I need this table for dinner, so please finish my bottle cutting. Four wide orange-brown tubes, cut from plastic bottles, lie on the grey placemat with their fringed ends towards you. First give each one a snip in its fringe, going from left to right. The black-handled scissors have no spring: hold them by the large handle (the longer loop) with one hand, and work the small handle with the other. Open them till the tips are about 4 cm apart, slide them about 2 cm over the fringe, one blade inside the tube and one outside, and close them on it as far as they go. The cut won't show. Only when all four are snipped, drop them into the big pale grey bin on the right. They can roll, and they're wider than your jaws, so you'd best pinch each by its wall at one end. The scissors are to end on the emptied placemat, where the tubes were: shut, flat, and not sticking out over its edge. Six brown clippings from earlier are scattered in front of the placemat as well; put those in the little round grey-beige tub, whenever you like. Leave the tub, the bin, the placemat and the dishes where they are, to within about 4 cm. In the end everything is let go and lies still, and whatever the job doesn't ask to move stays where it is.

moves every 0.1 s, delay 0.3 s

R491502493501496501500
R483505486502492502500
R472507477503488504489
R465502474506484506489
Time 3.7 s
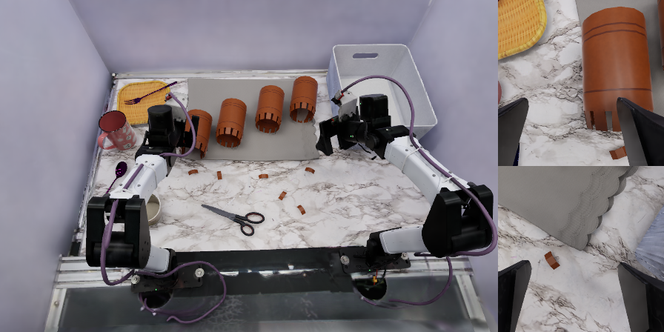C562 R564701381456568558584509553088 L444701390499550586598520490088

R461495476509483507486
R460493478510482508493
R459495478510482508489
R460496477509482508493
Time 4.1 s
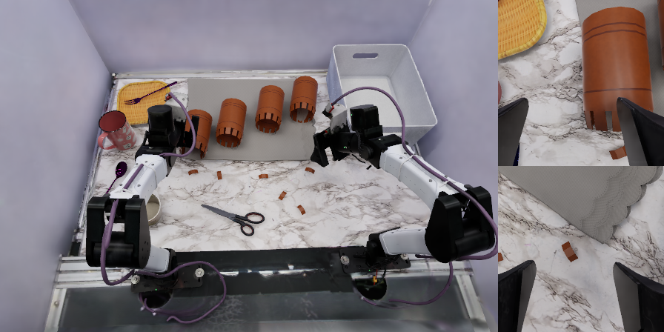C562 R558707373450570551578512561077 L444701390499550586598520490088

R459496476509482509489
R459495477510482509493
R459494477510482510489
R459494477510483510493
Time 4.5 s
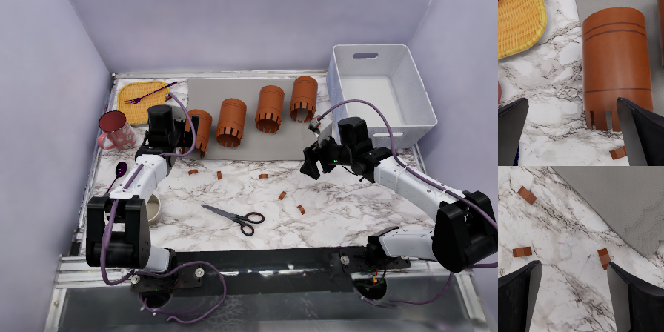C562 R547710363438565544566513574065 L444701390499550586598520490088

R459493477510483510489
R459494477509483510493
R459495477509483510489
R459497477508483510493
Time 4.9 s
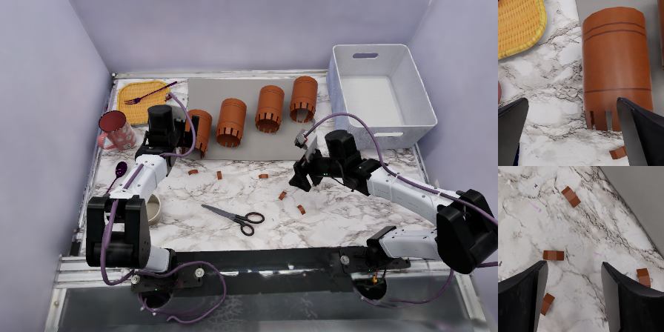C562 R536713354428560534551513585053 L444701390499550586598520490088

R459501475507483509488
R459501475506483509492
R458499475507483510489
R460498476507483510493
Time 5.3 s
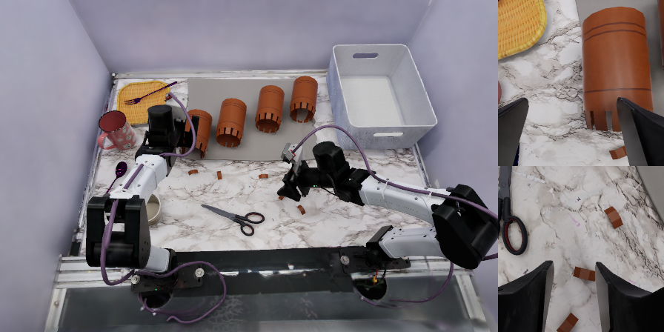C562 R525714345419554524535511593041 L444701390499550586598520490088

R470495484506487509495
R474497487506489508493
R477499489505491508494
R477502487505490507500
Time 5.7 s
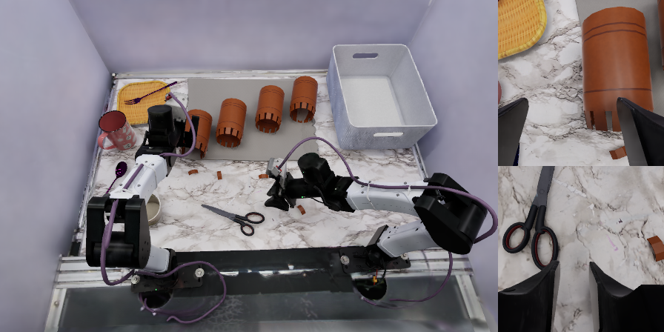C562 R515717337415550512520510598029 L444701390499550586598520490088

R481502488504491506500
R486501493504494506500
R489501497504496506500
R492502498503497505500
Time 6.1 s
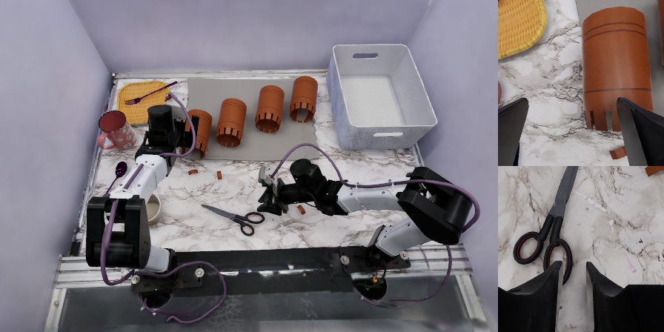C562 R508720332412547505509508599023 L444701390499550586598520490088

R493504498502497504500
R493502498503497504500
R493502498503497504500
R494503497502497504500
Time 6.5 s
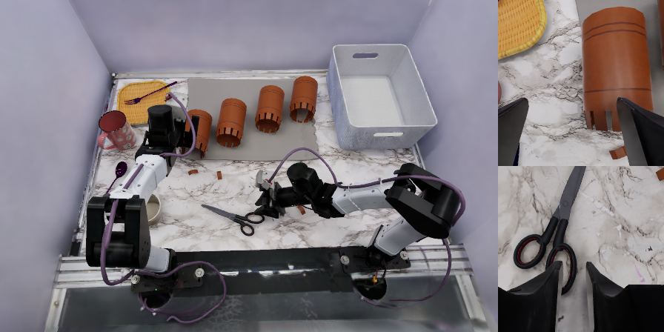C562 R507723331411545503507507600023 L444701390499550586598520490088

R495500498502497504500
R495497498502497504500
R495494498502498504500
R495494499502498503500
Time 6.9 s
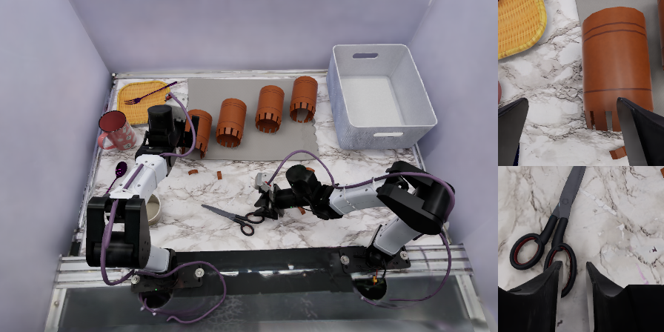C562 R506725331411545502506507600023 L444701390499550586598520490088

R496495499502498503500
R496496498502498503500
R497496499501498502500
R498498498
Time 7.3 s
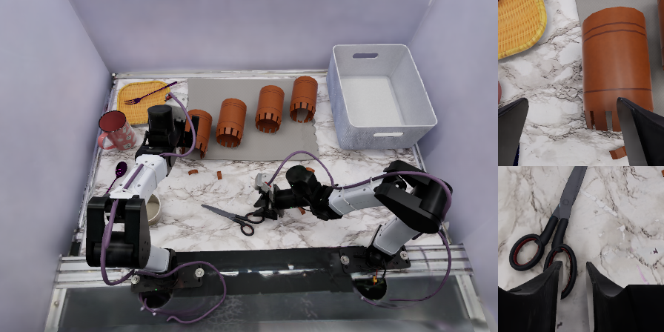C562 R506725331410544502505506600023 L444701390499550586598520490088

hold
hold
hold
hold
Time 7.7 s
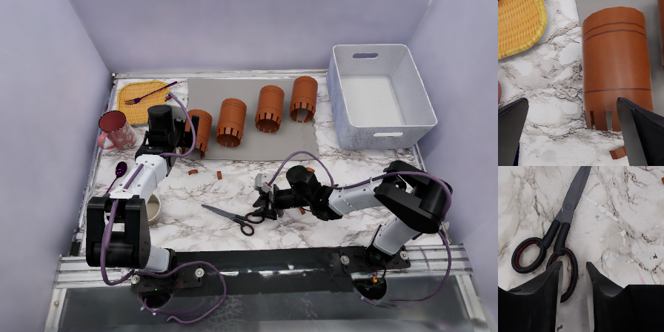C562 R505724330409542501504505600023 L444701390499550586598520490088

R498503500500501500500
R497505500500503500500
R498509500
R499510502500503500500
R501510505500504500500
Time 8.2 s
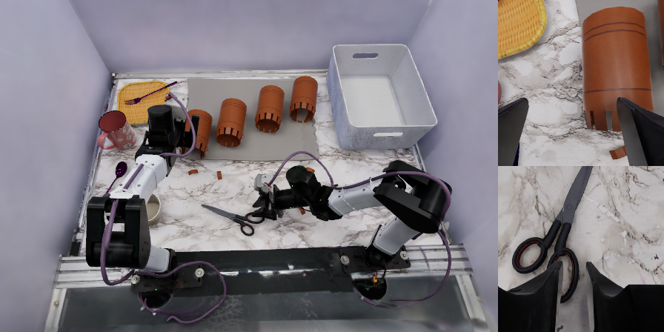C562 R505725330409542501503505600023 L444701390499550586598520490088

R501509505500504500500
R501508506500504501500
R501507505500504501500
R501507505500504500500
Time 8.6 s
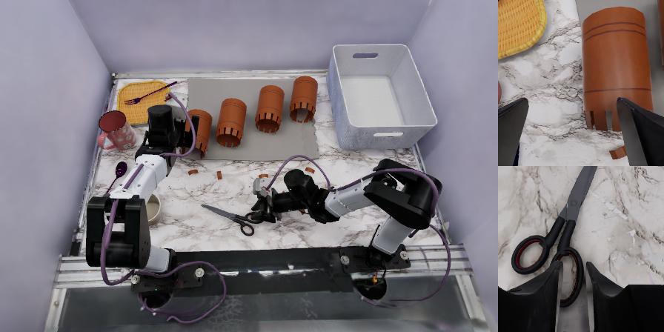C562 R504728329409542500502505600023 L444701390499550586598520490088

R501505505500504500500
R501504505500504500500
R501503505500504500500
R502503504499504499500
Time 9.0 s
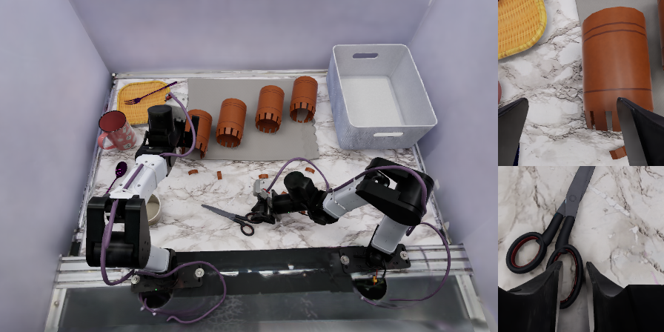C562 R504730329409542500502505600023 L444701390499550586598520490088

R503503504499504499500
R503503503499503498500
R503503503499503498500
R503503503499503498500
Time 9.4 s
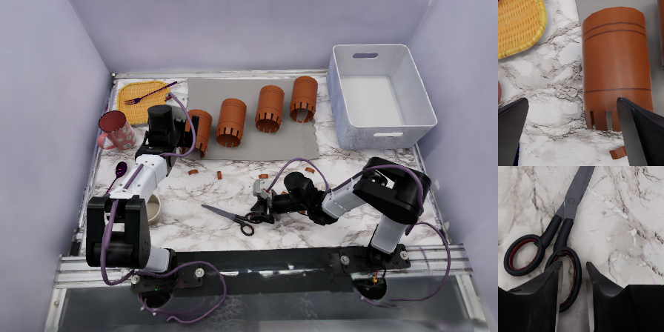C562 R504730329409541500502504600023 L444701390499550586598520490088

R503503503499503498500
R503503502499502498500
R503503501
R503503501
R502503500
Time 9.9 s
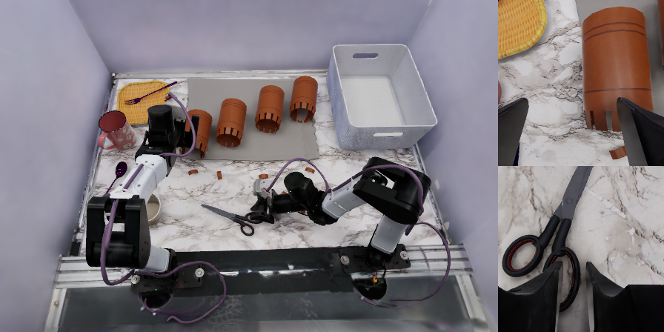C562 R504730330409541502503504600023 L444701390499550586598520490088

R502503500
R502503499
R502503500
R502503500
R502503500
R502503500
R502503499
R501503501499500499488
R499504502499500499488
R499504500499499499481
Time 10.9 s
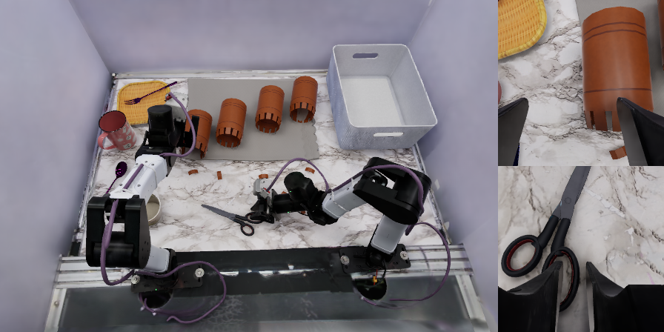C562 R504730330409541502504504600023 L444701390499550586598520490088

R499504498498498500488
R499504497498498500493 L501500489497499497494
R499505497498498500493 L502500478493498495494
R498490500499498501493 L503499466490496492488
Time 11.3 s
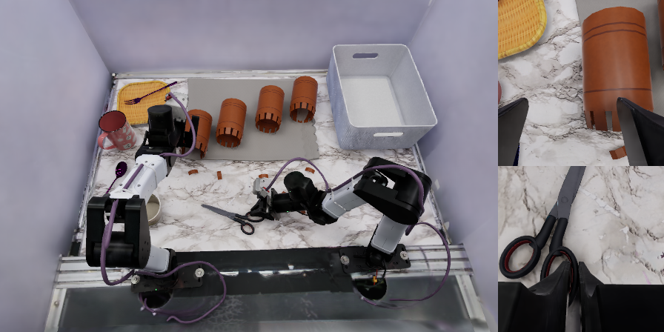C562 R504731331409541504506503600008 L444701390499550586598520490088

R496475504500498503493 L504495458489496491491
R496471505500498503493 L504495464490496491494
R489459508501502506493 L505500461488496491491
R480448511502505510493 L506505458486496490492
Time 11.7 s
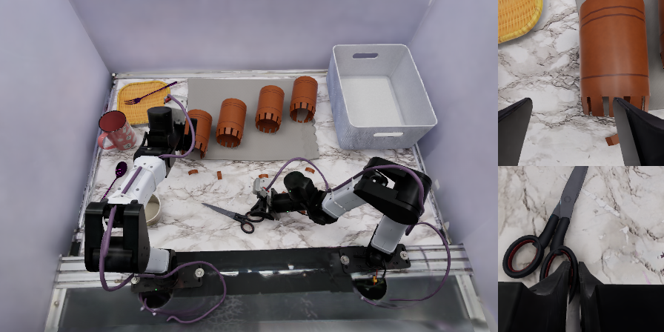C562 R504730331409542504506504600008 L445701385499556583598516491078

R477448511503505512493 L505503464488497491494
R469450509503511513493 L506499461488496490492
R464456504502516513493 L506498458487496489492
R458462502501521512493 L506499452485495488486
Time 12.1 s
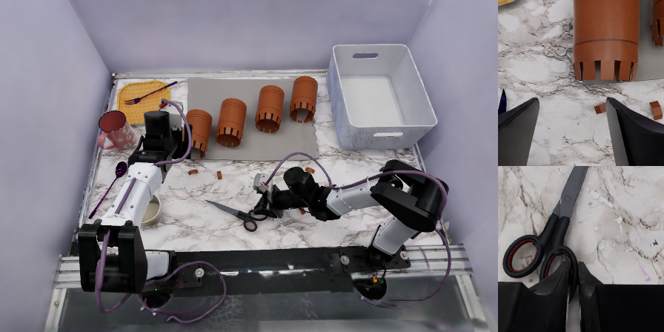C562 R506727332412548507512507599008 L445700374500564577599508494067

R455462505500524514493 L506496449484494487491
R453463511500528515493 L507494448484494486487
R452468514499530515493 L507494448484494486492
R451471514498530514493 L508493448484494486486
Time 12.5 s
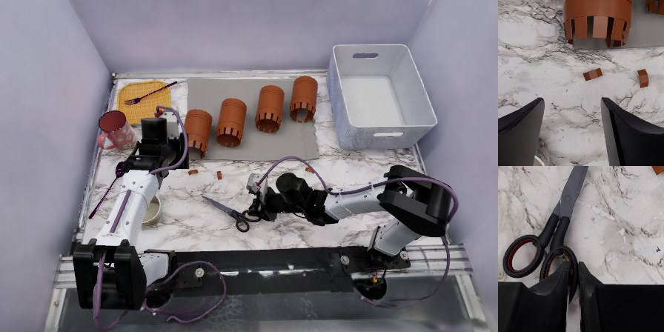C562 R501724329415549518525508597008 L447701362502573569600499497054

R450471514498530515493 L509492448484495486491
R449470515498531516493 L509492448484495486486
R449471514498530517493 L509493449484495486492
R460473513498523516493 L509494461488496489494
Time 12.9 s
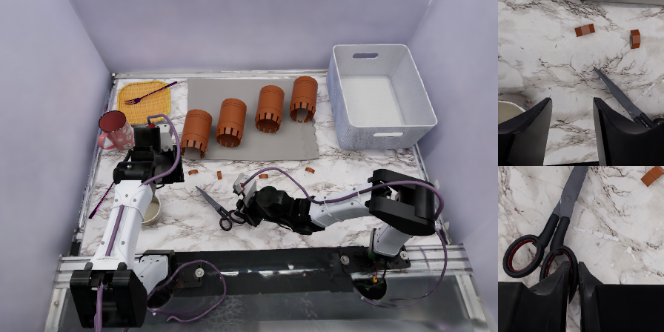C562 R491723330422550538548509587008 L448701348507582557599488505038

R466475512499520515493 L511499467490497490493
R470476512499517514493 L512503473492498491494
R467476510500515514493 L511506475492498492500
R468476506500511514493 L509508477493498493500
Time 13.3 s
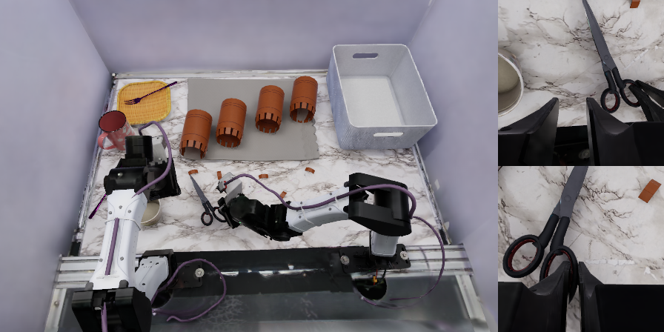C562 R480722331432548555567512573008 L449701335513588546597479512027

R475477504500507513493 L508512482493499495500
R480478504501505513493 L507512487495499496500
R481478503501503513493 L507512491496499497500
R479477503501502513493 L507511494498499497500
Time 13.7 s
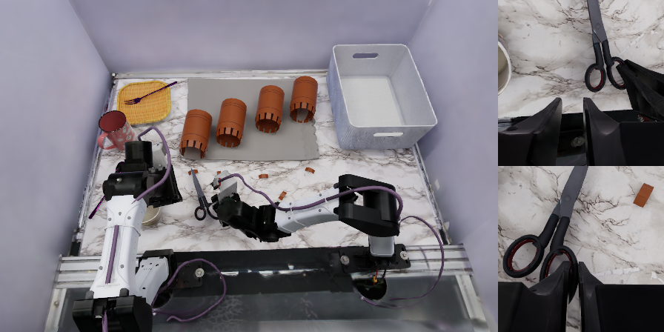C562 R477721333439548563576513564008 L451701331516589543596475515022

R479477502501501513493 L507510497
R478477501501500513493 L507509499
R479477501502500512493 L507508500
R482480501502500511493 L506505500
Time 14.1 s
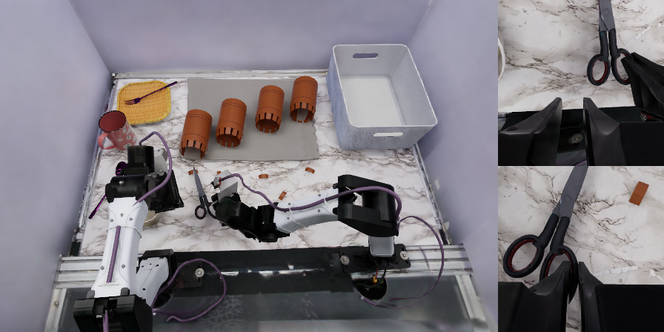C562 R477721334441548565578513561008 L451705328517590539595474518022

R486484501501500509493 L504502500
R491488501501500507493 L503500500
R494492502501500505493 L503500499
R497495501501500503493 L503500499
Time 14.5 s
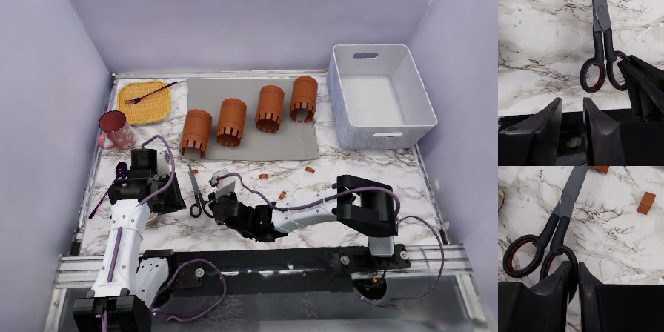C562 R473718334439544566578517561008 L453708328518590539595473518022

R499498501 L503500499
L503501499
R502502500 L502501499
R502503500
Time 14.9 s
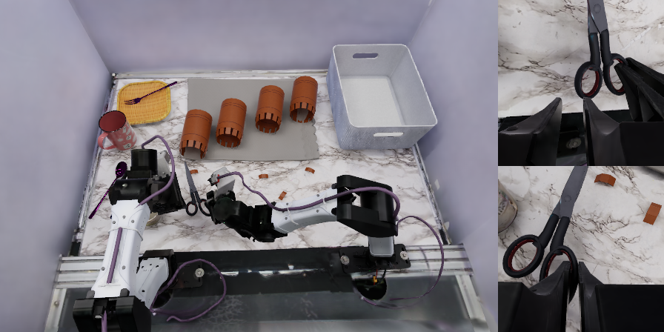C562 R471715334436540566577521561008 L453708328518590540595473518022

R502503500
R502503500
R502503500
R502503500
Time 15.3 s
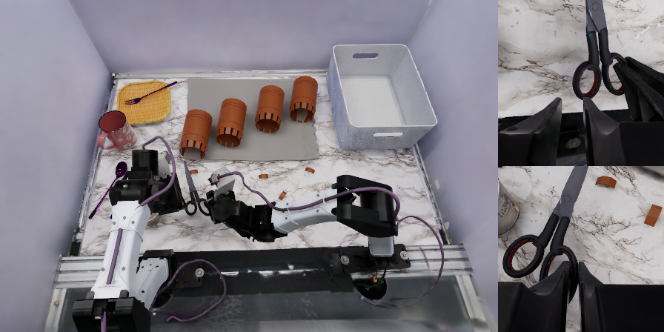C562 R471715334436540566576522561008 L453708328518590540595473518022

R502503500
R502503500
R502503500
R502503500
R502503500
R502503500
R502502500
R502502500
R502502500
R501502500
R501502499
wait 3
L502502502499498501500
L504505505499496502500
L503505505499497502500
L499506504499496503500
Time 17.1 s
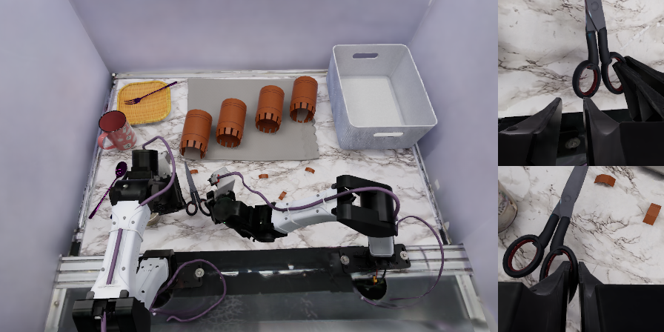C562 R471715334437540566577521561008 L453708328519590540595473518022

L495506503499496503500
L495507502499497503500
L497510502499498503500
L498512502499498503500
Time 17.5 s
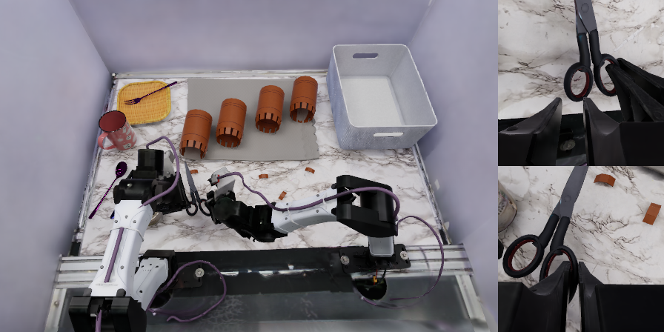C562 R471716334437540566577521561008 L456708328520590540594472518022

L498510502499498503500
L497510503499498503500
L497510504500498502500
L498511503499498502500
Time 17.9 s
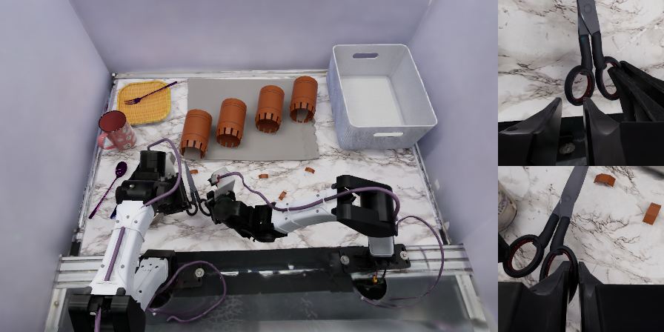C562 R471716334437540566577521561008 L456711328519590539594472519022

L498512502
L499511503500499503500
L498510503500499503500
L497507503500498503500
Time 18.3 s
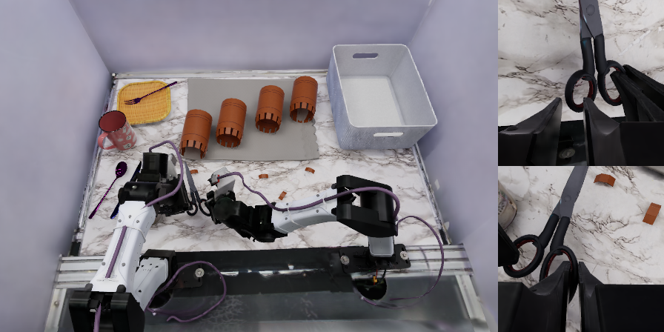C562 R471716334437540566577521561008 L457713328519590539594472519022

L496504503500498503500
L495503503500498503500
L495503501499498503500
L495503501499498503500
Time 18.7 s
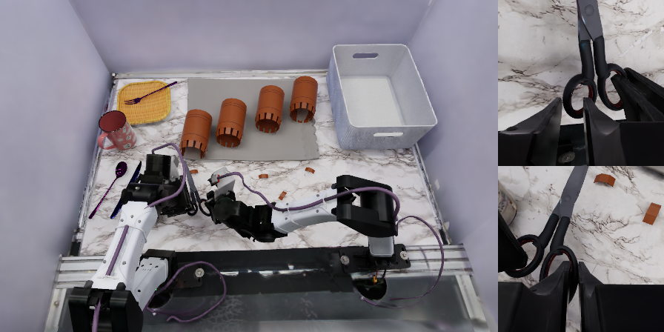C562 R471716334437540566577521561008 L457715329519590539594472519022

L496503500
L497502500
hold
hold
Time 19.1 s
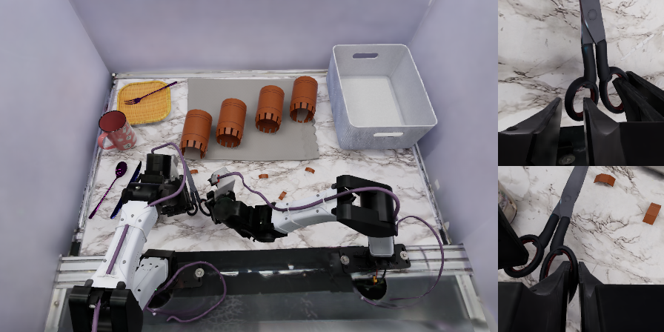C562 R471716334437540566577521561008 L457716329517590539594473520022

hold
hold
hold
L501500500500500499489
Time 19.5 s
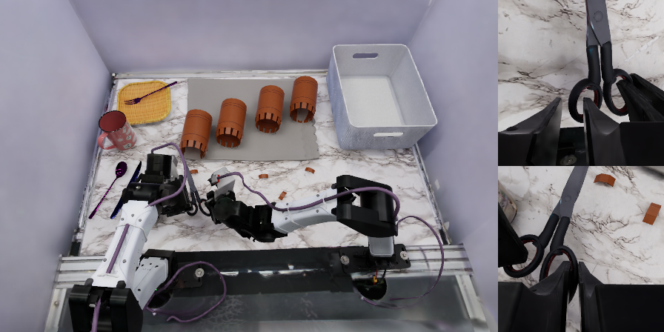C562 R471716334437540566577521561008 L456716329515591539595475521022

L501501500500500499489
L501501500500500499482
L500501500500500499489
R500499500500499501493 L500500500500501499493
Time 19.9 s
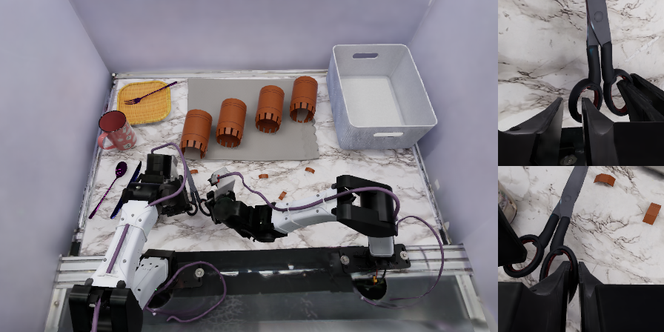C562 R471716334437540566577521561008 L456716329515591539595475521015

R500499500500498501493 L500500500500502499493
R500501503500496501493 L498501502499504498493
R500502506501495501493 L496501505499506498493
R499502509501491501493 L492501508499509497493
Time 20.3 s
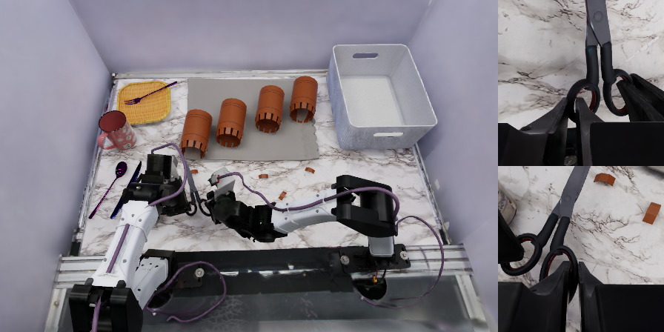C562 R471716334437540566577521561008 L456716329516591539595475521008

R498502512502488501493 L490500512501511497493
R497500516503487502493 L488498515502512498493
R496498519504487503493 L487496518503514499493
R494497522504488504493 L486494522503513500493
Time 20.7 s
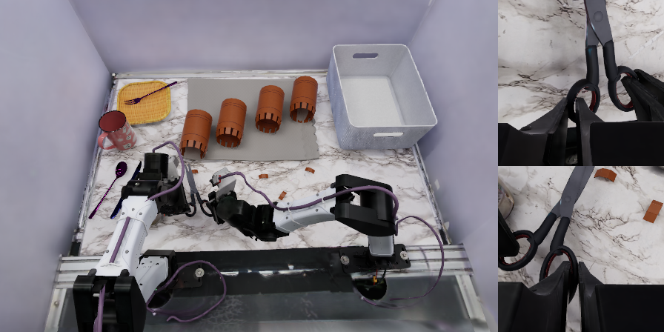C562 R472718335434541563574520564008 L455719329520592535595473516008

R492497523504489504493 L485494524503512500493
R490496524503492503493 L486494526503509501493
R490495524502495503493 L488493526504506501493
R488494525502497502493 L489492527504503501493
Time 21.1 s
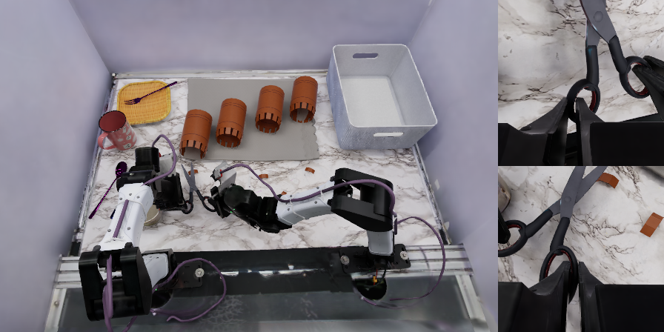C562 R472720340427540555566519573008 L452720333527591531595470507008

R486493526502498502493 L488491529504502501493
R487492525502498502493 L489491529504501501493
R488493523502498502493 L490492526504501501493
R491493516501498501493 L493492518504501500493
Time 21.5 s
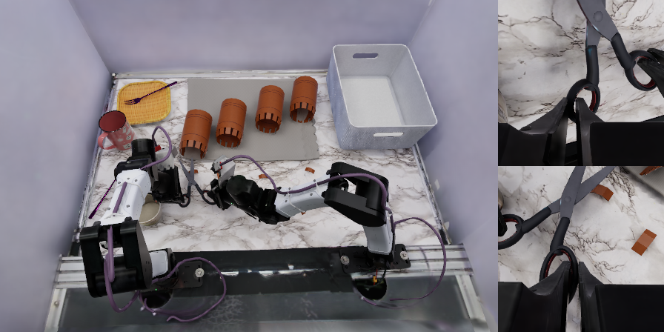C562 R471721346425539553563520575008 L450721339529591529595470502008

R492492511501498502493 L494491514503501500493
R493492508 L495491511503501500493
R494492507 L496490510503501500493
R493492505 L496490508503500500493
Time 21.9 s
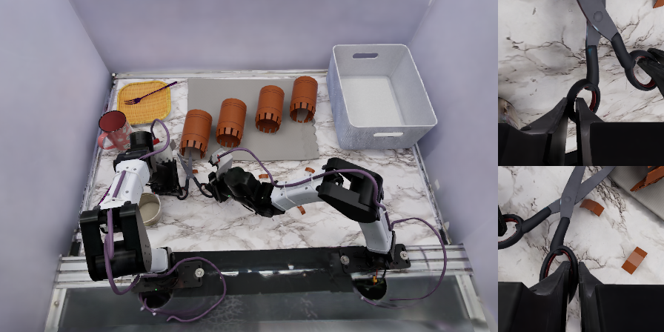C562 R469722351424539553563519575008 L448721344528591529595470501008

R492491502501501500493 L497491505504498500493
R490491500502503499493 L497491504505497499493
R490491497502505499493 L498492502506496499493
R492492497503507498493 L499493500507495498493
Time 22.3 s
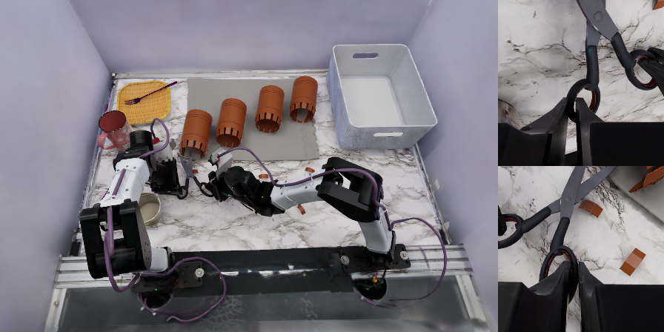C562 R469722352425539553563519575008 L448722345529591529595470501008

R492493494503508498493 L500495497506494497493
R492494495502508498493 L500496498506494497493
R494495497501507499493 L501495500505496497493
R496495500501505499493 L501495502504498498493
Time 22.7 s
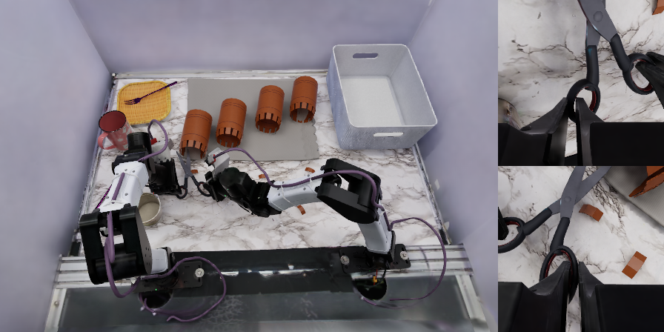C562 R467721351427539556566516574008 L447721345528590533595469504008

R497495501500503500493 L501494503503499498493
R497495501 L501494503503500498493
R497496501 L500494502503500499493
R497496501 L500495502
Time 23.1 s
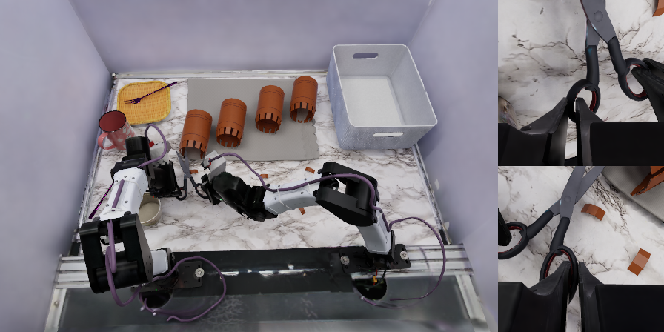C562 R466720350431540560569514571008 L447722344527589536595468506008

R498496501 L501495502
R499498501 L501497502
L502499501
L502499501
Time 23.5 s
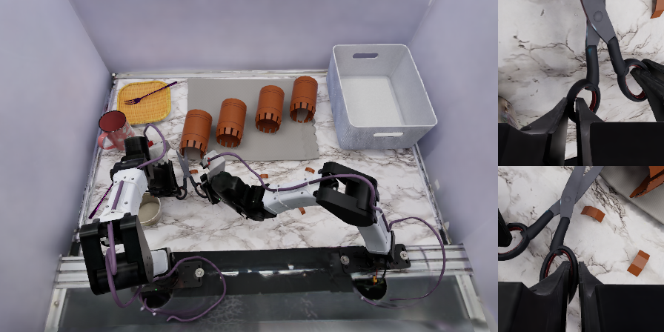C562 R466720350432540561570513570008 L447721344528589537594468507008

L502499501
L502499501
L502499501
L502499501
L502499501
L502499501
hold
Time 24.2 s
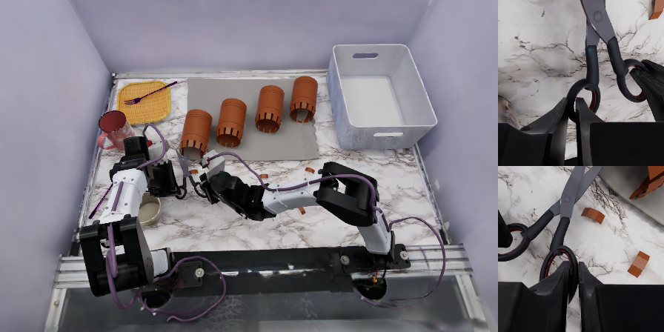C562 R466719350432540561571513570008 L447720344527588538594468507008

R499501502 L500500503500500498493
R499501505 L499502506
R499501504 L500502506500500497493
R498502505 L500502508
R498501507 L499502510
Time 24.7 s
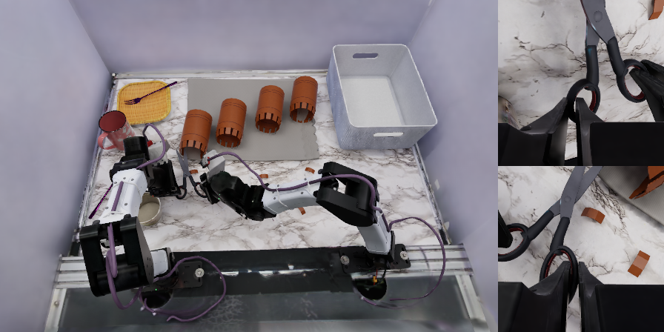C562 R466719350432540562571514569008 L447720344528588539594468507008

R498501506 L499501509
R498500505 L499500508
R497498504 L499498506
R497498503 L498497506
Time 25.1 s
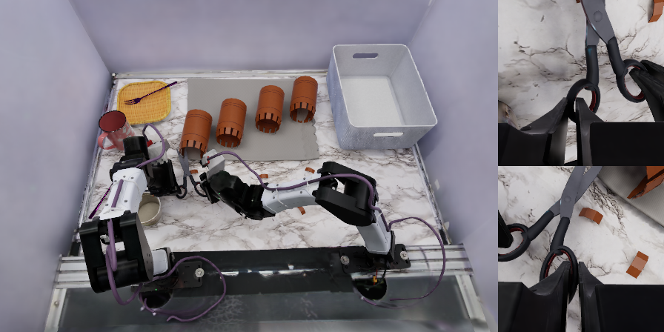C562 R466720351433540562571513569008 L447721345529588539594466506008

R497498503 L499497505
R497498503 L499497505
R497498502 L499497505
R498498501 L499497503
R498498499 L500498502
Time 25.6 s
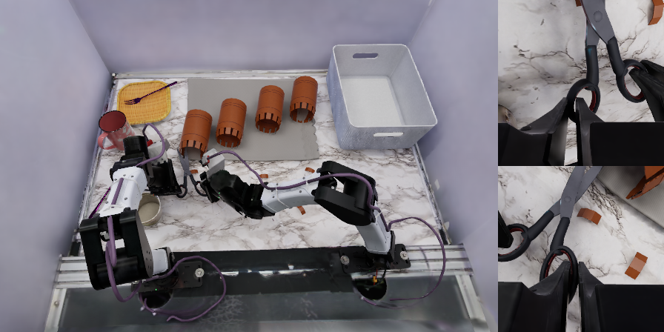C562 R466720352433541562571513569008 L447722346529587539594466506008

R498499498
R499499498
R499499498
R499500498
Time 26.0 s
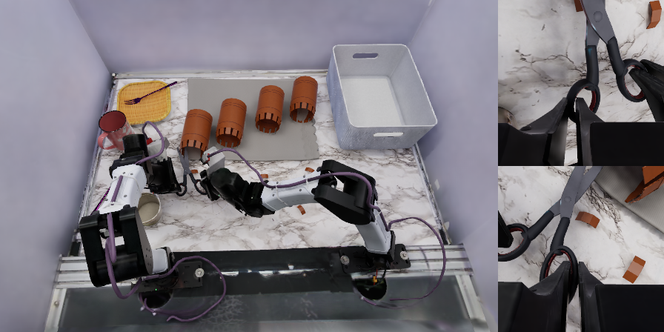C562 R465720353432540562571514569008 L447721347530587539594465506008

R499500498
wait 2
R500500500499501502493 L502499500499498501493
R501499501498503503493 L504498501498496502493
R501499501497504504493 L505497502497493503493
R501499501496506504493 L506497502497492505493
R501500500495506505493 L506497502497491506493
R501499500495506505493 L506497501497491507493
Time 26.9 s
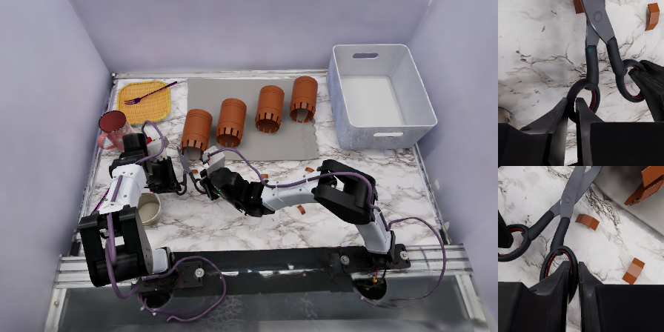C562 R465719353432539562571514569008 L447721348530587539594465507008

R500499499495506504493 L505497500497490507493
R499498498495506504493 L505497500498490507493
R498498497496505503493 L504498498499492505493
R496497495497504502493 L503498497499493504493
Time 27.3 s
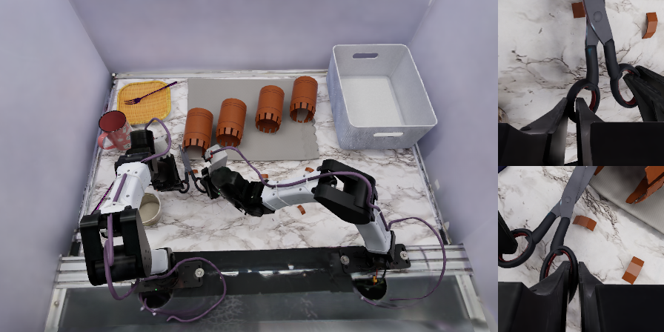C562 R466719354434539564574519565008 L448720349524589538594469513008

R496497495497504502493 L503499497500494502493
R496497495497503502493 L503499497499495502493
R496497495498503502493 L502499497499495501493
R496498495498503502493 L502499497499495501493
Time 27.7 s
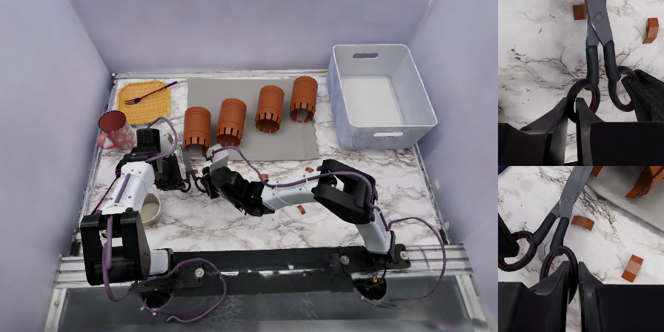C562 R466719355435539565575521562008 L449720349519590538595473517008

R496498495498503502493 L503499497499495501493
R495497495498503502493 L502499497499495501493
R495498495498502502493 L502500497500496501493
R495498495498501503493 L501501498
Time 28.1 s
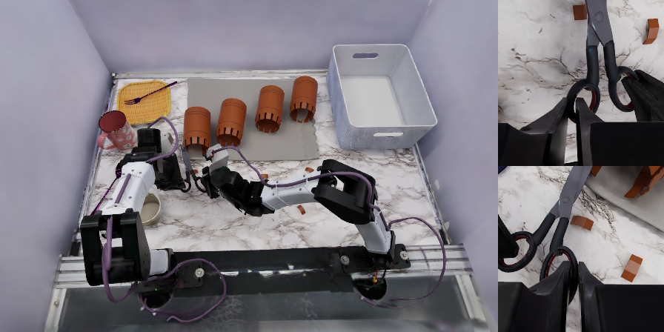C562 R466719355436540566576521562008 L450720349518591538595474518008

R495499495497501503493 L501502498
R496499494497501502493 L501502499
R496499494497501502493 L501503499
R496499495497501503493 L501502499
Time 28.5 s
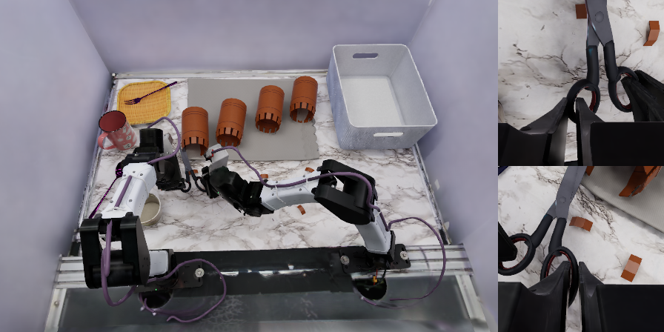C562 R466719355437540567577520561009 L450719349515591539595476521008

R496499495498501503493 L501502499
R495499495498501503493
R496499495498501503493
R496498496498500503493
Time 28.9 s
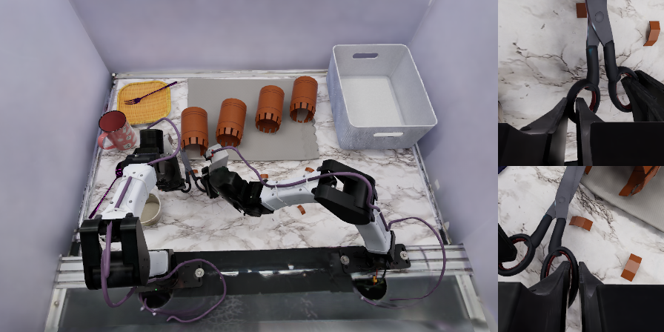C562 R466719355437540566577520561009 L450719349515591539594475522008

R496498496
R496498497
R496498497
R497498498499498502492 L499500501500502499493
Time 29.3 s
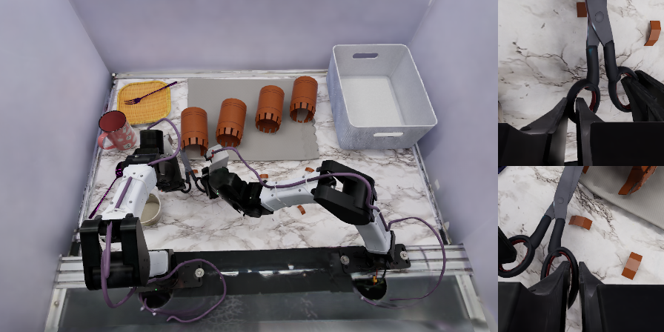C562 R466719355438540567578521559009 L450719348515591539594475522008

R499498499500496502492 L497500501500504499493
R499498499501495501492 L496500501500505498493
R499498498501494500492 L495501500500506497493
R498499498502493500492 L495501499501508496493
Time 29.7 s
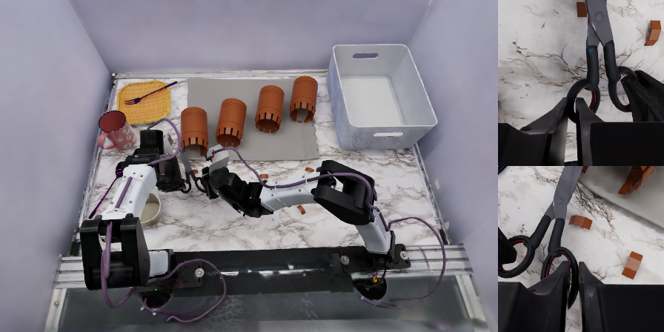C562 R466719355438540567578522559009 L450719348515591539594475522008

R499499498503493499492 L494501499501509496493
R500500499504492498492 L494502499501510497493
R502501500505492497492 L495503499502511497493
R503502500505492495493 L495503499502512497493
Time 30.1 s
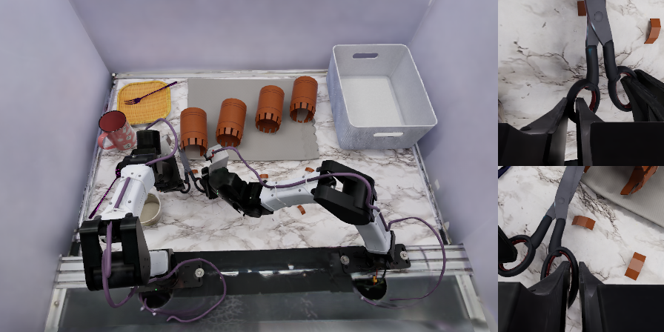C562 R465719354437540566577523560009 L449719348517590539594473521008

R504503500506491495493 L494504498502512497493
R510504503505488496493 L499503498501511499493
R515504505505485497493 L504502498500509501493
R520504507505482498493 L507501499499507502493
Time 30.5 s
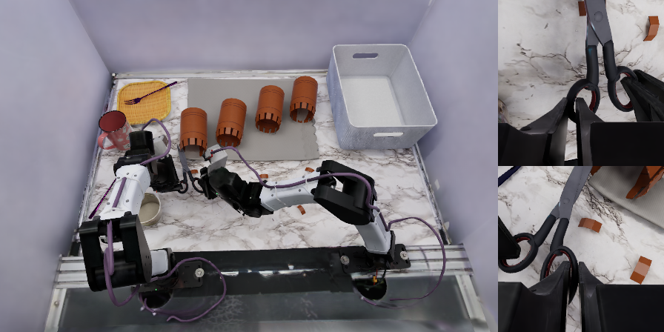C562 R464718354434538565575523562008 L447719348522589540593469518008

R523503506505480497493 L510500499499507502493
R524501506505479497493 L512498499499506502493
R523500507505479497493 L512497500499505502493
R519499505506483497493 L509497500499506502493
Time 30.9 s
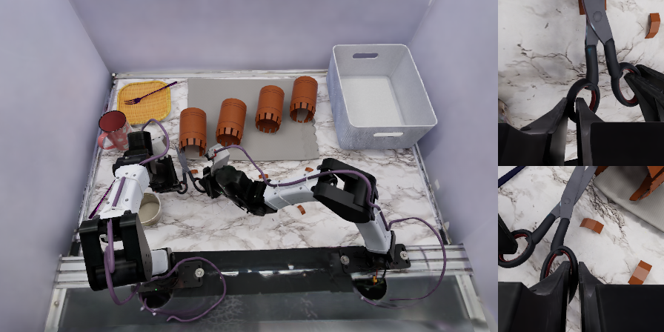C562 R465719354428536559568525569008 L448719348523589539594469517008

R514498503506487497493 L505497501500507502493
R511497502506492496493 L502497502501508502493
R512497503506495496493 L502496501501508502493
R512497503506496496493 L502496501501508502493
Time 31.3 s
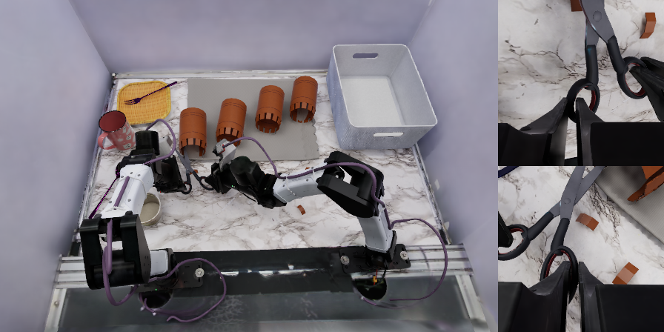C562 R469720356419535548557527577008 L450720347521590538593470519008

R510497500506498495493 L502497500502506502493
R508496497507501494493 L503497499503504501493
R505496496506504494493 L501498498503502501493
R502496495506506493493 L501499497504500501493
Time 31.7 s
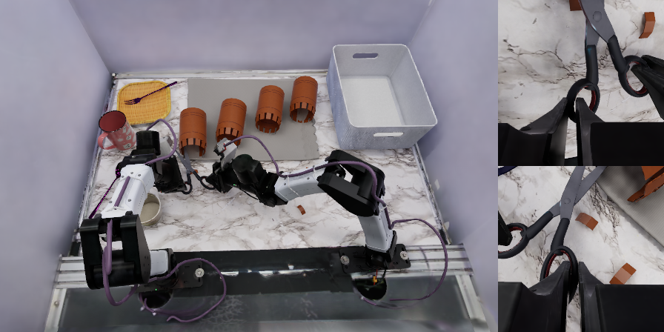C562 R469720357418535546556527578008 L451720347521590537593470520008

R501497494506508492493 L501501497504498501493
R500497495505508492493 L500501498504498501493
R501497499505506494493 L499499501504499501493
R502496502504504495493 L499498503504501501493
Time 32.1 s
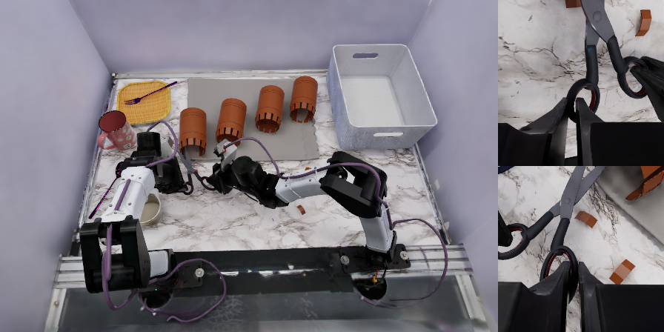C562 R470719355420535549558525578008 L452719346522590539593469520008

R503496503504503496493 L499498504504502502493
R503497503504502496493 L499498504503502502493
R502496503504502496493 L498498504503503502493
R502496503503501496493 L498498503503503502493
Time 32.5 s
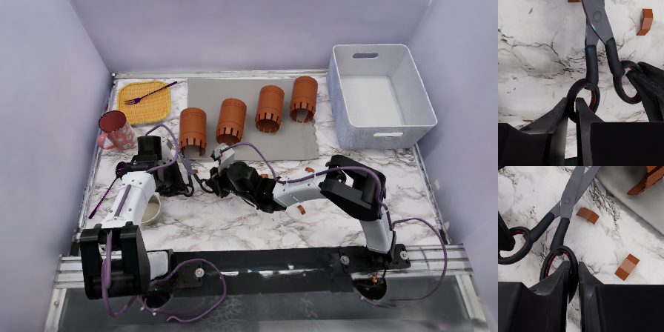C562 R470719354423537552562522575008 L452720345521589540592468523008

R502497503503501497493 L498498503503503502493
R503498502503500497493 L498499502502502502493
R502499502 L498500502501502502493
R502500501 L498501501
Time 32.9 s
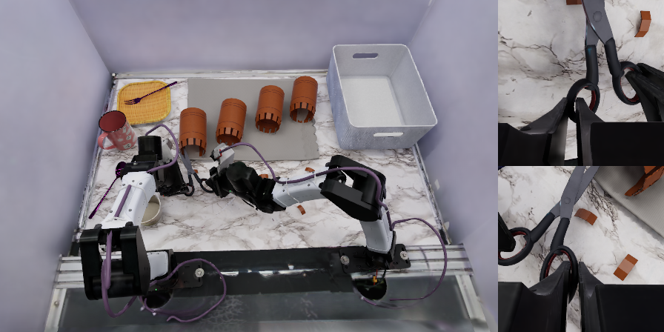C562 R470719354424537554563520575008 L452720346521589541592468523008

L497501501
L498501501
L498501501
L498501501
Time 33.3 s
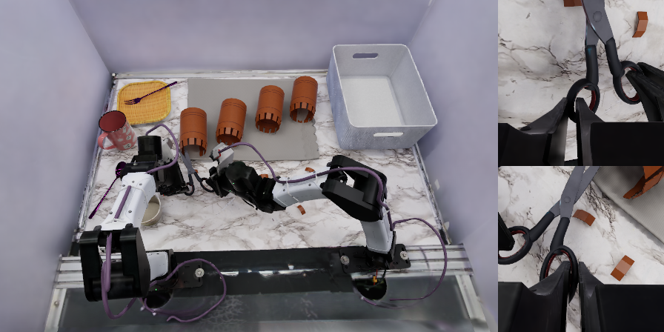C562 R470719354425537554563518575008 L453719346521588542592468521008

L498501501
L498501500
L498501501
L498501500
L498501501
L498500501
L498500501
L498500501
L498500501
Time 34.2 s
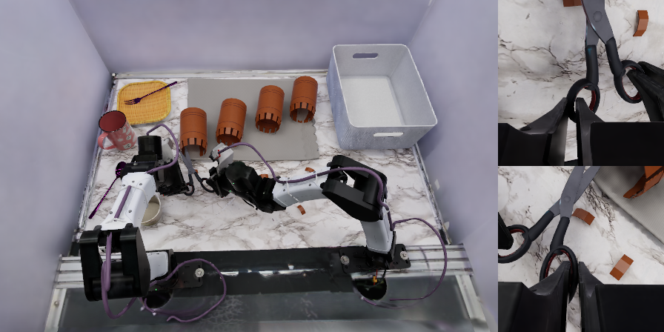C562 R470719354425538554563517576008 L453719346521588542593468520008

L498499501
L498499501
R500499500498502502493 L502499501500496502493
R500500500497503503493 L504499501500493503493
R500500500497503503493 L506499501499492503493
R499499501497504504493 L505498501499490503493
R499498500496504504493 L505498501499490503493
R498498500496505504493 L505497501500489503493
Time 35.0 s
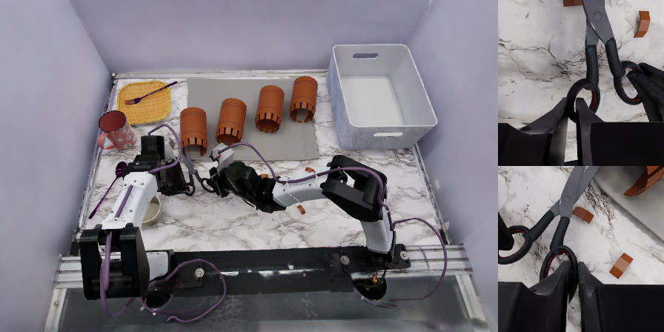C562 R470719354425539554564517575008 L453720346520589541593470521008

R497497500497505504493 L504497501500489502493
R496497499498504504493 L503497501501491501493
R495496498498504504493 L503497501501493501493
R495496499499503503493 L502497501501495500493
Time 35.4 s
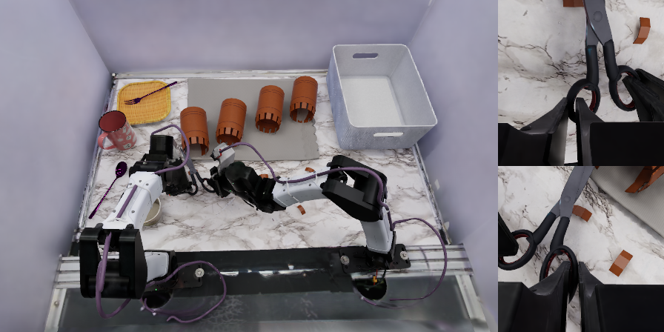C562 R471720354427539556566520573008 L455720347513590541592474529008

R495496499499502503493 L501497500501496499493
R494495499499502503493 L501496501501496499493
R494495499499502504493 L501496500501496499493
R494495499499502504493 L501497500501496499493
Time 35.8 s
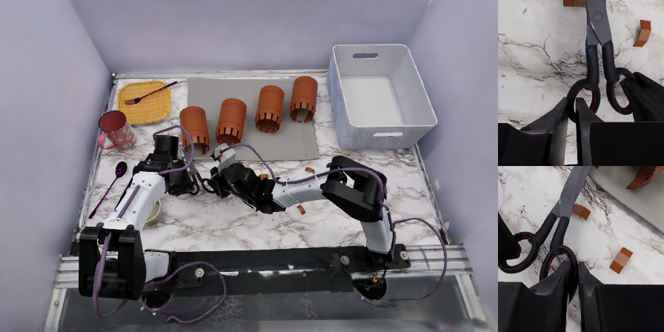C562 R471720354428540557567520571008 L456720347510590541592476531008

R494495499499501503493 L501496501501496498493
R494495499499501503493 L501497500501496498493
R495495499499501503493 L501497500501496498493
R495496499499500503493 L501498501501496498493
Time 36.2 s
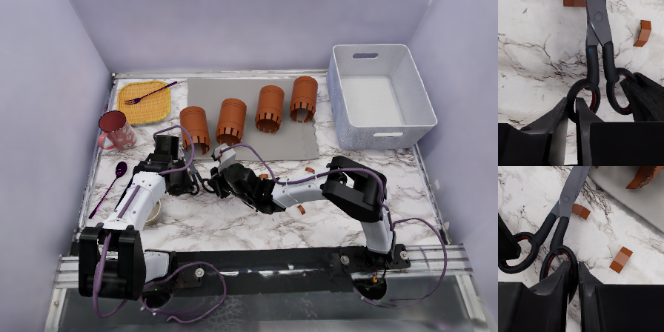C562 R471720354429540558568520570008 L456720347509590542592476531008

R496497499499500503493 L502499501500497498493
R497498500 L502500501500497498493
R497498499 L502500501
R497498499 L502500501
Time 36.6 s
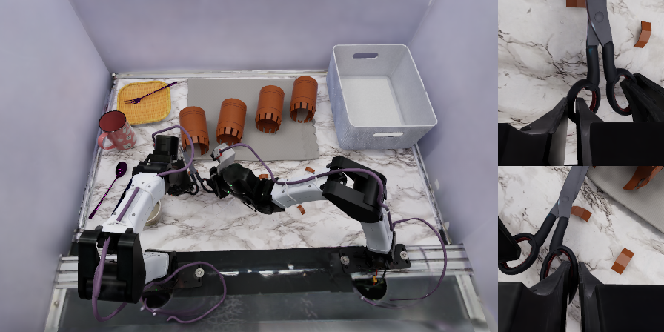C562 R471719354429540558569521570008 L455719346508590542592477532008

R497499499 L502500501
R497499499 L502500501
R497499499
R497499499
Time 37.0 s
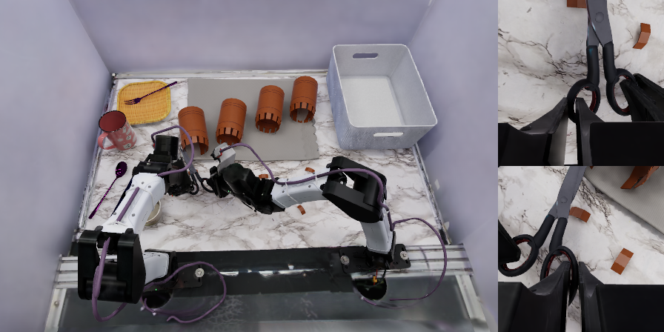C562 R471719354429539559569522569008 L456719347508590542591476534008

R498499500501496501493 L498500500500503498493
R500500502502494501493 L495500500500506497493
R499500502503491500493 L491500499501510496493
R499500502504488499493 L490500498502516494493
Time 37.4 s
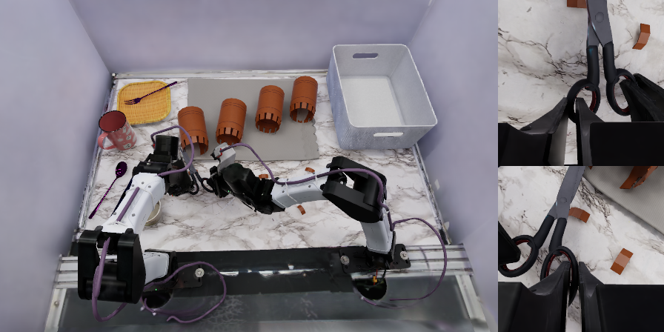C562 R471719354430539559570522569008 L456719347508590542591476535008

R506501494505486498493 L495500489501518496493
R514504487505486497493 L500501480501520498493
R522506475505487496493 L508501469500520501493
R528506465505487495493 L514502459499519500493
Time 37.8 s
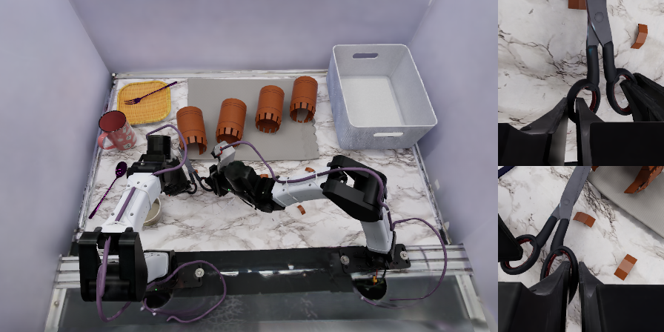C562 R469717355426537556566524571008 L454719347514589543589470534008

R534506466505491493493 L521502462499519500493
R537507469504494492493 L525504467499519500493
R540508481504499491493 L528506481499520500493
R540509489504502491493 L529507492499520499493
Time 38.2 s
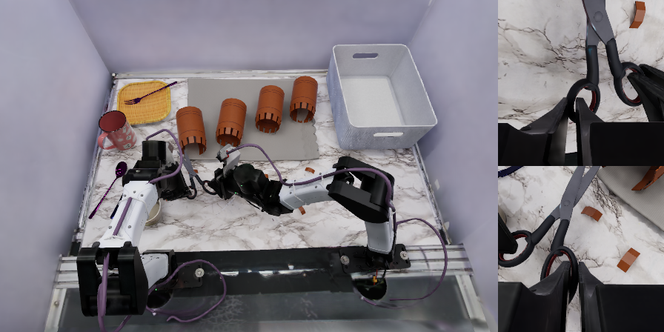C562 R473716350421533551560525576008 L456717341519588543591468525008

R540509495504504491493 L529508499500520500493
R540509498504505491493 L530507504500520499493
R540506501504506491493 L530505508501520499493
R539504503505507491493 L530502510502520499493
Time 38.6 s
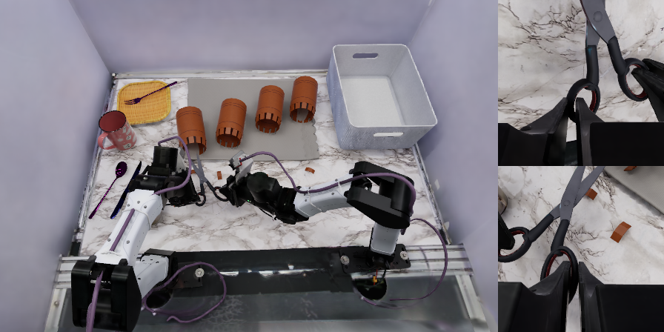C562 R482715345423534554562523575008 L464717337525588541593466516008

R533503510505505491493 L524501516502519499493
R527503516504504492493 L518502521503517500493
R517504521504501493493 L508502525502515500493
R510505523504499493493 L502502525503514501493
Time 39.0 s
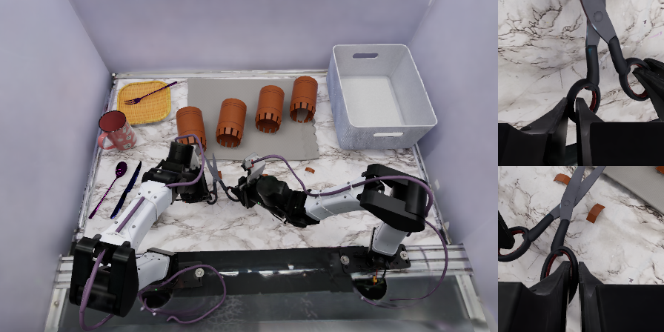C562 R492716346430537561570520569008 L472718340531587537593464507008

R504504523504497494493 L496501525503512501493
R498505524504495494493 L492502524503511501493
R495507524503495494493 L489504523502510502493
R494509523503494494493 L489506522502510503493
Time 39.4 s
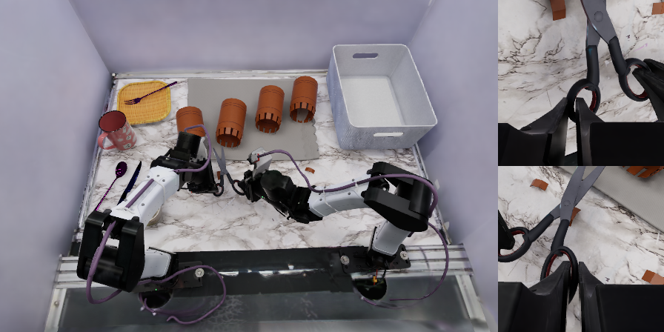C562 R496716352434537565574519564008 L476719347535587536592462501008

R496509521502494494493 L489505520501510503493
R496509518502494494493 L490505517501510503493
R498509511502494494493 L492505511501511503493
R499510505502494494493 L493505504501511503493
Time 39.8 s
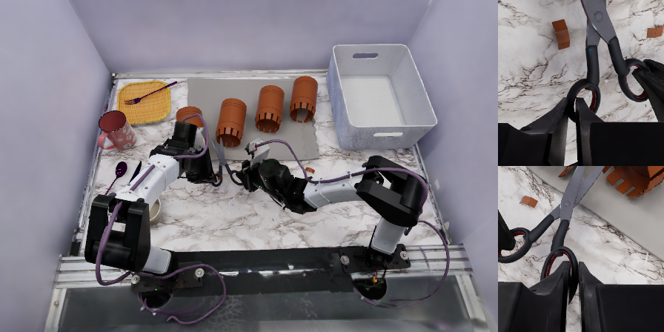C562 R494715360435537566575519563008 L474718355536586536592461501008

R501510502502493493493 L494506500501511503493
R501510500502493493493 L494505499501510503493
R501510499502493494493 L495505498501510503493
R500510496502497493493 L495506496501509502493
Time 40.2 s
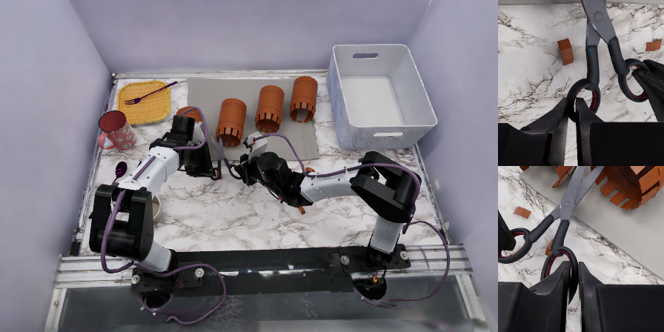C562 R493715364435536567575518563008 L473718359536586537592461501008

R498510494502499492493 L495506495502507502493
R496509493502501491493 L496507494502506501493
R495510491502503491493 L496508492502505501493
R495510489502503490493 L495508490502504501493
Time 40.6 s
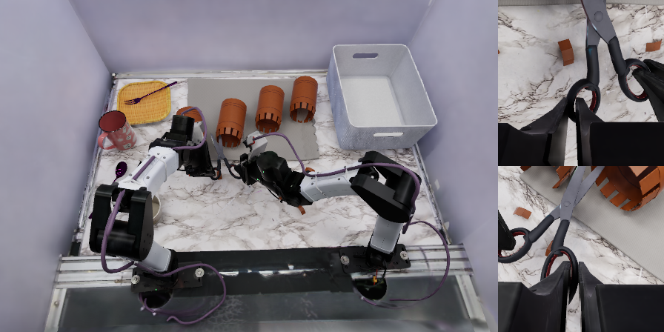C562 R493715365435536567575518563008 L473718360536586537592461501008

R495510489502503491493 L494508490503504501493
R497509492502501492493 L495507492503505502493
R499510494501499492493 L495507494502506503493
R501510496501497493493 L495506495502507503493
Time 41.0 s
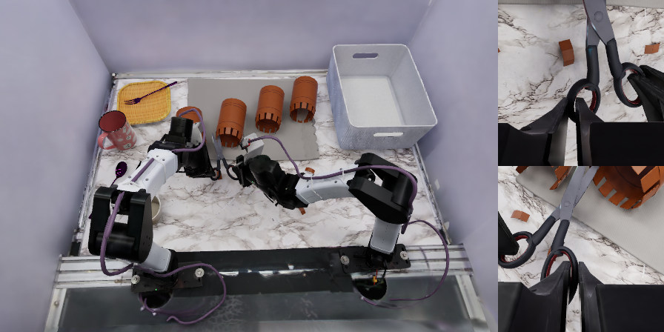C562 R491715363441538571580516558008 L473719359536585539591459504008

R501510496501497493493 L495506495502507503493
R501510496501496494493 L495507495502508503493
R501510496501496494493 L495506495502508504493
R501510497501496494493 L496505496502508504493
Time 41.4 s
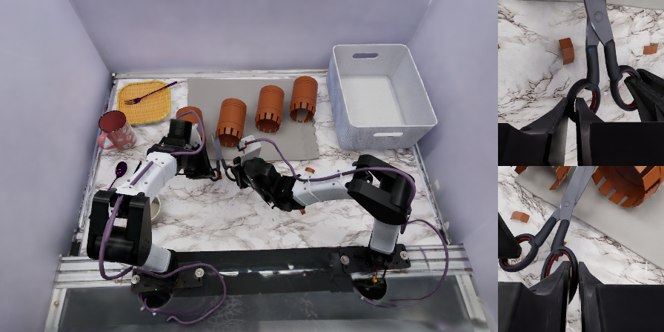C562 R490715363444538573582514556008 L473719359536584540591458505008

R501508498501497495493 L496504497502507504493
R501507498500497495493 L497503497501506503493
R502506498500498496493 L498502498501505503493
R502505499500498497493 L499501498501504502493
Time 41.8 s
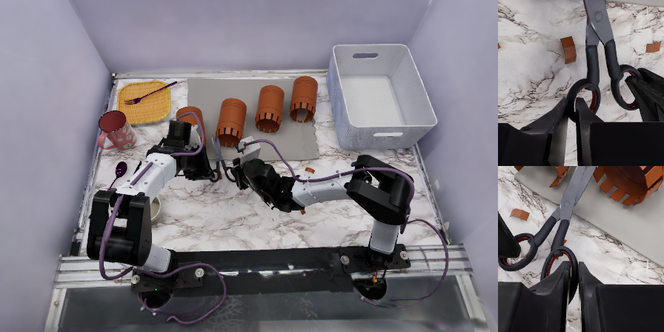C562 R490715362444538573582513556008 L472720358537584540591458504008

R502504499
R501504499
R501503500
R501503500
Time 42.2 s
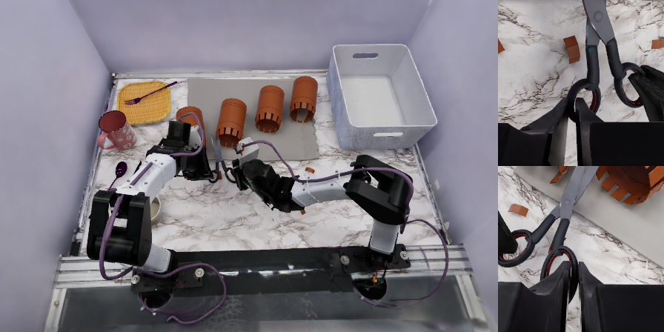C562 R490716362443539572581510558008 L471720358537584540592460499008

R501502500
R501502500
R501502500
R501502500
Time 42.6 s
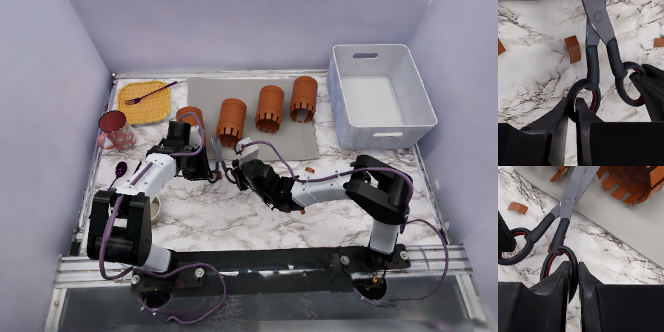C562 R490717362443540572581509559008 L471720358537584540592461497008

R501501501
R501501501
R502501501
R502501501
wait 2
R503501500500503499493 L504500500499496498493
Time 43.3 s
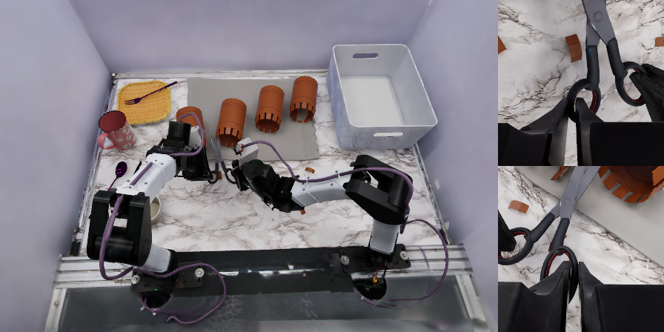C562 R490717361443540571580509559008 L471720358536585539592461498008

R504501500500504499493 L506500501498493497493
R505501500500506499493 L508500501498491498493
R505500501500507500493 L509499502498491499493
R504499501500508500493 L509498503499491500493
R503498501501508500493 L509497503500491500493
R501498501501507500493 L508497503500492500493
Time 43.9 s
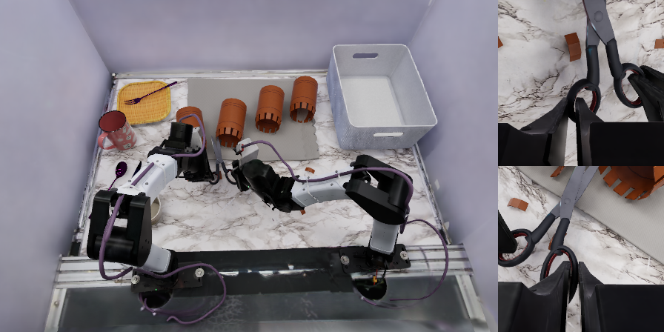C562 R490718361443541571581510558008 L472721357535585539592461502008

R500497500502506500493 L507496504501494499493
R499497501502505500493 L504497504501496499493
R500497501502504499493 L503497504501497499493
R500497501502503499493 L503496504501498498493
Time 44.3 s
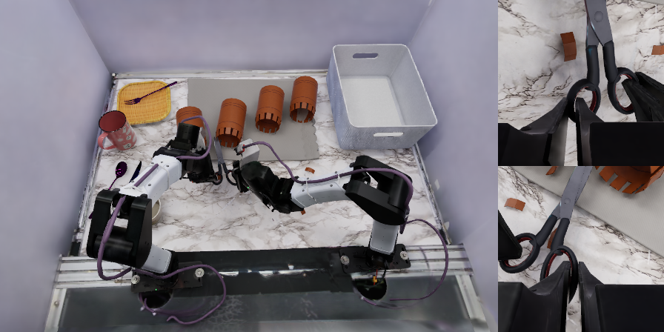C562 R491718361446542573583512555008 L474721357531587540592463509008

R500497501502503499493 L503496504502498498493
R500496501502503500493 L503496504
R500497501502502500493 L503497504
R500497502 L502497504
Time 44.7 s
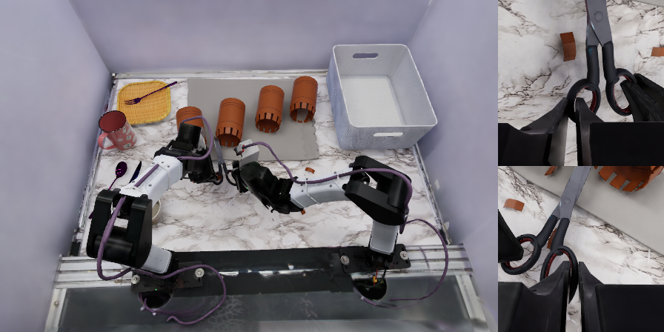C562 R491718360447542574584511554008 L475721357530587540592463510008

R499498502 L502497504
R499497502 L502497504
R499498501 L502497503
R499498501 L502497503
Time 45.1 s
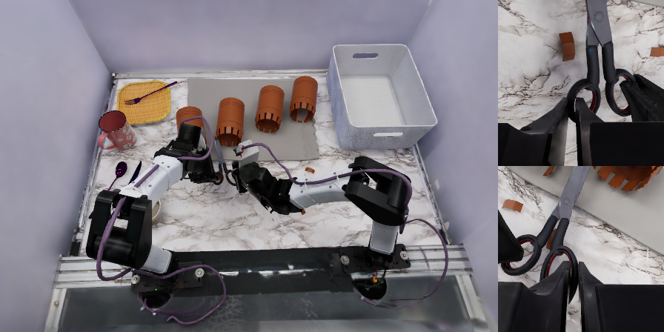C562 R491718360448542575584510553008 L475721357530586540592463510008

R499498501 L502498503
R499498501 L501498503
R499498500 L501498503
R499498500 L501498502
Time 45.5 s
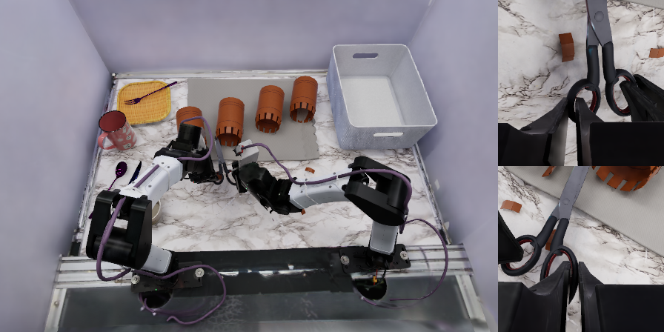C562 R491718361449542575585509552008 L475721357530586541592462511008

L501498502
L501498502
L501498502
R500499501500498501493 L497498502501503499493
R501499502501496500493 L494499502501506498493
R500499501502493499493 L489499501502511497493
R500499500502491498493 L485501500502516495493
R503501490501489498493 L487502488501518497493
R508503480500487497493 L491503477500518499493
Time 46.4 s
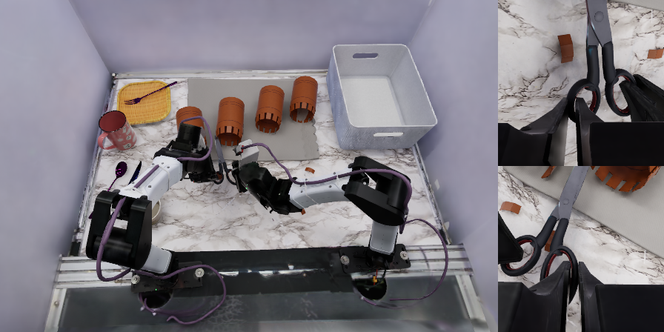C562 R491717361449541576585509552008 L475721357531585541592461510008

R514504468499488497493 L498504465499516500493
R519503459499488497493 L502502456498515500493
R528502462499491497493 L513501460498514500493
R536502469498493497493 L523502467498512501493
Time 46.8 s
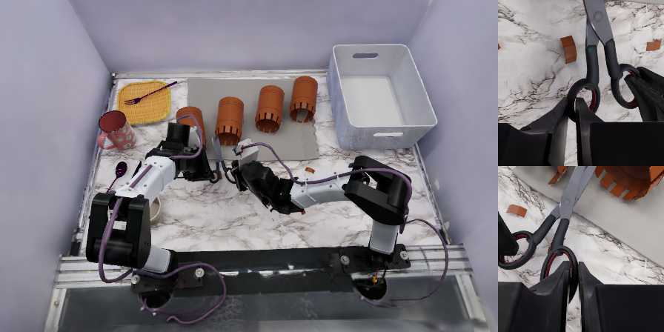C562 R490716361445538574582508557008 L472720358538583541590457502008

R543504481498496496493 L532504481497510501493
R544505489498497496493 L535505490497508501493
R545505495498498496493 L536505496497507501493
R546505498498498496493 L538505501497507502493
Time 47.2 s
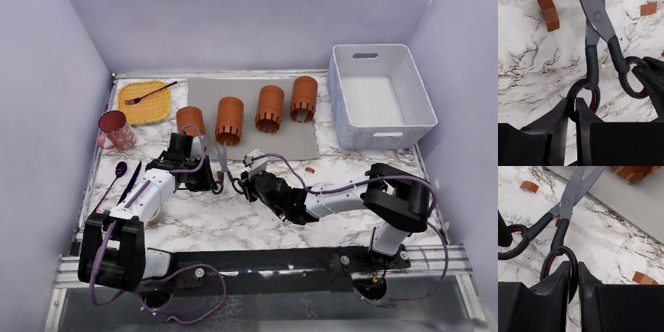C562 R497715351440538570578508562008 L477719348543582538590456492008

R546504500499498497493 L539504504498507502493
R546502501499499497493 L539502506498506502493
R544503500499498497493 L538503505499506503493
R544503501499499497493 L538503506498506503493
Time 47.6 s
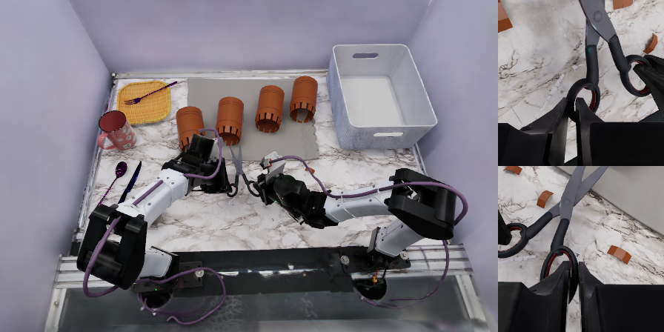C562 R509715350441539571578508561008 L489719347545582536589455489008

R537504507499499498493 L530504512499506503493
R530506513499498498493 L523506518498506503493
R517507518499497498493 L510507522498505503493
R509507519499497498493 L502508523498505504493
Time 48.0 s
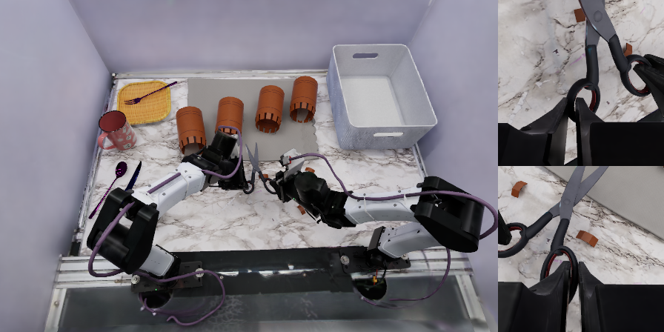C562 R522714352443539572580508560008 L501718349547581535588455487008

R502507519499497498493 L496508522499505504493
R498507520499496498493 L492508524499505504493
R497505522499496498493 L491507524499506503493
R497506521499496498493 L490507525499507504493
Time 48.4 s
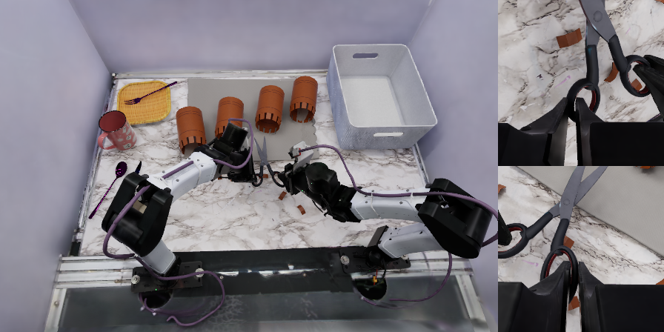C562 R527714358444539573581508558008 L507719356547581534588454487008

R497506520499496498493 L490507524498507504493
R497507519499496498493 L490507523498507504493
R497507519499496498493 L490508522498507504493
R497508518498495498493 L489509521498507503493
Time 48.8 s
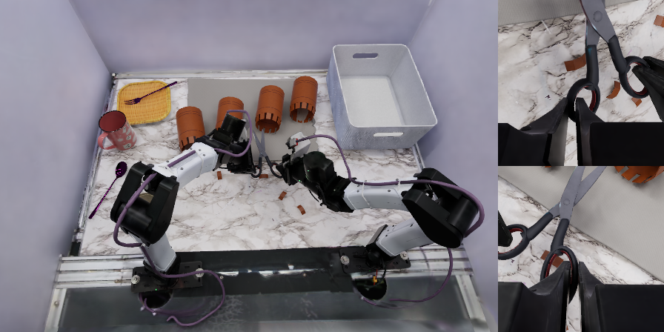C562 R526715367444539573581508558008 L505719364547581535588454488008

R498508510498495498493 L490508514498507503493
R499508509498495497493 L491508512497507503493
R499508507498495498493 L491508510497507503493
R500508507498496498493 L492508509497507503493
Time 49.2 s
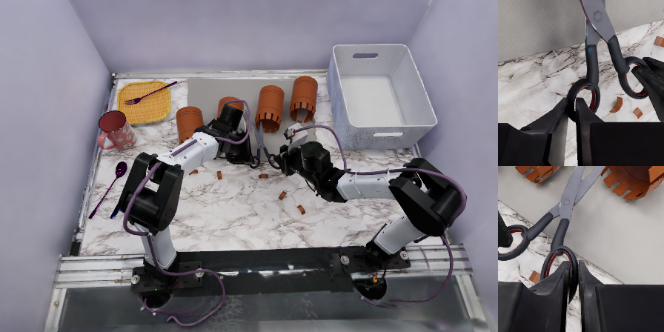C562 R525715375444538574581508558008 L504719372546581536588455488008

R499509502497495497493 L492509505497507503493
R501508498497495497493 L493509501497507503493
R502508497497496497493 L493508499497507503493
R502509495497496497493 L494509497497507503493
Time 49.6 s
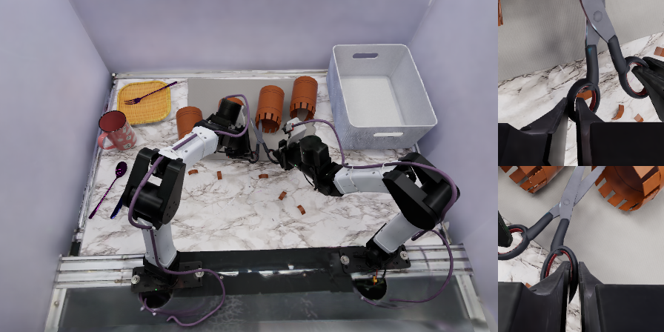C562 R524715379444538574581508558008 L504719376546581536588455488008

R500509492497499497493 L494510495496505503493
R498509491497502496493 L494511493496503502493
R497509490497503496493 L494511493496502502493
R496509489497506496493 L494511492497501502493
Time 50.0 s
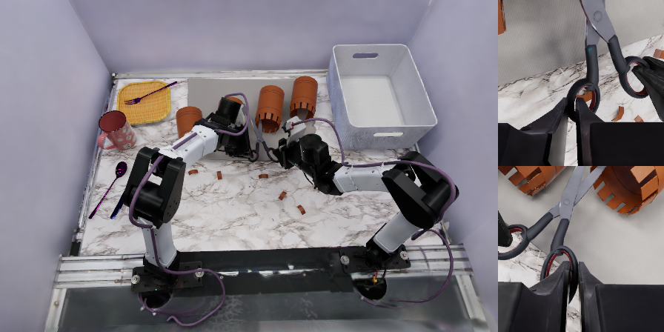C562 R524714380444538574581507558008 L503719377546581537588455487008

R495509489498506495493 L494511492497499502493
R495509489498506495493 L494511492498499502493
R496506492499503496493 L493508494
R498504494499501497493 L494505496499501503493
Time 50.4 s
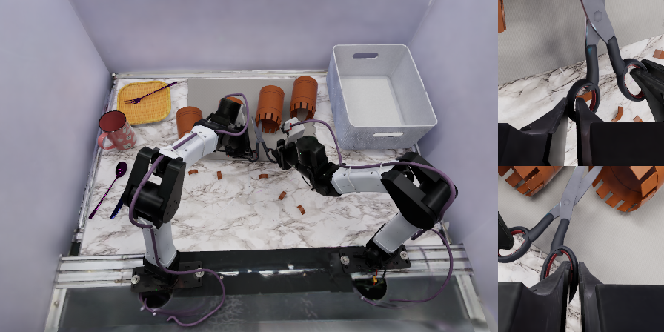C562 R523715379448539576584507554008 L504719376546581536588454489008

R499503495 L494504496500502504493
R499504495 L493505496499502504493
R499504495 L493504496499502504493
R499504495 L493505496499502504493
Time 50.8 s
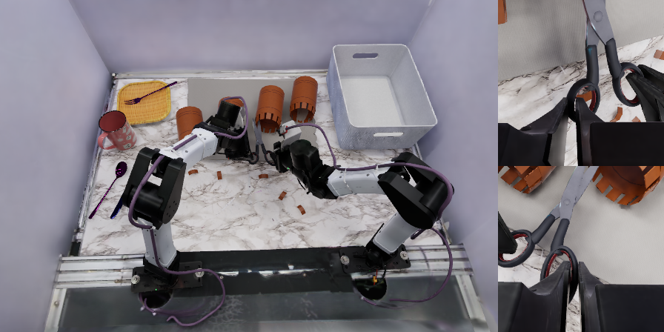C562 R522716377453540579587505550008 L504720375547580537588453491008

R499504495 L493504496499502504493
R500503496 L494504496499502503493
R500503497 L494504497500502503493
R501502498 L495503499
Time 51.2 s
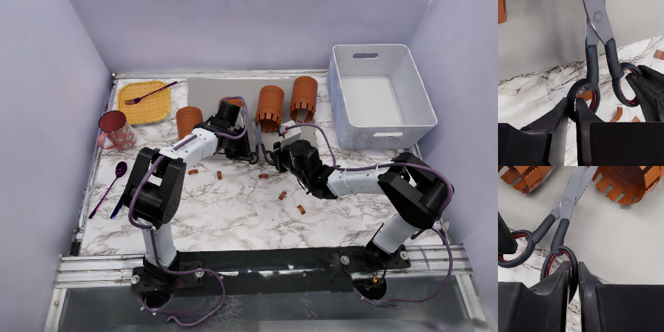C562 R522716377453540579587505549008 L504720375547581536588453492008

R501501499 L496502500
L497502500
L497501501
L497501501
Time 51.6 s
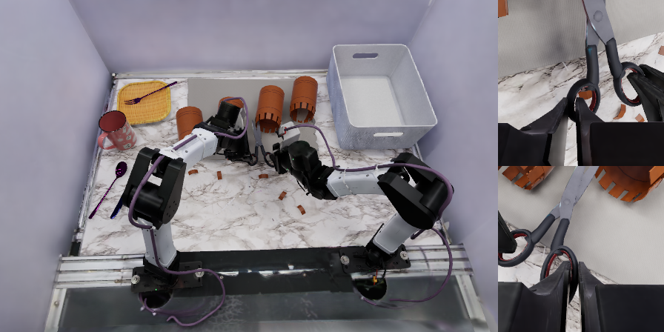C562 R522716376453541578586505550008 L503721374546582535588454491008

L498501501
L498501501
L498500502
L498500502
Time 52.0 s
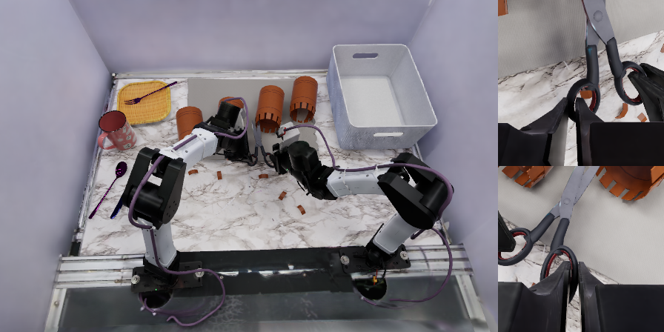C562 R522717376453542578586505550008 L503721374546582535589455489008

R501499501 L499500502
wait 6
R501499501501502500493 L503499500499496499493
R502499501501503499493 L506499500499493499493
R502499501501503499493 L506499500499492499493
R502499501501504500493 L507499501499491499493
R502500501501505500493 L509499501499490499493
R502500500500506500493 L510499501499489500493
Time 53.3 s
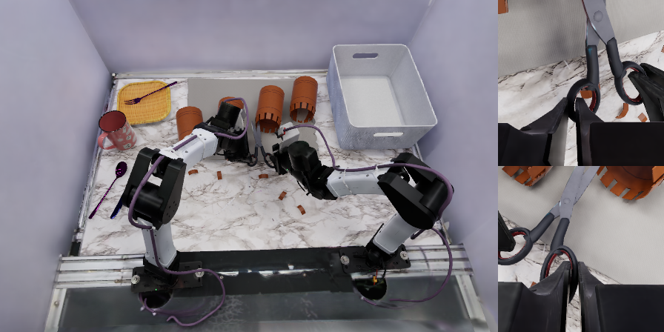C562 R522717376452542577586504551008 L503721374545582535589455490008

R502500500500506500493 L509499501499489500493
R500500499500505500493 L508500500499491500493
R498500499500503500493 L507500500499493499493
L505500501499495499493
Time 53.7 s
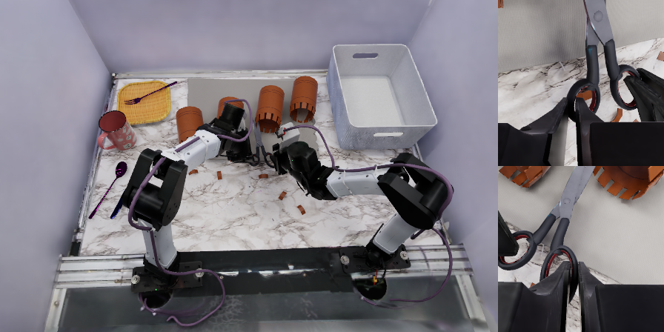C562 R522717376455542579587504548008 L505721374542582538590456496008

L504501501499496499493
L504501501499497499493
L504501501499497499493
L504501501499497499493
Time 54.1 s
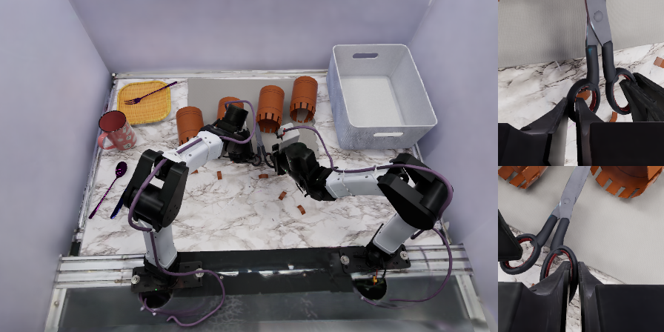C562 R522717376457542580589504546008 L506721374540583539590456500008

L503501501499497499493
L503501501499497499493
R498501500 L503501501
R498501500 L503500501
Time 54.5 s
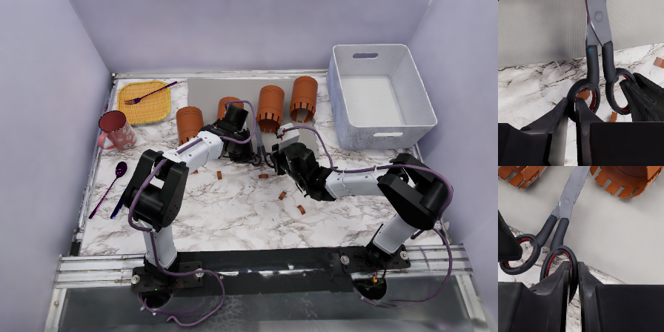C562 R522717376457542580589503546008 L506721374540583539590456501008

R498501500 L502500501
R498501499 L502500501
R498500499 L502500501
L502500501
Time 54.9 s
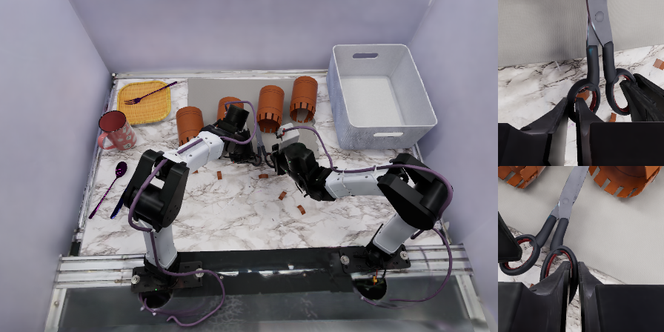C562 R522717376458542580589503545008 L506721374539583540590457502008

L502500501
L502500501
L502500501
L502500501
L502500501
L502500501
L501500501
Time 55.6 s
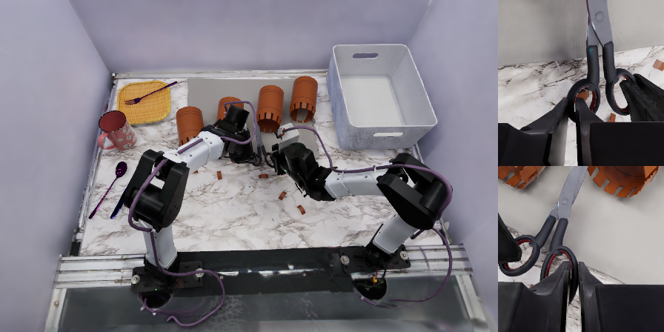C562 R522717376458542581589502545008 L506721374539583540590456503008

R500500501500498501493 L498500502501503499493
R502500502500496501493 L495501503501506499493
R501500503500493500493 L491501504502511498493
R501500503500490499493 L488502503502516497493
R504500493501488499493 L489501493503518497493
R507500484501488498493 L491501483503518498493
R509499471501489498493 L495500470503517499493
R510496462502489498493 L496496461504515500493
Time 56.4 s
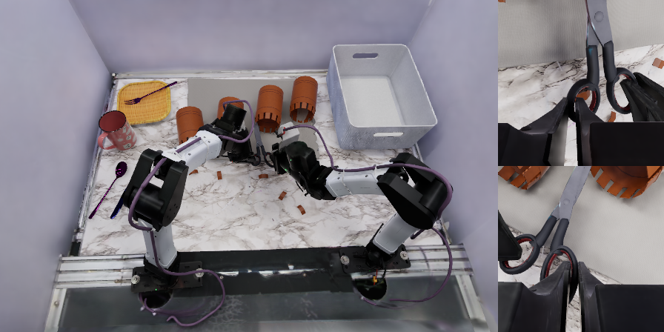C562 R522716376455542579588504548008 L505721374542583538589454501008

R512490459503490498493 L498490458505513500493
R514490459503492499493 L500490460506512501493
R524493471503495498493 L512492473506512502493
R533496482502498499493 L521495485505512502493
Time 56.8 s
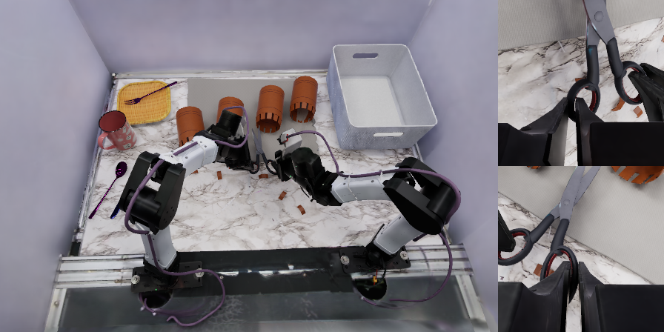C562 R523718369449543575584505554008 L504723366547582532588452494008

R538498496 L529497500504511503493
R541498505501500499493 L532497510504511503493
R540499510501500499493 L534497517504510503493
R539501509500499499493 L531499515503510504493
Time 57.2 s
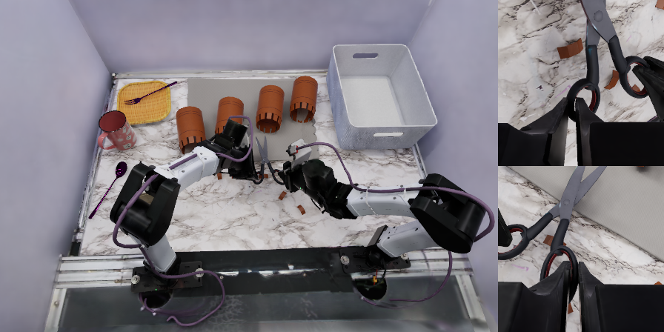C562 R529716360447542574582506556008 L509721358549581530587452488008

R538503507500499499493 L529500512502511505493
R538504506500498499493 L529501512501511506493
R532504508500497499493 L524501514501511506493
R528505511500496499493 L519502517501510506493
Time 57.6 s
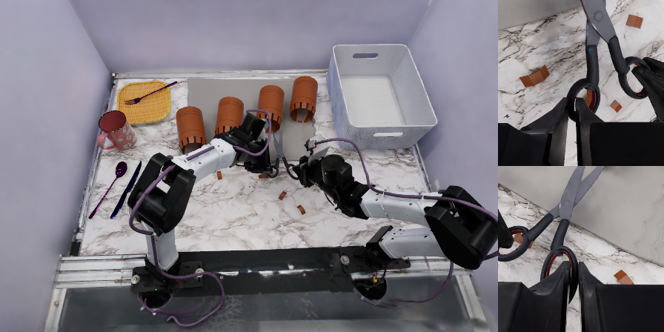C562 R541714365451540577586507551008 L521720364551581530586452484008

R516506514500495498493 L508503518501509506493
R508506517500494498493 L499504520501508505493
R501505520500494497493 L491504522501507505493
R498502522501493497493 L490501522502508504493
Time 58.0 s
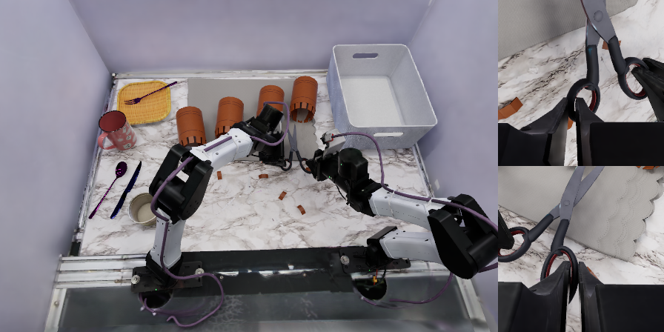C562 R552714371454539579588509547008 L531719370551581528586453480008

R498500522502493497493 L490499523503509504493
R498501521502493497493 L489500523503510503493
R499502521502493496493 L489502522503511503493
R499503519502493496493 L489502521503511503493
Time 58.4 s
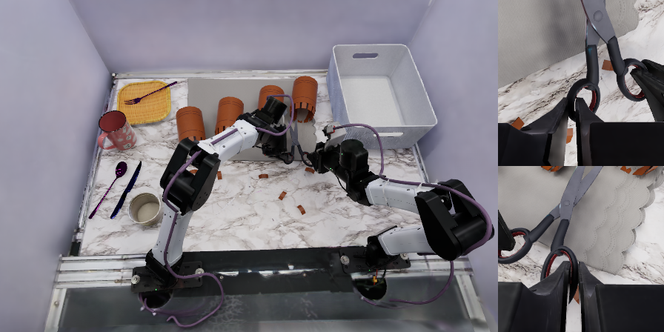C562 R553716378454540579588511546008 L533721377549582527587454483008

R499502513501493496493 L490501514502511503493
R500502510501493497493 L491501511502510503493
R500502508501493496493 L491501509502510503493
R499502507501493496493 L491502509502510503493
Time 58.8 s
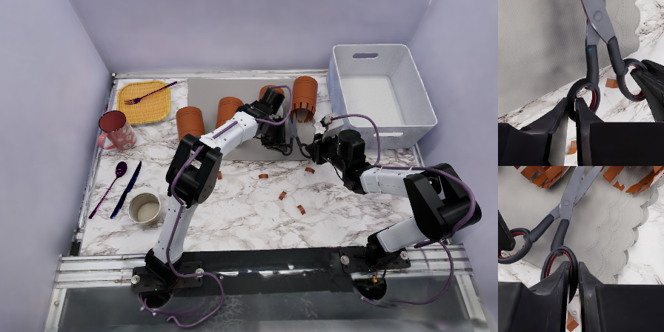C562 R552716386454540579588511546008 L532721385549582528587454482008

R500503505501494496493 L491502506502510503493
R500503502501493496493 L491502503502510503493
R500502498501493496493 L491501500502510503493
R501502497501493496493 L492501498502510503493
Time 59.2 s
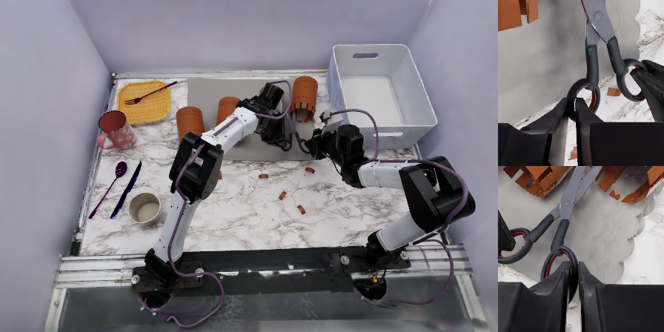C562 R552716390454540579588511546008 L532721389549583528587454483008

R499502494501496496493 L493501496503507502493
R497501493502499495493 L494501495503504502493
R496501492502502494493 L495502494503502502493
R495501491502504494493 L494501494503499502493
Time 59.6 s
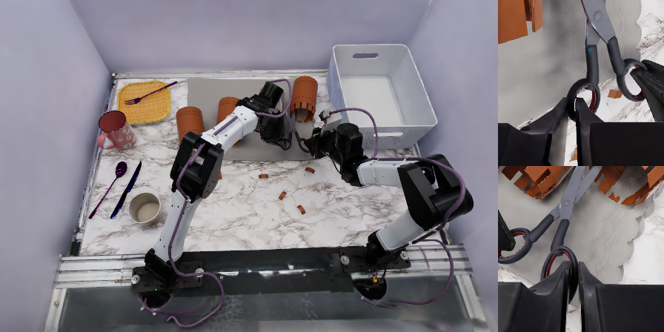C562 R551716390454540579588511546008 L532721390549583528587454483008

R496499492502502496493 L494498495504500502493
R499497494502500497493 L494496496504502503493
R501497495502498498493 L494495498505504503493
R501497495502497498493 L494494498505505504493
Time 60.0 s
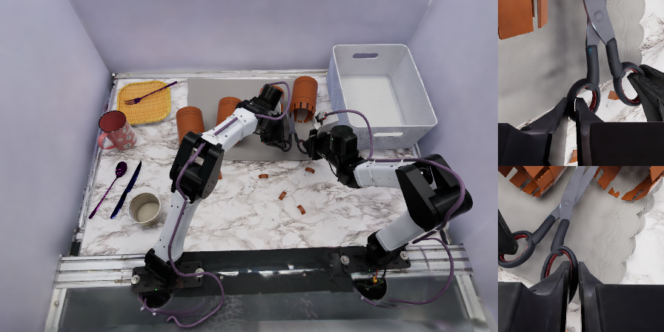C562 R550717389460542581591508541008 L532723389549582528587453487008

R501497495502497498493 L493495498505505504493
R501497495502497498493 L493494498505506504493
R501497495502497498493 L493495498505505503493
R501497496502497498493 L493495499505505503493
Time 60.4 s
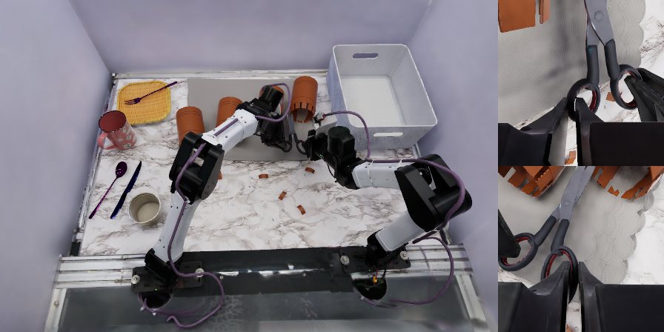C562 R550718389461542582592507540008 L532723388549582529587452489008

R501498497502497498493 L494496500504505503493
R502500499501498498493 L496498501503504503493
R502503499 L497501501502503502493
R501504499 L497502501
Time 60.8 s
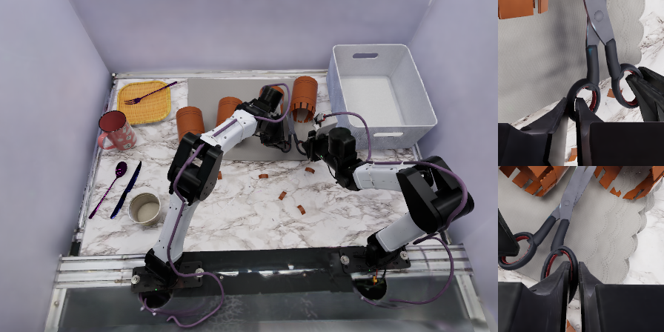C562 R550716388460540582591507541008 L531722388549582530587453486008

R501503499 L498501501
R501503499
R501503499
R501503499
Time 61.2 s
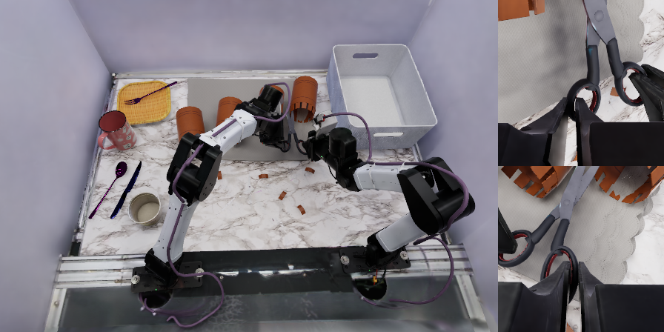C562 R550716388460540582591505542008 L531721388548582530587455482008

R501503500
R501503500
R501502500
R501502500
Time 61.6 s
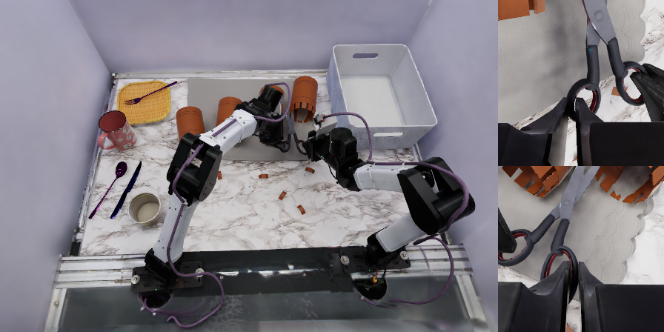C562 R550716388459540582590505543008 L531721388548582530588455482008

R501502500
R501502500
R501502500
R501502500
R501502500
R500501500500503497493 L503500499499497497493
R500501499501505495493 L504500498498495495493
R500501499501507495493 L506500497497493495493
R500501499501508496493 L507500497498492496493
R500498500502508497493 L507497498499492497493
R500498501502508498493 L507496500499491497493
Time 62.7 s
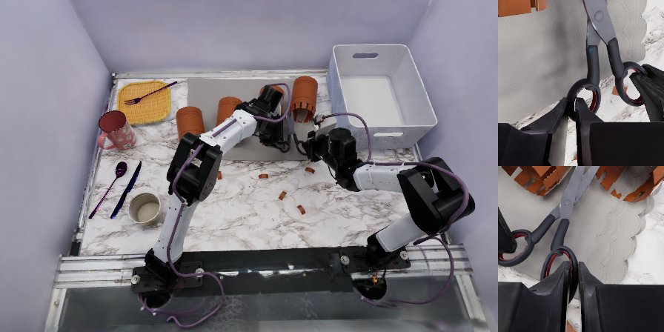C562 R549717387460541582591504542008 L531722387548583529588455483008

R499497501502506498493 L506495500500492497493
R498497501502505499493 L506495500500493497493
R498497501502503499493 L504495500500495497493
R498497502502502499493 L503495501501496498493
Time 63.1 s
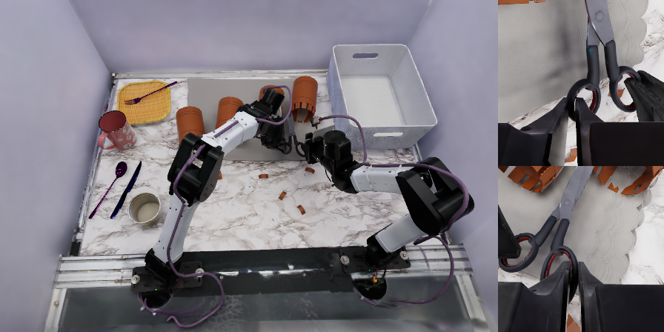C562 R549717387465542584593502537008 L532723386547583530588454488008

R498496502 L502495501501496498493
R498496502 L502495501501497497493
R498496502 L502495501501497497493
R498496502 L502495501501497498493
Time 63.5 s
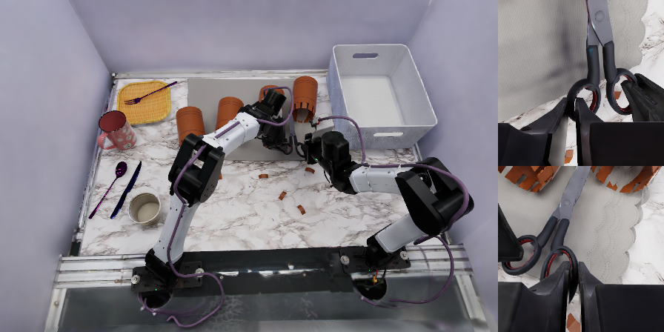C562 R549717386468542585594502535008 L533723386546583531588454491008

R499496503 L503495502501497498493
R500496503 L503495503501498498493
R500497503 L503495503501498498493
R499497503 L503495503
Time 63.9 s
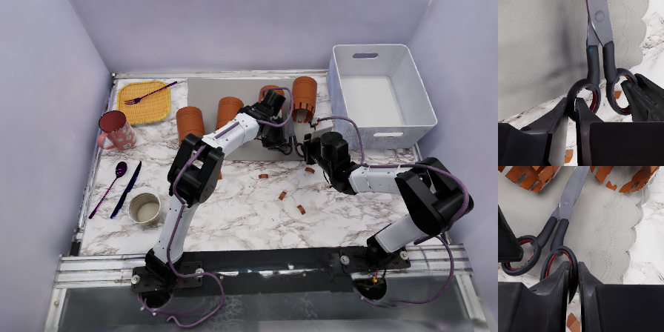C562 R549717386468542585594501534008 L532723386546583531588454491008

R499497503 L503495502
R499498502 L503496502
R499498502 L503497502
L503497501
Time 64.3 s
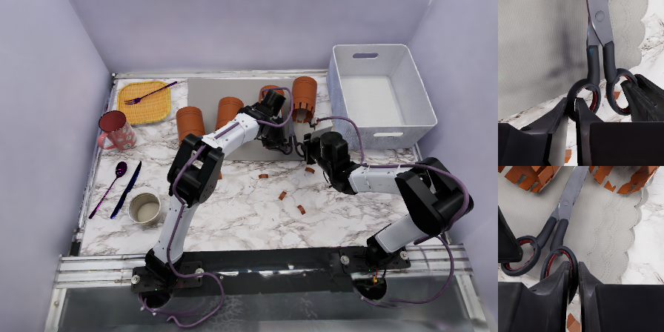C562 R549717386469542585594500534008 L532723386546583532588454493008

L503498501
L503498501
L502498501
L502498501
L502498500
L502498500
L502498500
L502498500
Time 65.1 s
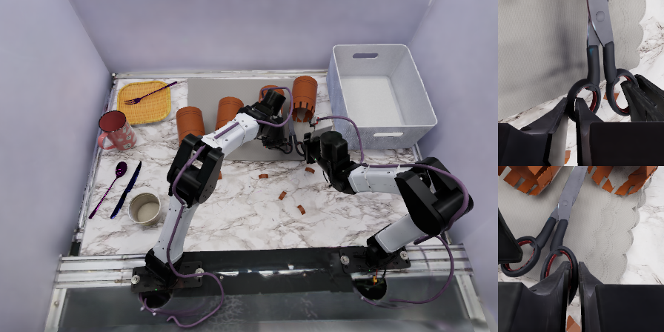C562 R549717387470541586594499534008 L532722386546583533588454493008

R501500501500498501493 L500499501500503499493
R504500502499495501493 L497499502501506498493
R505500503500492500493 L495500503501508498493
R504500502500489500493 L492501503502511498493
R502501492500490498493 L492502491500512499493
R501503482499491497493 L491504480499511500493
R500504470498493497493 L491505469498510501493
R502504462498494497493 L493504461497510501493
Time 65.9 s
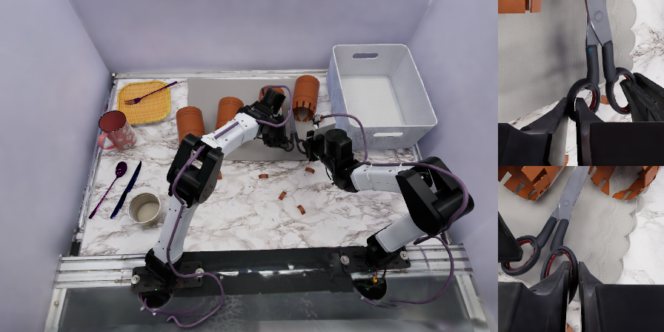C562 R550716389466539585593502536008 L533721388548580535587451491008

R502504459498496497493 L492504459497509502493
R500506458498497496493 L492506459497507503493
R487508467498500497493 L482508468497505504493
R476509476499502498493 L473507477498502505493
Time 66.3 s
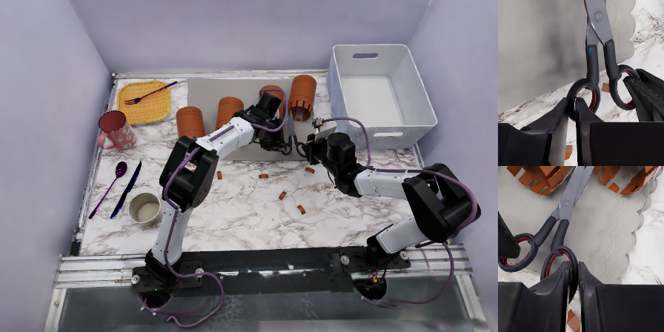C562 R549714383462538584591502540008 L531720383551579535586450488008

R467509486499504499493 L465507486498500506493
R464508492500504499493 L462506492499500506493
R474505497500503498493 L472505496499501505493
R478505497500502498493 L475504495499503504493
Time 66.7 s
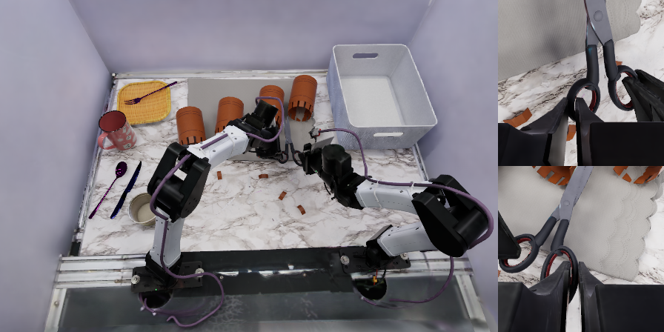C562 R545713376463537585592503539008 L528718375550579535586451488008

R481506496500501498493 L477504495499504504493
R479507496 L475506494499504505493
R481507496499500498493 L479506493498504504493
R485507496 L483506493498504504493
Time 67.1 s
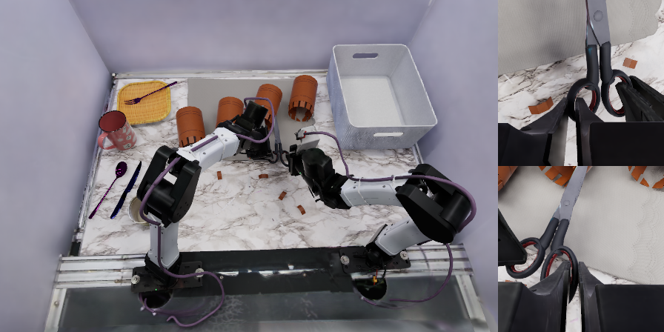C562 R534713375467535588594504533008 L519718375545581539589454493008

R488508494498498498493 L485507492497504503493
R489508494498498498493 L487508492496504503493
R488509494498497498493 L487508492496504503493
R488509495498497498493 L487508492496504503493
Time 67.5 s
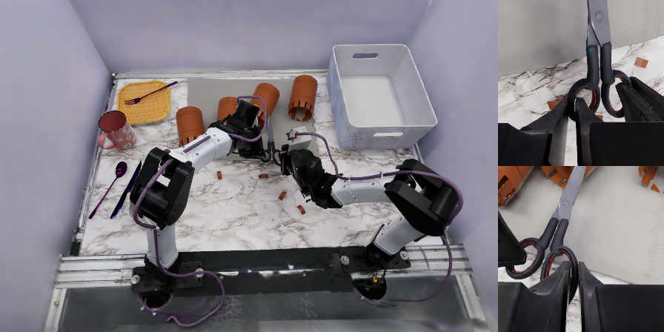C562 R529712376469533589595505531008 L513717376543581541590456492008

R487509494498497498493 L487508491496503503493
R488509493497496498493 L489508490495503502493
R491510493497496497493 L492509490495503502493
R494510493497496497493 L494509490494503502493
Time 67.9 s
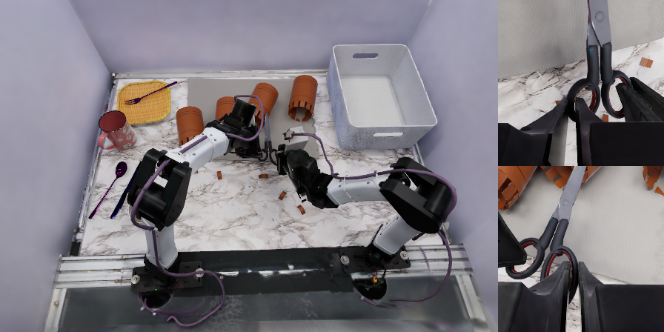C562 R526712376470531590595505530008 L510716376542581542590458491008

R495510493497496497493 L495510489494503502493
R495510493497496497493 L496510489494503502493
R495510493497496497493 L496510489494503501493
R495510493497496497493 L496510490494503501493
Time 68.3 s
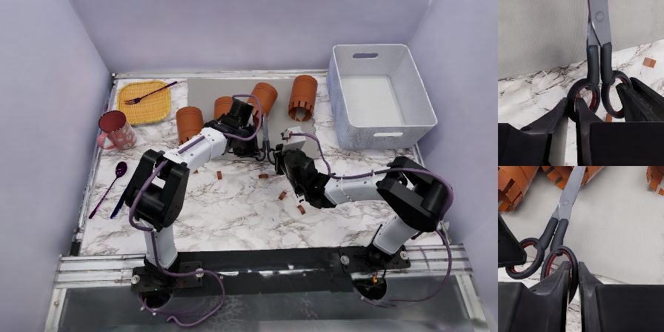C562 R525712376470531590595506530008 L509716376541581542590458491008

R496510493497496497493 L496509490494503501493
R496510493497496497493 L498509489494503501493
R496509494497496497493 L499509489494503501493
R497509494497496496493 L499508490495502501493
R498509495497496496493 L498508491495501501493
R498509495497496496493 L499508491495501501493
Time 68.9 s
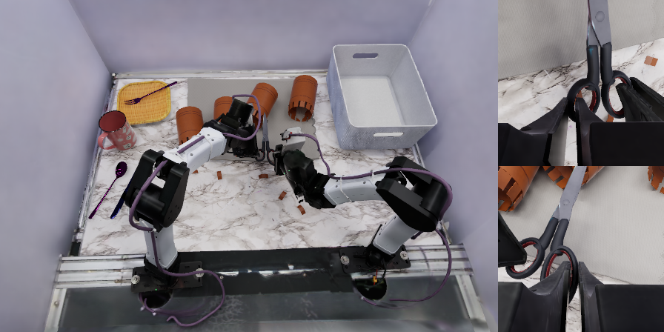C562 R524712376470531590595506530008 L509716376542581542590459490008

R498509495497496496493 L499508492495501501493
R498509495497496496493 L499508492496501501493
R499509495497496496493 L499507492496501502493
R499509495497496496493 L499507493496501502493
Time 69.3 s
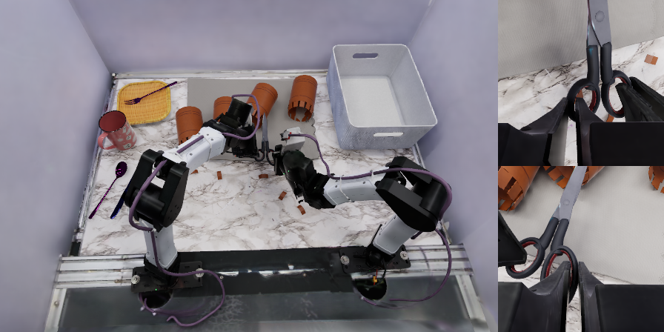C562 R524712376470531590595506530008 L508716376542581541590458490008

R499508496497496496493 L499507493496501502493
R499508496497496497493 L499507494497501501493
R499508496497496497493 L500506494497500501493
R499508497498497497493 L500506495
R499508497498497497493 L500506495
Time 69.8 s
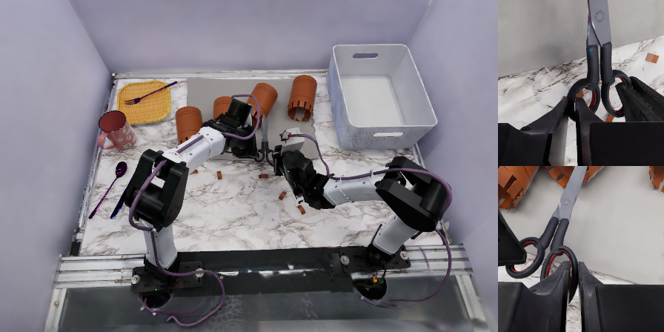C562 R524712375469531590595506530008 L508717376542581540590458490008

R500508497498497497493 L500505496
R500507497498497497493 L501504497
R500506497498497497493 L501504497
R500506497498497497493 L501503497
R500506498498497497493 L500503498
R500505498498497498493 L500502498
R499505498498497498493 L500502498
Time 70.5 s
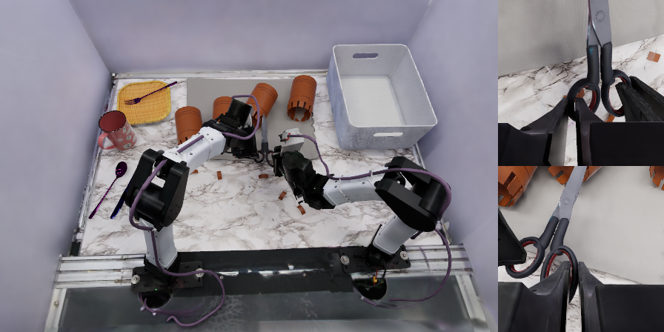C562 R524713375469532590595506530008 L508717375542582539590458490008

R499505498498497498493 L500502498
R498505498498497498514 L500502498
R497505498498497498513 L500501499
R497504498498497498512
R503500503 L498497508504500501493
R509481504503503499500 L500496517509501499493
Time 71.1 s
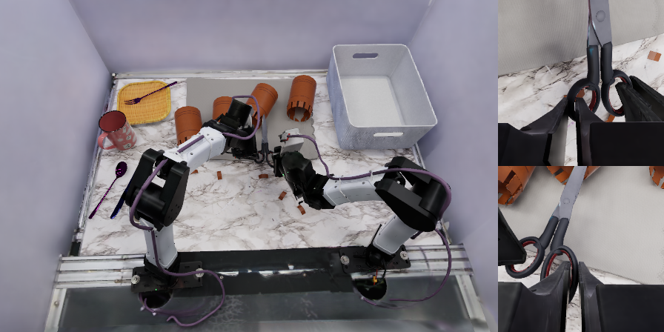C562 R523714374468533589595506532014 L508718374542583537590458491008

R513468502504505499500 L501500521512501498493
R515457498504505499500 L502500520512501498493
R518448495505506499500 L502497521511501499493
R522462500504507497500 L502492522511501499493
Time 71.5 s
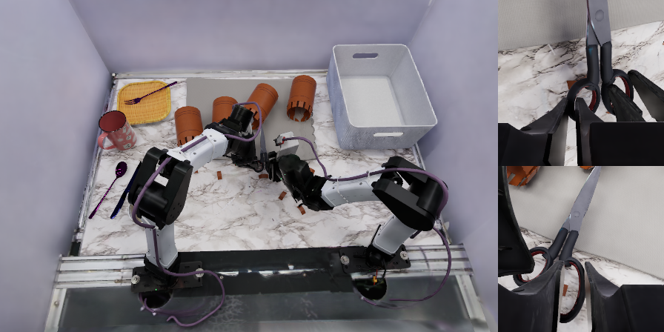C562 R520717371463538585592506538020 L508723369540587529591459496008

R526483504502509494500 L502489523511501499493
R531503519502512492500 L491486522511500499493
R534511530502515491500 L480484520511500500493
R535512543504518492507 L466481516510499500493
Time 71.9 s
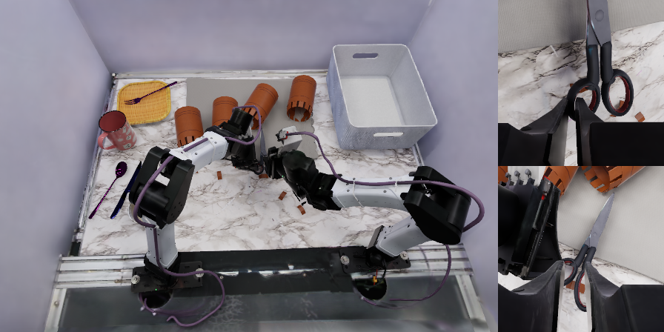C562 R517703367457533584590512542020 L508725368541587529591459496008

R536513552505519492507 L455479511509498500493
R536509556506520494509 L451472506510497500493
R536504557507519495505 L452469502510498500493
R535502557508519495507 L456471494509499501493
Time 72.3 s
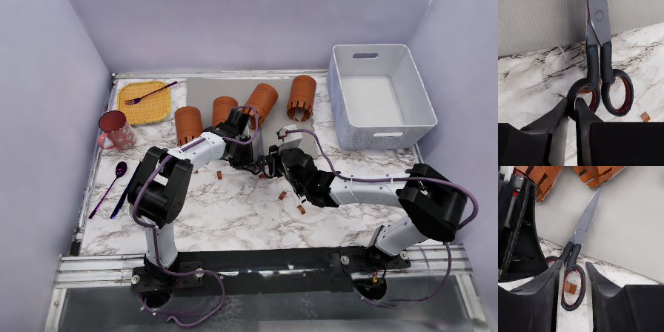C562 R520707371462537585593509537024 L504726368541587529591459495008

R535502556508519494505 L457475488508499501493
R535503555508519494507 L458479483506499502493
R537504554508519493505 L458480481506499502493
R540504554508520493507 L458480481506499502493
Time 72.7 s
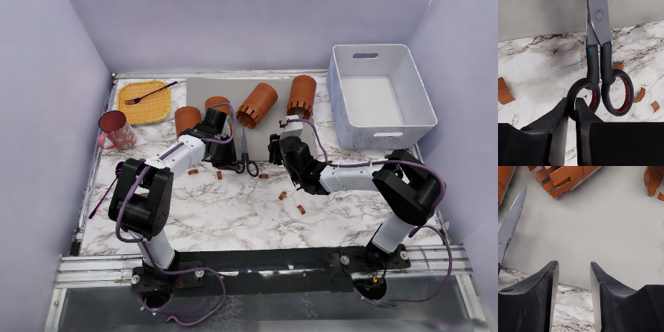C562 R524713385473537589596508526033 L491721366540585534591458498008

R542504555507521493505 L458481480505499502493
R542504554507521492507 L457483479505498503493
R542504553506520492500 L456485478504498503493
R540505548505518492500 L457487476503499503493
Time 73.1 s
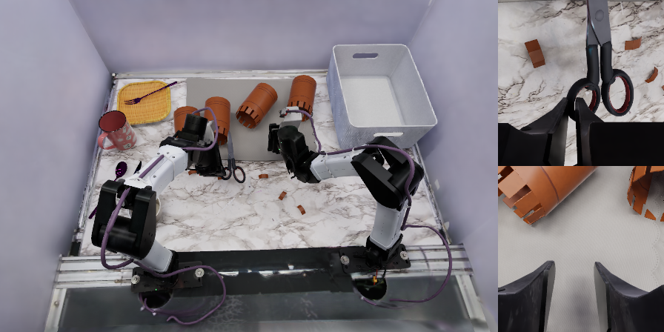C562 R526718399482535592598507517040 L480717358539585535591458500008

R539506544504515492500 L458487475503499503493
R536502531504513492500 L459487474502500503493
R534498520504511492500 L460488472502500503493
R531495511503510493500 L461488472502501503493
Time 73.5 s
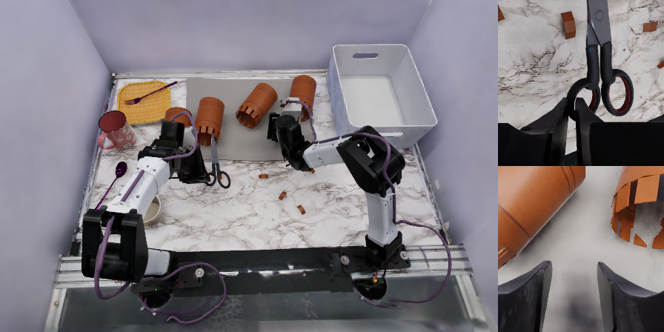C562 R529722413491532594600507507046 L468713351537585538591458504008

R529492509503510493500 L462489471502501503493
R530494509503510493500 L473492478502503503493
R530494509503510493500 L477493480502503503493
R528494508503509494500 L480494482502504502493
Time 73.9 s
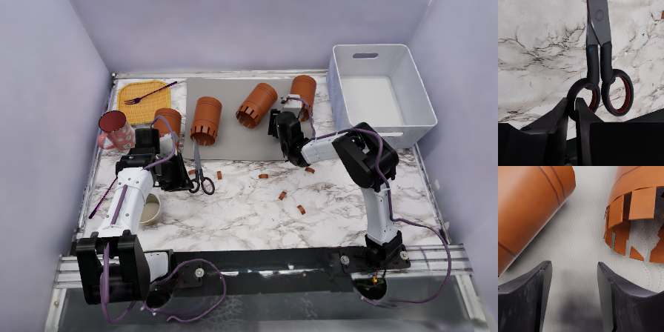C562 R530724417493532595600506505046 L457710344535585539591459508008

R522495505502508495500 L479493482502503502493
R513497502501505497500 L480493485502502502493
R506498499500503498500 L485493488503503502493
R501499498 L488493491503503502493
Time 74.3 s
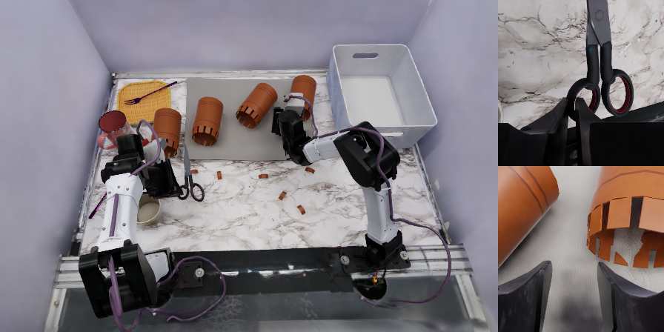C562 R535723419499530595600502500046 L450708338534586539591460509008

R500499498 L488492493504502502493
R499499498 L488492494504502502493
R498500498 L488491495504502502493
R498499498 L488491495504502502493
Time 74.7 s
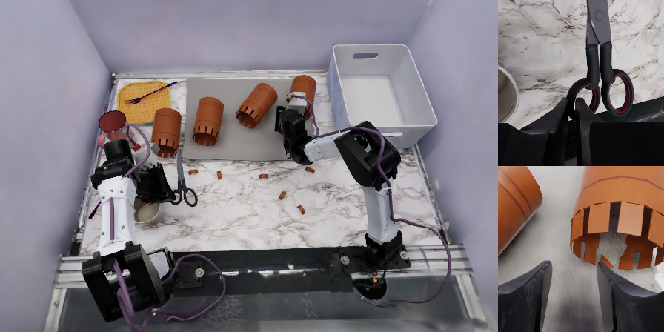C562 R538722420504529596600499496046 L446708334534586538591460510008

R498499498 L489490496504502503493
L491490499505502503493
L493490501505502503493
L494490503506502503493
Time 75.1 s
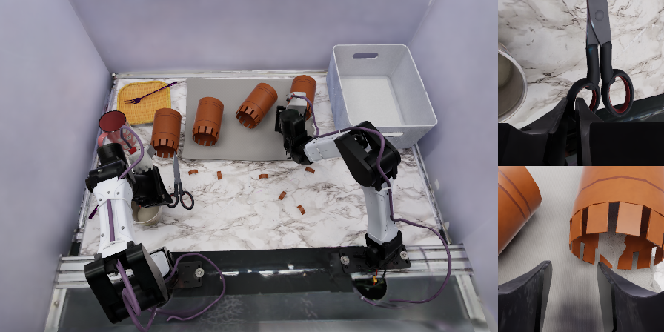C562 R538722420504529596600499496046 L444708332534586537591459511008

R499498500 L494490503505501502493
R499497500 L494490504505501502493
R499497500 L494490504505501502493
R499497500 L494491504505501502493
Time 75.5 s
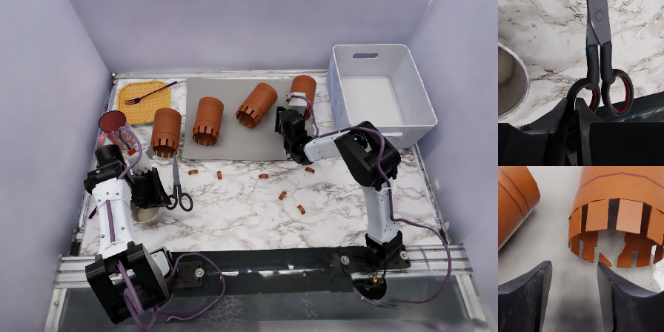C562 R539723419504530595600498496046 L444708331534587537591460510008

R499498500 L496492504504501502493
L498496502
hold
hold
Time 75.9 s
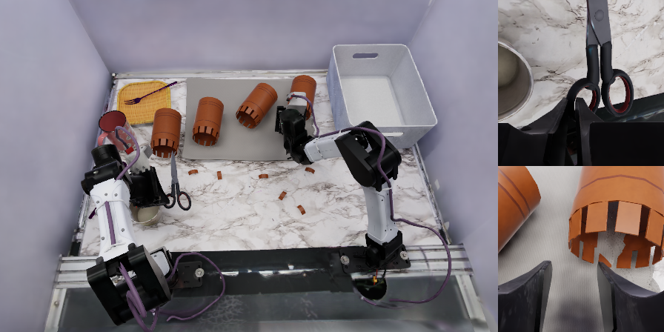C562 R539722419504530595600499496046 L442706332533586539592461509008

hold
R500502505
R500502510500502500500
R500502517
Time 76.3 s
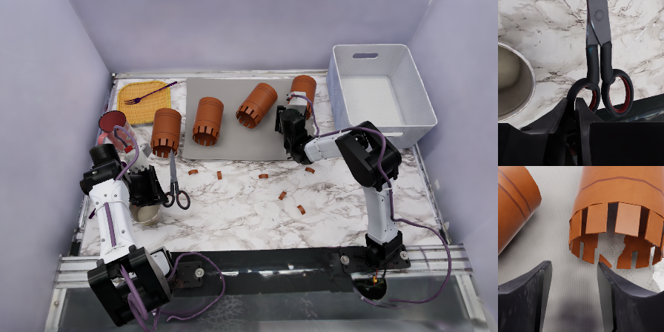C562 R538722419504530595600499496046 L442705332533585540592461507008

R500503523
R503508525
R505518522497501498500
R505524513496501497489
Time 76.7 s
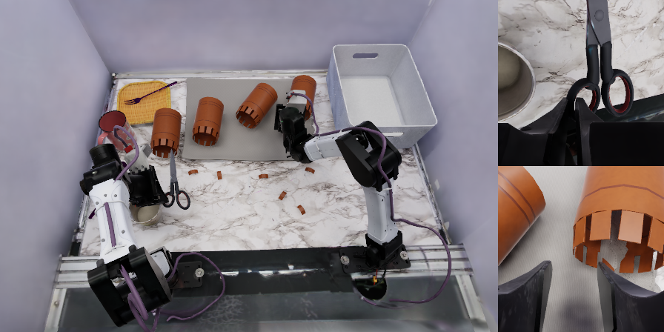C562 R537719421504528596600501496046 L442705332533585540592461507008

R502522508496500497489
R501518505497500497460
R501516504497500497465
R501516504497500497477
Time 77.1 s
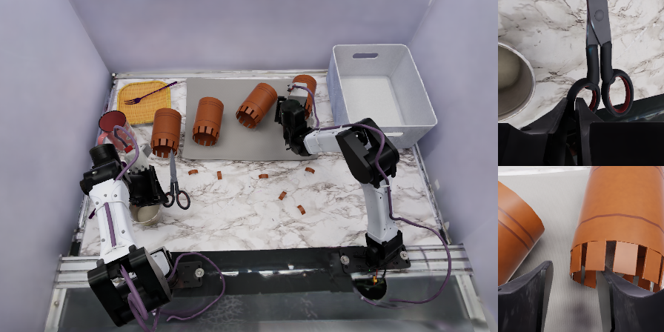C562 R538718427505527596600502495040 L442705332533585540592461507008

R502517504497500497500
R502516503497500497500
R503516501497500497500
R505496499497500498498
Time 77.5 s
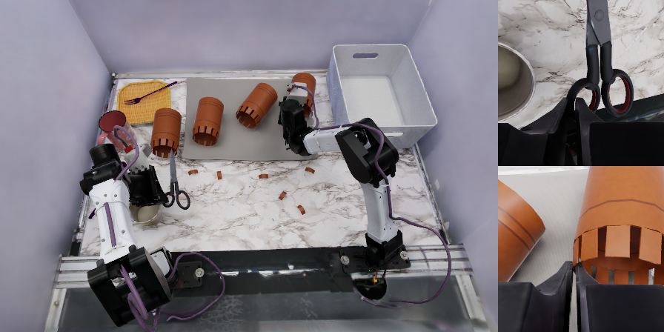C562 R538718427504527596600502495004 L442705332533585540592461507008

R507477498496500498498
R509453498496500498498
R511430497497500499498
R512410497
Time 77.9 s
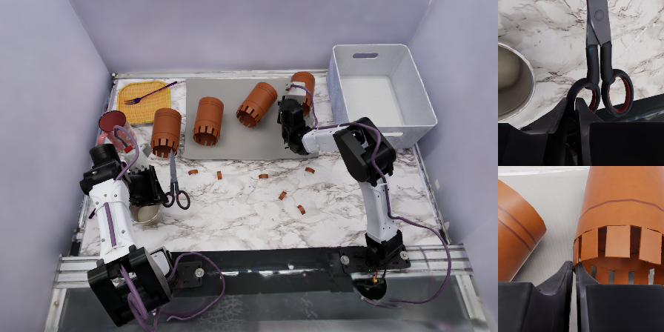C562 R537719429504526596600501495004 L442705332533585540592461507008

R505416500504501502498
R502407501506500504498
R507409499505499503498
R508429497504499502498
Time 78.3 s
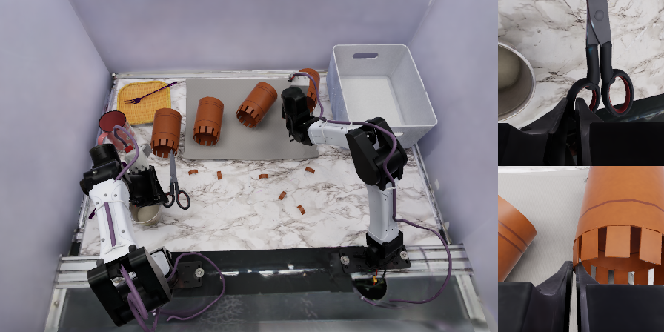C562 R541710428506534594600496495004 L442705332533585540592461507008

R514418497505499503498
R524424498505499503498
R532427499505498503498
R541437499505497503498
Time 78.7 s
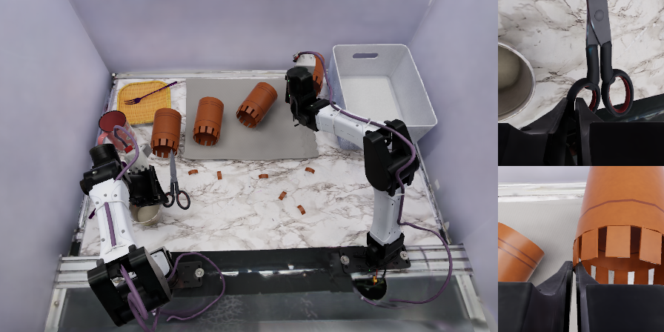C562 R542694430506535594600497495004 L442705332533585540592461507008

R544447498506496503498
R542456499506495503498
R546465499506496501498
R551474498504497500498
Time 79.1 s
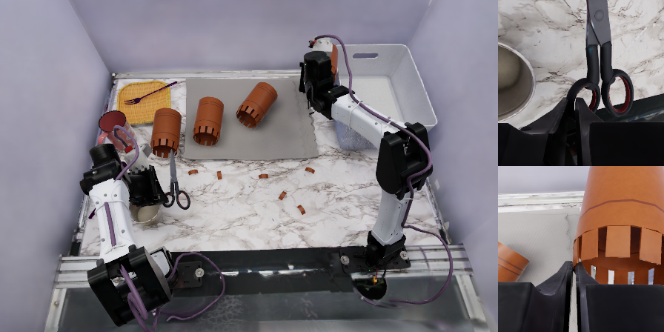C562 R551684431506537593600497495004 L442705332533585540592461507008

R552481498503497499498
R552485498502498499498
R547486497502496499498
R539482496503494500497
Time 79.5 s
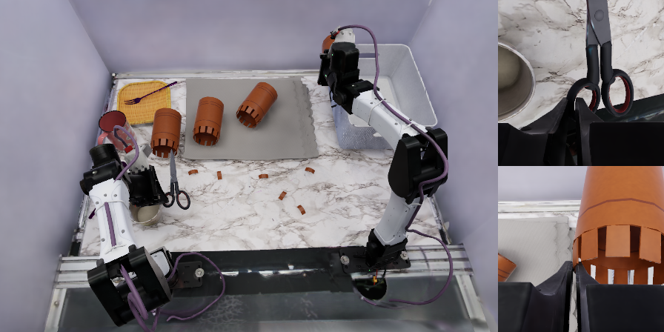C562 R565678433499537593600501500004 L442705332533585540592461507008

R535474497506492501498
R534470498507492501498
R535469498508492500498
R535469499508492500498
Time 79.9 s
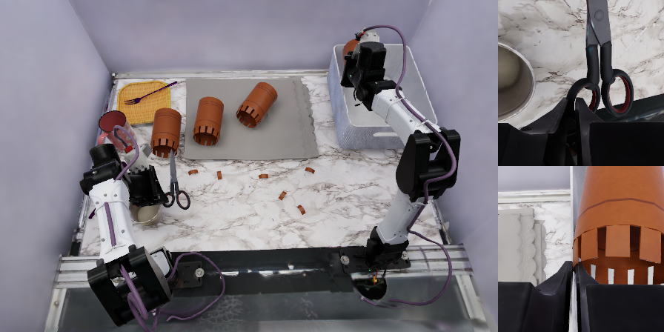C562 R583683434501543590600501499004 L442705332533585540592461507008

R534469500508492499498
R533470502508491499498
R533470505508491499498
R531477509508491499498
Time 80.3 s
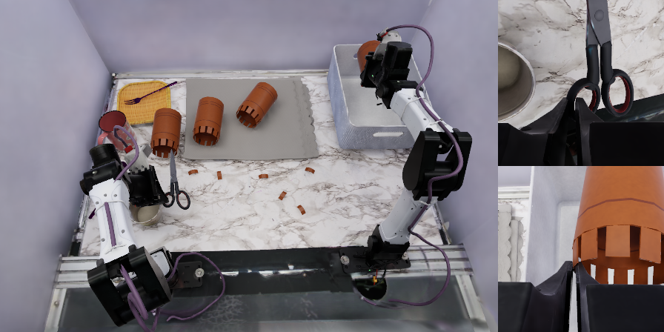C562 R598684434498545589600503501004 L442705332533585540592461507008

R529489511506491499498
R522505512505490498498
R515513512504490498498
R506516514505490498498
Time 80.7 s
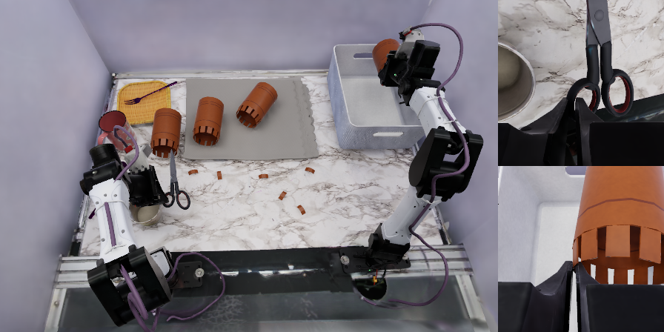C562 R612682434495544589600504504004 L442705332533585540592461507008

R501515516508491498498
R498515517509491497498
R497517516509492497498
R497507513509494497498
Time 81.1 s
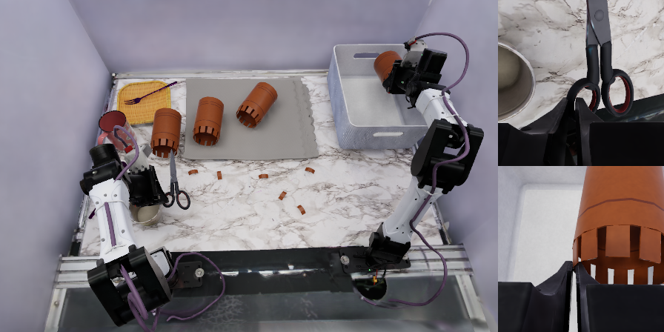C562 R619695435489550586599507508004 L442705332533585540592461507008

R498505513509494497498
R498500513510495497498
R499499513510495497498
R499499511509496497498
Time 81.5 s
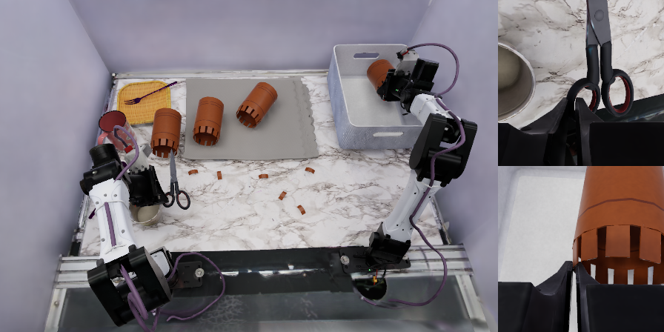C562 R619706438485552584599508513004 L442705332533585540592461507008

R498498510508496497498
R498498508507496497498
R498500507506497498498
R498501505505497498498
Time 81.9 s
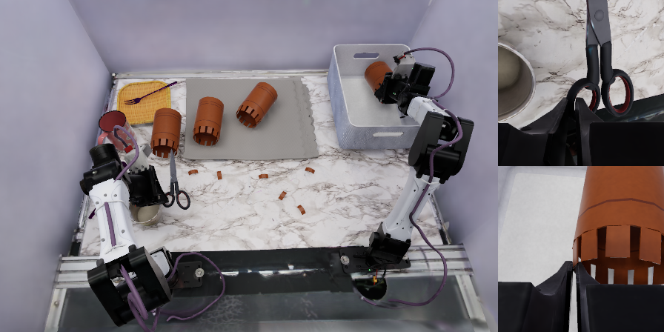C562 R619710440483550585599507515004 L442705332533585540592461507008

R498503504505497498498
R498505503504497498498
R498507503503498499498
R498505501502498499498
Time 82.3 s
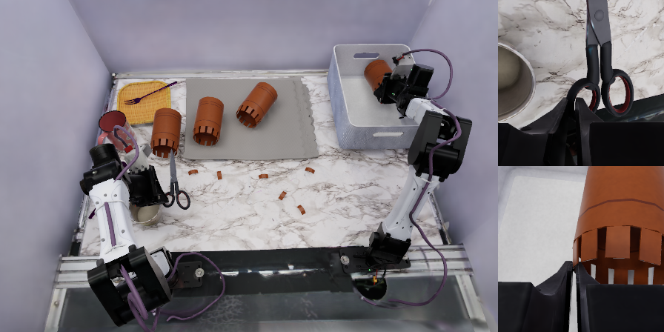C562 R619711441482548586598506517004 L442705332533585540592461507008

R498504500
R498503499
R498503499
R498503499
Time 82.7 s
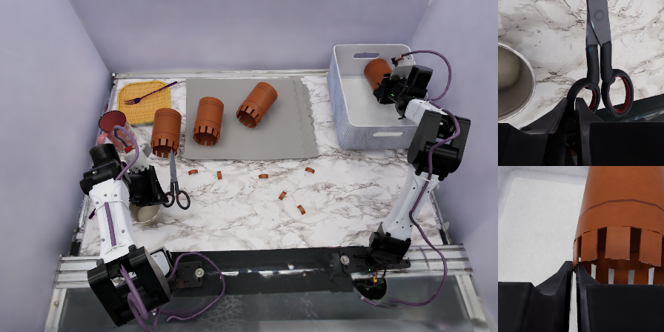C562 R619713442482546587598505518004 L442705332533585540592461507008

R498503499
R498503498
R498502499
R498501499
R498501499
R498501499
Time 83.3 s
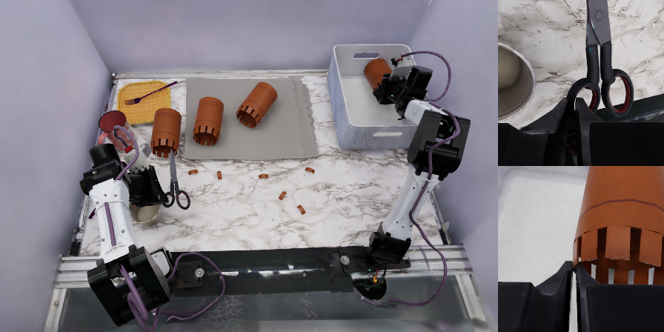C562 R619713442481545587598504519004 L442705332533585540592461507008

R498501499
R498501499
R498501499
R498501499
R498501499
hold
R498501499
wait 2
R499500499500500500526
R500500499500500500526
R502493490500500500522
R505479486
R497465481504501499500
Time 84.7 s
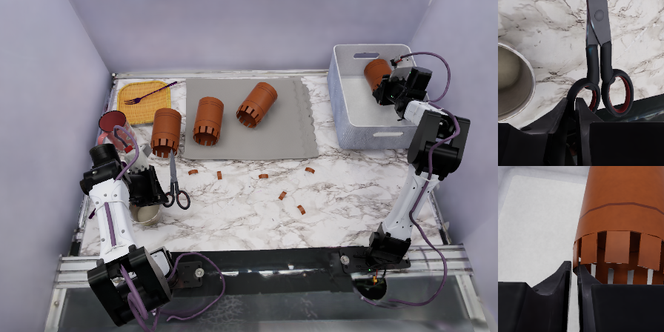C562 R619714441481546587598504519017 L442705332533585540592461507008

R490445479507503498500
R482427487510504496506
R475422494512506496506
R469430497510507496507
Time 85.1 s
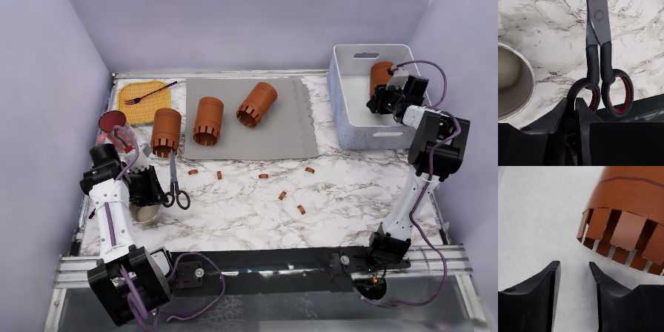C562 R617720434479553582598509519028 L442705332533585540592461507008

R467444494507508497500
R471450491505510498506
R475450491505511498500
R476446491506512498506
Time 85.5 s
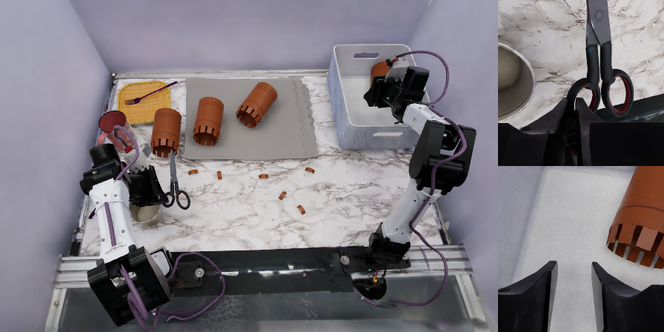C562 R609705431480547586598506519034 L442705332533585540592461507008

R476444491507512498500
R475444491507512498505
R476444492508512498500
R474448493508513499500
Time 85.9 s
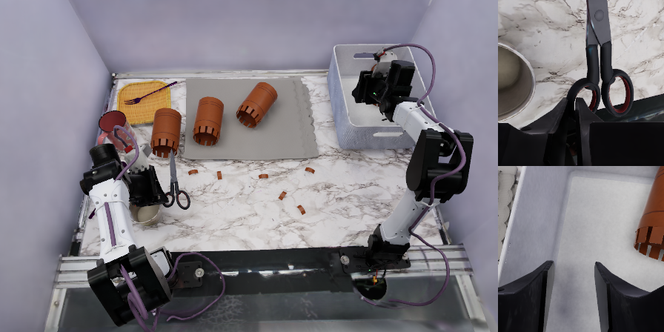C562 R595696428484549586599505515041 L442705332533585540592461507008

R473449494509513499500
R462454492511511501500
R456458491512509501500
R467467493512513501500
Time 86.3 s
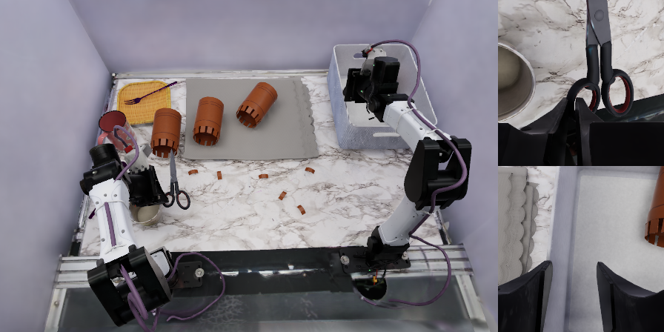C562 R586691424493551586600501507044 L442705332533585540592461507008

R476477493511515501500
R478487493511516501500
R478490495511516501500
R475491497512515501500
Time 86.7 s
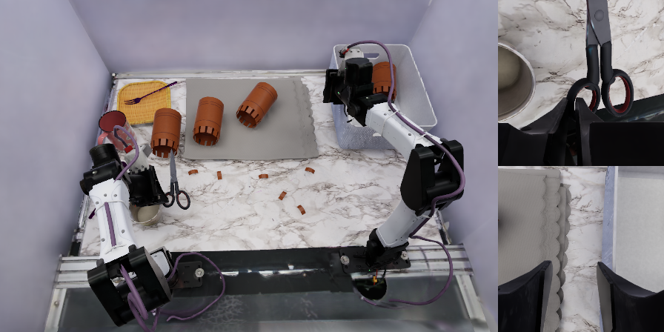C562 R569689420494550587600501506045 L442705332533585540592461507008

R474493499512515501500
R475500500511516501500
R475506499510516501500
R475506498509516501500
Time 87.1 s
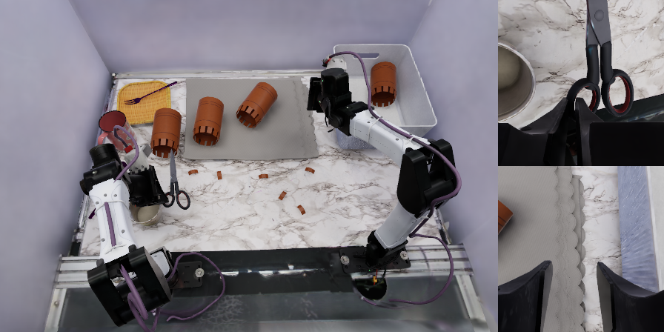C562 R558692415501548588600499500045 L442705332533585540592461507008

R475504498510516502500
R474502498510516502500
R472499500511515503500
R470495502512515503500
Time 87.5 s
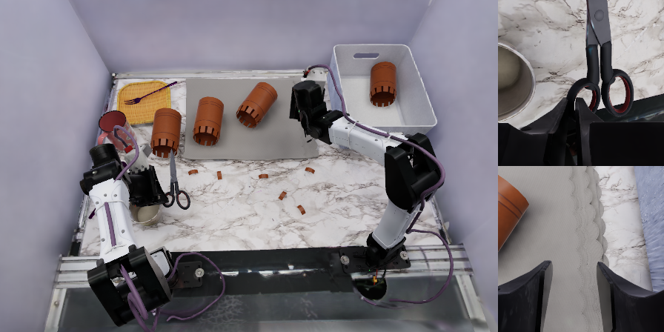C562 R546699411507547588600497493045 L442705332533585540592461507008

R469492502512515504500
R469492501512516504500
R470496499511516503500
R471499497510515502500
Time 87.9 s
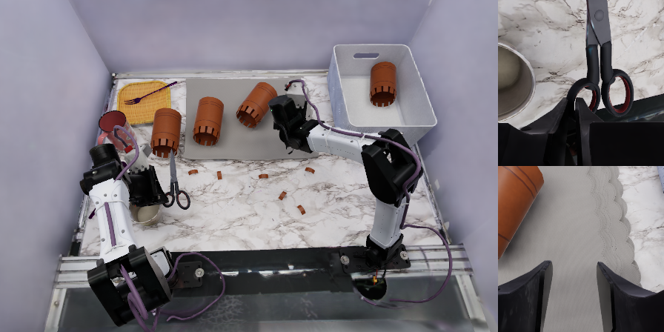C562 R535708408514546588599495487045 L442705332533585540592461507008

R472502496509515501500
R473502495508515500500
R474501495508515500500
R485495497508513500500
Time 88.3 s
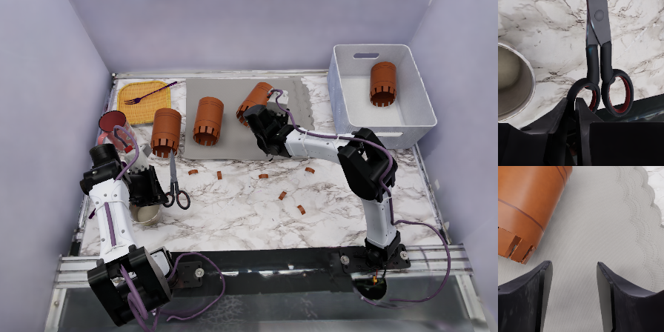C562 R522713405519543588598497480045 L442705332533585540592461507008

R490494497508512499500
R494493499508511499500
R490491501508511499500
R491492501508510499500
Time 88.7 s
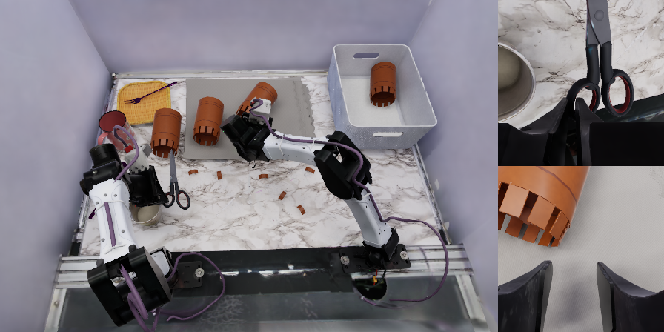C562 R512719402524542587597498474045 L442705332533585540592461507008

R497492503507508498500
R503491506507507498500
R507489510507506498500
R505487513508506499500
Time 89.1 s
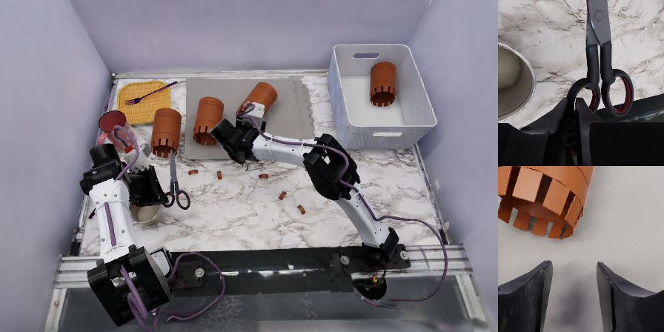C562 R507722402529542586595499469045 L442705332533585540592461507008

R504487514508506499500
R504487516509506499500
R505486515509506499500
R506484514508506499500
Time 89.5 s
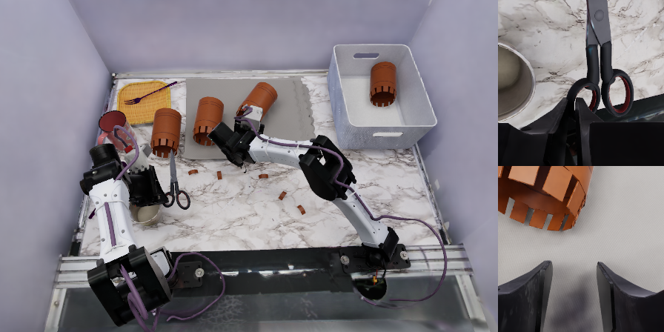C562 R506725401530542586595497468045 L442705332533585540592461507008

R506481513509505500500
R505479512509505500500
R506480511509505500500
R507480510508505499500
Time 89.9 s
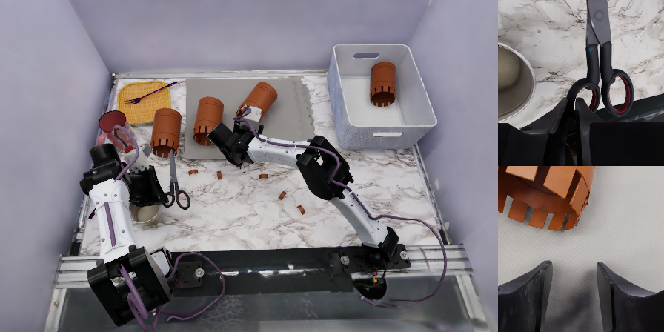C562 R506727402531542585595497468045 L442705332533585540592461507008

R506481509507505499500
R505483507506504499500
R502487505504503500500
R501494501
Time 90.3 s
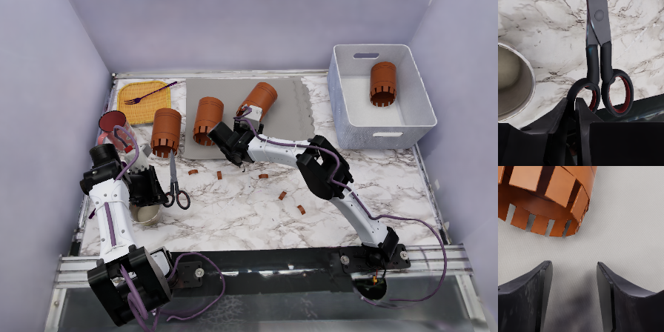C562 R507725403532540586594498466045 L442705332533585540592461507008

R500497500
hold
R501503498
R501503498
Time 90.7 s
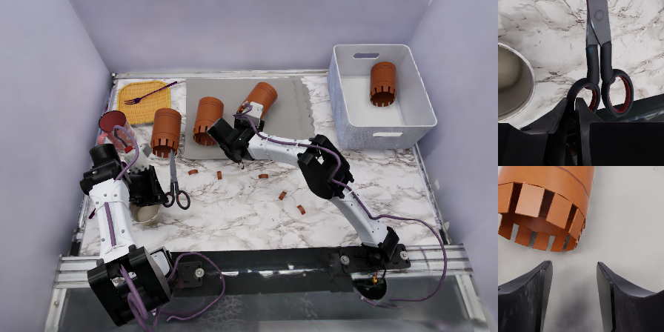C562 R507721406535535587593500463045 L442705332533585540592461507008

R500503498
R500503499
R499502499
R499502499
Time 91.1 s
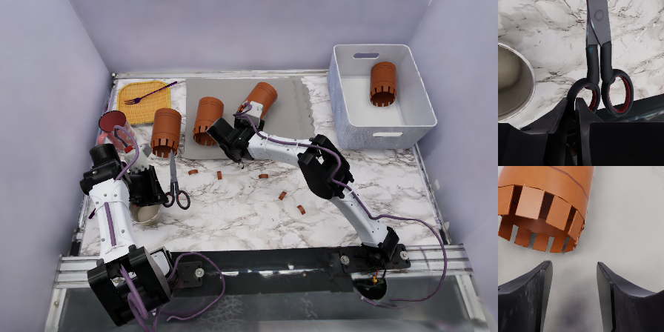C562 R508721405535535587593499463045 L442705332533585540592461507008

R499502499
R499502500
R499502500
R499502500
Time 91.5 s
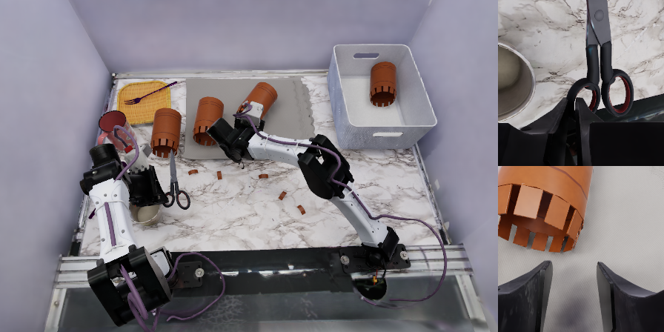C562 R508721405535535587593499463045 L442705332533585540592461507008

R499502499
R499502500
R499502500
R499502500
R503502504500498500500
R507502508
R510503514
R510496521501498501500
R507491523502498502500
R505492521501498502500
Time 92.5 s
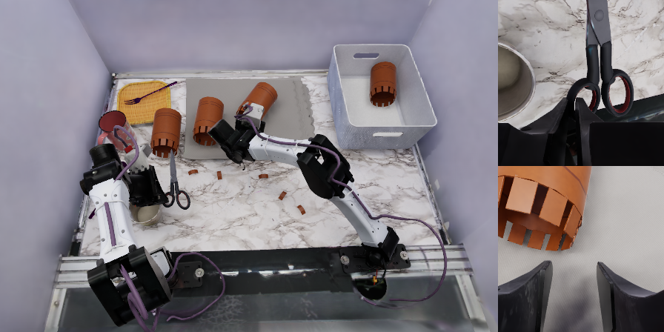C562 R508723405535536587593498463045 L442705332533585540592461507008

R501492514501497502490
R498492508501497501490
R496492503501498501460
R497493501501498501465
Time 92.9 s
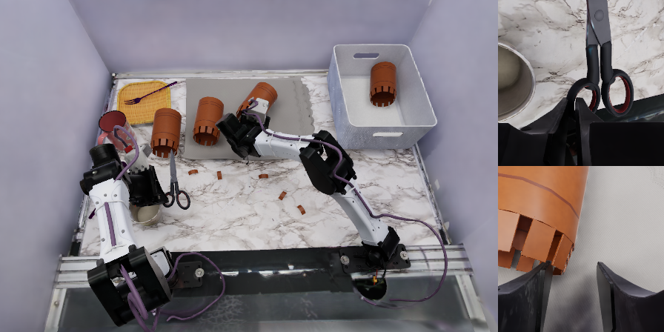C562 R513725412535536586593498463044 L442705332533585540592461507008

R497493500501499501478
R497494500500498501492
R498494500500499501492
R498495500500499501492
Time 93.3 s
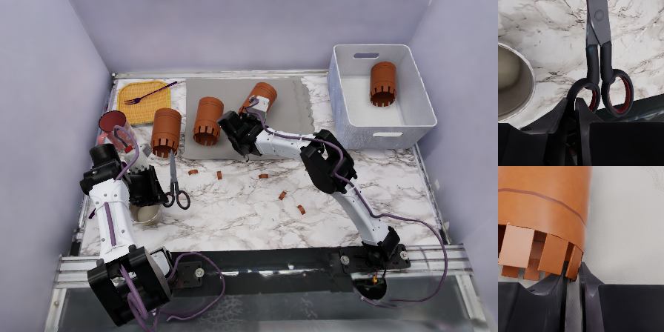C562 R513724413534535587593499464010 L442705332533585540592461507008

R507479499
R516463499
R528451499500499501492
R537442502501500502492
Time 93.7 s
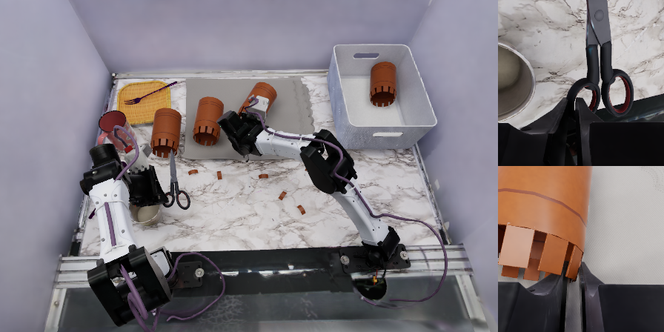C562 R513724413534535587593498464010 L442705332533585540592461507008

R542445504
R541453504501501502492
R538462503
R536468502500500501492
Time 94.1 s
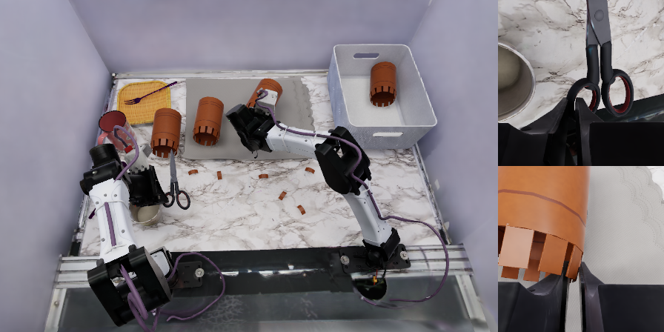C562 R520714412532538587594497467009 L442705332533585540592461507008

R537468501500499501492
R537465502500499502492
R537463503
R536462503501500502492
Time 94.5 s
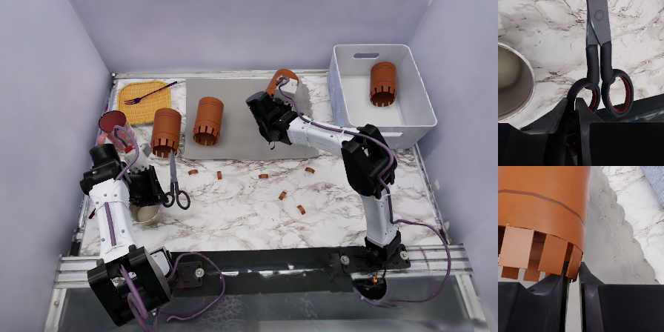C562 R533704412532540586594496467009 L442705332533585540592461507008

R537465502
R537468501499499501492
R539471499
R539471498498499500492
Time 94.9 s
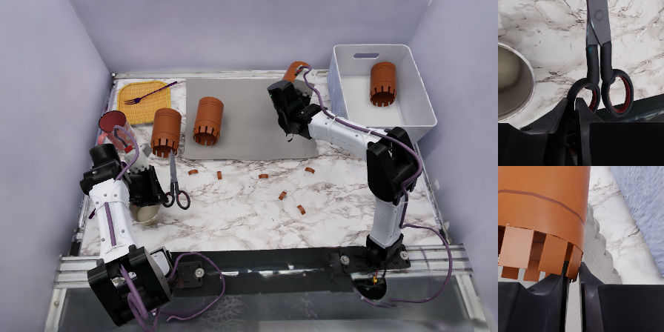C562 R544696412531542585594497467009 L442705332533585540592461507008

R539471498498499500492
R538472498497498500492
R538473498497498500492
R538473498497498500492
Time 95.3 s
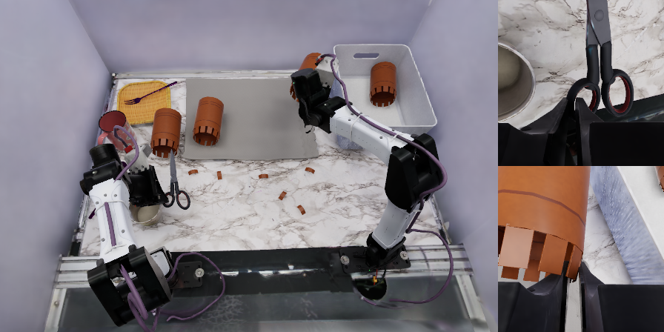C562 R557686412530543585594498467009 L442705332533585540592461507008

R537472498497498500492
R537470499498498500492
R538470500498497501492
R539469501499497501492
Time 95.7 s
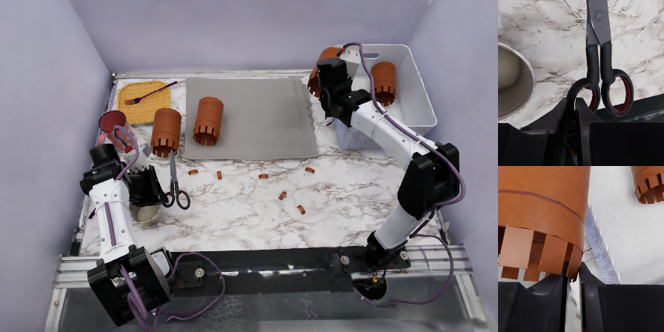C562 R570679412530546583595497468009 L442705332533585540592461507008

R540472501499497502492
R540476502499496502492
R540483502498496502492
R540487502497495502492
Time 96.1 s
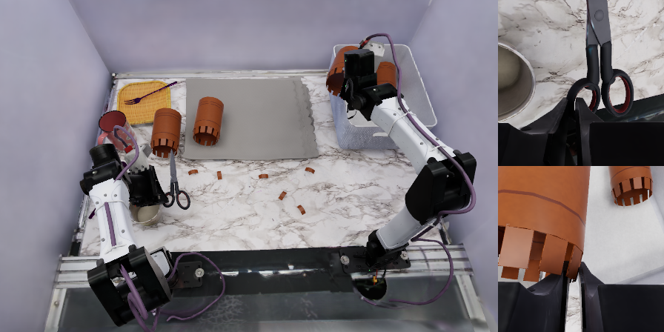C562 R583675411530551581595495469009 L442705332533585540592461507008

R539490502497495502492
R538491503498494502492
R538491504498494502492
R538492505498494501492
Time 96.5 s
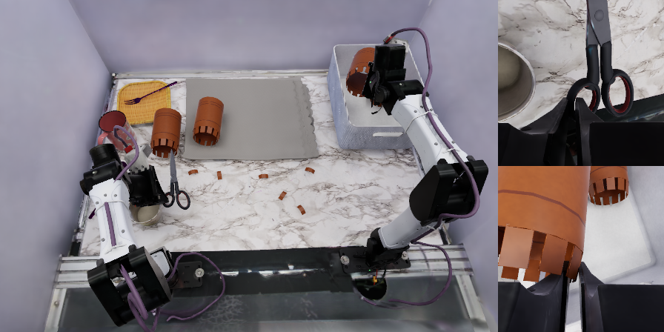C562 R598675410528557577595494470009 L442705332533585540592461507008

R538493506498494501492
R539498508497494501492
R539506508495494501492
R539513509493493502492
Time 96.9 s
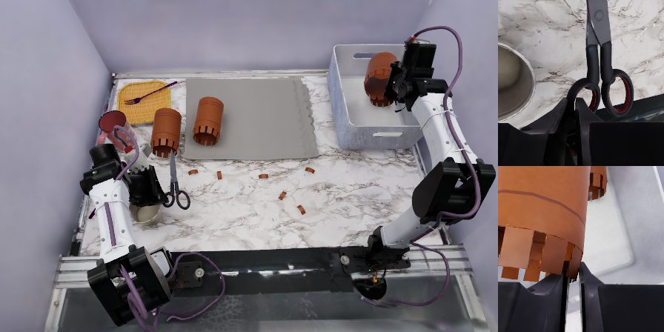C562 R612675408526561575596494472009 L442705332533585540592461507008

R536521508491493502492
R533524508491492502492
R526531508490492502492
R520535508490492502492
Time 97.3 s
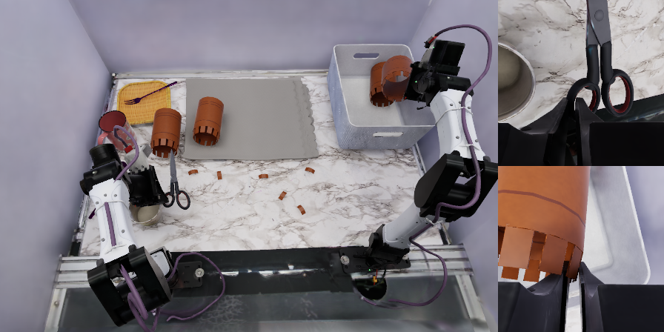C562 R626677407523566571597493475009 L442705332533585540592461507008

R512526509493494502492
R507524509494494501492
R505520509496495501492
R506519510496496501492
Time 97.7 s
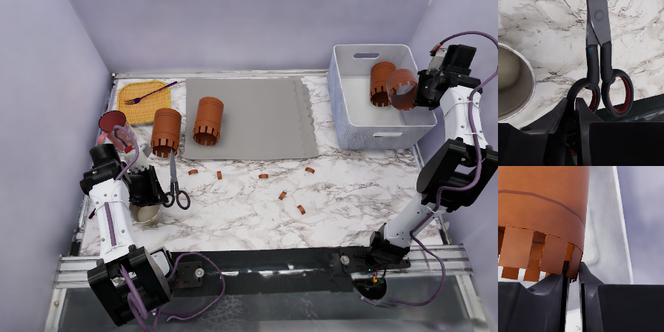C562 R634687407519575564598492481009 L442705332533585540592461507008

R506518509497497501492
R506518508497498501492
R505515508498499501492
R505513508498499501492
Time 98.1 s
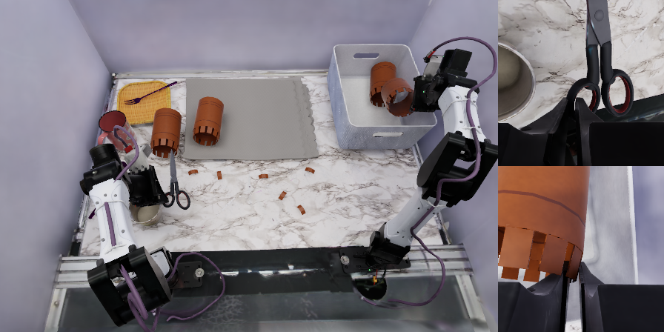C562 R635694407515579560599492486009 L442705332533585540592461507008

R505515508
R505516507497499502492
R506516507
R506515507498500501492
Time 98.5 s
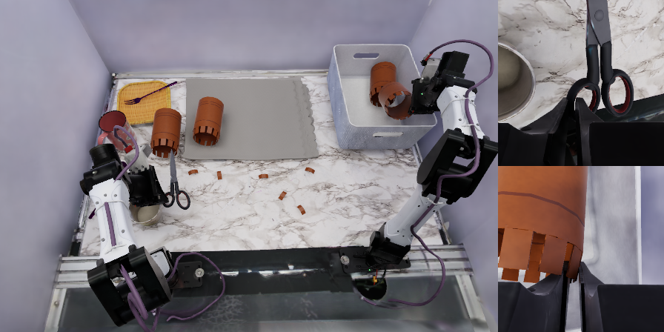C562 R636697407514580558599491488009 L442705332533585540592461507008

R505512507
R505509507
R505508507
R505508507
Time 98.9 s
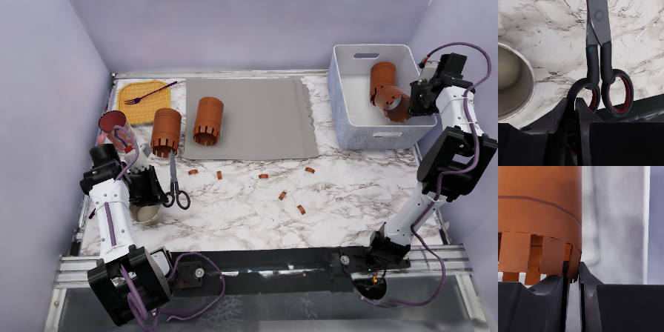C562 R636700407513582556599492490009 L442705332533585540592461507008

R505507507
R505507507
R504506506
R504503505
R504502502
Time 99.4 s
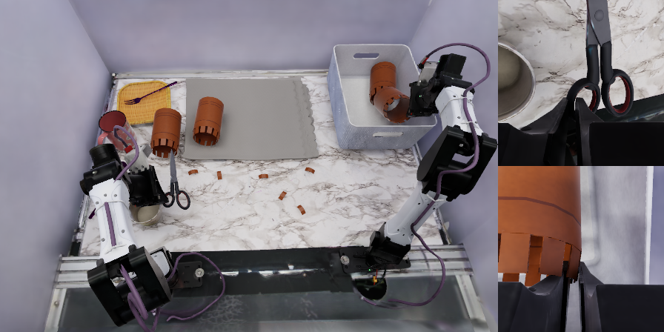C562 R636701408512582556599492490009 L442705332533585540592461507008

R502502501
R501502500
hold
R500502499
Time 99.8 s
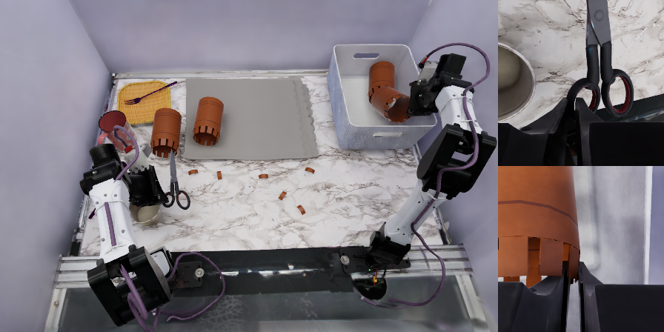C562 R636702409512582556599493490008 L442705332533585540592461507008

R500502499
R500502499
hold
hold
R500502499
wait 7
R499501499499500500521
R499501499499500500521
R495488492499500500520
R488470486
R487462486503499501500
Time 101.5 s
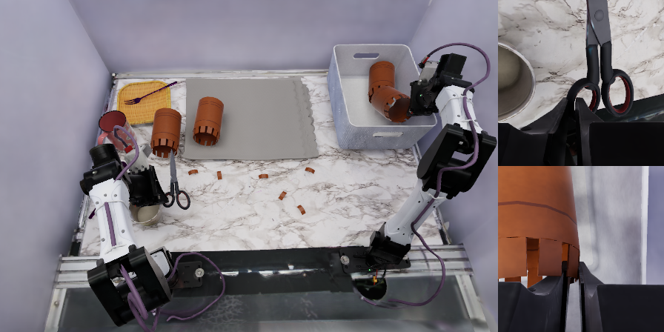C562 R637702409513582556599492489018 L442705332533585540592461507008

R476455487507498501500
R465450490510498500500
R454452492511498500506
R449460490510498500506
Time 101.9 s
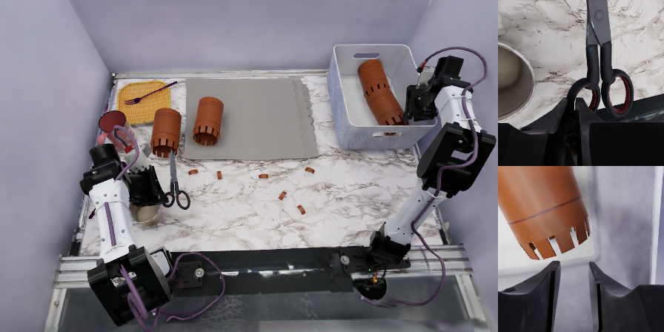C562 R637704406513585550599492488028 L442705332533585540592461507008

R450468489509499501507
R454473489508500501500
R455471491510501501505
R456468493511501501500
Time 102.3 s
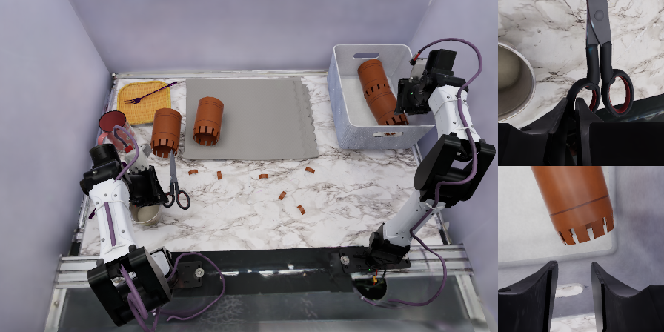C562 R624694404512582557599492491034 L442705332533585540592461507008

R456467493512501501505
R456466493512501501500
R457468493512501501505
R457469492511501501500
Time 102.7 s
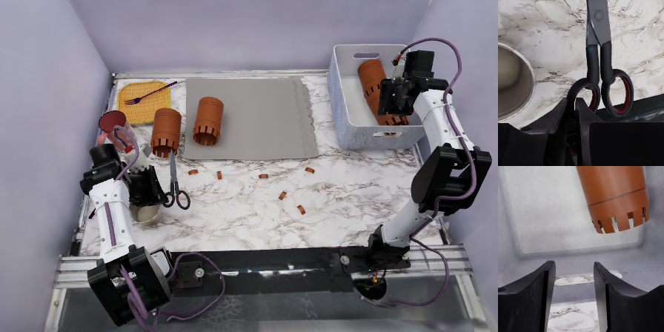C562 R611692402511581558599493492039 L442705332533585540592461507008

R458471492511502501500
R458472492511502501500
R458476491511502501500
R459479490511502502500
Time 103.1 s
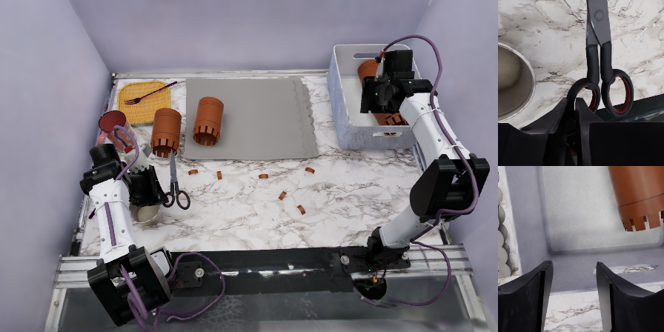C562 R595686400510576564600493493044 L442705332533585540592461507008

R460484490511503502500 L493494499502498500493
R460487492512503502500 L487488499503497500493
R461491493513503502500 L479480499505495501493
R462494494513503503500 L476473499507496501493
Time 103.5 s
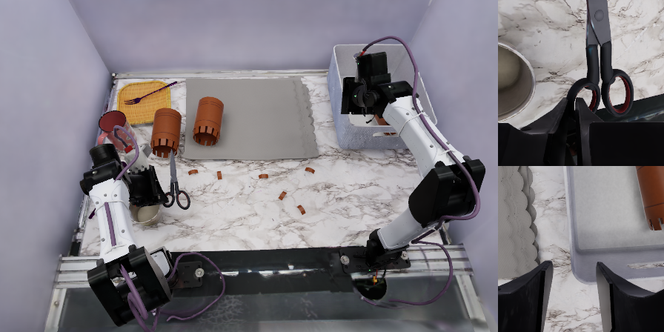C562 R580684398509573567600493495044 L442705332533585540592461508008

R463495495514503503500 L475467501509497501493
R463495497514503504500 L476466500509498500493
R462496498514503504500 L477467499508498499493
R462499499513503504500 L478468499508499499493
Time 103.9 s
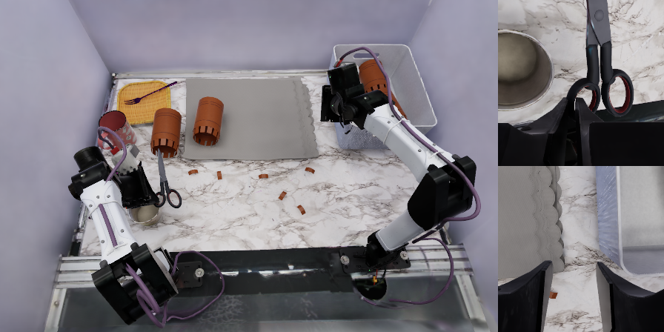C562 R566688395509570571600492495044 L435702331527585545591463515008

R461503500512503504500 L481470500508499499493
R461508499511503503500 L484471500508500499493
R461510499510503503500 L493478501507502499493
R461508498510502503500 L500484502506503498493
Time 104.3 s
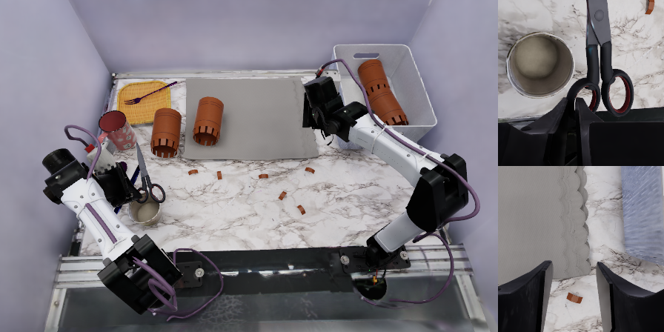C562 R553690393507563577600494496044 L425694330522583552591463521008

R461507499510502503500 L505490502505504498493
R461506498510503503500 L505491503504504498493
R461506498511503503500 L504491503504503499493
R460505499511503503500 L503491503504502499493
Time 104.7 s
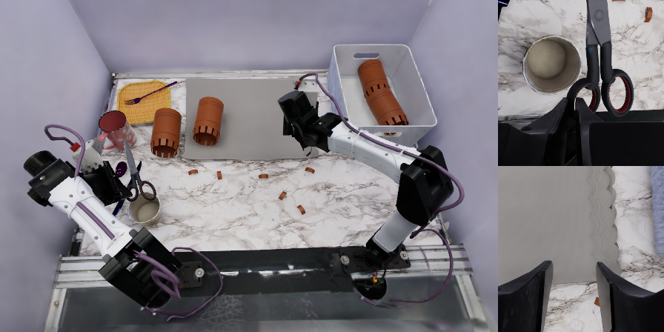C562 R539696392506559581600494496044 L421690330521581555590463521008

R459500501512502504500 L502492503504502499493
R458497502512502505500 L501494503503501500493
R456494502512502506500 L501496502
R455494502512502506500
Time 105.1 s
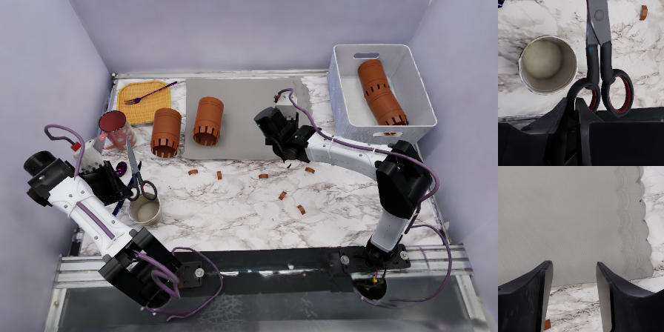C562 R527704389507555583600492497044 L422689330523580556590461519008

R456495501511502506500
R457497500511502505500
R457497500511502505500
R457497499511502505500
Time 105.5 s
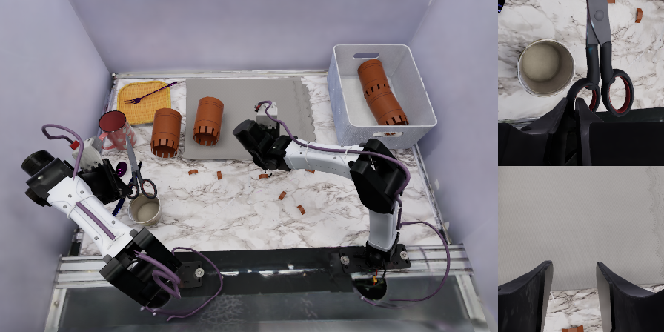C562 R515708388506550587600493498044 L422688331523579557590461517008

R457497499510502505500
R457497499510502505500
R457497499510502504500
R459498498510502504500
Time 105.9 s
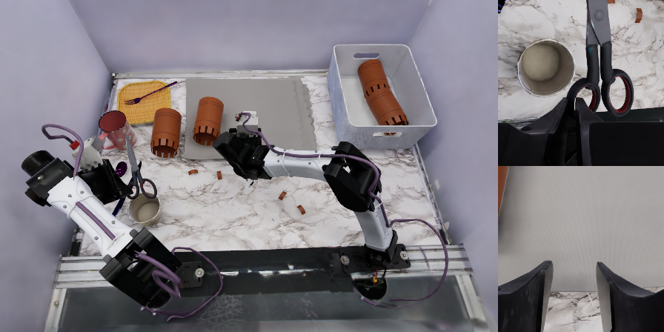C562 R501714387504544590600494498044 L422688331523579557590461517008

R472494499508502503500
R476493500507502503500
R480490501506502503500
R477489502507502504500
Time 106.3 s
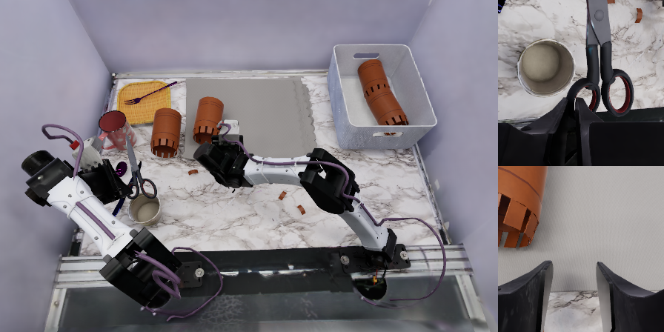C562 R486719385503537593600496499044 L422688331523579557590461517008

R480491500506501503500
R486493502505501502500
R491492505504501502500
R494489509503501502500
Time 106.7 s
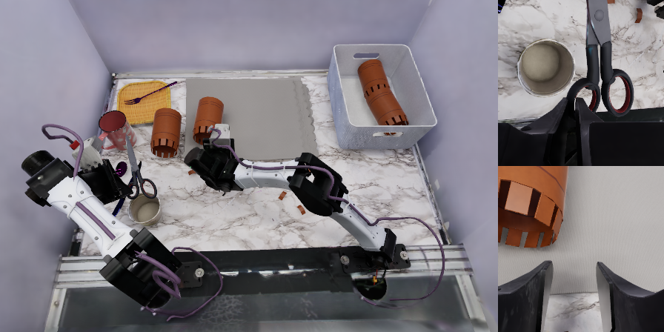C562 R480721385503533594600497498044 L422688331523579557590461517008

R495488510503501502500
R495489511503501501500
R495491510
R497491511
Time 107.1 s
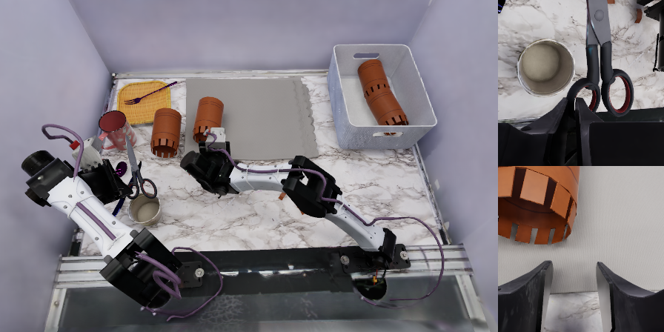C562 R477724385503531595600498498044 L422688331523579557590461517008

R499490509
R500487508
R500485507
R500485506
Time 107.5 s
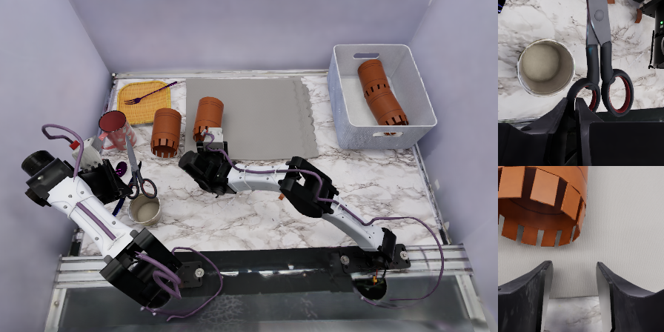C562 R475725386502531595600498498044 L422688331523579557590461518008

R500486506
R501486506
R500487505
R501489504
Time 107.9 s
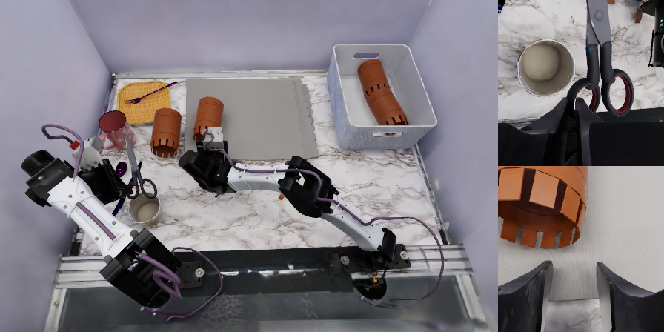C562 R475725387502531595600498498044 L422688331523579557590461518008

R500491502
R500493500
R500493500
R499494500
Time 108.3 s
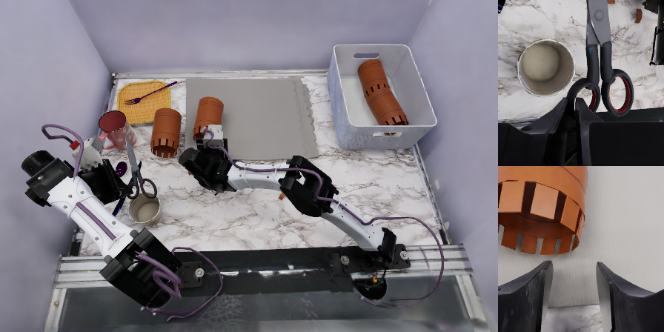C562 R475723388503530595600498497044 L422688331523579557590461518008

R499494499
R499494500
R499494500
R499494500
R499495500
R499495500
R499495500
R499495500
R499495500
R499496500
R500498499
hold
R501502499
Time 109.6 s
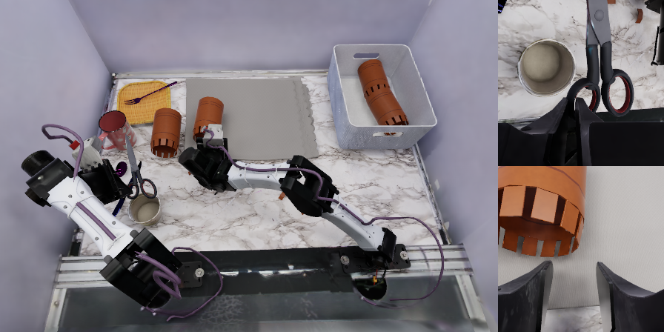C562 R475722388503529596600499497044 L422688331523579557590461518008

R501503499
R501503499
R501503499
R503504504
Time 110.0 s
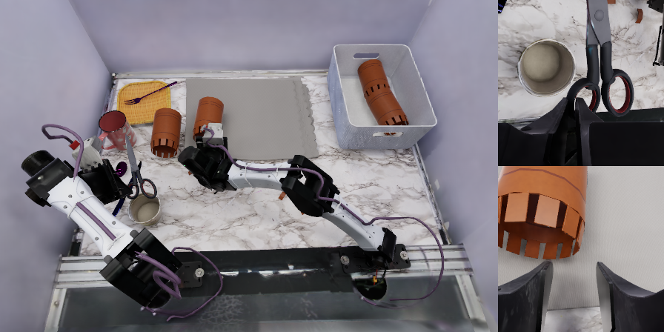C562 R475721389503529596600499497044 L422688331523579557590461518008

R505504509
R505505516
R506506522
R504507523
R500509522
R495510514498497500491
R492513507498497500491
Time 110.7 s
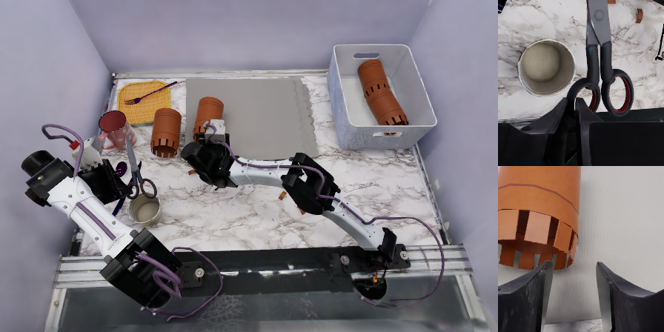C562 R477720393505528596600499495044 L422688331523579557590461518008

R493518502497497499460
R494521501497497498465
R495523500497497497478
R495523500497497497500
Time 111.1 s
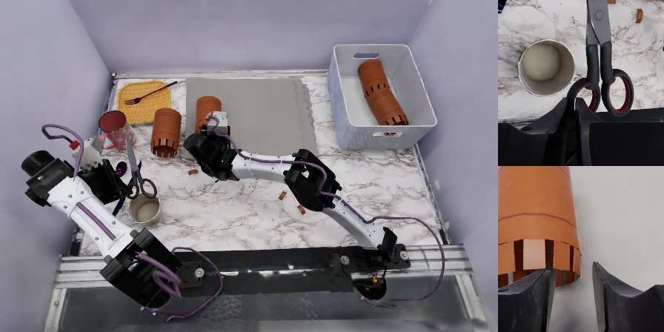C562 R478717397506527596600501494036 L422688331523579557590461518008

R496522500497497498500
R497517500498498498500
R509499503
R520484506498499498500
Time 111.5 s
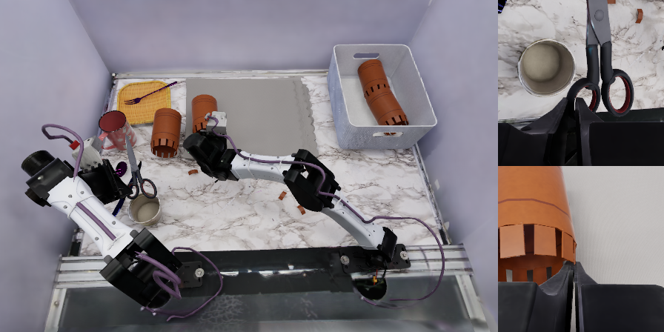C562 R477718397504527596600501495002 L422688331523579557590461518008

R532474509
R543463512498500497500
R549457515
R548454516
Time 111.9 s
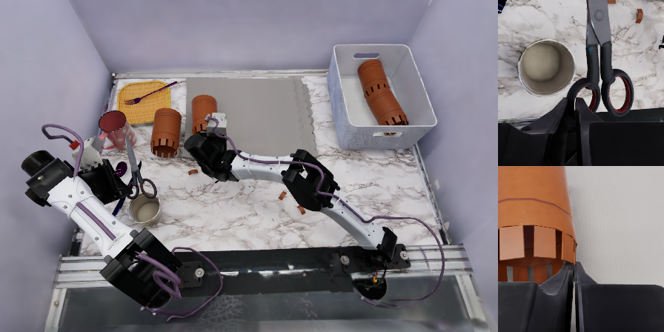C562 R476720398503528596600502497002 L422688331523579557590461518008

R543453514502501503500
R539452513504500505500
R537451513504500507500
R538452513505500507500
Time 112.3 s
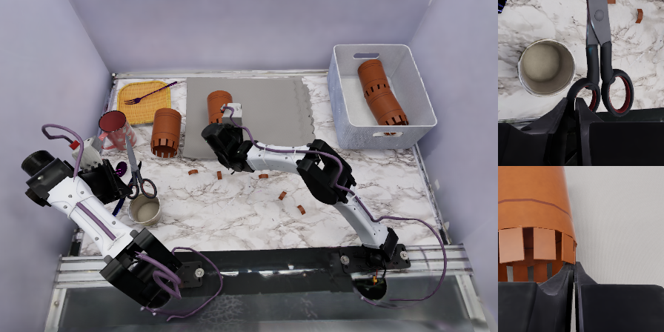C562 R490718402506533594600494496001 L422688331523579557590461518008

R539452514505500507500
R539453514505500507500
R539453514505499506500
R538454513505499506500
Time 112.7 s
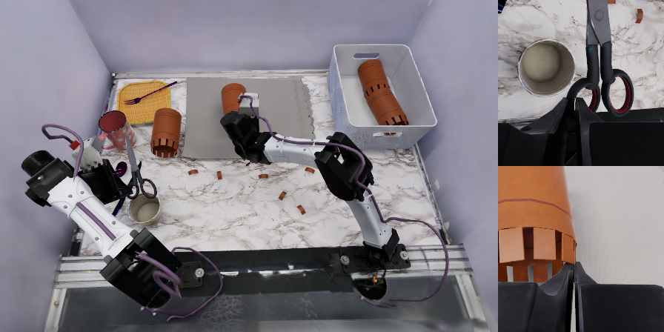C562 R505711407507535594600493495001 L422688331523579557590461518008

R538455512505499506500
R538456512505499506500
R539457511505499506500
R539457511505499505500
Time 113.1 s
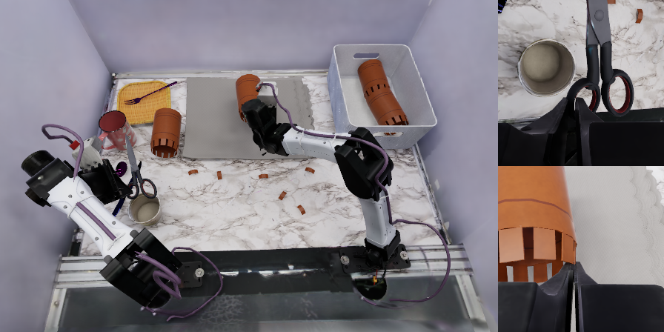C562 R518705412507536593600494495001 L422688331523579557590461518008

R539458511505499505500
R539458511505499505500
R539460510505499504500
R540462508504498503500
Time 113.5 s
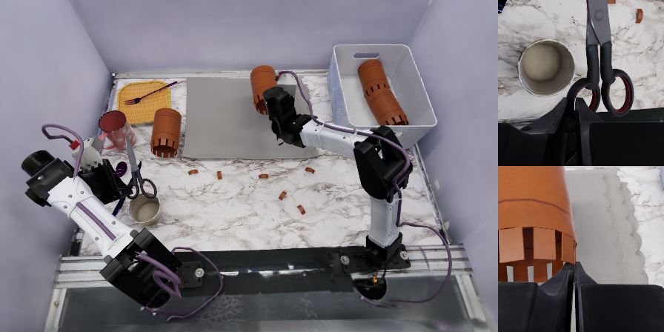C562 R529700416507536593600495494001 L422688331523579557590461518008

R540463507503498503500
R540465506503498502500
R540465506503498502500
R539465506503498502500
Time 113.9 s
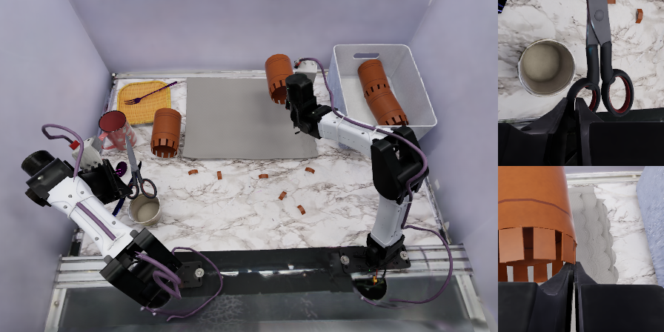C562 R543693422508536593600497493001 L422688331523579557590461518008

R538464507503498502500
R537461507504498503500
R537457508505497503500
R536452509507497503500
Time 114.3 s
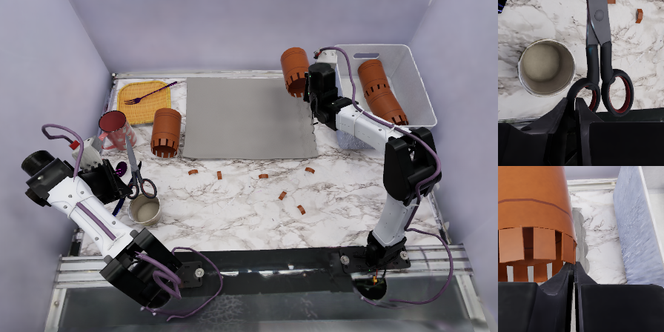C562 R557689426509538592600497492001 L422688331523579557590461518008

R537450509507498503500
R537451508507498503500
R538454506506498503500
R539458504506498502500
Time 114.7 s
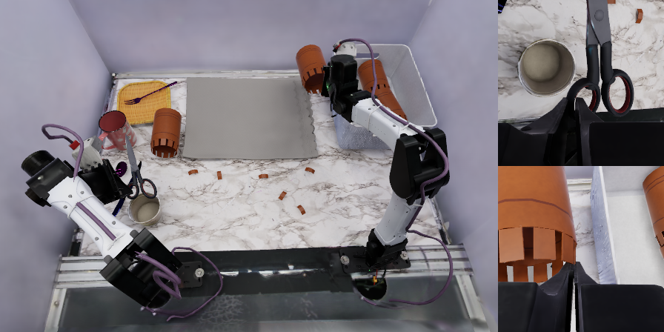C562 R570687430509541591600496492001 L422688331523579557590461518008

R539461503506498502500
R540462503506498501500
R548467503505501500500
R556472504504504499500
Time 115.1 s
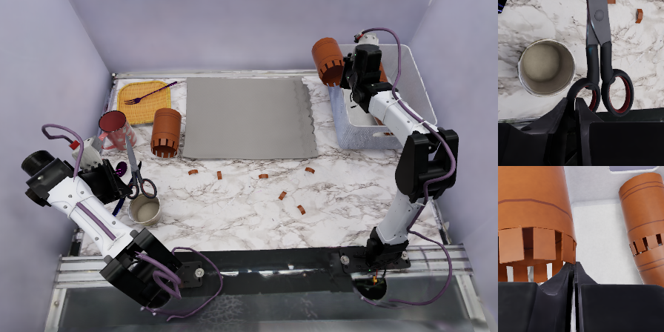C562 R583683433508542590600499492001 L422688331523579557590461518008

R554488504503505498500
R545504504500504498500
R526520507
R513531510500499500500
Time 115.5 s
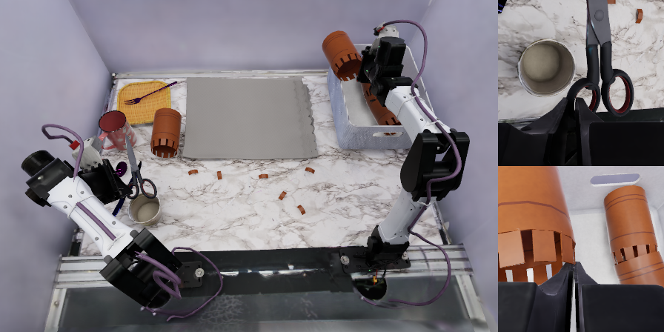C562 R596678435507541591600501492002 L422688331523579557590461518008

R504535511
R502536511503499500500
R502534512504500499500
R502530514505500499500
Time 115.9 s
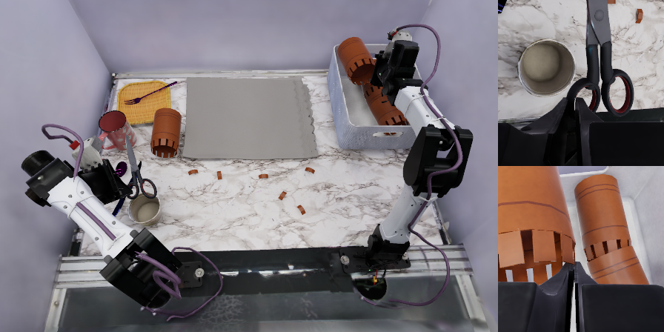C562 R607687436511546588599499488002 L422688331523579557590461518008

R502515512507500499500
R502512511507500500500
R502508509507500500500
R502508510507500500500
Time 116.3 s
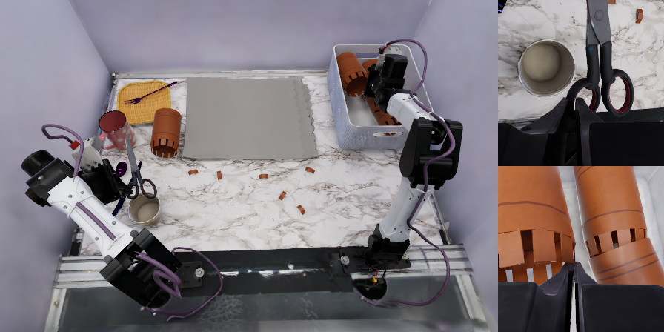C562 R607702438511550586599498488002 L422688331523579557590461518008

R502509508506501500500
R502508506505501500500
R502504505505501500500
R502500505506500500500
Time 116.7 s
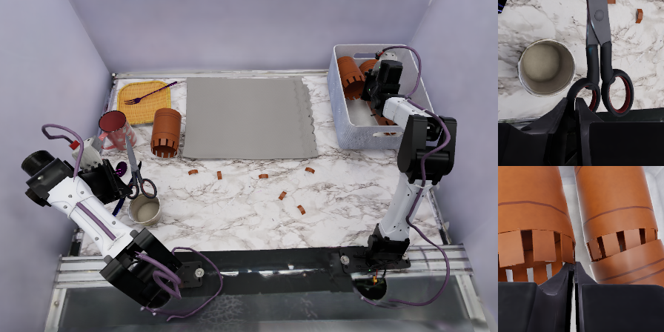C562 R608708440511549586599498488002 L422688331523579557590461518008

R502500505506500500500
R502501505505501500500
R502502505505501500500
R501503504504501500500
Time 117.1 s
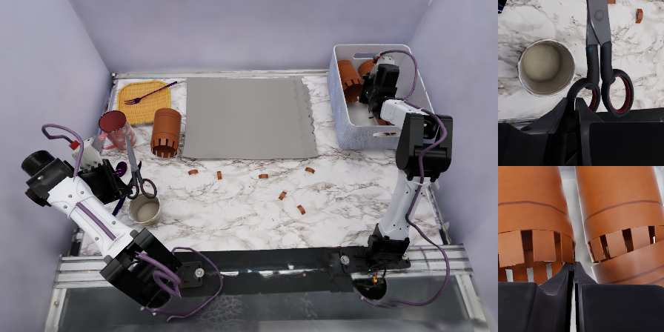C562 R608713441511549586599498488002 L422688331523579557590461518008

R501502502504500500500
R501501501503501500500
hold
hold
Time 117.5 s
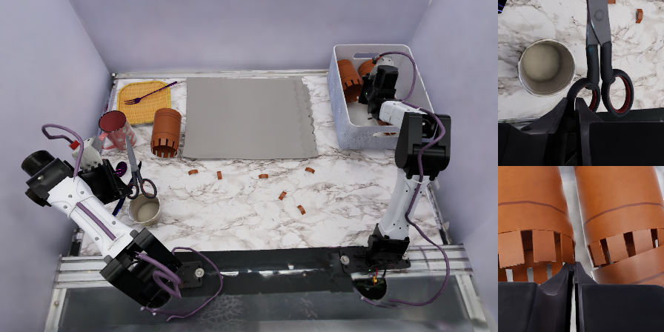C562 R608714442511548587599498488002 L422688331523579557590461518008

hold
R501499500502500500528
R501499500502500500528
R499492490502500500523
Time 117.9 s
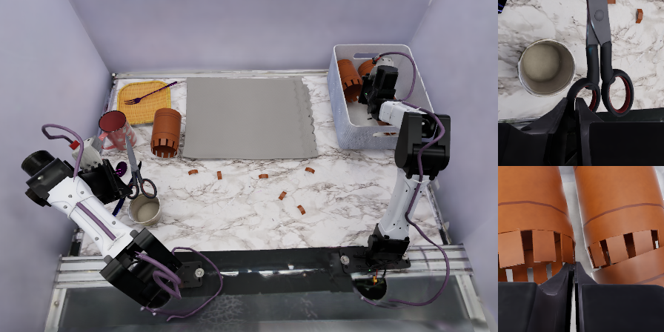C562 R608714442511547587599498488002 L422688331523579557590461518008

R497486481
R490464475501500500506
R484433476504499500506
R486427486507499500511
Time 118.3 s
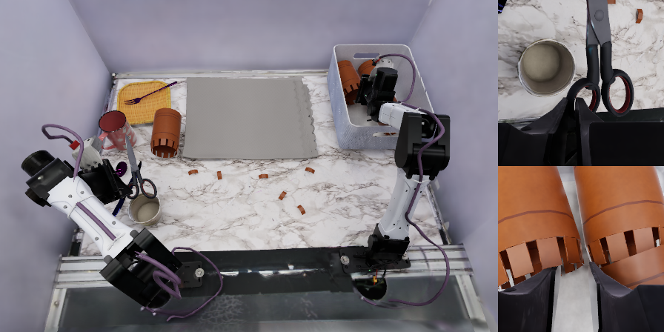C562 R608716441512547587599498488028 L422688331523579557590461518008

R481421487506499500507
R476430486502499500505
R468439483498499501505
R462436481499498501505
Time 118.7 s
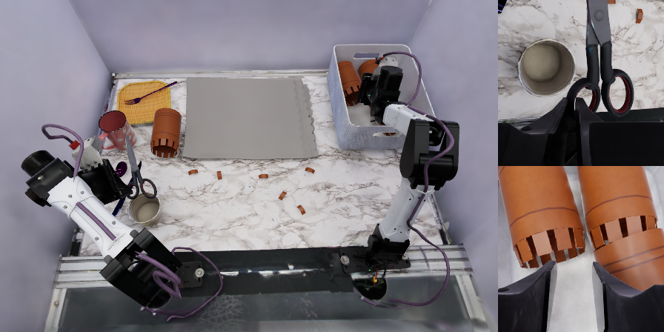C562 R606704436511544589599498489038 L422688331523579557590461518008

R460443478501498501505
R461454476
R461469475501499501500
R461478475501499501500
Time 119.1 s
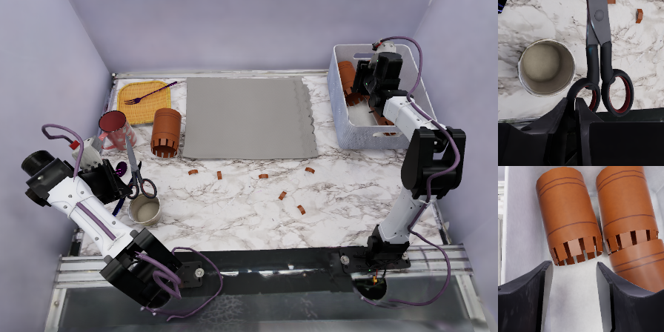C562 R596689433507544590600498493044 L422688331523579557590461518008

R461483475502499501500
R461488474501499501500
R461491475502499501500
R462491476503499501500
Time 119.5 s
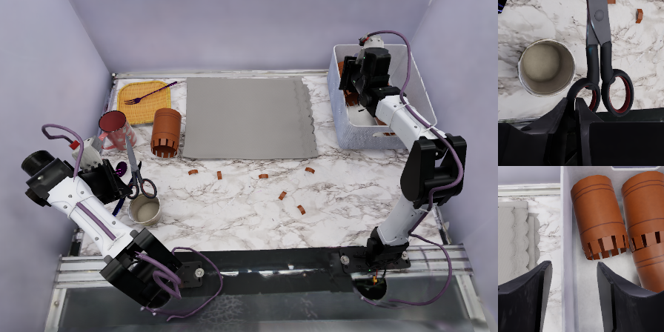C562 R584683429503542591600499497045 L422688331523579557590461518008

R463492477504500501500
R463490479505500502500
R464489480506500502500
R464491481507500503500
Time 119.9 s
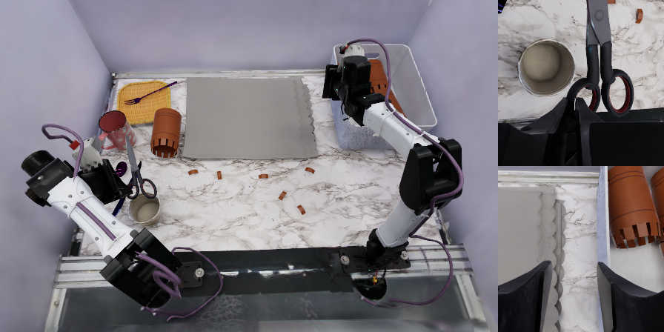C562 R568685422498544590600498503045 L422688331523579557590461518008

R465492481507500503500
R465492482507500503500
R464492483507500503500
R464494483506500503500
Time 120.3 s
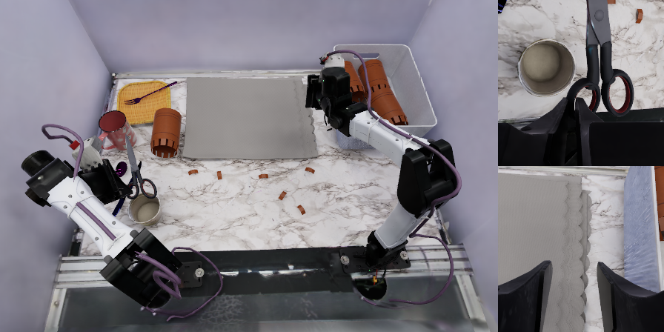C562 R555689416494543590600498507045 L422688331523579557590461518008

R464498484505500503500
R464504484504499502500
R464509485503500501500
R464514484502499500500
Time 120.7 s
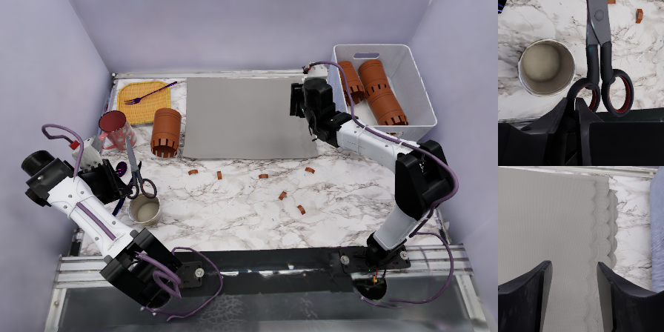C562 R542689411489538592599499512045 L422688331523579557590461518008

R464515484502500500500
R464513484503499501500
R464512485503500501500
R464512485503500501500
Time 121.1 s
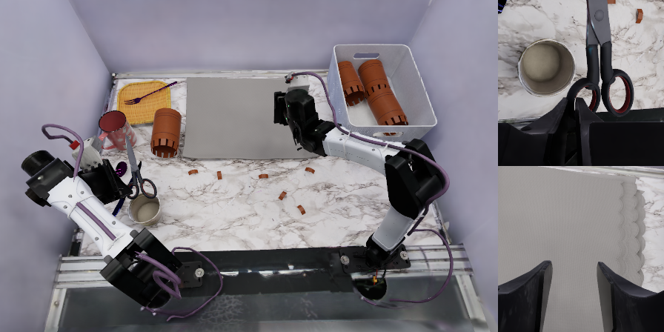C562 R529692406484535592599500517045 L422688331523579557590461518008

R463512485503500501500
R462509486503499502500
R461504487504499502500
R459499488504499503500
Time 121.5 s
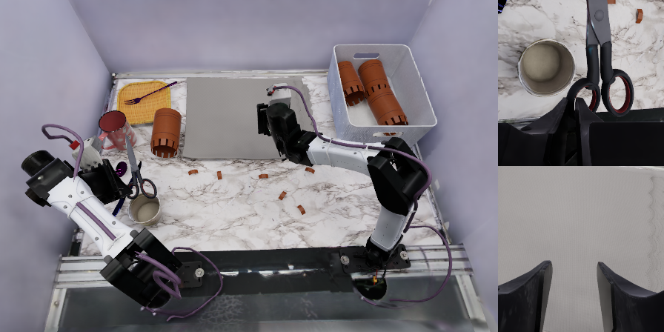C562 R516698401480534592598499521045 L422688331523579557590461518008

R458497489505499504500
R457498488505499504500
R458501488504500504500
R458502488504500503500
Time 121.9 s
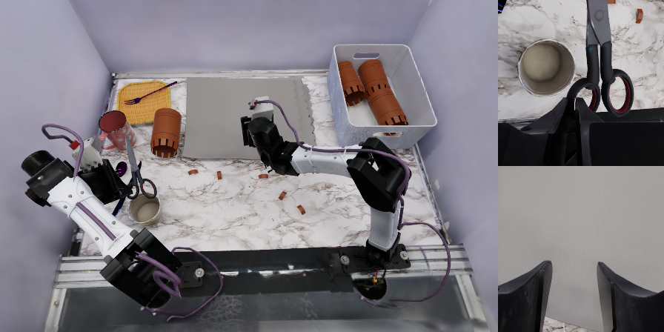C562 R504704395476533591597498526045 L422688331523579557590461518008

R458501487504499503500
R459501487504499503500
R459501487504499503500
R458502487504499502500
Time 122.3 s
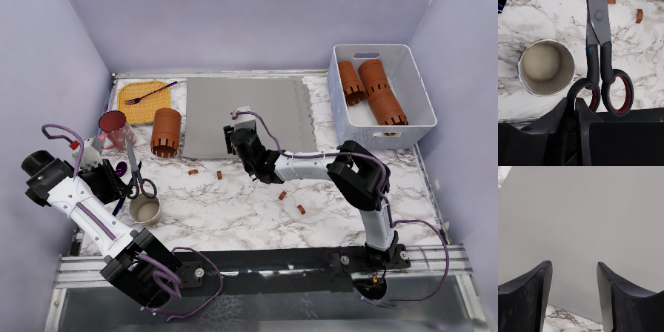C562 R491708391471530591595499530045 L422688331523579557590461518008

R458503486503499502500
R459503485503498501500
R459503485503498501500
R460504486503498501500
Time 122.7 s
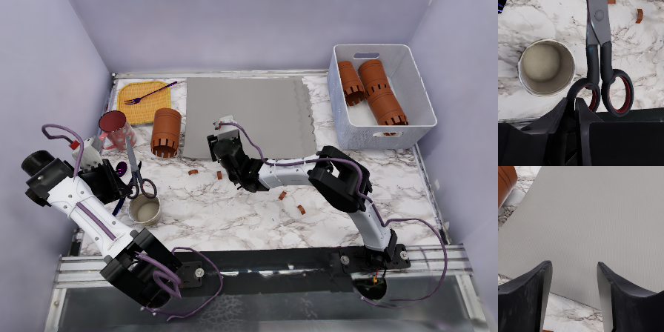C562 R479712387468527591594500534045 L422688331523579557590461518008

R459505485503498501500
R461505485503498500500
R472501489
R476500491503500499500
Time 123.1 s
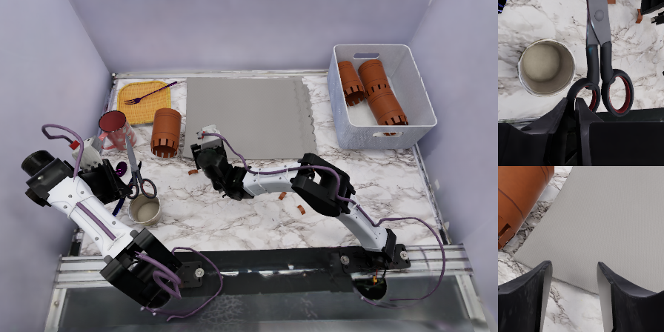C562 R466716382463525590593501538045 L422688331523579557590461518008

R480499493502500498500
R479500494
R482502492502500497500
R487504495501500496500
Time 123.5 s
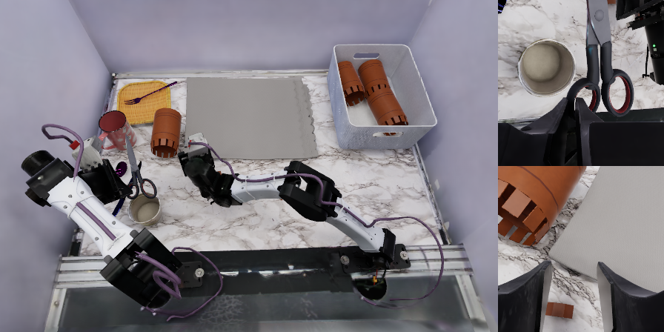C562 R455719378459522589591502541045 L422688331523579557590461518008

R492505499501500495500
R494504503500501496500
R494503505500501496500
R494503504500500496500
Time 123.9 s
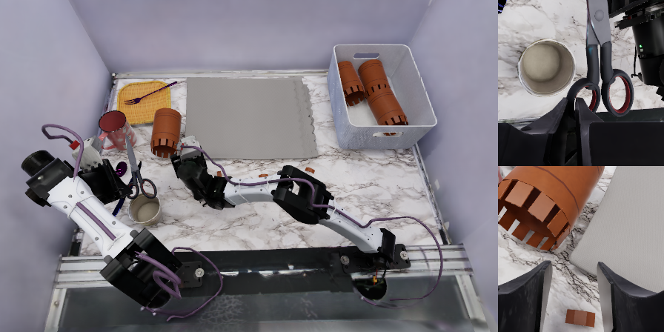C562 R449720377458519589591503542045 L422688331523579557590461518008

R494503504500500496500
R495504503500500495500
R497502503500500496500
R499501502500500496500
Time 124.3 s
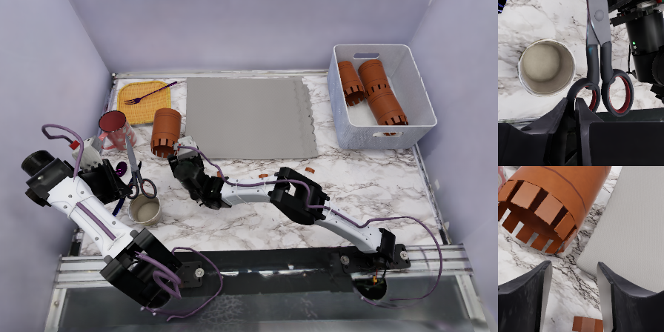C562 R446721378458519589590503543045 L422688331523579557590461518008

R501500501499500496500
R500499501499500496500
R500499501499500496500
R500499501499500496500
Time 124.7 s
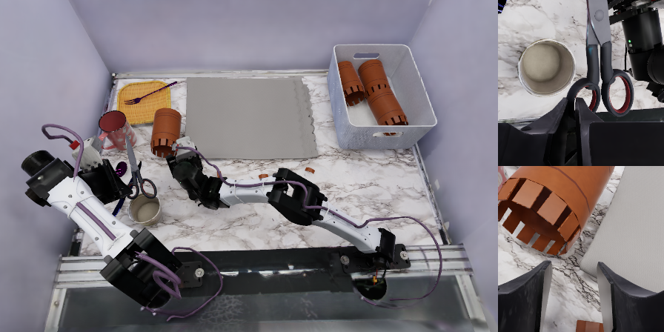C562 R445722378458519589590503543045 L422688331523579557590461518008

R500499501500500497500
hold
R501502500
hold
hold
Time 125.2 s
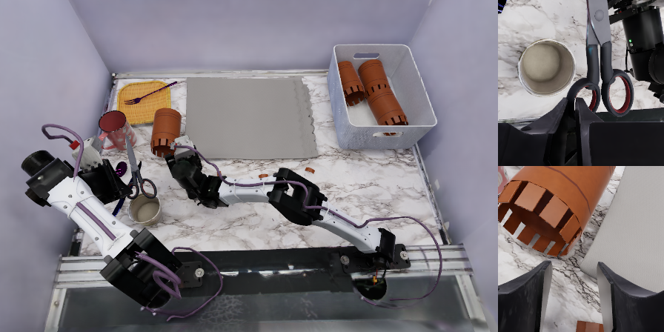C562 R445722378458520589590501543045 L422688331523579557590461518008

hold
hold
R498500505500501501500
R496501510500502501500
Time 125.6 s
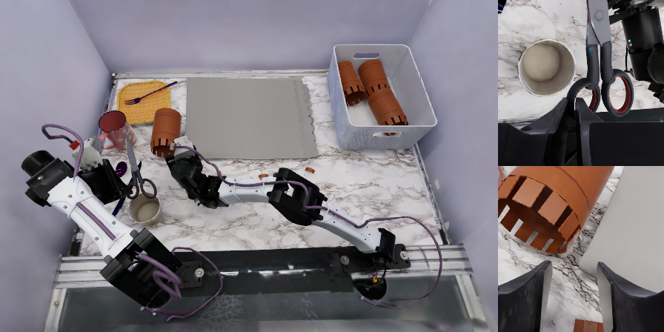C562 R445722378458521588590499543045 L422688331523579557590461518008

R494501516
R494503520
R495504519
R495504517
R496504508499499498489
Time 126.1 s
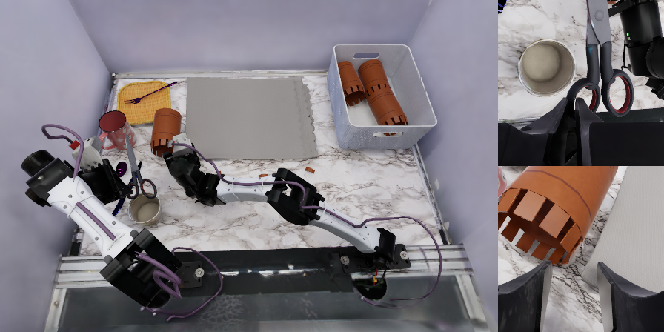C562 R443722380459519589591501542045 L422688331523579557590461518008

R497504501499499498489
R498504497499499498460
R497502496499498499465
R497501496499498499477
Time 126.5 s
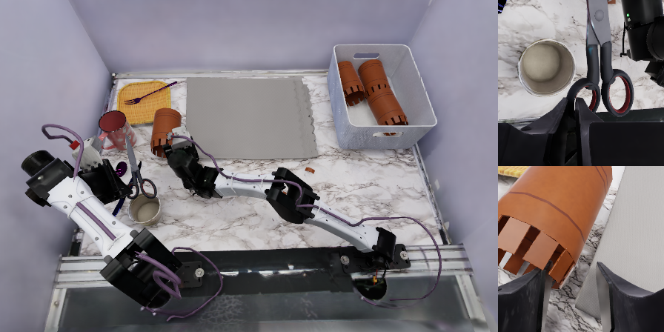C562 R442722387461519590592501540039 L422688331523579557590461518008

R496501496
R497500496
R497500497
R509489499
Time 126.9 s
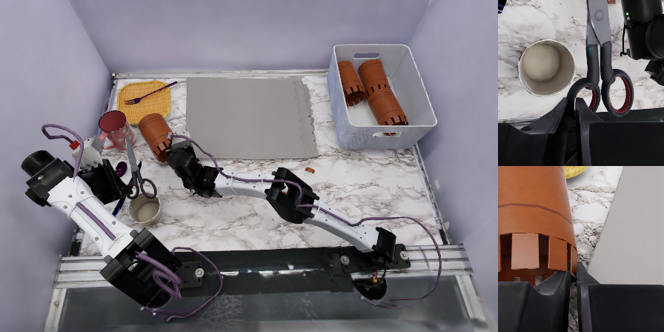C562 R443723388462520590592499539005 L422688331523579557590461518008

R520478502
R532469503
R538460504500501499497
R542455509500502501497
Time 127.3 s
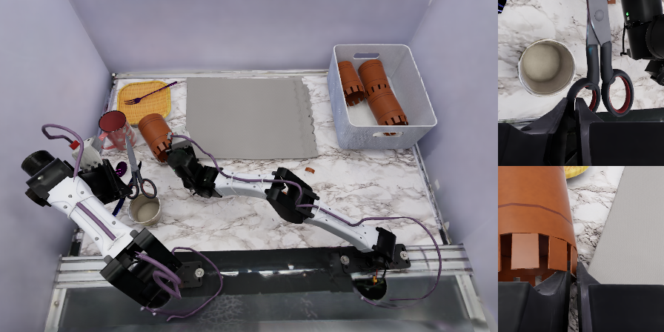C562 R443723387461520590592500540005 L422688331523579557590461518008

R544452512501503503497
R544450512502503505497
R544447511502503507497
R542445510503503509497
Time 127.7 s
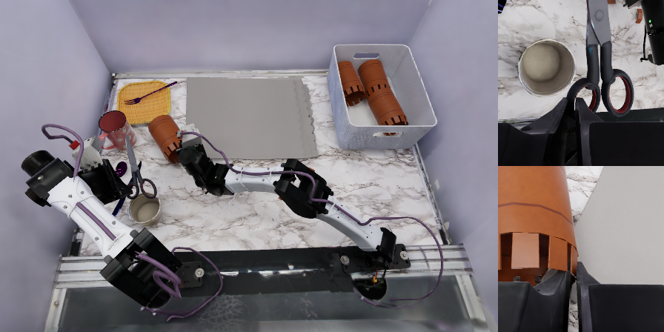C562 R454721386461527588591495542005 L422688331523579557590461518008

R540443510503503510497
R540442510504503510497
R540443510504503510497
R541446510504503510497
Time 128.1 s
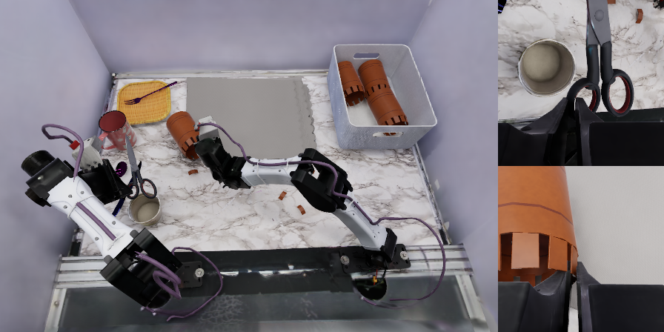C562 R467718388464531588591493540005 L422688331523579557590461518008

R542448510504503509497
R542450509503503509497
R543451509503502508497
R543453507503502508497
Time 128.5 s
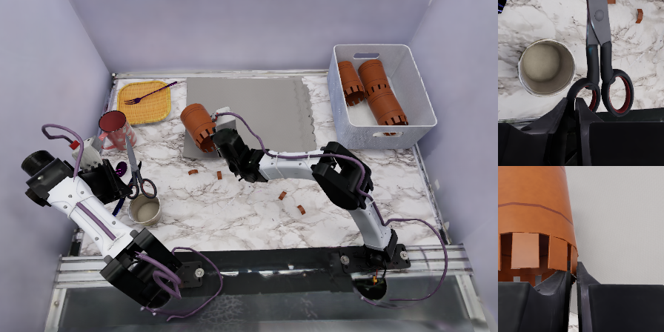C562 R481709391466532588592494538005 L422688331523579557590461518008

R545456506503502506497
R545460505502502505497
R545463505502502504497
R546464504501502504497
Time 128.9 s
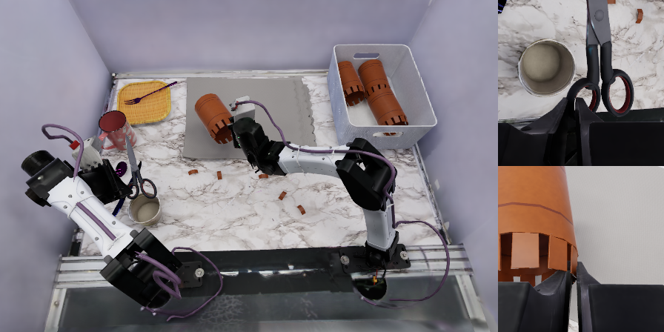C562 R494701394467532589593497536005 L422688331523579557590461518008

R546465504501502503497
R547467503501502503497
R546467503502501503497
R546470502501501502497
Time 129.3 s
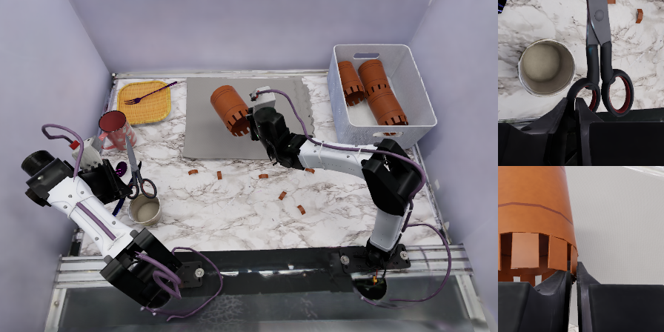C562 R507695396469533589594499533005 L422688331523579557590461518008

R546470502
R545470502501501502497
R545472501
R545472500501501502497
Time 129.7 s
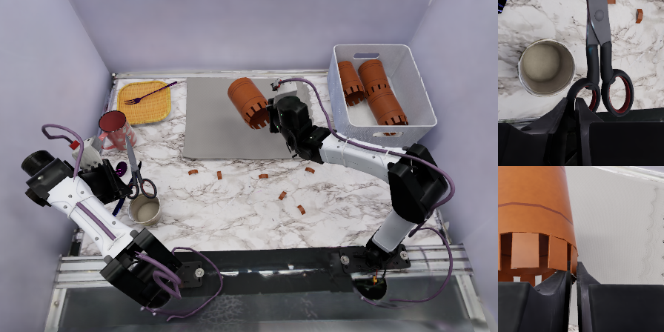C562 R519689398471534589595500531005 L422688331523579557590461518008

R545474500
R545474500501500501497
R544475500501500501497
R543475499501500501497
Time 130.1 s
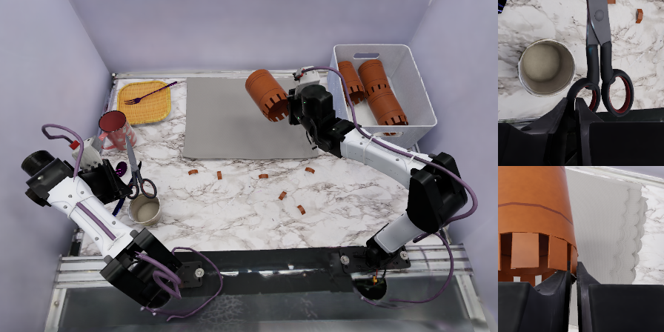C562 R535682401473536589596501529005 L422688331523579557590461518008

R542473499501500501497
R541470500
R541465501503499501497
R540460503504499502497
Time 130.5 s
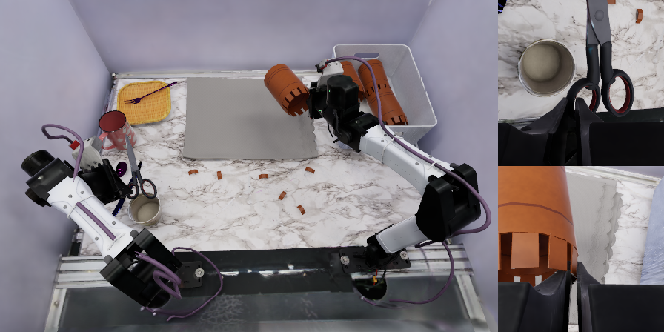C562 R549679403476539589597501526005 L422688331523579557590461518008

R539458503505499502497
R539459502505499501497
R538461501504499501497
R539463501503499500497
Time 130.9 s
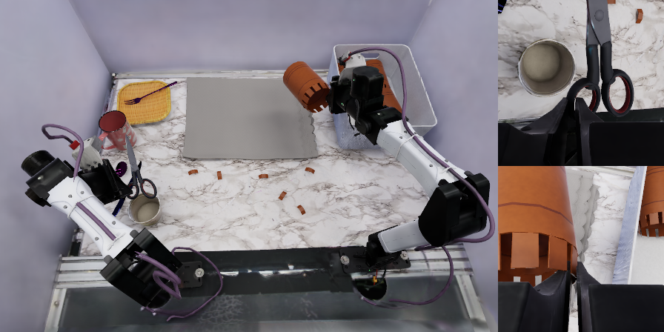C562 R564675404478543588597501523005 L422688331523579557590461518008

R539463501503500500497
R539467502501501499497
R539473502499502499497
R539479504495503498497
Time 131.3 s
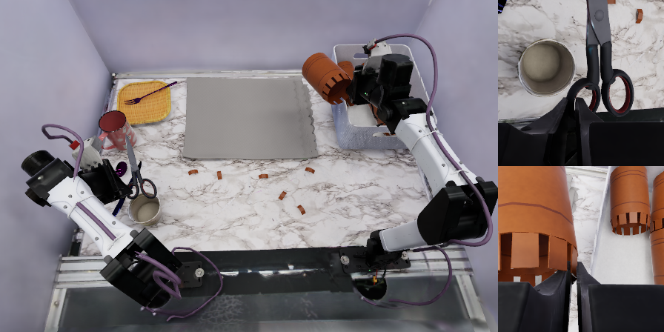C562 R578668406481544588598502521005 L422688331523579557590461518008

R540486504493505497497
R541495504490507497497
R542502502489508497497
R536516500488508497497
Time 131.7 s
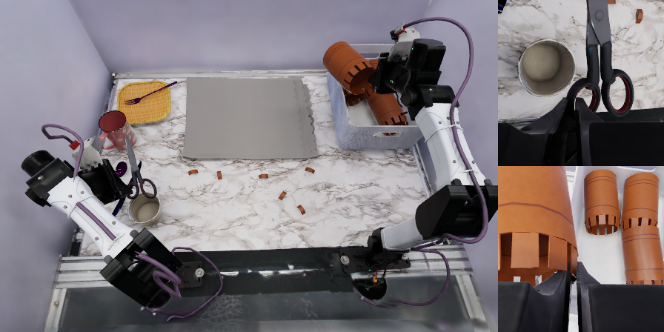C562 R591660408486546587599501516005 L422688331523579557590461518008

R530527499489509496497
R519537498491508496497
R513541499493508496497
R512546500494508496497
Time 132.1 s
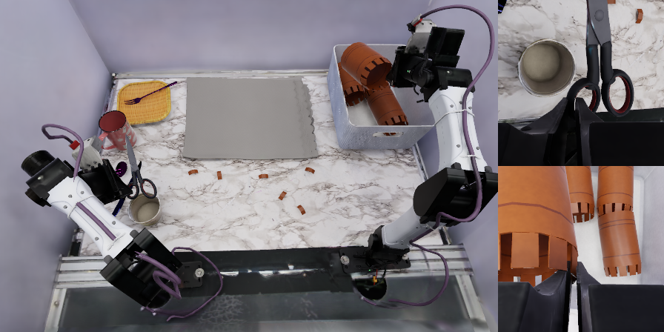C562 R603661410493555583600500508005 L422688331523579557590461518008

R511544504497508496497
R511541508499508495497
R509541508499508496496
R507527509501507497496
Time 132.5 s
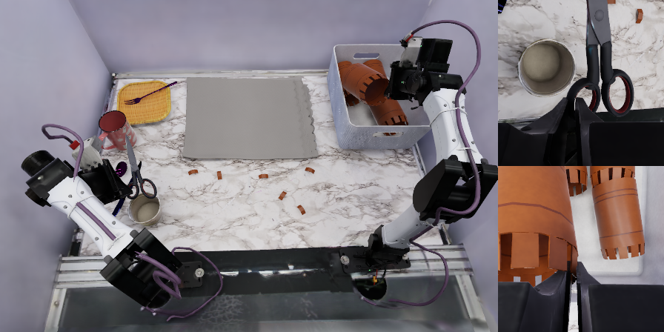C562 R606675407498567575600499503005 L422688331523579557590461518008

R506521510503507497496
R506516510504506497496
R505517509503506497496
R504517508502506498496
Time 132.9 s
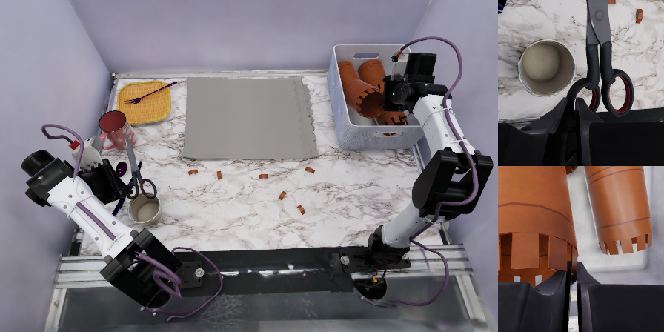C562 R609690407505573569600496498005 L422688331523579557590461518008

R504515507502506498496
R504512506503505498496
R504509506503505498496
R504508506503504498496
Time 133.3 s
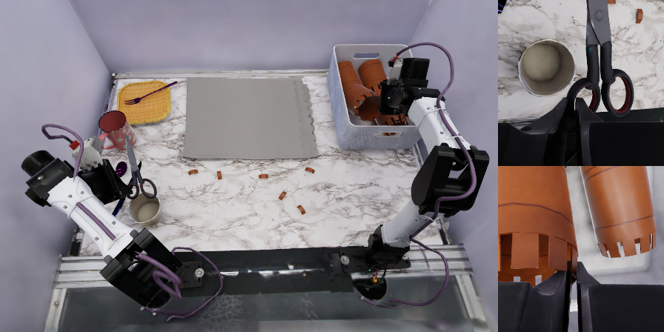C562 R609696408508574567600494495005 L422688331523579557590461518008

R503508506503504498496
R503509505503504498496
R503509505503504499496
R503506505503504499496
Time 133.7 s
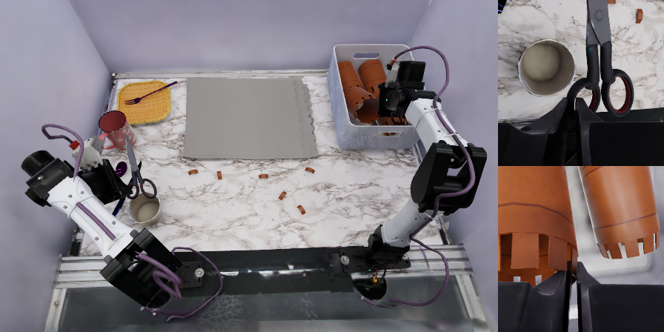C562 R610699408510574566600493493005 L422688331523579557590461518008

R502505504503503499496
R501505503502503499496
R501504503502503499496
R501504503502503499496
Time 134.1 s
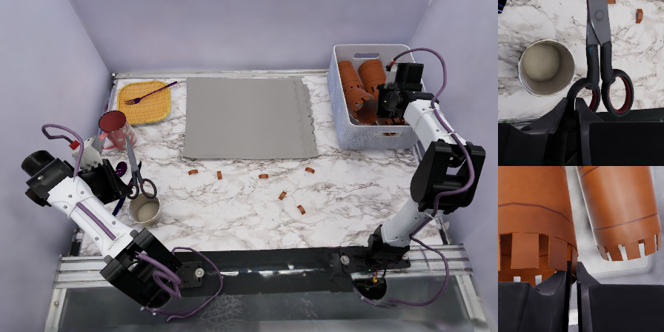C562 R610701408511574567599493492005 L422688331523579557590461518008

R501504502502503499496
R500503502
R500502501
hold
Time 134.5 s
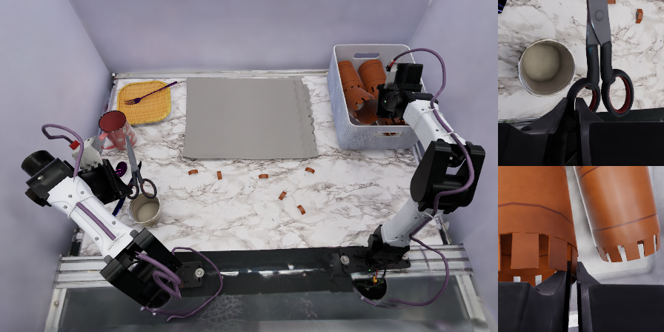C562 R611701409512573567599492490005 L422688331523579557590461518008

hold
hold
hold
R500500499500500500524 L507504507499501500493
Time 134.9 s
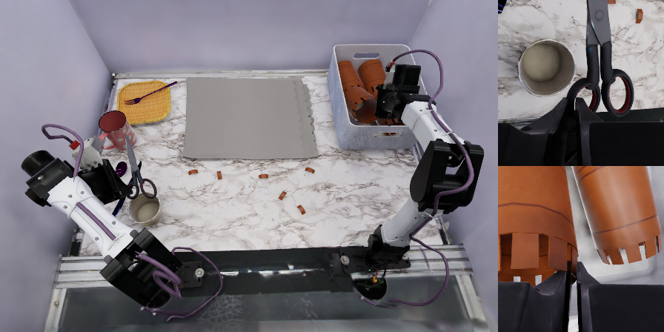C562 R610701409513572568599492489005 L422688331523579557590461518008

R500500499500500500524 L515507515499503500493
R498489491500500500522 L523512524498504501493
R496476484 L526515528498503502493
R490463479 L522515529498501503493
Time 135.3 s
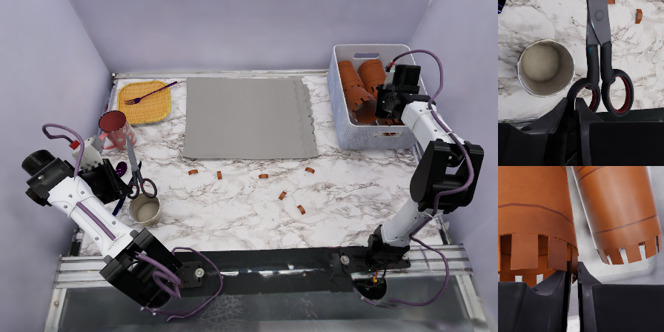C562 R611702409514572568599492489016 L423688332523579557590461517008

R485451475 L518513529499499504493
R484448477 L511511526500497504493
R483447478 L513513528499498503493
R484449478 L516516531499498503493
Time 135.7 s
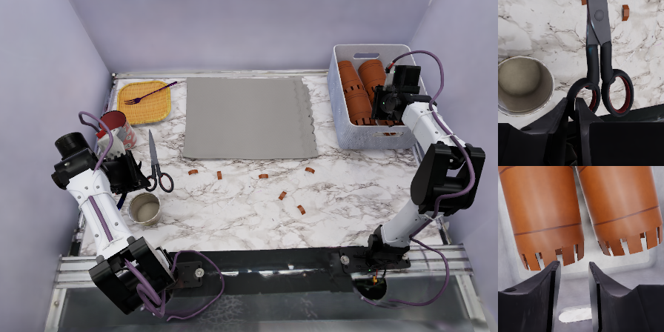C562 R609700406513574566599492489028 L433691339529580552591461509008

R489462481 L521519535498500503493
R495473485 L522520537498500504493
R501483488 L521518538499500504493
R502487491 L520517539500499505493
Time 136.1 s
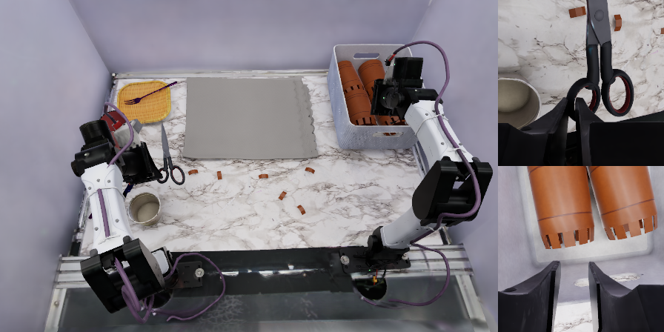C562 R603688402512572568599492490028 L440694346529581550592462507008

R502486493 L520514541501499505493
R502484495 L521511543503500505493
R501484496 L521508546504500505493
R501486498 L522505548505501505493
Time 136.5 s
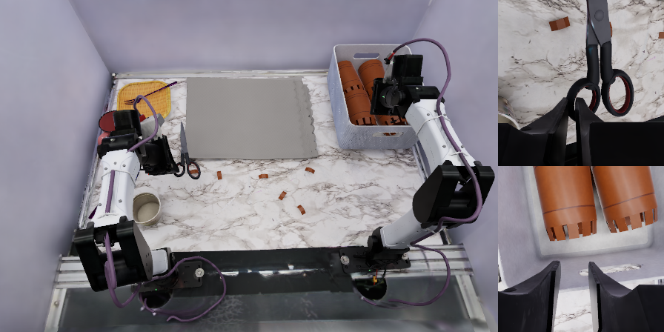C562 R602686400513574567599492490028 L449701354531584544593463505008

R500492499 L523505549505501504493
L523505548505501504493
R500503501 L524506547505501504493
R500503501 L525506545505501504493
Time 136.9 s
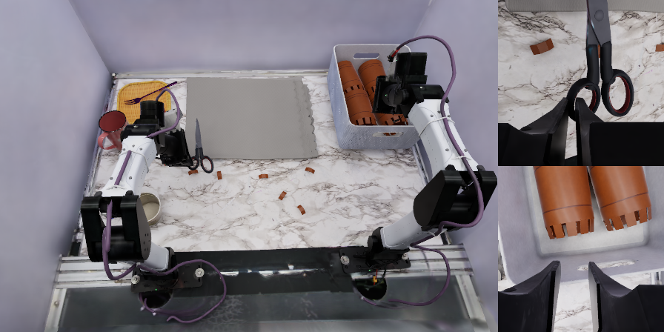C562 R602682398513572568599492489028 L458707364531587539594466502008

R500503502 L526506546505502504493
R500503502 L526507545504502504493
R500503502 L526507545504502504493
R500503502 L526508544504502504493
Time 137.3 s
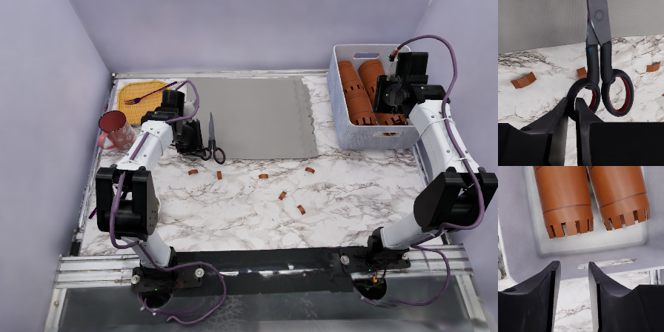C562 R602681398514572568599492489028 L466710373531587537594467499008

R500503502 L527508542504503504493
R500503502 L527509541503503504493
R500502502 L527509540502503504493
R499502502 L527510538501503504493
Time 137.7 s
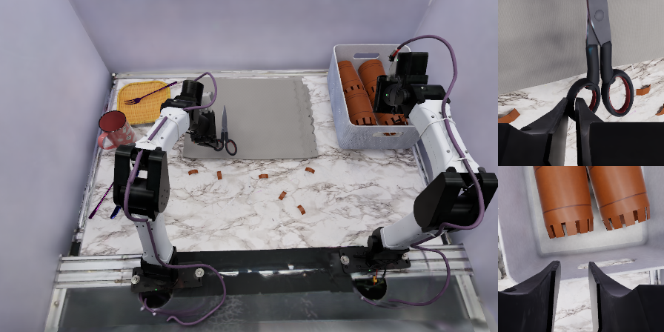C562 R602681398514572568599492489028 L476715386531588535595469494008

R499502501 L526511535500503504493
L525512532499503504493
L516508521499501504493
L512511516499501504493
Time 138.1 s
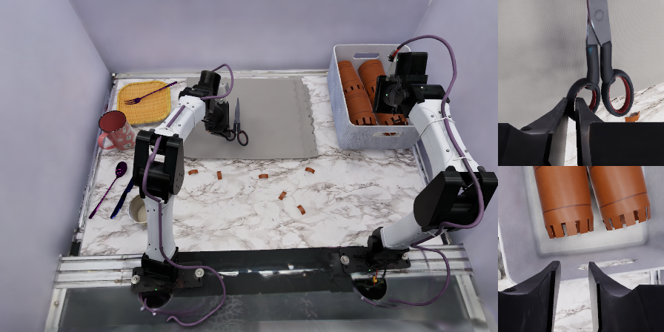C562 R602682398514572568599492489028 L485719398532588534595470489008

L508513511499500504493
L509513514501500503493
L508513513501500503493
L506512509501500503493
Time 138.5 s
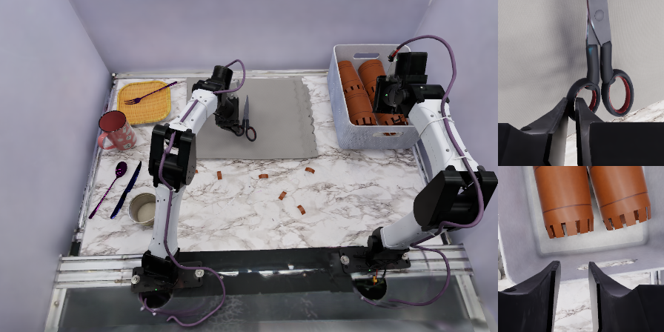C562 R602682398514572568599492489028 L492723405532589531595471486008

L503509508502500503493
L501507507503500502493
L501507507503499502493
L501509508503499502493
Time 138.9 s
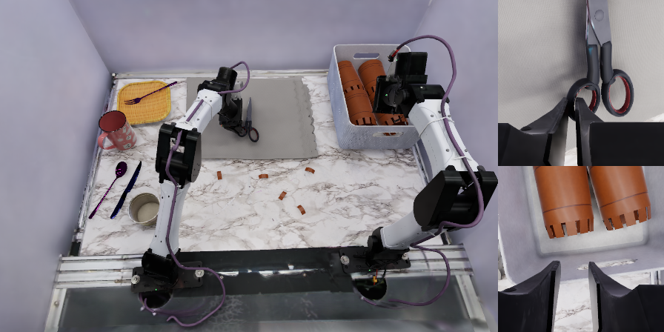C562 R602682398514572568599492489028 L494728407532590529595471486008

L501512507503499502493
L501514506503500503493
L501513505503500503493
L500511505502500503493
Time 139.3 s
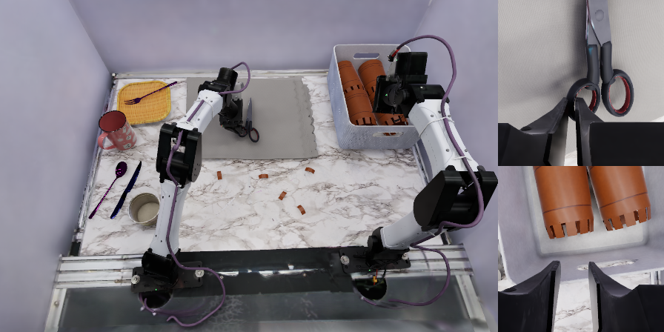C562 R602682398514572568599492489028 L494728407532590529595471486008

L500509504502499502493
L500508504502499502493
L500507504502499502493
L500506504502500502493
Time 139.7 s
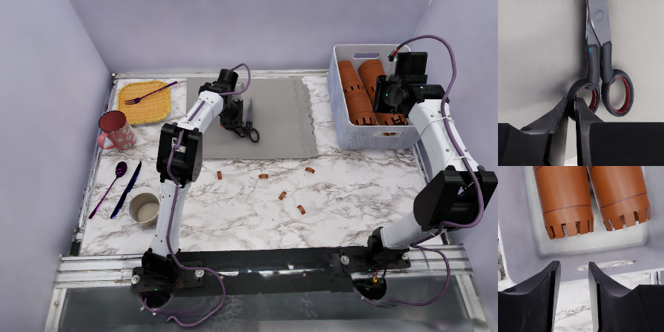C562 R602682398514572568599492489028 L495730408532590530595471485008

L500506503
L500505502
L499504501
L499502500
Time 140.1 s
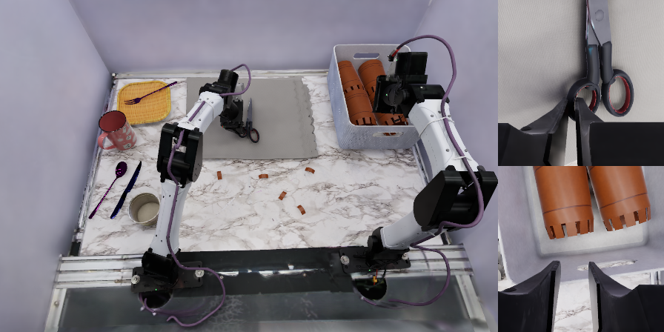C562 R602682398514572568599492489028 L495731408531590531595472485008

L499502500
L500502500
L500502500
L500502499
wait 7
L500501499500500501514
L500501499500500501513
L501482497499499501512
L502462495
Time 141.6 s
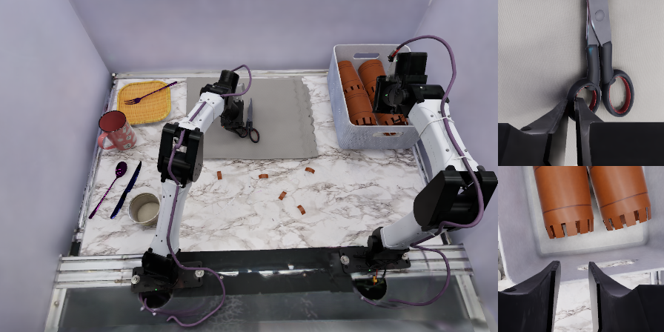C562 R602682398514572568599492489028 L495731409531590532595472485008

L505441489498497501500
L508424486498495501500
L513436473496492502500
L516452462494490502500
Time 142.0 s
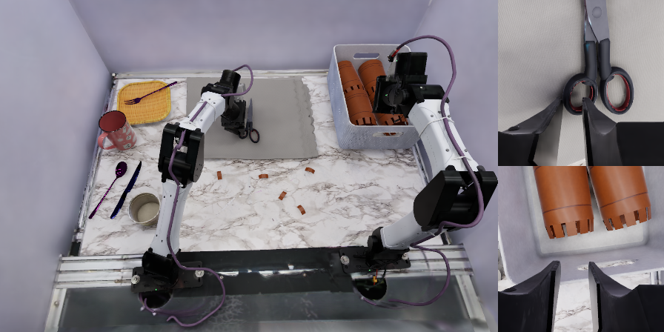C562 R602682398514572568599492489028 L495729408529590531595474485020

L516475452492489503506
L517481451493488503506
L517480457497487503506
L518477463500486502500
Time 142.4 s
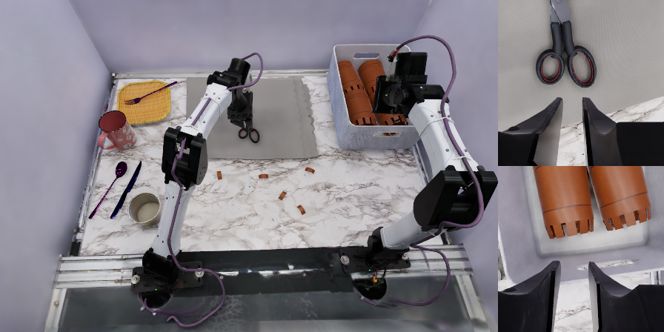C562 R602682398514572568599492489028 L501717403526592530596476489021

L519477467501486501500
L520477469502485501500
L520479470502485501505
L520480469501485501505
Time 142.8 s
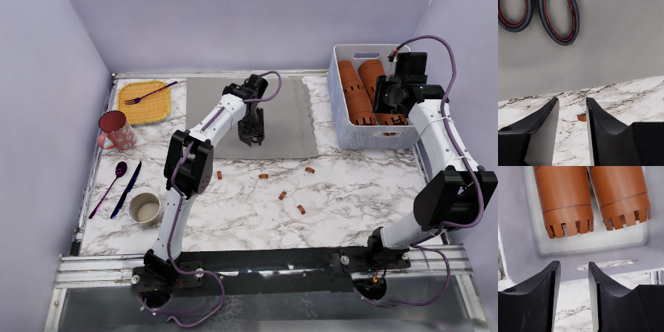C562 R602682398514572568599492489028 L508720387518596523598482499027

L519481468501485501506
L519481468500485501500
L518482466500485501505
L517482466499485502500
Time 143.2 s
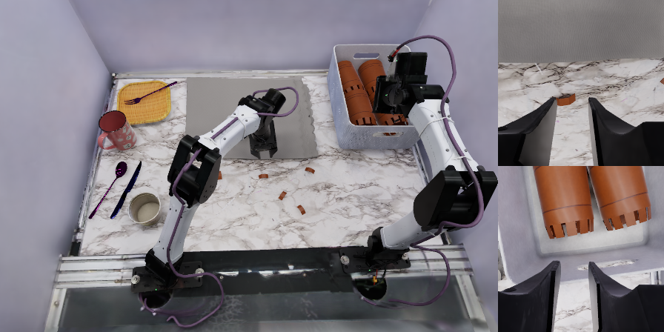C562 R602682398514572568599492489028 L517721376512597522599486508032

L515483464498485503500
L515483464498484503500
L514485463498484503505
L514487463498484504505
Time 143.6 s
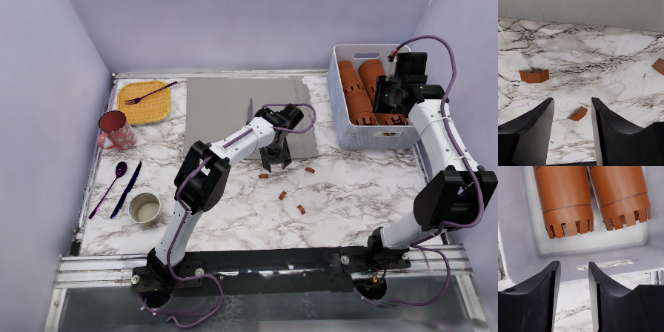C562 R602682398514572568599492489028 L525723365508598521598489517037

L513489463497485504506
L512490463496485505500
L513492464496485505500
L514495465496484506500
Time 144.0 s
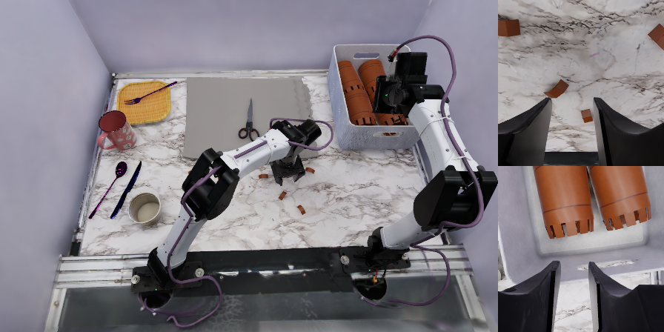C562 R602682398514572568599492489028 L533723355504598519596491525041

L512503470496485506500
L508507475497487506500
L503507483497488505500
L498506492498490504500
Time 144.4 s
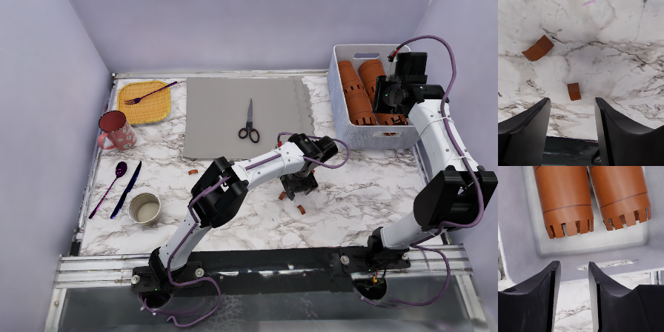C562 R602682398514572568599492489028 L541724342500599515593495536044

L496505497499492503500
L495505500499494503500
L495506500499495503500
L493505499499496503500
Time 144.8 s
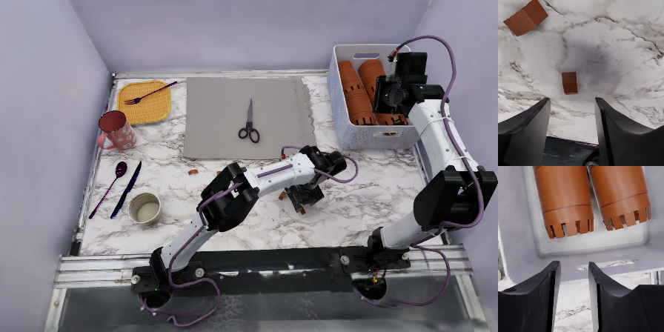C562 R602682398514572568599492489028 L544729336495599512590499543044

L492505499499497503500
L492504498499497503500
L493504499499497503500
L494505499499497503500
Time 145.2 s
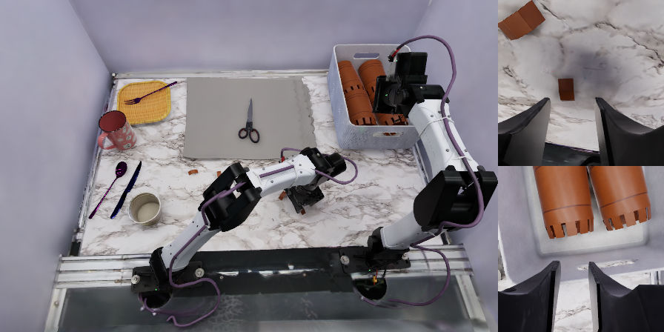C562 R602682398514572568599492489028 L545731336495599512589499545044

L493504499499498503500
L492502499499498503500
L492499498499498503500
L491498498499498503500
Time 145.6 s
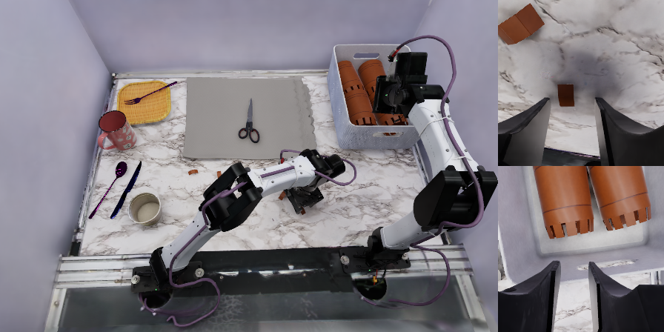C562 R602682398514572568599492489028 L545733336495599512589499546044

L491498498499498503500
L491498498499498503500
L491498498499498503500
L491498498499498503500
L491498498499498503500
L488498496499498503500
L485498495499498503500
L485499495499498503476
L487499496499498504476
L489499497499498504483
L492498499499498503500
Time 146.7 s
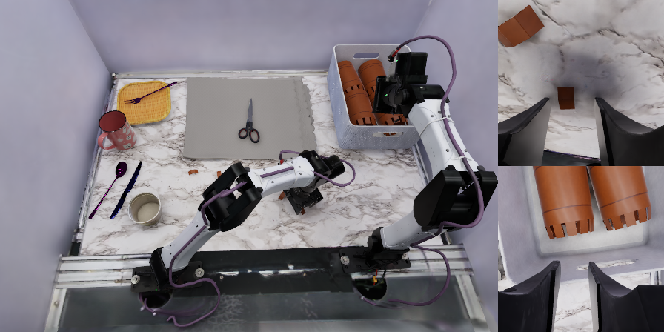C562 R602682398514572568599492489028 L545734336496599513589498546041

L492498499499498503500
L492498499499498503500
L493498499
L494498500500499502491
L494499499500499502491
L494499499500499502493
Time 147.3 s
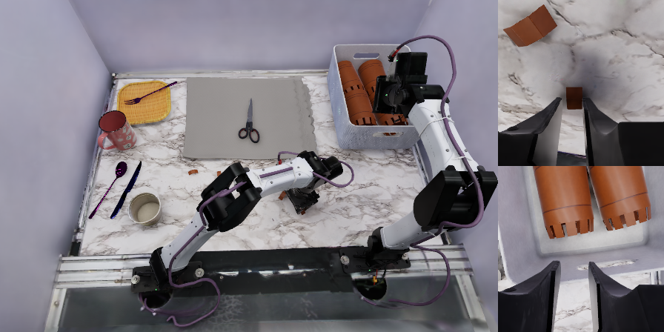C562 R602682398514572568599492489028 L543734335494599512588500547021

L494499499
L494499499
L494498499
L490481499
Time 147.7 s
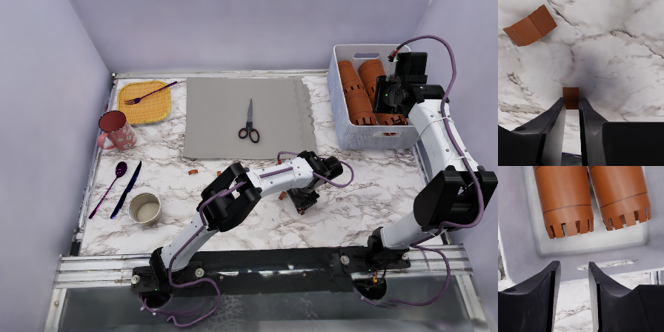C562 R602682398514572568599492489028 L543734335494599512588499548014

L487463499500501503500
L475457499501502503500
L469451501502503500500
L464454504504503496500
L458463505504503496500
L456475508504503497500
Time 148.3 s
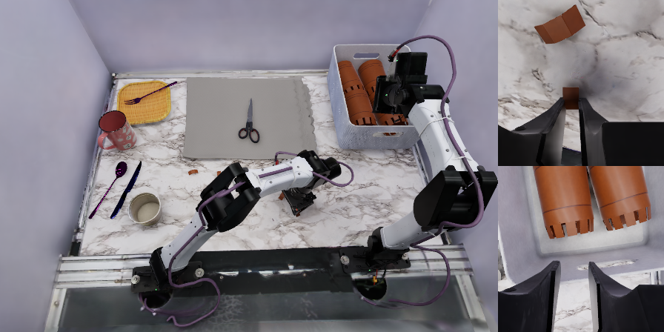C562 R602682398514572568599492489028 L538731333488599510588506548014

L460482510504504497500
L464484509504505496500
L465483509505505495500
L466482510506505494500
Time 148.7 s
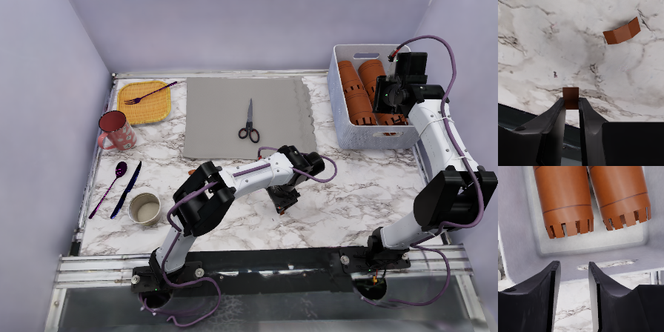C562 R602682398514572568599492489028 L526723331487599510588506547014

L465482510506505494500
L465483511506505495500
L464484511505505495500
L464485510505505496500
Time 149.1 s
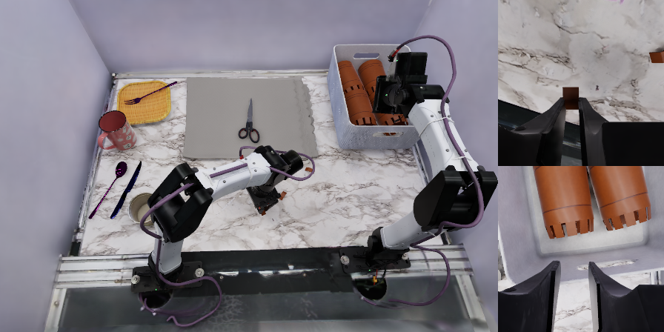C562 R602682398514572568599492489028 L510722330487598511589507545014

L463485509505505496500
L463486508505506496500
L462486508506506497500
L462487509506506497500
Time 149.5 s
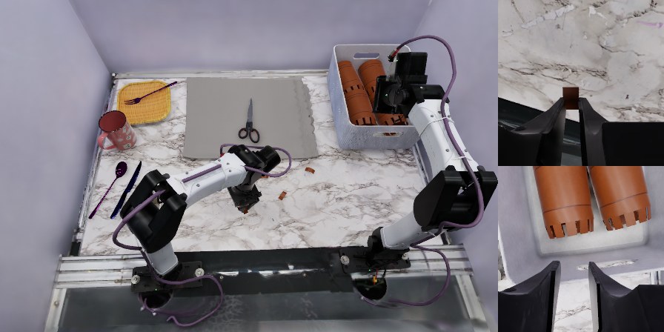C562 R602682398514572568599492489028 L496719330488598512590506544014

L461487508505506497500
L461488508505506498500
L461488508505507498500
L461489507505507498500
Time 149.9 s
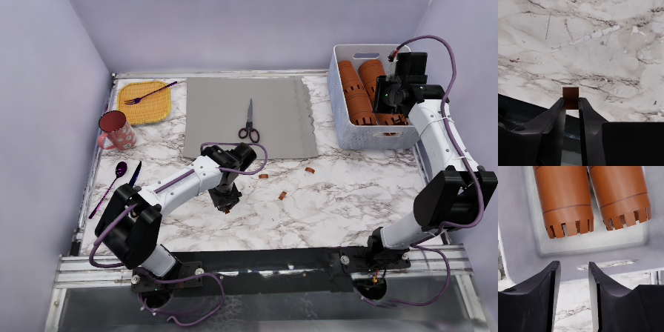C562 R602682398514572568599492489028 L483717330488598514590505543014

L460489506504508498500
L460489506504508498500
L461489505504508498500
L462490504504509497500
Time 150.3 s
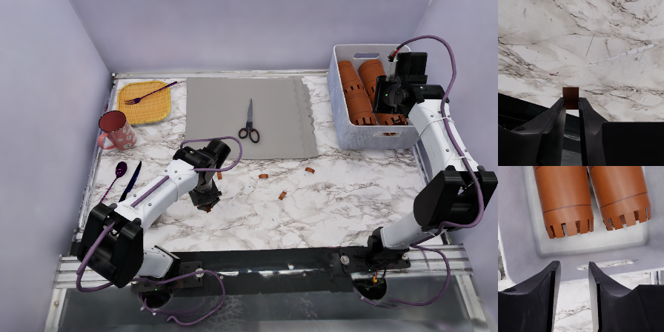C562 R602682398514572568599492489028 L471715330488598516590504543014

L462490503503509497500
L463490504503509497500
L463490504503510497500
L463491503503511497500
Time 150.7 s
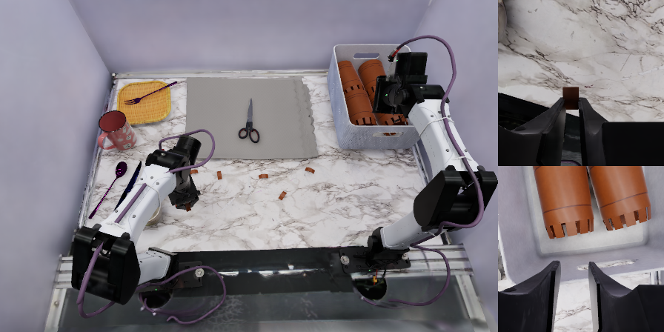C562 R602682398514572568599492489028 L454713330487598518591504542014

L462490503504511498500
L462491504505511498500
L462492506505511498500
L467503508506511498500
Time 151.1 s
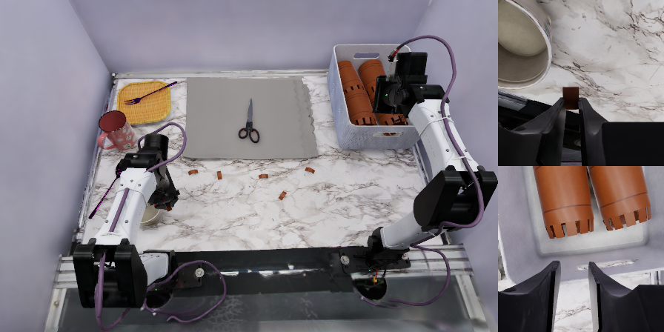C562 R602682398514572568599492489028 L441712330488598517591504542014

L473511511507511498500
L483512514508511498500
L490516515507509499500
L494514518509508499500
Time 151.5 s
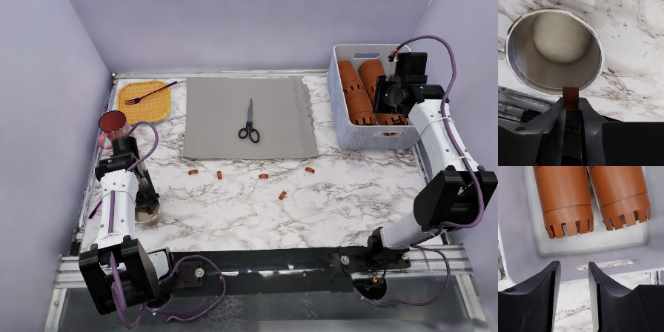C562 R602682398514572568599492489028 L429712327488598517592504540014

L496514518509506499500
L496511518508505499500
L495508519508504499500
L495506518508504499500
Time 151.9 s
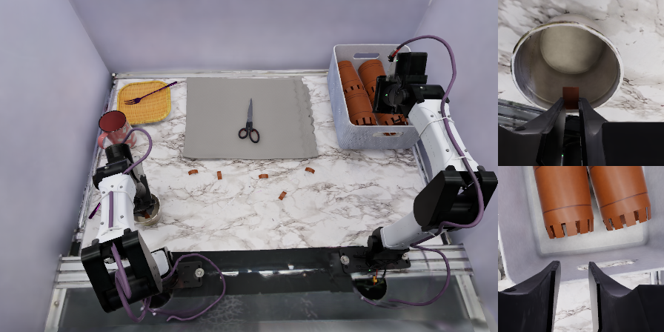C562 R602682398514572568599492489028 L426718326490598517594504535014

L496506517508503499500
L496506516508503499500
L497505516508503499500
L497505516507503499500
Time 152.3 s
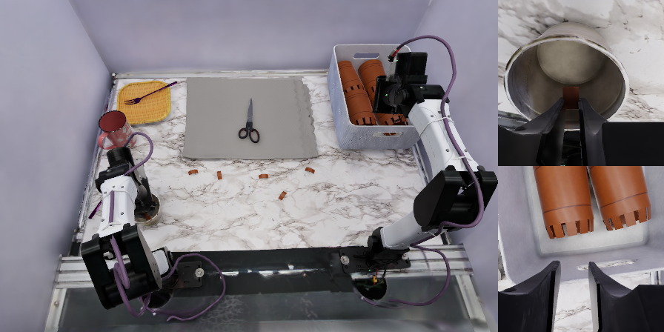C562 R602682398514572568599492489028 L425722327490598518594503533014

L497501515507503499500
L497499515507502499500
L498497515507502499500
L498497514507502499500
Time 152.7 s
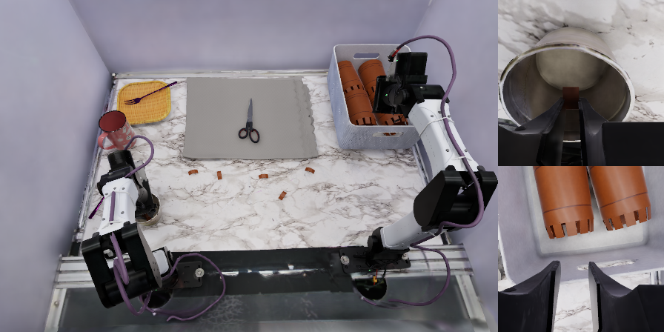C562 R602682398514572568599492489028 L425725327490598519595503532014

L498496514506502498500
L498496514506502498500
L498496512506502499500
L499496511505502499500
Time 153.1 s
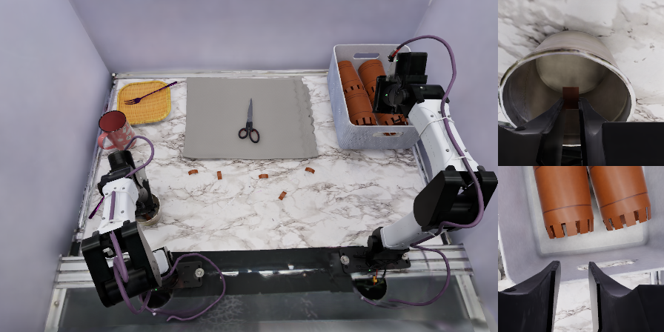C562 R602682398514572568599492489028 L425726327490598519595503532014

L499496509504501500500
L499496506
L498496504
L498496502
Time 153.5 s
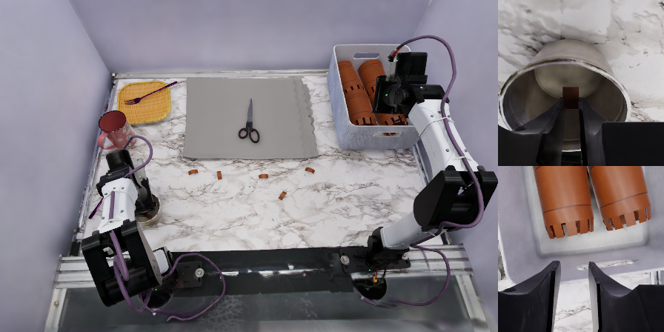C562 R602682398514572568599492489028 L425726329492597523595500531014

L498497502
L499497501
hold
hold
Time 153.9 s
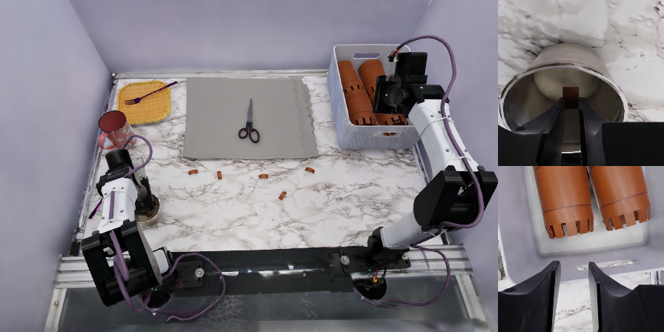C562 R602682398514572568599492489028 L424726330492597524595500530014

hold
hold
hold
L502481500499500500513
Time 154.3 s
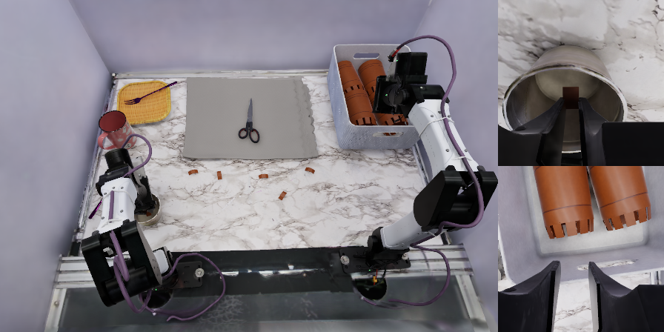C562 R602682398514572568599492489028 L424725331492596525595500530014

L504462502499501500513
L515454508498501500512
L526459510496502499500
L539483509492502498505
L541502508489500497500
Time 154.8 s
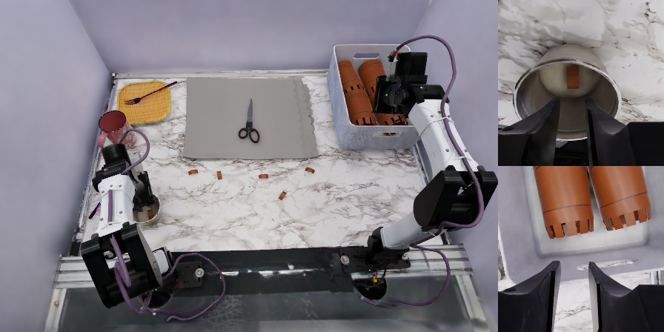C562 R602682398514572568599492489028 L424718333491596527595500530026

L539515510489498498505
L537518514491497499500
L535515518494497501500
L535513523496497501500
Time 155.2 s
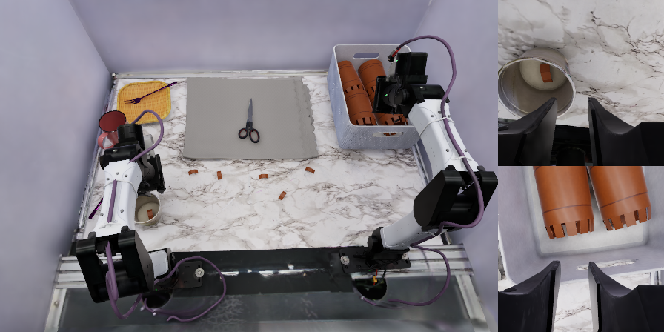C562 R602682398514572568599492489028 L435710340495596527597499523031

L535513526497497502505
L535514528497497501505
L535514527497498502507
L535514527498498501500
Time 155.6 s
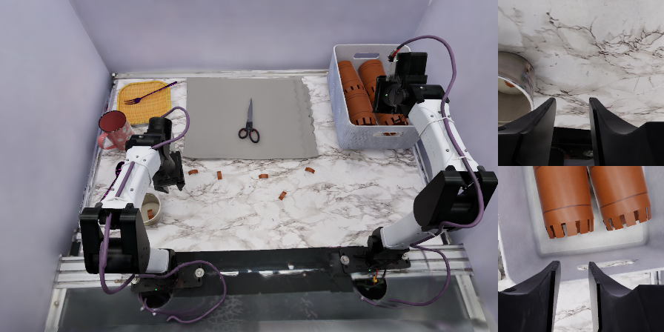C562 R602682398514572568599492489028 L447713345497598520598499521034

L535514526498499502505
L536515525498499502500
L536516525497499502500
L536516524497499502500
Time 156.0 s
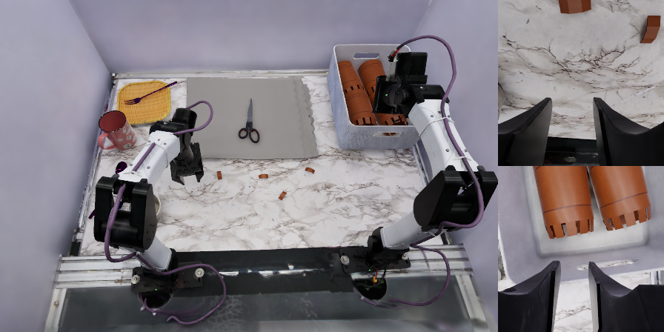C562 R602682398514572568599492489028 L458716353498599517598499519041

L531521521497499502505
L525524515497499502505
L518525509496499502500
L511525505497499502500
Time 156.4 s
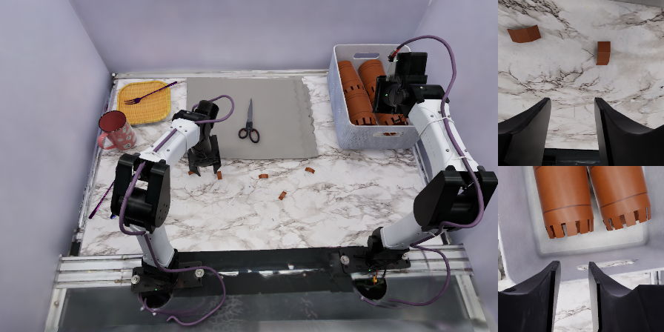C562 R602682398514572568599492489028 L470720362499599515599498517044

L508523503
L506521501
L505521500
L503520497
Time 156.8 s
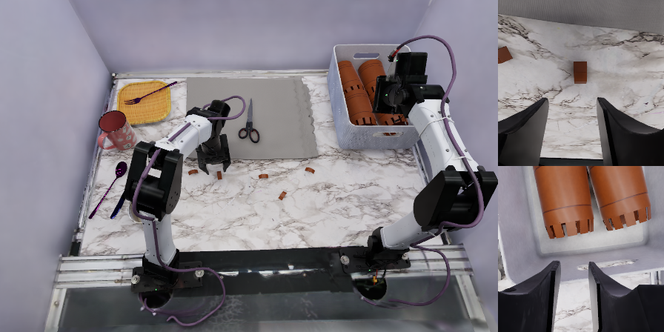C562 R602682398514572568599492489028 L475725365499599513599499516048

L501521494497500503500
L500521492497500503500
L500523491497500503500
L500525489496500503500
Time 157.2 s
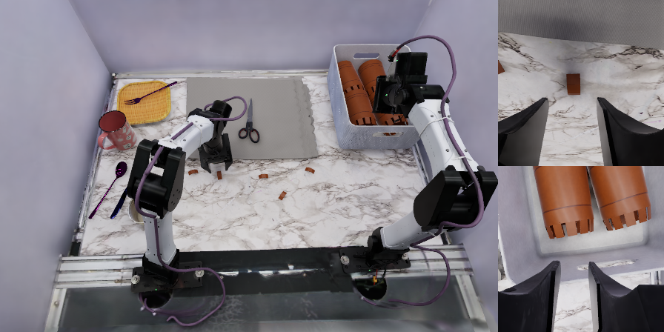C562 R602682398514572568599492489028 L476727368500599515599498517048

L499524489496500503500
L499521489496500503500
L499518489496500503500
L499516490496500503500
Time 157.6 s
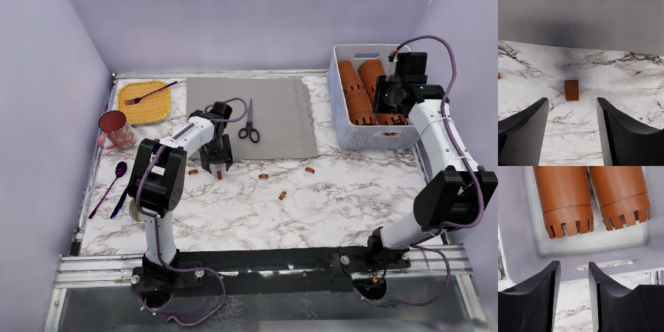C562 R602682398514572568599492489028 L477729368500599516599498517048

L499516489496500503500
L498514490496499503500
L498509493497499502500
L498502498
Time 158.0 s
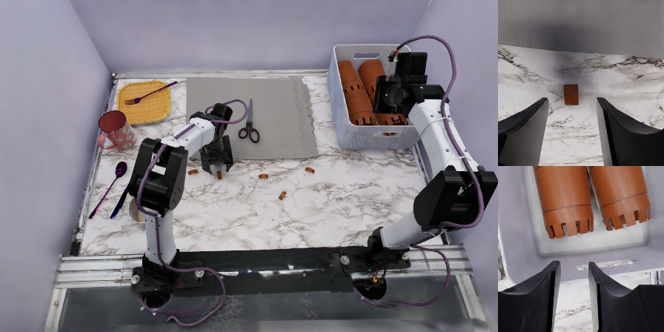C562 R602682398514572568599492489028 L477731368500599516599498516048

hold
hold
L499500500500500501472
L499500500500500501472
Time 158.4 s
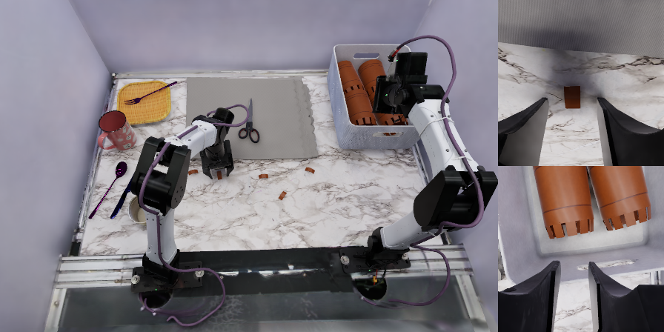C562 R602682398514572568599492489028 L477734366498599512599500517048

L499500500500500501480
L498500499
L497500499
L498500499
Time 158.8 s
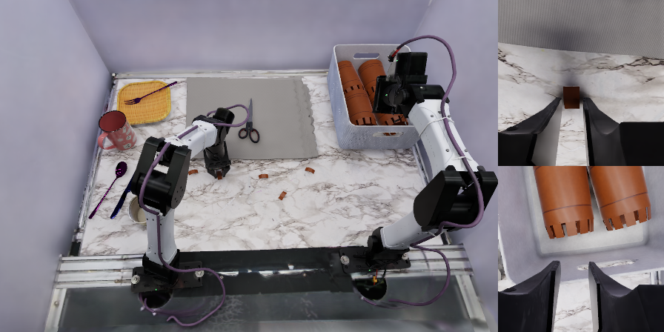C562 R602682398514572568599492489028 L477734366498599512599500517021

L498500499
L498501499499500501491
L498501499499500501491
L498501499499500501493
L498501499
L498501500
L498500500
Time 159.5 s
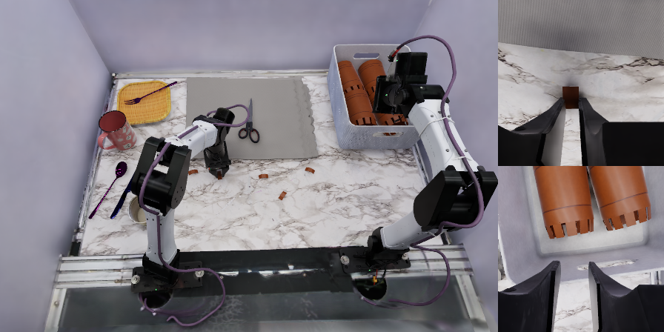C562 R602682398514572568599492489028 L477734366498599513598500518014

L496482499500501501500
L493464497501503500500
L483457490502504500500
L477451488505506498500
L470454485508507496500
L464464479507507497500
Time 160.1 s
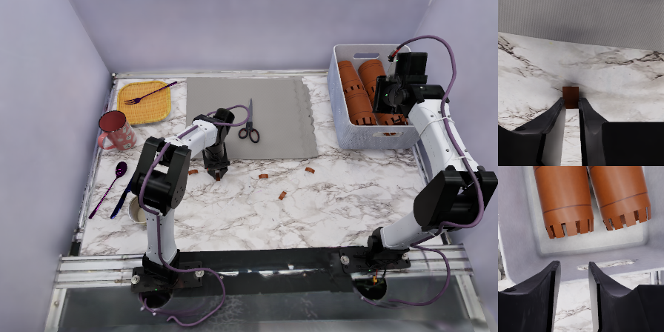C562 R602682398514572568599492489028 L475733364495599509599504516014

L463476475504508497500
L465481475504509497500
L466482477504509497500
L468480478506509496500
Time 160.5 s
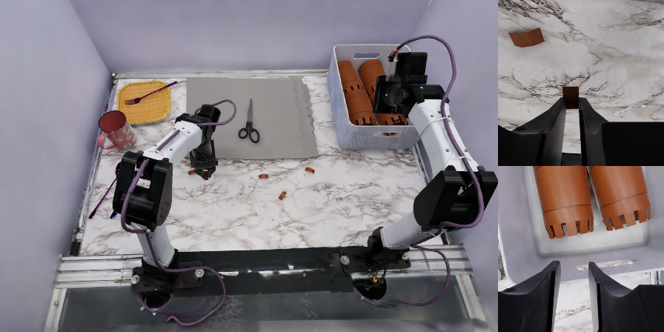C562 R602682398514572568599492489028 L466722359495599514599503512014

L469479479506510495500
L470481478506510495500
L470482477506511494500
L472483476505511494500
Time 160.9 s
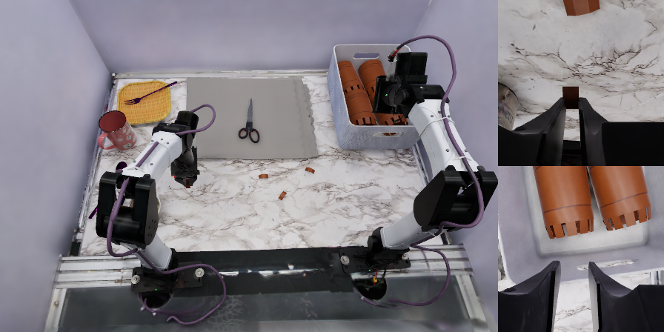C562 R602682398514572568599492489028 L454719351494599514600505508013

L472484476505512494500
L473484477505512495500
L473486476505512495500
L474487476506513495500
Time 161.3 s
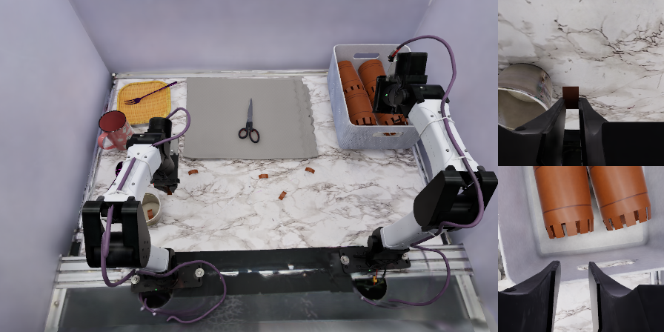C562 R602682398514572568599492489028 L442715344495598518600505504013

L477499478506513494500
L483510482506513494500
L493512490506512495500
L500514501507511495500
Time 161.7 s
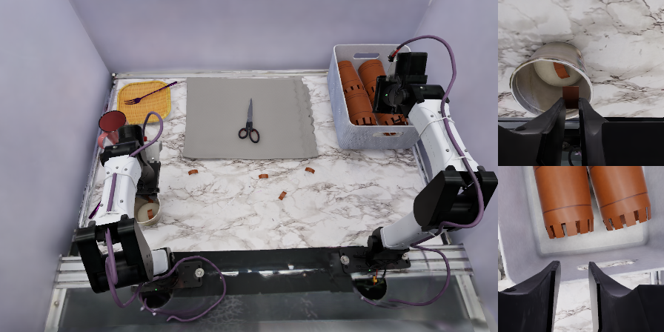C562 R602682398514572568599492489028 L429712335496598520600504498013

L503512510510509496500
L503513513511506496500
L503511512510504496500
L502508513510503497500
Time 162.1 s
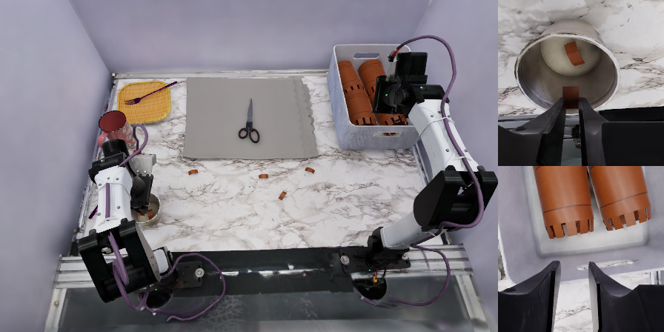C562 R602682398514572568599492489028 L424717328500599516600502491013

L503506514510503497500
L503507512509503496500
L503507511509503496500
L503507511508502496500
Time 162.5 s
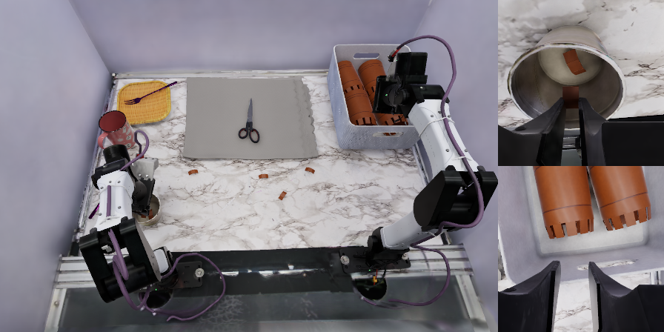C562 R602682398514572568599492489028 L424721328500598518599502488013

L504507511508502496500
L505504512508502496500
L505501512508502496500
L505498512507502496500
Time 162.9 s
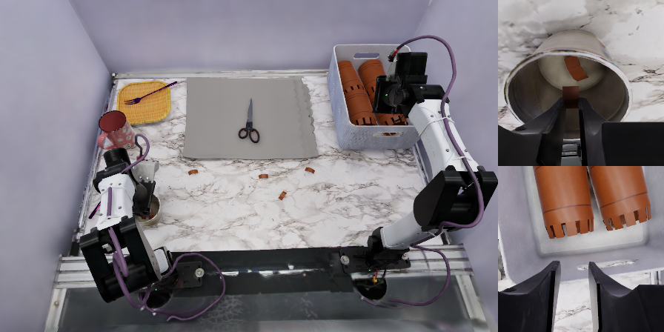C562 R602682398514572568599492489028 L423724328500598519599502487013

L505498511507502496500
L505498510507502495500
L505498510507502495500
L505498509506502496500
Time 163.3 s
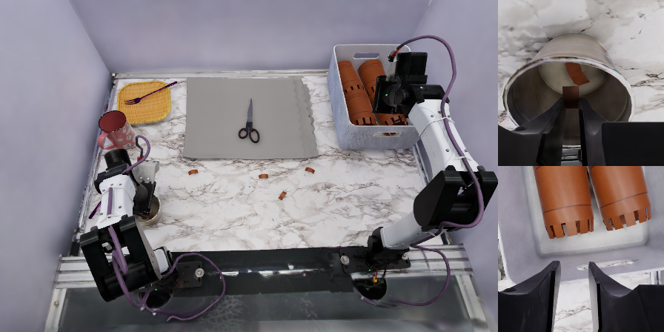C562 R602682398514572568599492489028 L423725328500598520599503487013

L505498507505501497500
L504498504503501498500
L502498502
L501498501
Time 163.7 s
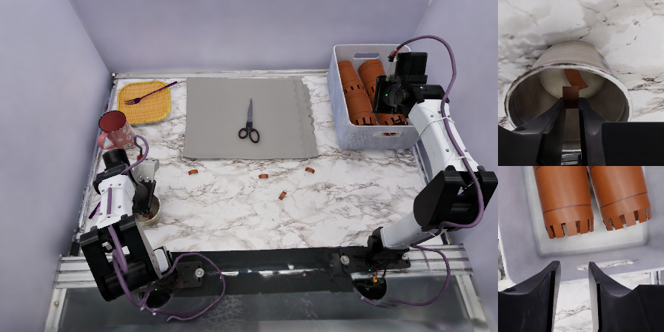C562 R602682398514572568599492489028 L424725330503597524599500486013

hold
hold
hold
hold
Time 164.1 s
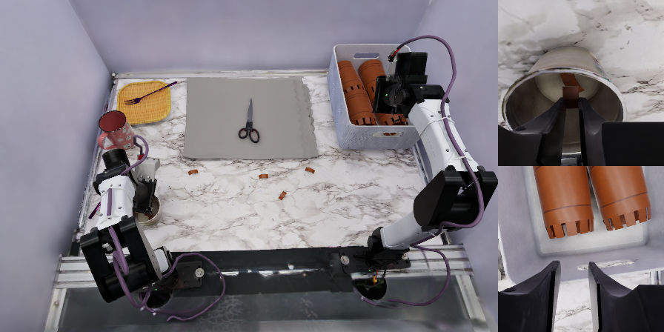C562 R602682398514572568599492489028 L425725331505597526599499485013

L502481499499500501513
L504462500499501501513
L515451502499503501511
L526449505499504501500
L540470500496504501500
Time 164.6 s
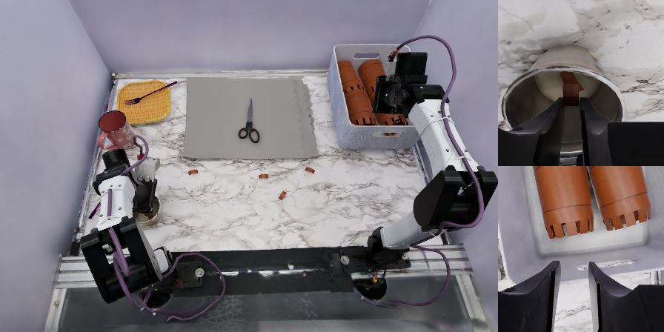C562 R602682398514572568599492489028 L425724330505597526599499485021

L544488496493502500500
L543499497492500501500
L540501501494499502500
L539503504496498503505
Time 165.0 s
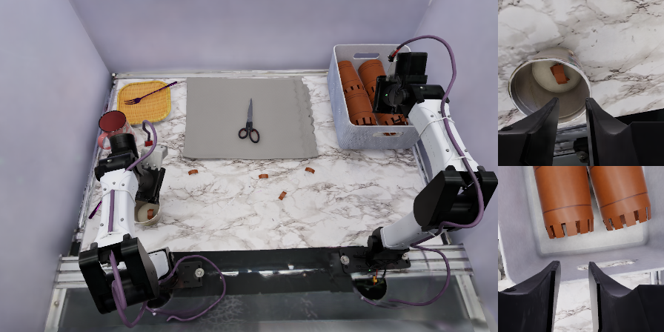C562 R602682398514572568599492489028 L434711334507596528597500476027

L539503506496498503505
L539503510498498503505
L540502513499498503500
L541501517501498503500
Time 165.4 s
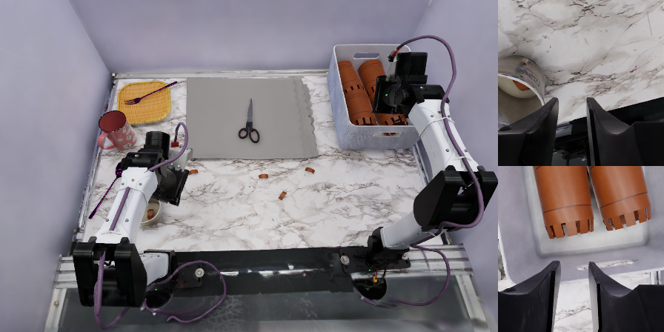C562 R602682398514572568599492489028 L448712333509597522595498469030

L542500518502498503500
L543501518502498503500
L543501518502499503500
L544502518502499503505
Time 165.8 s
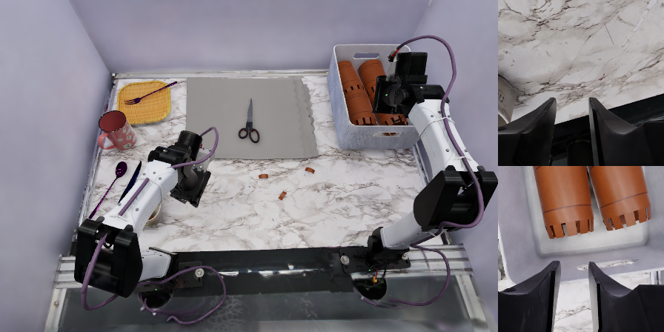C562 R602682398514572568599492489028 L462714334509598517593498464033

L544502518503499502505
L544502518503500502506
L545502517502500502500
L546502517502500502500
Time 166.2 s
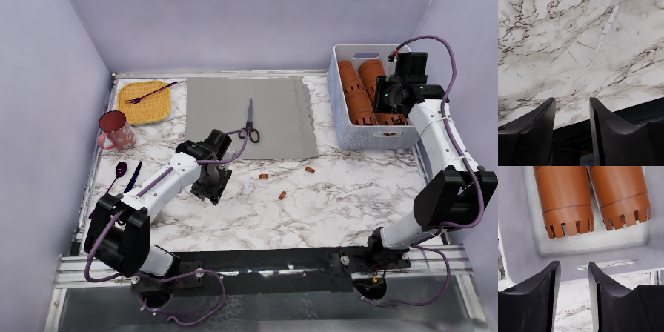C562 R602682398514572568599492489028 L475716336508599515591498459036

L546503516502501502500
L546504515502501502500
L546503514502501503500
L546504514502502503505
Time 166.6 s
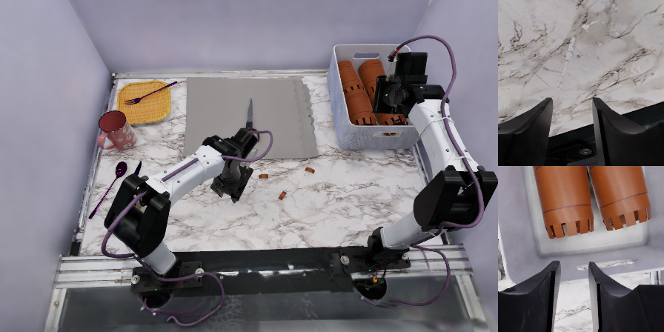C562 R602682398514572568599492489028 L489718339509599513589498455040

L545504512501502503505
L542505510500502504505
L541505509500502504500
L541506508500502505500
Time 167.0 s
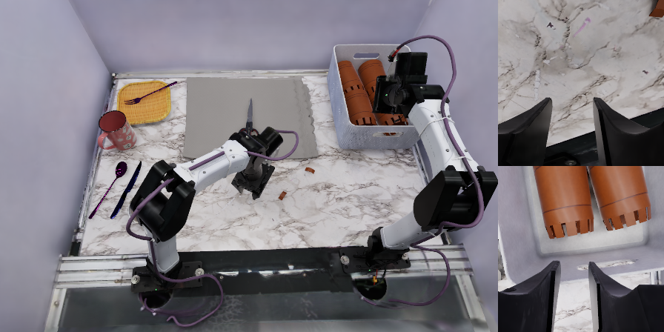C562 R602682398514572568599492489028 L505719343510599513587498451042

L541506506499503505500
L536512505499503505500
L528517503499502505500
L518518501499501505500
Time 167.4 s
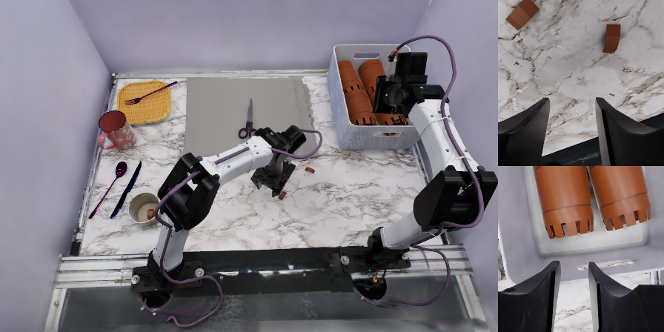C562 R602682398514572568599492489028 L517720346511599512585497447046

L510518500499500505500
L507516501500500504500
L504515501501500503500
L505514501
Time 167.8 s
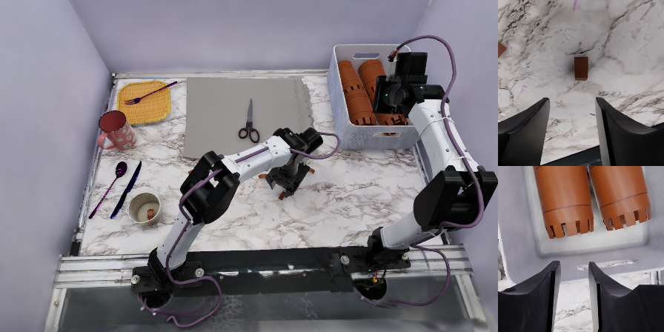C562 R602682398514572568599492489028 L529725348509599510582498443046

L505511502
L504513501
L502516500
L501519499501500503500
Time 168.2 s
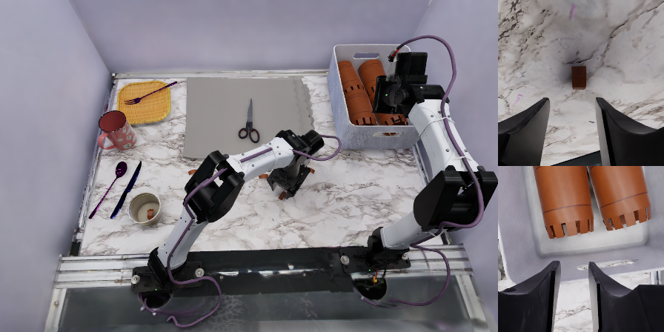C562 R602682398514572568599492489028 L529728348508599509582498443046

L500521498500500504500
L499519497500500504500
L499515498500500504500
L499512497500500503500
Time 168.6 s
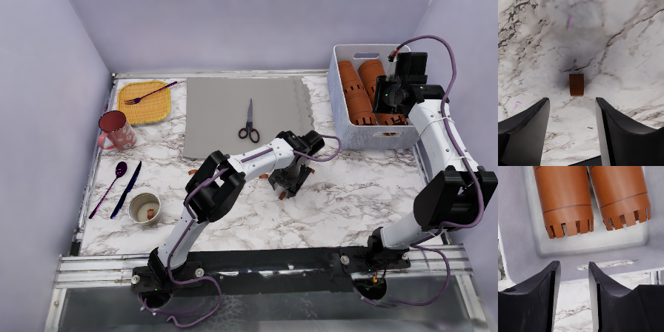C562 R602682398514572568599492489028 L530730349510599510582498443046

L499510497501500503500
L499510497501500503500
L499509497500500503500
L499507498501499503500
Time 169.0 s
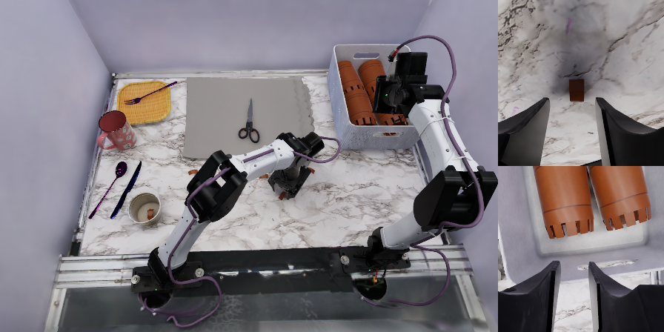C562 R602682398514572568599492489028 L530731349509599510582498443046

L498506500501499503500
L498503502
L499501502
hold
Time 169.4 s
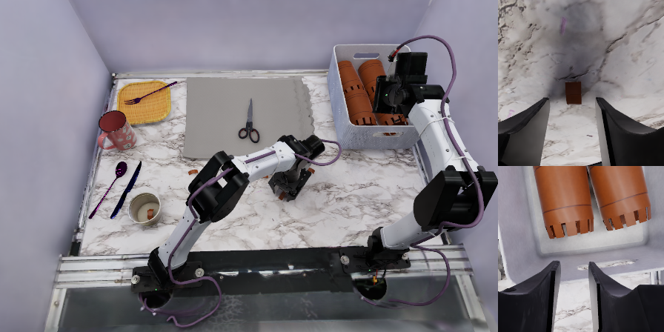C562 R602682398514572568599492489028 L531733347508599509581499442046

hold
hold
L501499502
L502499504
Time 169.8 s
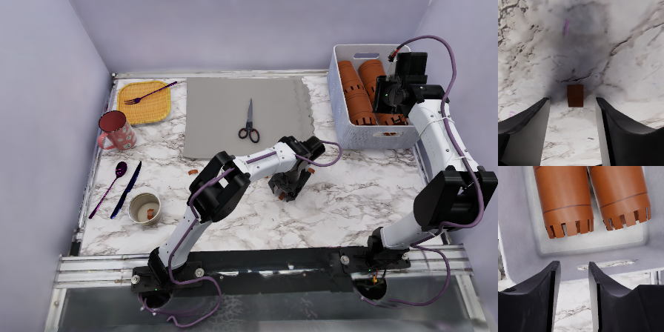C562 R602682398514572568599492489028 L530734348507599510582501442046

L502499504500500500475
L502499504500500500475
L502499503500500500482
L500499503
L500499503
L500499503
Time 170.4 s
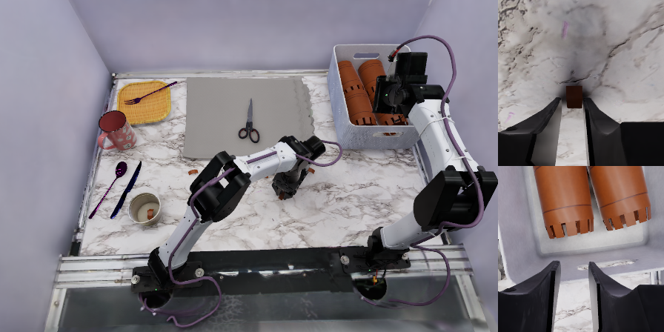C562 R602682398514572568599492489028 L531734348507599510582500442022

L500499503
L500499503500500500490
L500499502500500500490
L500500502500500499493
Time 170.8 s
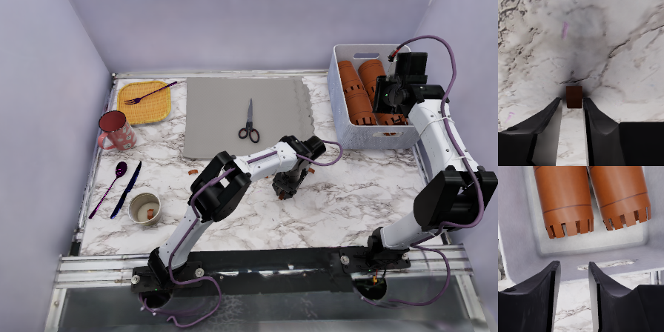C562 R602682398514572568599492489028 L531734348506599510582501443021

hold
hold
L500499500
L497481499501502499500
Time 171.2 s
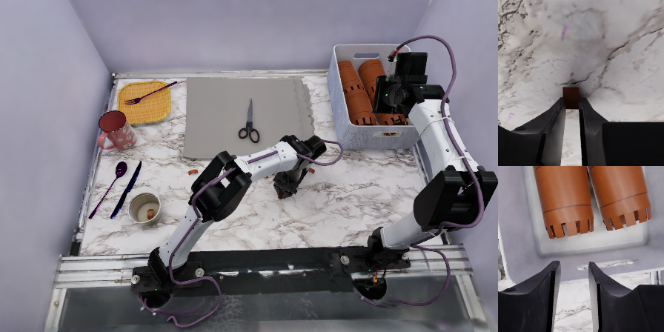C562 R602682398514572568599492489028 L531734348506599510582501442014

L493463498501503499500
L480457496501504499500
L469452495502505497500
L459455495503506496500
L452466493502506496500
L453478492501506497500
L456486491501507497500
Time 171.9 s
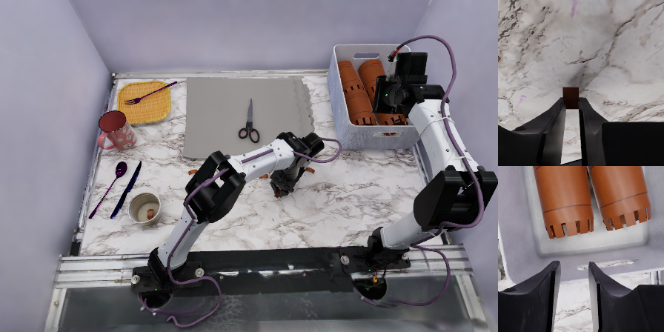C562 R602682398514572568599492489028 L526728347506599510580501440014

L458487491501507496500
L460485492502508495500
L461483493502508493500
L461484493503508493500
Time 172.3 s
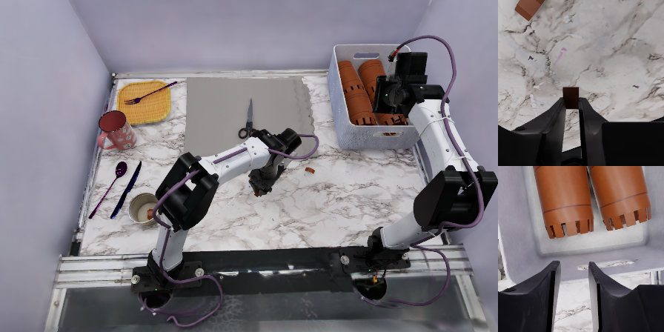C562 R602682398514572568599492489028 L510722345505599510577503437014

L460486492502508494500
L460488491502508495500
L461488490501509495500
L460489489501509495500
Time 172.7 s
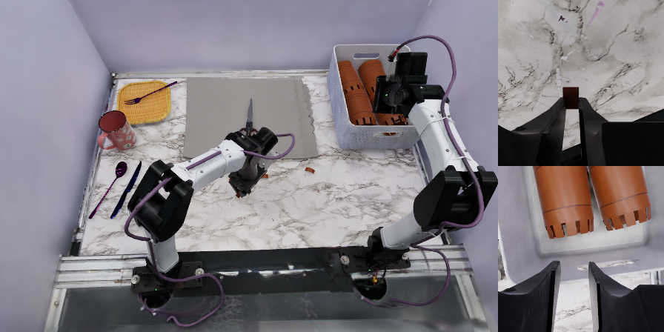C562 R602682398514572568599492489028 L495720343508599512574502433014

L460490488501509495500
L459491487500509495500
L459491486500509495500
L459492485499510496500
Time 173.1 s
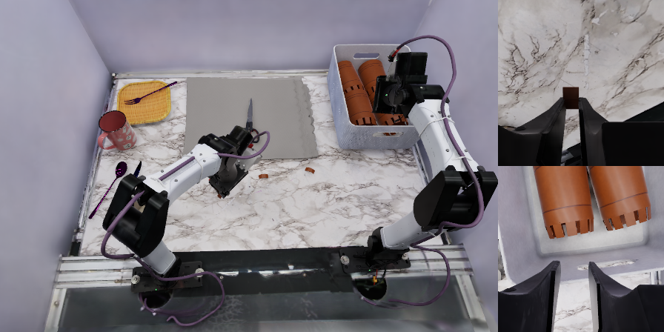C562 R602682398514572568599492489028 L482717342510599513571502430014

L459493483498510496500
L459493482498511496500
L460494481498511496500
L460494480498511496500
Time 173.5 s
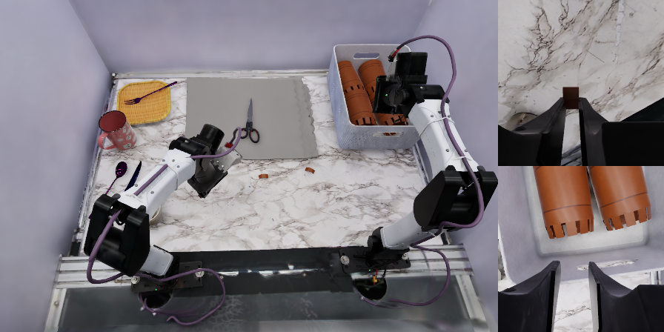C562 R602682398514572568599492489028 L468714341513598516569503428014

L462495480498512495500
L463495480498512495500
L464496480498513495500
L466496480498513495500
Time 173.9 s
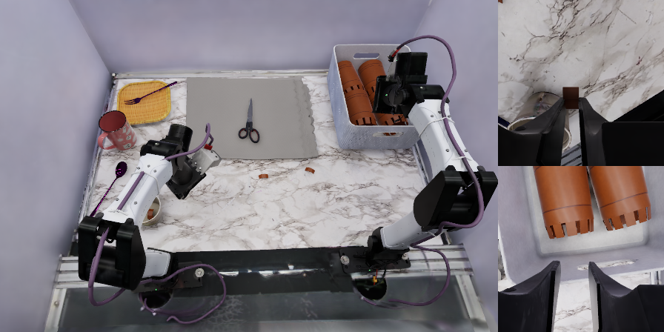C562 R602682398514572568599492489028 L453712339514598516566503425014

L467496481498513494500
L468496482499513494500
L473505486500513493500
L479512490501513493500
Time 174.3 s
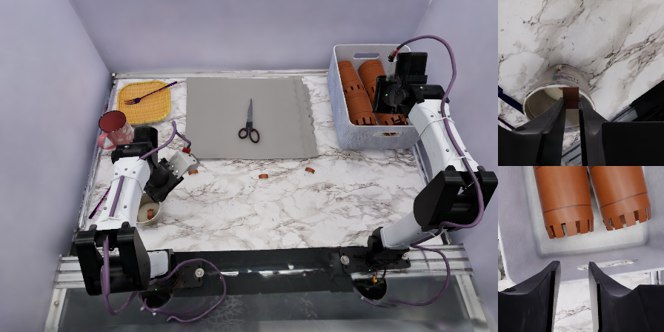C562 R602682398514572568599492489028 L437711336515598515562502422014

L491513495501512493500
L500519496501511494500
L507522497501509494500
L508523498502506494500
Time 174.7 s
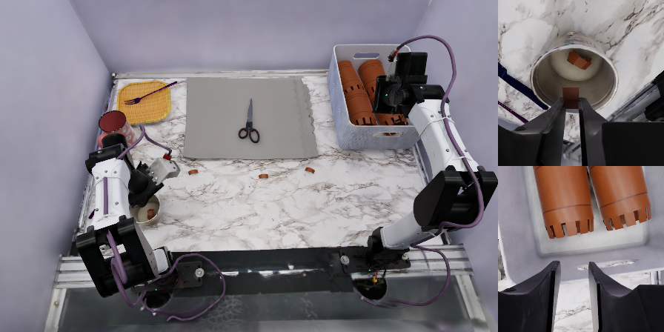C562 R602682398514572568599492489028 L425712332517598513557501418014

L508520499502504494500
L506516501502502494500
L507513501502502494500
L508513500501502494500
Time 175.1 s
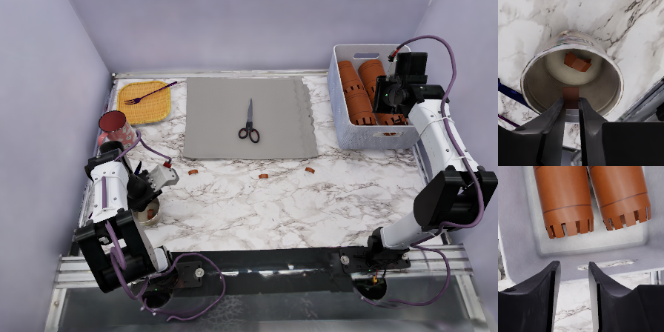C562 R602682398514572568599492489028 L424718331519598511551500414014

L509513498501502494500
L509512497501501494500
L508512497501501494500
L509509497501501494500
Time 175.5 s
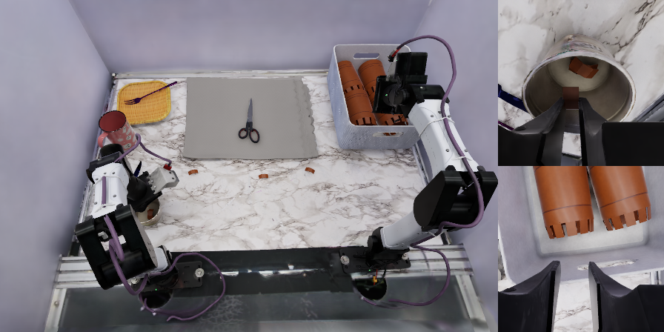C562 R602682398514572568599492489028 L423721332519597512550501413014

L509507498501501494500
L510504497500500494500
L510503497500500494500
L511503496500500494500
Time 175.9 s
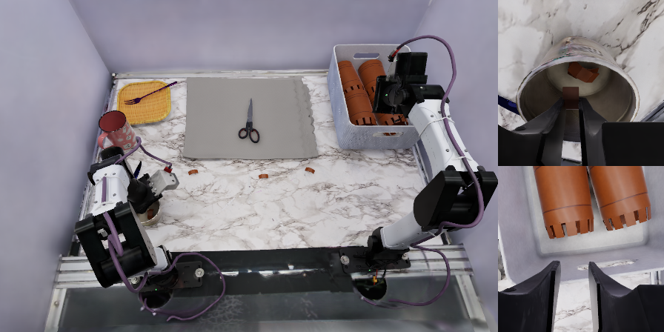C562 R602682398514572568599492489028 L423724331519597512549501413014

L511503496500500494500
L509503496500500495500
L506501497500500496500
L504500498
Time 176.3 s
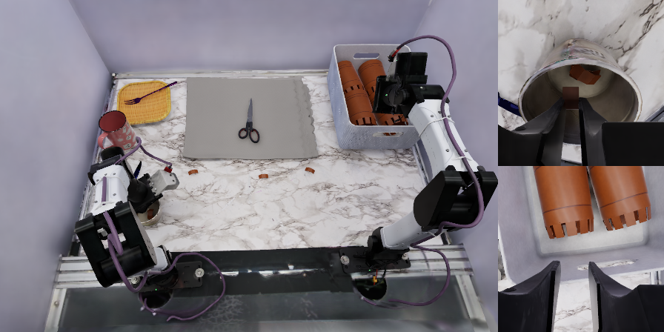C562 R602682398514572568599492489028 L423724332520597513548501412014

L502499499
L501499498
L501500498
L500500498
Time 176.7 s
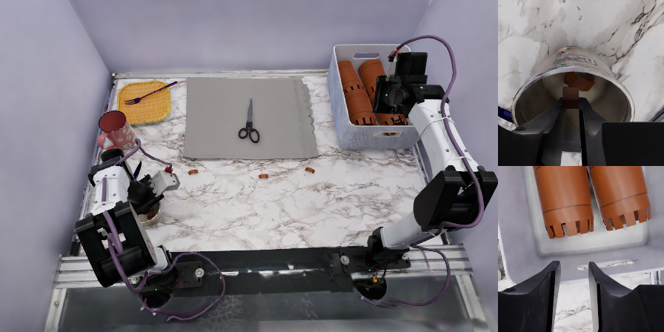C562 R602682398514572568599492489028 L425725331524596513549500413014

hold
hold
hold
hold
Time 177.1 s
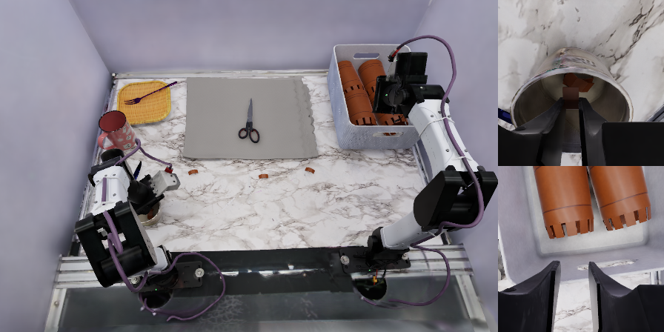C562 R602682398514572568599492489028 L425725331525596513548499412014

hold
L501482502500500501513
L502465503500500501513
L509454513500502502512
L513449523501503504500
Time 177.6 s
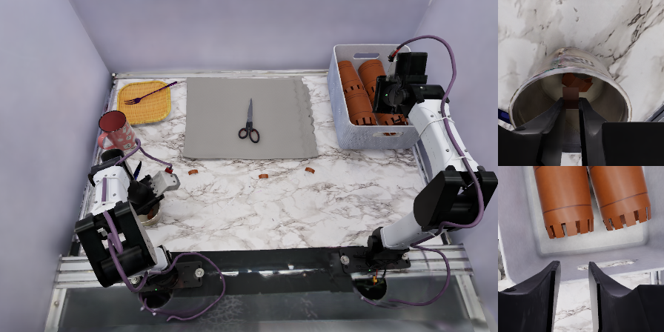C562 R602682398514572568599492489028 L425725331525596512548499412015

L523469527499505504505
L525488525497503504500
L524504526495502504506
L522509531496501505500
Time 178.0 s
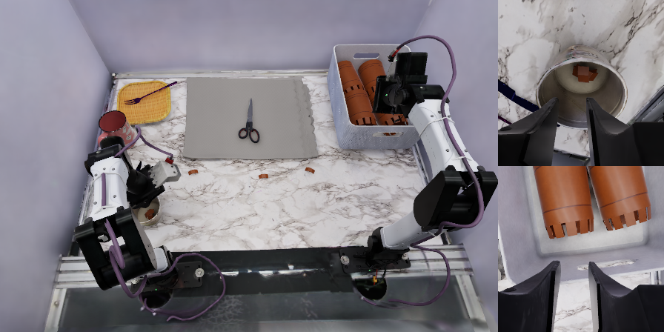C562 R602682398514572568599492489028 L428713336524596514544501410028

L520507539500501507506
L520506544503501507500
L520505545504501507505
L521506546505502507500
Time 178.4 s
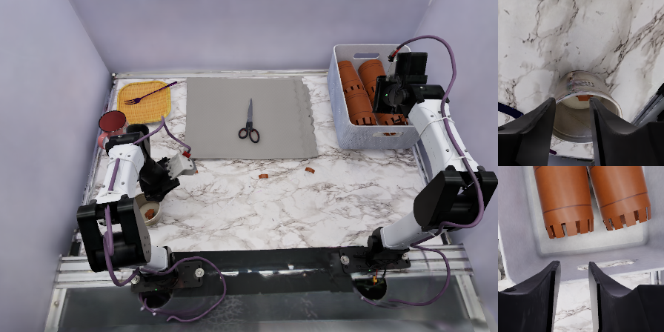C562 R602682398514572568599492489028 L438715340525597503537494407035

L522507546505502507505
L523507546505502506500
L523508546505502506506
L524508546505503506500
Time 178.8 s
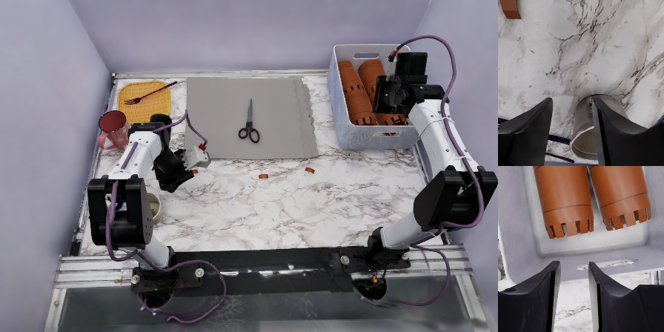C562 R602682398514572568599492489028 L445718350521598501532494406040

L516505536505501505500
L513509531505501505500
L509512525505500504500
L509514525505500504500
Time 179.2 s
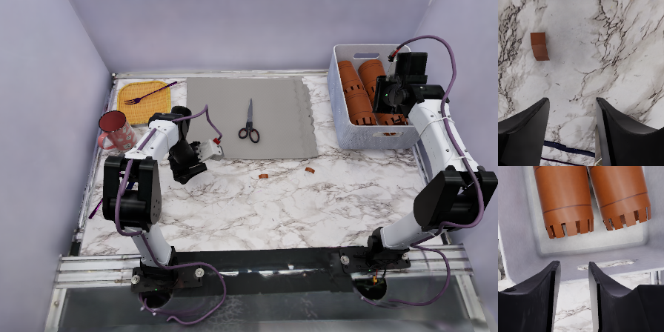C562 R602682398514572568599492489028 L453722360517598499527494404046

L509515523505500503500
L507512522506500503500
L505510520506500503500
L504509518506500502500
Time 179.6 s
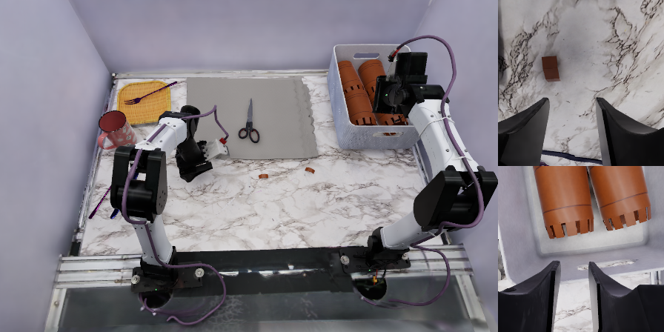C562 R602682398514572568599492489028 L455727363515599497526493404046

L503507514505499502500
L503507512504499502500
L502509510503499502500
L502512508502499503500
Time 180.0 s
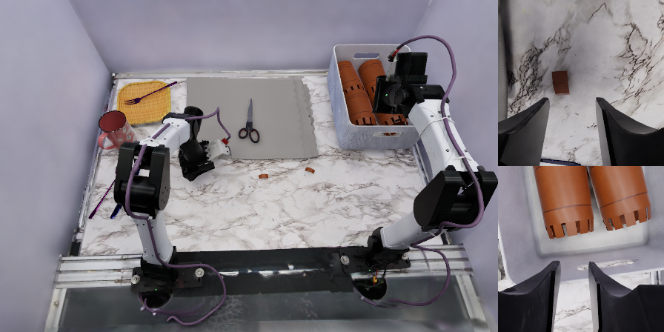C562 R602682398514572568599492489028 L456730365515599499525495403046

L502513506502499503500
L502510505502499503500
L502507505502500503500
L502505507502500502500
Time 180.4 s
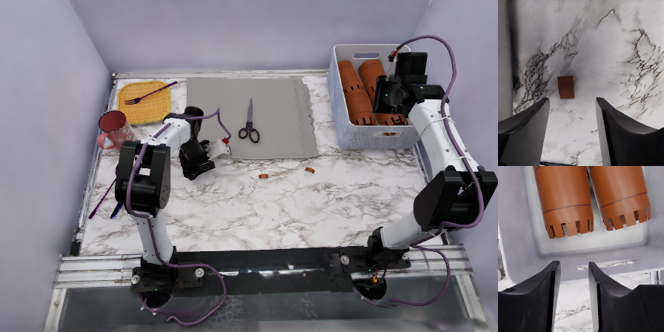C562 R602682398514572568599492489028 L456732366515599500525496403046

L502504506502500502500
L502504506502499502500
L502504506502499502500
L501504505502499502500
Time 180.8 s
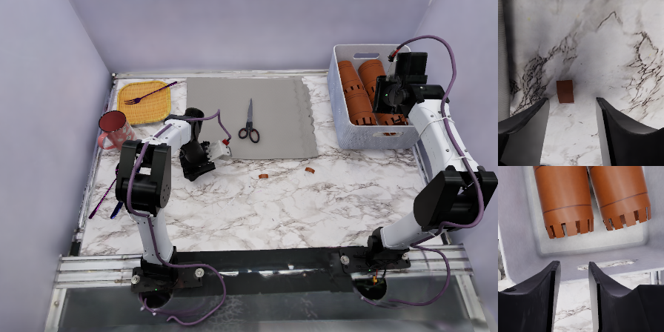C562 R602682398514572568599492489028 L456733366515599500525496403046

L501502504
L500501503
hold
hold
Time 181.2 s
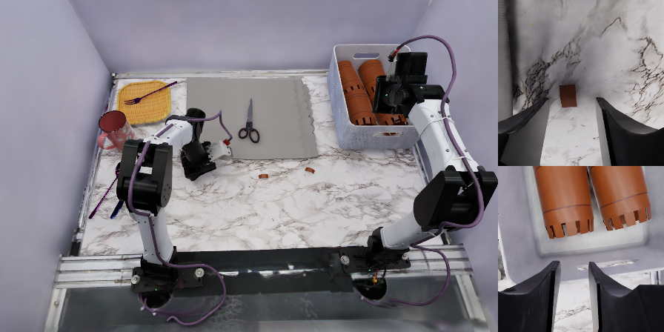C562 R602682398514572568599492489028 L456734367514599501525498403046

hold
hold
L500502500500501500474
L500503500500501500474
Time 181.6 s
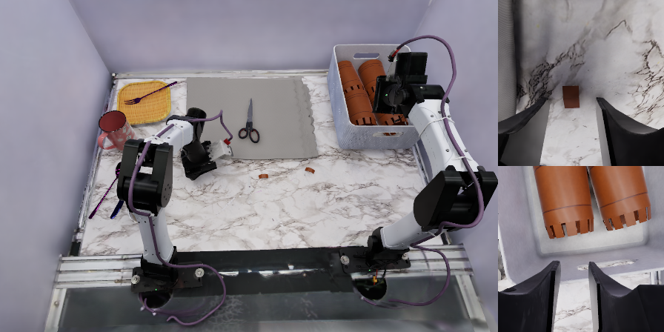C562 R602682398514572568599492489028 L456734368513599502526499403046

L500503498499501500472
L500503498499501500490
L500503499500501500493
L500503500
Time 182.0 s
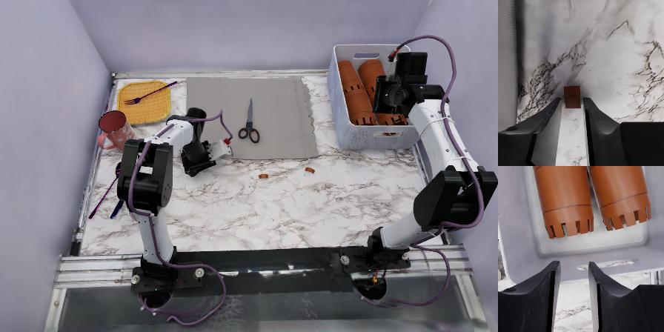C562 R602682398514572568599492489028 L456734368513599503526499404022

L500503500
L500503500
L498485497
L496467495500501499500
L488457486500502498500
L481447479502502497500
L476446475504502495500
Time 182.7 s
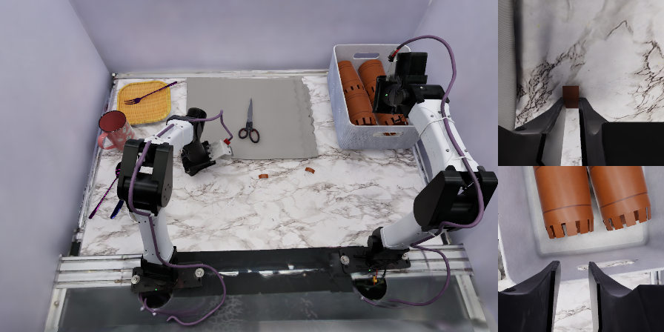C562 R602682398514572568599492489028 L456734368513599502526499404014

L472454469503502495500
L472467461500503494500
L474476458498504494500
L476476458499505494500
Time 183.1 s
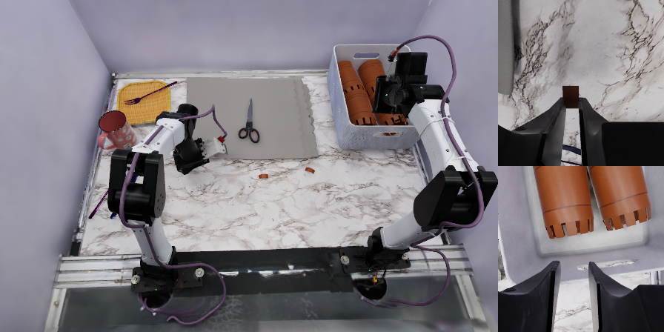C562 R602682398514572568599492489028 L451723364513599505526501403014

L477474460500505494500
L478473461501505494500
L478474461500505493500
L478476459500505493500
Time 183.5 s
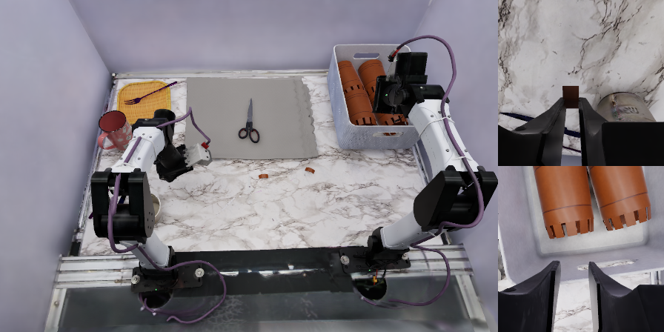C562 R602682398514572568599492489028 L442718353516599504525500403014

L479477458500505493500
L481484458500506493500
L483491459500506493500
L490508467499506493500
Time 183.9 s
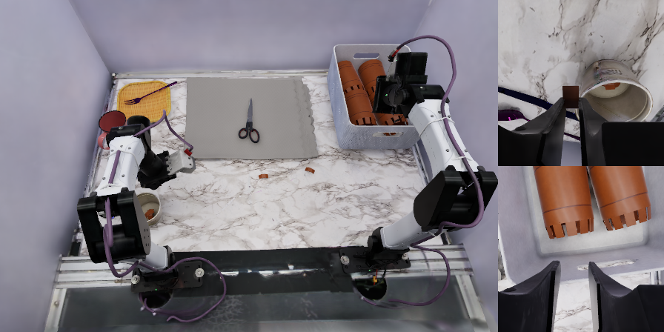C562 R602682398514572568599492489028 L434712346518598505524501403014

L497519476500506493500
L504516487501506494500
L504514496503504496500
L502511502505502497500
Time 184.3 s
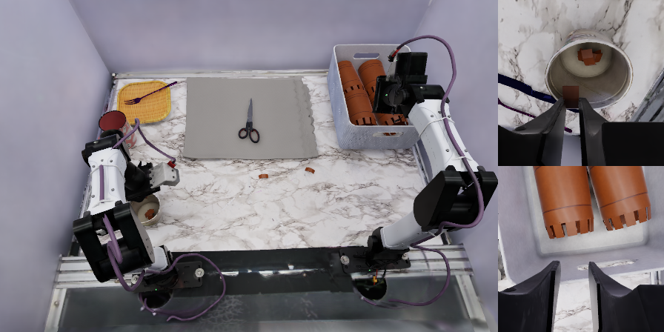C562 R602682398514572568599492489028 L425712334522597504523498403014

L502513501504501497500
L502511500503500497500
L502509501503500497500
L502507501503500497500
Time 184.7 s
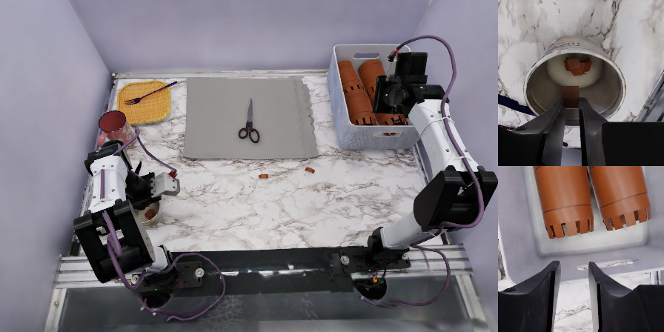C562 R602682398514572568599492489028 L425718331524597501519497402014

L502507500503500497500
L502506499502500497500
L502506499502500496500
L502506499502499496500
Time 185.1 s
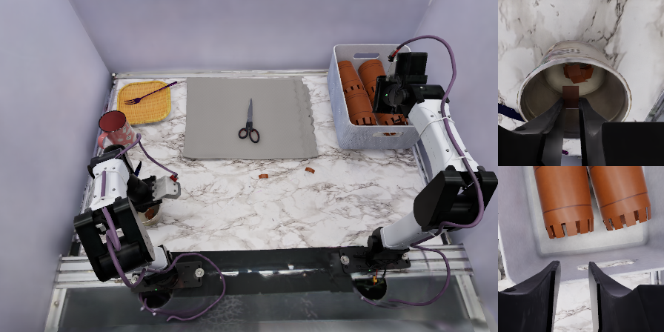C562 R602682398514572568599492489028 L425722331524597502518498402014

L503503499502499496500
L504500499502499497500
L504497500502500497500
L504497499501500497500
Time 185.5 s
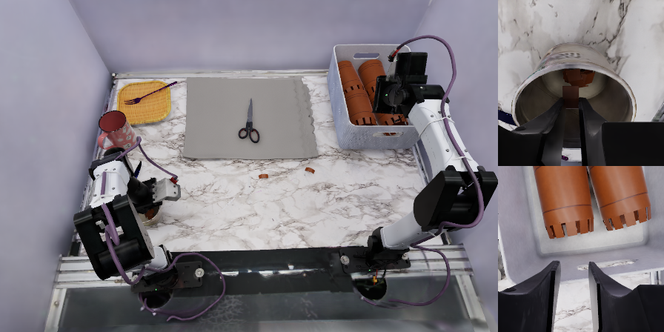C562 R602682398514572568599492489028 L424725331524597503518498402014

L504497498501500496500
L505497498501500496500
L504497498501500497500
L504497498
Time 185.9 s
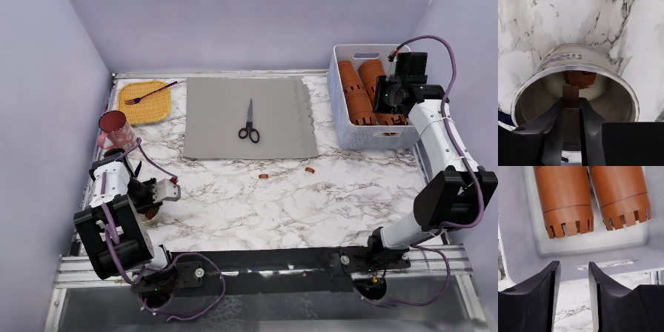C562 R602682398514572568599492489028 L424726331524597504518499402014

L503497497
L502497497
L501497498
L500498499
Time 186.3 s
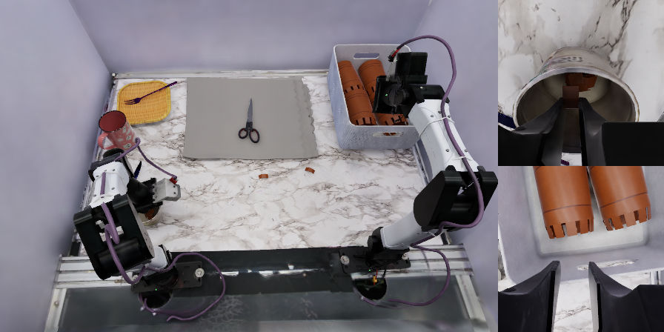C562 R602682398514572568599492489028 L425726331527596505518500402014

hold
hold
hold
L501482501500500500513
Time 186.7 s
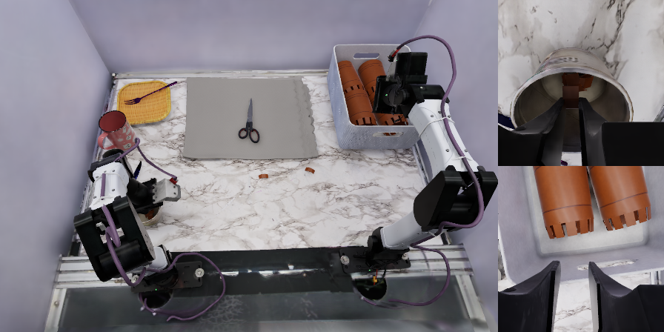C562 R602682398514572568599492489028 L426725331527596504518500402014

L504463502500500501513
L514452507500500501511
L524449513501500502500
L537469512498501502500
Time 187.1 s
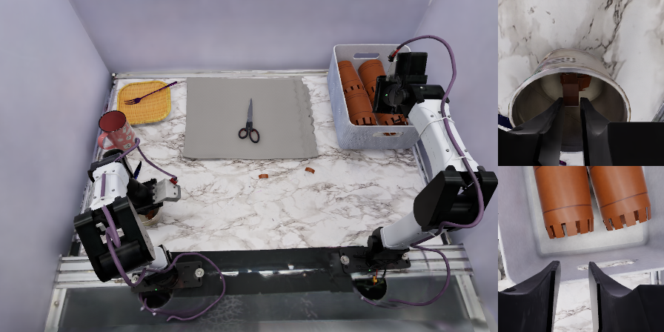C562 R602682398514572568599492489028 L426724330528596504518499402021

L542487510496499501500
L541498511496497502500
L539501515498495503500
L538503520500495504506
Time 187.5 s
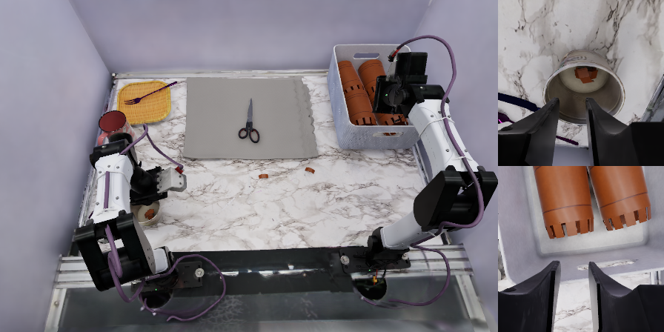C562 R602682398514572568599492489028 L433711334526596505513502401027

L537505525501495504506
L536505528502494505506
L537504530504494505500
L538503532505495505500
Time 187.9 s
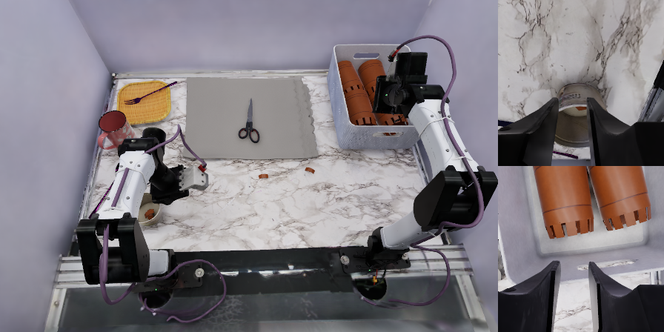C562 R602682398514572568599492489028 L446711335527596500510497401028

L540503532506495504500
L541503533506495504500
L542503533506496504500
L543503533506496504505
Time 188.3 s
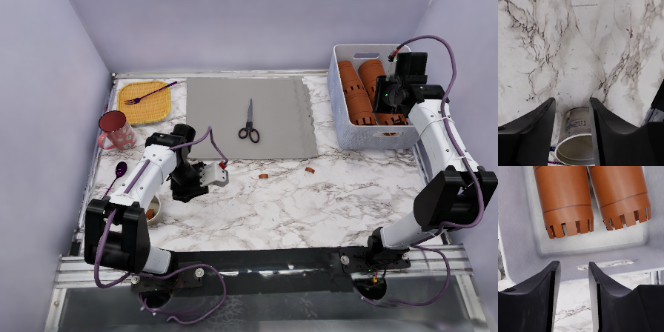C562 R602682398514572568599492489028 L459714339524597496510494401034

L543503533506496504505
L544504532506496503505
L545504531506497503500
L546504530506497503500
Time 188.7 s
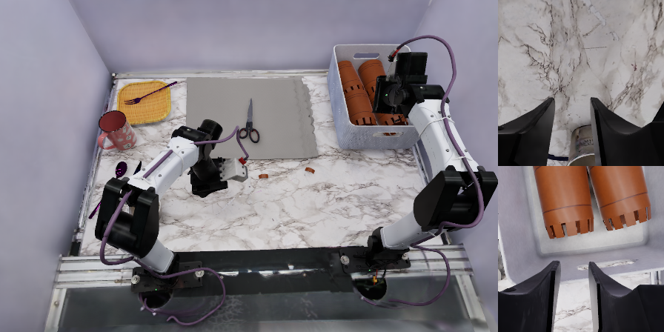C562 R602682398514572568599492489028 L472716344521598496509494401037

L547504530506498503500
L547505529506498502500
L546505528505498502500
L546505527505498502506
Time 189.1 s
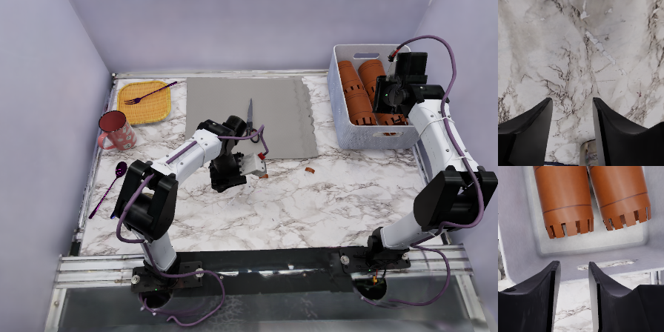C562 R602682398514572568599492489028 L484718349518598496509494401040

L547505526505498503506
L547506524505498503506
L546507521504498504500
L539512518503498504500
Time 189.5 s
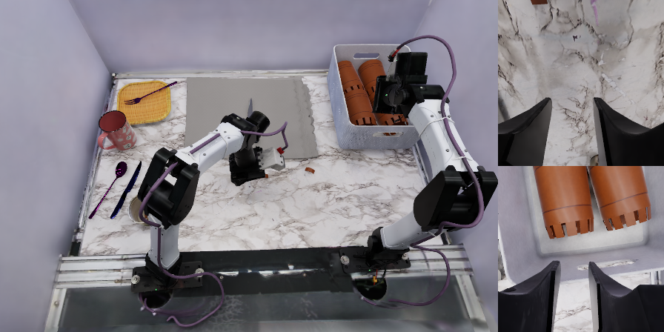C562 R602682398514572568599492489028 L498720356517598497508496400043

L532516516503498504500
L523517512503498504500
L516518509503498503500
L512516508504499502500
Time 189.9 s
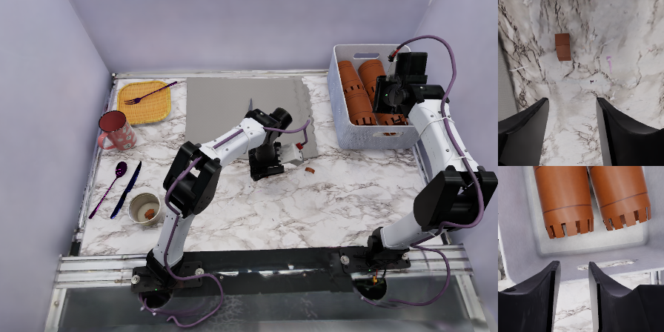C562 R602682398514572568599492489028 L511722362516599498507497400047

L511515508504499501500
L510515508505499501500
L510514508505499501500
L509514507505499501500
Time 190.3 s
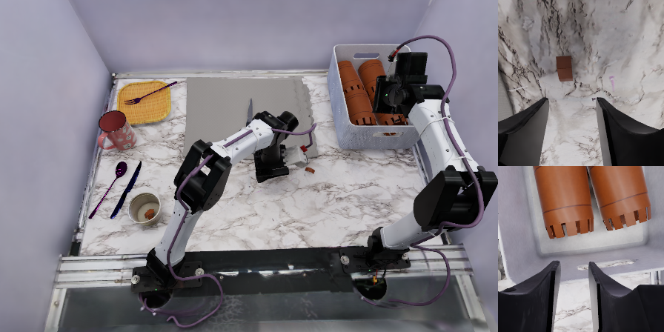C562 R602682398514572568599492489028 L514727362513599496508495400047

L508516506504499501500
L507518505503499501500
L507520504503500502500
L507518504503500502500
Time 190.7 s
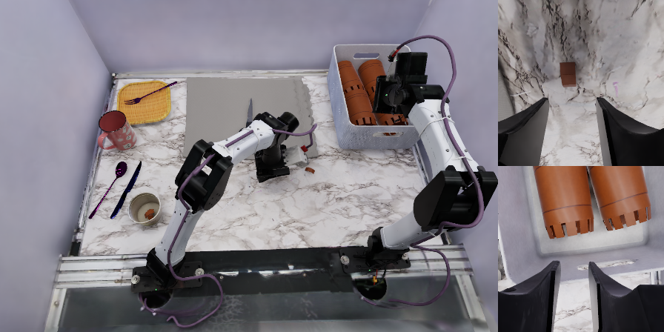C562 R602682398514572568599492489028 L514729363514599497508496400047

L506514504503499501500
L506511504504499501500
L506510504504500501500
L506508504504500501500
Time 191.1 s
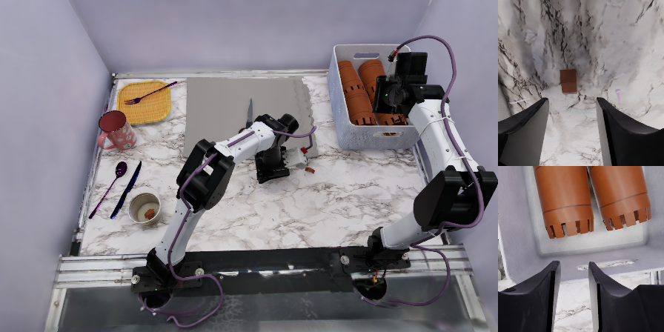C562 R602682398514572568599492489028 L515731363513599497508496400047

L507507505504500501500
L506507504503499501500
L504506502
L502504502
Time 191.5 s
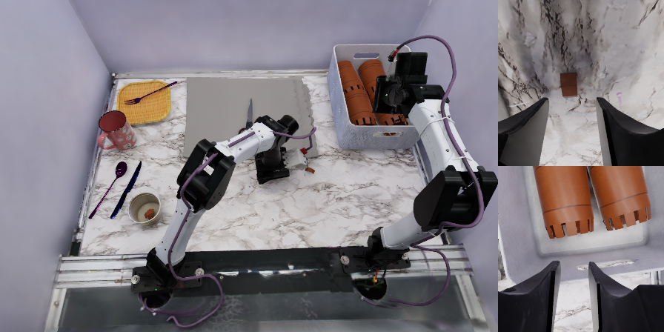C562 R602682398514572568599492489028 L515732363513599498508497400047

hold
hold
hold
hold
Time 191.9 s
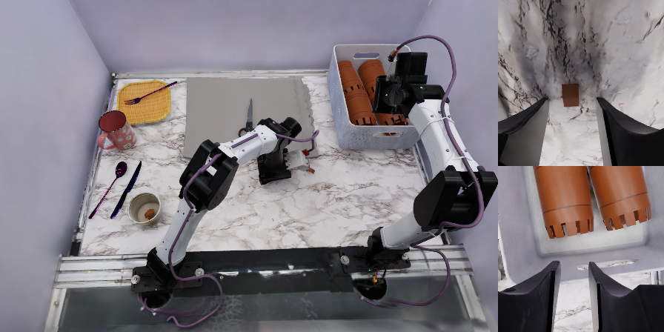C562 R602682398514572568599492489028 L516734364512599500509499400047

L502500500
L503501501
L503501501500500500473
L503501501500500500473
L503501500500501500481
L503501500
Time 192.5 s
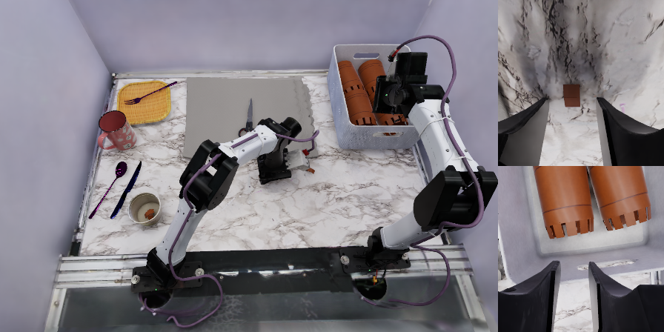C562 R602682398514572568599492489028 L516734364512599500509499400044

L503501500
L503501500
L503500500
L502501500500501499491
L502501500500500499491
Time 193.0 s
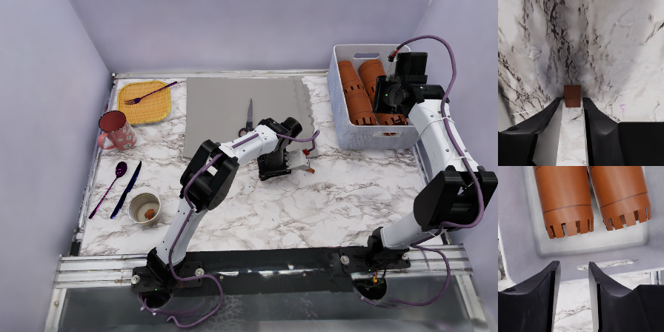C562 R602682398514572568599492489028 L516734364512599500509499400021

L501501500500500499493
hold
hold
L501500501
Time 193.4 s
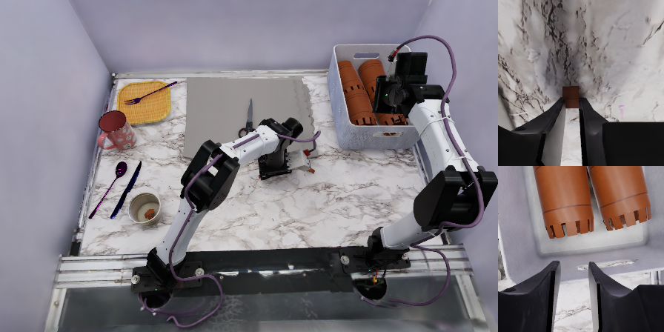C562 R602682398514572568599492489028 L517734364511599500509499400014

L498483500
L494465499500500498500
L482458494
L471453490500500497500
L459455484500501497500
L450462482500500497500
L448471482
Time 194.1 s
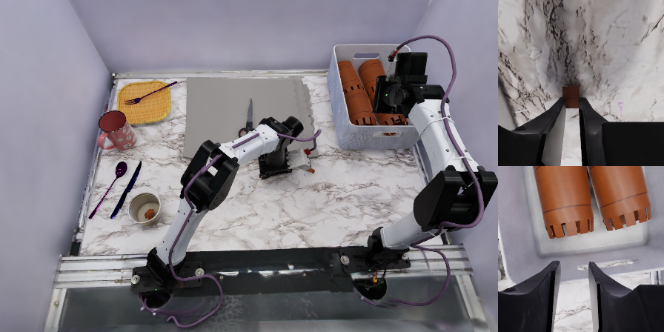C562 R602682398514572568599492489028 L517732364512599500508499400014

L450478482500501498500
L454480483501502497500
L455480484502502496500
L456479485502502495500
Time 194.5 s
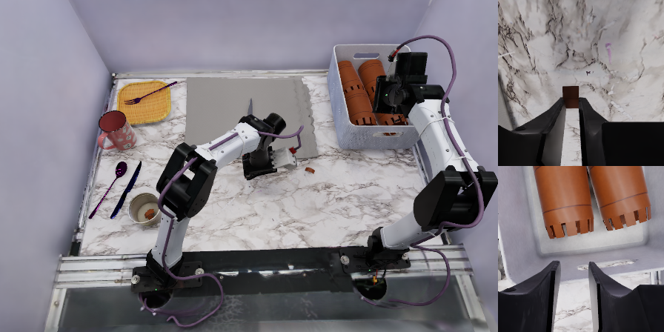C562 R602682398514572568599492489028 L503724359513599500510498400014

L456479485502502495500
L456481484502502496500
L456483482501503497500
L456484481501503497500
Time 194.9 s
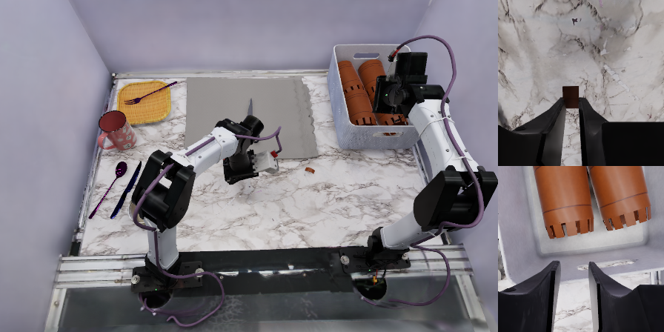C562 R602682398514572568599492489028 L489721354515599500510498401014

L456484480500503497500
L455485478499503497500
L454486476499503497500
L454487473498504498500
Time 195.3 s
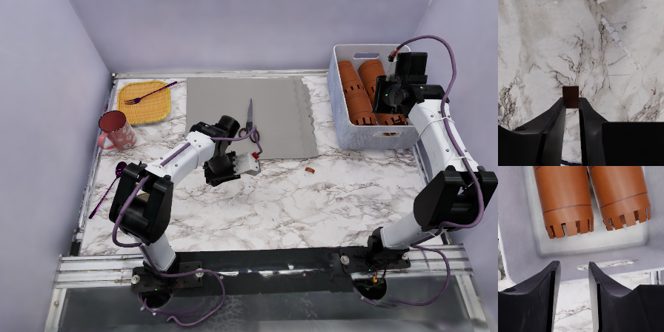C562 R602682398514572568599492489028 L477718351518598502510500401014

L455488471497504498500
L456488471497505498500
L457489470497505498500
L457490468496505497500
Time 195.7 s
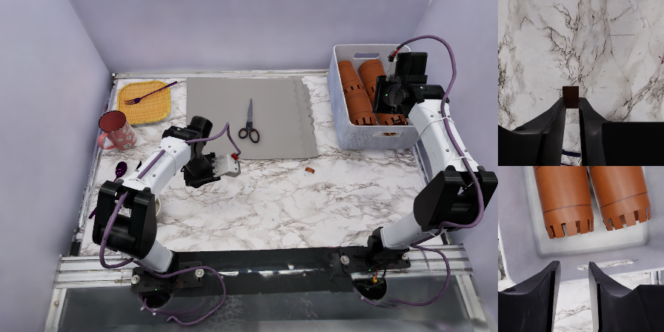C562 R602682398514572568599492489028 L465716349520598504511502401014

L459490467496505497500
L460490467496505497500
L462490466496506497500
L463491466496506496500
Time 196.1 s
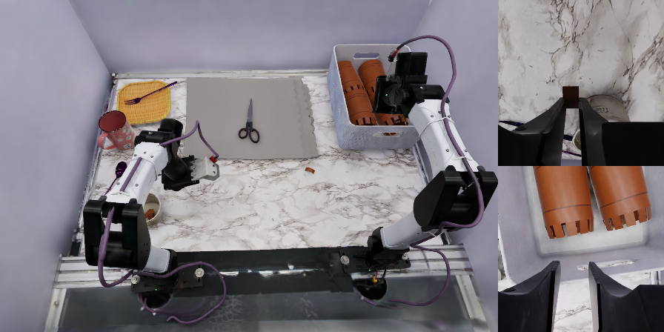C562 R602682398514572568599492489028 L451713345521598505512503401014

L464493466496506496500
L470504468496506495500
L478512472497507495500
L490513476497507495500
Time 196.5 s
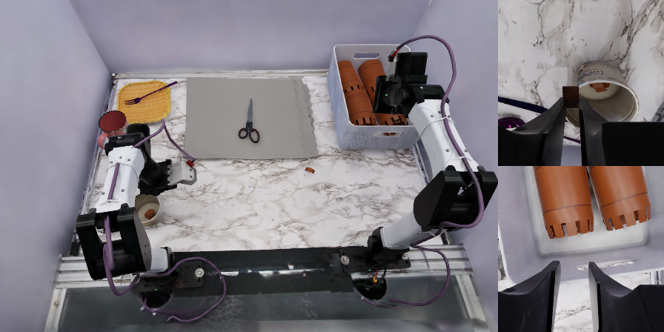C562 R602682398514572568599492489028 L434711339522597505512503401014

L499517482497506496500
L502518488498504496500
L503520490498503496500
L503516490498501496500
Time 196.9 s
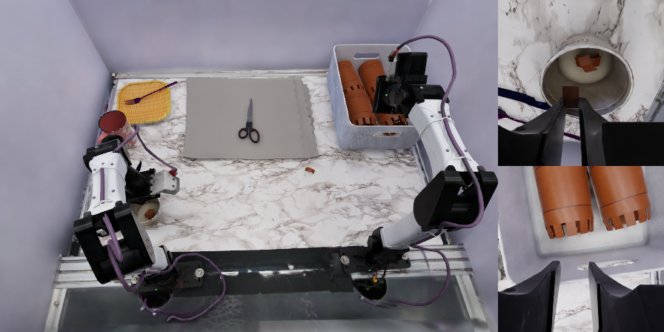C562 R602682398514572568599492489028 L426714334524597503511501401014

L503513492499501497500
L503510491
L503510490499500497500
L503510490498500497500
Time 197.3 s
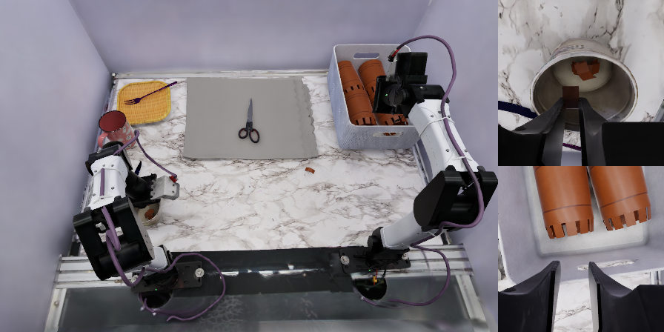C562 R602682398514572568599492489028 L425720333525597502507500400014

L504509490498500497500
L504509490497500496500
L504506489497500496500
L505503489497499496500
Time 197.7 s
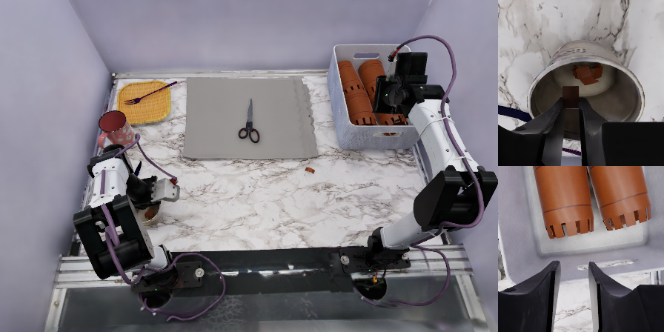C562 R602682398514572568599492489028 L424723333525597503506502400014

L505501488498499497500
L506500488497500497500
L506500487497500497500
L506499488497500497500
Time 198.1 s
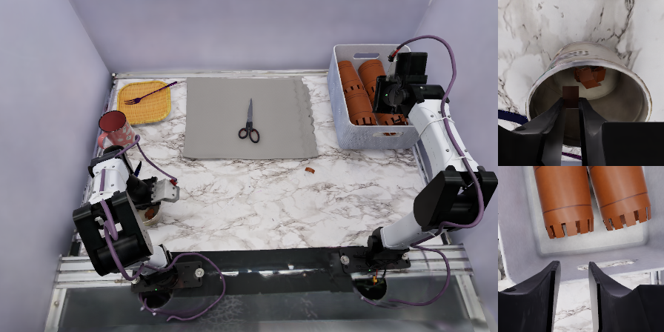C562 R602682398514572568599492489028 L424725334525597503506502400014

L506499488497499497500
L505498490498499497500
L504497493
L502497496
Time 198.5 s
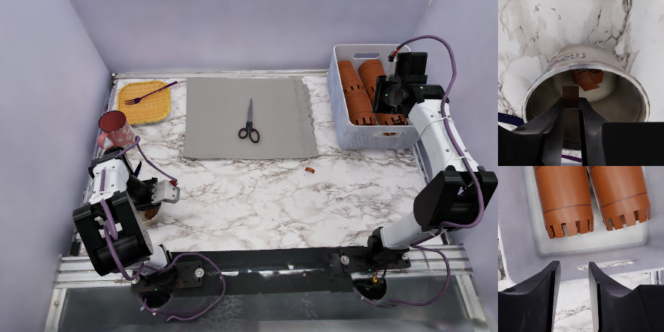C562 R602682398514572568599492489028 L424726333526597502506501400014

L501499498
hold
hold
hold
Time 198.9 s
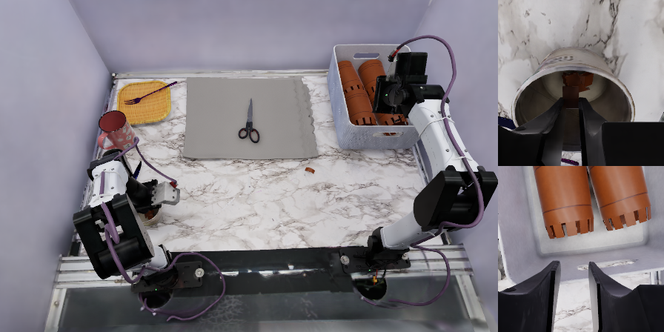C562 R602682398514572568599492489028 L426725331528596502507499400014

L502482502500501500513
L504463502500501500513
L515451507501502499511
L525447513502503499500
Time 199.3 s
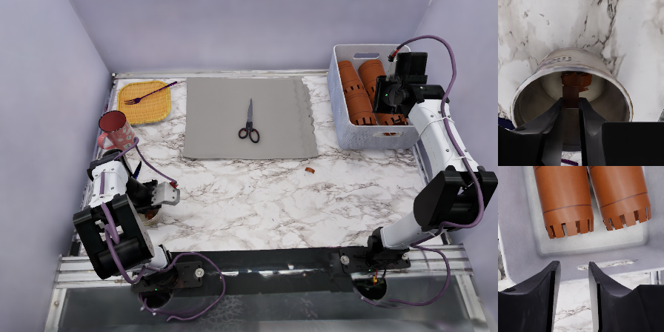C562 R602682398514572568599492489028 L426725330528596501507499400014

L540465511500504497500
L547482509498502495500
L547494510498500496500
L545497514500498496500
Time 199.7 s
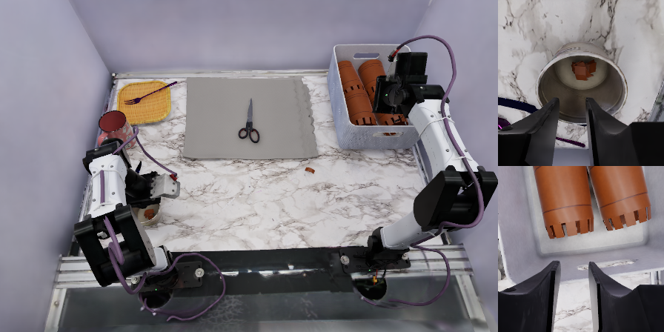C562 R602682398514572568599492489028 L429713333528596503503502400027

L545498518502498497500
L544500521503497497500
L545501524503497497505
L546502525503497496505
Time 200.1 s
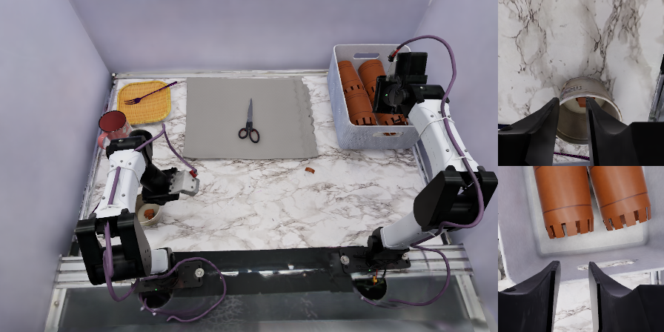C562 R602682398514572568599492489028 L442711334532595497497498400027

L547502526503497496505
L548500529504497496500
L549498531506498495500
L551498532506498495500
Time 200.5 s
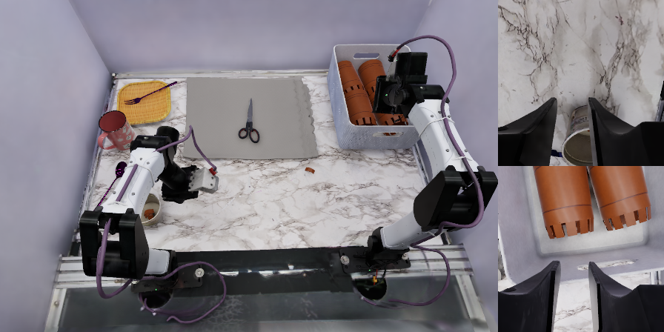C562 R602682398514572568599492489028 L457712336534594495494497400031

L552498531506498495500
L553498530506499494500
L554498531506499494500
L554498530506499494500
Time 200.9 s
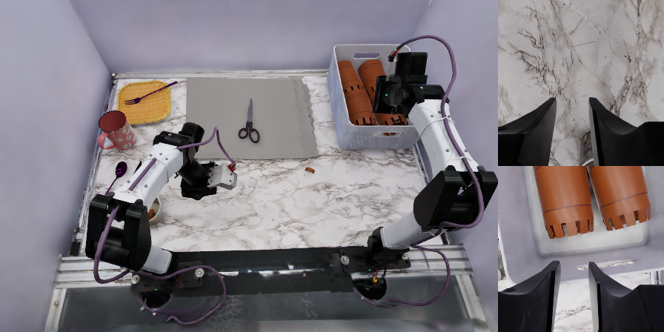C562 R602682398514572568599492489028 L469714340536593494492497400033

L556497530506499494505
L557497529505499493505
L557497529505499493505
L557497528505500493500
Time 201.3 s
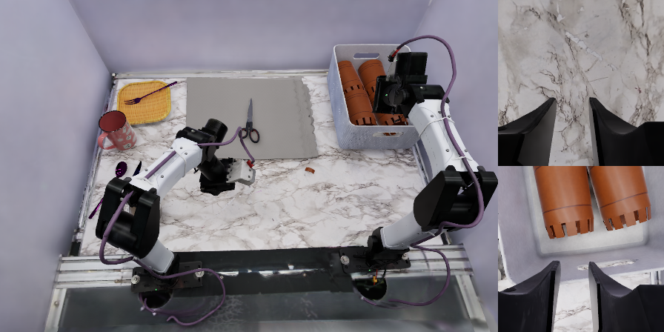C562 R602682398514572568599492489028 L482715344537593494489497401033

L558498527505500493500
L559497526505501492500
L559497526505501492500
L559497525505501492500
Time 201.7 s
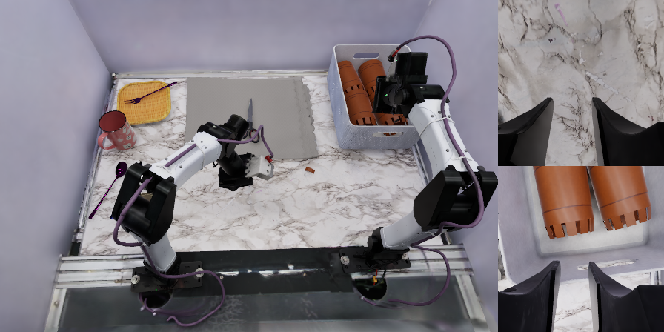C562 R602682398514572568599492489028 L496716349540592493487498401038

L560497524505501492500
L561498523505501492500
L561498523505501492505
L561498523504501492505
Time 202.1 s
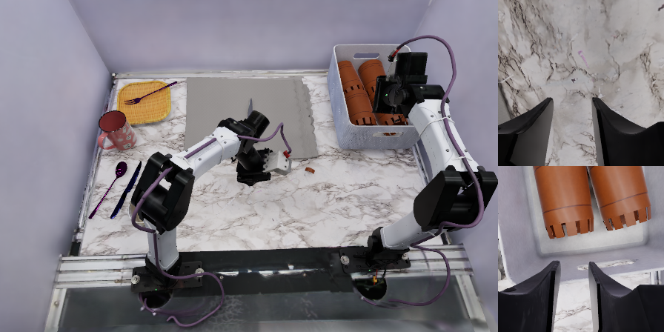C562 R602682398514572568599492489028 L509718354542590493484500401039

L561498522504501492505
L561497521504501492500
L560498518503502493500
L559498516503502493500
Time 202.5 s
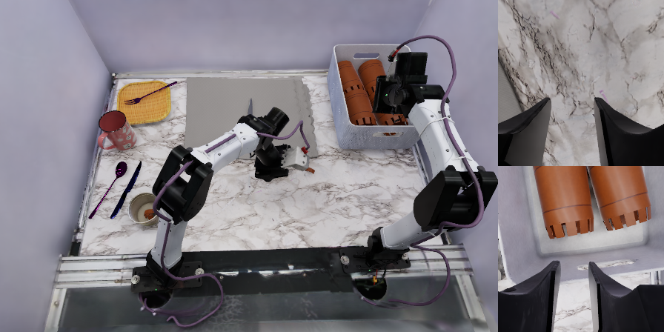C562 R602682398514572568599492489028 L523719360545589493482502402043

L558499515502502494500
L556501512501502494500
L551507510500502495500
L543512507500502497500
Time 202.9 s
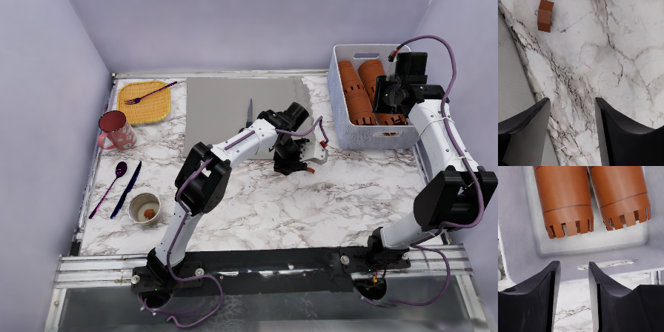C562 R602682398514572568599492489028 L539720366549587495479506402044

L534513503
L525514501499501498500
L519513499499500498500
L516511499
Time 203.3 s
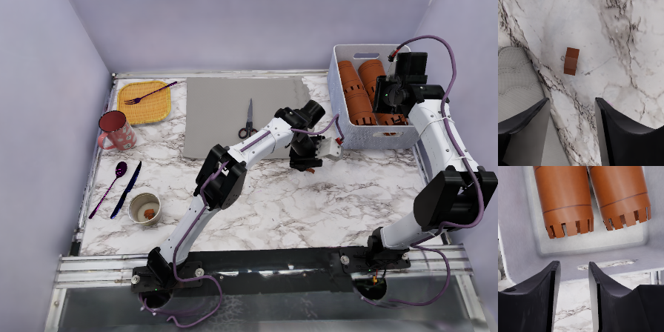C562 R602682398514572568599492489028 L550722370552585494477507403044

L517509501500500498500
L517506501501500497500
L517506501501500497500
L515506499
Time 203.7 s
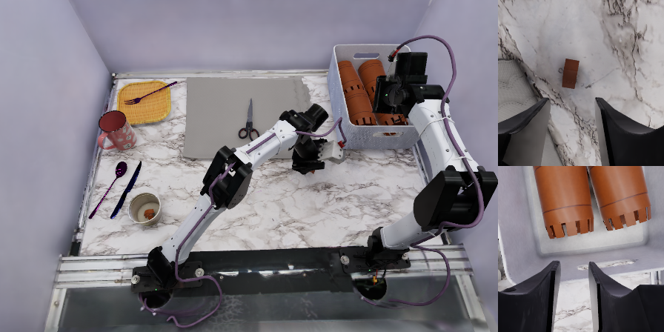C562 R602682398514572568599492489028 L553727370550586491476504403044

L515508499
L515510499501500498500
L515511499
L515510499
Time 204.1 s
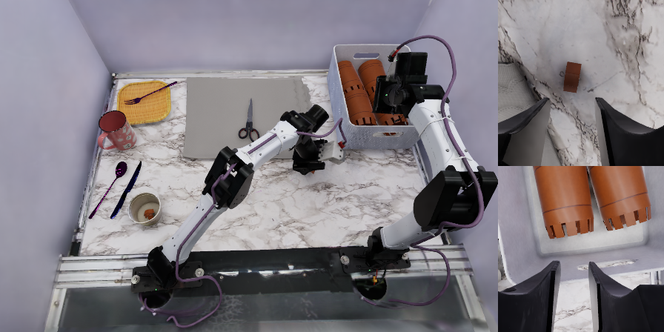C562 R602682398514572568599492489028 L553729370549587491476503403044

L515506500501500497500
L515502500502500496500
L516501500502500496500
L516501500502500496500
L514501500502500497500
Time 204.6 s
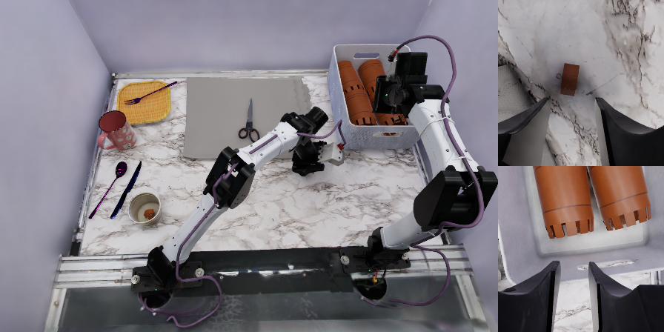C562 R602682398514572568599492489028 L553731370548587490476502403044

L511501500
L506500502
L503497504
L501496504
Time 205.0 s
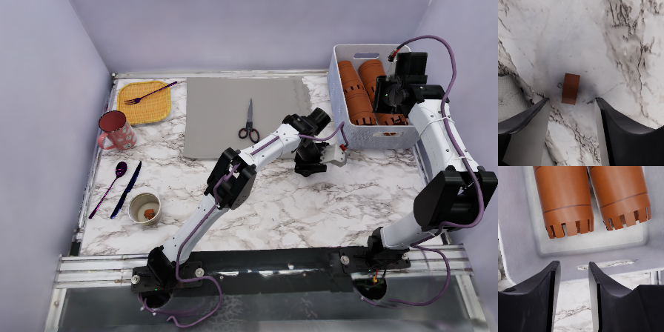C562 R602682398514572568599492489028 L556732369550586490476503403044

L500497503
L499498502
L499499502
L499499501
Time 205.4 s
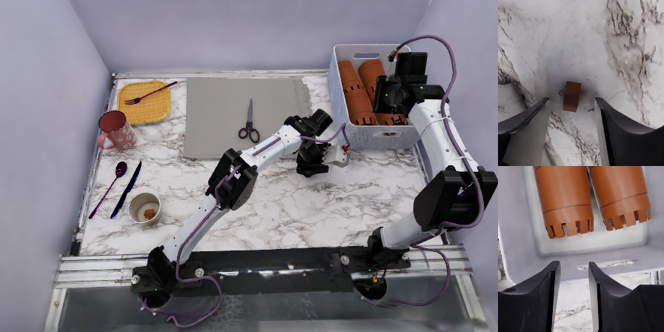C562 R602682398514572568599492489028 L557732369551586491476504403044

L498500501
L497502500
L497502500
L497502500
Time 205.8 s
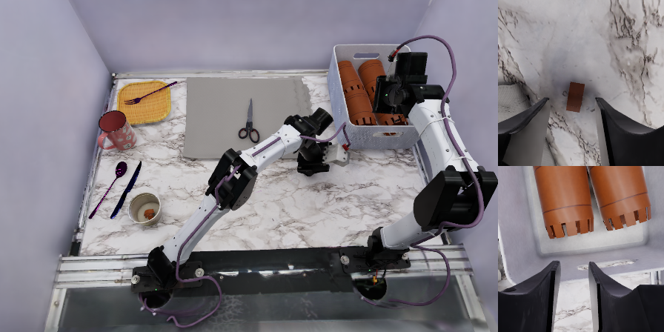C562 R602682398514572568599492489028 L558731370552585492476505403044

L497502499
L497501499
L498501499
L498501499
L498501499
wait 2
L499502499499500500476
L499503499499500500476
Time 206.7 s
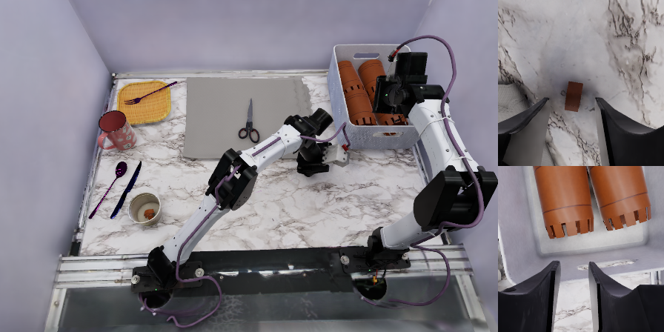C562 R602682398514572568599492489028 L557731370551586491476505403044

L500504499499500500474
L500504499499501500490
L500505499499501500493
L500505499
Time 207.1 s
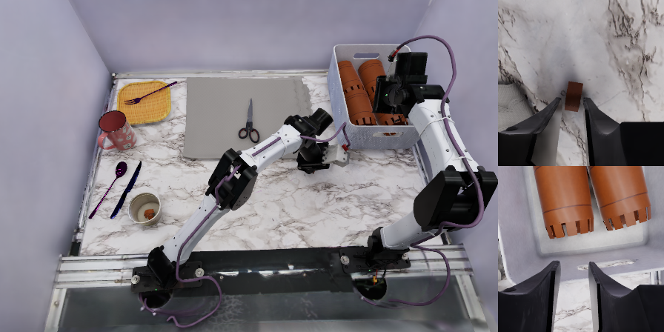C562 R602682398514572568599492489028 L557731370551586491476505403022

L500504499
L500504499
L497486498501499499500
L493467497502498497500
L480462493502497497500
L469457491502496497500
L463456494504495496500
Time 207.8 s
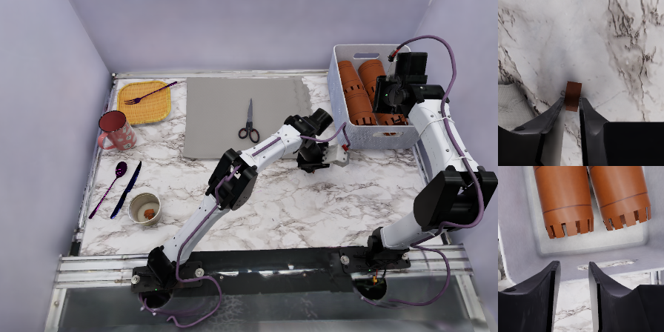C562 R602682398514572568599492489028 L557731369551586491476504403014

L465457500506494494500
L465464500507495494500
L465472498506495495500
L465476496505496496500
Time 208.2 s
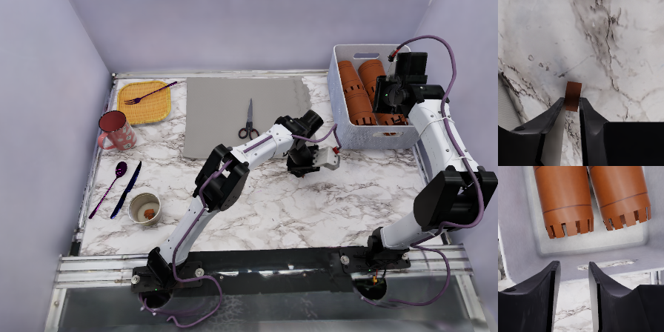C562 R602682398514572568599492489028 L546727364548587489478500402014

L464476497506496496500
L464475498506496496500
L462475497506497496500
L463476497506497496500
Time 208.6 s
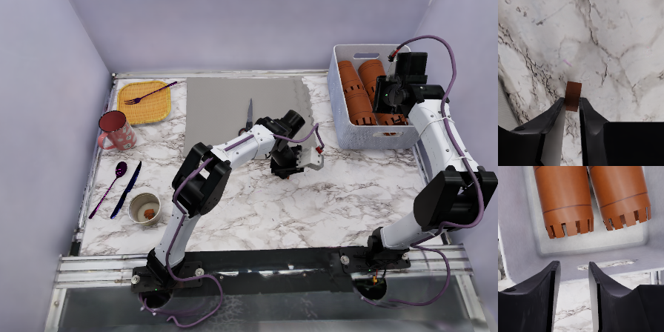C562 R602682398514572568599492489028 L533724360548588491484499401014

L462479495506498497500
L461481493505498497500
L461481492505499497500
L461482492505498497500
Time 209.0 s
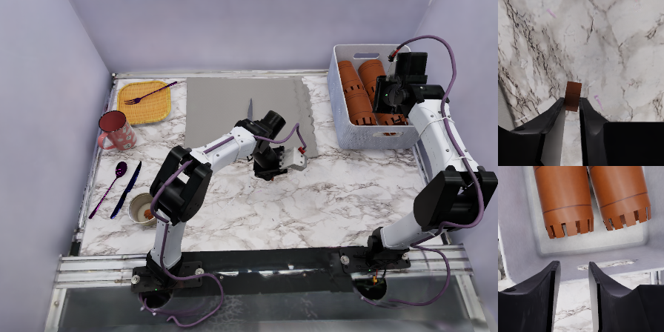C562 R602682398514572568599492489028 L519721357547588494489499401014

L460483492505499498500
L459484490504499498500
L459486488503499499500
L457487486502499500500
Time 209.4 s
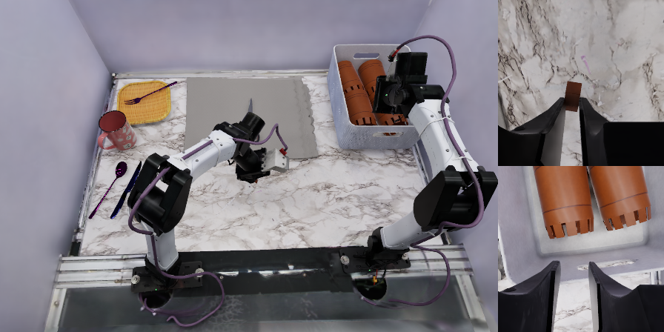C562 R602682398514572568599492489028 L508719354547588496493499400014

L457488484501499500500
L456489483501499500500
L456490482501499501500
L456491481
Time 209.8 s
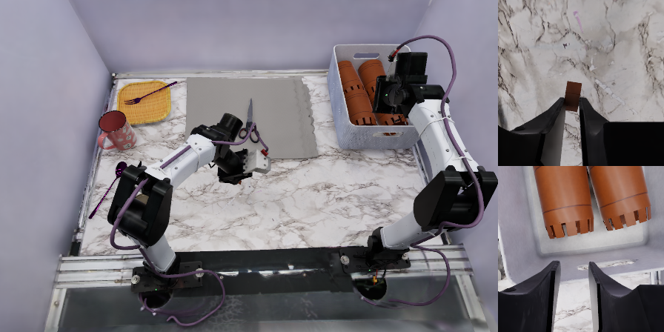C562 R602682398514572568599492489028 L493716351547588500497501400014

L457491481500500501500
L457492481
L457493480499500501500
L457493478499501501500
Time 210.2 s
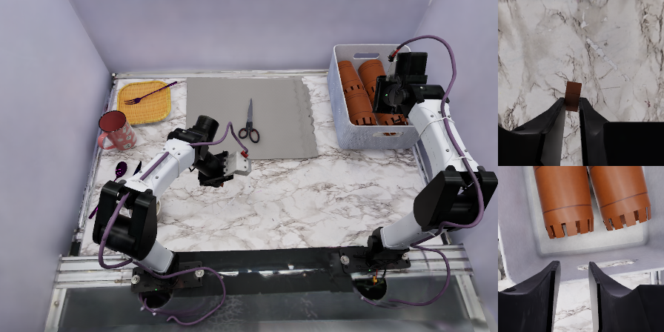C562 R602682398514572568599492489028 L479714348546589502502501400014

L458493477499501501500
L458493476499501501500
L459494476499501501500
L459495476499501501500
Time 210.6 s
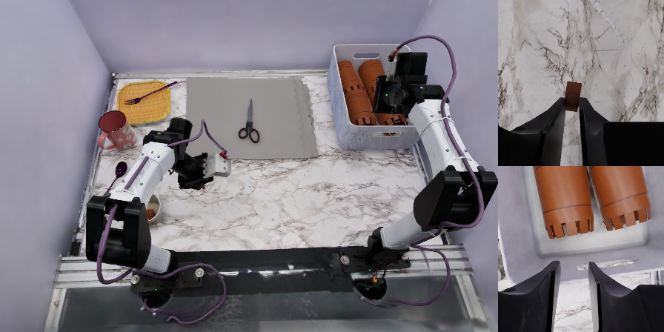C562 R602682398514572568599492489028 L465712345545589504506502400014

L460495476499502501500
L460495475498502501500
L461494475498502501500
L461494476498502502500
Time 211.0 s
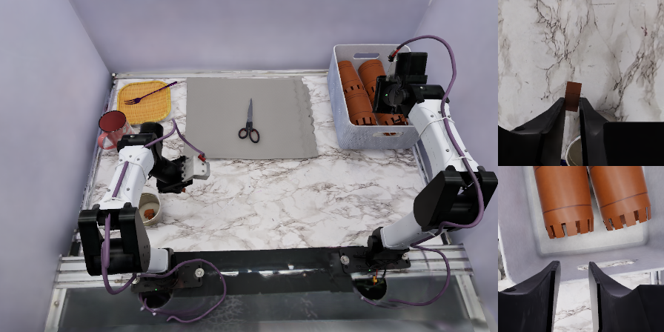C562 R602682398514572568599492489028 L451711342544590506511502401014

L460494478499503502500
L463504481499503503500
L468513484499503504500
L479515488498503504500
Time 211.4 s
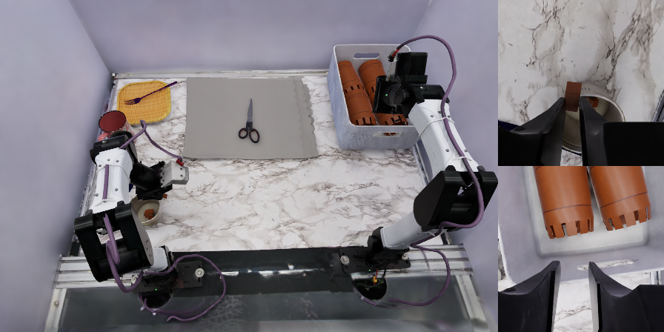C562 R602682398514572568599492489028 L438710336544589507516500401014

L489520489497503503500
L493522492498502503500
L494523493498502503500
L494520494498501503500
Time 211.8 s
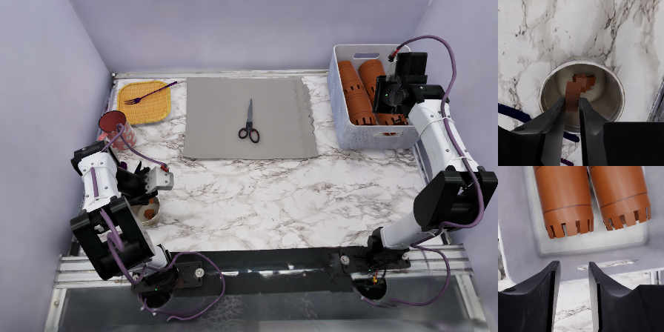C562 R602682398514572568599492489028 L429713333543590508517501401014

L494516496499501503500
L494514495499500503500
L495513494498500503500
L495513494498500503500
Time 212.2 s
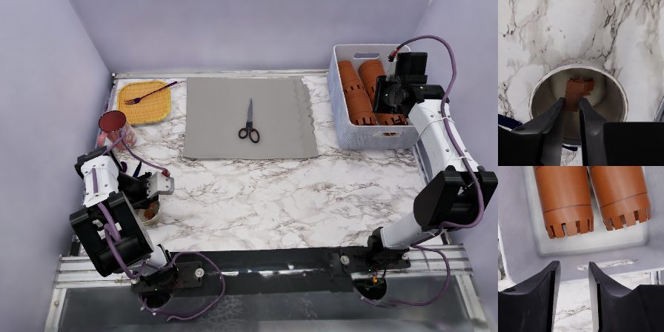C562 R602682398514572568599492489028 L429719333543590507516500401014

L496513494498500503500
L496513493498500503500
L497510493497500502500
L497506493497500502500
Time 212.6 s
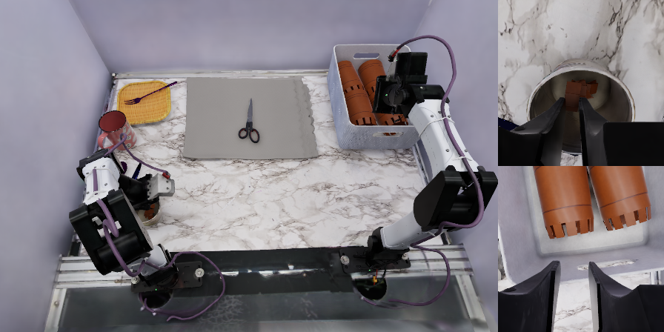C562 R602682398514572568599492489028 L428722333542590508517501401014

L497504493497500502500
L497503493497500502500
L497503492497500502500
L497503492497500502500
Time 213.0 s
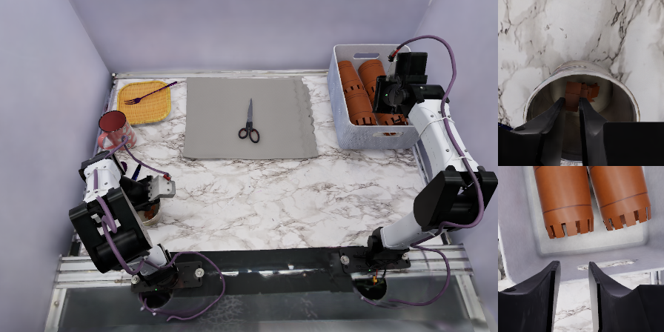C562 R602682398514572568599492489028 L428724333542590508517501401014

L498502492497500502500
L499502494
L500500496
L501499498
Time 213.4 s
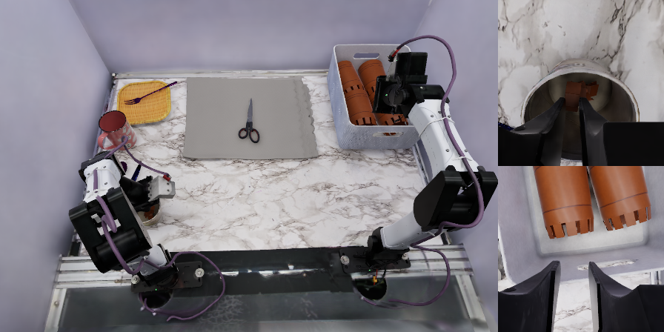C562 R602682398514572568599492489028 L427724332541591508517501401014

hold
hold
L501499500
hold
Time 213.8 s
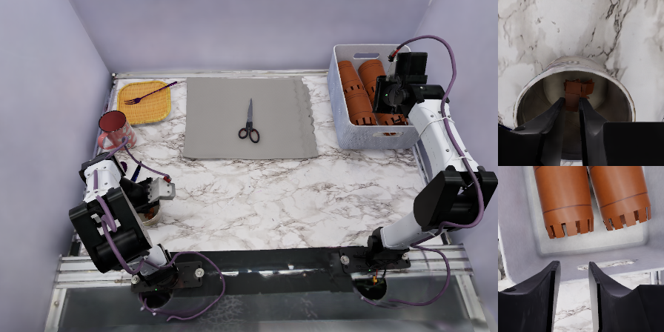C562 R602682398514572568599492489028 L427725331540591506517499401014

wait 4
L500482500503500501514
L500466500506500502514
L499445502509500503519
L497431505511500504509
L497432504511500503531
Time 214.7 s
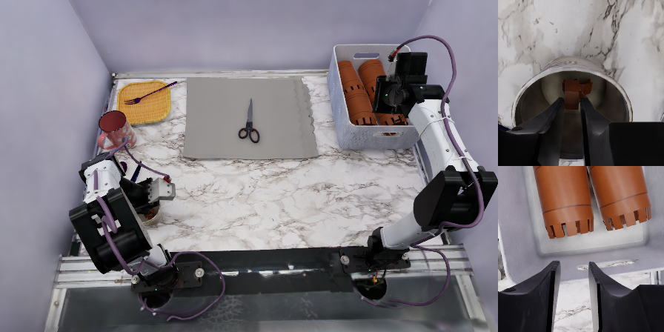C562 R602682398514572568599492489028 L427724331540592506517499401022

L500439500509501501525
L503462497505501499517
L504479499502502498500
L504492501501502497500
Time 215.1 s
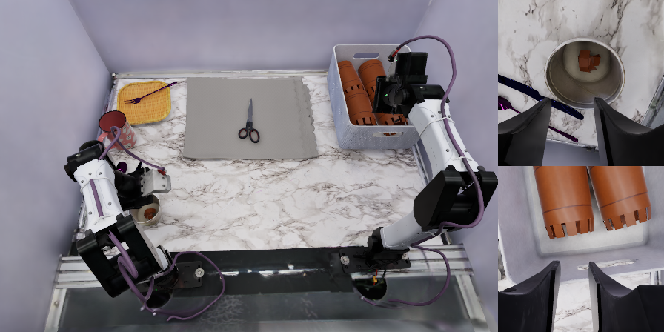C562 R602682398514572568599492489028 L425705332533593517517512402051

L502495505502501498500
L500494508503501498500
L500494509504501499500
L499495508503501499500
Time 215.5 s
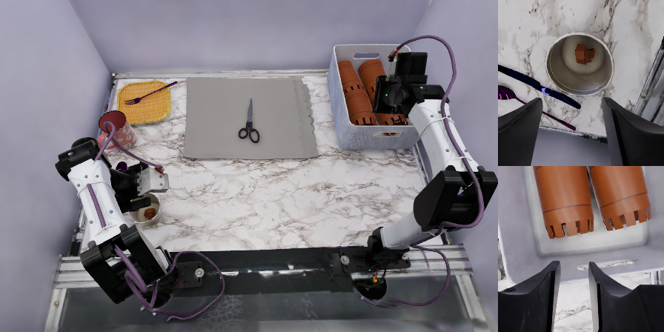C562 R602682398514572568599492489028 L426698330534593517517512402060

L500498506
L500500504
L500500502
hold
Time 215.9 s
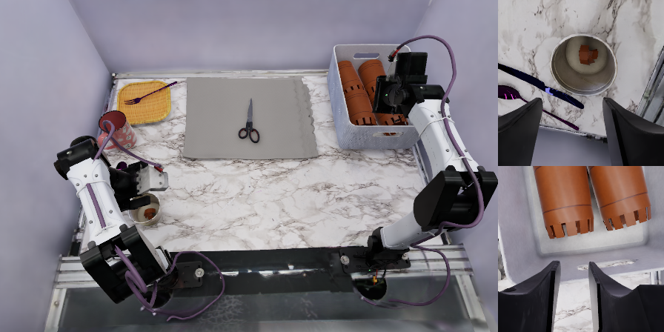C562 R602682398514572568599492489028 L426697331534592519517514402060

hold
hold
hold
hold
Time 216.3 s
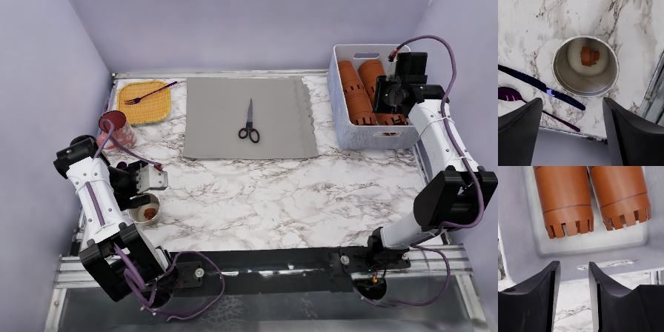C562 R602682398514572568599492489028 L427697331535592519517514402060

hold
hold
hold
hold
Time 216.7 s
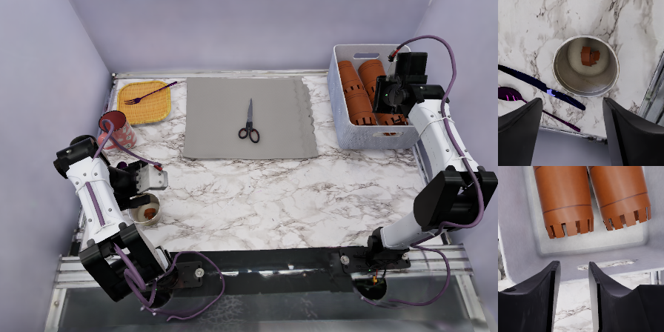C562 R602682398514572568599492489028 L427697331535592519517514402060

hold
hold
hold
hold
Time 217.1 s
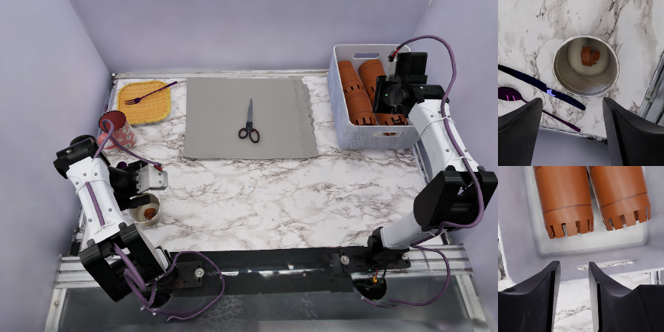C562 R602682398514572568599492489028 L427697331535592519517514402060

hold
hold
hold
hold
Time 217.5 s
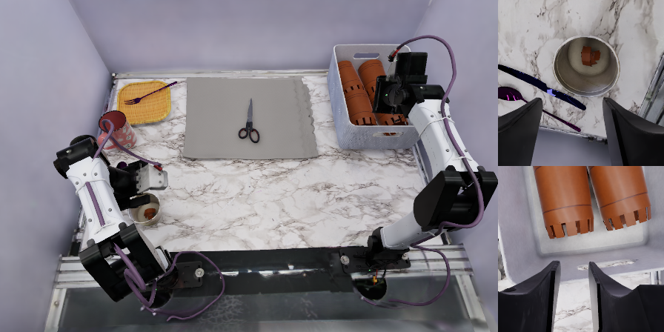C562 R602682398514572568599492489028 L426697332535592519517514402060

done
